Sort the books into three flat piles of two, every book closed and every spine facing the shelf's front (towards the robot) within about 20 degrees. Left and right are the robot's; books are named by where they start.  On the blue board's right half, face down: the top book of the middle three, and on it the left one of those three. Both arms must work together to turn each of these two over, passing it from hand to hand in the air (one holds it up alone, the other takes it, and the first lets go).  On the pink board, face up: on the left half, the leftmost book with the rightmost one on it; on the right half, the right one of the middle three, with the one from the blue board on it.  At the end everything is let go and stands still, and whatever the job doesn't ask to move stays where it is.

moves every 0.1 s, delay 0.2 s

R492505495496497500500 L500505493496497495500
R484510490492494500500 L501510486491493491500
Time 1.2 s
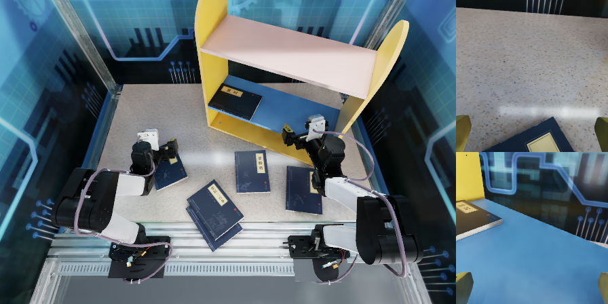C560 R562663378472506596596494528093 L433691379503535593600494500093

R468512476488487500490 L504512472487488483493
R455509464486482500490 L507511460484484478493
R444512453480477501487 L515511447481482474489
R438522447473474501492 L519514439478480471493
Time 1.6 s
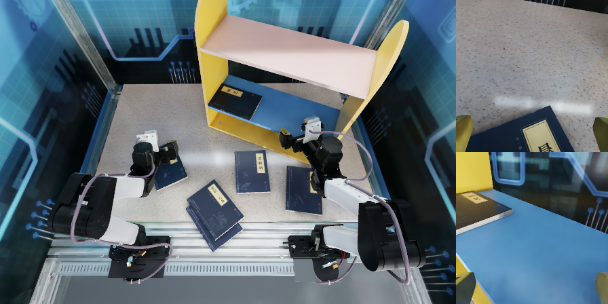C560 R555665373465513593593496536084 L435692373502543590598481506087

R441535447464473500489 L527519432475482471488
R445538449458474500493 L530524427472483471492
R450538447453477499490 L532525424470486474487
R452540443449478497493 L532522422469487476491
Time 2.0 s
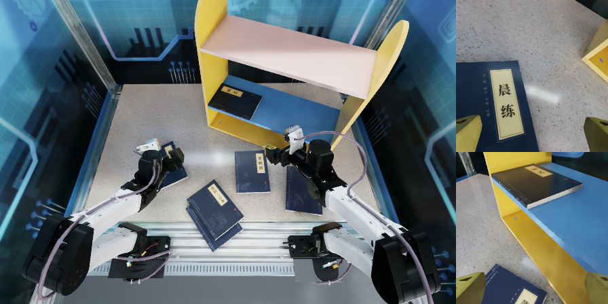C560 R536671359442536573580509559070 L448691357511554583587454519073

R455544436444480493490 L531514422469488478487
R460543431441481489493 L530504424470489479492
R461538427441482485489 L529497426472490481488
R463533425442483482492 L527496425472492483492
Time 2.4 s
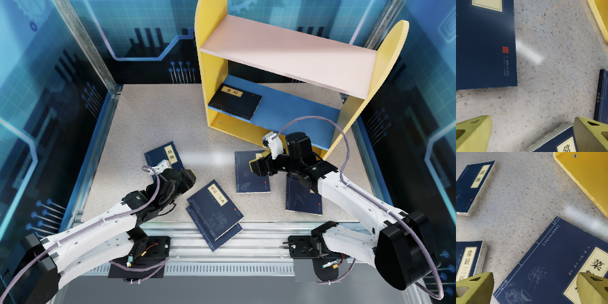C560 R520683344434567533567535565057 L464696332528572564574442533057

R464531431449485481490 L523502433475494488490
R467530438455488482494 L521505443478496490494
R474528452467492486495 L514511461485497494495
R478526465476494490500 L512513473490498495500
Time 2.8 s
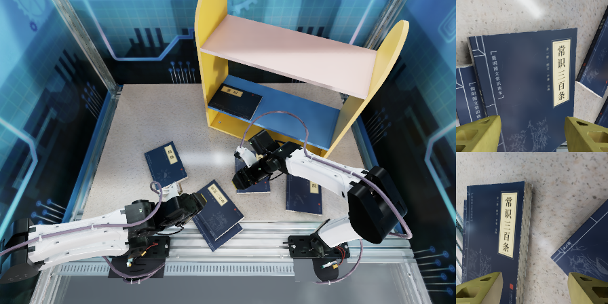C560 R505695327446583485564552557045 L476696308543580542566440545045

R488520477485497495500 L506518487494498499500
R492516486491499498500 L502522496497499500500
R496510490494500500500 L500520501499499501500
R497509490494500500500 L501515502499499501500
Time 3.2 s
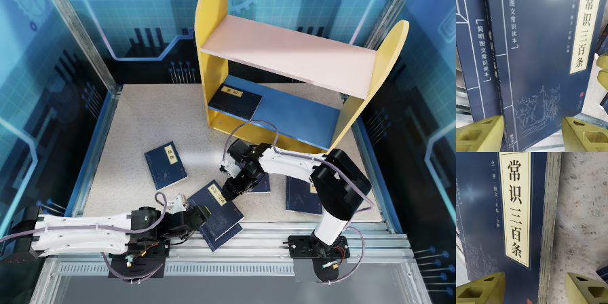C560 R501704319456584469566554552043 L478701302545582536565442549043

R500509488493500499500 L502509502
R501508488493500499500 L501507502499499501500
R501506488493500499500 L499506501
R500504489494500499500 L498505500
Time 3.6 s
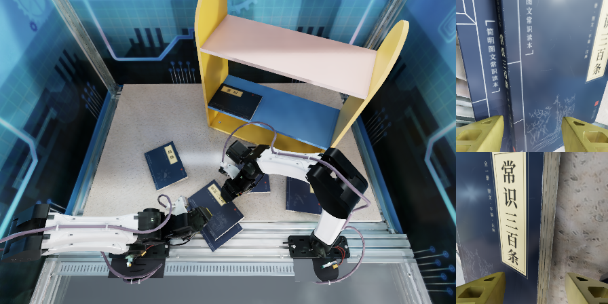C560 R500706319455584469567554552043 L479705302543583536566444550043

R500504489494500499500 L497504500
R501503489494500500500 L496504500
R501503490494500500500 L496504500
R501503491495500500500 L496504500
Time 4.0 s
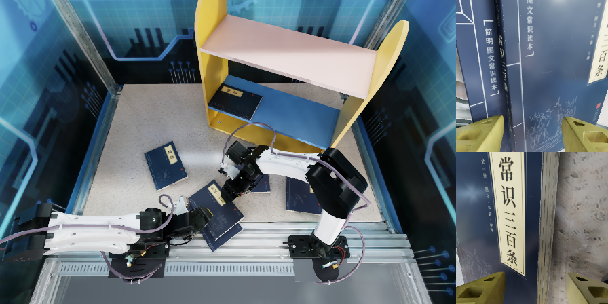C560 R500706319455584469567554551043 L479705302543583536566444550043

R500502494496499500500 L496504500
R500500496 L497503500
R501500498 L498502500
hold
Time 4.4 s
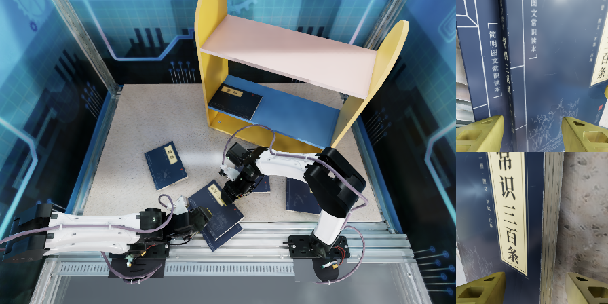C560 R500707317455582465566557549043 L479706302543583536566444551043

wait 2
R499498499 L501500501
R496498498 L504499502
R495498497 L505499503
R495498497 L507497504
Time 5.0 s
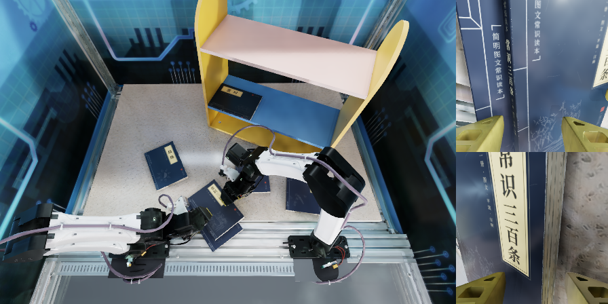C560 R500707316455582465566557549043 L478706303542583536566445551043

R495498499 L509495504
R494498500 L510494504501501498500
R493497499500501501500 L511492504502501497500
R492496499500500502500 L513490505502501495500
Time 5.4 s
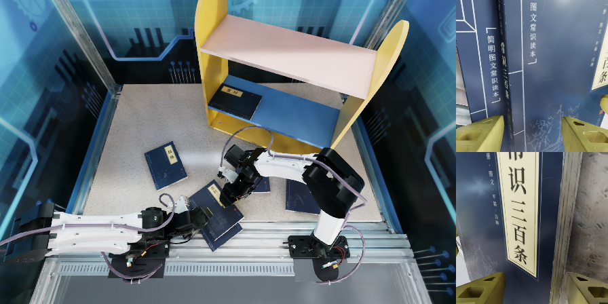C560 R499707315456582464566557549043 L479706303542583536566445551043

R491494498499500504500 L516486506503500493500
R488493496499499505500 L520482507504499490500
R486489493498498507500 L523477509505499488500
R485486491496498508500 L526471511506499486500
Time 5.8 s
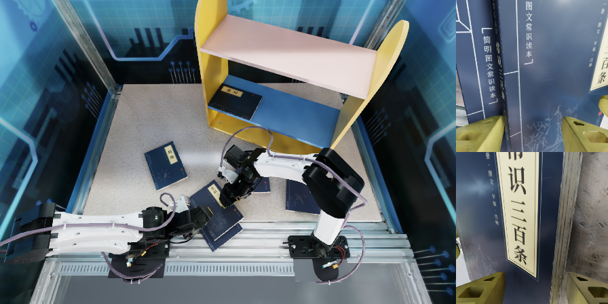C560 R499707315456582464566557548043 L479706303542583535566445551043

R484482491497498508500 L525469509505500487500
R483478492498499508500 L524467508504501488500
R480476493500502510500 L524466506504504488500
R478475494502504511500 L525464504503507487500
R476474495505509512500 L525464500502513486500
R473473498508512513500 L525464497502517485500
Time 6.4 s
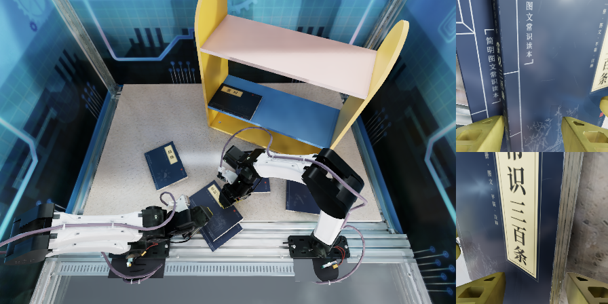C560 R498707313456582463568557546043 L478706303542585533569447550043

R469472496510520513500 L521465494502525486500
R466471495511526513500 L518467491503531487500
R464470490509532513500 L514470492504535487500
R461468489507535514500 L512473492507537488500
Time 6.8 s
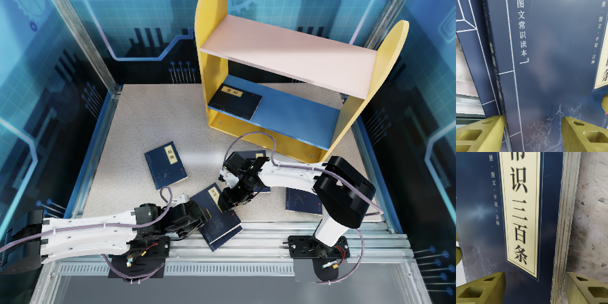C560 R497706308453584475575554538043 L477705300547586520576449541043

R460468490504534515500 L512475495509535488500
R459467492502531516500 L513476497510532488500
R460466497502526517500 L516476501511526488500
R461465501502522518500 L518475504511522487500
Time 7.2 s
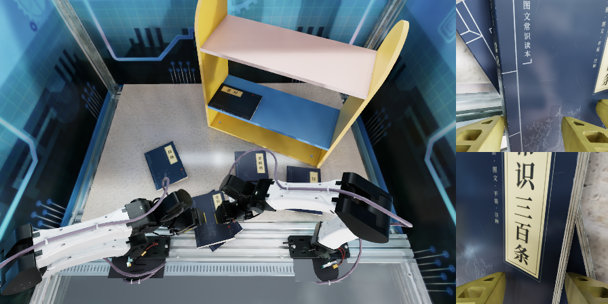C560 R495706299453587490586549518043 L473705298549587507585451519043

R464470505503517518500 L520479506510517487500
R466475507504513518500 L521483508509513487500
R470480509505509517500 L521487507508509488500
R472483510505506516500 L521491507507507489500
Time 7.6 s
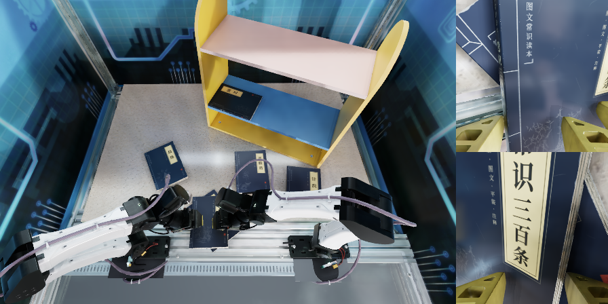C560 R494707295453588494588547502043 L472705298549587504587451504043

R473482512506504515500 L522493505505505488500
R474482511506503515500 L523493504504505488500
R473482511506503516500 L523488501502505483500
R473481511506502517500 L522484499501505480500
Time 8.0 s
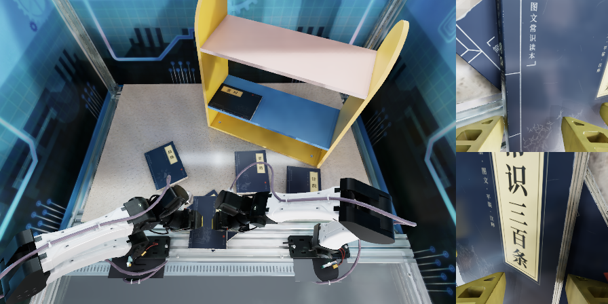C560 R493707295452588495588548499043 L471707298549587503587451501043

R474480511506502518500 L520478497500506475500
R476480510506502517500 L518473497501506473500
R476480510506502517500 L518470498502507471500
R476480510506502517500 L518468499504507470500
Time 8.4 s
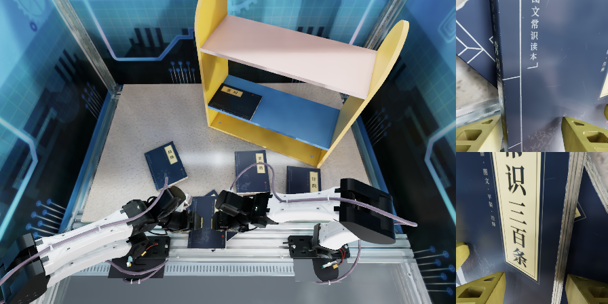C560 R492707295449586496586551499043 L471708297558581501581442503043

R475479510506502517504 L519467501505507471500
R474479510505502517500 L521465503507507472500
R476481510505502516500 L524466503508507475495
R478483510505502515500 L523469504508506477495
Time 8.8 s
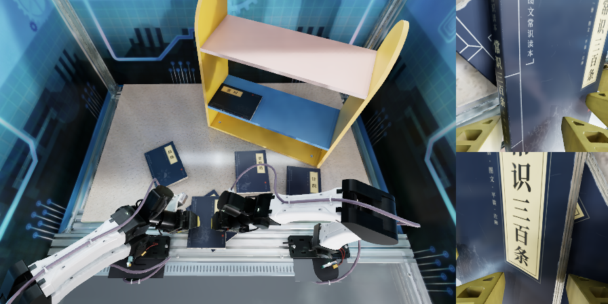C560 R492706295446584496584554500046 L472705298573569503569427503043

R485487509504502512500 L519475502505504483487
R492491508503502508500 L515480501502501487489
R506494506502503505500 L512482500501501491466
R518497504501503502500 L509485499500500494471
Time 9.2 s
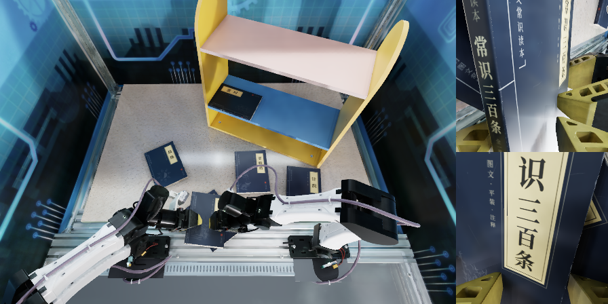C560 R490706295442581497581558500046 L475701299581559505559419500029

R526494504502503501500 L508484498500501496487
R529491507502503500500 L502491498496497502493
R521490508503503501500 L502492499496498502493
R512491508503502501500 L501493499497498502493
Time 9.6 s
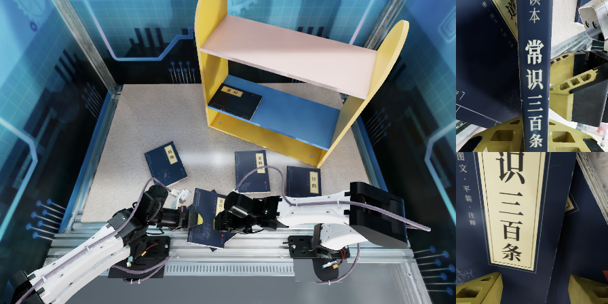C560 R496706294441581496581559499047 L478697299584554504554416496008

R505495506503501501500 L501493499497498501493
R503496506503501501500 L501494499497499501493
R502495507504501502500 L501494499
R502495508504501502500 L501494499
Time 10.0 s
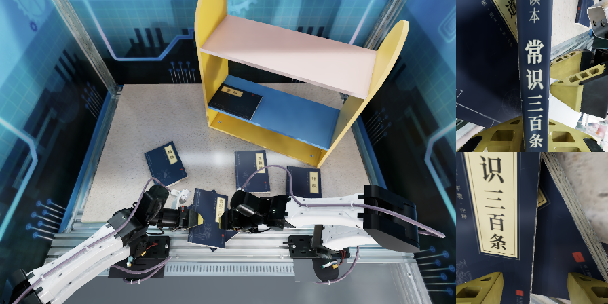C560 R499705294441581497581559498047 L478697299584554504554416497008

R501495507503501502500 L501495500
R500495506503501501500 L501496500
R500498504 L501497500
R500499503 L501497500
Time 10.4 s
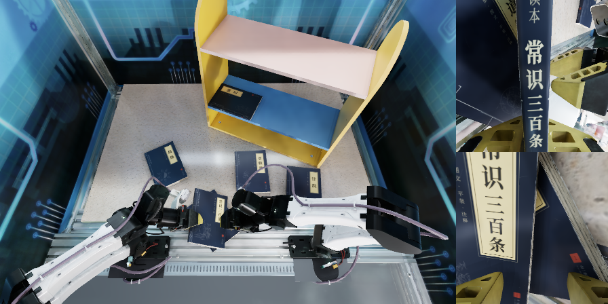C560 R499704295440580498580560499047 L478696298583555503555417500008

R499499502 L501498500
R499499502 L501498501
R499499502 L501498501
R499499502 L501498501
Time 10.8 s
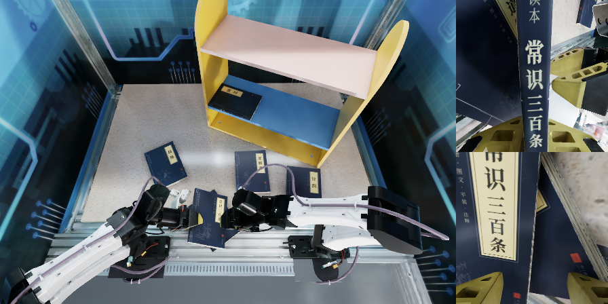C560 R499704296440580498580560499047 L478696298583556503556417501008

R499499501 L501498501
R499498500 L501498500
R499498500 L501498500
R498498500 L501498501
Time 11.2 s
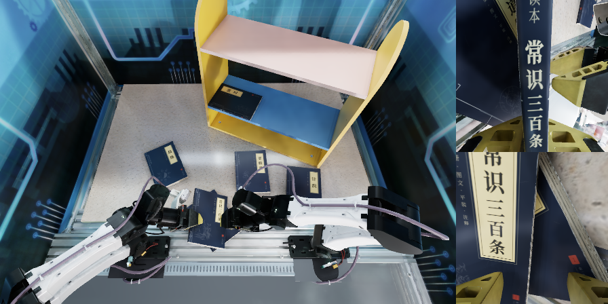C560 R499704296441580499580559499047 L478696298583556503556417501008

R498498500 L501498501
R498498500
R503496502500501500500 L496496496500502500493
R508494504499502498500 L492494493499504501493
R518485513501509499500 L488484499501503502493
R525478521503516500500 L486475507504501502493
R536470529505526504500 L489467530512494503493
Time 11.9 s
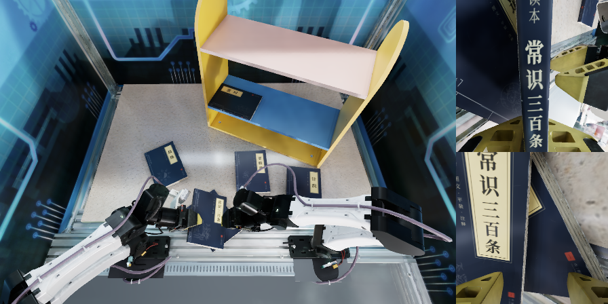C560 R502702297441581500581559498047 L476694298582558503558418502008

R547470533506533505500 L492467546518489506493
R558478534506540508500 L499470564524481507493
R566488532505544509500 L504471579529473508493
R565493531506544512495 L510464585532467503493
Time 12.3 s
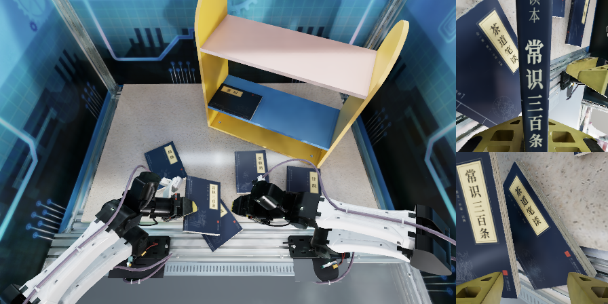C560 R511686307434571525569570484047 L474683310578560518561421499008

R562490533507544515495 L515452587535464498493
R546479536512539518495 L516438584536461490493
R533468538516535519500 L515426580536458483493
R510455538520528517500 L512417570534456475493
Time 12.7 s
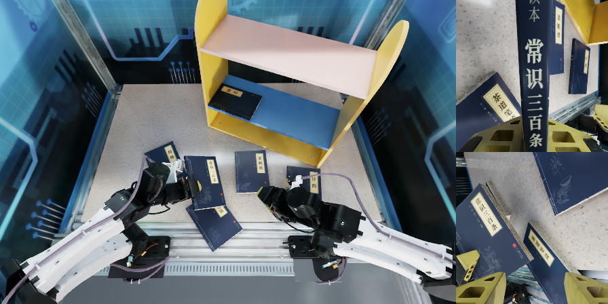C560 R529677315437551558542586470041 L478679328565558549568427498008

R493439539525524517500 L509412560532455470493
R476429536527520517500 L503408548529455462493
R469422533527519517500 L498409538526454457493
R467418527526519518500 L491418524522456453493
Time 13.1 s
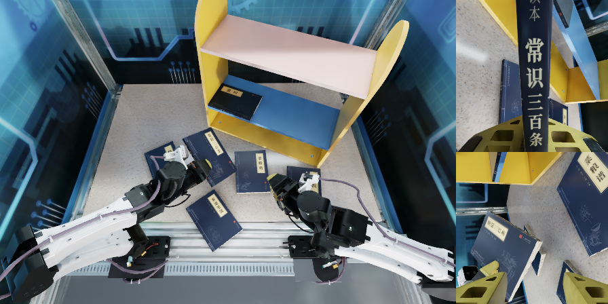C560 R530667325449533579528594479040 L485665343550535579557418500008

R469418522525520521500 L487425513518457451493
R472429515521522521500 L484439504514463454493
R476440510518523521500 L483450498511467458493
R478454502513522520500 L486466496507477469493
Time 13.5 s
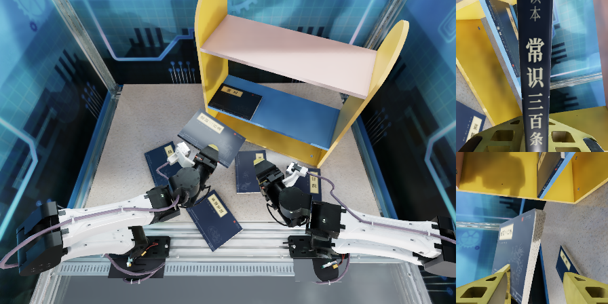C560 R518651331460511591518598497040 L489649346529507596526404499008

R479465497509522520500 L491478496504484478493
R482477493506518518500 L490484498503489486493
R483486491503516516500 L490488499502492490493
R486495492502510511500 L491491500501494493493
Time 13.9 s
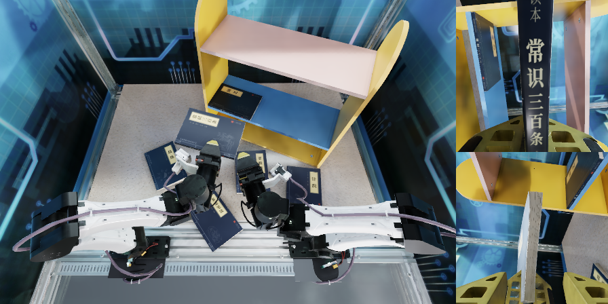C560 R507643331476497597509599505040 L489643345514498599506400497008

R487499493501506506500 L492493500501496494493
R492499496500503504500 L494494500501497495493
R495498497500501503500 L494494500501497496493
R495499498 L495495499501497496493
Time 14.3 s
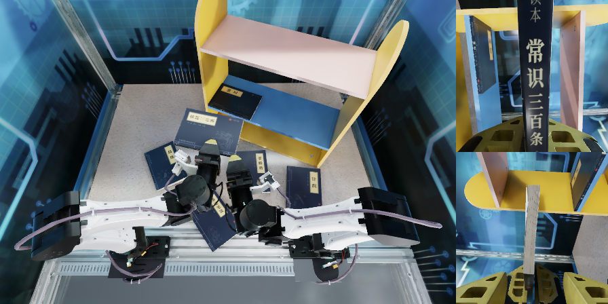C560 R504643329485494599504600506040 L488642345512497599503400497008

R495500498 L496496499501498497493
R494501498 L498498499
R493501497
R494501498
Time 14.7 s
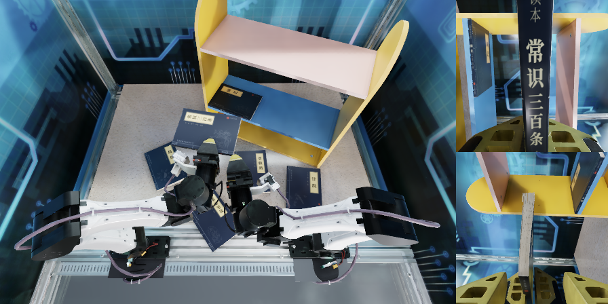C560 R504643329486494599502600506040 L486641345509496599499400496008

R495501499
R498501500 L500502500
R498500500 L500502500
L500502500
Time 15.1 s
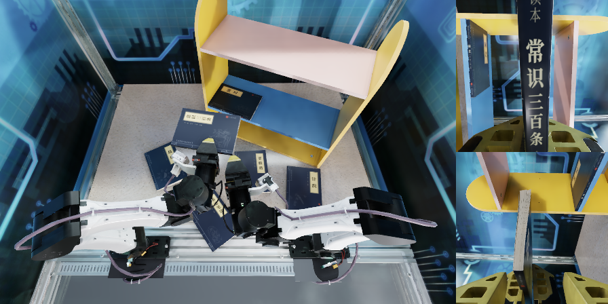C560 R503643328486494599501600506040 L486640345509495599498400495008

L500502500
L500502500
L500502500
L500502500
R495499504 L499502500
R491499508501500498500 L499502500
R488498518 L500502500
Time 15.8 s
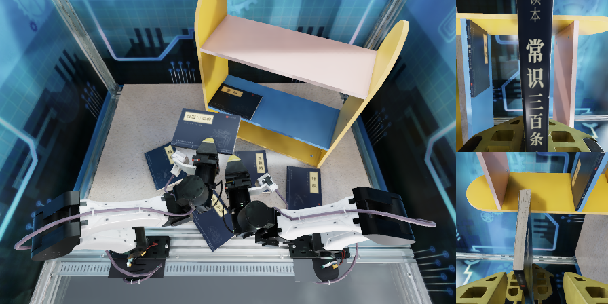C560 R503643328486494599501600506040 L486640345509495599498400495008

R487500526501501497500 L499502500
R493499528501502498500 L499502500
R496501523500502498500 L500502500
R498503514500500498483 L499502500
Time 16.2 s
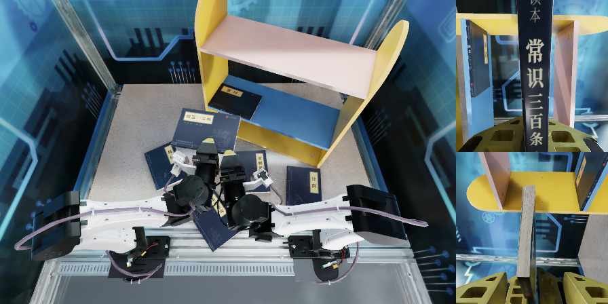C560 R499641334488493599501600507040 L486640345509495599499400495008

R498504509499499498483
R497504506499499498467 L500502500
R497503504499499498476 L501502500
R497502504500498499492
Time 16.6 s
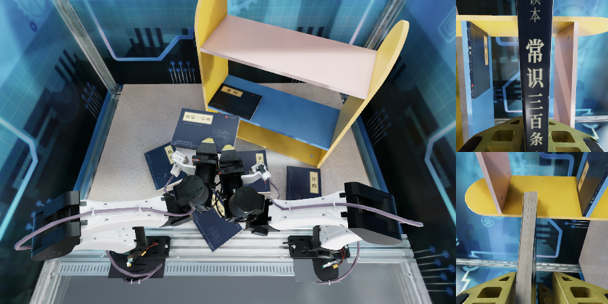C560 R499641337489493599503600507008 L485641345508495600499400495008

R498502504500499499493 L502501500
R498502504500499498493 L502501500
R498502504 L502501500
R498502503 L502501499
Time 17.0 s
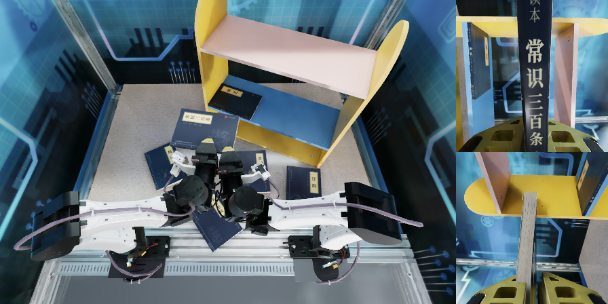C560 R499641337489493599502600507008 L485641345508495600499400495008

R499502502 L503501499
R500502502 L503501499
R500502501 L504501499
R500502501 L504501498
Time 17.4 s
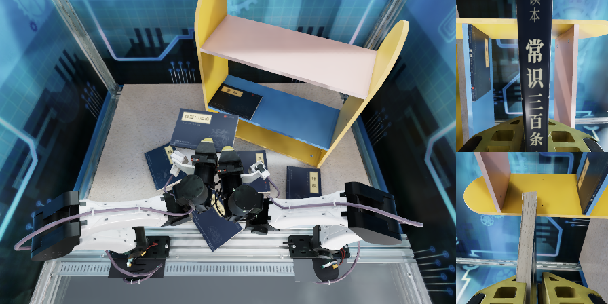C560 R499641338488493599501600507008 L485641345507495600499400495008

R500502501 L504501498
R500502501 L504501498
L504501498
L504501499
L504501499
L503501499
L503501499
L504501499
L504501499500502501535
L503501499500502501535
L503500499500502500525
R497499495 L502498500
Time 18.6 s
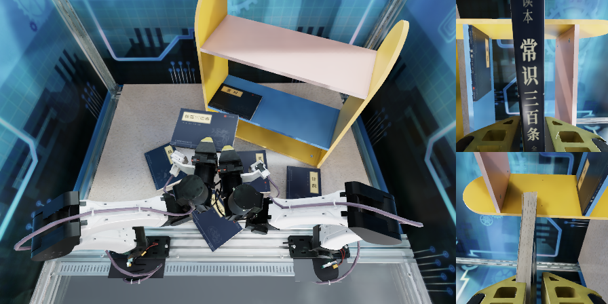C560 R500642339490494599505600507008 L485641345508496600501400496041

R496499494500498502493 L501498500
R498499496 L501498500
R498499496 L498498496500499499500
R498499496 L496497492500497499500
R498499496 L494497482500497499500
R499499498 L493497474
L489498470500500500500
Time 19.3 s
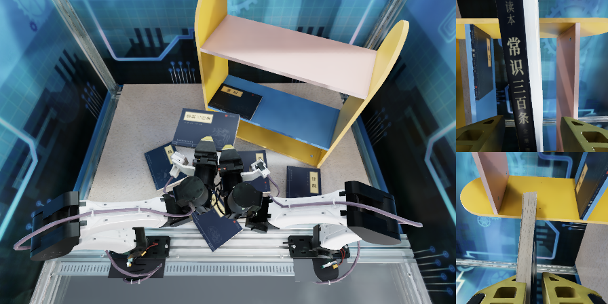C560 R499642339489494599505600507008 L484641343506496600501400496042

R502499503 L487499469500503501500
R509496510501505494493 L479505477500506502500
R512493512503507487493 L466511490500504503500
R516485512505508474493 L449518508499497504500
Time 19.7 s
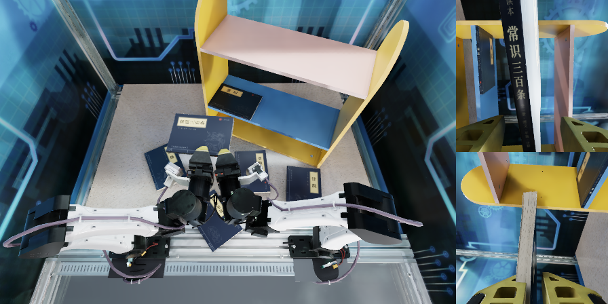C560 R497643336485494599507600507008 L483641332514495599499400496042

R520478513507510464493 L444520515498495503500
R525471516509513452493 L452516515498492501500
R530465516510515445493 L461513511499492500500
R534461516510516441493 L476511508499493500500
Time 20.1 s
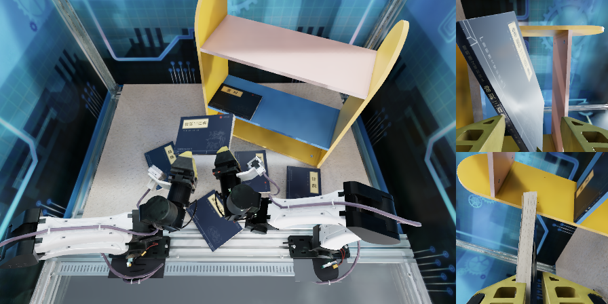C560 R498643339486494599543590512008 L468643334515494599498400494042

R538459515509516440493 L483510507498493501500
R541461515508516440492 L487507506498493501500
R541464515507517440493 L487504505498493500500
R541473515505517438493 L486503505499492499500
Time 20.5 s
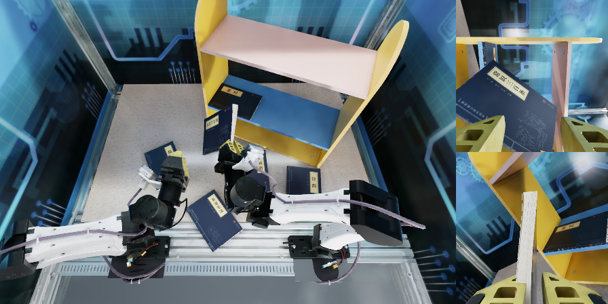C560 R504638344492493599590542510008 L465645334516494599499400494042

R541480515503518437493 L486502506499492498500
R543487516500519438492 L487502505499492498500
R545493517498520438493 L489501503499493498500
R547503518495521439493 L492501501500495499500
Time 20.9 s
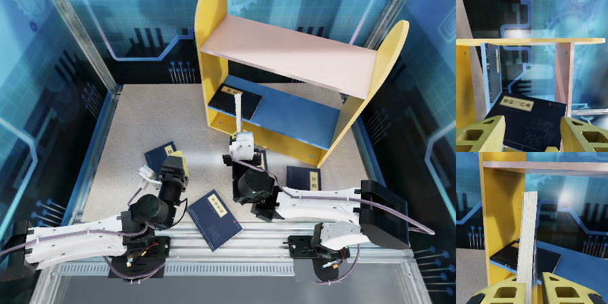C560 R511635349500492600597475498008 L464645335514495599499400495042

R548510519493523440493 L494500501500497499500
R552520522490525444493 L496500501
R555528525487528448493 L498499500
R558544527484530454492
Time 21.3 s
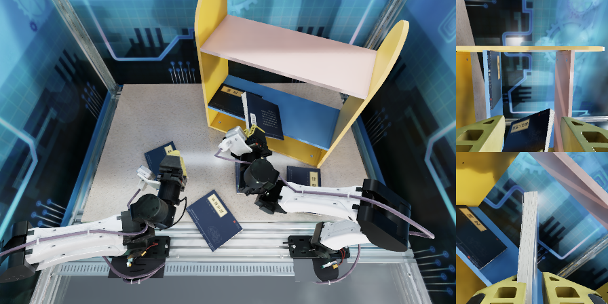C560 R521639356513494599560421487008 L462646336510495599499400496042

R561553527483532459492
R559553522485530471493
R556549518488528481492
R547534511493522493492
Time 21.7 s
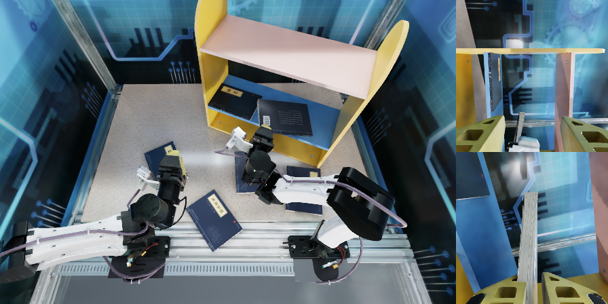C560 R534659368534500594508400497008 L462646336510496599499400496042

R540525507496518501493
R531517503498514505492
R525515502498512505492
R520510501499510504493
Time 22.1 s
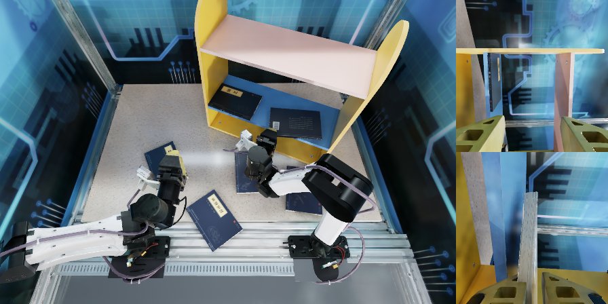C560 R543670373546506589498400507008 L462646336510495599499400496042

R517505501500509503493
R517505500499509501492
R517504499499509500493
R517503498499508499535
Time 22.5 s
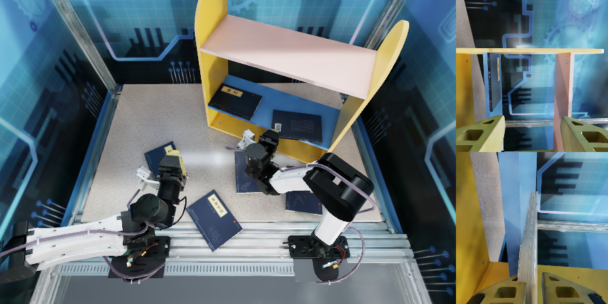C560 R544672373547508588502400508008 L462646336510495599498400495042

R517503497499508499535
R517502497500508500525
R516499497502508501500
R513498497502507502500
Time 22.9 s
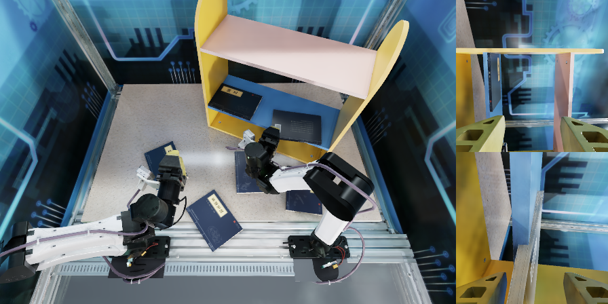C560 R545674374548510587499401512042 L462646336510495599498400495042

R510497497502506502500
R511505484497506501500
R513512472491507500500
R509504456493506500500
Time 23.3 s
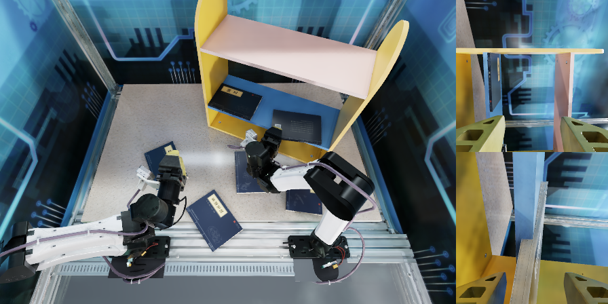C560 R547675373552511585501401512042 L462646336510495599498400495042

R503493445497504501500
R490487453502500503500
R486486465503499503500
R493489476503499501484
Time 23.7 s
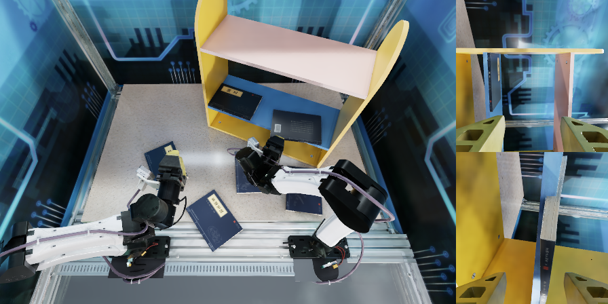C560 R547677362554517582505402518042 L462646336510495599498400495042

R502494486502501499484
R507499491501501496491
R504497495501501496500
R502496496501501496500
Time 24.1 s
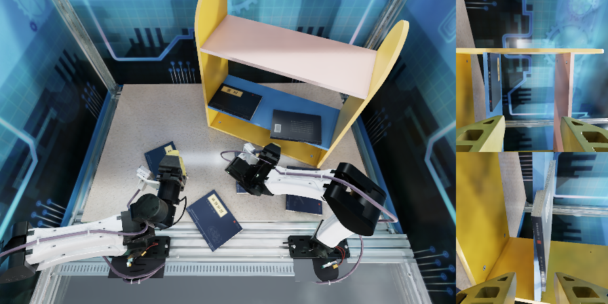C560 R544675357552518583509402516026 L462646336510495599498400495042

R502496497501501496500
R501495497501500495500
R500494498501500496500
R499495499501500496500
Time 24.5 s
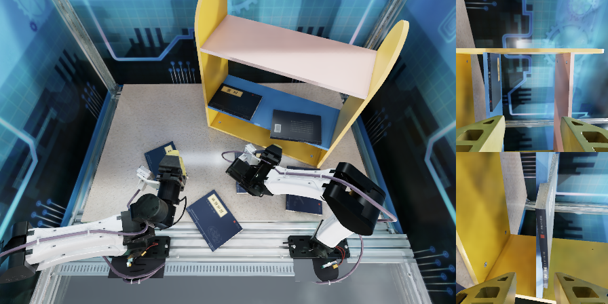C560 R545676356553518583509402516026 L462646336510495599499400495042

R499496499500500497500
R498497500
R498499500
hold
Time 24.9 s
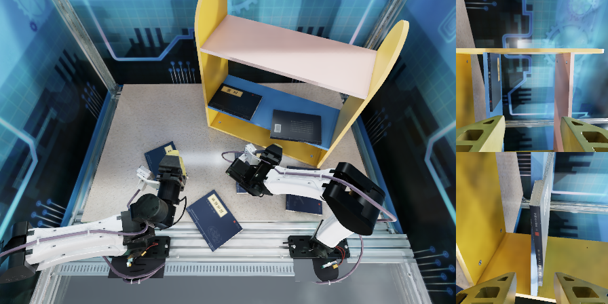C560 R545674356554516583506401515026 L462646336510495599499400495042

hold
R505501511500499501474
R511501522500500501474
R510500520501499502490
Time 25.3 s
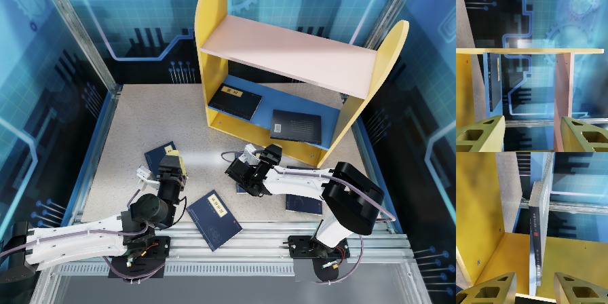C560 R544675356553516583504401516010 L462646336510495599499400495042

R504494517502499505500
R495491510503497507500
R496493506502497507500
R497496504502497506500
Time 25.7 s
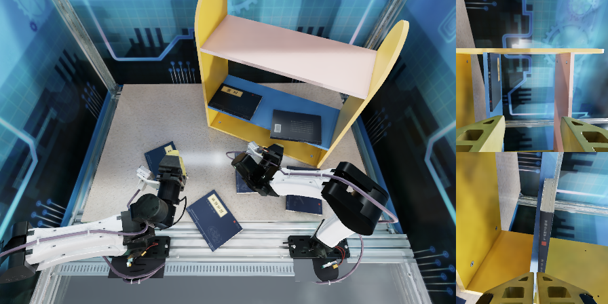C560 R548676361556514582500401516000 L462646336510495599499400495042

R498496503501497506500
R499498502502497506500
R500499502501498505500
R500501502501499503500
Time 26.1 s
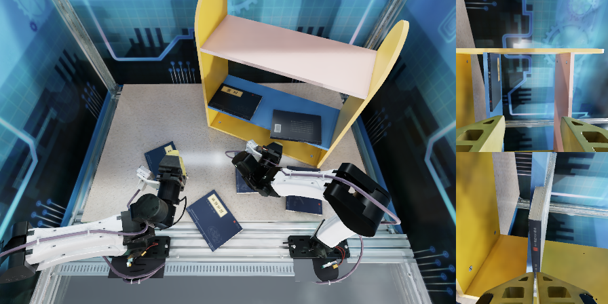C560 R547674361554515583503401516000 L462646336510495599499400495042

R500501502
hold
hold
hold
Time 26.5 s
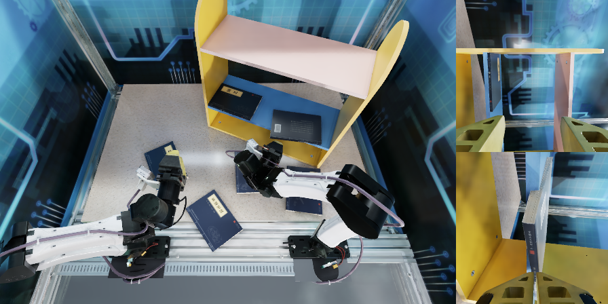C560 R547674362552515584505401515000 L462646336510495599499400495042

hold
hold
R500499504500500500500 L502503500499501502500
R498497509501499501500 L504506499499502503500
R501496515 L506511497497504505500
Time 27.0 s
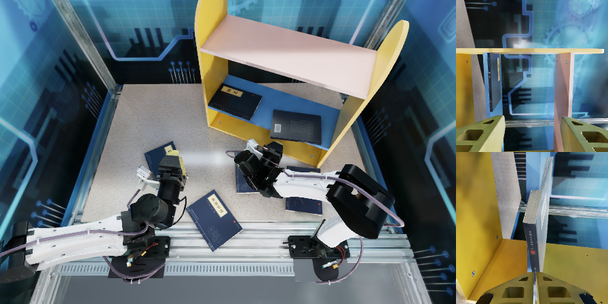C560 R547674362552515584505401515000 L462646336510495599499400495042

R502497520501497501500 L508515495496506507500
R506500523 L512521492495510509500
R507503525500497499500 L516525490494513510500
R505505522499498498500 L520531487492516512500
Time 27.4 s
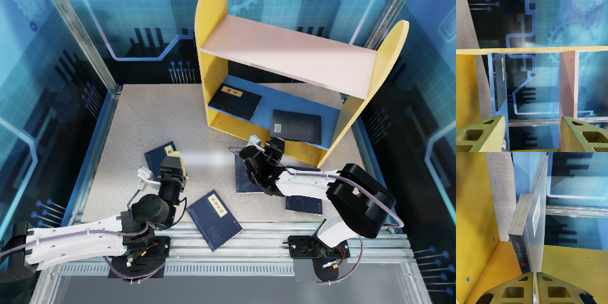C560 R550673366553515584507401513000 L462648335512498599503400497042

R504507518498499498500 L522534485490518513500
R500507511 L523539481489520514500
R498507507 L522542479487521514500
R497507504498499499500 L521544476486522514500
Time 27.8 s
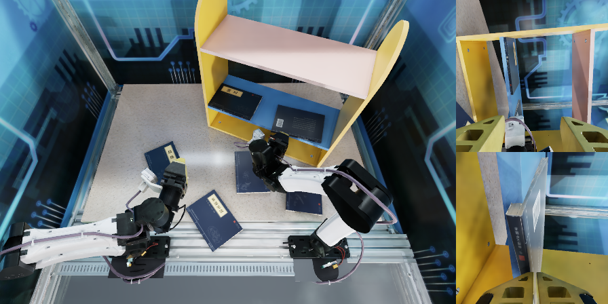C560 R553673371554515583506401514000 L467654331525506597513401502042

R498508502 L519545474485521515500
R497509496497500499500 L517546471483522515500
R496511490496501498500 L515545469482521515500
R490514480494498500514 L512543466480521514500
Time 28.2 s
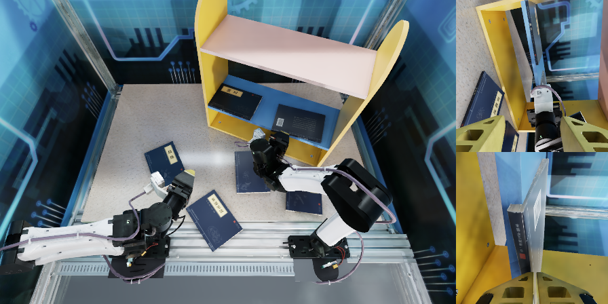C560 R553673371554515583506401514000 L473666325543521588528404509042

R486515471491496501505 L510540464479520513500
R474516465488490510500 L507536462478519512500
R467518463484486519500 L505531461477518512500
R456525462477481529509 L504527459476517512500
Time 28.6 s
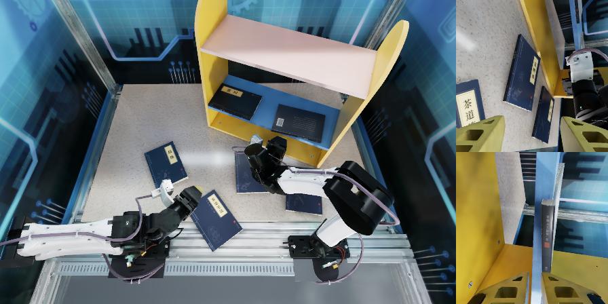C560 R549678365549522585507402521001 L476680316554543572546413518042

R449532460471478536509 L502526457475516512500
R449536455465481540512 L501526458476515512500
R449536450460484541507 L500524459476513512500
R449530446456490540509 L500520464479511510500
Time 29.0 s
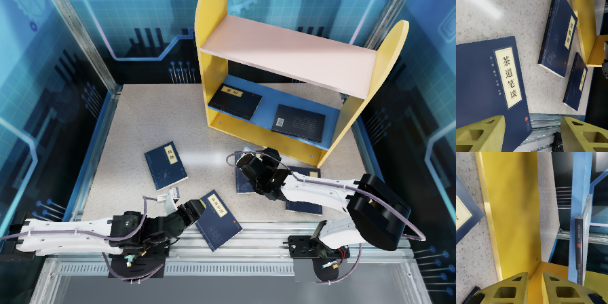C560 R536685355519550584529415544011 L477689305558563551561425525042

R450526441453494539506 L502517467481509509500
R452519436450499537509 L503514474484507506500
R454515432447503534506 L504513478486505505500
R457509430443507530509 L505511484489503503500
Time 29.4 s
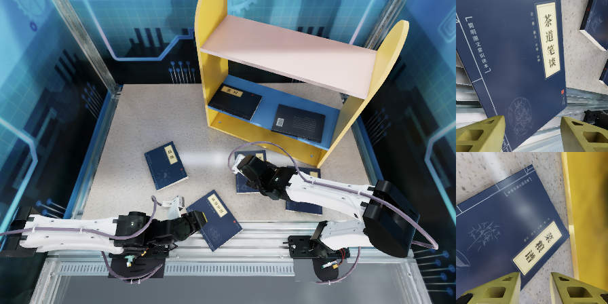C560 R522693341487581558550455574023 L477698296554577534572437529042

R458506430440509527506 L506510489492502502500
R461507431437511521509 L506509493494501499500
R466507433435513516506 L505510495496500498500
R469508442442513511507 L503511497497499499500
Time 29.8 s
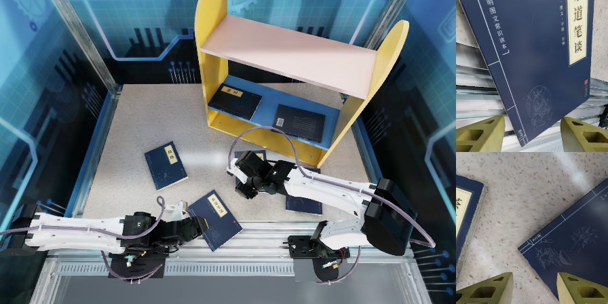C560 R510695325463592516561511579034 L477701293551582526576443531042

R471508451449512508500 L504510498
R478512464462508505500 L504508499498498499500
R483516475473506503500 L504507499498498499500
R486516485484503502500 L504505500498499499500
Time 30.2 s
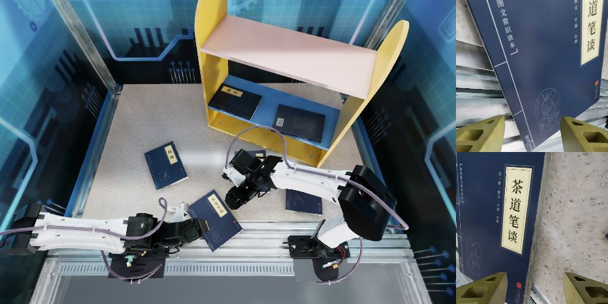C560 R503701311456587477567549556040 L477705293551582525577444531042

R489518489490501502500 L504505500
R494517488492500500500 L503504499
R497516487493499499500 L502504500
R498511488493499499500 L502503500
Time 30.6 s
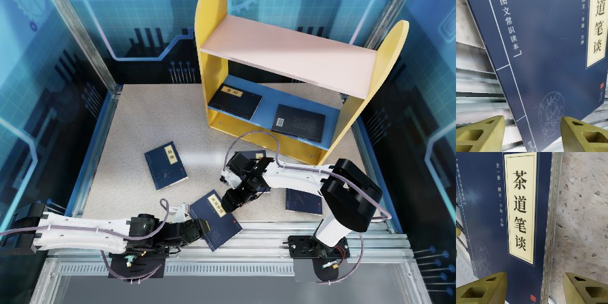C560 R500706310454584472568554549040 L477707293551582525577443531042

R498508488493499499500 L502502500
R499507488493499499500 L502502499
R499506488493499499500 L502502499
R500506487493499498500 L501502499
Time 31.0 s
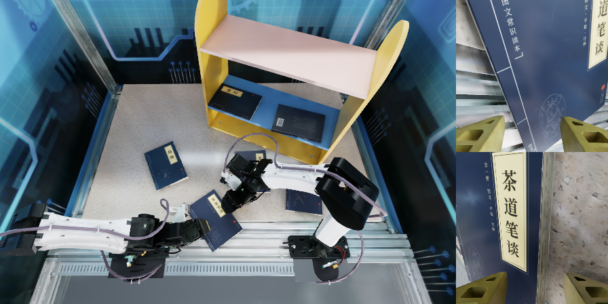C560 R500707310453584472568554549040 L478707293551582525576443531042

R500506487493499498500
R500506488493499498500
R500505489494499499500
R500502492496499499500
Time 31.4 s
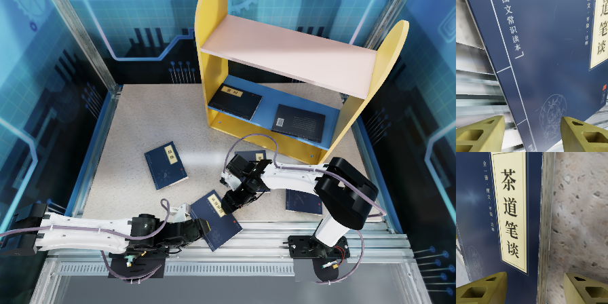C560 R500708309454583470568555548040 L478707293551582524576443532042

R501501495
R501501497
R502501498
hold
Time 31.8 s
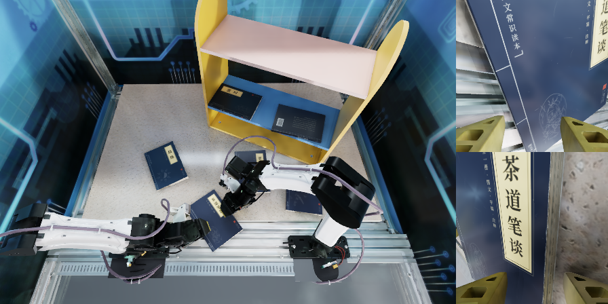C560 R499709307454582467568557546040 L478707293551582524576443532042

hold
R499500499 L502499502
R497500498 L504499503
R496500497 L505499503
R495500498 L507497502
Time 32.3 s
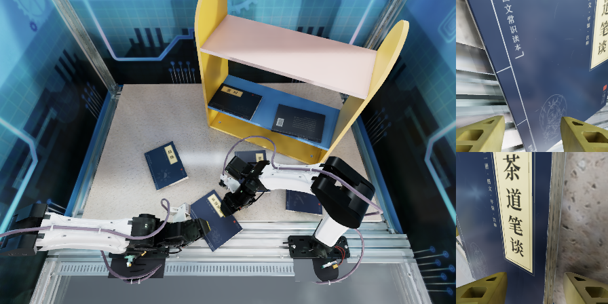C560 R499709307454582467568557546040 L478708293550583524576444533042

R495500500 L509495502
R495500501 L509494502
R493499501501500502500 L510492502501501497500
R492498500501499503500 L511490503502501496500
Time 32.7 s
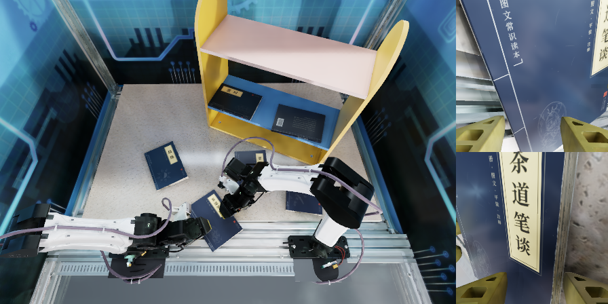C560 R499709306454582466568557546040 L479708294550583524576444534042

R490496498500498504500 L515486504503500494500
R488494497499498505500 L518482506504500491500
R486491495498497507500 L522477507505499489500
R484487492498496508500 L525472509506499487500
R484483493498497508500 L526468509505500487500
R485478493499498508500 L527464508505501487500
R487477494500500509500 L531462507504503487500
R488475495501502510500 L535461505504504486500
R492474495503506510500 L542460504504508485500
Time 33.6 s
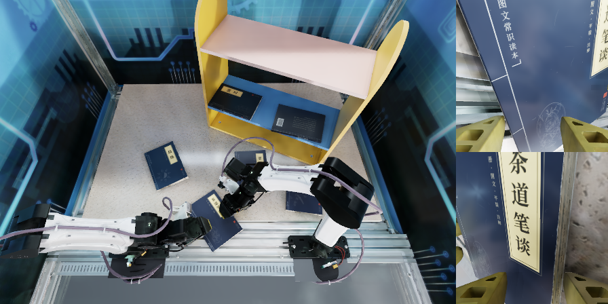C560 R499709305454582466569557545041 L479708294549584524576445534042

R495474495505510511500 L547460502503511484500
R499475495507516511500 L552461501502516484500
R501476497508520511500 L556461500502520484500
R501477499507525511500 L557462502503523484500
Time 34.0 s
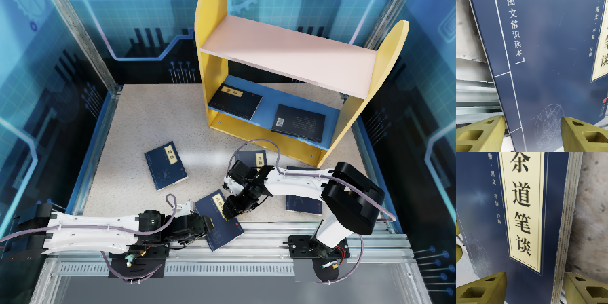C560 R503707303453583472574555538041 L482707295549585520579447530042

R499476505508528511500 L556463505505524485500
R495476508508529512500 L552464508506523485500
R492475510507528512500 L550466509507522486500
R487474512506524513500 L546466510507519486500
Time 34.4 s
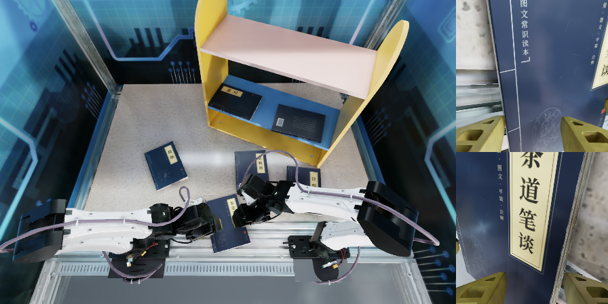C560 R512707296451586484583552521041 L489707295550586509585450518042

R482473513506521514500 L544467511508517485500
R479478514506516515500 L540472511508513485500
R478482513506512515500 L537476510507510486500
R479486514506508514500 L534480509506508486500
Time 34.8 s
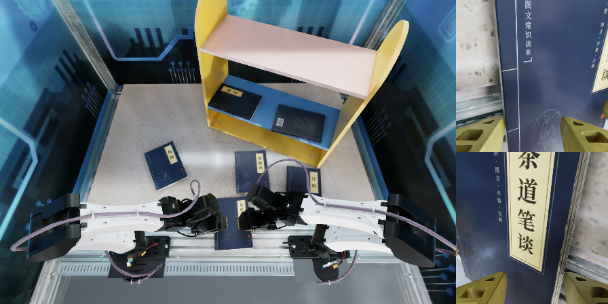C560 R515707294451587493587550505041 L492707297549587503587451506042

R479488514507505513500 L531482508505505487500
R479486514508504512500 L532483507505505486500
R479485514508503512500 L533485506505504486500
R478482514508502513500 L533480505505504481500
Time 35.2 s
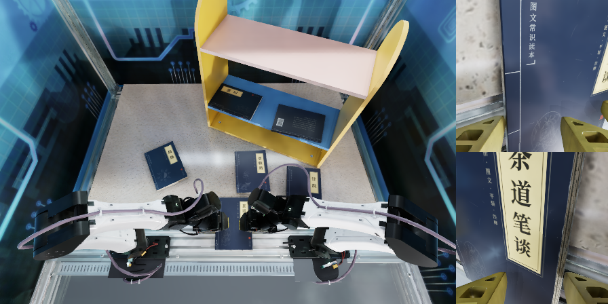C560 R516710294451587494587549499041 L494709298549587502587451502042

R477480515508501515500 L532475504504505476500
R476479515508501516500 L529468504504505471500
R477478514508501517500 L527461503504505468500
R477477514507501517505 L526456503505505466500
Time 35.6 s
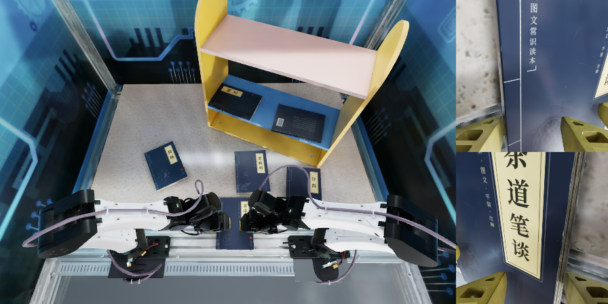C560 R516710294450587495587550499041 L495710298555583502583445502042

R477477513507501517505 L526454503506505466500
R477477512506501516500 L527455503506504467500
R477477512506501516500 L527455503506504468500
R478478511506500516500 L528458503506503471500
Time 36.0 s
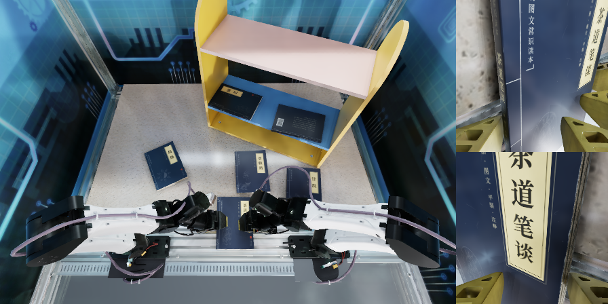C560 R515710294447585496585553499046 L495707298570572503572430501042

R480479511505501515500 L527461503504502474500
R488485508504501511500 L521470502502502481486
R496491505502501507500 L514481499500501489486
R510496502500502503500 L508489497499501495464
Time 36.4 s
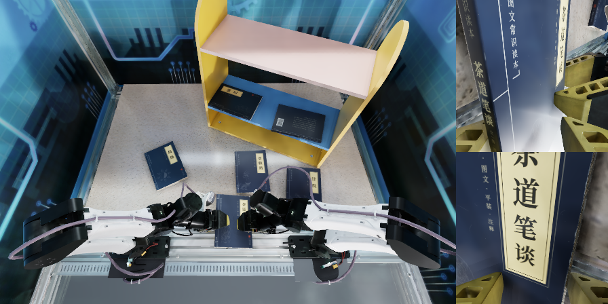C560 R513709295443582497582557500046 L499702299581558504558419499037

R522499500498502501500 L506491497499501498471
R526493504501502501500 L508486499499500497487
R529492506503502500500 L503495499497499503493
R521493504503500500500 L502496499497499504493
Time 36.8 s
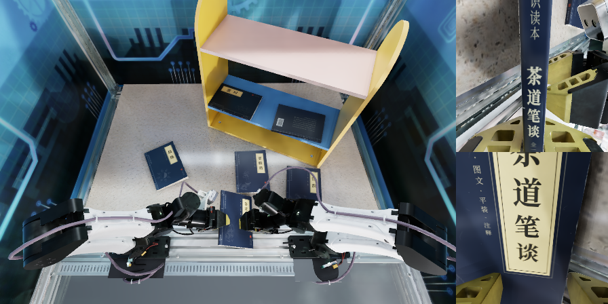C560 R517707295440580497580560497046 L501699299585553503553415498008

R514498501 L501497499498499503493
R510504498501498497500 L501498498498499503493
R508505498500498497500 L501498498498499502493
R506503500 L501498498498499502493
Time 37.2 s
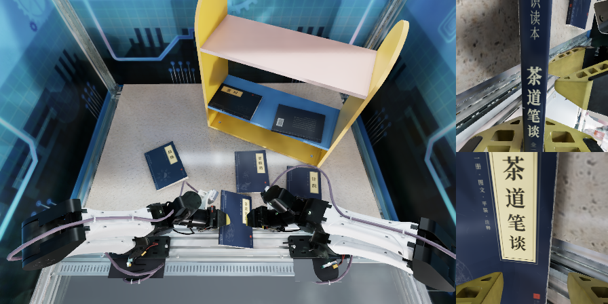C560 R521705296439579500579561497046 L501698299584554503554416498008

R505502501 L501498499498499502493
R504501501 L501498499
R503501501
hold
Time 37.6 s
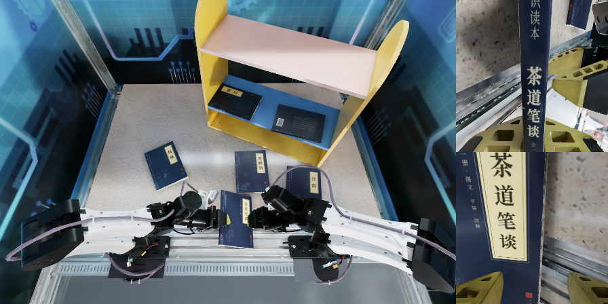C560 R522706296440580499580560498046 L501698299584555503555416500008

hold
hold
hold
hold
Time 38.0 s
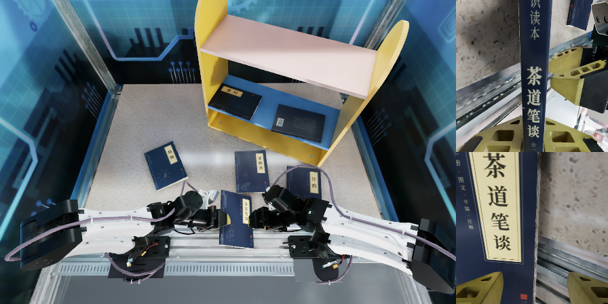C560 R522706296440580499580560499046 L501697298583555503555417500008

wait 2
R504498502500502499500 L494502498499501503493
R508496504500503497500 L488503496498502506493
R514488515502513498500 L484493502499500506493
R517480525505523498500 L482484509501498505493
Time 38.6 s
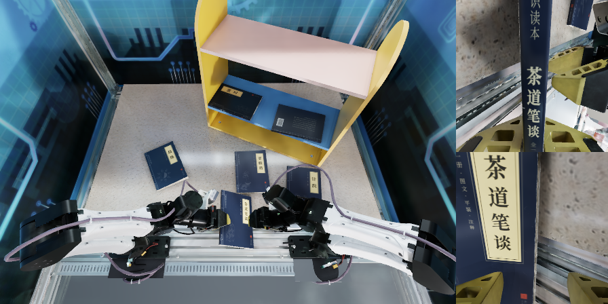C560 R523706296440580500580560498046 L500697298583556503556417501008

R520466540510538505500 L489467527507490499493
R523457551513550510500 L498451543515484494493
R526447556516558519495 L510436561524476487493
R528442557517561526495 L517426576531467483493
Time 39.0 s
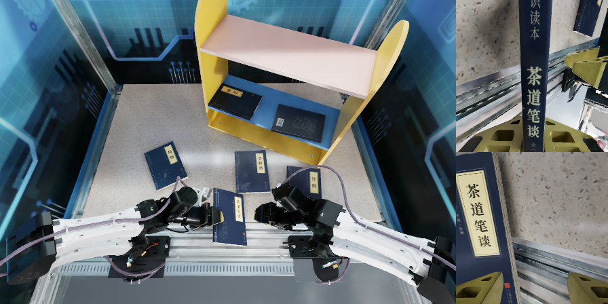C560 R528699304439576520574565483046 L495692302579561509560421505008

R520432554520553530500 L515423581532461480493
R512426550523545531500 L513417582533457477493
R497416548527535528500 L506412576531455473493
R484403546532528527500 L500406570530454470493
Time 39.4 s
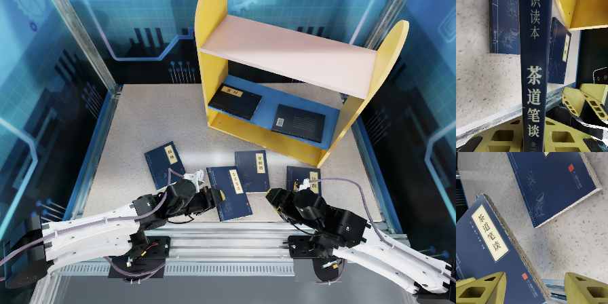C560 R534684316442555560545583467042 L496679320574550546554416505008

R475399542532525524500 L490405562528452467493
R471397538531523523500 L482405554525451465493
R471402531529523523500 L473412543522452464493
R474408525526524523500 L467419534518453463493
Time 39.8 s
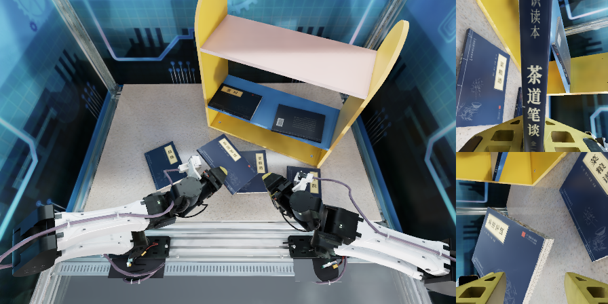C560 R526667326449531581530594483042 L496664336554525580538408503008

R476419516522525524500 L467432525515459466493
R479428511519526524500 L470444517512464469493
R482442503514526524500 L478458510509475476493
R484454498510525524500 L486468506506483482493
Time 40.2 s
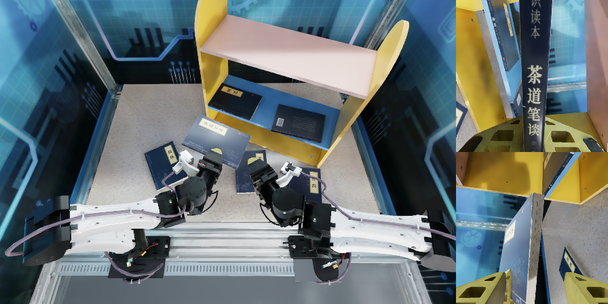C560 R514651332461508592519598500042 L490649344524504597515401500008

R486466494506522522500 L490475504505490487493
R488476492503519519500 L494479503504494489493
R490485492501514514500 L496484502504496492493
R491491492500510510500 L498485502503497493493
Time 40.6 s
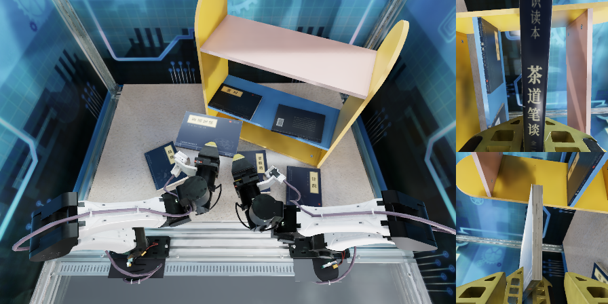C560 R505645330476496597510599506042 L487645344512499599506400499008

R496492495500507508500 L499486501503498493493
R498492496500505507500 L499486501503498494493
R500491497500504506500 L500487501503498494493
R499492497500503505500 L500490501503499496493
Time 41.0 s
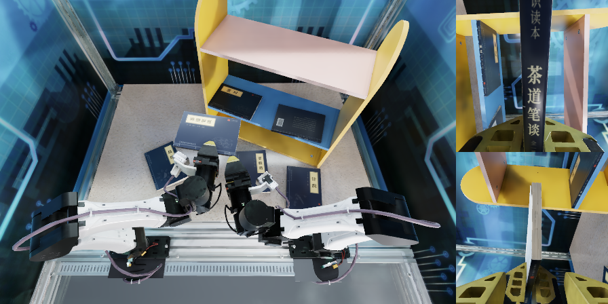C560 R503645329482494598506600507042 L486643345510499599504400498008

R497494497499502504500 L500493500502500498493
R497495497499502503500 L499496500
R497497498499501503500
R498500499
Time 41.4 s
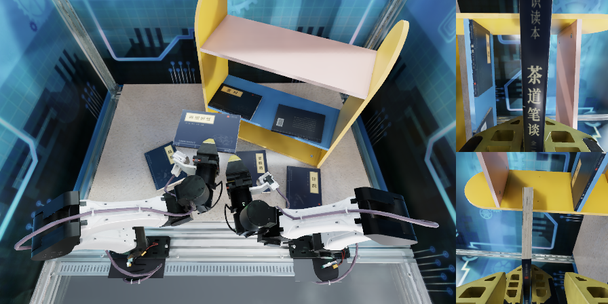C560 R503643329484494599503600507042 L486641345509496599499400496008

hold
hold
hold
hold
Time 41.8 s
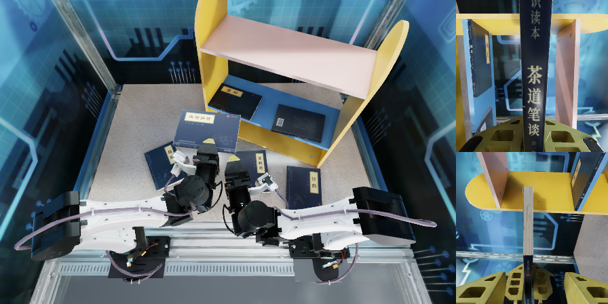C560 R503643328485494599502600506042 L486641345509496599500400496008

hold
hold
R498500503
R497500506500501499500
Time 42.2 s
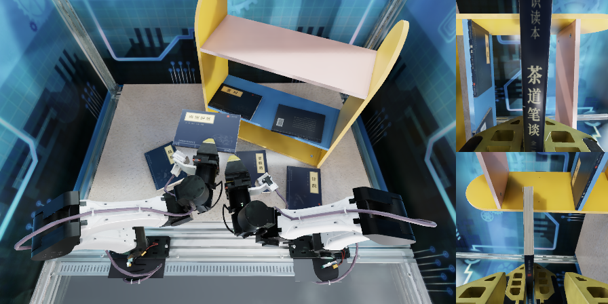C560 R503643328485494599501600506042 L486641345509496599500400496008

R494500514
R491502520500502497500
R493503527501502497500 L501502500
R492503528501500496500 L501502500
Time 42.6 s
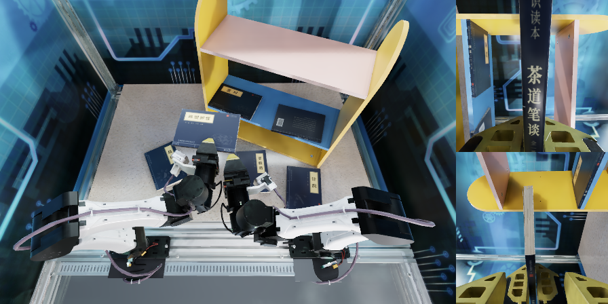C560 R502642331488494599498600506042 L486641345509496599499400496008

R494503523501499496500 L501502500
R496501518500499497500 L500502500
R495501511500498497482 L500502500
R495503508500497497482
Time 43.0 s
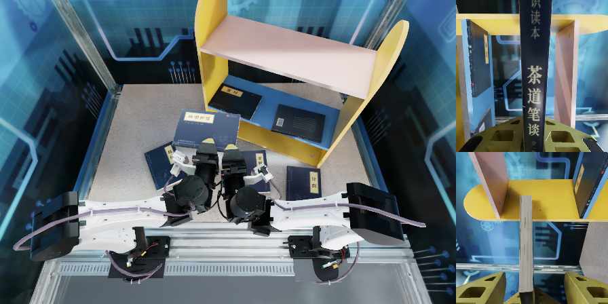C560 R501642338491494599498600506042 L486641345509496599500400496008

R496504506500497496466
R496504505500498496475
R497504504500498496491
R497503504500498497493
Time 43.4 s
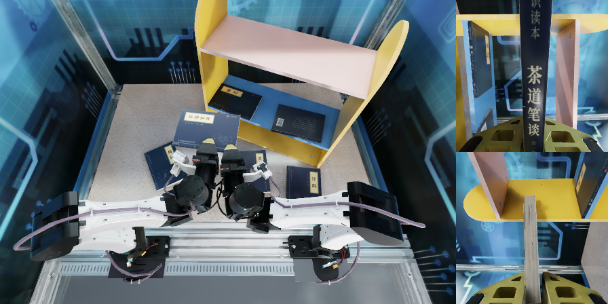C560 R501642339491494599499600506008 L486641345509496600501400496008

R497503504500498497493
R497503504500498497493
R498503503
R499503502 L502500499
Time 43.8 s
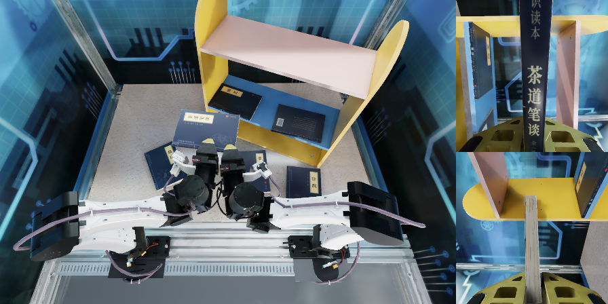C560 R500642339490494599499600506008 L485641345508496600501400496008

R500503502 L503500499
R500503501 L503500499
R500503501 L503500499
R501503501 L503499498
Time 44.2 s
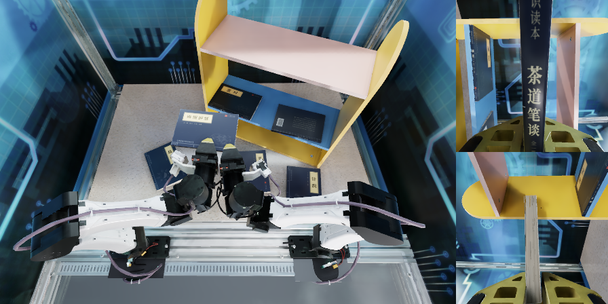C560 R500642340489494599499600506008 L485641345507496600501400496008

R501503501 L503500499
R501503501 L503500499
R501502501 L503499499
R501502501 L503499499
R501502500 L503499499
R501502500 L504499498
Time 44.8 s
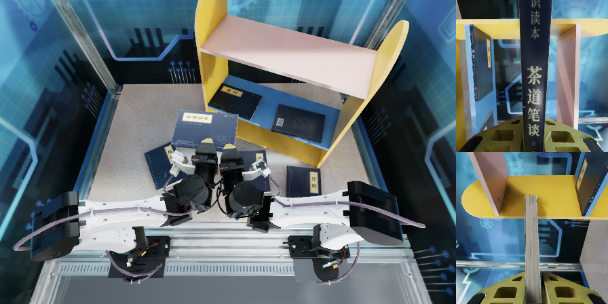C560 R500642340488494599499600506008 L485641345507496600501400496008

R501502500 L504499498
R501502500 L503499499501501499535
R501502500 L503499499500501499535
L501500500500500500526
R497496495501499504493 L497503502499497502500
R497495495501499505493 L496503503499497502500
R498495496501499505493 L496503503499497502500
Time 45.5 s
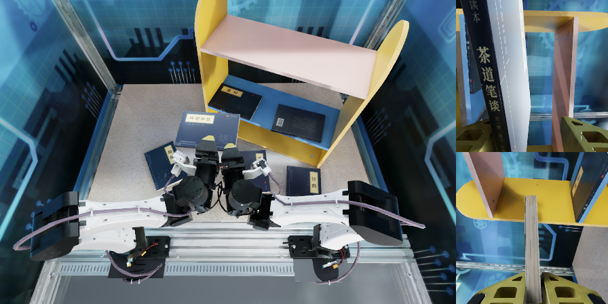C560 R501644341490495599505600505008 L487640344511495599498400495042

R498495496501499505493 L494503499499496502500
R498495496501499504493 L491503495499495502500
R499495497501499504493 L490502486499495503500
R499495497501499504493 L489502478499495503500
R505492502502502497493 L484504475499498504500
R511490506503505488493 L478508476499499505500
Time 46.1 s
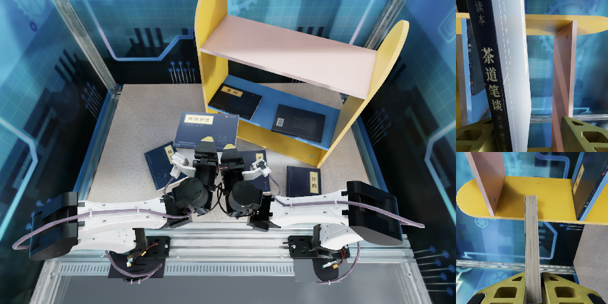C560 R500643340489494599503600506008 L486640341509495599497400495042

R521484510504509473493 L464514487499499506500
R531477514505512463493 L453518497499498507500
R542470517505516451493 L447522506498497507500
R551463517506518444493 L449524511498497507500
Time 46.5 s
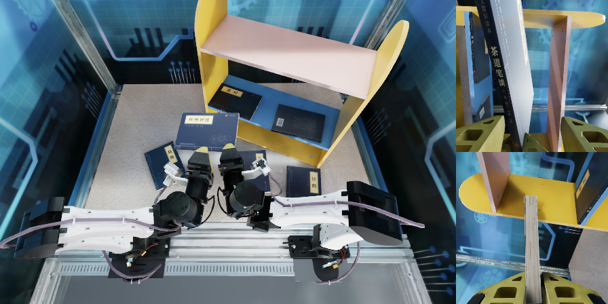C560 R501642341490493599524597509008 L479640334515494599495400495042

R550466512504518437493 L460522511498496506500
R547474509502519433493 L470521508498496506500
R541484507499518429493 L484518505497497506500
R538489506497518428493 L492516503497498506500
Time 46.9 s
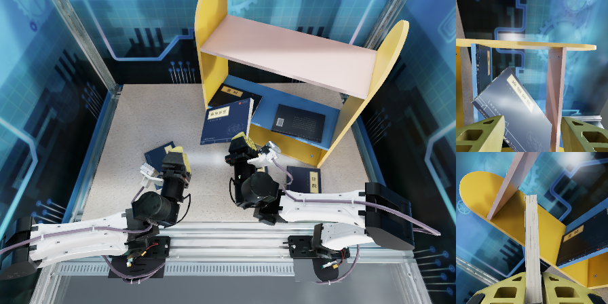C560 R512632345499489599573568508008 L464641336511492599493400493042

R535492506495518428493 L496514502497498505500
R533494506493517429493 L496513502498498505500
R531500508492517429493 L495512502498498504500
R530504509490518429493 L495512502498498504500
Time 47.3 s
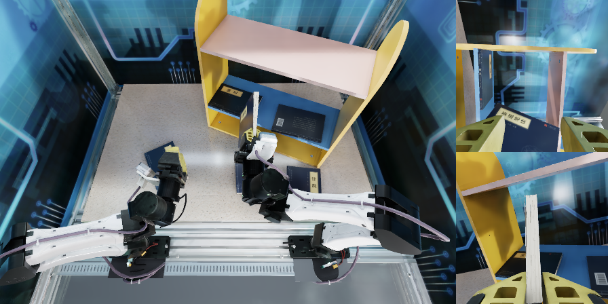C560 R519631347505490599600504495008 L463643337511493599494400493042

R529513512487519429493 L495509502498498504500
R528517515486519431493 L497506502499498503500
R530528521483521434493 L498503501
R531538527481522436493 L498502501
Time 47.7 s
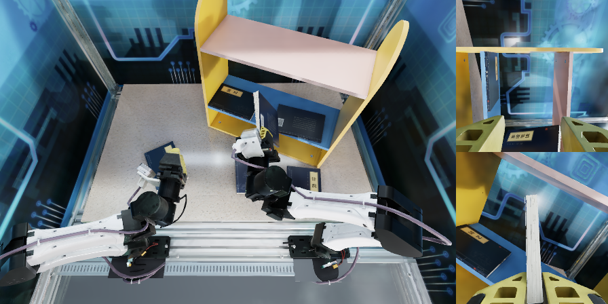C560 R525634350513492599579441485008 L462645337510495599499400495042

R537549532479524443493 L498499500
R542554534479526450493
R544554532482524463493
R544552529484522473493
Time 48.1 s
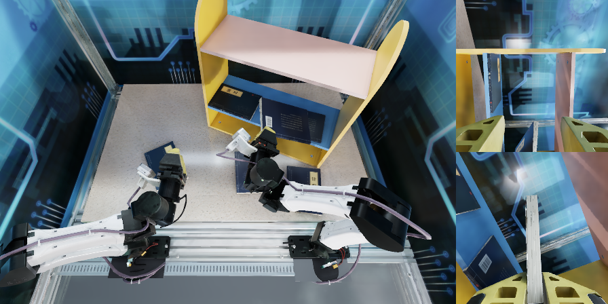C560 R533649360530498595526404489008 L462646337510495599499400495042

R538540521488517486493
R531531517492513495493
R522522511494508500493
R516521510493506501493
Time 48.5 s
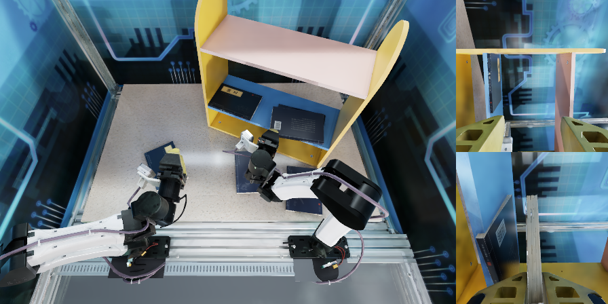C560 R543665369545502589502400502008 L462646337510495599499400495042

R512516507493505500493
R509511507494504499493
R508504505497504500493
R508502504497504499493
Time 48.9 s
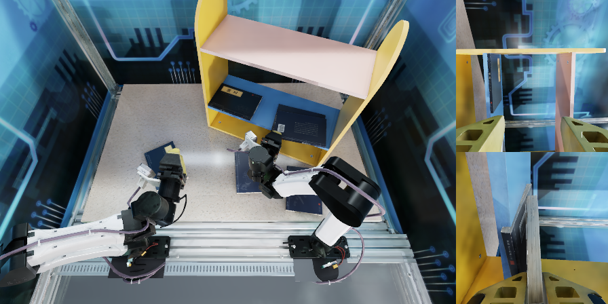C560 R545671370548507588502400507008 L462646337510495599500400495042

R508502503497503498535
R508502503497503498535
R508502503498503499525
R508501502498504499500
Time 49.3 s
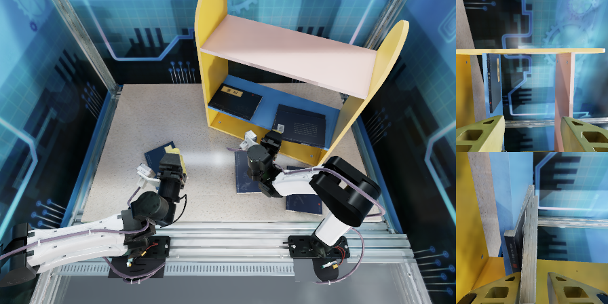C560 R545671371548508588502400508041 L462646337510495599499400495042

R507499502499504500500
R504498501
R507505487495504500500
R511513474490506499500
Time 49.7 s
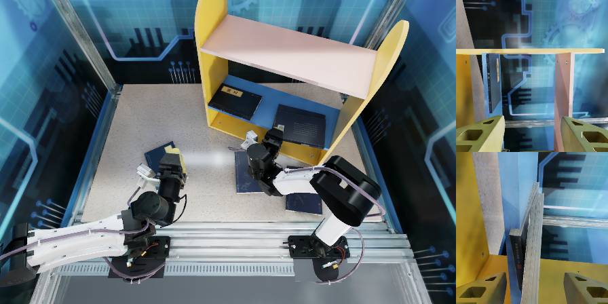C560 R546672372549509587501401510041 L462646337510495599499400495042

R511506455492505500500
R510496442497504500500
R502492448501502500500
R497491461503501500500
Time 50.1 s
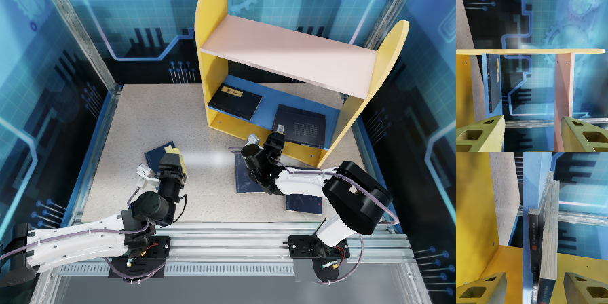C560 R547674363550518585505402518041 L462646337510495599499400495042

R501494477503502498484
R506497486503502497484
R514500502503503495465
R518500516503502494474
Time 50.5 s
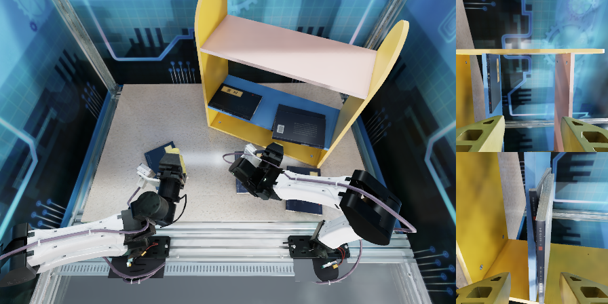C560 R544673355548520586510402518026 L462646337510495599499400495042

R516499515503502495491
R507492511504501498500
R495487505505499501500
R497491501503499501500
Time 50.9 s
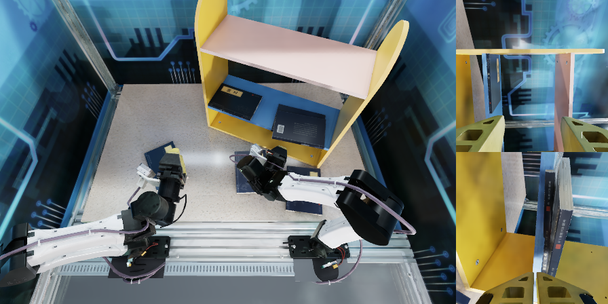C560 R550675359551518584504402518000 L462646337510495599499400495042

R498493499
R499494498
R499495498
R500497498
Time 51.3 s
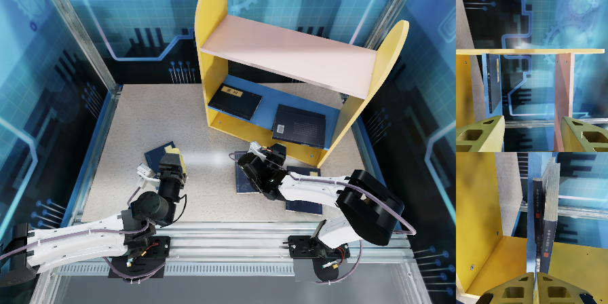C560 R549673359551517585504402517000 L462646337510495599499400495042

R501500498
R501501498
R501501498
hold
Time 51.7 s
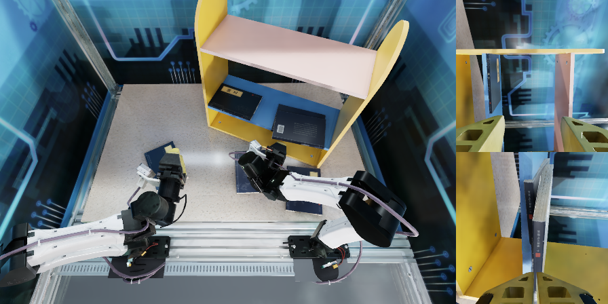C560 R549673359550517585506401516000 L462646337510495599499400495042

hold
hold
hold
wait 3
R500498504501499500500 L503503501499502503500
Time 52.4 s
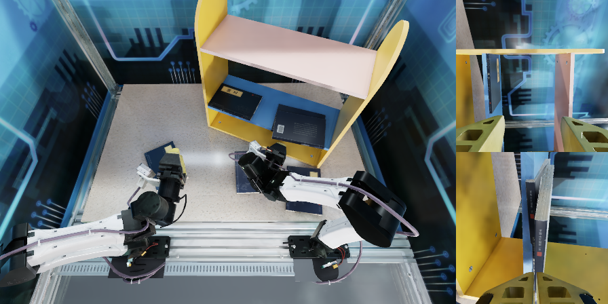C560 R549673359550516585505401516000 L462646337510495599499400495042

R499496508501498501500 L507505501498503506500
R501495516502497501500 L513511502497506511500
R501493523502497502500 L517514504496508516500
R507496529501497502500 L524518505494512521500
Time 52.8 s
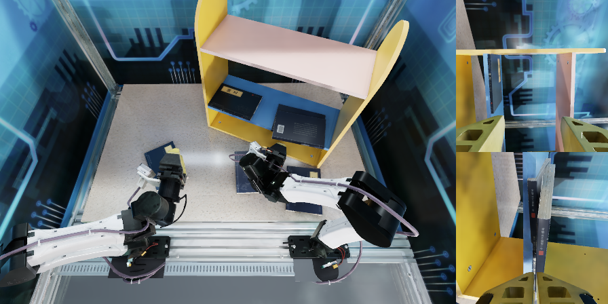C560 R549672360550515585504401515000 L462647337510496599502400496042

R507499533500496502500 L529522506493515525500
R506505530499496501500 L534527506491519529500
R505509527497496499500 L537532506489521532500
R501511520496496499500 L539535505487523533500
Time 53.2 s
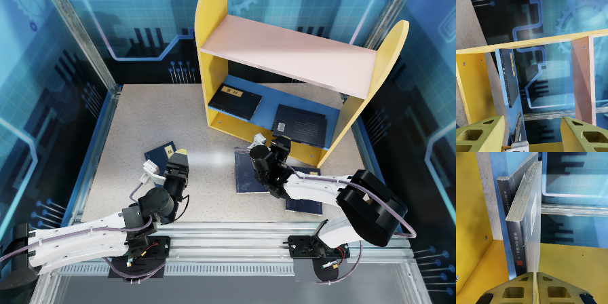C560 R554670366552514584507401512000 L467652340518504598521402500042

R500512516496496498500 L539537504485525532500
R498513512495496498500 L537538502484526530500
R498514510495497497500 L536538501483526528500
R498514506494497497500 L534537498482526525500
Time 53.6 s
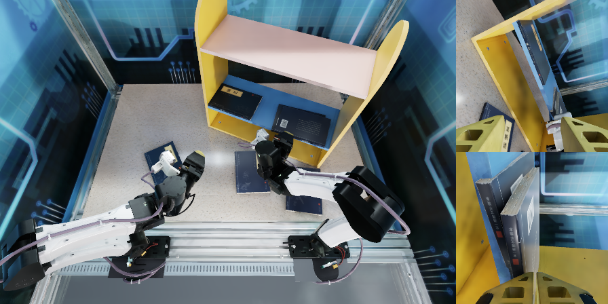C560 R556669369553513584508401511000 L478662343531526592552415506042

R497515502494498497500 L533534498481526522500
R494517493493497499500 L531533496479526519500
R490519485493497501500 L530532495478526516500
R485523480492494512514 L529531493477525513500
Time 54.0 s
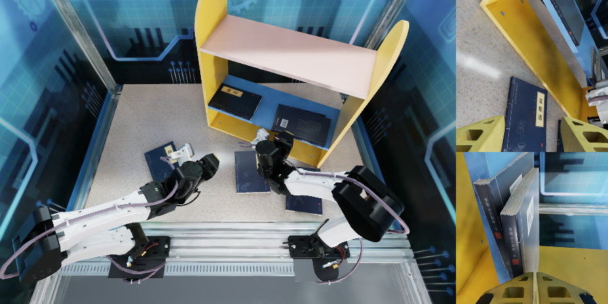C560 R556670369553513584509401510000 L487673346540550577572431507042

R481523478494492524507 L528531491477525511500
R478525482495491543506 L527530491476524508500
R472529488494490558500 L526528491476524506500
R471535489490494568508 L525526491475523503500
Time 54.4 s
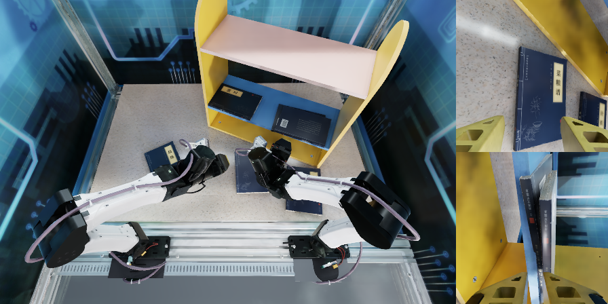C560 R551675362544524586524404515006 L495682347546569556582442505042

R470540487486497573507 L524525491475522501500
R473544481479504573509 L523524492476519499500
R477547475474508571506 L521523492478517499500
R478547468468512568509 L519522493481515498500
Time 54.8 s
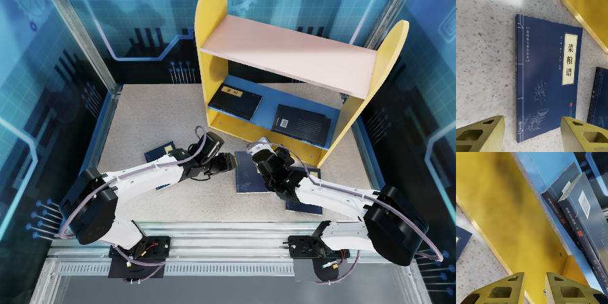C560 R545682359516549586577439520016 L502691348550581531584446502042

R479545463464515566506 L518521495483512497500
R479538462459519563508 L515521496486509497500
R479532461456521560506 L513520497488507497500
R481523466454523556509 L510518497491505497500
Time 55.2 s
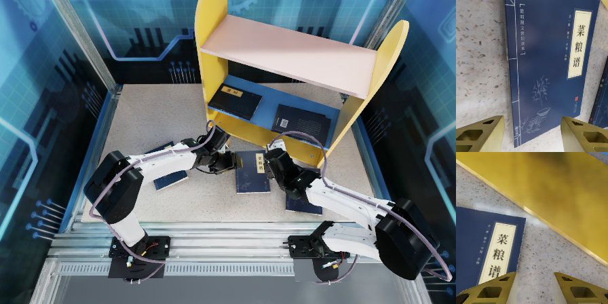C560 R542693351490571570599502513026 L507698349553584513584446501042

R482514471454524553507 L508516499494504498500
R484508483460522546508 L507514500496503498500
R483504494466519540505 L508512501497502497500
R483506502475513529500 L508510501497502497500
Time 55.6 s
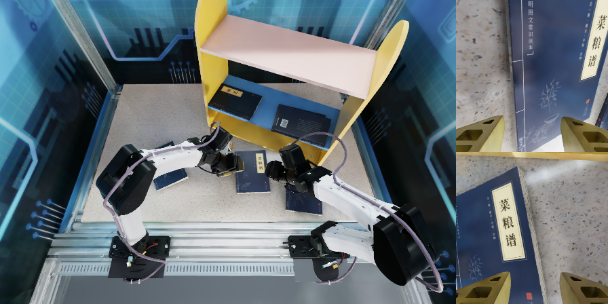C560 R543700345469583546585546475037 L508704348552585507585447502042

R484508506483508521500 L507510500497502497500
R484510506491503514500 L506510498497502497500
R485510508497500510500 L506509498497502497500
R487508507499499508500 L505509497497502498500
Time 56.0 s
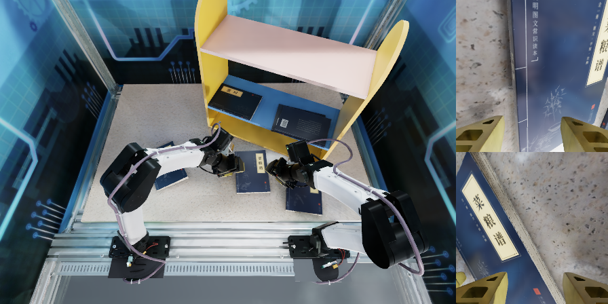C560 R541706344460585533571552452040 L509706349553585507585447502042

R489510502498498507500 L504510495496502499500
R490508498497497506500 L503510495496502499500
R490506498497497506500 L503509495496501499500
R490504498498497506500 L503508495496501499500
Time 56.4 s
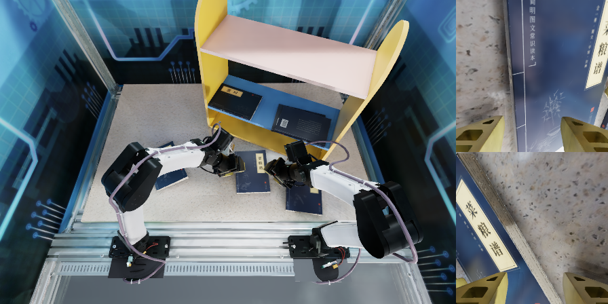C560 R541708345459585534569553451040 L509706349553584507584446502042

R490503498498497506500 L503508495496501499500
R491503498497497505500 L502508495496501499500
R491502499497497505500 L502507495496501499500
R491502499497497505500 L502504496497501499500
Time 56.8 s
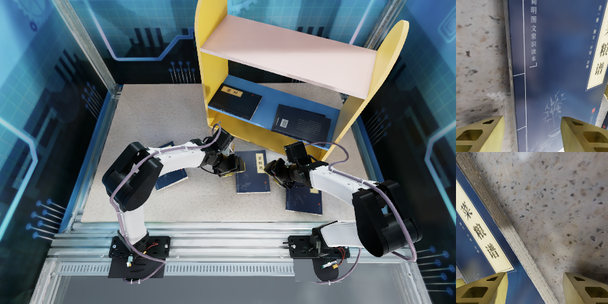C560 R541709345459584534569554451040 L510707349553584506584446502042

R491502499497497505500 L502501497
R492501498497497505500
R495502497497498503500
R497502497498499502500
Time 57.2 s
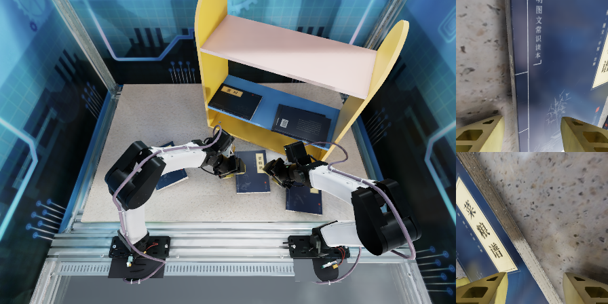C560 R539709346456583534568556452040 L510708348554584504584446502042

R499502497
R500502497
R500502497
R500502497
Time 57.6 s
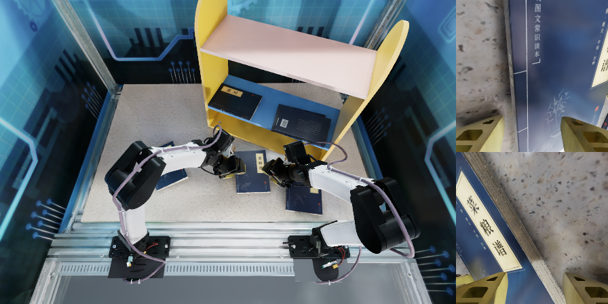C560 R538709346454582533567557453040 L510708348554584504584446502042

R500502497
R501502498
R501502497
R501502498
R500502497
R500502497
R498502499 L503500500
R495501500 L507499500
R493501501 L509499501
R491501500 L511498502501500499500
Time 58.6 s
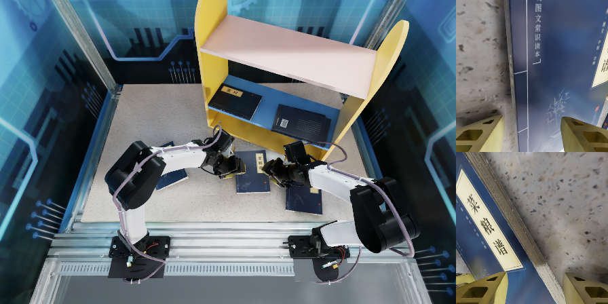C560 R538709346453582533567557452040 L510708348554584504584446503042

R490499500500498502500 L513494502502501497500
R489497501501497503500 L516490503503502494500
R485493499501495506500 L521483503505504491500
R481489497500493508500 L526477502505505489500
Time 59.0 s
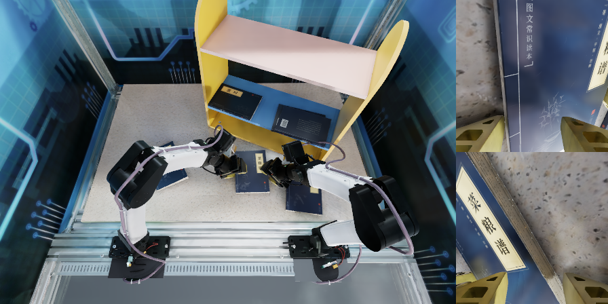C560 R537709346453582532567557452040 L511708348554584503584445503042

R481485494500493507500 L524473500505505489500
R481482492499492507500 L523469499505505490500
R480479487500491507500 L523465495506504489500
R478476483501489507500 L522461491507504489500
R475475476502487507500 L520460483507504489500
R473475473505485507500 L517460475508504489500
R471475467507482508500 L513464463507504489500
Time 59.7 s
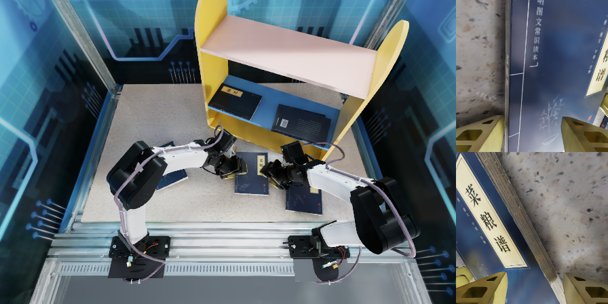C560 R536708340453585525570552451040 L512707347554584504584446503043

R469476463509480508500 L511469456507504489500
R468475463511479509500 L510472452506503490500
R467475464512479509500 L509474453506502490500
R466473467513480510500 L509474455506502489500
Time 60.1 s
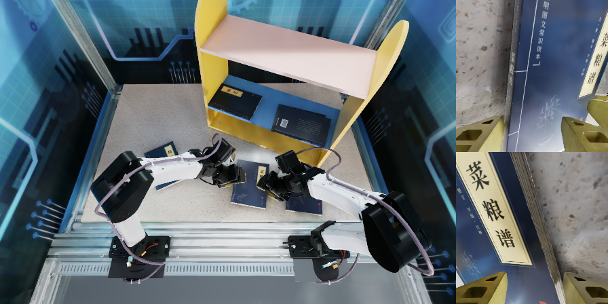C560 R531708324452586514578550461040 L509705333553585504585447501043

R465472470514481510500 L509474456506501489500
R463472472514483511500 L510474458505500488500
R462472473513485512500 L512474458505500488500
R462471478512488514500 L514474463504500487500
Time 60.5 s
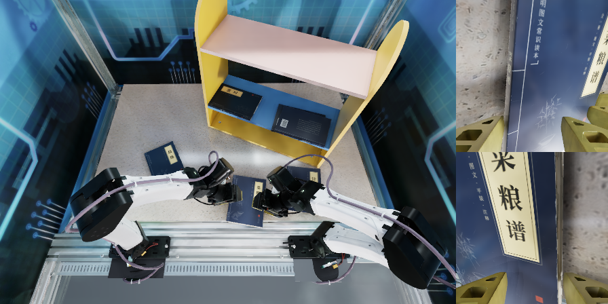C560 R526708307451587503585549482040 L504705316550586503586450499043

R462469483512491516500 L516474469504499486500
R462467492511494518500 L518473478503499485500
R461466498511496519500 L521472484503499484500
R463472505510498519500 L522477492504499484500
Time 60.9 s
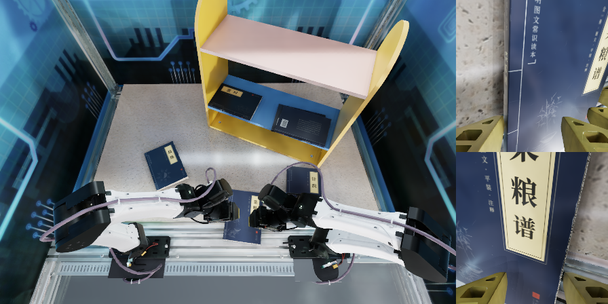C560 R524708294453588496588547495040 L501705302549587502587451499043

R464477508510499519500 L522483495504499485500
R467482512510500518500 L521487500504499486500
R470486513509501517500 L520489503504499486500
R471485514509501516500 L523489504505500486500
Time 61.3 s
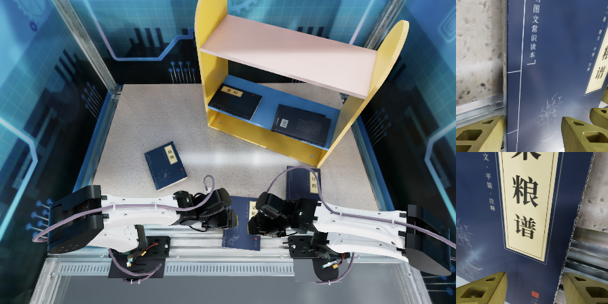C560 R523709291453588494588547498040 L500707298549587501587451500043

R472485513509501515500 L525489504505501486500
R473484513509500516500 L528483504504501481500
R473483513509500517500 L530478504504502476500
R473482513509500518504 L530470503505502470500
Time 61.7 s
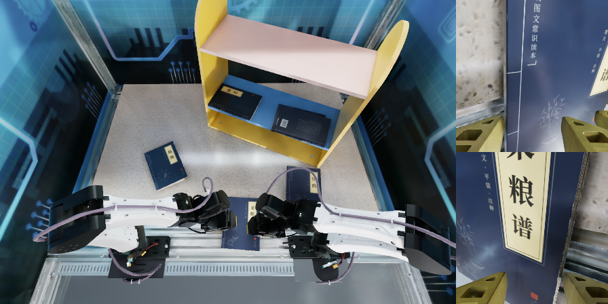C560 R522709291452588495588548497041 L500709298550587502587450501043

R475483512508500518500 L529462504505503466500
R500500500500500500500 L500500500500500500500
R500500500 L500500500500500500500
R499505499
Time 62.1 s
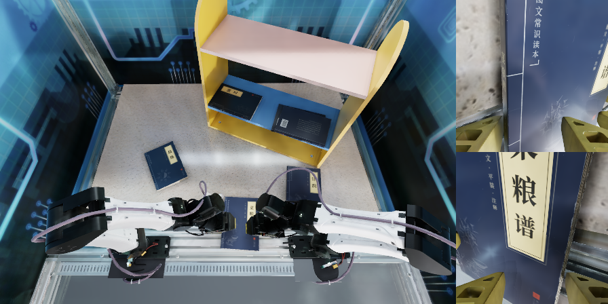C560 R521709291450586495586550497044 L500710297558581502581442500043

R498503500 L500497502
R499503501 L500496502
R500503501 L501496502
R487493507505500509500 L515474505504500484500
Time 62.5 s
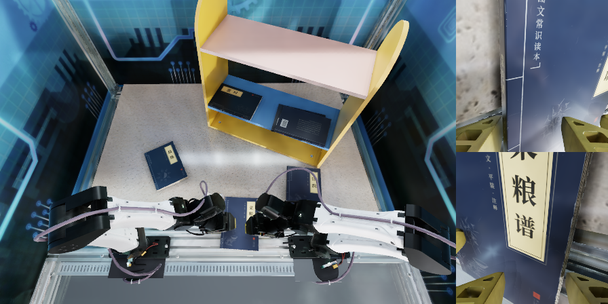C560 R521709291450586495587550497044 L500711298556583501583444501043

R476483513510500518500 L530452508507501470500
R475483513510500518500 L529448508507502466500
R478485512509500517500 L528447508506502464500
R477485512508501516500 L530448507506502464500
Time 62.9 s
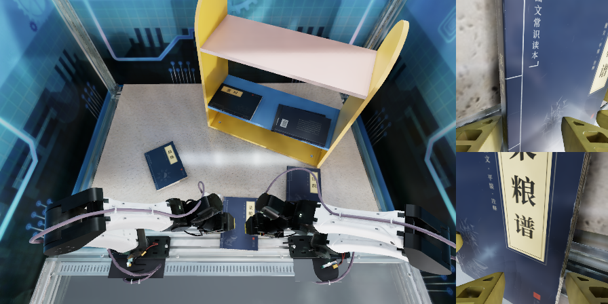C560 R520709291447585496585552498044 L499709297562579502579438500043

R478485511508501516500 L531448506506502464500
R479486510507500514500 L532450505506502467495
R482487509506500513500 L529455505505501470495
R488492507504500510500 L528458505504500475487
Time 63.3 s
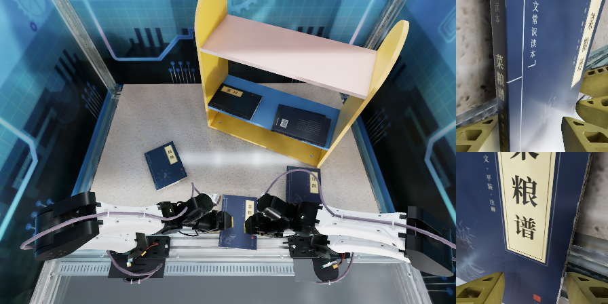C560 R519709292444583497583556498044 L500707298573568503568427500042

R495496504503500508500 L526463505503500479489
R511501499500500503500 L512481502501500490466
R525504495498500499500 L504491500499500497471
R529499499501500499500 L506485501500499496486
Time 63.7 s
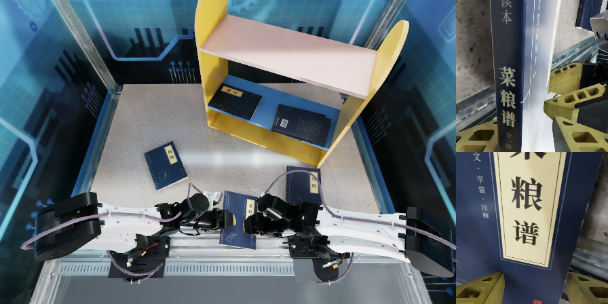C560 R519708292440580498580560498044 L504701298582557504557418499014

R529495503504500499500 L502492501498497501491
R518492504505499501505 L501492502498497501491
R510494502504498501505 L501493503499497501491
R504498500503497500500 L500494502
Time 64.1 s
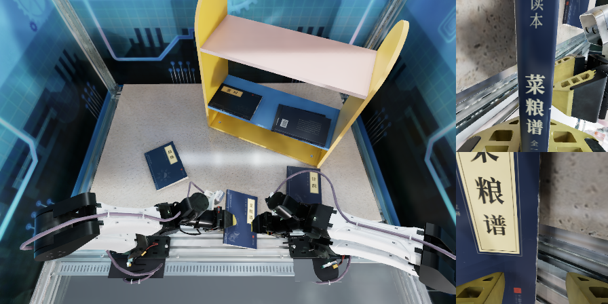C560 R526707293439579500579561495046 L506698298584554503554416499010

R502498501503498500500 L501495503
R500496503504498501500 L501495502
R499496504504499502500 L501495502
R498495504504499502500 L501495502
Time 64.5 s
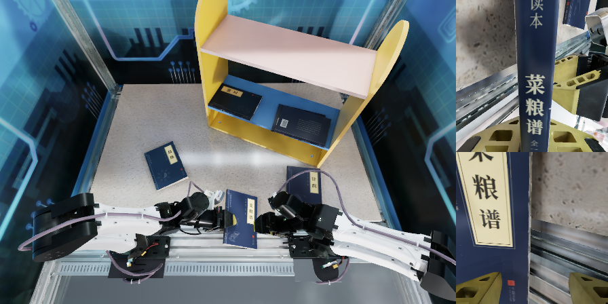C560 R527707292441580499580559497049 L506698298584555503555416499010

R498496504503500502500 L501496502
R498497503 L501497503
R499497503 L501497503
R499498503 L501497503
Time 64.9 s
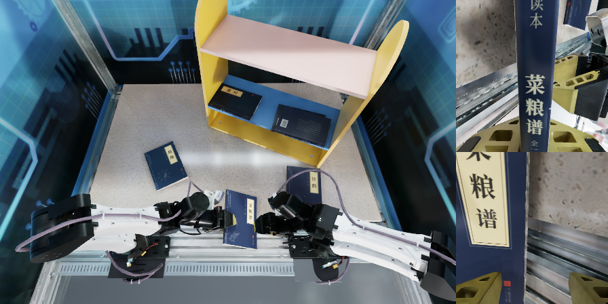C560 R527707292440580499580560499049 L506697298583555503555417501010

R499499502 L502497503
R499499502 L502497502
L502497502
L502497502
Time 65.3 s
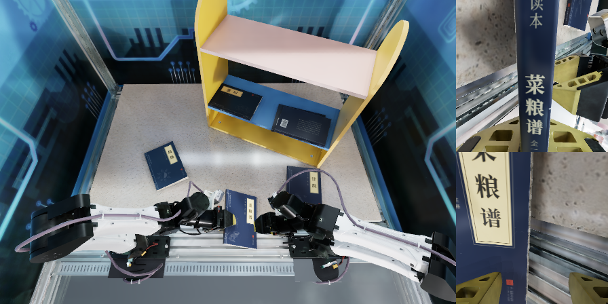C560 R527707292440580499580560499049 L506697298583556504556417501010

L502497501
L502497501
L502497500
L502497500
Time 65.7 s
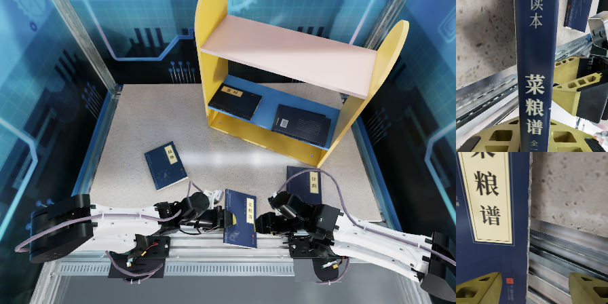C560 R527707292440580500580560499049 L506697299583556504556417501010

L502497500
L502497500
L502497500
R503496503500501499500 L496498498499502501491
R507494505499502498500 L491499497498502504491
R510487518502513499500 L486489502499501504491
R513480528505521500500 L484481507501499504491
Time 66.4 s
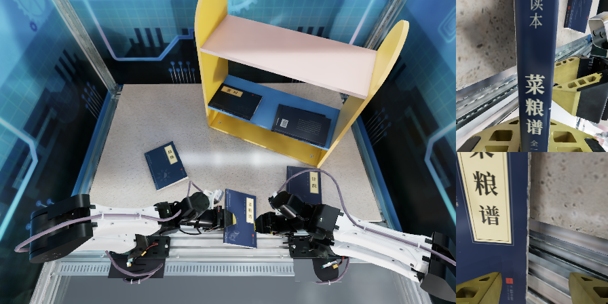C560 R528706293440580501580560498049 L505697299583556505556417501010

R516469540509536506496 L488468522507492500491
R520463551511548510500 L493461533512487497491
R522454554512555519494 L497456550517477494491
R523448556513557526500 L501452565522468491491
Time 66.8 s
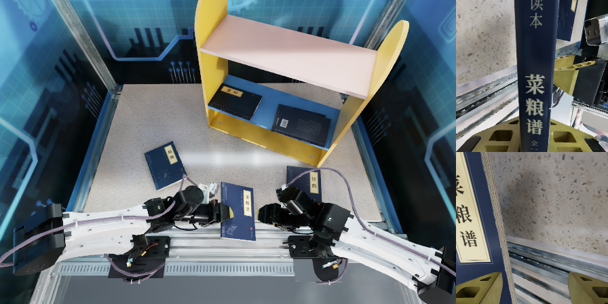C560 R530697304437574525572567483045 L503685304585552513552415501010

R515438551517549529500 L499449570523461489491
R505427548521541531500 L498443573524456485491
R490417545526531528500 L492439568522454481491
R482407543530526526500 L487437562520453478491
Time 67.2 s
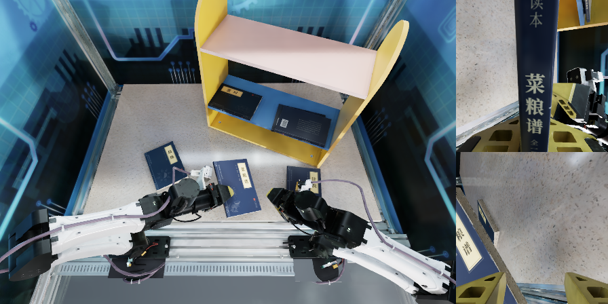C560 R534684317443553563543584468042 L503671322578539549545411498010

R474409538529522521500 L477436553518453475491
R471412534529520518500 L470436547516452473491
R472418527526521517500 L463442537513453472491
R473423521524521518500 L459448530510454472491
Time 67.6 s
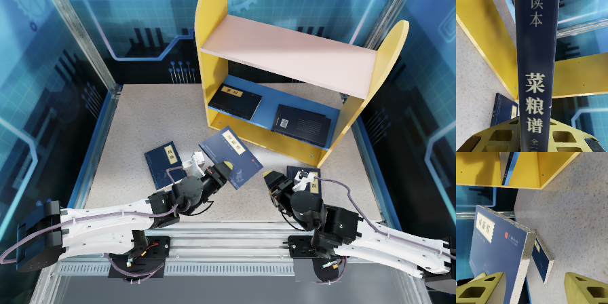C560 R526663327451526583524596484042 L499656337555514582530405497010

R476433514520522518500 L462460520507461475491
R479442509517523519500 L466471514504467478491
R481455502513522518500 L477484507502478485491
R482467497509522517500 L488493504501486492491
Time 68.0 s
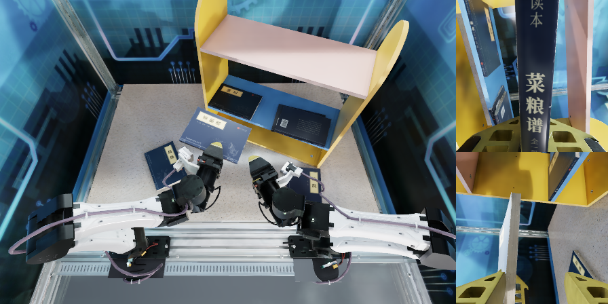C560 R514648332464505593514599500042 L490642344520496598507400495010

R484477493506519515500 L495500501500493497491
R485486492503516513500 L500504500499497500491
R488494492501510508500 L502506500
R489499493500506503500 L503506500
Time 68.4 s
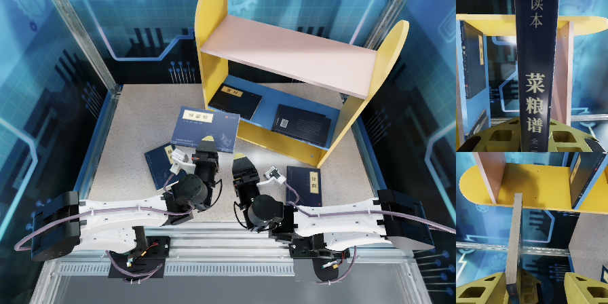C560 R505644330480495598504600506042 L485639345508493599498400494010

R494499496500503501500 L504506499
R495500498 L504507499
R496500499 L504507500
R495501498 L504506500
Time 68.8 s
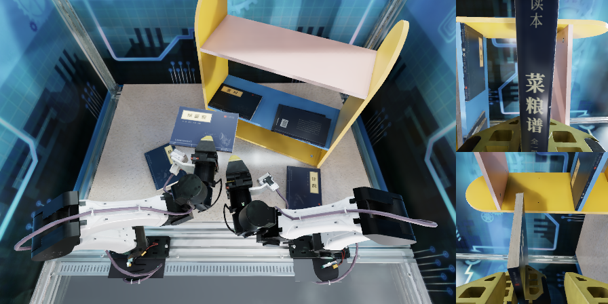C560 R503643329486494599499600506042 L485638345507494600498400494010

R494501498501499497500 L503505500
R494502498501499497500 L501503500
R495502499501499497500 L501502500
R497500499
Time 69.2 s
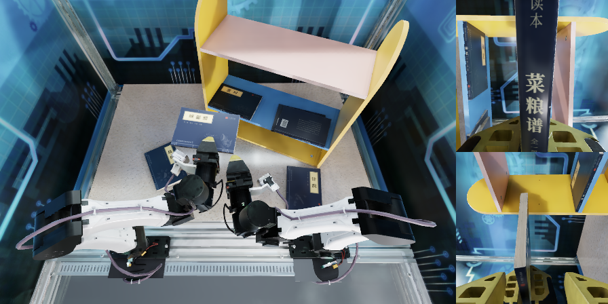C560 R503644329486494599500600506042 L486640345508494600499400494010

R498499499
hold
hold
hold
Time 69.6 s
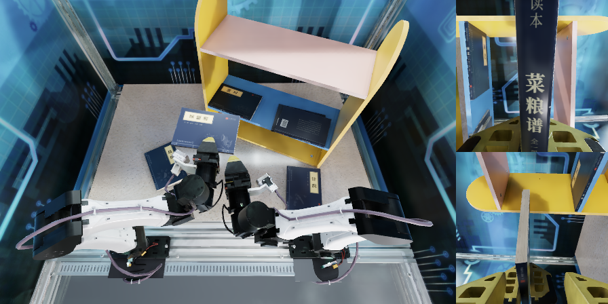C560 R503643328486494599501600507042 L486640345508495600500400495010

hold
R494500504500497499500
R489499508500495499500
R486498519500494499500
R485498529500495498500
R491499530500498498500
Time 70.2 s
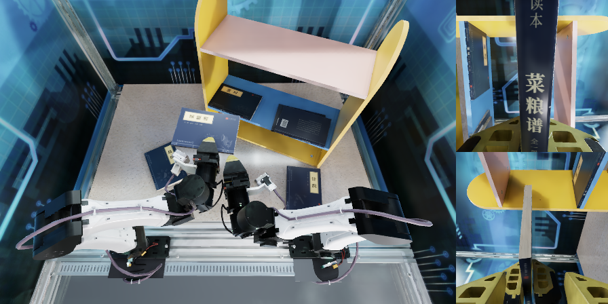C560 R500642329484493598500600507042 L486640345508495600500400495010

R494501525500499498500
R495505515499498498482
R497505509499498498482
R497504505499498498466
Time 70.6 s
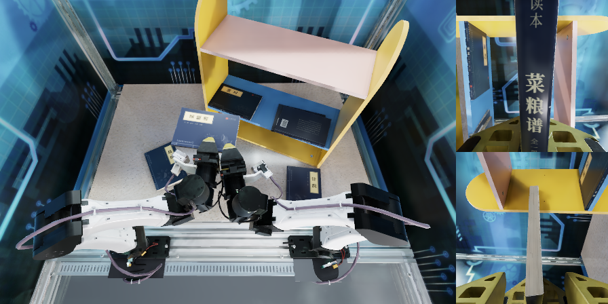C560 R499641338485492599500600508034 L486640345508495600500400495010

R497503504499498499475
R497503504500498499491
R497504504500498498491
R498503503500498498491
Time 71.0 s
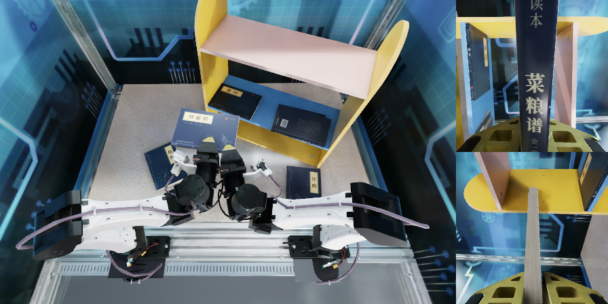C560 R499641338484493598500600507009 L486640345507495600500400495010

R498504503
R499503502 L502499499
R499502502 L503499499
R500502501 L503499499
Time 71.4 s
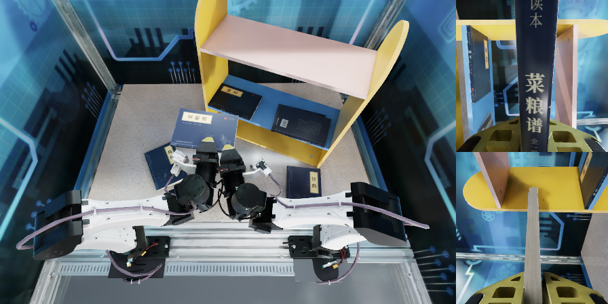C560 R499641338483493598499600507009 L485640346505495600501400495010

R500502501 L504499498
R500502501 L504498498
R500502501 L504499498
R500502501 L504499498
R500502501 L504499499
R500502501 L504499499
L503499499
R500502500 L503499498
L503499498
R500502501 L503499499501502499533
R500502501 L503499499501502500533
L503499499500501500525
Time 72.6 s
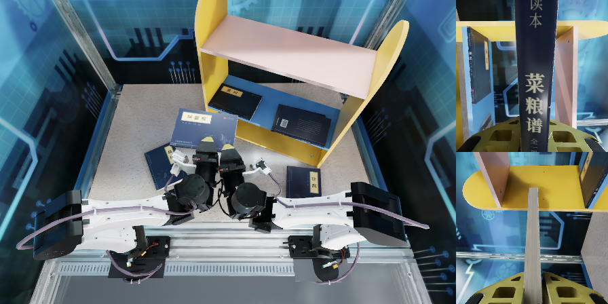C560 R499641339483493598500600507009 L485640346506495600500400495017

R496499494 L500502500
R497498494500499503491 L499503500
R497498495500499503491 L499503500
R497498495500499503491 L496502496499498500500
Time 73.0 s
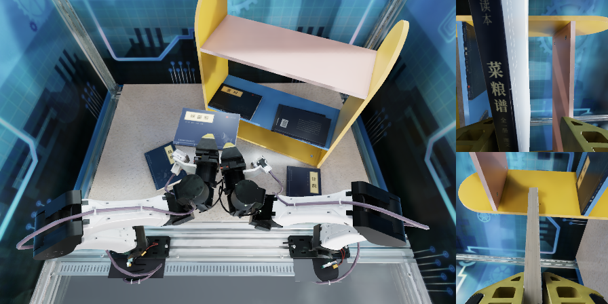C560 R500642341485494599504600507009 L486639345508494600500400494041

R497498495500499503491 L493502492499496500500
R497498496500499503491 L492502483499496501500
R498498497500499503491 L491501474500497501500
R500494502501495504491 L487504470500500501500
R503491506501492504491 L482507471500501503500
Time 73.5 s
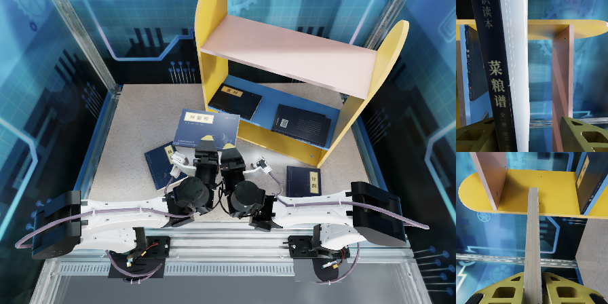C560 R500642340485494599503600507009 L485639341505494600499400494041

R515480512502488505491 L468514484499501506500
R532470517503487507491 L453520497499498507500
R551447514505487513491 L440527510498495508500
R558431507507486516491 L439533517497493509500
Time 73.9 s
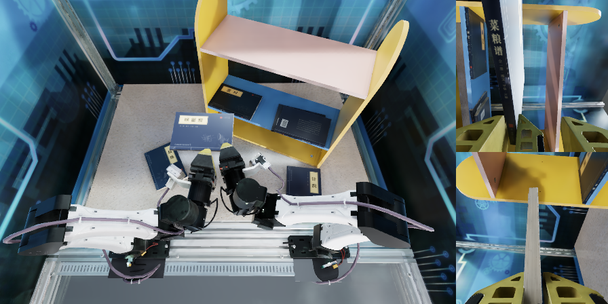C560 R500642343473494596506600508009 L482638332517492598495400493042

R560424495510488515491 L448532516496491508500
R559424487511491512491 L458529513496490507500
R560427485510498509491 L474526509496491507500
R565424486510504508491 L481525508496491508500
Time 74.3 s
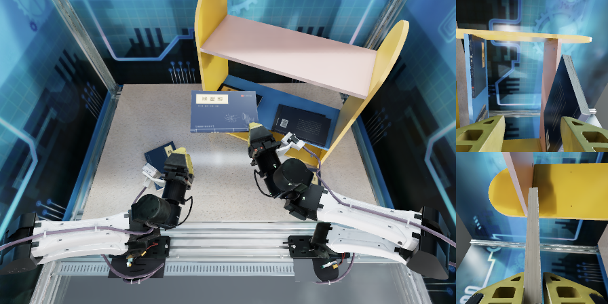C560 R519621345464483592493599515009 L466639334515490598491401491042

R576429496507514508491 L485523507496492508500
R585438503504523506491 L485522507496492508500
R589460516497532503491 L484521507496491507500
R589477525491537502491 L484521507496491507500
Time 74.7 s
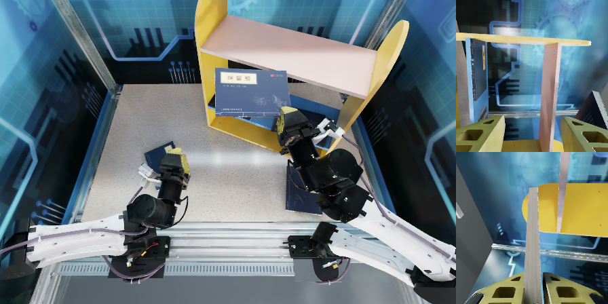C560 R539603345473477594493597521009 L466640335516490598492401491042

R582495528488536502491 L485517506497491506500
R574505529487535503491 L488510504498493503500
R555514523488527505491 L491504502499495501500
R544512515492521506491 L494501501499496500500
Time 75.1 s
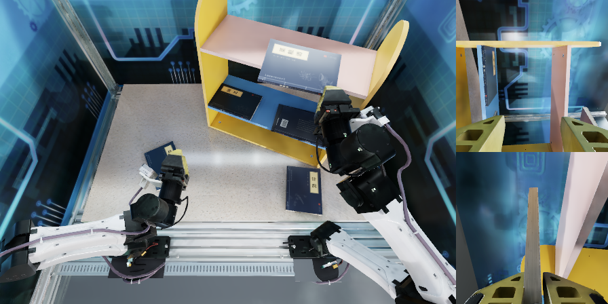C560 R563601356505491599504600509009 L464645336512493599499400494042

R533502504498515508491 L496500500
R528503500498512506491
R523504498498510504491
R521504497498509502491 L501498500
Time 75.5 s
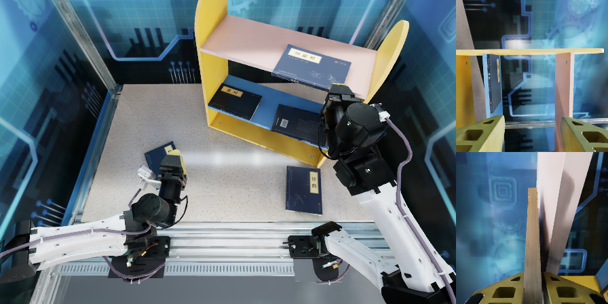C560 R569607362516501599500600499009 L462646336508495600500400495042

R520501495499509501491 L502498500
R519501495499509501491 L501498500
R518501495499510501533 L501498499
R518501495499510501533 L501498499
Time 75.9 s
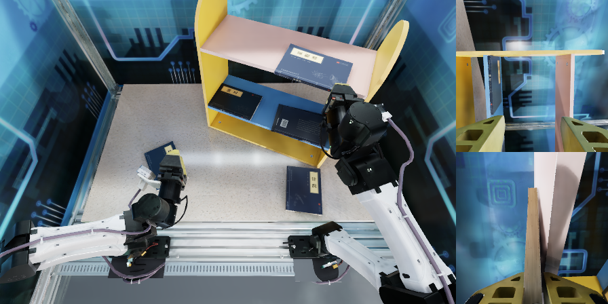C560 R570607362516502599499600498009 L462646336508495600500400495042

R518499495501510501525 L502498500
R518493494503510502500
R516491494504509502500
R513491494504507502500 L500497500
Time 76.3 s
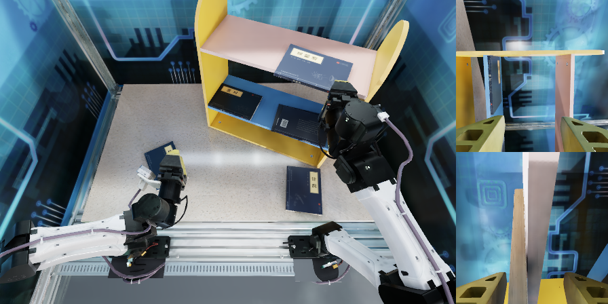C560 R571611363518507598500600493041 L462646336508495600500400495042

R509491495504505502500 L500498500
R508491488503506501500
R506492481501509500500
R494493469501508500500
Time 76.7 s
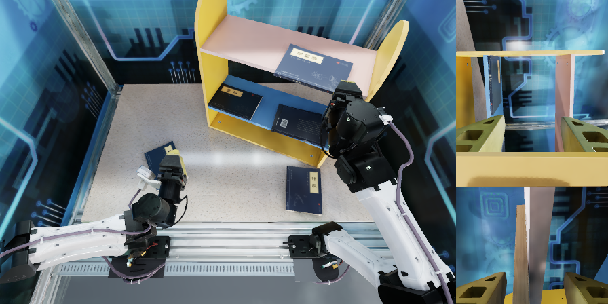C560 R575610362525505597499600495041 L462646336508495600500400495042

R482496460500506500500
R474498463500500500500
R474500471500496499500
R486505485498498498484
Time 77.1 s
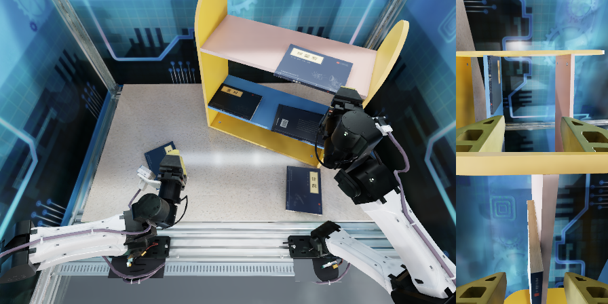C560 R568607351526502597497600499041 L462646336508495600500400495042

R494509494497500497484
R503511510497501497465
R506512523497500497474
R503512522497498497491
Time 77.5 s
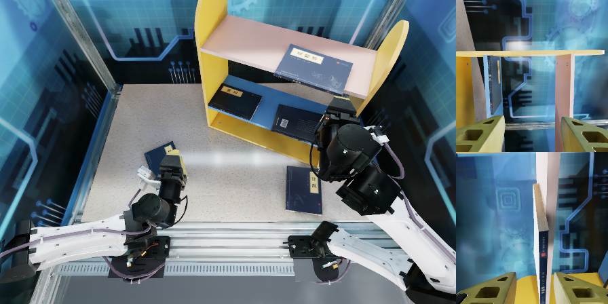C560 R566606347526501597496600500009 L462646336508495600500400495042

R491509516497493497500
R481510512497491497500
R481510511497491497500
R483509509497492497500
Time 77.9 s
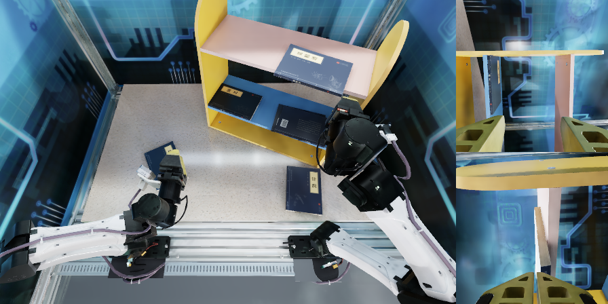C560 R572606350531501595496600501000 L462646336508495600500400495042

R484509509498493497500
R486508507498494498500
R491506505498496498500
R495501502
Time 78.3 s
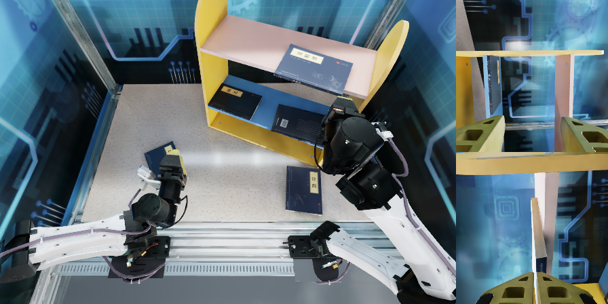C560 R569608352527502596497600498000 L462646336508495600500400495042

hold
R501498499
R501498499
R501498499
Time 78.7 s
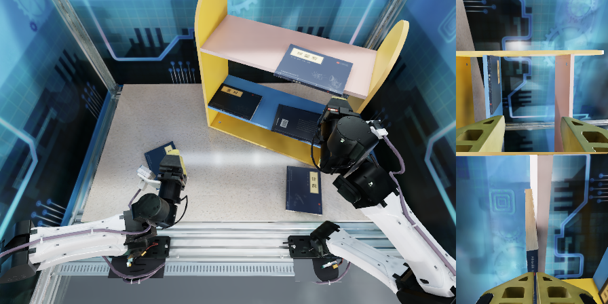C560 R567608353525503597498600497000 L462646336508495600499400495042

R501498499
R501498499
R501498499
R501498499
R501498499
R501498499
R500497500501502501500
R498496502502503501500
R490495506502503501500
R485494509503504502500
R478493513502503502500
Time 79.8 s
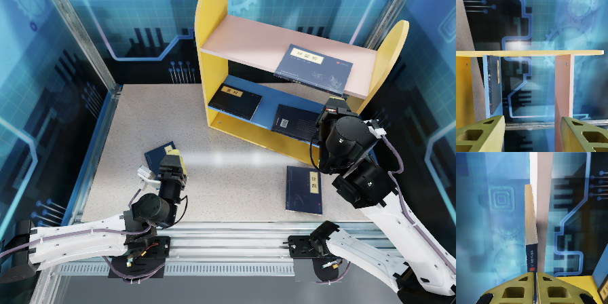C560 R565609353523503597499600497000 L462646336508495600499400495042

R475492516503503502500
R480491519503502503500
R486492520503501503500
R499493522503501502500
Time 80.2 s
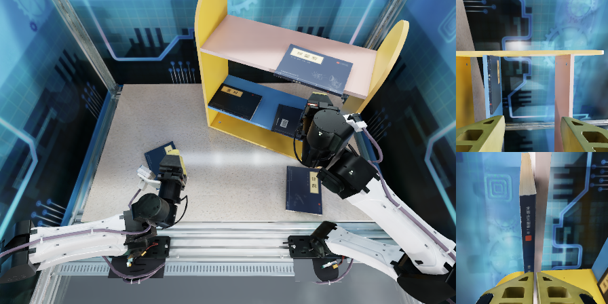C560 R554610360521504598501600496000 L462646336508495600499400495042

R507489523503500503500
R514490523503501503500
R513492522
R509495516502500501500
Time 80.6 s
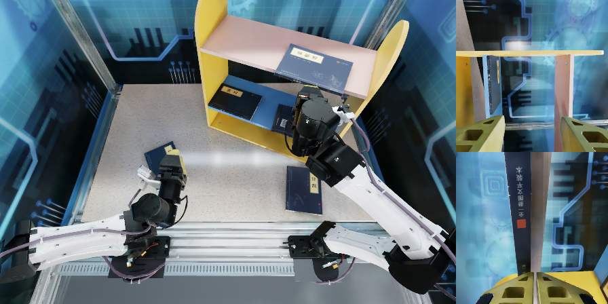C560 R555610366524504597500600496000 L462646336508495600499400495042

R506496511
R503495506501500501500
R504495504501501501500
R504496501501502501500
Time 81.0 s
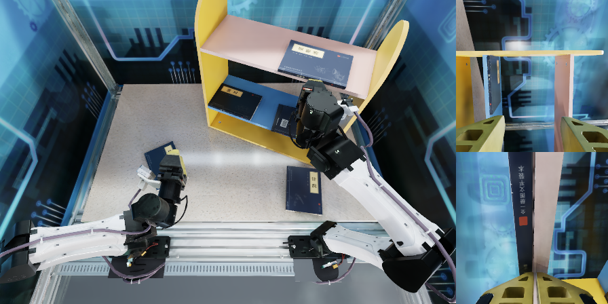C560 R557610369524504597500600496000 L462646336508495600499400495042

R505497497501503500500
R502495490501504501514
R499494482502505501505
R492499481504505503505
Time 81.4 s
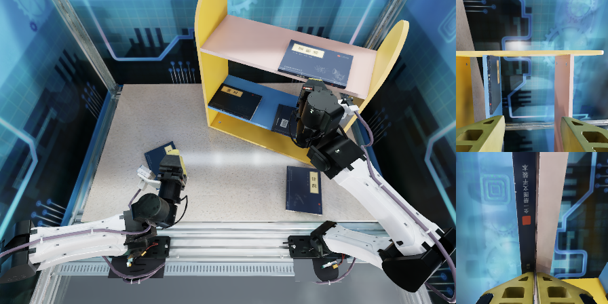C560 R557609369524504597500600496003 L462646336508495600499400495042

R488505482505506504500
R483525494505506505515
R477544506505505505513
R472562518504504505522
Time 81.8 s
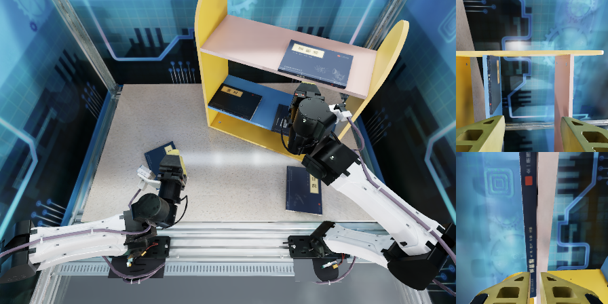C560 R549610364523501597498600499011 L462646336508495600499400495042

R466571524503503505515
R466572522504500506522
R467569519506499507515
R469571515506497508523
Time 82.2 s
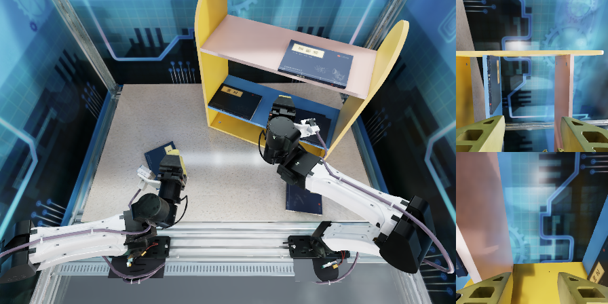C560 R537635371522503597500600497038 L462646336508495600499400495042

R468572513505495508515
R473568512504493506519
R477563513503492505511
R487549519502492504510
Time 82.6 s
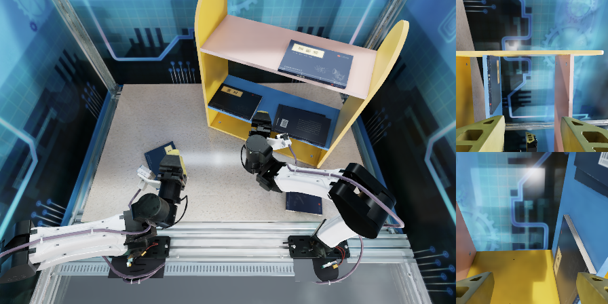C560 R527662376518504598501600496065 L462646336508495600499400495042

R495539523501493502505
R506523527500496502500
R513513531
R510505529501500502486
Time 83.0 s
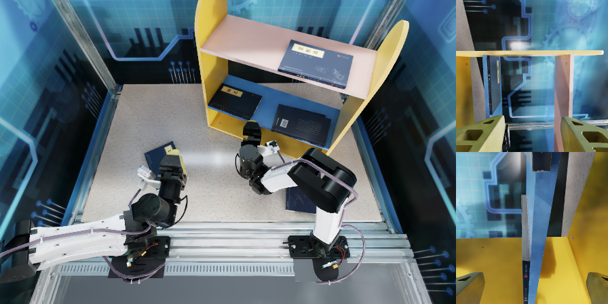C560 R523678382512506599502600494076 L462646336508495600499400495042

R506504524502500502486
R502507515501500501479
R502509510500500501486
R502507507500500500488
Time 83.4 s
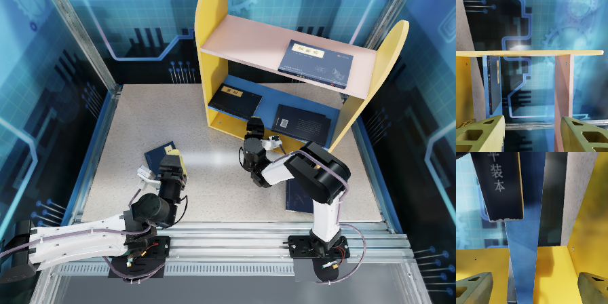C560 R526679389513505599500600495056 L462646336508495600499400495042

R502505506501500501495
R503504506
R503504505
R504503505
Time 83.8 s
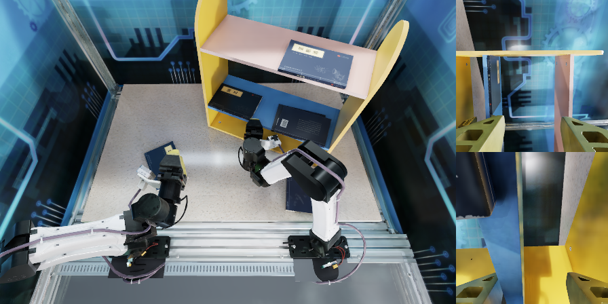C560 R525681389512506599501600494045 L462646336508495600499400495042

R504502505
R504503505
R503503504
R501502502
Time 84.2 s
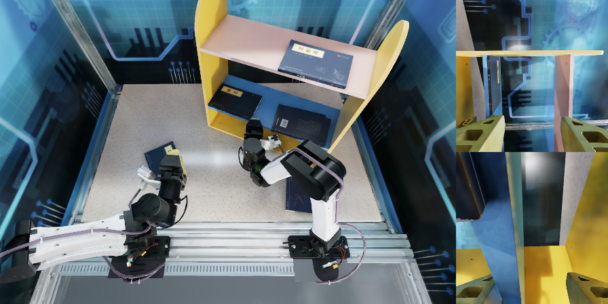C560 R526681390512505599500600495045 L462646336508495600499400495042

R501502501
R501502501
R501502501
hold
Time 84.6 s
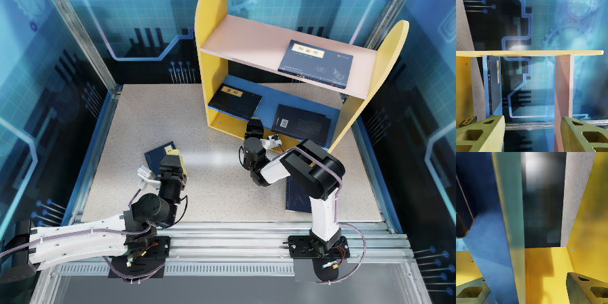C560 R526681391512504599499600496045 L462646336508495600499400495042

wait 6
R495503502498501498500
R489505505498501498500
R483503507
R477502507499499499500
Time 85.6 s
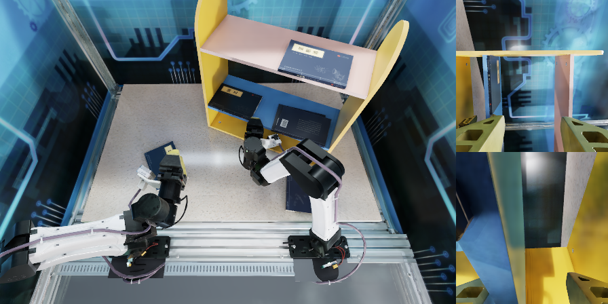C560 R526681392514504599499600496045 L462646336508495600499400495042

R478501505498497499500
R476502502498494498500
R475502500497491498500
R475502500498491498500
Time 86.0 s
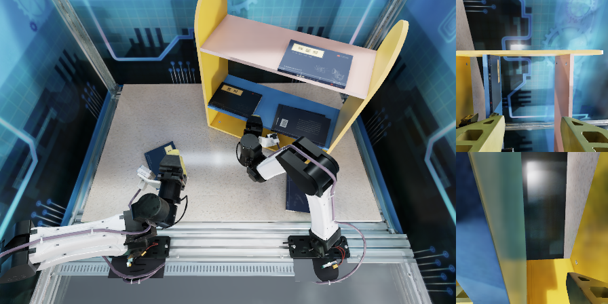C560 R527681394522503598498600497045 L462646336508495600499400495042

R475501497498491498500
R474501494498492498500
R472500488498492498500
R470500482498492498500
R467499476498492498500
R465499472498491499500
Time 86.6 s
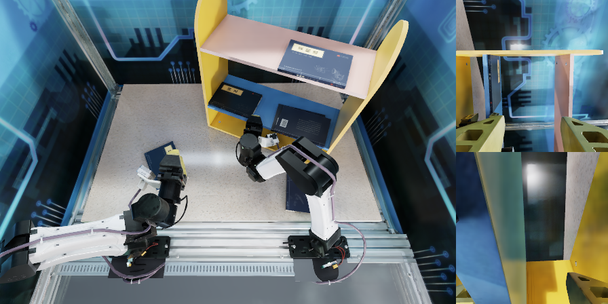C560 R527681393523503597499600497045 L462646336508495600499400495042

R463498470498489499500
R462498470498487499500
R464497473498486498500
R465497477498486498500
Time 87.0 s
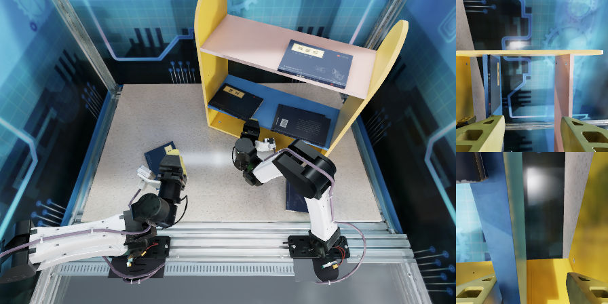C560 R524681388526503596499600497045 L462646336508495600499400495042

R469497483498486498500
R472496487498487499500
R476494488498486499500
R479492487498486499500
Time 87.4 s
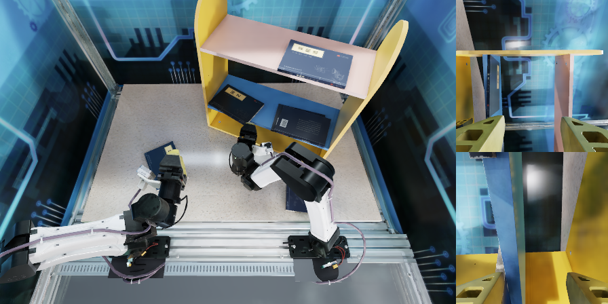C560 R522681385525503597499600497045 L462646336508495600499400495042

R485487484498486499494
R492482483498487499494
R496481484499490500500
R501483486499494500500
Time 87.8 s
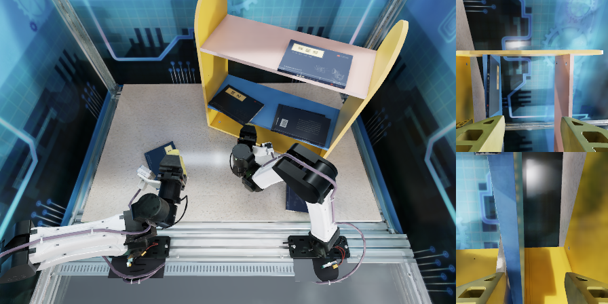C560 R521680383519505598500600495039 L462646336508495600499400495042

R501489489499496500500
R501494490499497499500
R500495491
R500495492
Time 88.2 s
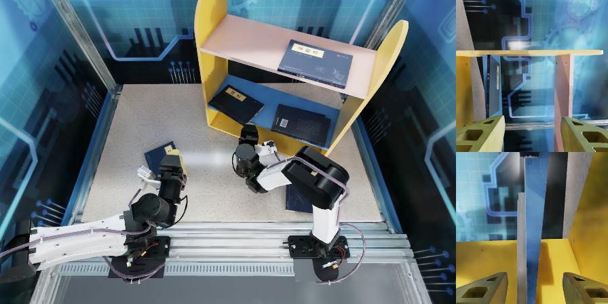C560 R521677382515505599500600495039 L462646336508495600499400495042

R500494492
R500494492
R500494493
R498495495
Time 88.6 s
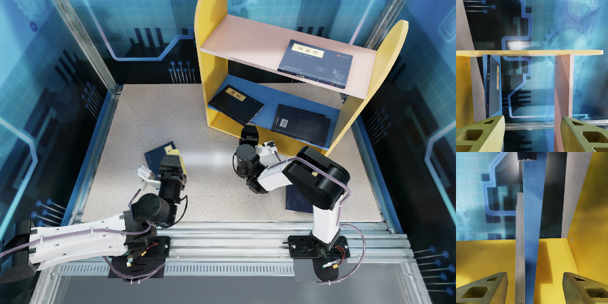C560 R521677381515505599501600495039 L462646336508495600499400495042

R499499497
R499501499
hold
hold
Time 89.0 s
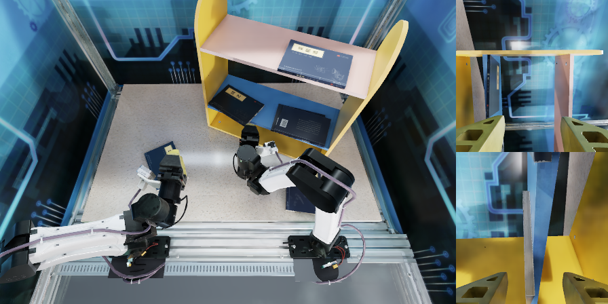C560 R521675379513505599500600495039 L462646336508495600499400495042

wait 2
R501499502501504500500
R501498503502509500500
R494499509503514499500
R487500515504519499500
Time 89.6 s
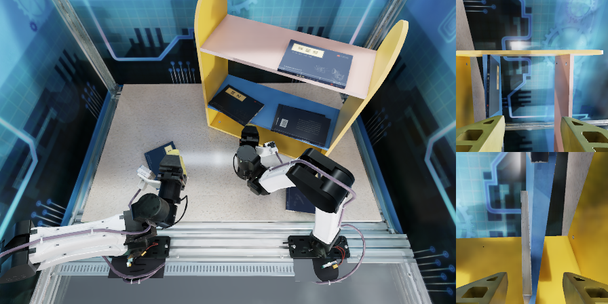C560 R521675379514505599501600495039 L462646336508495600499400495042

R486507521504517498500
R490509522503515498500
R500507519502511500500
R504503517502508502500
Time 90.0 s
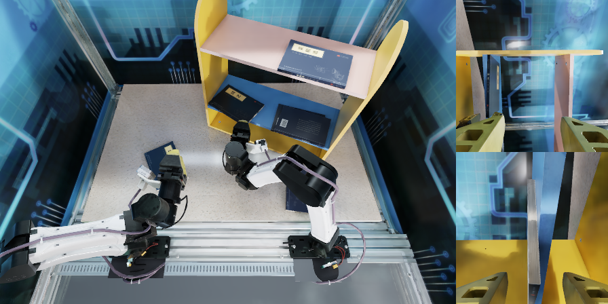C560 R514675385525501597503600498039 L462646336508495600499400495042

R507502512502506502500
R508504510501506501500
R508507509501505501500
R506507507501505500500
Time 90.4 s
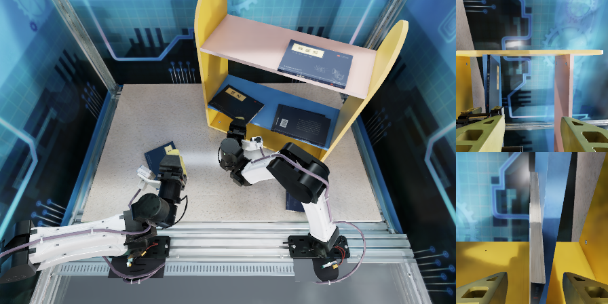C560 R513674387527500596502600500039 L462646336508495600499400495042

R506506507501505500484
R506504507501505501484
R506504507501505501468
R506504507501505502476
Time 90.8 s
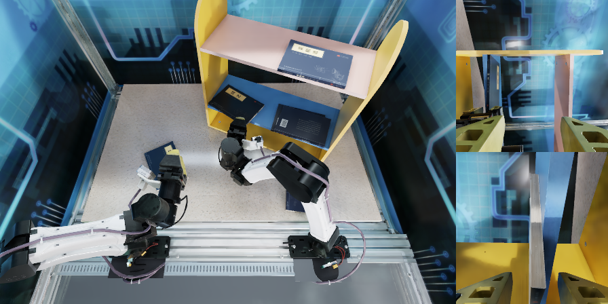C560 R513674387527500596503600499024 L462646336508495600499400495042

R506504507501505502492
R506506507500504500493
R506506507500504500493
R505506506500504500493
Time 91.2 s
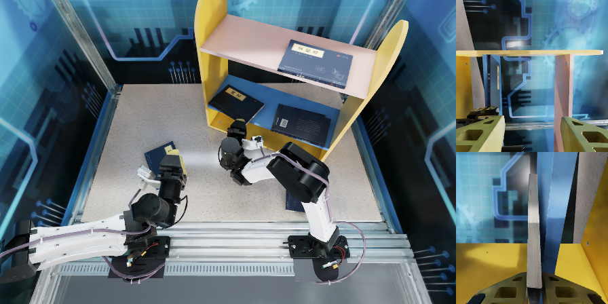C560 R513673387527499596501600500007 L462646336508495600499400495042

R504506504500503500493
R503505501
R503504500
R503504500
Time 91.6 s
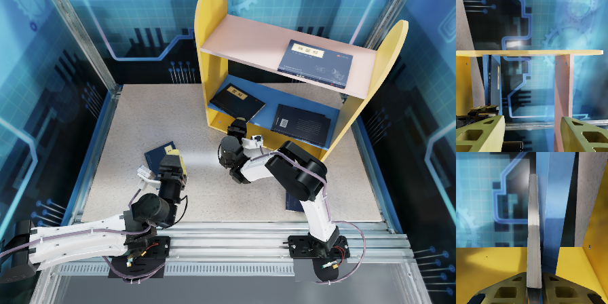C560 R514674389529499596500600501008 L462646336508495600499400495042

R503504500
R503504500
R502503500
R502503499
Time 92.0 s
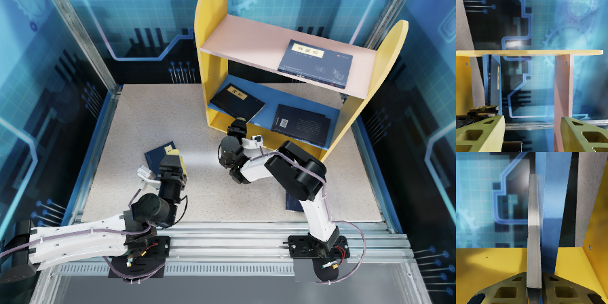C560 R514674389530499595500600502008 L462646336508495600499400495042

R501503499
R501503499
R501503499
R501503499
R501503499
R501503499
R501502499
R501502499
R501502499
R501502499
R503500497
R504498496
R506491490
R508485485
R508471475498497498493
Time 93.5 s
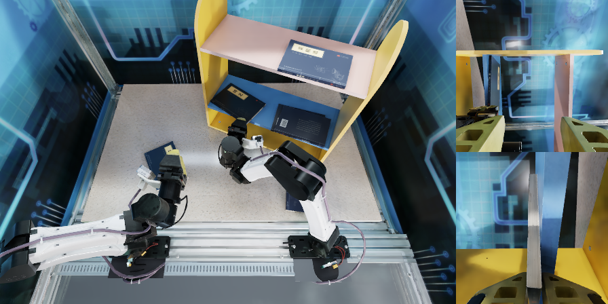C560 R514674389530498595500600502008 L462646336508495600499400495042

R504459467498493498493
R497443457499486499493
R486431450502480501493
R478417445505474506493
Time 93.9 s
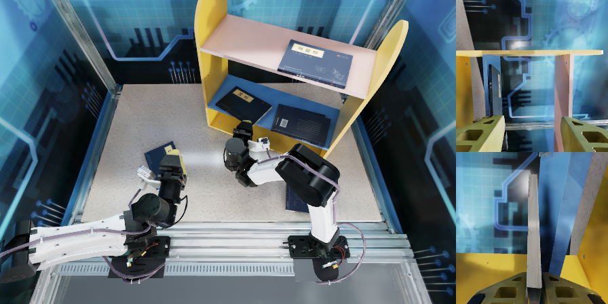C560 R520670381530502595508600495008 L462646336508495600499400495042

R475410444507470510493
R476409445508467512493
R479412446508466512493
R486413449509467512493
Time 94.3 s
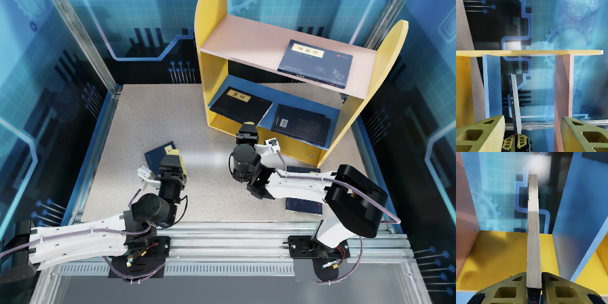C560 R518647364511500599506600499008 L462646336508495600499400495042

R491413451509468513493
R503409457510471514493
R513402462511474516493
R529401471512482516493
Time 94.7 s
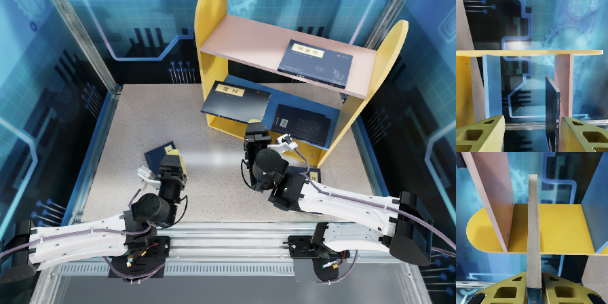C560 R518627351489496599501600504008 L462646336508495600499400495042

R542406478511488514493
R556422493509499509493
R565435502506506506493
R570452509503513503493
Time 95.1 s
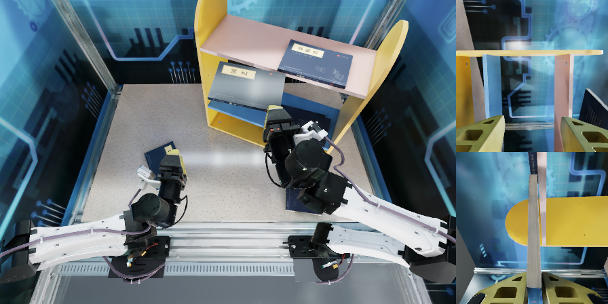C560 R532606348486490599494599509008 L462646336508495600499400495042

R571463512501516501493
R564474511500515501493
R554480510500513502493
R533486507501506504493
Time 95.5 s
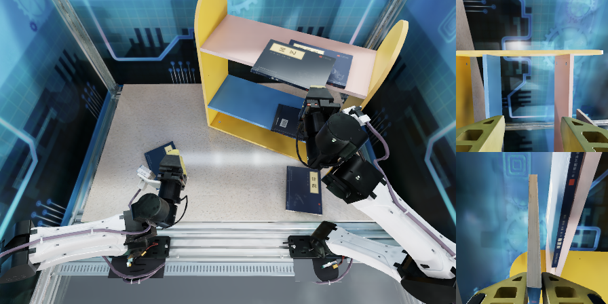C560 R559601357516496599504600503008 L462646336508495600499400495042

R519489504503501507493
R505491501504495509493
R501497501503494508493
R497501501502493507493
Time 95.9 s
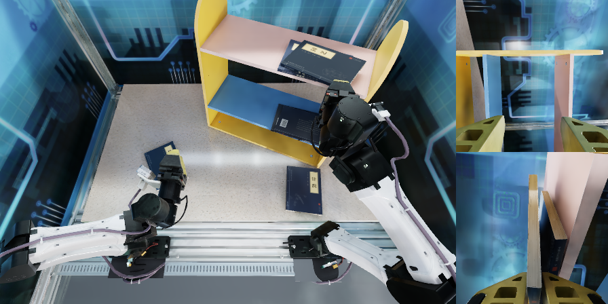C560 R570603361529502596505600497008 L462646336508495600499400495042

R495506501501493506493
R494507500501493505493
R494507500500494504493
R493505499500494503493
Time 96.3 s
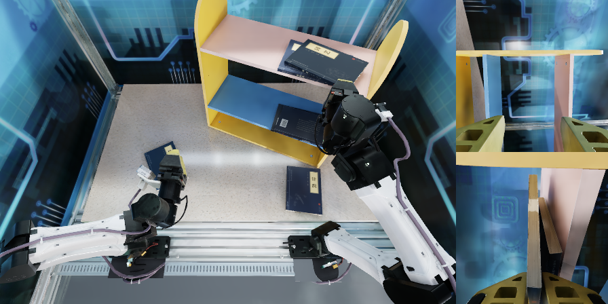C560 R572605362529502596500600498008 L462646336508495600499400495042

R493504498500494502493
R493503498500494501535
R492504498500494501535
R492500498501494502525
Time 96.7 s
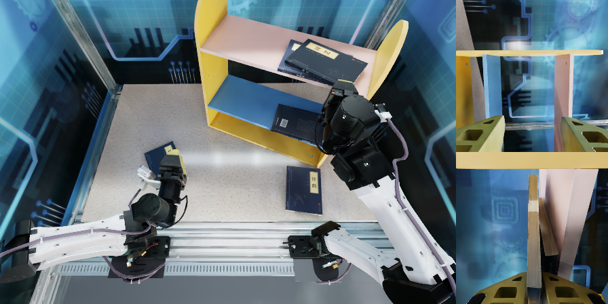C560 R572606362529504596500600496017 L462646336508495600499400495042

R492488496505493504500
R493484496506494505500
R494484495506495505500
R496485495506496504500
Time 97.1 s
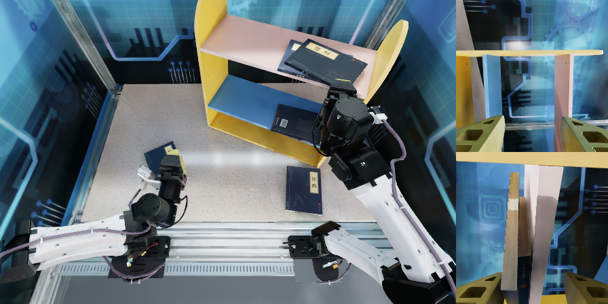C560 R571610363528507596502600492041 L462646336508495600499400495042

R500485488505502503500
R502487483504507502500
R492489472503508502500
R485491463502509501500
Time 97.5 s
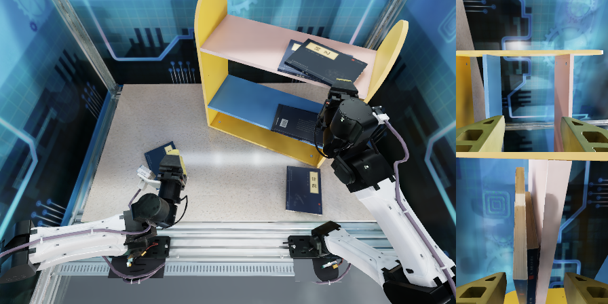C560 R569608360525505597500600495041 L462646336508495600499400495042

R480493465501505501500
R481496472501502501500
R495500484500505500484
R505503492499507499484
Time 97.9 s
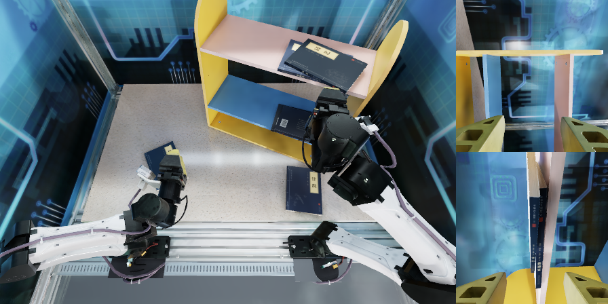C560 R557605351518502598498600498041 L462646336508495600499400495042

R514505508499507499465
R518506520499506499474
R514506519499504498491
R502506514
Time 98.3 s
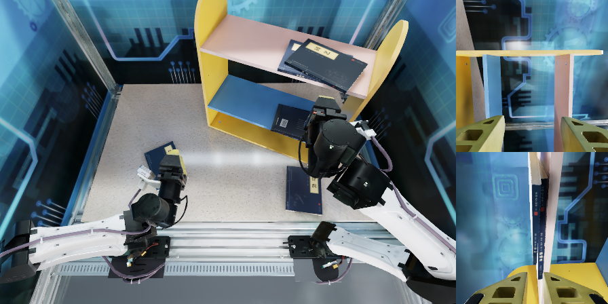C560 R560605351524502597498600498000 L462646336508495600499400495042

R493505508499498498500
R492506506498498498500
R494506505
R495505504
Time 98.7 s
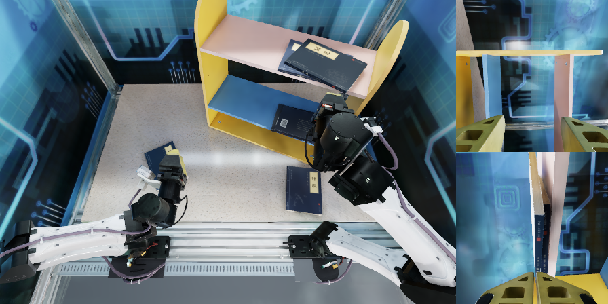C560 R563605352525502597496600499000 L462646336508495600499400495042

R496505504
R497504503
R499503502
hold
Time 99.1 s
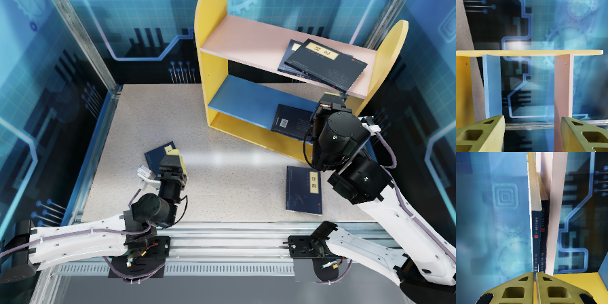C560 R562606353524503597497600498000 L462646336508495600499400495042

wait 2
R501501499 L500502501500500503500
R503501498500498499500 L501505502499501507500
R507500499500497500500 L500509505498500512500
R511500501500496500500 L500513508497500517500
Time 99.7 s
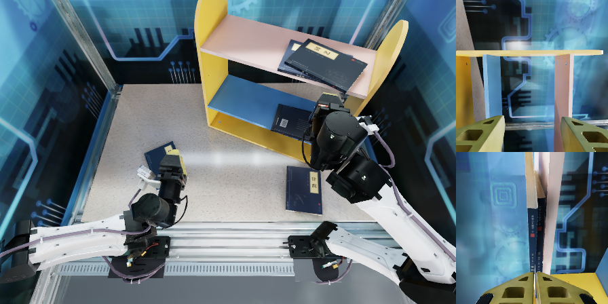C560 R561607354523503597499600497000 L462646336508495600500400495042

R517495505501497501500 L499516511495501523500
R519494508502497501500 L499517512494501526500
R516496516 L498520514492502530500
R513496521502498501500 L496523516490502533500
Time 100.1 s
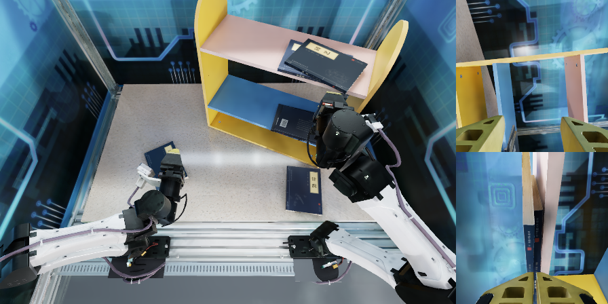C560 R566607356523503597499600497000 L460650340505499600516401499042

R509496521501498501500 L493526518488503536505
R507496518501499501500 L491528519486504537505
R504495513 L490530518483505537505
R504490506503500501500 L490533518480506537500
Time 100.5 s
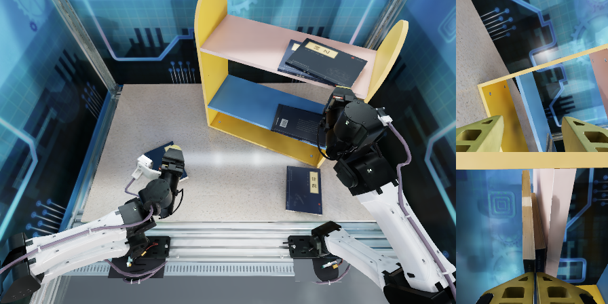C560 R572609362524505597499600495000 L455654345501509600543410508046

R504488501504501501500 L489535516477507535500
R505488501503502501500 L487535515475508533500
R505489496503503501500 L485535512473510529500
R505489492502504501500 L483535511472511527500
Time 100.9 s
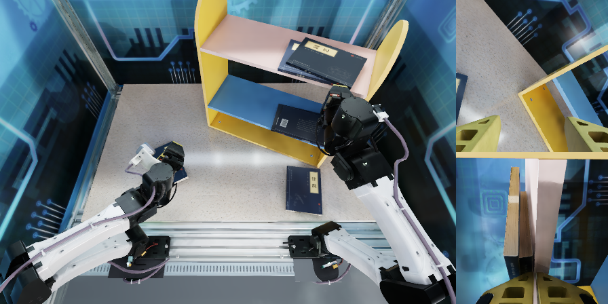C560 R571610364523506597500600493000 L451662352496528596570432523048

R499491485501503499500 L482535509470512523500
R494493478499502497500 L482535507469513520500
R479502476493494491514 L483532505468514514506
R470511476488488486506 L483532503468514511506
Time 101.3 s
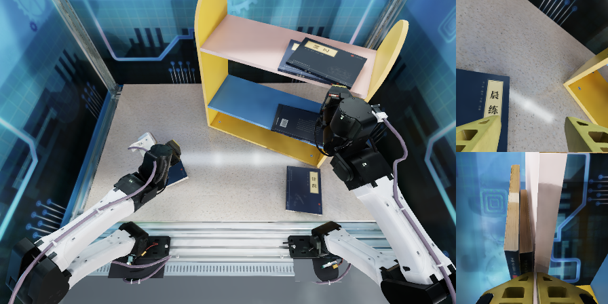C560 R568610363521506597501600493000 L443672358491553584584459535048

R456527485481480479505 L484532501468515506500
R445539492477473475500 L485531499468515502500
R438549498473468472507 L485529498469514497500
R431557500471464472506 L486527498470514493500
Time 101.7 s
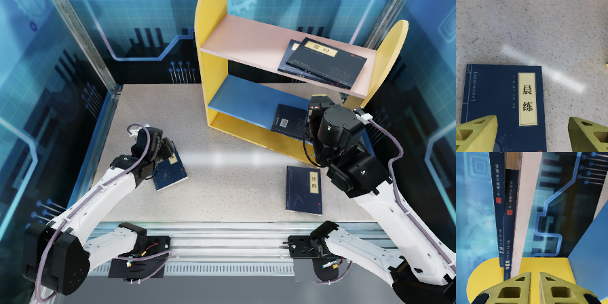C560 R554615357504517598518597482005 L435681362491575565590478538053

R428561498471463473507 L486525497472513489500
R429559493472462475505 L486524497474512486500
R431554489475462479507 L488523497477510484505
R432549489476463483505 L489523498479509482505
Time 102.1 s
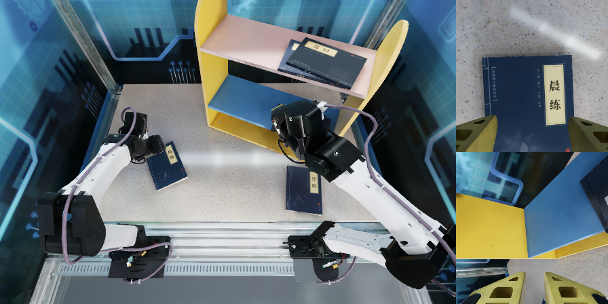C560 R531637360479550584554578467014 L427688365501590543591481537053

R431551488477463486507 L491522498482507482500
R430552487477463488505 L492522499484506483500
R431552486478464491508 L495521498487504484500
R431551486479465493505 L497520499490503486500
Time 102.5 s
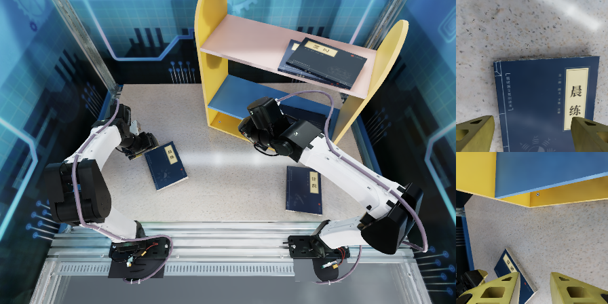C560 R508656360463573557576559474023 L420695368515595528589475538057

R431551486480466497507 L499519498492502488500
R431551486481466499505 L501518499494501490500
R433552486482467502508 L503517499495501493500
R433552486483468505505 L505517498496501495500
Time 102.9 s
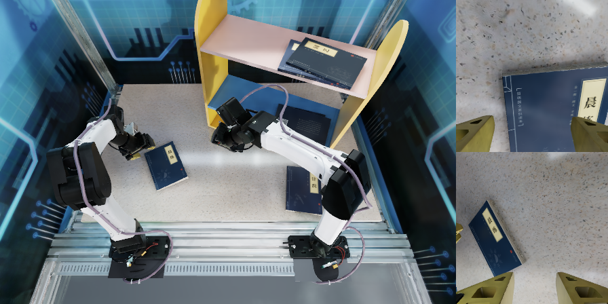C560 R486675359453584527586550490032 L417701369524595521587469539057

R440550486486473506506 L505515499497501496500
R445548487488477506500 L506515498497501496500
R458541490492483505500 L506515497497501496500
R467534494495488505500 L506515495497501496500
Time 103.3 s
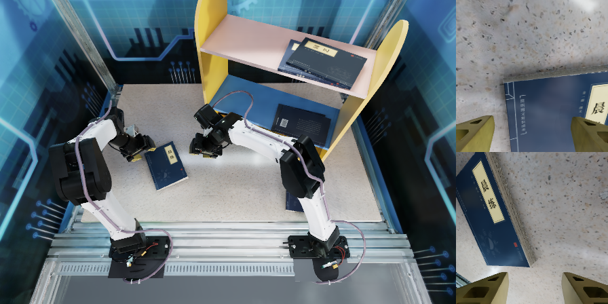C560 R467695357447585500585553506040 L417704370525595519586469540057

R480525496497494504500 L506515494497501496500
R485518499499497503500 L507515492496501496500
R488511500 L507516490495501496500
R491511498 L507516490495501496500
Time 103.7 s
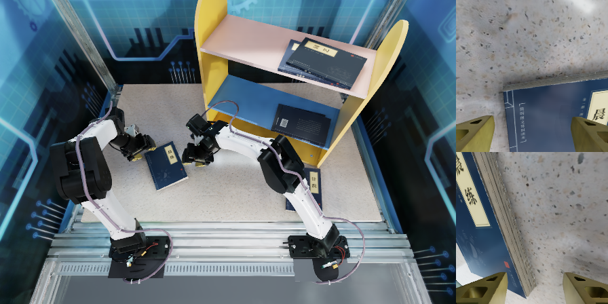C560 R461706356446584491583555511040 L417705371525595521586468539057

R493511496498499500500 L507515490495501496500
R495512495 L507514490495501496500
R497512494497499498500 L507513490495501496500
R497509495497500499500 L507513490495501496500
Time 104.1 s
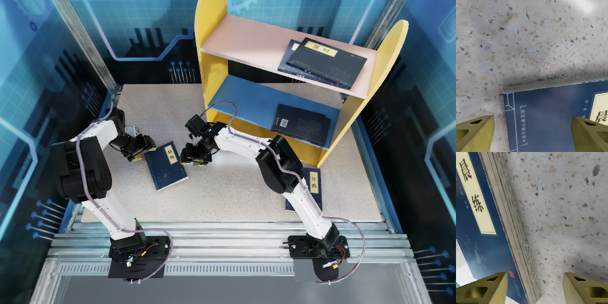C560 R459707356444583492582556512040 L417705371525595521586468540058

R497506496 L507513490495501496500
R497506496 L506511491495500497500
R497506496 L504506494497500498500
R498505497 L502501497
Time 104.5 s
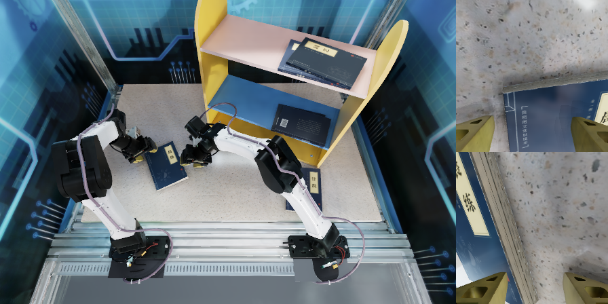C560 R459708356445583492582556512040 L418708369527595517586468541058

R498503498
R499503499
R499502499
R500502499
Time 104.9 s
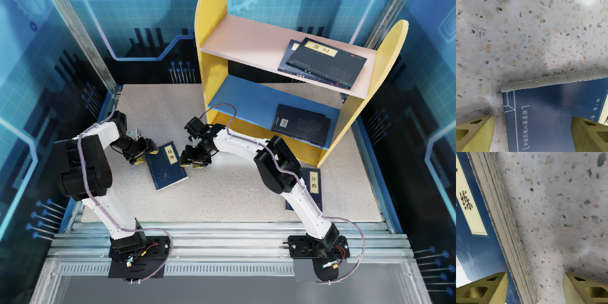C560 R458709355445583491582556512040 L418709368528594517585467541058

R500502499
R501503499
R501502499
R501503499
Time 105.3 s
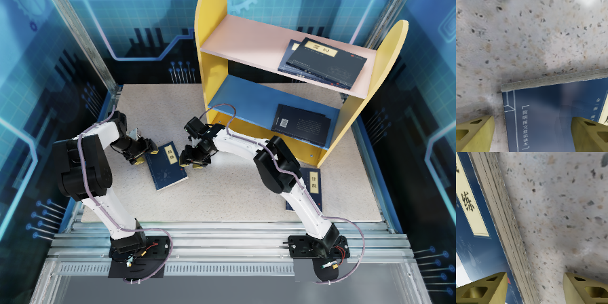C560 R458709355444583491582556511040 L418709368528594517585467541058

R501502499
R501502499
R502502499
R502502499 L501499500
R502502499 L502499501
R502502499 L505498502500501499500
R502502499 L509497503501502499500
R502502499 L516497504501507498500
R502502499 L521496506501510498500
R502502499 L526496507501515498500
R502502499 L528496509500518498500
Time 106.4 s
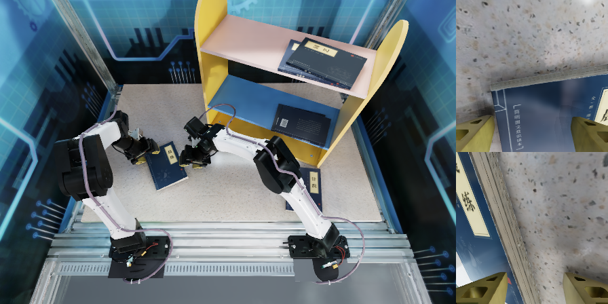C560 R458709355444583491582556511040 L421709369529594516587467537058

R502502500 L528496509500519498500
R502502499 L526496509500518498500
R502502499 L520496507500513498500
R502502499 L516497506500510499500
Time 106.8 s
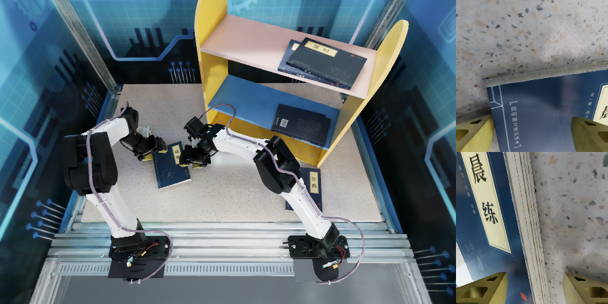C560 R458709355444583491582556511040 L429709371532594511591466523058

R501502499 L511497504500506499500
R501502499 L507497503500504499500
R502502499 L502496502500504499500
R502502499 L498495501499504500500
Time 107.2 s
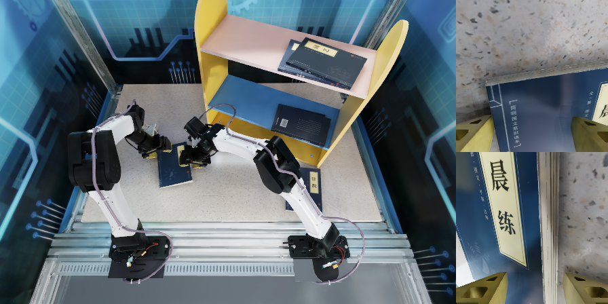C560 R458709355444583491582556511040 L432708372533594509593466517058

R501502499 L496494497500503498500
R501502499 L494493494501503496500
R501502499 L497493487502502493500
R501502500 L498494478502502490500
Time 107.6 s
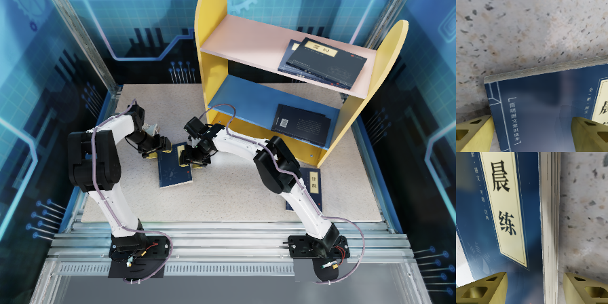C560 R458709355444583491582556511040 L432708372534594509593465514058

R501502500 L501492474504502489492
L502492473504503489492
L503492475504503489491
L503492477505503489500
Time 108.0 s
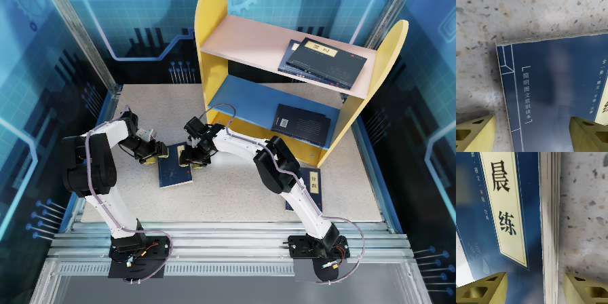C560 R458709355444583491582556511040 L431709363542590508589457515051

L502493479505502490494
L501494480505501491500
L501496487504501494500
L501499492503501496500
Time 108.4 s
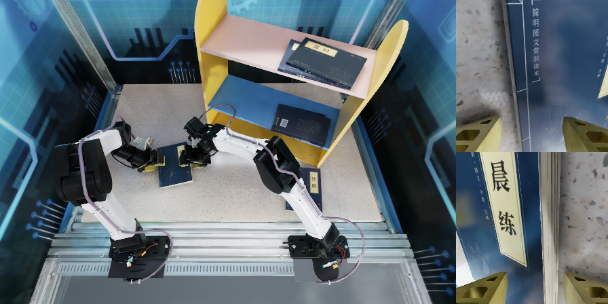C560 R458709355444583491582556511040 L431708355551586509584448515043

L501500496502501498500
L502501496
L502501496
L502501496
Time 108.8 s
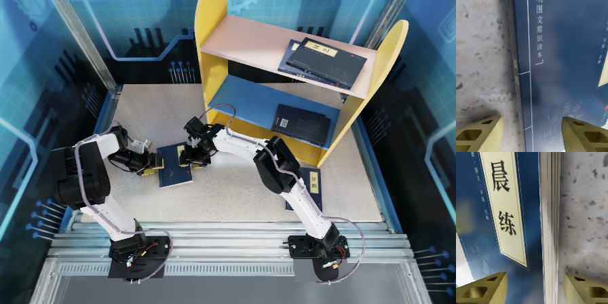C560 R458709355444583491582556511040 L431708354553584511583446514043

L501501496
L501501496
L501501496
L501501496
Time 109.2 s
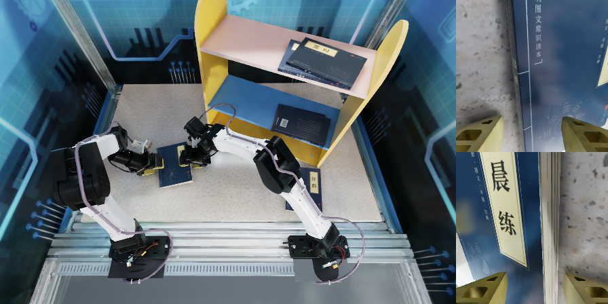C560 R458709355444583491582556511040 L431708354554584512583445513043

L500501497
L500501497
L500501497
L500501497
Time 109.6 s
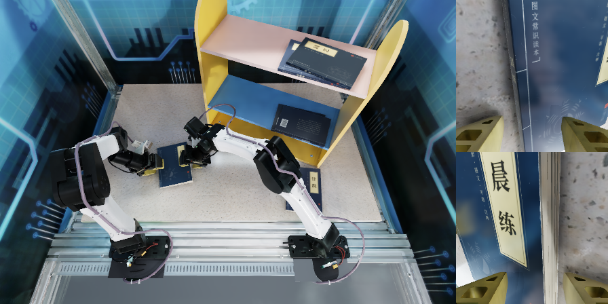C560 R458709355444583491582556511040 L431708353554583512582445512043

L500501497
L500501497
L500501498
L499501498
L499501498
L499501498
L500501498
R499501500 L504500500
R498501500 L508499502
R497501500 L508499503
R495501499 L509499503
R494500499 L507499504
R492500498500499501500 L506499505
R490498498500498502500 L506498505501499499500
R488497498501498503500 L507498506502500498500
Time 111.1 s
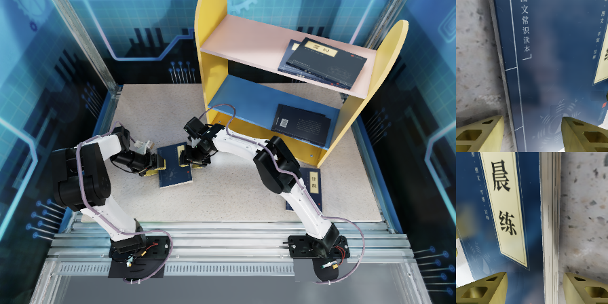C560 R458709355444583491582556511040 L433708353554583511582445513043

R485494497501497505500 L509496506502500496500
R483491496501497507500 L511495506502500495500
R479485493501496508500 L515492506502501493500
R476478491501495510500 L517489506503501492500
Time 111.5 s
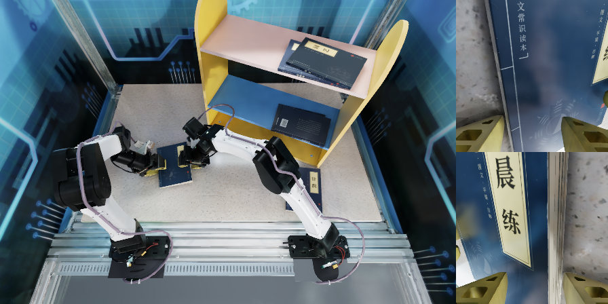C560 R457709354444583490582556512040 L434708353554583510582445513043

R478473491500495510500 L518485505502501492500
R480469490500495509500 L519481504502501492500
R483463489501495510500 L523477504503501492500
R485457490502496511500 L526473505504501492500
R490453489503496512500 L531472505506502492500
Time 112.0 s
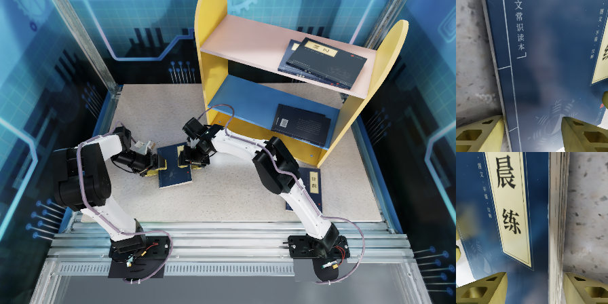C560 R457709354445583490582556511040 L434708352554584509583445514043

R495448488504497513500 L537472505508502491500
R503448486506498514500 L546474502509503491500
R508448486507498516500 L551476502510502491500
R512449487509499517500 L555477502511502491500
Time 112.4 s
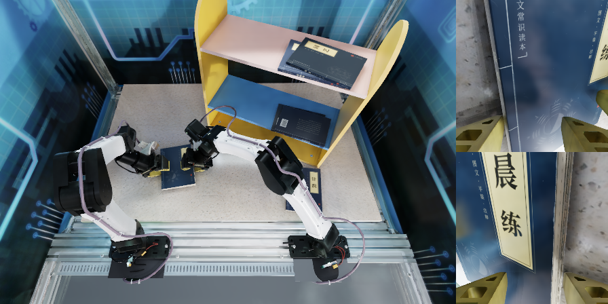C560 R463709349448585487584553510040 L440706349552585507584447512043

R512449490510501518500 L556477503512501491500
R513450491511502518500 L557477502512501491500
R515452491511503518500 L559477500512500491500
R514453491512503518500 L559476499512500491500
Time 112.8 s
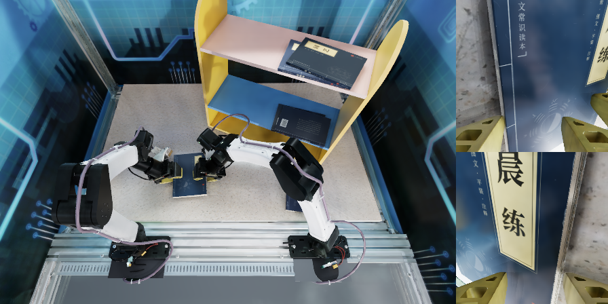C560 R477709338451586486586551508040 L454706340552585504585448507043

R513454490512503518500 L558475498512499491500
R511454490512504518500 L557474497512498491500
R510456488512504517500 L556474495512497491500
R508457486513504517500 L555474493511497490500
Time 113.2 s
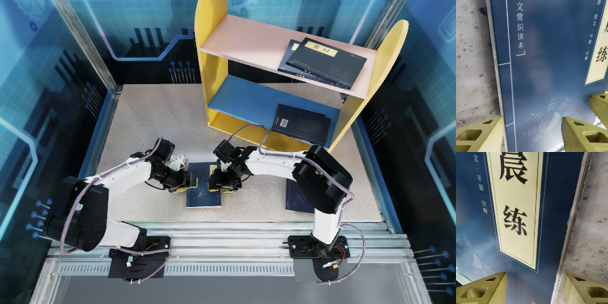C560 R491709326451586487587550505040 L469705330552586502585448502043

R506459483513504516500 L554474491511496490500
R504460482512505516500 L554473489510495489500
R507465481511506514500 L552474487509494489500
R508470479509507512500 L548475484508493490500
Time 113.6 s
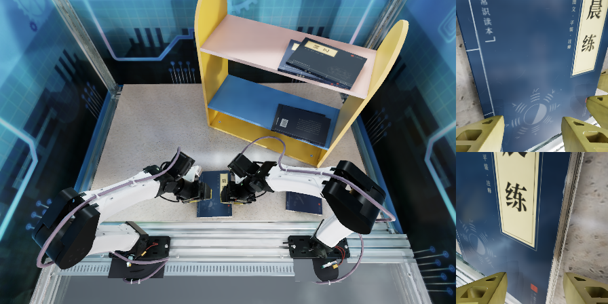C560 R501706314449585491585552506040 L482703319553585501585448496043

R508472477508508511500 L547475482507493489500
R503472480507508512500 L545474483506493488500
R499471483507508512500 L543474485504493487500
R493475489506508513500 L539477491504493487500
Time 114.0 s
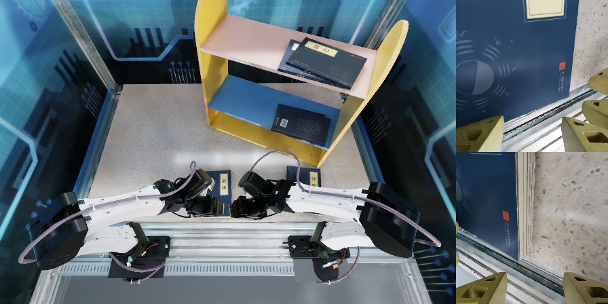C560 R509705301448585494585552505040 L492703305552585500585448494043

R490478492505507513500 L536479494503494486500
R491486498504507511500 L529487499503494488500
R489488503503506511500 L523494501502495491500
R493493506503505508500 L514502503502495496500
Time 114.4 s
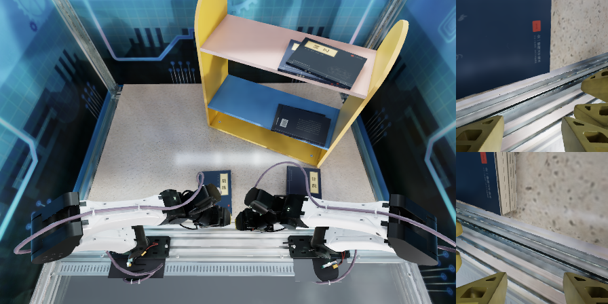C560 R513707293448585496585552503040 L496703299554584500584446496043

R497496507503504505500 L507506504501495499500
R503498506503503502500 L499506505502496500500
R512501503501503498500 L494504505502496501500
R510498502501503500500 L499501506502497498500
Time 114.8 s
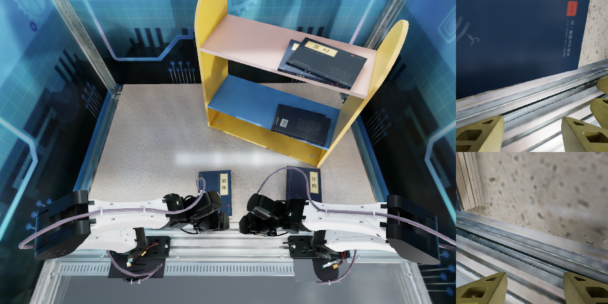C560 R516711293451587498587549500040 L493709297548588500588452499043

R507495502500502502500 L505498508503497495500
R505494501 L512493508503498493500
R503494500 L514490507503498492500
R502493499 L516488506502499492500
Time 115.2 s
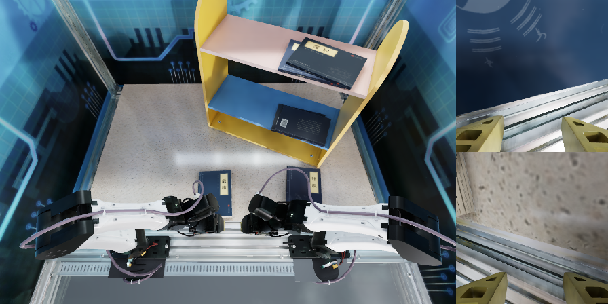C560 R517711294452587500587548500040 L488713297543590501590457500043

R502493499 L517487506502499492500
R502493499 L517487506502499492500
R501493499 L517487506502499492500
R498493499 L517487506502499492500
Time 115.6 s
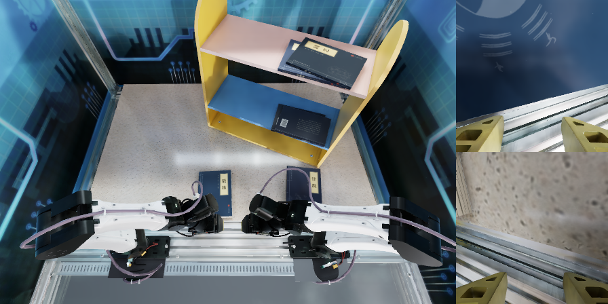C560 R518711294452588500588548499040 L488713297543590501590457500043

R496494500500499503500 L516488505502499492500
R495495500500499503500 L513489504501499493500
R495495501501499503500 L510491503501500495500
R495496501 L507493502500500497500
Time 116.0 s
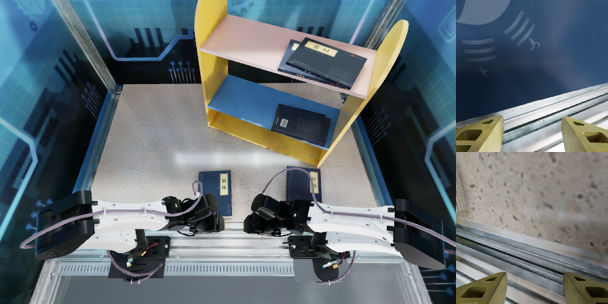C560 R519711293452588499588548498040 L490712298546589503589454500043

R495496501 L505495501
R496497501 L504496501
R496498502 L503497500
R496498502
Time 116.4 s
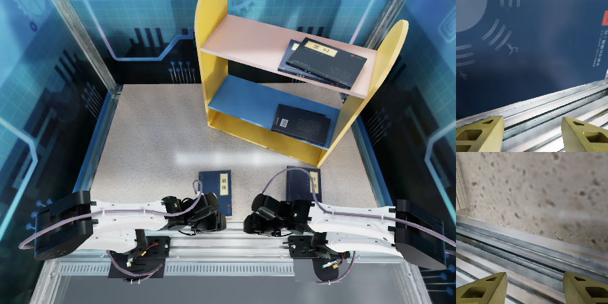C560 R519711293452587499587548499040 L492711298549587503587451500043

R496498502
R497498502
R497498502
R497498502 L498501500
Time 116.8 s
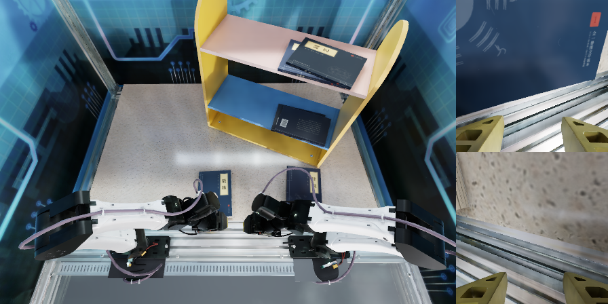C560 R519711293451587499587549499040 L492710298549587503587451500043

R497498502 L498501500
R497498502 L498501500
R497498502 L498501499
R497498502 L498501499
R498498501 L498501499
R498499501 L498501499
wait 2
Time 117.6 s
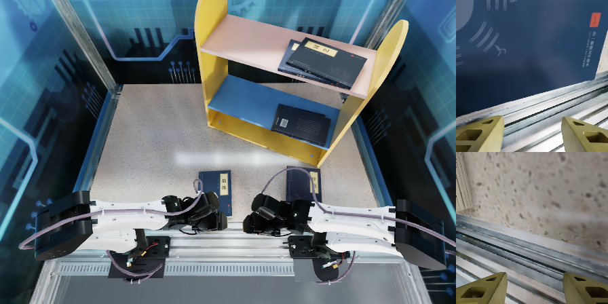C560 R519710293451587499587549499040 L492710298549587503587451500043

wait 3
R504499500499501498500 L497500499
R508499498499500497500 L493499498500501502500
R514496496498500496500 L487497497499501503500
R521494495498499494500 L481495496498501505500
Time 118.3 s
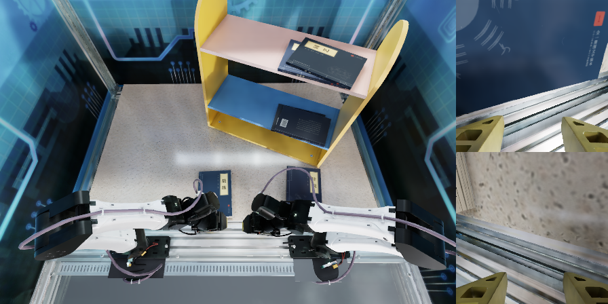C560 R518710293450587499587550500040 L492710298549587503587451500043

R524485495497499494500 L479486497499501504500
R526478495497499494500 L479478497499501504500
R518474497498500497500 L487474500500501500500
R512475498498500499500 L493476502501501498500
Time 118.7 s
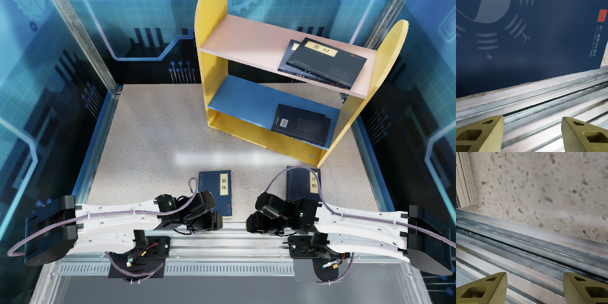C560 R522705294450586501586550500040 L487705298547588503588452502043

R511488497497500497500 L495489501
R510497496497499496500 L495497499
R509501494496499496500 L497501499
R508501494497499497500 L498501500
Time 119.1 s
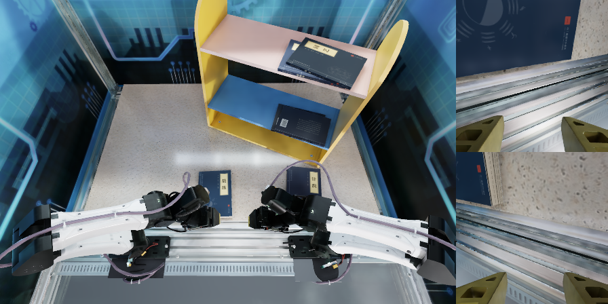C560 R523699295448585502585552500040 L486699298550587504587450502043

R507500495497499497500
R506500495497499497500
R505500496497499498500
R503499498
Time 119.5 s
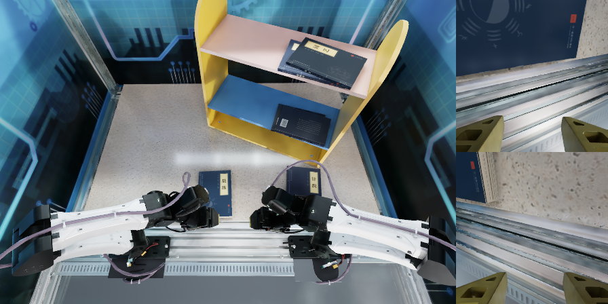C560 R524699294449586501586551500040 L485699298549587503587451501043

R501500499
hold
hold
hold
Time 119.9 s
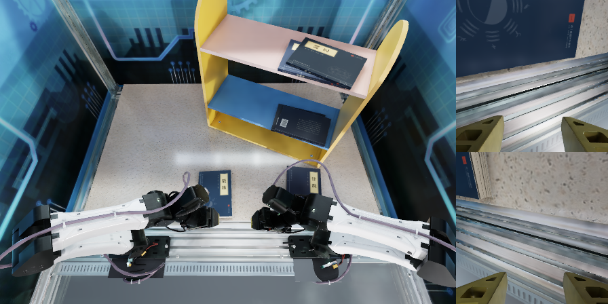C560 R525699293450587499587550499040 L486699298549587503587451500043

hold
R493498506501499501500 L497499502500503500500
R486496511502498503500 L495497505500506500500
R474494526502498504500 L489495516501508499500
R464495537503498505500 L486493523501509497500
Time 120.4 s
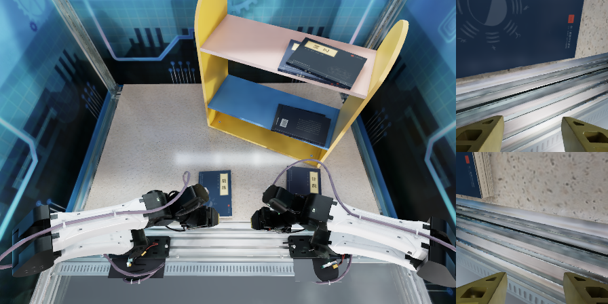C560 R524698294450586499586550500040 L485698300549587503587451499043

R451494553504497508500 L480495536501507496500
R444494562505496511500 L477498543501507495500
R445497562505496512500 L477506543501505495500
R448502557505497512500 L480511539502504494500
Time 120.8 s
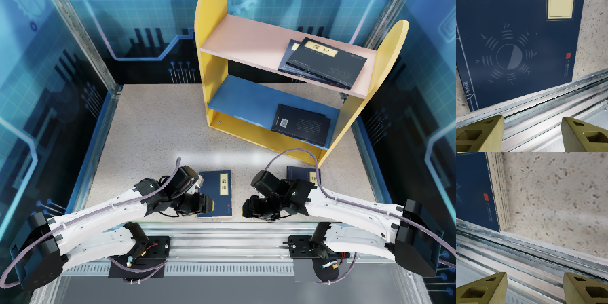C560 R514699308451587497587548498040 L479696314552585505585448500043

R463511539504497510500 L489517525502503495500
R475517527504498508500 L498519519502502495500
R484519514503499505500 L505520510502502496500
R488519508502499504500 L505523501500502498500
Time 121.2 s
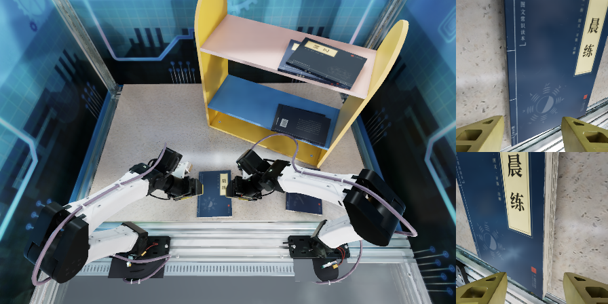C560 R503702321446584497584554500040 L472700326554584507584446503043

R492518503 L503522495
R495517500500500501500 L503519492498501499500
R497515497 L502515492
R499515496 L502513492497501500500
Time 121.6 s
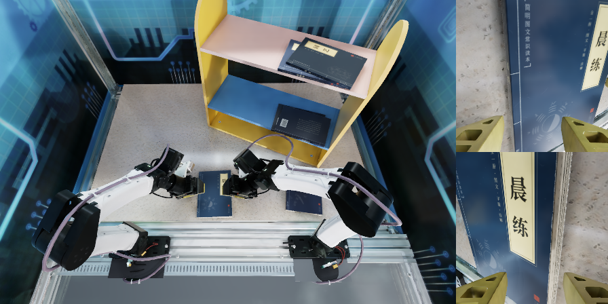C560 R500705324444583499583556501040 L473705327554584507584445502043

R500514496 L501511491497501500500
R501513496 L501510491497501500500
R502513496 L501509491
R502513495 L501509491
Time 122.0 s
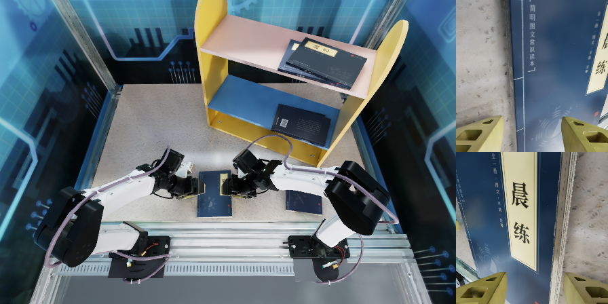C560 R499706324444583499583556501040 L473706327554584507584445502043

R502513495 L501509490497500500500
R502511496 L500508491497500500500
R500505498 L500505495
R499502500 L500502499
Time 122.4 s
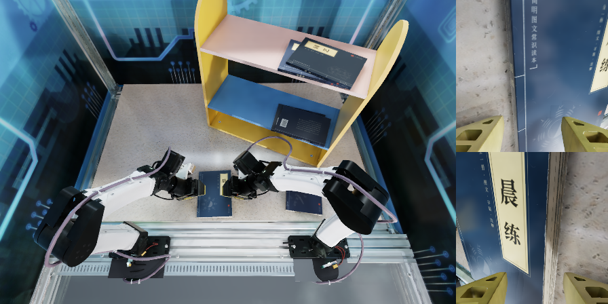C560 R500709323444583498583556500040 L473708325554584505584446501043

hold
R501502499
R501502499
R502502499
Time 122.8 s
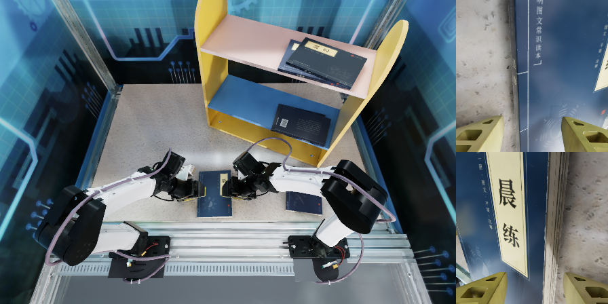C560 R500709324443582499582557500040 L473708325555584505584445502043

R502502499
R502502499
R502502499
R502502499
R502502499
R500501499 L502499500
R498501500 L505499501
R496501500 L507499501
R495501500 L507499502
R494501501 L507499503
R493500502500499500500 L506498503
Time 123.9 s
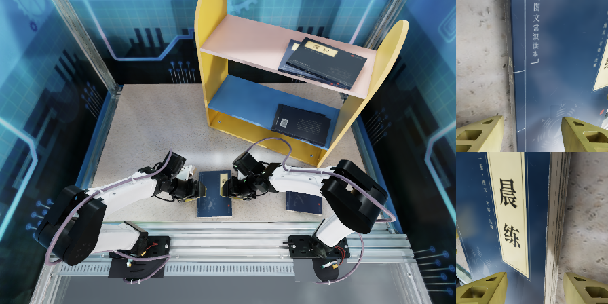C560 R499709323443582499582557500040 L474708325555583504583445502043

R492498503500499501500 L507497504501501499500
R491496503501499502500 L507496505502501498500
R487493504502498504500 L509493507503502497500
R484490504502498506500 L512491508503502495500
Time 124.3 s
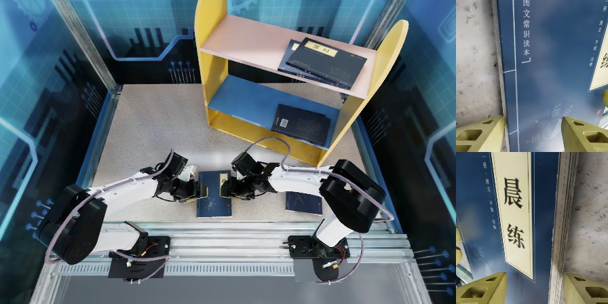C560 R498709323443582498582557500040 L475708324556583503583444503043

R480484504503497508500 L515487508504503493500
R476479504503496510500 L518483507504504491500
R478475503503496510500 L519479507504504492500
R480471501503496509500 L520475506505503492500
R482470498504497509500 L523474504506503492500
R484468495504497509500 L527472503508503492500
R489467489505498509500 L533471500509503492500
R493467485506498510500 L537471498511502491500
R497467479506499511500 L543471491511501490500
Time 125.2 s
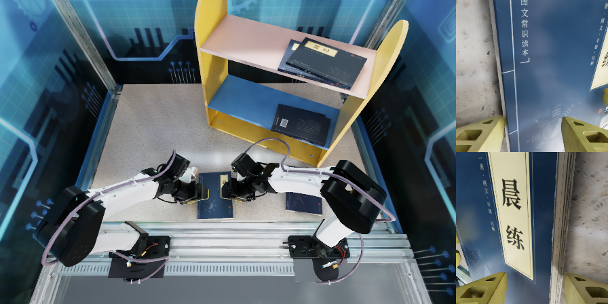C560 R500709321446584497584554500041 L477708321554584502584446502043

R499468475506500511500 L547471487511499490500
R500469473506500512500 L550472482510498489500
R500470474507501512500 L552472481508497488500
R496469479506501513500 L550472484507495487500
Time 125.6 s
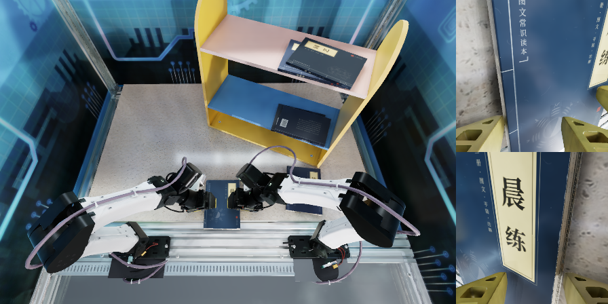C560 R508709309450586496586551500041 L485706311551586501586449497043

R492469483506502513500 L548471487506495486500
R486468490506502515500 L545471494506495486500
R482468495506502516500 L543470498506495485500
R480473501506502516500 L540474505506496485500
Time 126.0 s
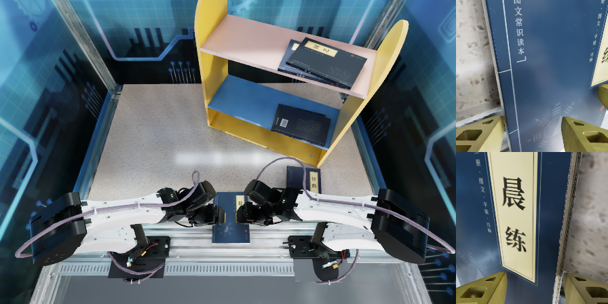C560 R514708299451587497587549501041 L491706299550587499587450497043

R479477504505501515500 L538478508507496485500
R479482506505501514500 L535482512507497486500
R478485508505501513500 L531486513507497487500
R478484508505500513500 L531486513507498486500
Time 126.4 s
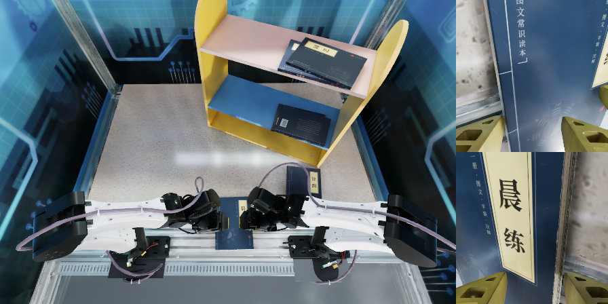C560 R516709296451587497587549499041 L493707297549587499587451500043

R478482508505500512500 L531487512507499485500
R476479509505500514500 L530482511507500481500
R475477509505500515500 L530477509507501477500
R475476509505500516500 L529470509507501472500
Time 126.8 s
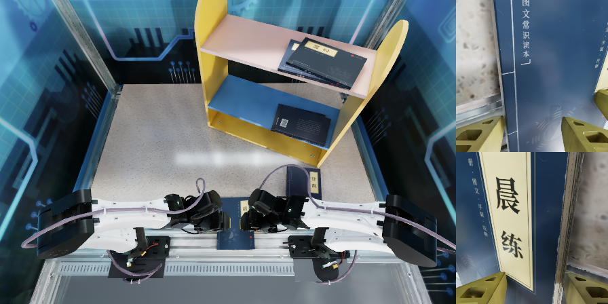C560 R517711295451587497587549499041 L495709297551586500586449501043

R475475509505500517500 L527463509506501469500
R475475509505499517505 L525457509506501467500
R475474509504499518505 L524455509506501466500
R475473508504499518500 L525455510507501467500
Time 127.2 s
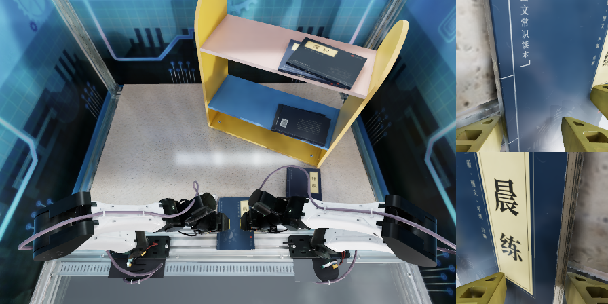C560 R516711296449586498586551499042 L495709297563578500578437500043

R476473507504499517500 L526456510507501468500
R477473507504499516500 L527458510506500472495
R477474507503499516500 L527460509506499474495
R483478505502500514500 L525465509505499479487
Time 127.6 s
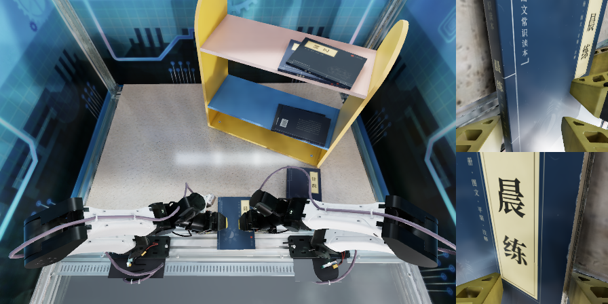C560 R516711295447585498585553500045 L496706297575566500566425500041

R488482503501500512500 L523469508504499483489
R501486500499500508500 L521471508503499487466
R513490498498500505500 L519472508503499489471
R518484501500500506500 L522466509504498488482
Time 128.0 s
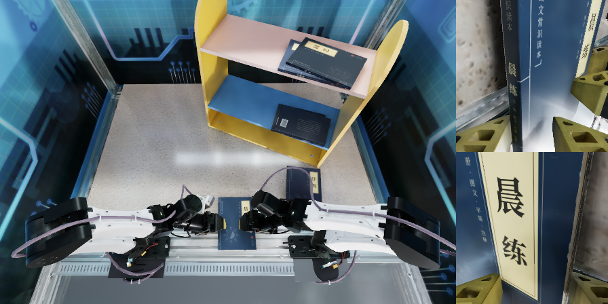C560 R516711295445584498584555499046 L495708296576565500564424503019

R520480504502500506500 L521465510504498490483
R513482503502499504500 L516472510504497493485
R507489500501498502500 L512480509503497495486
R503494497500497501500 L507487507502497497488
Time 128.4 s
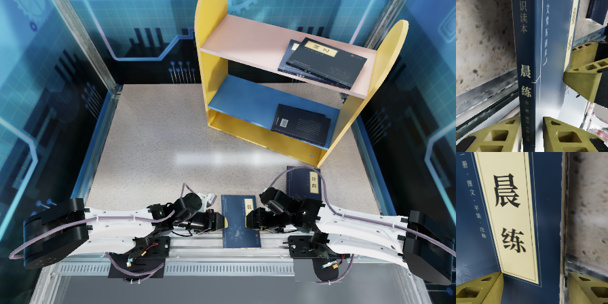C560 R521707297441581501580559497046 L499701297582557500557418501013

R501493499500497502500 L506489507502497498488
R500493500501498502500 L506489507503497498489
R499492501501498502500 L506489507503498498490
R498492501501498503500 L506490506503498498490
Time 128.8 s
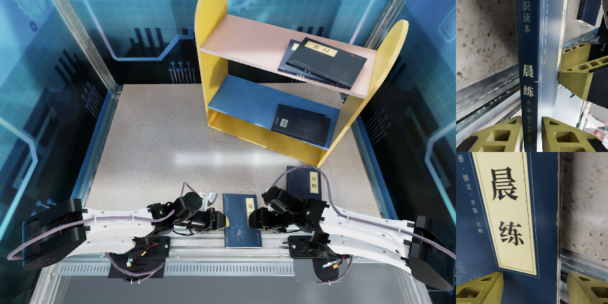C560 R523708296442581499581558497046 L500700297582557500557418502012

R498493502501499503500 L504493505502498499490
R497493502 L502497504
R497495501 L500500504
R497496501 L499501504
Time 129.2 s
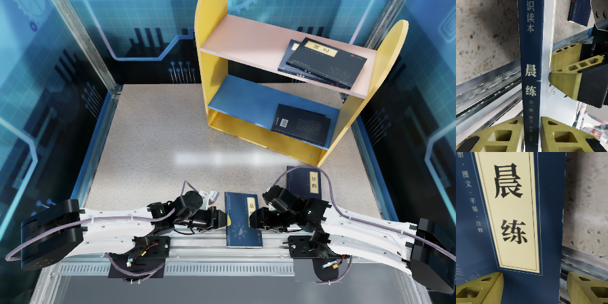C560 R523707296441580499580559499046 L501697297584555501555416501010

R497497501 L499501503
R497497501 L499501503
R498497501 L499501503
R498498501 L499501503
L499502503
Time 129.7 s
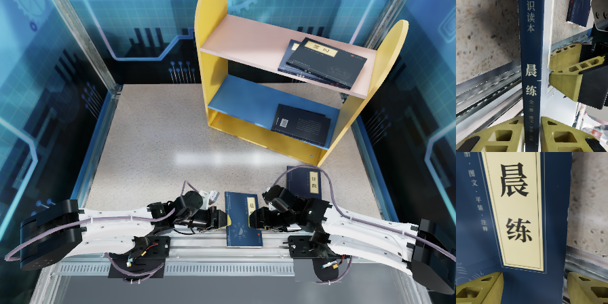C560 R522706296440580499580560499046 L501697298584555501555416501010

L499502502
L499502502
L499502501
R504498503500502498500 L493503500500500503491
R509496505499504496500 L487504498499501506491
R514489515502513497500 L483494503500500506491
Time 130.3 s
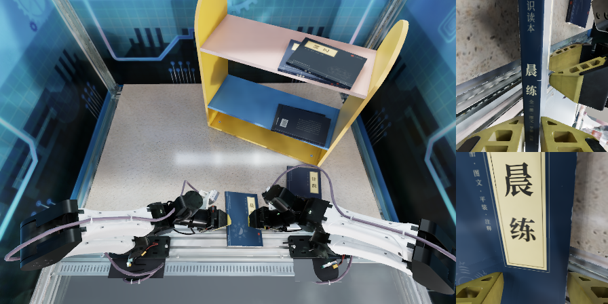C560 R522706296440580499580560499046 L501697298584555502555416501010

R520484526504523498500 L481486507501499506491
R527475538509538503500 L487471523506492501491
R532469547511551507500 L495458535512487497492
R534460550513557516500 L507442551519479489492
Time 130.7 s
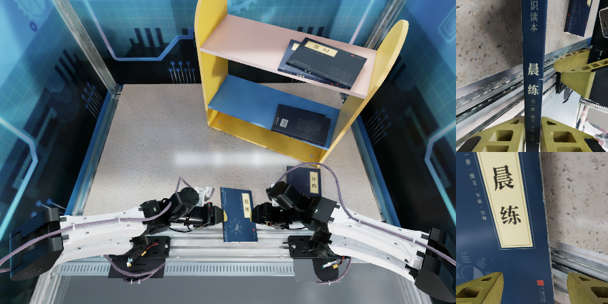C560 R525699302438577512577563489046 L496693302580559510559419503009

R535456552514560523500 L516429563525473483492
R526447550517552527494 L516424566527467479492
R517442547520544527494 L516419568528463475492
R501433546524535524500 L511415562526461472492
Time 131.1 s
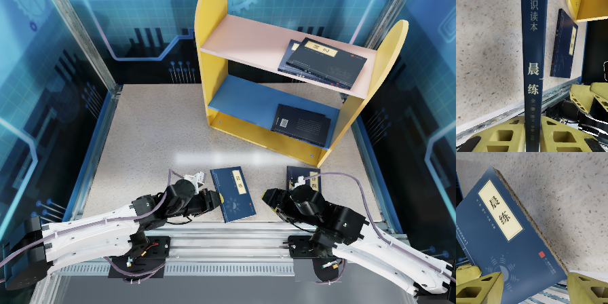C560 R532682314438556554548582469044 L495682319574553542557418503009

R488420545529528523500 L506411556525461468492
R478415542530525520500 L496409548523460465492
R474414538530524518500 L488410542521460463492
R475419530528524518500 L482418532518461461492
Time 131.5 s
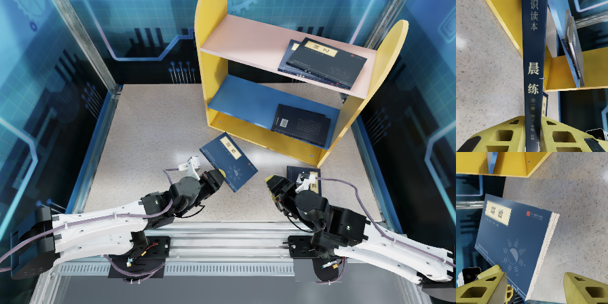C560 R528667324446534577528594478041 L495666336555530578545411502009

R478424525525525518500 L478425524515462461492
R482435517521526519500 L480439515512468464492
R484444512517526519500 L482449509510474468492
R486459504513526519500 L491463504507484475492
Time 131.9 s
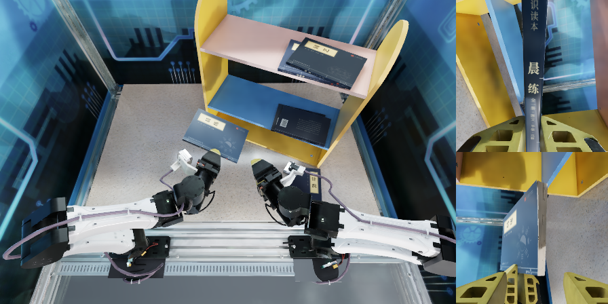C560 R516650331456510589517598497041 L488650344523506597521402501009

R487470500509526518500 L499473501505493481492
R490480495505523516500 L506480499504499486492
R492489494503520514500 L510484498504503489492
R496497494501514509500 L512487498503505491492
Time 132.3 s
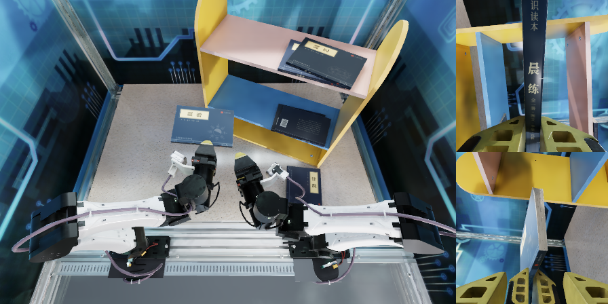C560 R505643330472497596508600506041 L483644346505499600508400499009

R496504495500510504500 L513488498503507492492
R501503497499507502500 L513488498503508493492
R502502498500505501500 L514488498503508493492
R504503499500504500500 L513489498503507494492
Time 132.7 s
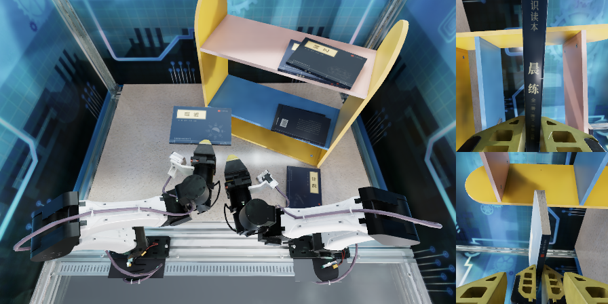C560 R501642329481494598501600507041 L482644345502498600505400498009

R503504499500503499500 L512492498502507495492
R502506499499502498500 L510496499501506498492
R501507499499502497500 L507499499501505500492
R501507500499502497500 L505500500
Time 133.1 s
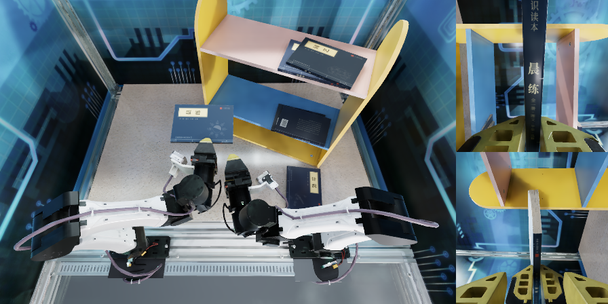C560 R502641329483493598499600507041 L484641345506496600499400496009

R500506500 L502501500
R500504500
R500503500 L499502500
R500502500 L499502500
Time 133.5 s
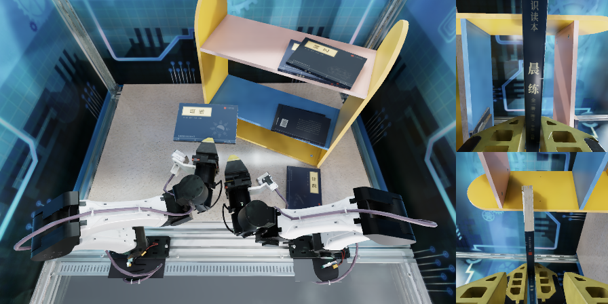C560 R502642328485494599500600506041 L486640345509495599498400495009

R499502500 L498502500
L498502500
L499502500
L498502500
L499502500
L499502500
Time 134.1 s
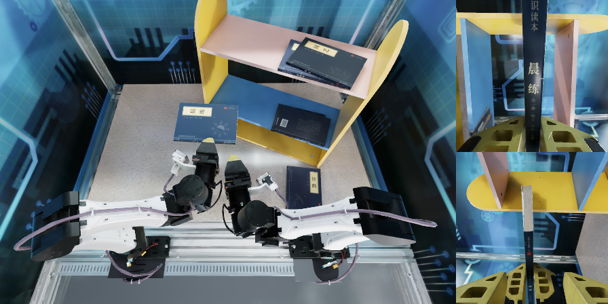C560 R502643328485494599501600506041 L486640345509495599499400495009

L499502500
R497501503500496500500 L499502500
R493502506501493499500 L499502500
R493500514501490499500 L499502500
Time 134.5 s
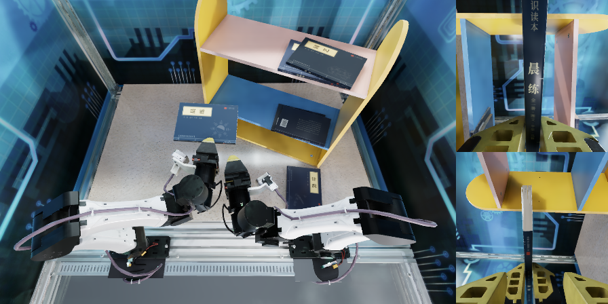C560 R502643328485495599502600506041 L486640345509495599499400495009

R495496522501488500500 L499502500
R498493529501490501500 L499502500
R498491530501491503500 L498502500
R495492529501493503500 L498502500
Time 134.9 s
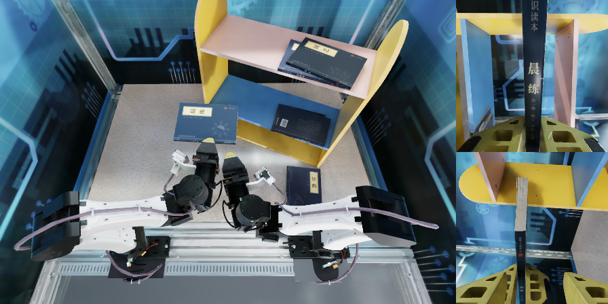C560 R501644334479495598505600506041 L486641345509495599500400495009

R493490529501495504500 L498502500
R493488524501497505500 L499502500
R494490519501498504500
R496492511501498503483
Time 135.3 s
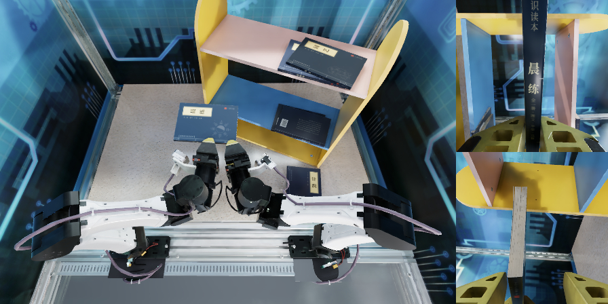C560 R501644344478495597505600506041 L486641345509495599500400495009

R497492507501498503483
R497491505501498503467
R498493504501499503476
R500497504501499502491 L500495500
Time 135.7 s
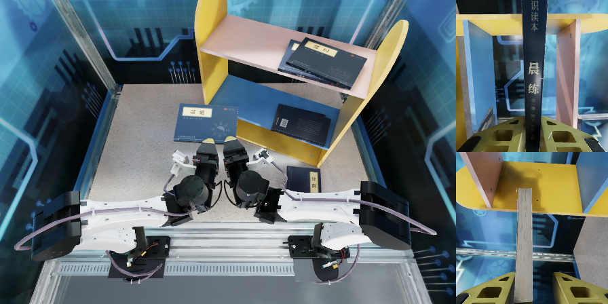C560 R500642346477495597503600506010 L486642345509496600501400496010

R500499504501499499491 L501497500
R500499504501499499491 L501497500
R500499504 L501497500
R501499503 L501497500
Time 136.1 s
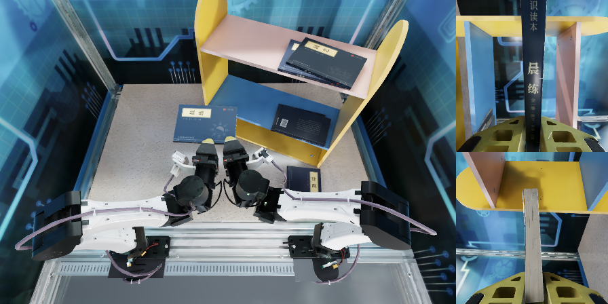C560 R500642346476494597501600506009 L485642345508496600499400496009

R501500503 L502497500
R502500502 L503497500
R502500502 L503497499
R503500501 L503497499
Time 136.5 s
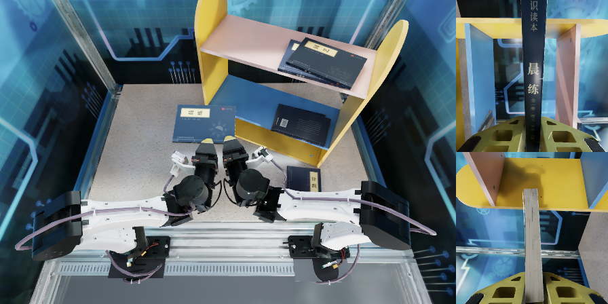C560 R499642346475494597501600506009 L485642345507496600499400496009

R503500501 L503497499
R503500501 L503497499
R503500501 L503498499
R502501501 L503498499
R502501501 L503499499
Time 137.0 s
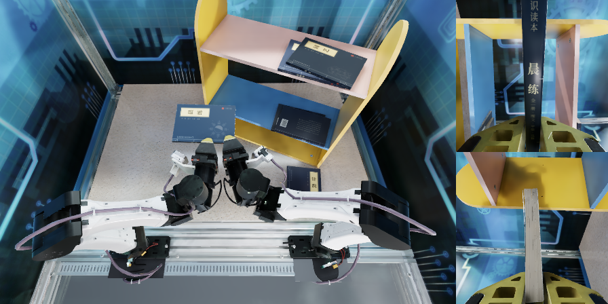C560 R499641346475493597501600507009 L485641345507495600500400495009

R502502501 L503500499
R502502501 L503500499
R502502501 L503500499
R501502501 L503500499
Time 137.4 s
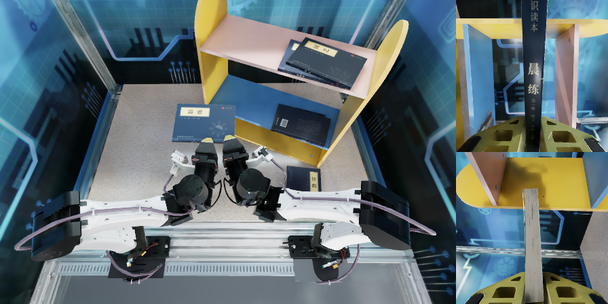C560 R499641346475493597500600507009 L485641345507495600500400495009

R501502501 L502500499
R501502501 L502500499
R501502500 L502500499
R501502500 L502501499
R501502501 L502501499
R501502500 L502501499500501500534
R501502500 L502501499500501500534
L500501500500499499525
R496495494500498506491 L492503504499495498500
R495492493500497508491 L490503505499494498500
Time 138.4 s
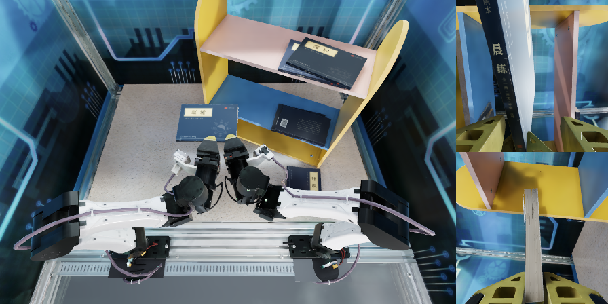C560 R501644349478496597509599507009 L488640344514495599501400495042

R496492494500498509491 L490503504499494498500
R497492495500498508491 L489503500499493498500
R497492495500498507491 L488502496499493498500
R497492496501498506491 L487502487499493499500
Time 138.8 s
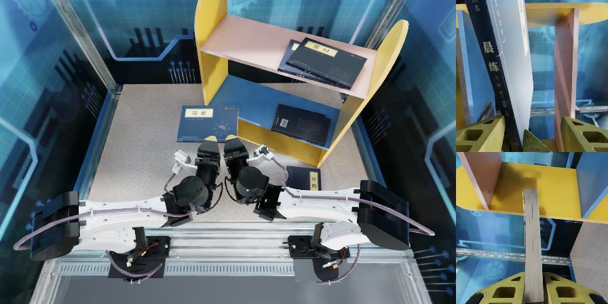C560 R501644348478496598508600506009 L488640344514495599501400495042

R497492497501498505491 L486502480499494499500
R499485502502501503491 L480504477499496500500
R501478507502503502491 L474508478499498502500
R503460510503505502491 L462516488499499504500
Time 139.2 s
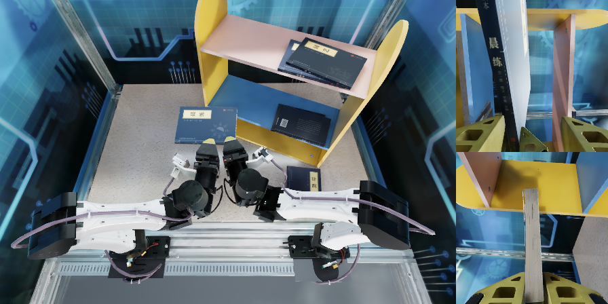C560 R500644347477496597505600505009 L487639339512495599499400495042

R504445513504508501491 L457522495499501506500
R510430512504510500491 L454527503498500507500
R518422511503513500491 L456528509498500507500
R529419512502515501491 L467525509498500505500
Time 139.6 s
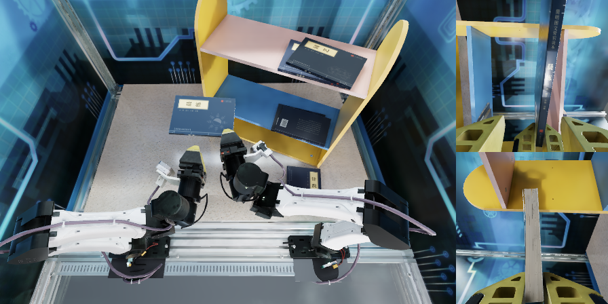C560 R498629348479490597497600509009 L472640336510494599496400494042

R537420512501516502491 L477524506498501504500
R541433524498519499491 L492521502498502505500
R540447535496520497491 L499519501498503505500
R535472553493522492491 L503517500498503505500
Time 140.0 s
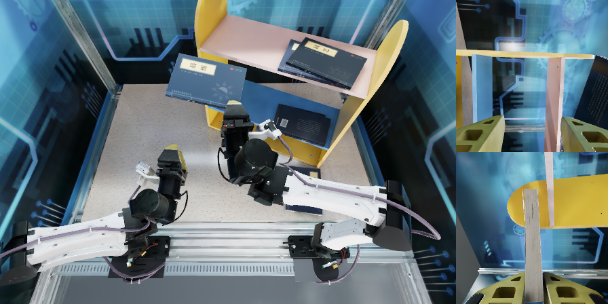C560 R505602352494485599487598514009 L461641338506493600494400493042

R524497567490523488491 L503516501498503505500
R511525571487520484491 L503516501498502504500
R506538568486516483491 L502515501498502504500
R506539552487510487491 L502512500498501503500
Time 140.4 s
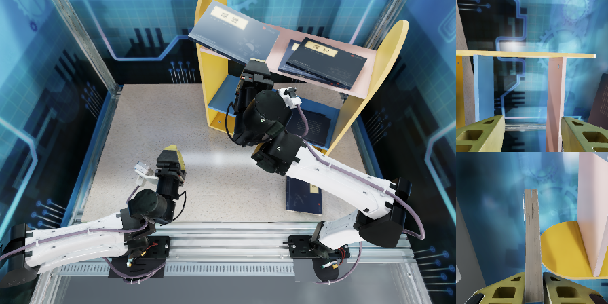C560 R516590369519488597488598515009 L461643338508493599496400494042

R509533539489507492491 L501507500
R508526525491503496491 L501503500
R505524518492501498491
R503524514493500497491
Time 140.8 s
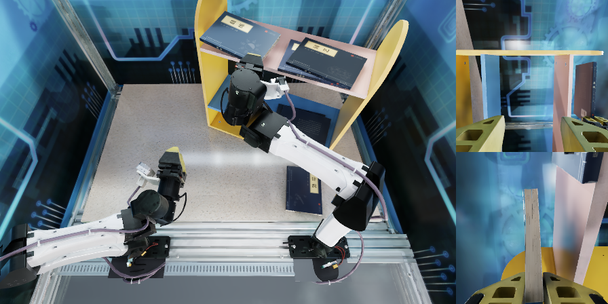C560 R519601382528496596497600505009 L462645338509495599498400495042

R501525514493499497491
R501523513493499496491
R501523512493500494491
R501521511493500494491
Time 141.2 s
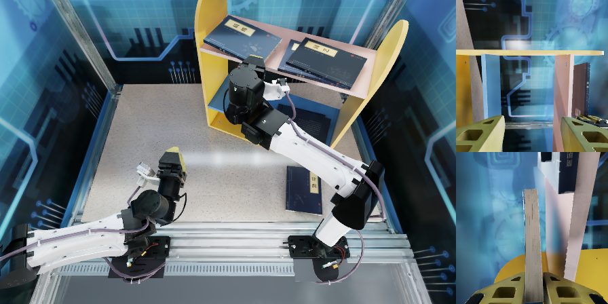C560 R520604384528499596494600503009 L462645338509495599498400495042

R500519510494500493491
R500518510494500493533
R500517509494500493533
R500517509494500493525
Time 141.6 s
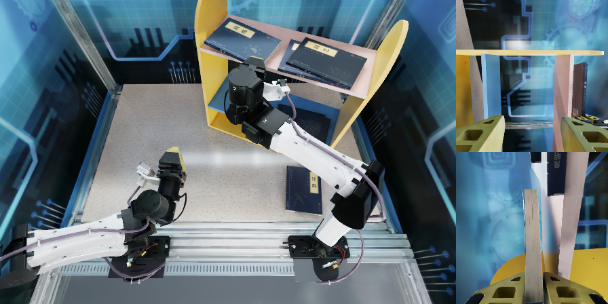C560 R520605384528500596494600502017 L462645338509495599498400495042

R500517509494500493500
R500516508495500494500
R499513506496500495500
R499509503497500496500
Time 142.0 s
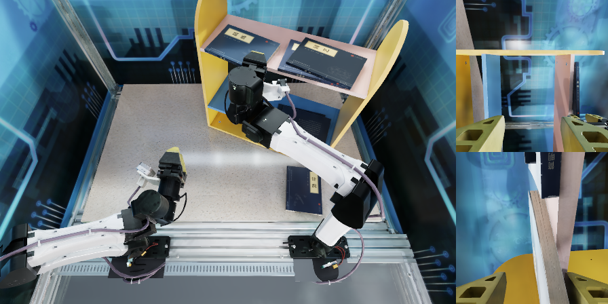C560 R520607385528501596496600500042 L462645338509495599498400495042

R498504494498501497500
R497500486498503497500
R487498472499504498500
R479496459500504499500
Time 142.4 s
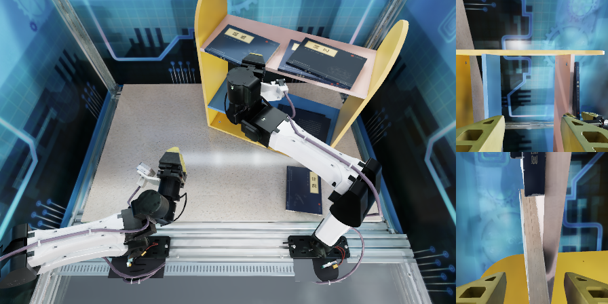C560 R520609386528503596499600497042 L462645338509495599498400495042

R475495458501502501500
R479494465502502502500
R494494479502504502484
R502495488502505503484
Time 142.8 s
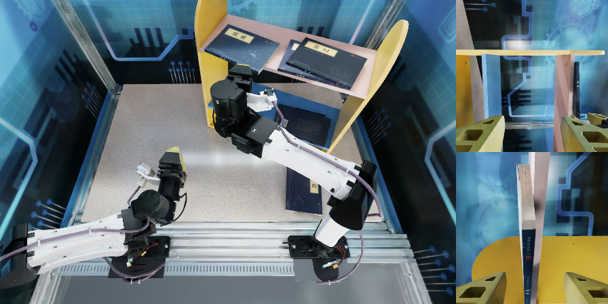C560 R509610375524504597502600496042 L462645338509495599498400495042

R511496505502505503465
R515497518502504502473
R512497516502503502490
R507496511502502502500
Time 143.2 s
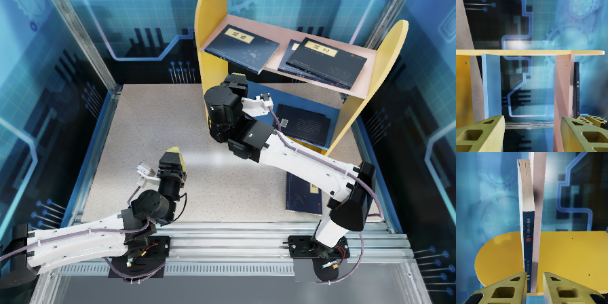C560 R510610375526504596501600496000 L462645338509495599498400495042

R499494502502500503500
R498492499503500503500
R498492498503500503500
R498491498503500503500
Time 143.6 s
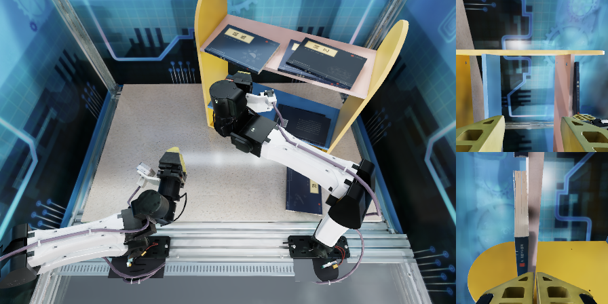C560 R513611378528504596502600495000 L462645338509495599498400495042

R499492498502500503500
R500493499
R500494499
R500497499
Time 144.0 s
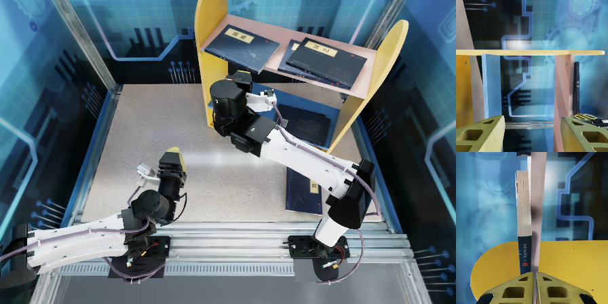C560 R513610378528503596500600497000 L462645338509495599498400495042

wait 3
R500500503 L503502500500502502500
R500500506500499500500 L507504500499503504500
R502500513 L513507500498505508500
R505500518500498500500 L519510500497508512500
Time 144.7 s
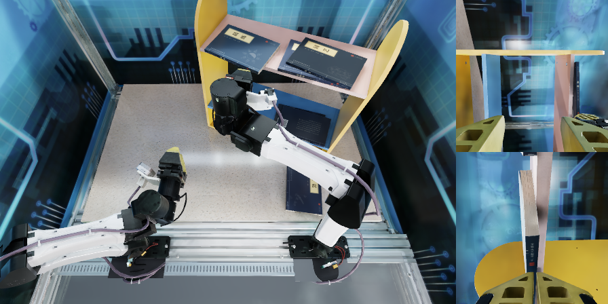C560 R512609379528503596500600497000 L462646338509495599499400496042

R509500525 L527512501496511516500
R512499528 L532511500495514518500
R511499524500499500500 L539512499494517521500
R509500519 L543514498493519523500
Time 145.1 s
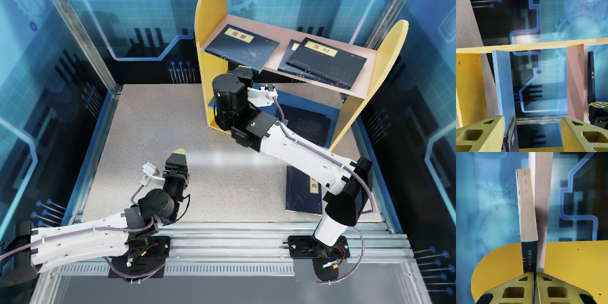C560 R514609384528503596499600497000 L467651339515501599512401500042

R506500512500500499500 L546518497491520525500
R504500508 L548520496490521526500
R503500505 L548521495489522525500
R504500504 L547523494489522524500
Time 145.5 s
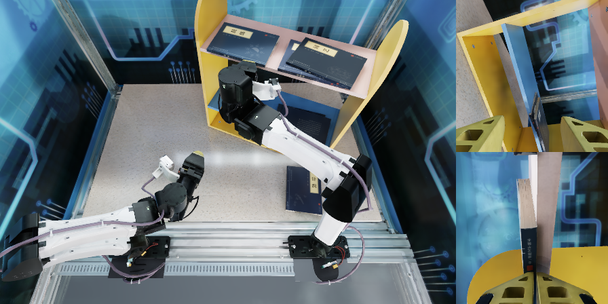C560 R516610388528503596498600497000 L480656340528515595536407504042

R502499498499501498500 L546522493488522522500
R500499493499501497500 L546522492487522521500
R495501484496497494514 L545522491487522520500
R491503475493493490505 L543522491486522519500
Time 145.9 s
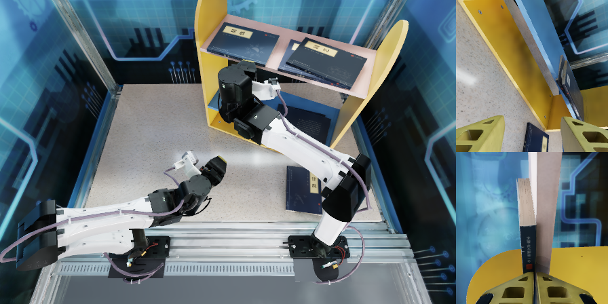C560 R516610388528503596499600497000 L495664339541535584559419506042

R495512466486483482500 L542522490485521517500
R503519459480474475500 L541522490485521516500
R524531454474468471507 L541521489484521514500
R536542451470463470508 L540522489484521513500
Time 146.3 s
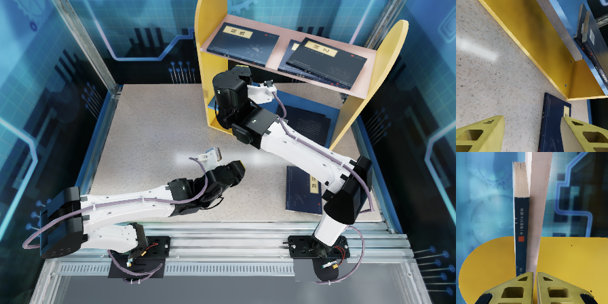C560 R512613382516509598511599489001 L509672337547555569573432503042

R549559452467467474508 L540521489484520511500
R556570453466471477500 L540521488483520510500
R555578452465477484505 L539520488483519508500
R554580451465481489500 L539518489483519507500
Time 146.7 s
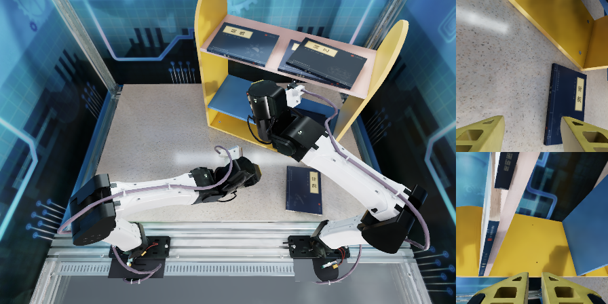C560 R527621370492533594536589472009 L523680335550570550582442499042

R552579449466486495505 L537518488483518506500
R552577448467489499500 L537518488483518505500
R549575446467492502506 L535518488483517503500
R547573446468494504500 L534518488483516502500
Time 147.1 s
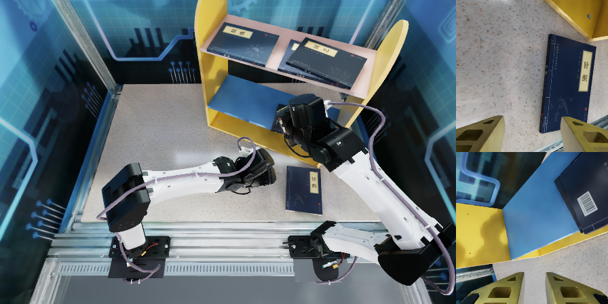C560 R546642359486561578545574450015 L536686334552580531585447494042

R543571446469493505507 L532518489484515501500
R540571445471491506505 L531517490485514501500
R537568446474485506508 L528517492486513500500
R534565448477480506505 L525517493488511499500
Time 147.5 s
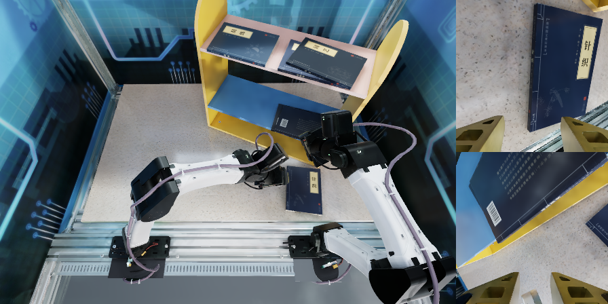C560 R566663347486580558540558429023 L547692333553584513585448491042

R528558452482470505507 L521517494490509499500
R522555456485462505505 L519517494491508499500
R512548461491453506507 L516515496493506499500
R506540464497448507500 L514514497494505498500
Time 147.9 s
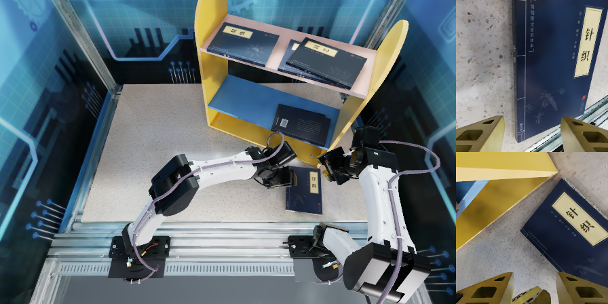C560 R583682337477590538548544424032 L555699332554584501584447488042

R498532468504444508505 L509514498496504499500
R495527471508443509500 L508513499497503499500
R490525475509450510500 L507510500498502498500
R487524479508457511500 L507508500499502497500
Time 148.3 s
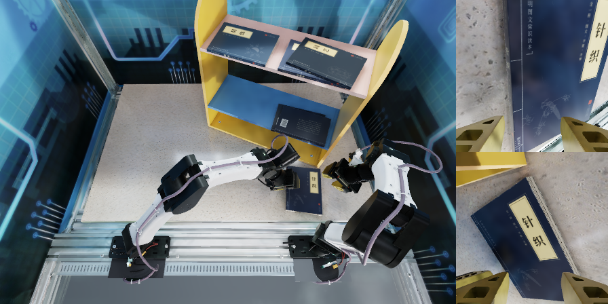C560 R590694331461590521577544453039 L557704331553585497584447488042

R484523483506470511500 L508506500499502497500
R482524486504480510500 L507507500499502497500
R482522487501490509500 L505510499498502498500
R482520489499497508500 L505510499498502498500
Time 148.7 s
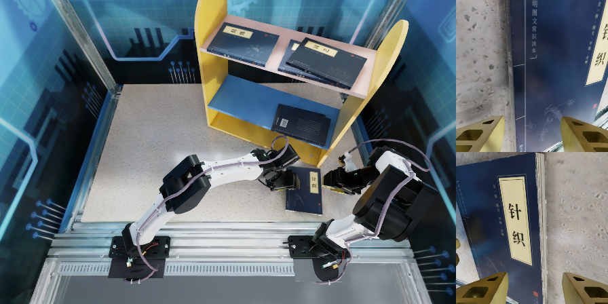C560 R590703329450586511585551485039 L558705331553585497584447488042

R483514489498499507500 L504510498498502499500
R483510489497500507500 L504509498
R483505488496500507500 L503508498
R483503488496500507500 L504507498
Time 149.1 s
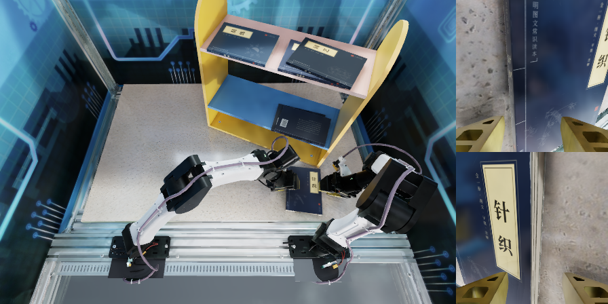C560 R589708328449585510585552488039 L558706331553584497584447488042

R483501487496501508500 L504506498
R483500487496501508500 L504506498
R483500487496501508500 L503504498
R483500486495500508500 L503501499
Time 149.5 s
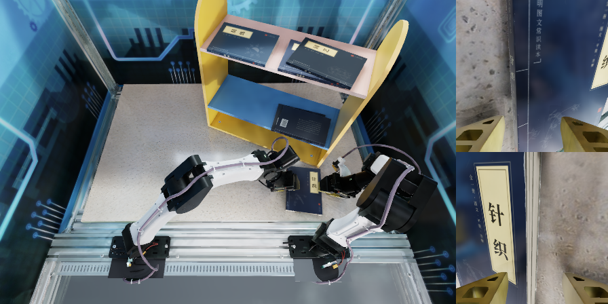C560 R589709328449585511585552489039 L558708331553585496584447488042

R483500486495500507500 L503498500
R485500487495500507500 L502499500
R487501487495500505500
R490501488495500504500
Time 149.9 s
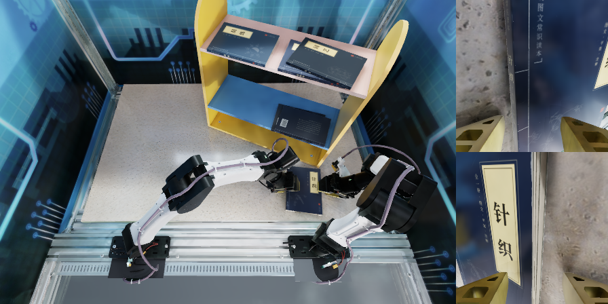C560 R587709328446583512583555488039 L559708331554584494583446488042

R493501489495499502500
R496501490496499501500
R497501491496499500500
R498501492496499500500
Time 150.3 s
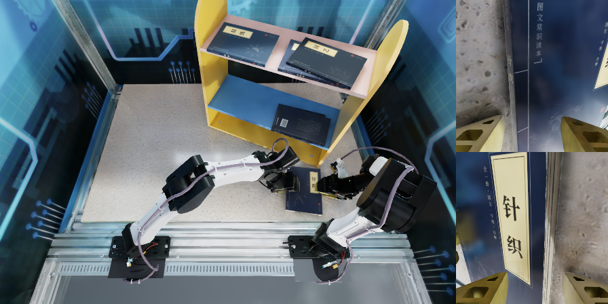C560 R585709327443582511581558487039 L559708331554584494583446488042

R499501493496499499500
R500501493496499499500
R500501493496499499500
R500501493496499499500
R500501494497499499500
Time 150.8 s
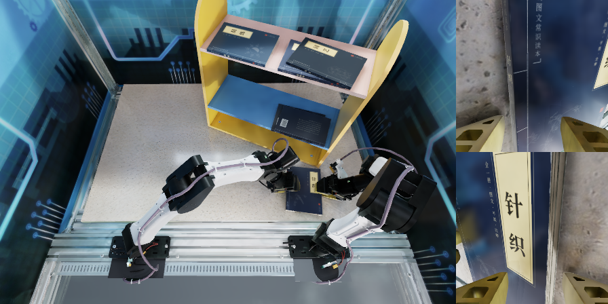C560 R585708327443581511580558487039 L559708331554584494583446487042

R500501495
R500501497
R500501497
R500501497
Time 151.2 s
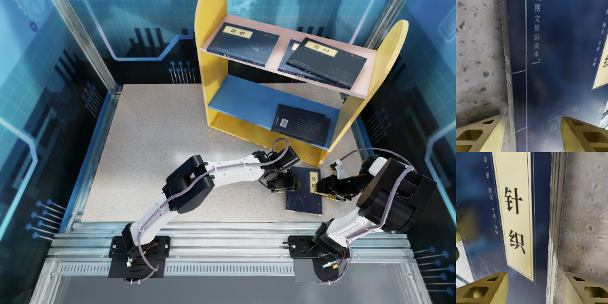C560 R584709326442581510580558486039 L559708331554584494583445487042

R500501497
R500501497
R500501497
R500501497
R500501497
R500501497
R501501497
R499501499 L502499500
R497501501 L504499500
R496501501 L505499500
R495501502 L504501498
R496501503 L503502497
R495501502 L504502497500500500500
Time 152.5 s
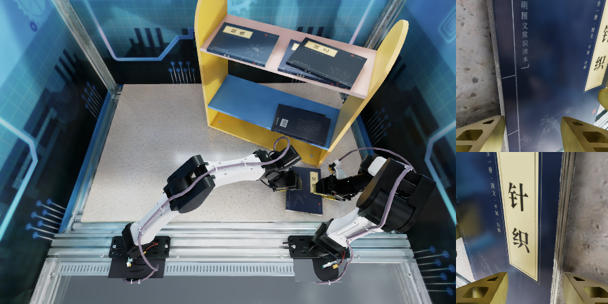C560 R584709325443582508581558487039 L561707331555583495582445487042

R493500502499501502500 L506499498500500498500
R492500501499502504500 L509497498500500496500
R489498500499502506500 L513494497501501494500
R486497499499502507500 L517490496501502492500
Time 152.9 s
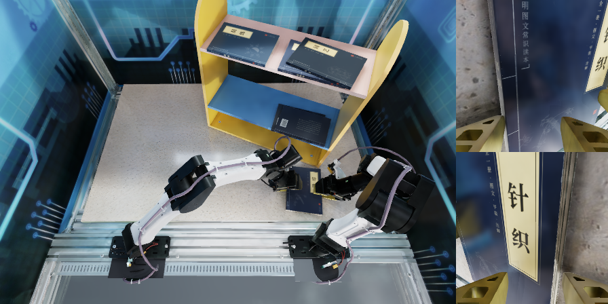C560 R584709325444582507581557487039 L561707331554584494583445487042

R482494498498502510500 L521482494501503490500
R478490496498503512500 L525473493501503487500
R476485496497503512500 L523469492501503488500
R475481494497503512500 L521464491501503488500
R472478494498502512500 L518458490502503487500
R470475492498502512500 L517451489503502486500
R464473491500502512500 L512446486504502485500
R459473491501503512500 L507441484505501483500
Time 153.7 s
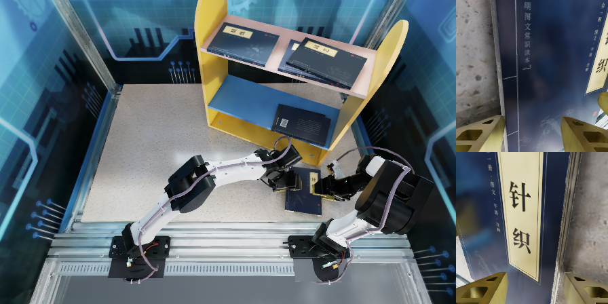C560 R582708324445584505583555488040 L560707331553585494584447488042

R450476489503502512500 L498441480506500482500
R446479490504502511500 L494445477506499481500
R443481491505502511500 L490452474506498482500
R443481495507503511500 L488459472506498483500
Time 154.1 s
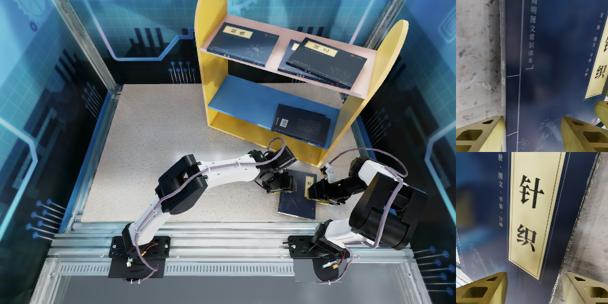C560 R573707317447585500584553491040 L551704327552585495584448489043

R445481500508504512500 L488464473505498483500
R446481505510505512500 L488466474504498484500
R449480513511505513500 L490467477504498484500
R450479517512506513500 L490467480504497485500
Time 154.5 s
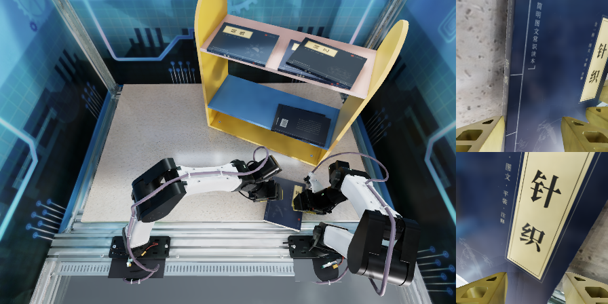C560 R559707308450587495587550495040 L538703319552585497585448491043

R450477522513506514500 L492467481504498486500
R449475523514506515500 L491469482504498487500
R448473526514506516500 L492470483503498487500
R446472527515506516500 L492471483503498487500
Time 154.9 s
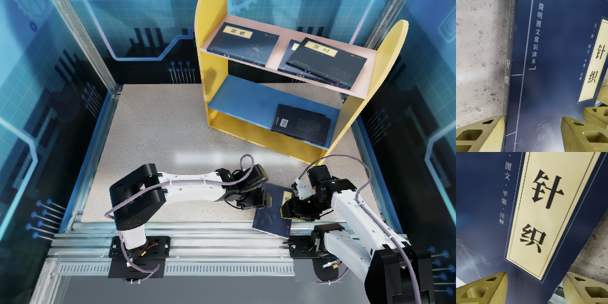C560 R550707302452588494588548498040 L528703313552585499585448493043

R443470528515506517500 L490472484503498487500
R439467528516506518500 L489473483503497487500
R434464526515506520500 L486476483503497488500
R429462524514506522500 L483478483503497489500
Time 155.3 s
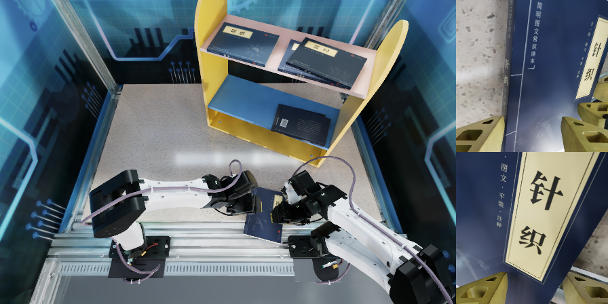C560 R541708299455589494589545501040 L519701308553585500585447495043

R426461521512506523500 L484480485503497489500
R424459519511506525500 L485481486503497489500
R426461519509506525500 L490486489503497489500
R428462519509505526500 L493490491502497489500
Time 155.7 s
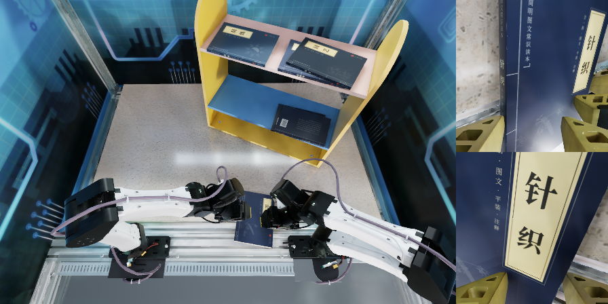C560 R532709296456590495590544503040 L510700303554584502584446496043

R439468519507505523500 L491501493501497493500
R451475517506505519500 L486512493500497498500
R466483515505505514500 L481519493499497503500
R478490512504504510500 L477522494499497507500
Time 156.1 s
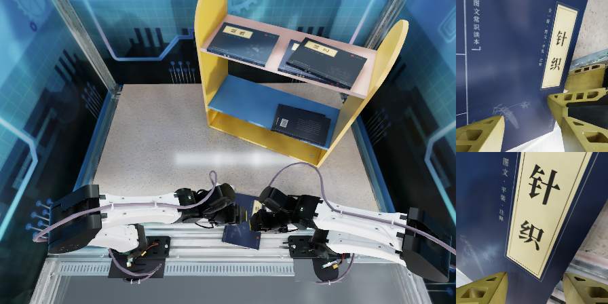C560 R524710295453588495588547502040 L508700301559581502581441497043

R490495509502504506500 L472522495499497510500
R499499506501504502500 L466523495499497512500
R495493508502503505500 L468523496500497510500
R494492509503503506500 L471523497500497508500
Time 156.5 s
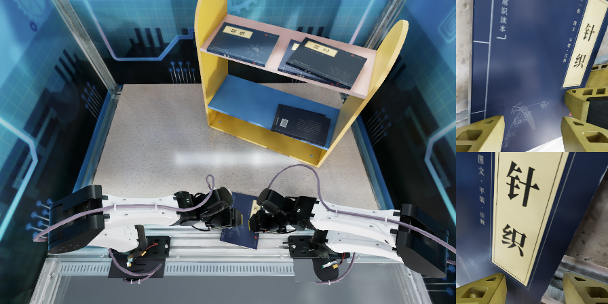C560 R525712294455589496589545500040 L504705299555583501583445498043

R493492509503503506500 L477517498500497506500
R493492509502503506500 L477517498500497507500
R492492509502502506500 L478517497500498507500
R492492509502502506500 L478517497500498507500
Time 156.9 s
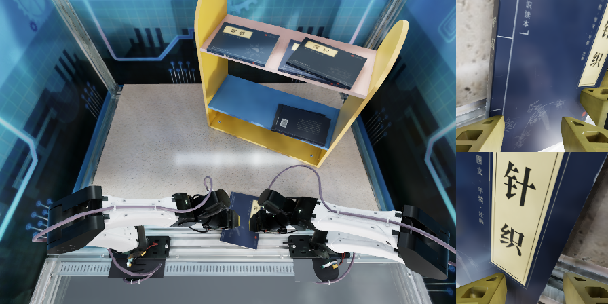C560 R525712294454589496589546500040 L503706299555584501584445498042

R492492509503502505500 L478517497500498507500
R492492508503502505500 L477517497500498508500
R492492507503501504500 L477517497500498508500
R492492506503501504500 L477517497500498508500
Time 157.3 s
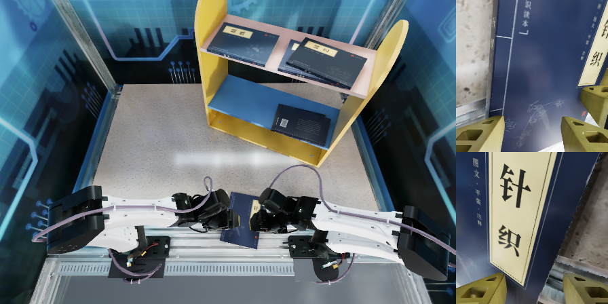C560 R525712295453588496588547499040 L503706299555584501584445498042

R492492504502500504500 L478516497500498508500
R492492503501500504500 L479516497499498509500
R492493502501500504500 L480516497499498509500
R492494502501500504500 L480516497499498510500
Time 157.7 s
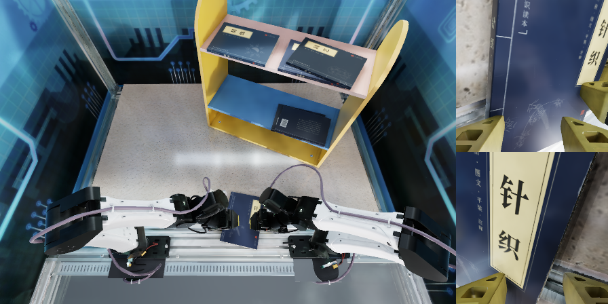C560 R525712296453588498588547499040 L503706299557582502582443498042

R492494502501500504500 L480516497499498510500
R493495502500499503500 L480516498499498510500
R495496501 L480516498499497510500
R496497500 L480516498499498510500
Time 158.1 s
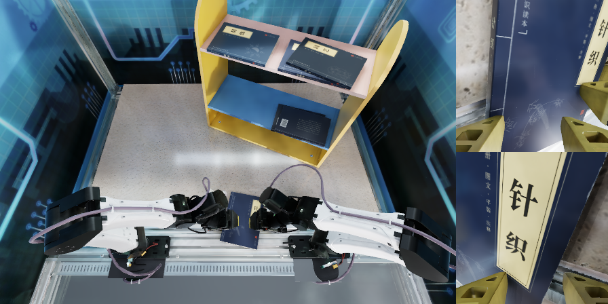C560 R524711296451587499587549499040 L503706299557582502582443498042

R497497500 L480516498499498510500
R497498500 L480516498499498510500
R498499499 L480516497499498510500
L480516497499498510500
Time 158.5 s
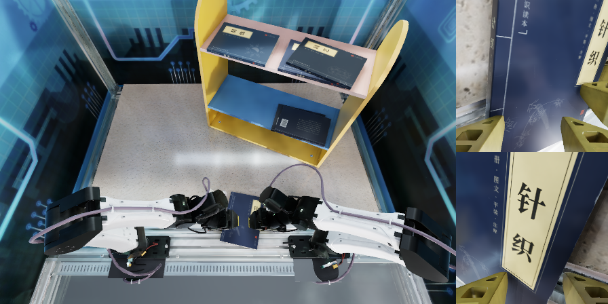C560 R524710297451587500587549499040 L503706299557582502582443498042

R500500500500500500500 L500500500500500500500
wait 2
L499501499
R504500498499500499500 L495501498499500502500
R508499496499499498500 L492501497499501503500
R514496495498499497500 L486498496499501504500
R519493492497498495500 L481494495498501505500
R523485492497498495500 L477484496498501505500
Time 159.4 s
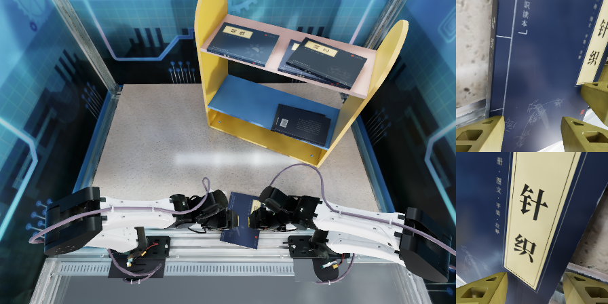C560 R524710297450587500587550499040 L502706299557582502582443498042

R526480490497497494500 L479473497499501503500
R522479493498498496500 L492464501501501497500
R517481495499498498500 L504459503502501492500
R514493493498498496500 L511464505502501491500
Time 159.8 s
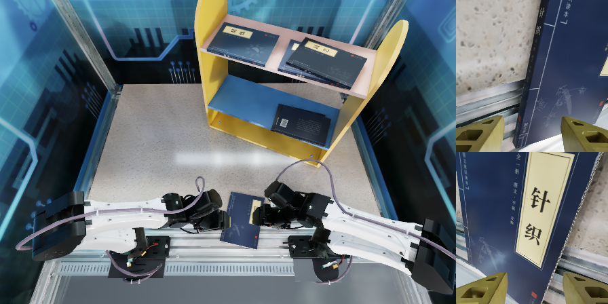C560 R526701299448585502585552499040 L493704297550587501587450500042

R513501491497498495500 L514470504502502491500
R511505490497498495500 L514475503502502491500
R510505491497498496500 L516476503502502491500
R509504492498498496500 L516475503502502491500
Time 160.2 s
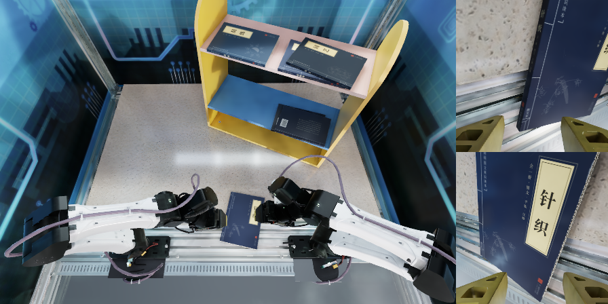C560 R528698299448585502585552499040 L492701298550587502587450500042

R508504492498498496500 L517475503502502491500
R507504494498498497500 L515477503502502492500
R505503496 L510485502501502494500
R503502497 L505494500500501497500
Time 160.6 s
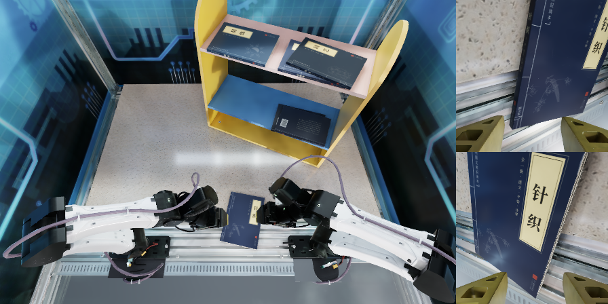C560 R529699298450586501586550498040 L494697299554584503584446499042

R501501498 L503498499
L503499498
L503499499
L502499499
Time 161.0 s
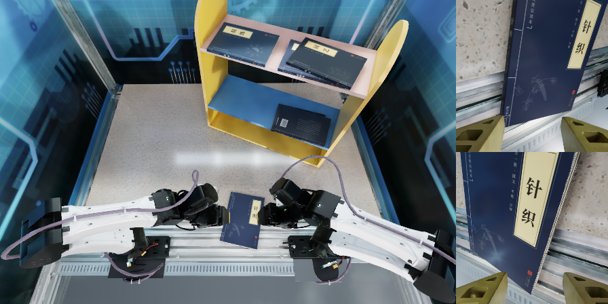C560 R530699297450587500587550499040 L495695299555583503583445498042

L502499500
L502499500
L502499500
L502499500
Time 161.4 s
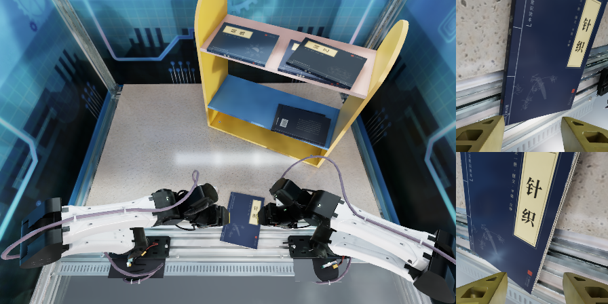C560 R530699297450587500587550499040 L495695299556583503583444498042

hold
hold
hold
hold
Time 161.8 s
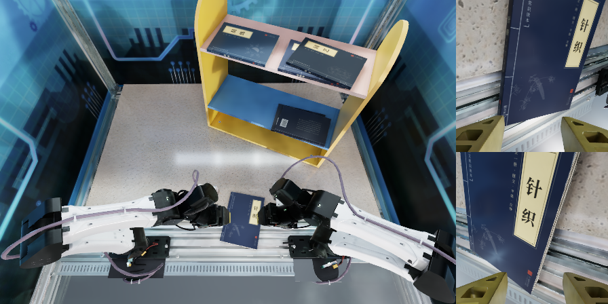C560 R530699297450587500587550499040 L496695299556583503583444498042

R499495503501506502500 L501498501501506499500
R498489505501511504500 L503496501501512498500
R494487506502517507500 L506500505501516498500
R491488508503521508500 L507506508501518499500
R489499507503521508500 L507516510501517500500
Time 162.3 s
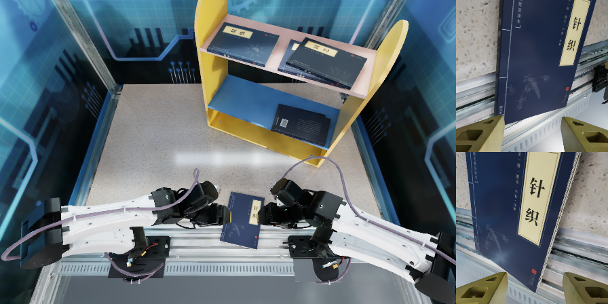C560 R529696297447585502585553495040 L497693300559581500581442492042

R488510508502521508500 L508520511501515500500
R494523507502516504500 L507523508500510500500
R497528506502511503500 L506525506500506500500
R495524509503507502500 L504522501500503500500
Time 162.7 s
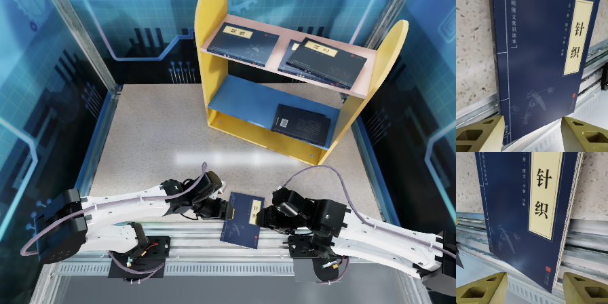C560 R527699294444583508581556484040 L499699304556583493581444483042

R493520509504505502500 L501523498499502501500
R490511510504504503500 L497522495498502502500
R491510510504504501500 L493523492497502504500
R493507510504504501500 L491520491497501504500
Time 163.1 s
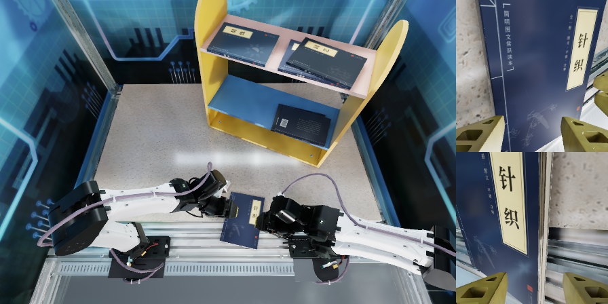C560 R527707294445583508581556481040 L503703306558581493579442481042

R494505509504503501500 L490517491497501504500
R496503508504503501500 L489516491497501505500
R497503508504503501500 L489516491497501505500
R498503507504503500500 L489516491497501505500
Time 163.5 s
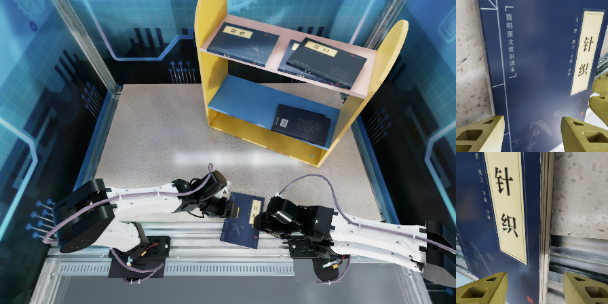C560 R526708294445583509581556481040 L503704306558581494579442481042

R499503507504503500500 L489515491497501505500
R499503507503503500500 L489515491497501505500
R500503508503504500500 L490513492497501504500
R500502506503503500500 L493508495498501503500
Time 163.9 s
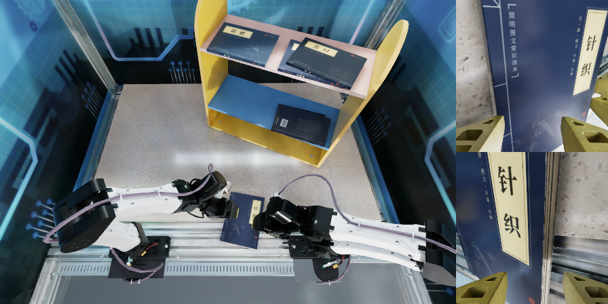C560 R526708295445583509581556481040 L502706306556582493580443481042

R500501505502503500500 L497504497
R499500503 L499501498
hold
hold
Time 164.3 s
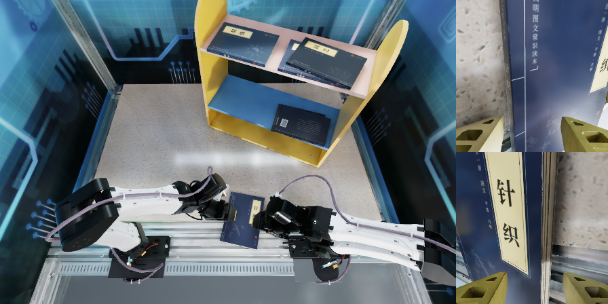C560 R526709296445583513580556480040 L500708305555583491581445482042

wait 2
R499500500 L502500500
R497500502 L504499500
R496500502 L506499500
R494498502 L507498501
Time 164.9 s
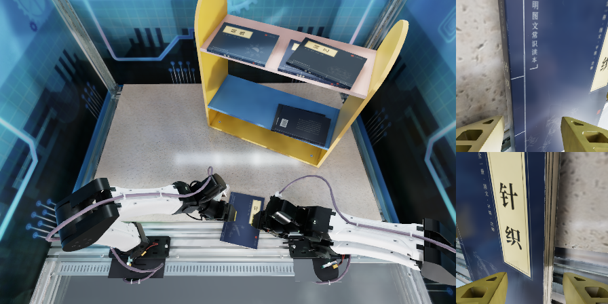C560 R525709296446583513580556480040 L500708304554583491581445482042

R492495502501499503500 L508498501
R491493503501499504500 L509497502500499499500
R489491504502499505500 L510495503500499497500
R488489504502499506500 L512493504501499496500
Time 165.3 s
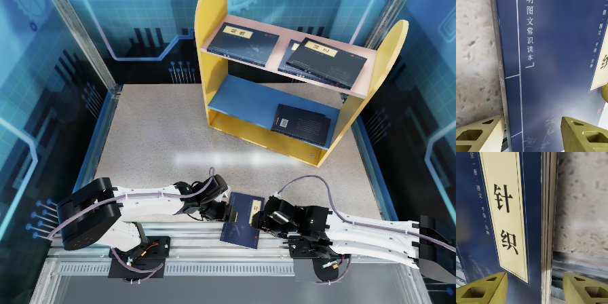C560 R525710297446583513580556480040 L501708303554583490581445481042

R486486505502499507500 L516490504501500494500
R483483506503499509500 L519487504501500492500
R479477506503498511500 L523482504501500490500
R475471507504498513500 L527477504502501488500
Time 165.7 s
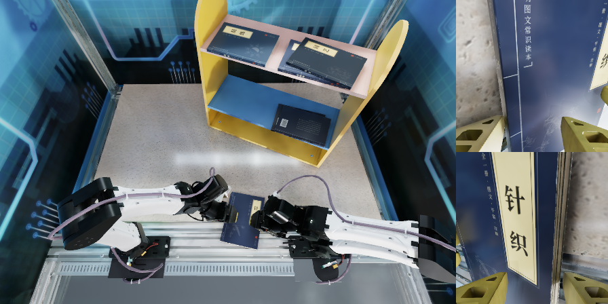C560 R524709297445582513580557480040 L502708303554583489581445481042

R475468506503496513500 L526473504502500488500
R475465504503495512500 L525469504503498489500
R473464503502492512500 L525468505504495489500
R471464502502489512500 L525466507506492489500
R469466502502485511500 L524465505507487490500
R467467502503481510500 L524465504507483489500
R466467504504481511500 L524466502505483488500
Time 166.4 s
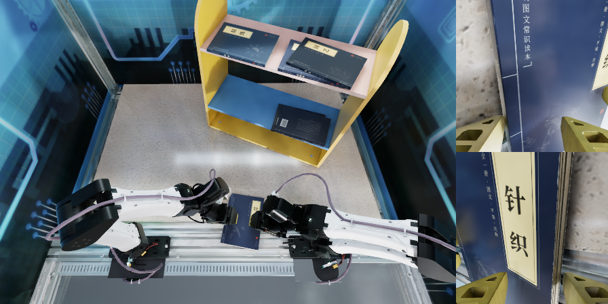C560 R524709296447584509583554483040 L501707301552585492583447484042

R464465506506482513500 L524468502503483487500
R464469507506486514500 L524475504502486487500
R465473508506488515500 L523480505502489487500
R468478508505491515500 L523484507502492487500
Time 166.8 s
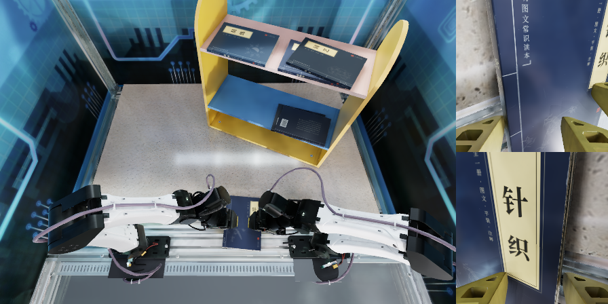C560 R523710296452587502587548493040 L501706298550586499586450493042

R471481508504494514500 L522487509503494487500
R473481507503495514500 L525488510503495486500
R474481506502496513500 L527488510504496486500
R475479505502496514500 L530482509504497481500
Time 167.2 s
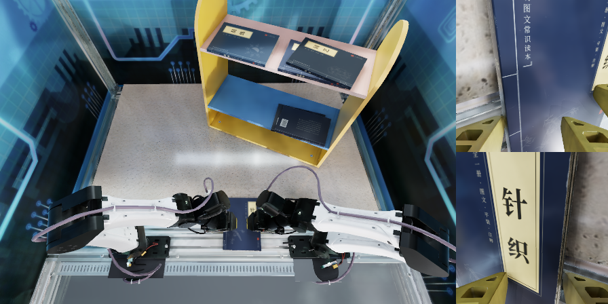C560 R522711296452588501588548497040 L500708297550586500586450497042

R475478505502496515500 L531475509504498476500
R476478505502496516505 L530468509504499471500
R477478505502496517505 L529460509504499467500
R477478504502496517500 L527454509504499465500
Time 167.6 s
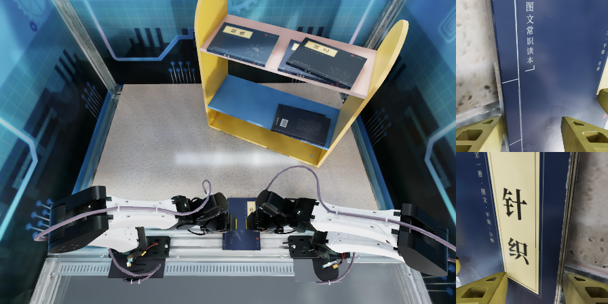C560 R521711296450587501587550498042 L501710297555583501583445497043

R478478504503496516500 L527451509504499464500
R478478504503496516500 L528450510504499465500
R477478504502496516500 L530450510504499465500
R478479503502496515500 L531452510503499468500
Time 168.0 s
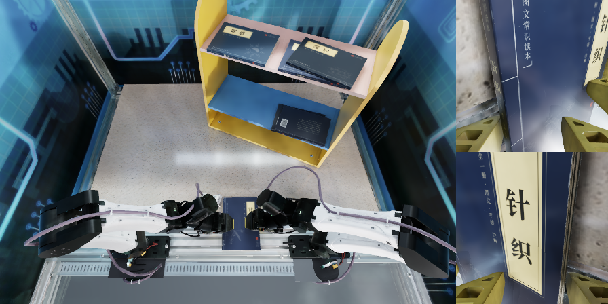C560 R521710296447585501585553498045 L500708296569573501573431498043

R479479502502496515500 L531453509503499470500
R485484500500496512500 L529458508502498476486
R492489497499497509500 L521470507501497483486
R508494493496497505500 L513481506500497491463
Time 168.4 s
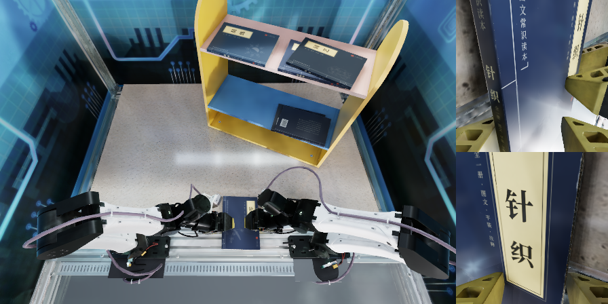C560 R520710296444583501583556498045 L503704297579561501561421498037

R520497490494497502500 L512481507500496493471
R523491494497498503500 L513477509500496493481
R524488498500498502500 L508482508500495497486
R520494495499497500500 L500496507499495503492
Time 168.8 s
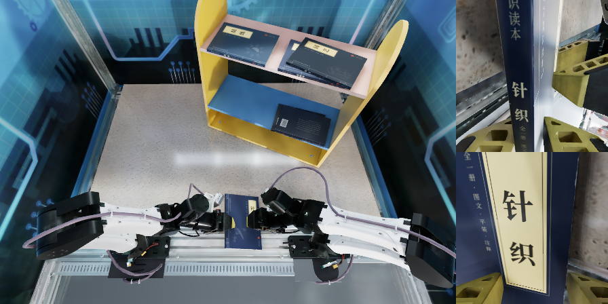C560 R522707297440580502580560497045 L507698297585553500553415497009

R514499491497495498500 L499498506500496503492
R509503487495494497500 L500498507500496502492
R506503488495495498500 L500498507500496502492
R505501490496496499500 L500498507500496502492
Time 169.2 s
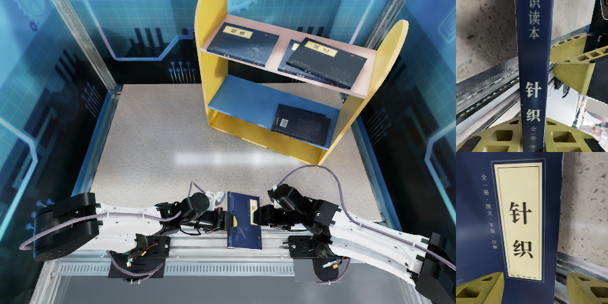C560 R526705299438579505579562498045 L507698297584554500554416499009

R504500491496496499500 L500498507500496502492
R503500493497497499500 L500499506500496501492
R502500495498498500500 L499499506500496501492
R500498498 L499500506501496501492
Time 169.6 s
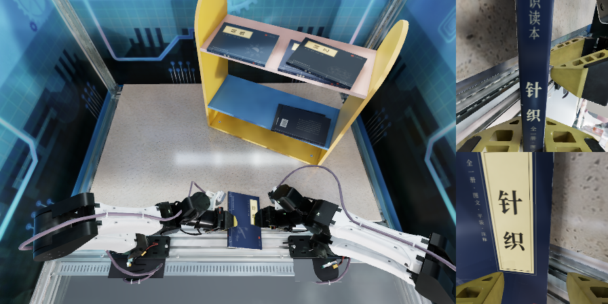C560 R527706297440580501580560498045 L507697297584555499555416499009

R499498500 L500500506501496500492
L500500504
R499498501 L500500504
R499498502 L500500504
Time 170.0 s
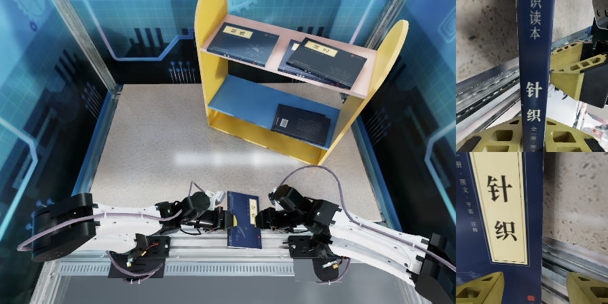C560 R527706296440580499580560498045 L506697297584555501555416500009

R499499501 L500500503
R499499502
R499499501
R499499501
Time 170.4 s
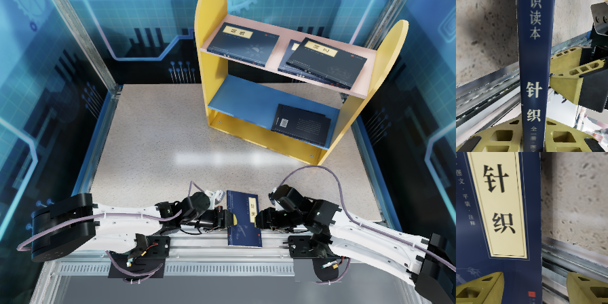C560 R527706296440580499580560498045 L506697298583555503555417501009

R499499501
R499499501
R499499501
R503496503500502499500 L495501498499502503492
R507494505499503497500 L489502497498502505492
R511487517502513497500 L485492501499501505492
R514480527505522498500 L483483505500500505492
R517472539510537503500 L489466522506493500492
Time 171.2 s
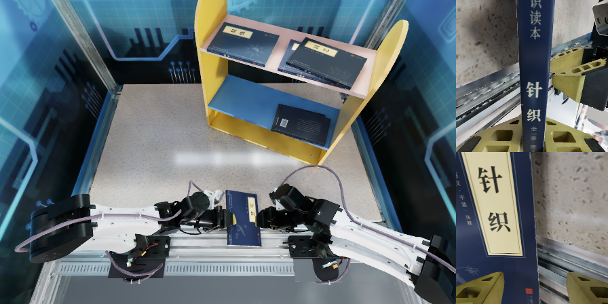C560 R529705297441580501580559495045 L505697299582557504557418502009

R521467548512549507500 L498449536513488495492
R523458551513556517500 L509433552520479487492
R523450552514559524500 L516422564526472482492
R515439549518551529495 L514419568528466479492
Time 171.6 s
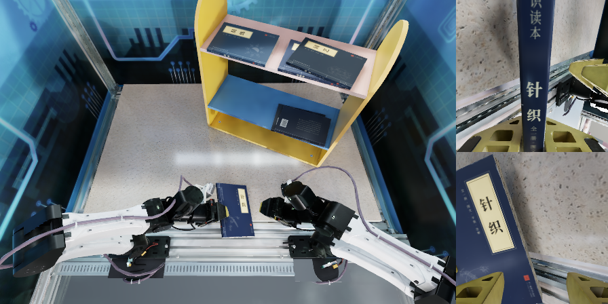C560 R532694309438571534567570476045 L500690308579558520559419504009

R507430547521545531495 L512413570529462475492
R494418547526536529500 L506409566527459472492
R484406546531529528500 L501406560525459469492
R476404543531525524500 L491404551523458466492
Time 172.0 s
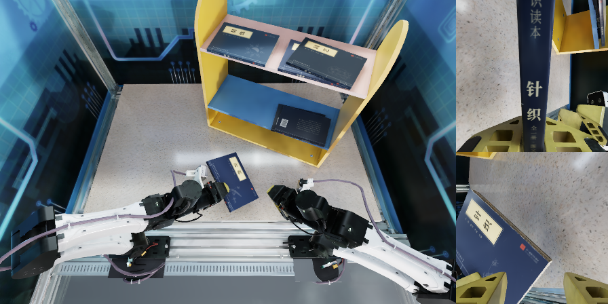C560 R533680319443549566539587469041 L499677327568542560551414503009

R473407539530524521500 L483405545521457464492
R472414531528523519500 L476412535518458464492
R474418525526524520500 L471419527516459463492
R478428517522525520500 L473432518513466466492
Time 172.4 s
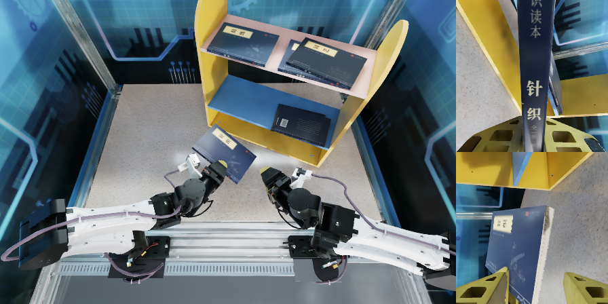C560 R523659329451523584524596487041 L494659340542516589532405502009

R481436511518526521500 L476443512510472470492
R483451504513525521500 L486456506507482476492
R485464499509525520500 L496465503505490482492
R488476494506522517500 L503473500504497487492
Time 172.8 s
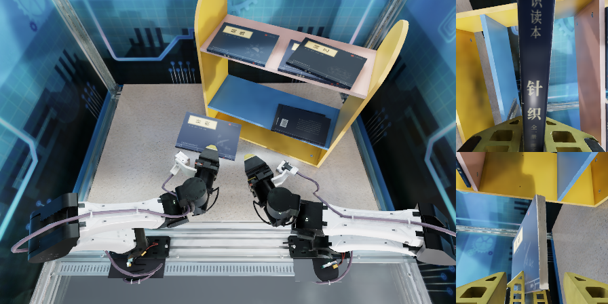C560 R510646332465503594514599502041 L485647345512500599511401499009

R488485492503519515500 L507478499504501490492
R491493492501514510500 L509480499503504492492
R492498493500509506500 L511481499503505493492
R497499496500506504500 L511483499503505493492
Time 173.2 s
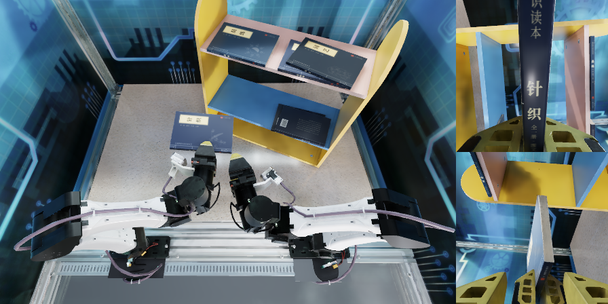C560 R503643330479495598504600506041 L483645345505498600506400498009

R500499497500504503500 L510485499503505494492
R501499498500503502500 L508490499502504496492
L507495499501504499492
R499502498 L507498499501504500492
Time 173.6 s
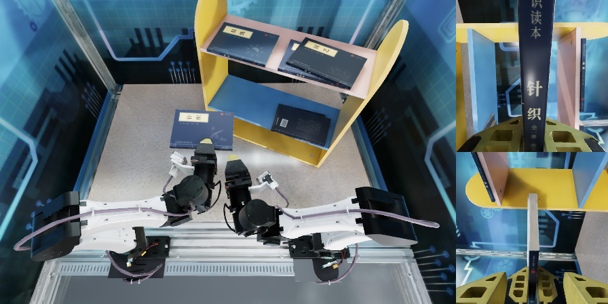C560 R503643329483494598501600507041 L484641345505496600500400496009

R498502498 L505500499500503501492
R498502498 L503501500
hold
hold
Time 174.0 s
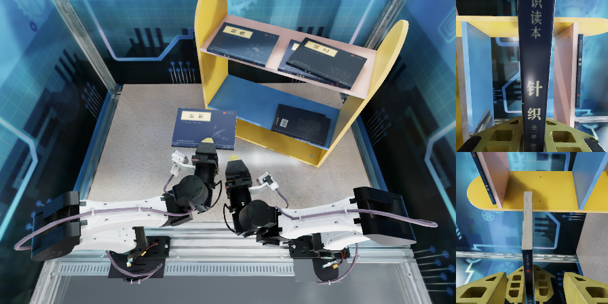C560 R503643329484494599501600506041 L486641345508495600499400495009

hold
hold
hold
hold
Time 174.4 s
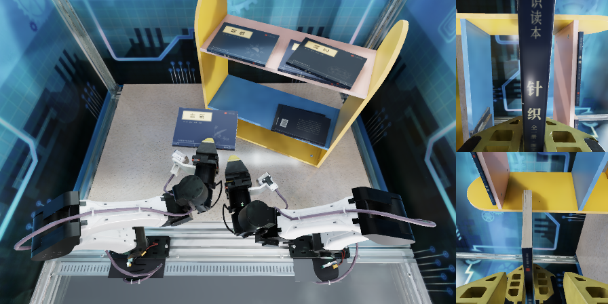C560 R503643329485494599501600506041 L486641345509495599499400495009

hold
hold
hold
hold
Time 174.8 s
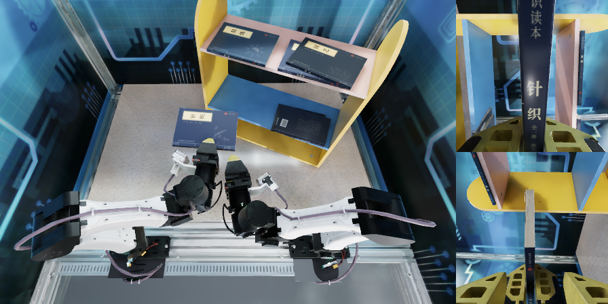C560 R503643329485494599501600506041 L486641345509496599500400496009

hold
R496501504500497499500
R492502507500494498500
R490501516500492497500
R489499524500491497500
R492496531500493499500
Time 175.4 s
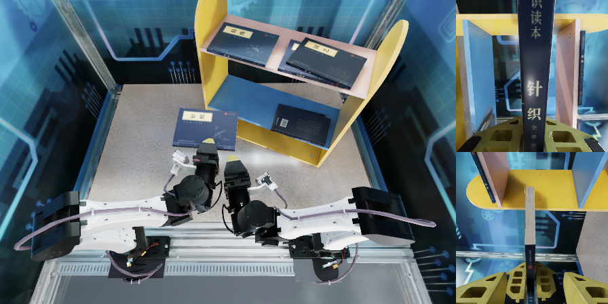C560 R501643329483494598501600506041 L486641345509496599500400496009

R494494531500494501500
R496494525500496502500
R497497519500498501500
R497499512500498500483
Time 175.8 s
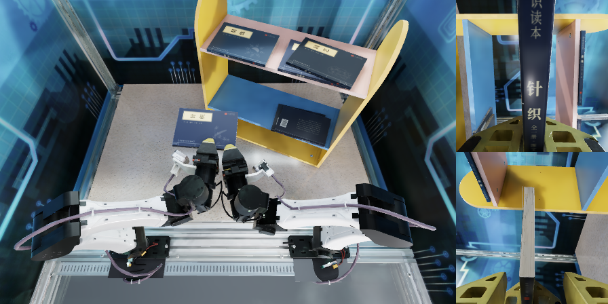C560 R500642339481494598502600507041 L486641345509496599500400496009

R497502508500498499483
R497503505499498499467
R498503504499498499475
R498503504499498499491
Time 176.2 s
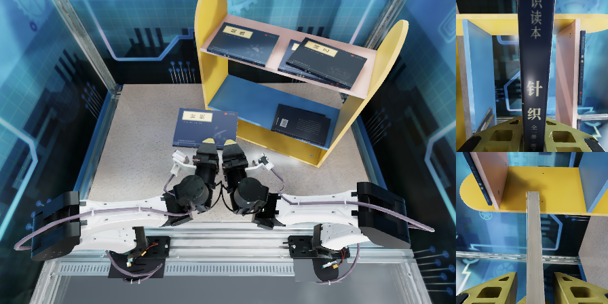C560 R500641342481493598502600507009 L486641345509496599500400496009

R498503504499498499492
R499503503500498498492
R499503502
R500503502
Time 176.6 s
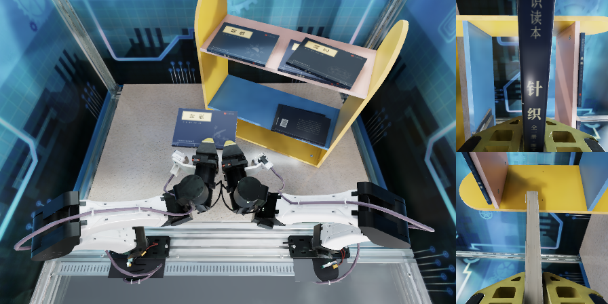C560 R499641342480493598500600507009 L485641345508496600500400496009

R501503502 L502500499
R501503501 L502500499
R501503501 L503500498
R502502500 L503500498
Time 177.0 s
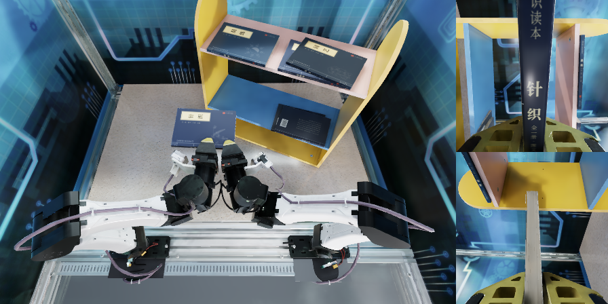C560 R499641342479493598500600507009 L485641345507496600500400496009

R502503500 L503500498
R502503500 L503500498
R502502500 L503500498
R502503500 L503500498
R501503500 L503500498
R501503500 L502500499
R501503500 L502499499
R501503500 L502500499501501500534
R501502500 L502500499501501500534
L500500500500500499525
R498493498500500505492 L495502504
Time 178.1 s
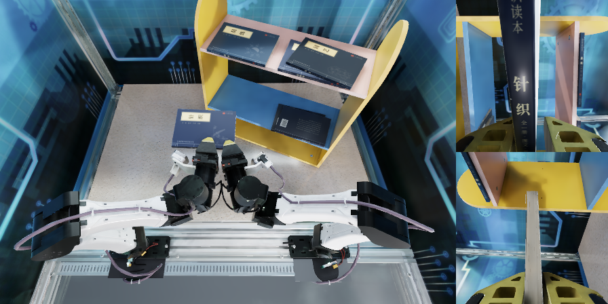C560 R500644343479495598506600507009 L487640344511495599500400495041

R498493498500500505492 L495502504
R498493498500500505492 L495502503
R499493498500500505492 L493502499499496499500
R499493498500500505492 L491502495499496499500
R500493499500501505492 L489502487499495500500
R500493500500501504492 L487502480499495500500
R504488504500504504492 L481505476499497502500
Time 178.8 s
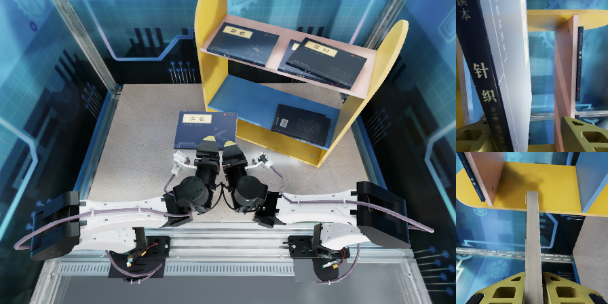C560 R500644343479495598505600506009 L487640343511495599500400495042

R509485508500507504492 L473509478499497504500
R516470512500512505492 L461515488499497505500
R521455514501515508492 L454522496498498507500
R527434515501516510492 L451528504498497508500
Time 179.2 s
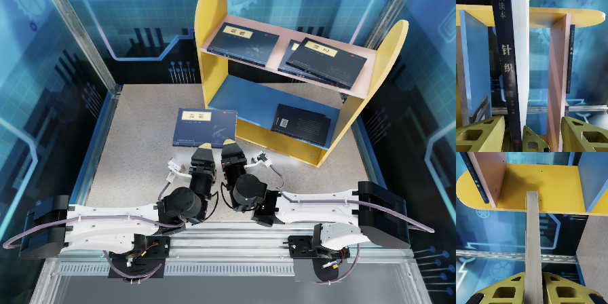C560 R500640344482495598503600506009 L483638336514493599495400494042

R531422512502516512492 L452531510497497509500
R531414509502513511492 L464529510497497508500
R530413508502511510492 L474527507497498507500
R526426519501510503492 L488524504496499508500
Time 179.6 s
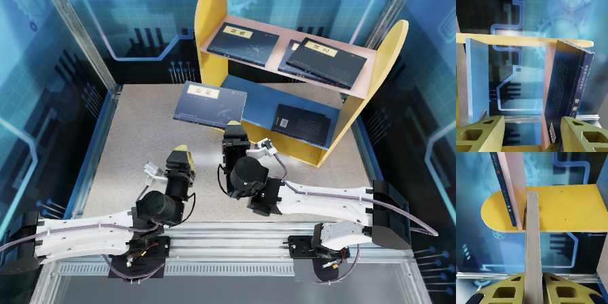C560 R505618348498491600491599509009 L465640337509491599493401492042

R523438530499511498492 L496523503496499508500
R518464550497514492492 L500521502496500508500
R508487564494515487492 L501521502496500508500
R501515569491513484492 L500521502496499508500
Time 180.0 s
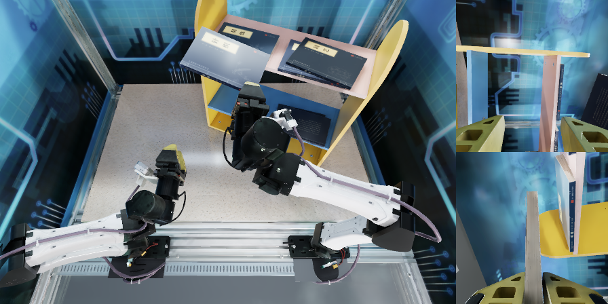C560 R515590356512488599482597514009 L462640337509491599491401491042

R499527566490510485492 L499520502496499507500
R500529551491505490492 L499517502497499506500
R501526538493502495492 L499511501498499504500
R500523523495499499492 L500506501
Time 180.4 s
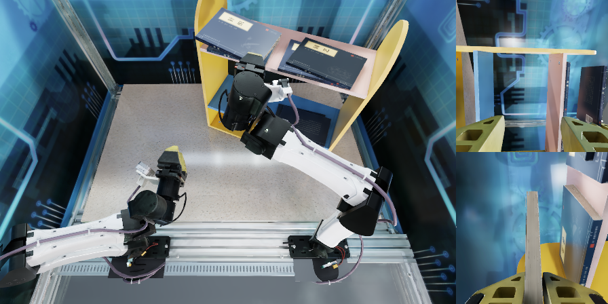C560 R518595377529495596499600506009 L462644338510494599496400494042

R499522515496498502492 L500502500
R498520512496497503492
R498522511496498502492
R499520510496498501492
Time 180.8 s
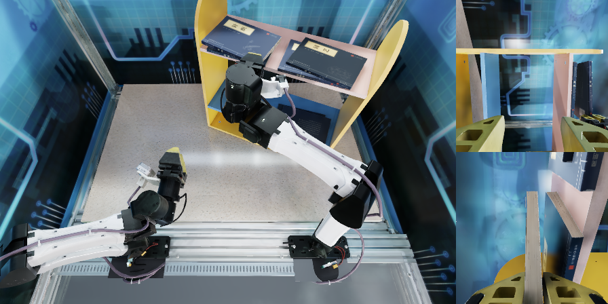C560 R519601382530499595500600501009 L462645338510495599498400495042

R498518509497498500492
R497515508
R497513507
R497512506498499499534
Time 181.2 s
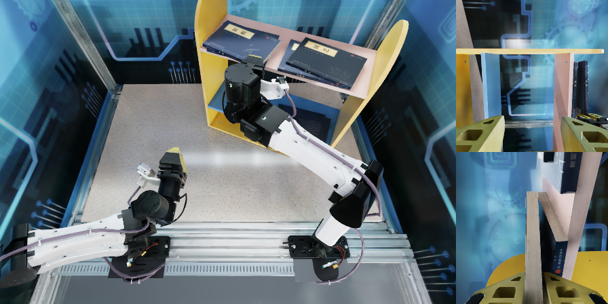C560 R519603383529502596498600499009 L462645338510495599499400495042

R498512506498499499534
R498512506498499499524
R498512505
R497511504498500497500
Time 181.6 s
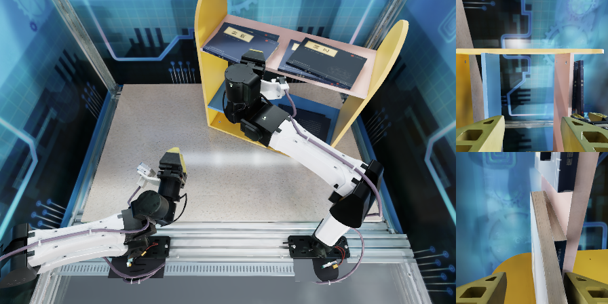C560 R520604384529502596496600499042 L462645338510495599499400495042

R496509503498500497500
R496504495499502498500
R496499487499504498500
R484497473500504499500
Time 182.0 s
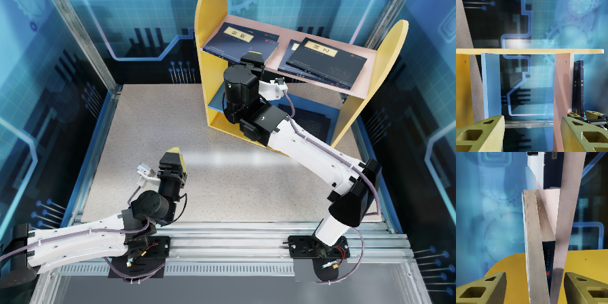C560 R519607385529503596498600497042 L462645338510495599499400495042

R473497462500504499500
R468496462500502500500
R472494468501501500500
R489492480501503501484
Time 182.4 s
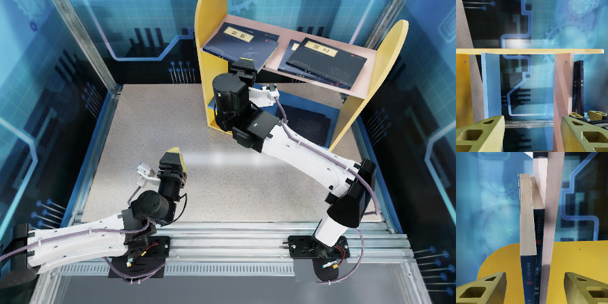C560 R509608377526503597500600497042 L462645338510495599499400495042

R501493488501504501484
R511492505501505501465
R516493517501505501474
R513493515501504501490
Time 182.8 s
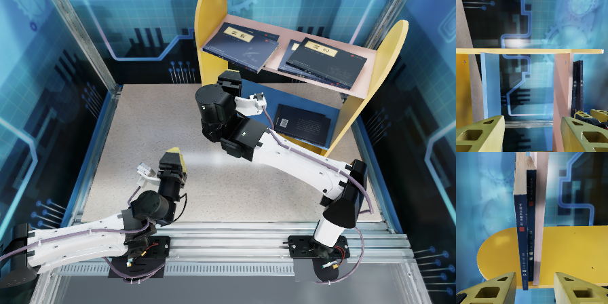C560 R505609373525503597500600496010 L462645338510495599498400495042

R510491510502502501500
R502488501
R500487498502499502500
R500488497
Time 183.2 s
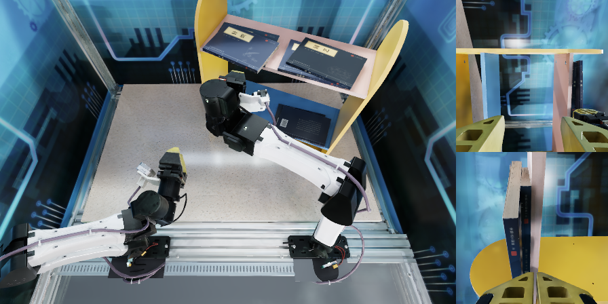C560 R508610378529504596501600496000 L462645338510495599498400495042

R501489497
R501489497
R501490497
R501492497
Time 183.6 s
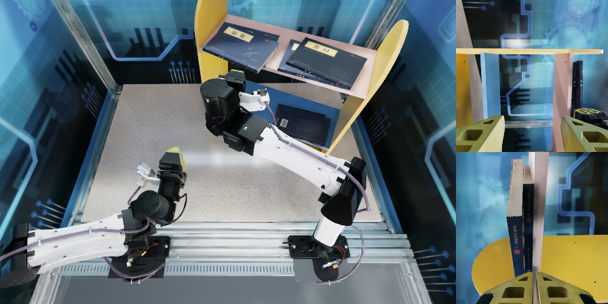C560 R508609378528503596500600496000 L462645338510495599498400495042

R502495498
R502497499
R502498499
R502498499
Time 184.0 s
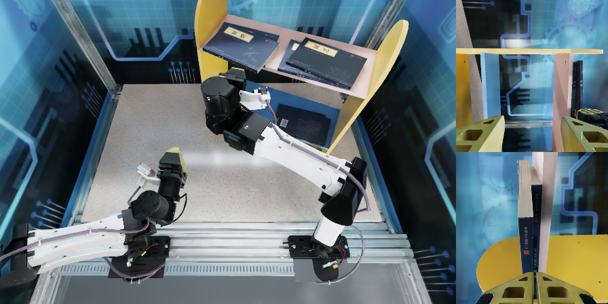C560 R508607378528503596499600497000 L462645338510495599498400495042

R501498499
R501498499
R501498499
R501498499
R501498499
R501498499
R501498500
R501498500
R501498500
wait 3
R501499502
R501499505500499500500
R503499512
R504499519
R508500527
R508503532
R504509531498498497500
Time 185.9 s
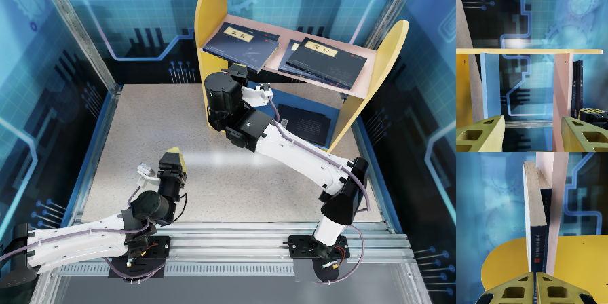C560 R511604381529502596497600499000 L462645338510495599498400495042

R500514530497499496500
R496519524497499496500
R494521520496499495500
R492523516496499495500
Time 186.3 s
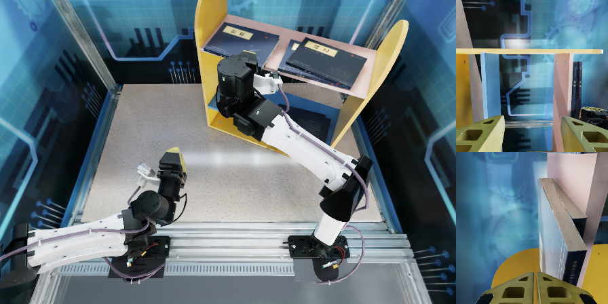C560 R516600387529501596494600501000 L462645338510495599498400495042

R492523514496500495500
R492523511496501495500
R491523507496501495500
R489522498496502495514
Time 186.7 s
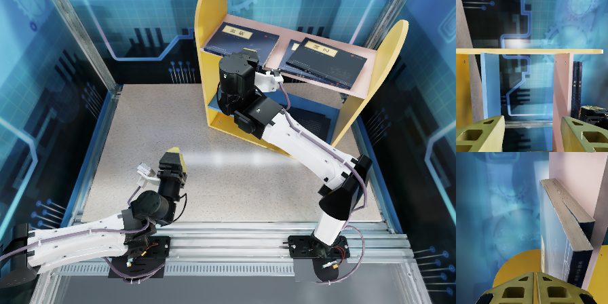C560 R516600387529500596495600501000 L462645338510495599498400495042

R486522490495502495505
R482522479495503495507
R481522471495503494500
R482521466495504494520
R485520465495504494516
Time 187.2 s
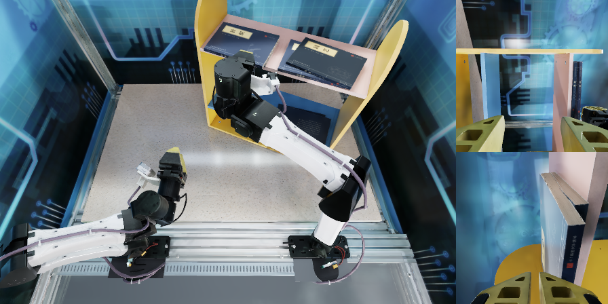C560 R511600382528500596494600501008 L462645338510495599498400495042

R490516467496504495522
R493514470497504496513
R497512477497503496512
R498512484497503496506
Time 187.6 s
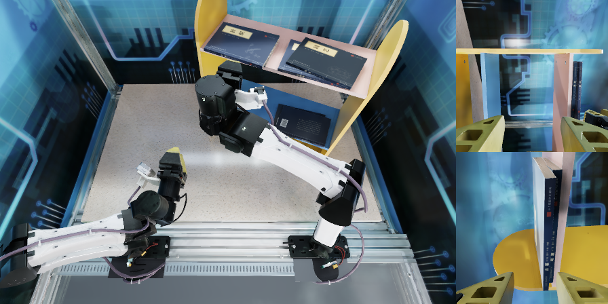C560 R504602371526501596495600500036 L462645338510495599498400495042

R501513491497503495500
R502512495498503495500
R503511497498503496500
R503511497498502496500
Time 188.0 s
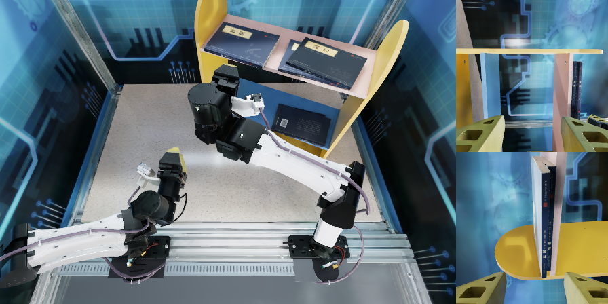C560 R502602368526502596495600500042 L462645338510495599498400495042

R502511497498502496500
R502510497498502496500
R502509497498502496500
R501507498499501497500
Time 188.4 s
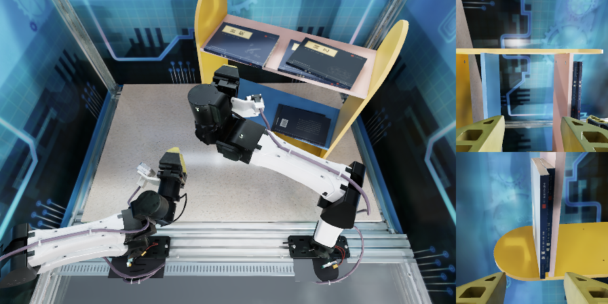C560 R503603368527502596497600499042 L462645338510495599498400495042

R501505499
R501503500
hold
hold
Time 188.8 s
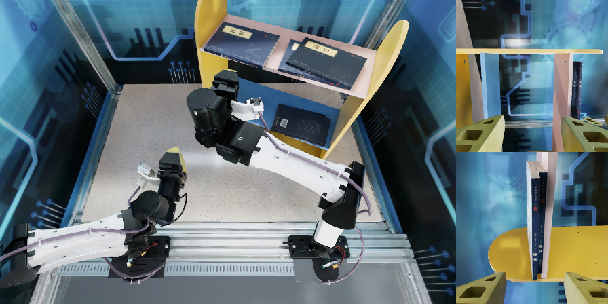C560 R503605367528502596499600498042 L462645338510495599498400495042

hold
hold
hold
hold
hold
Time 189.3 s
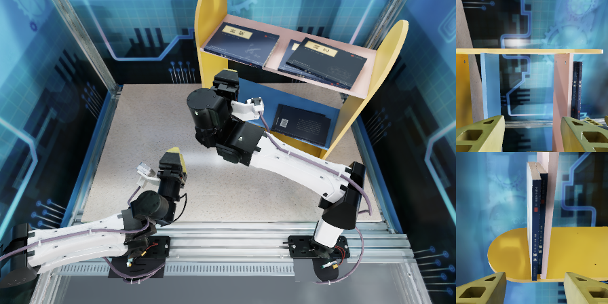C560 R503605367528502596500600498042 L462645338510495599498400495042

hold
hold
hold
hold
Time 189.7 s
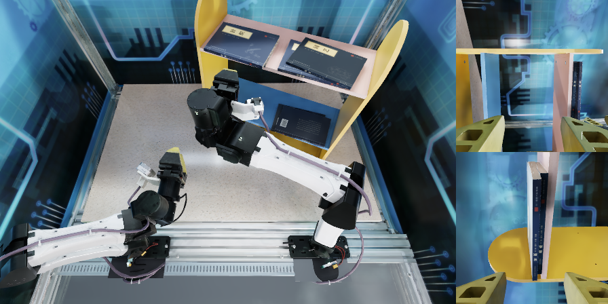C560 R503605367528502596500600498042 L462645338510495599498400495042

hold
hold
hold
hold
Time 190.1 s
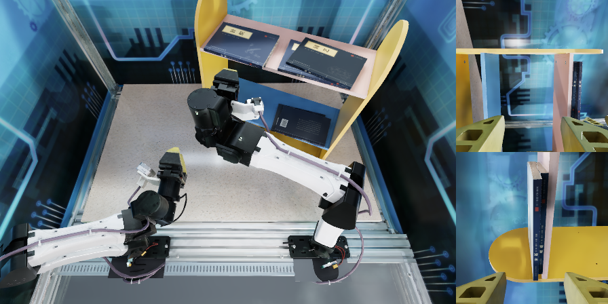C560 R503605367528502596499600498042 L462645338510495599498400495042

hold
hold
hold
hold
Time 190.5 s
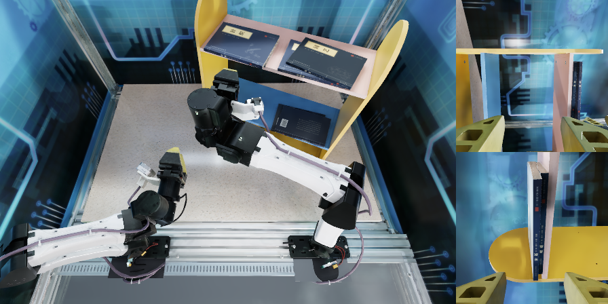C560 R503605367528502596499600498042 L462645338510495599498400495042

done
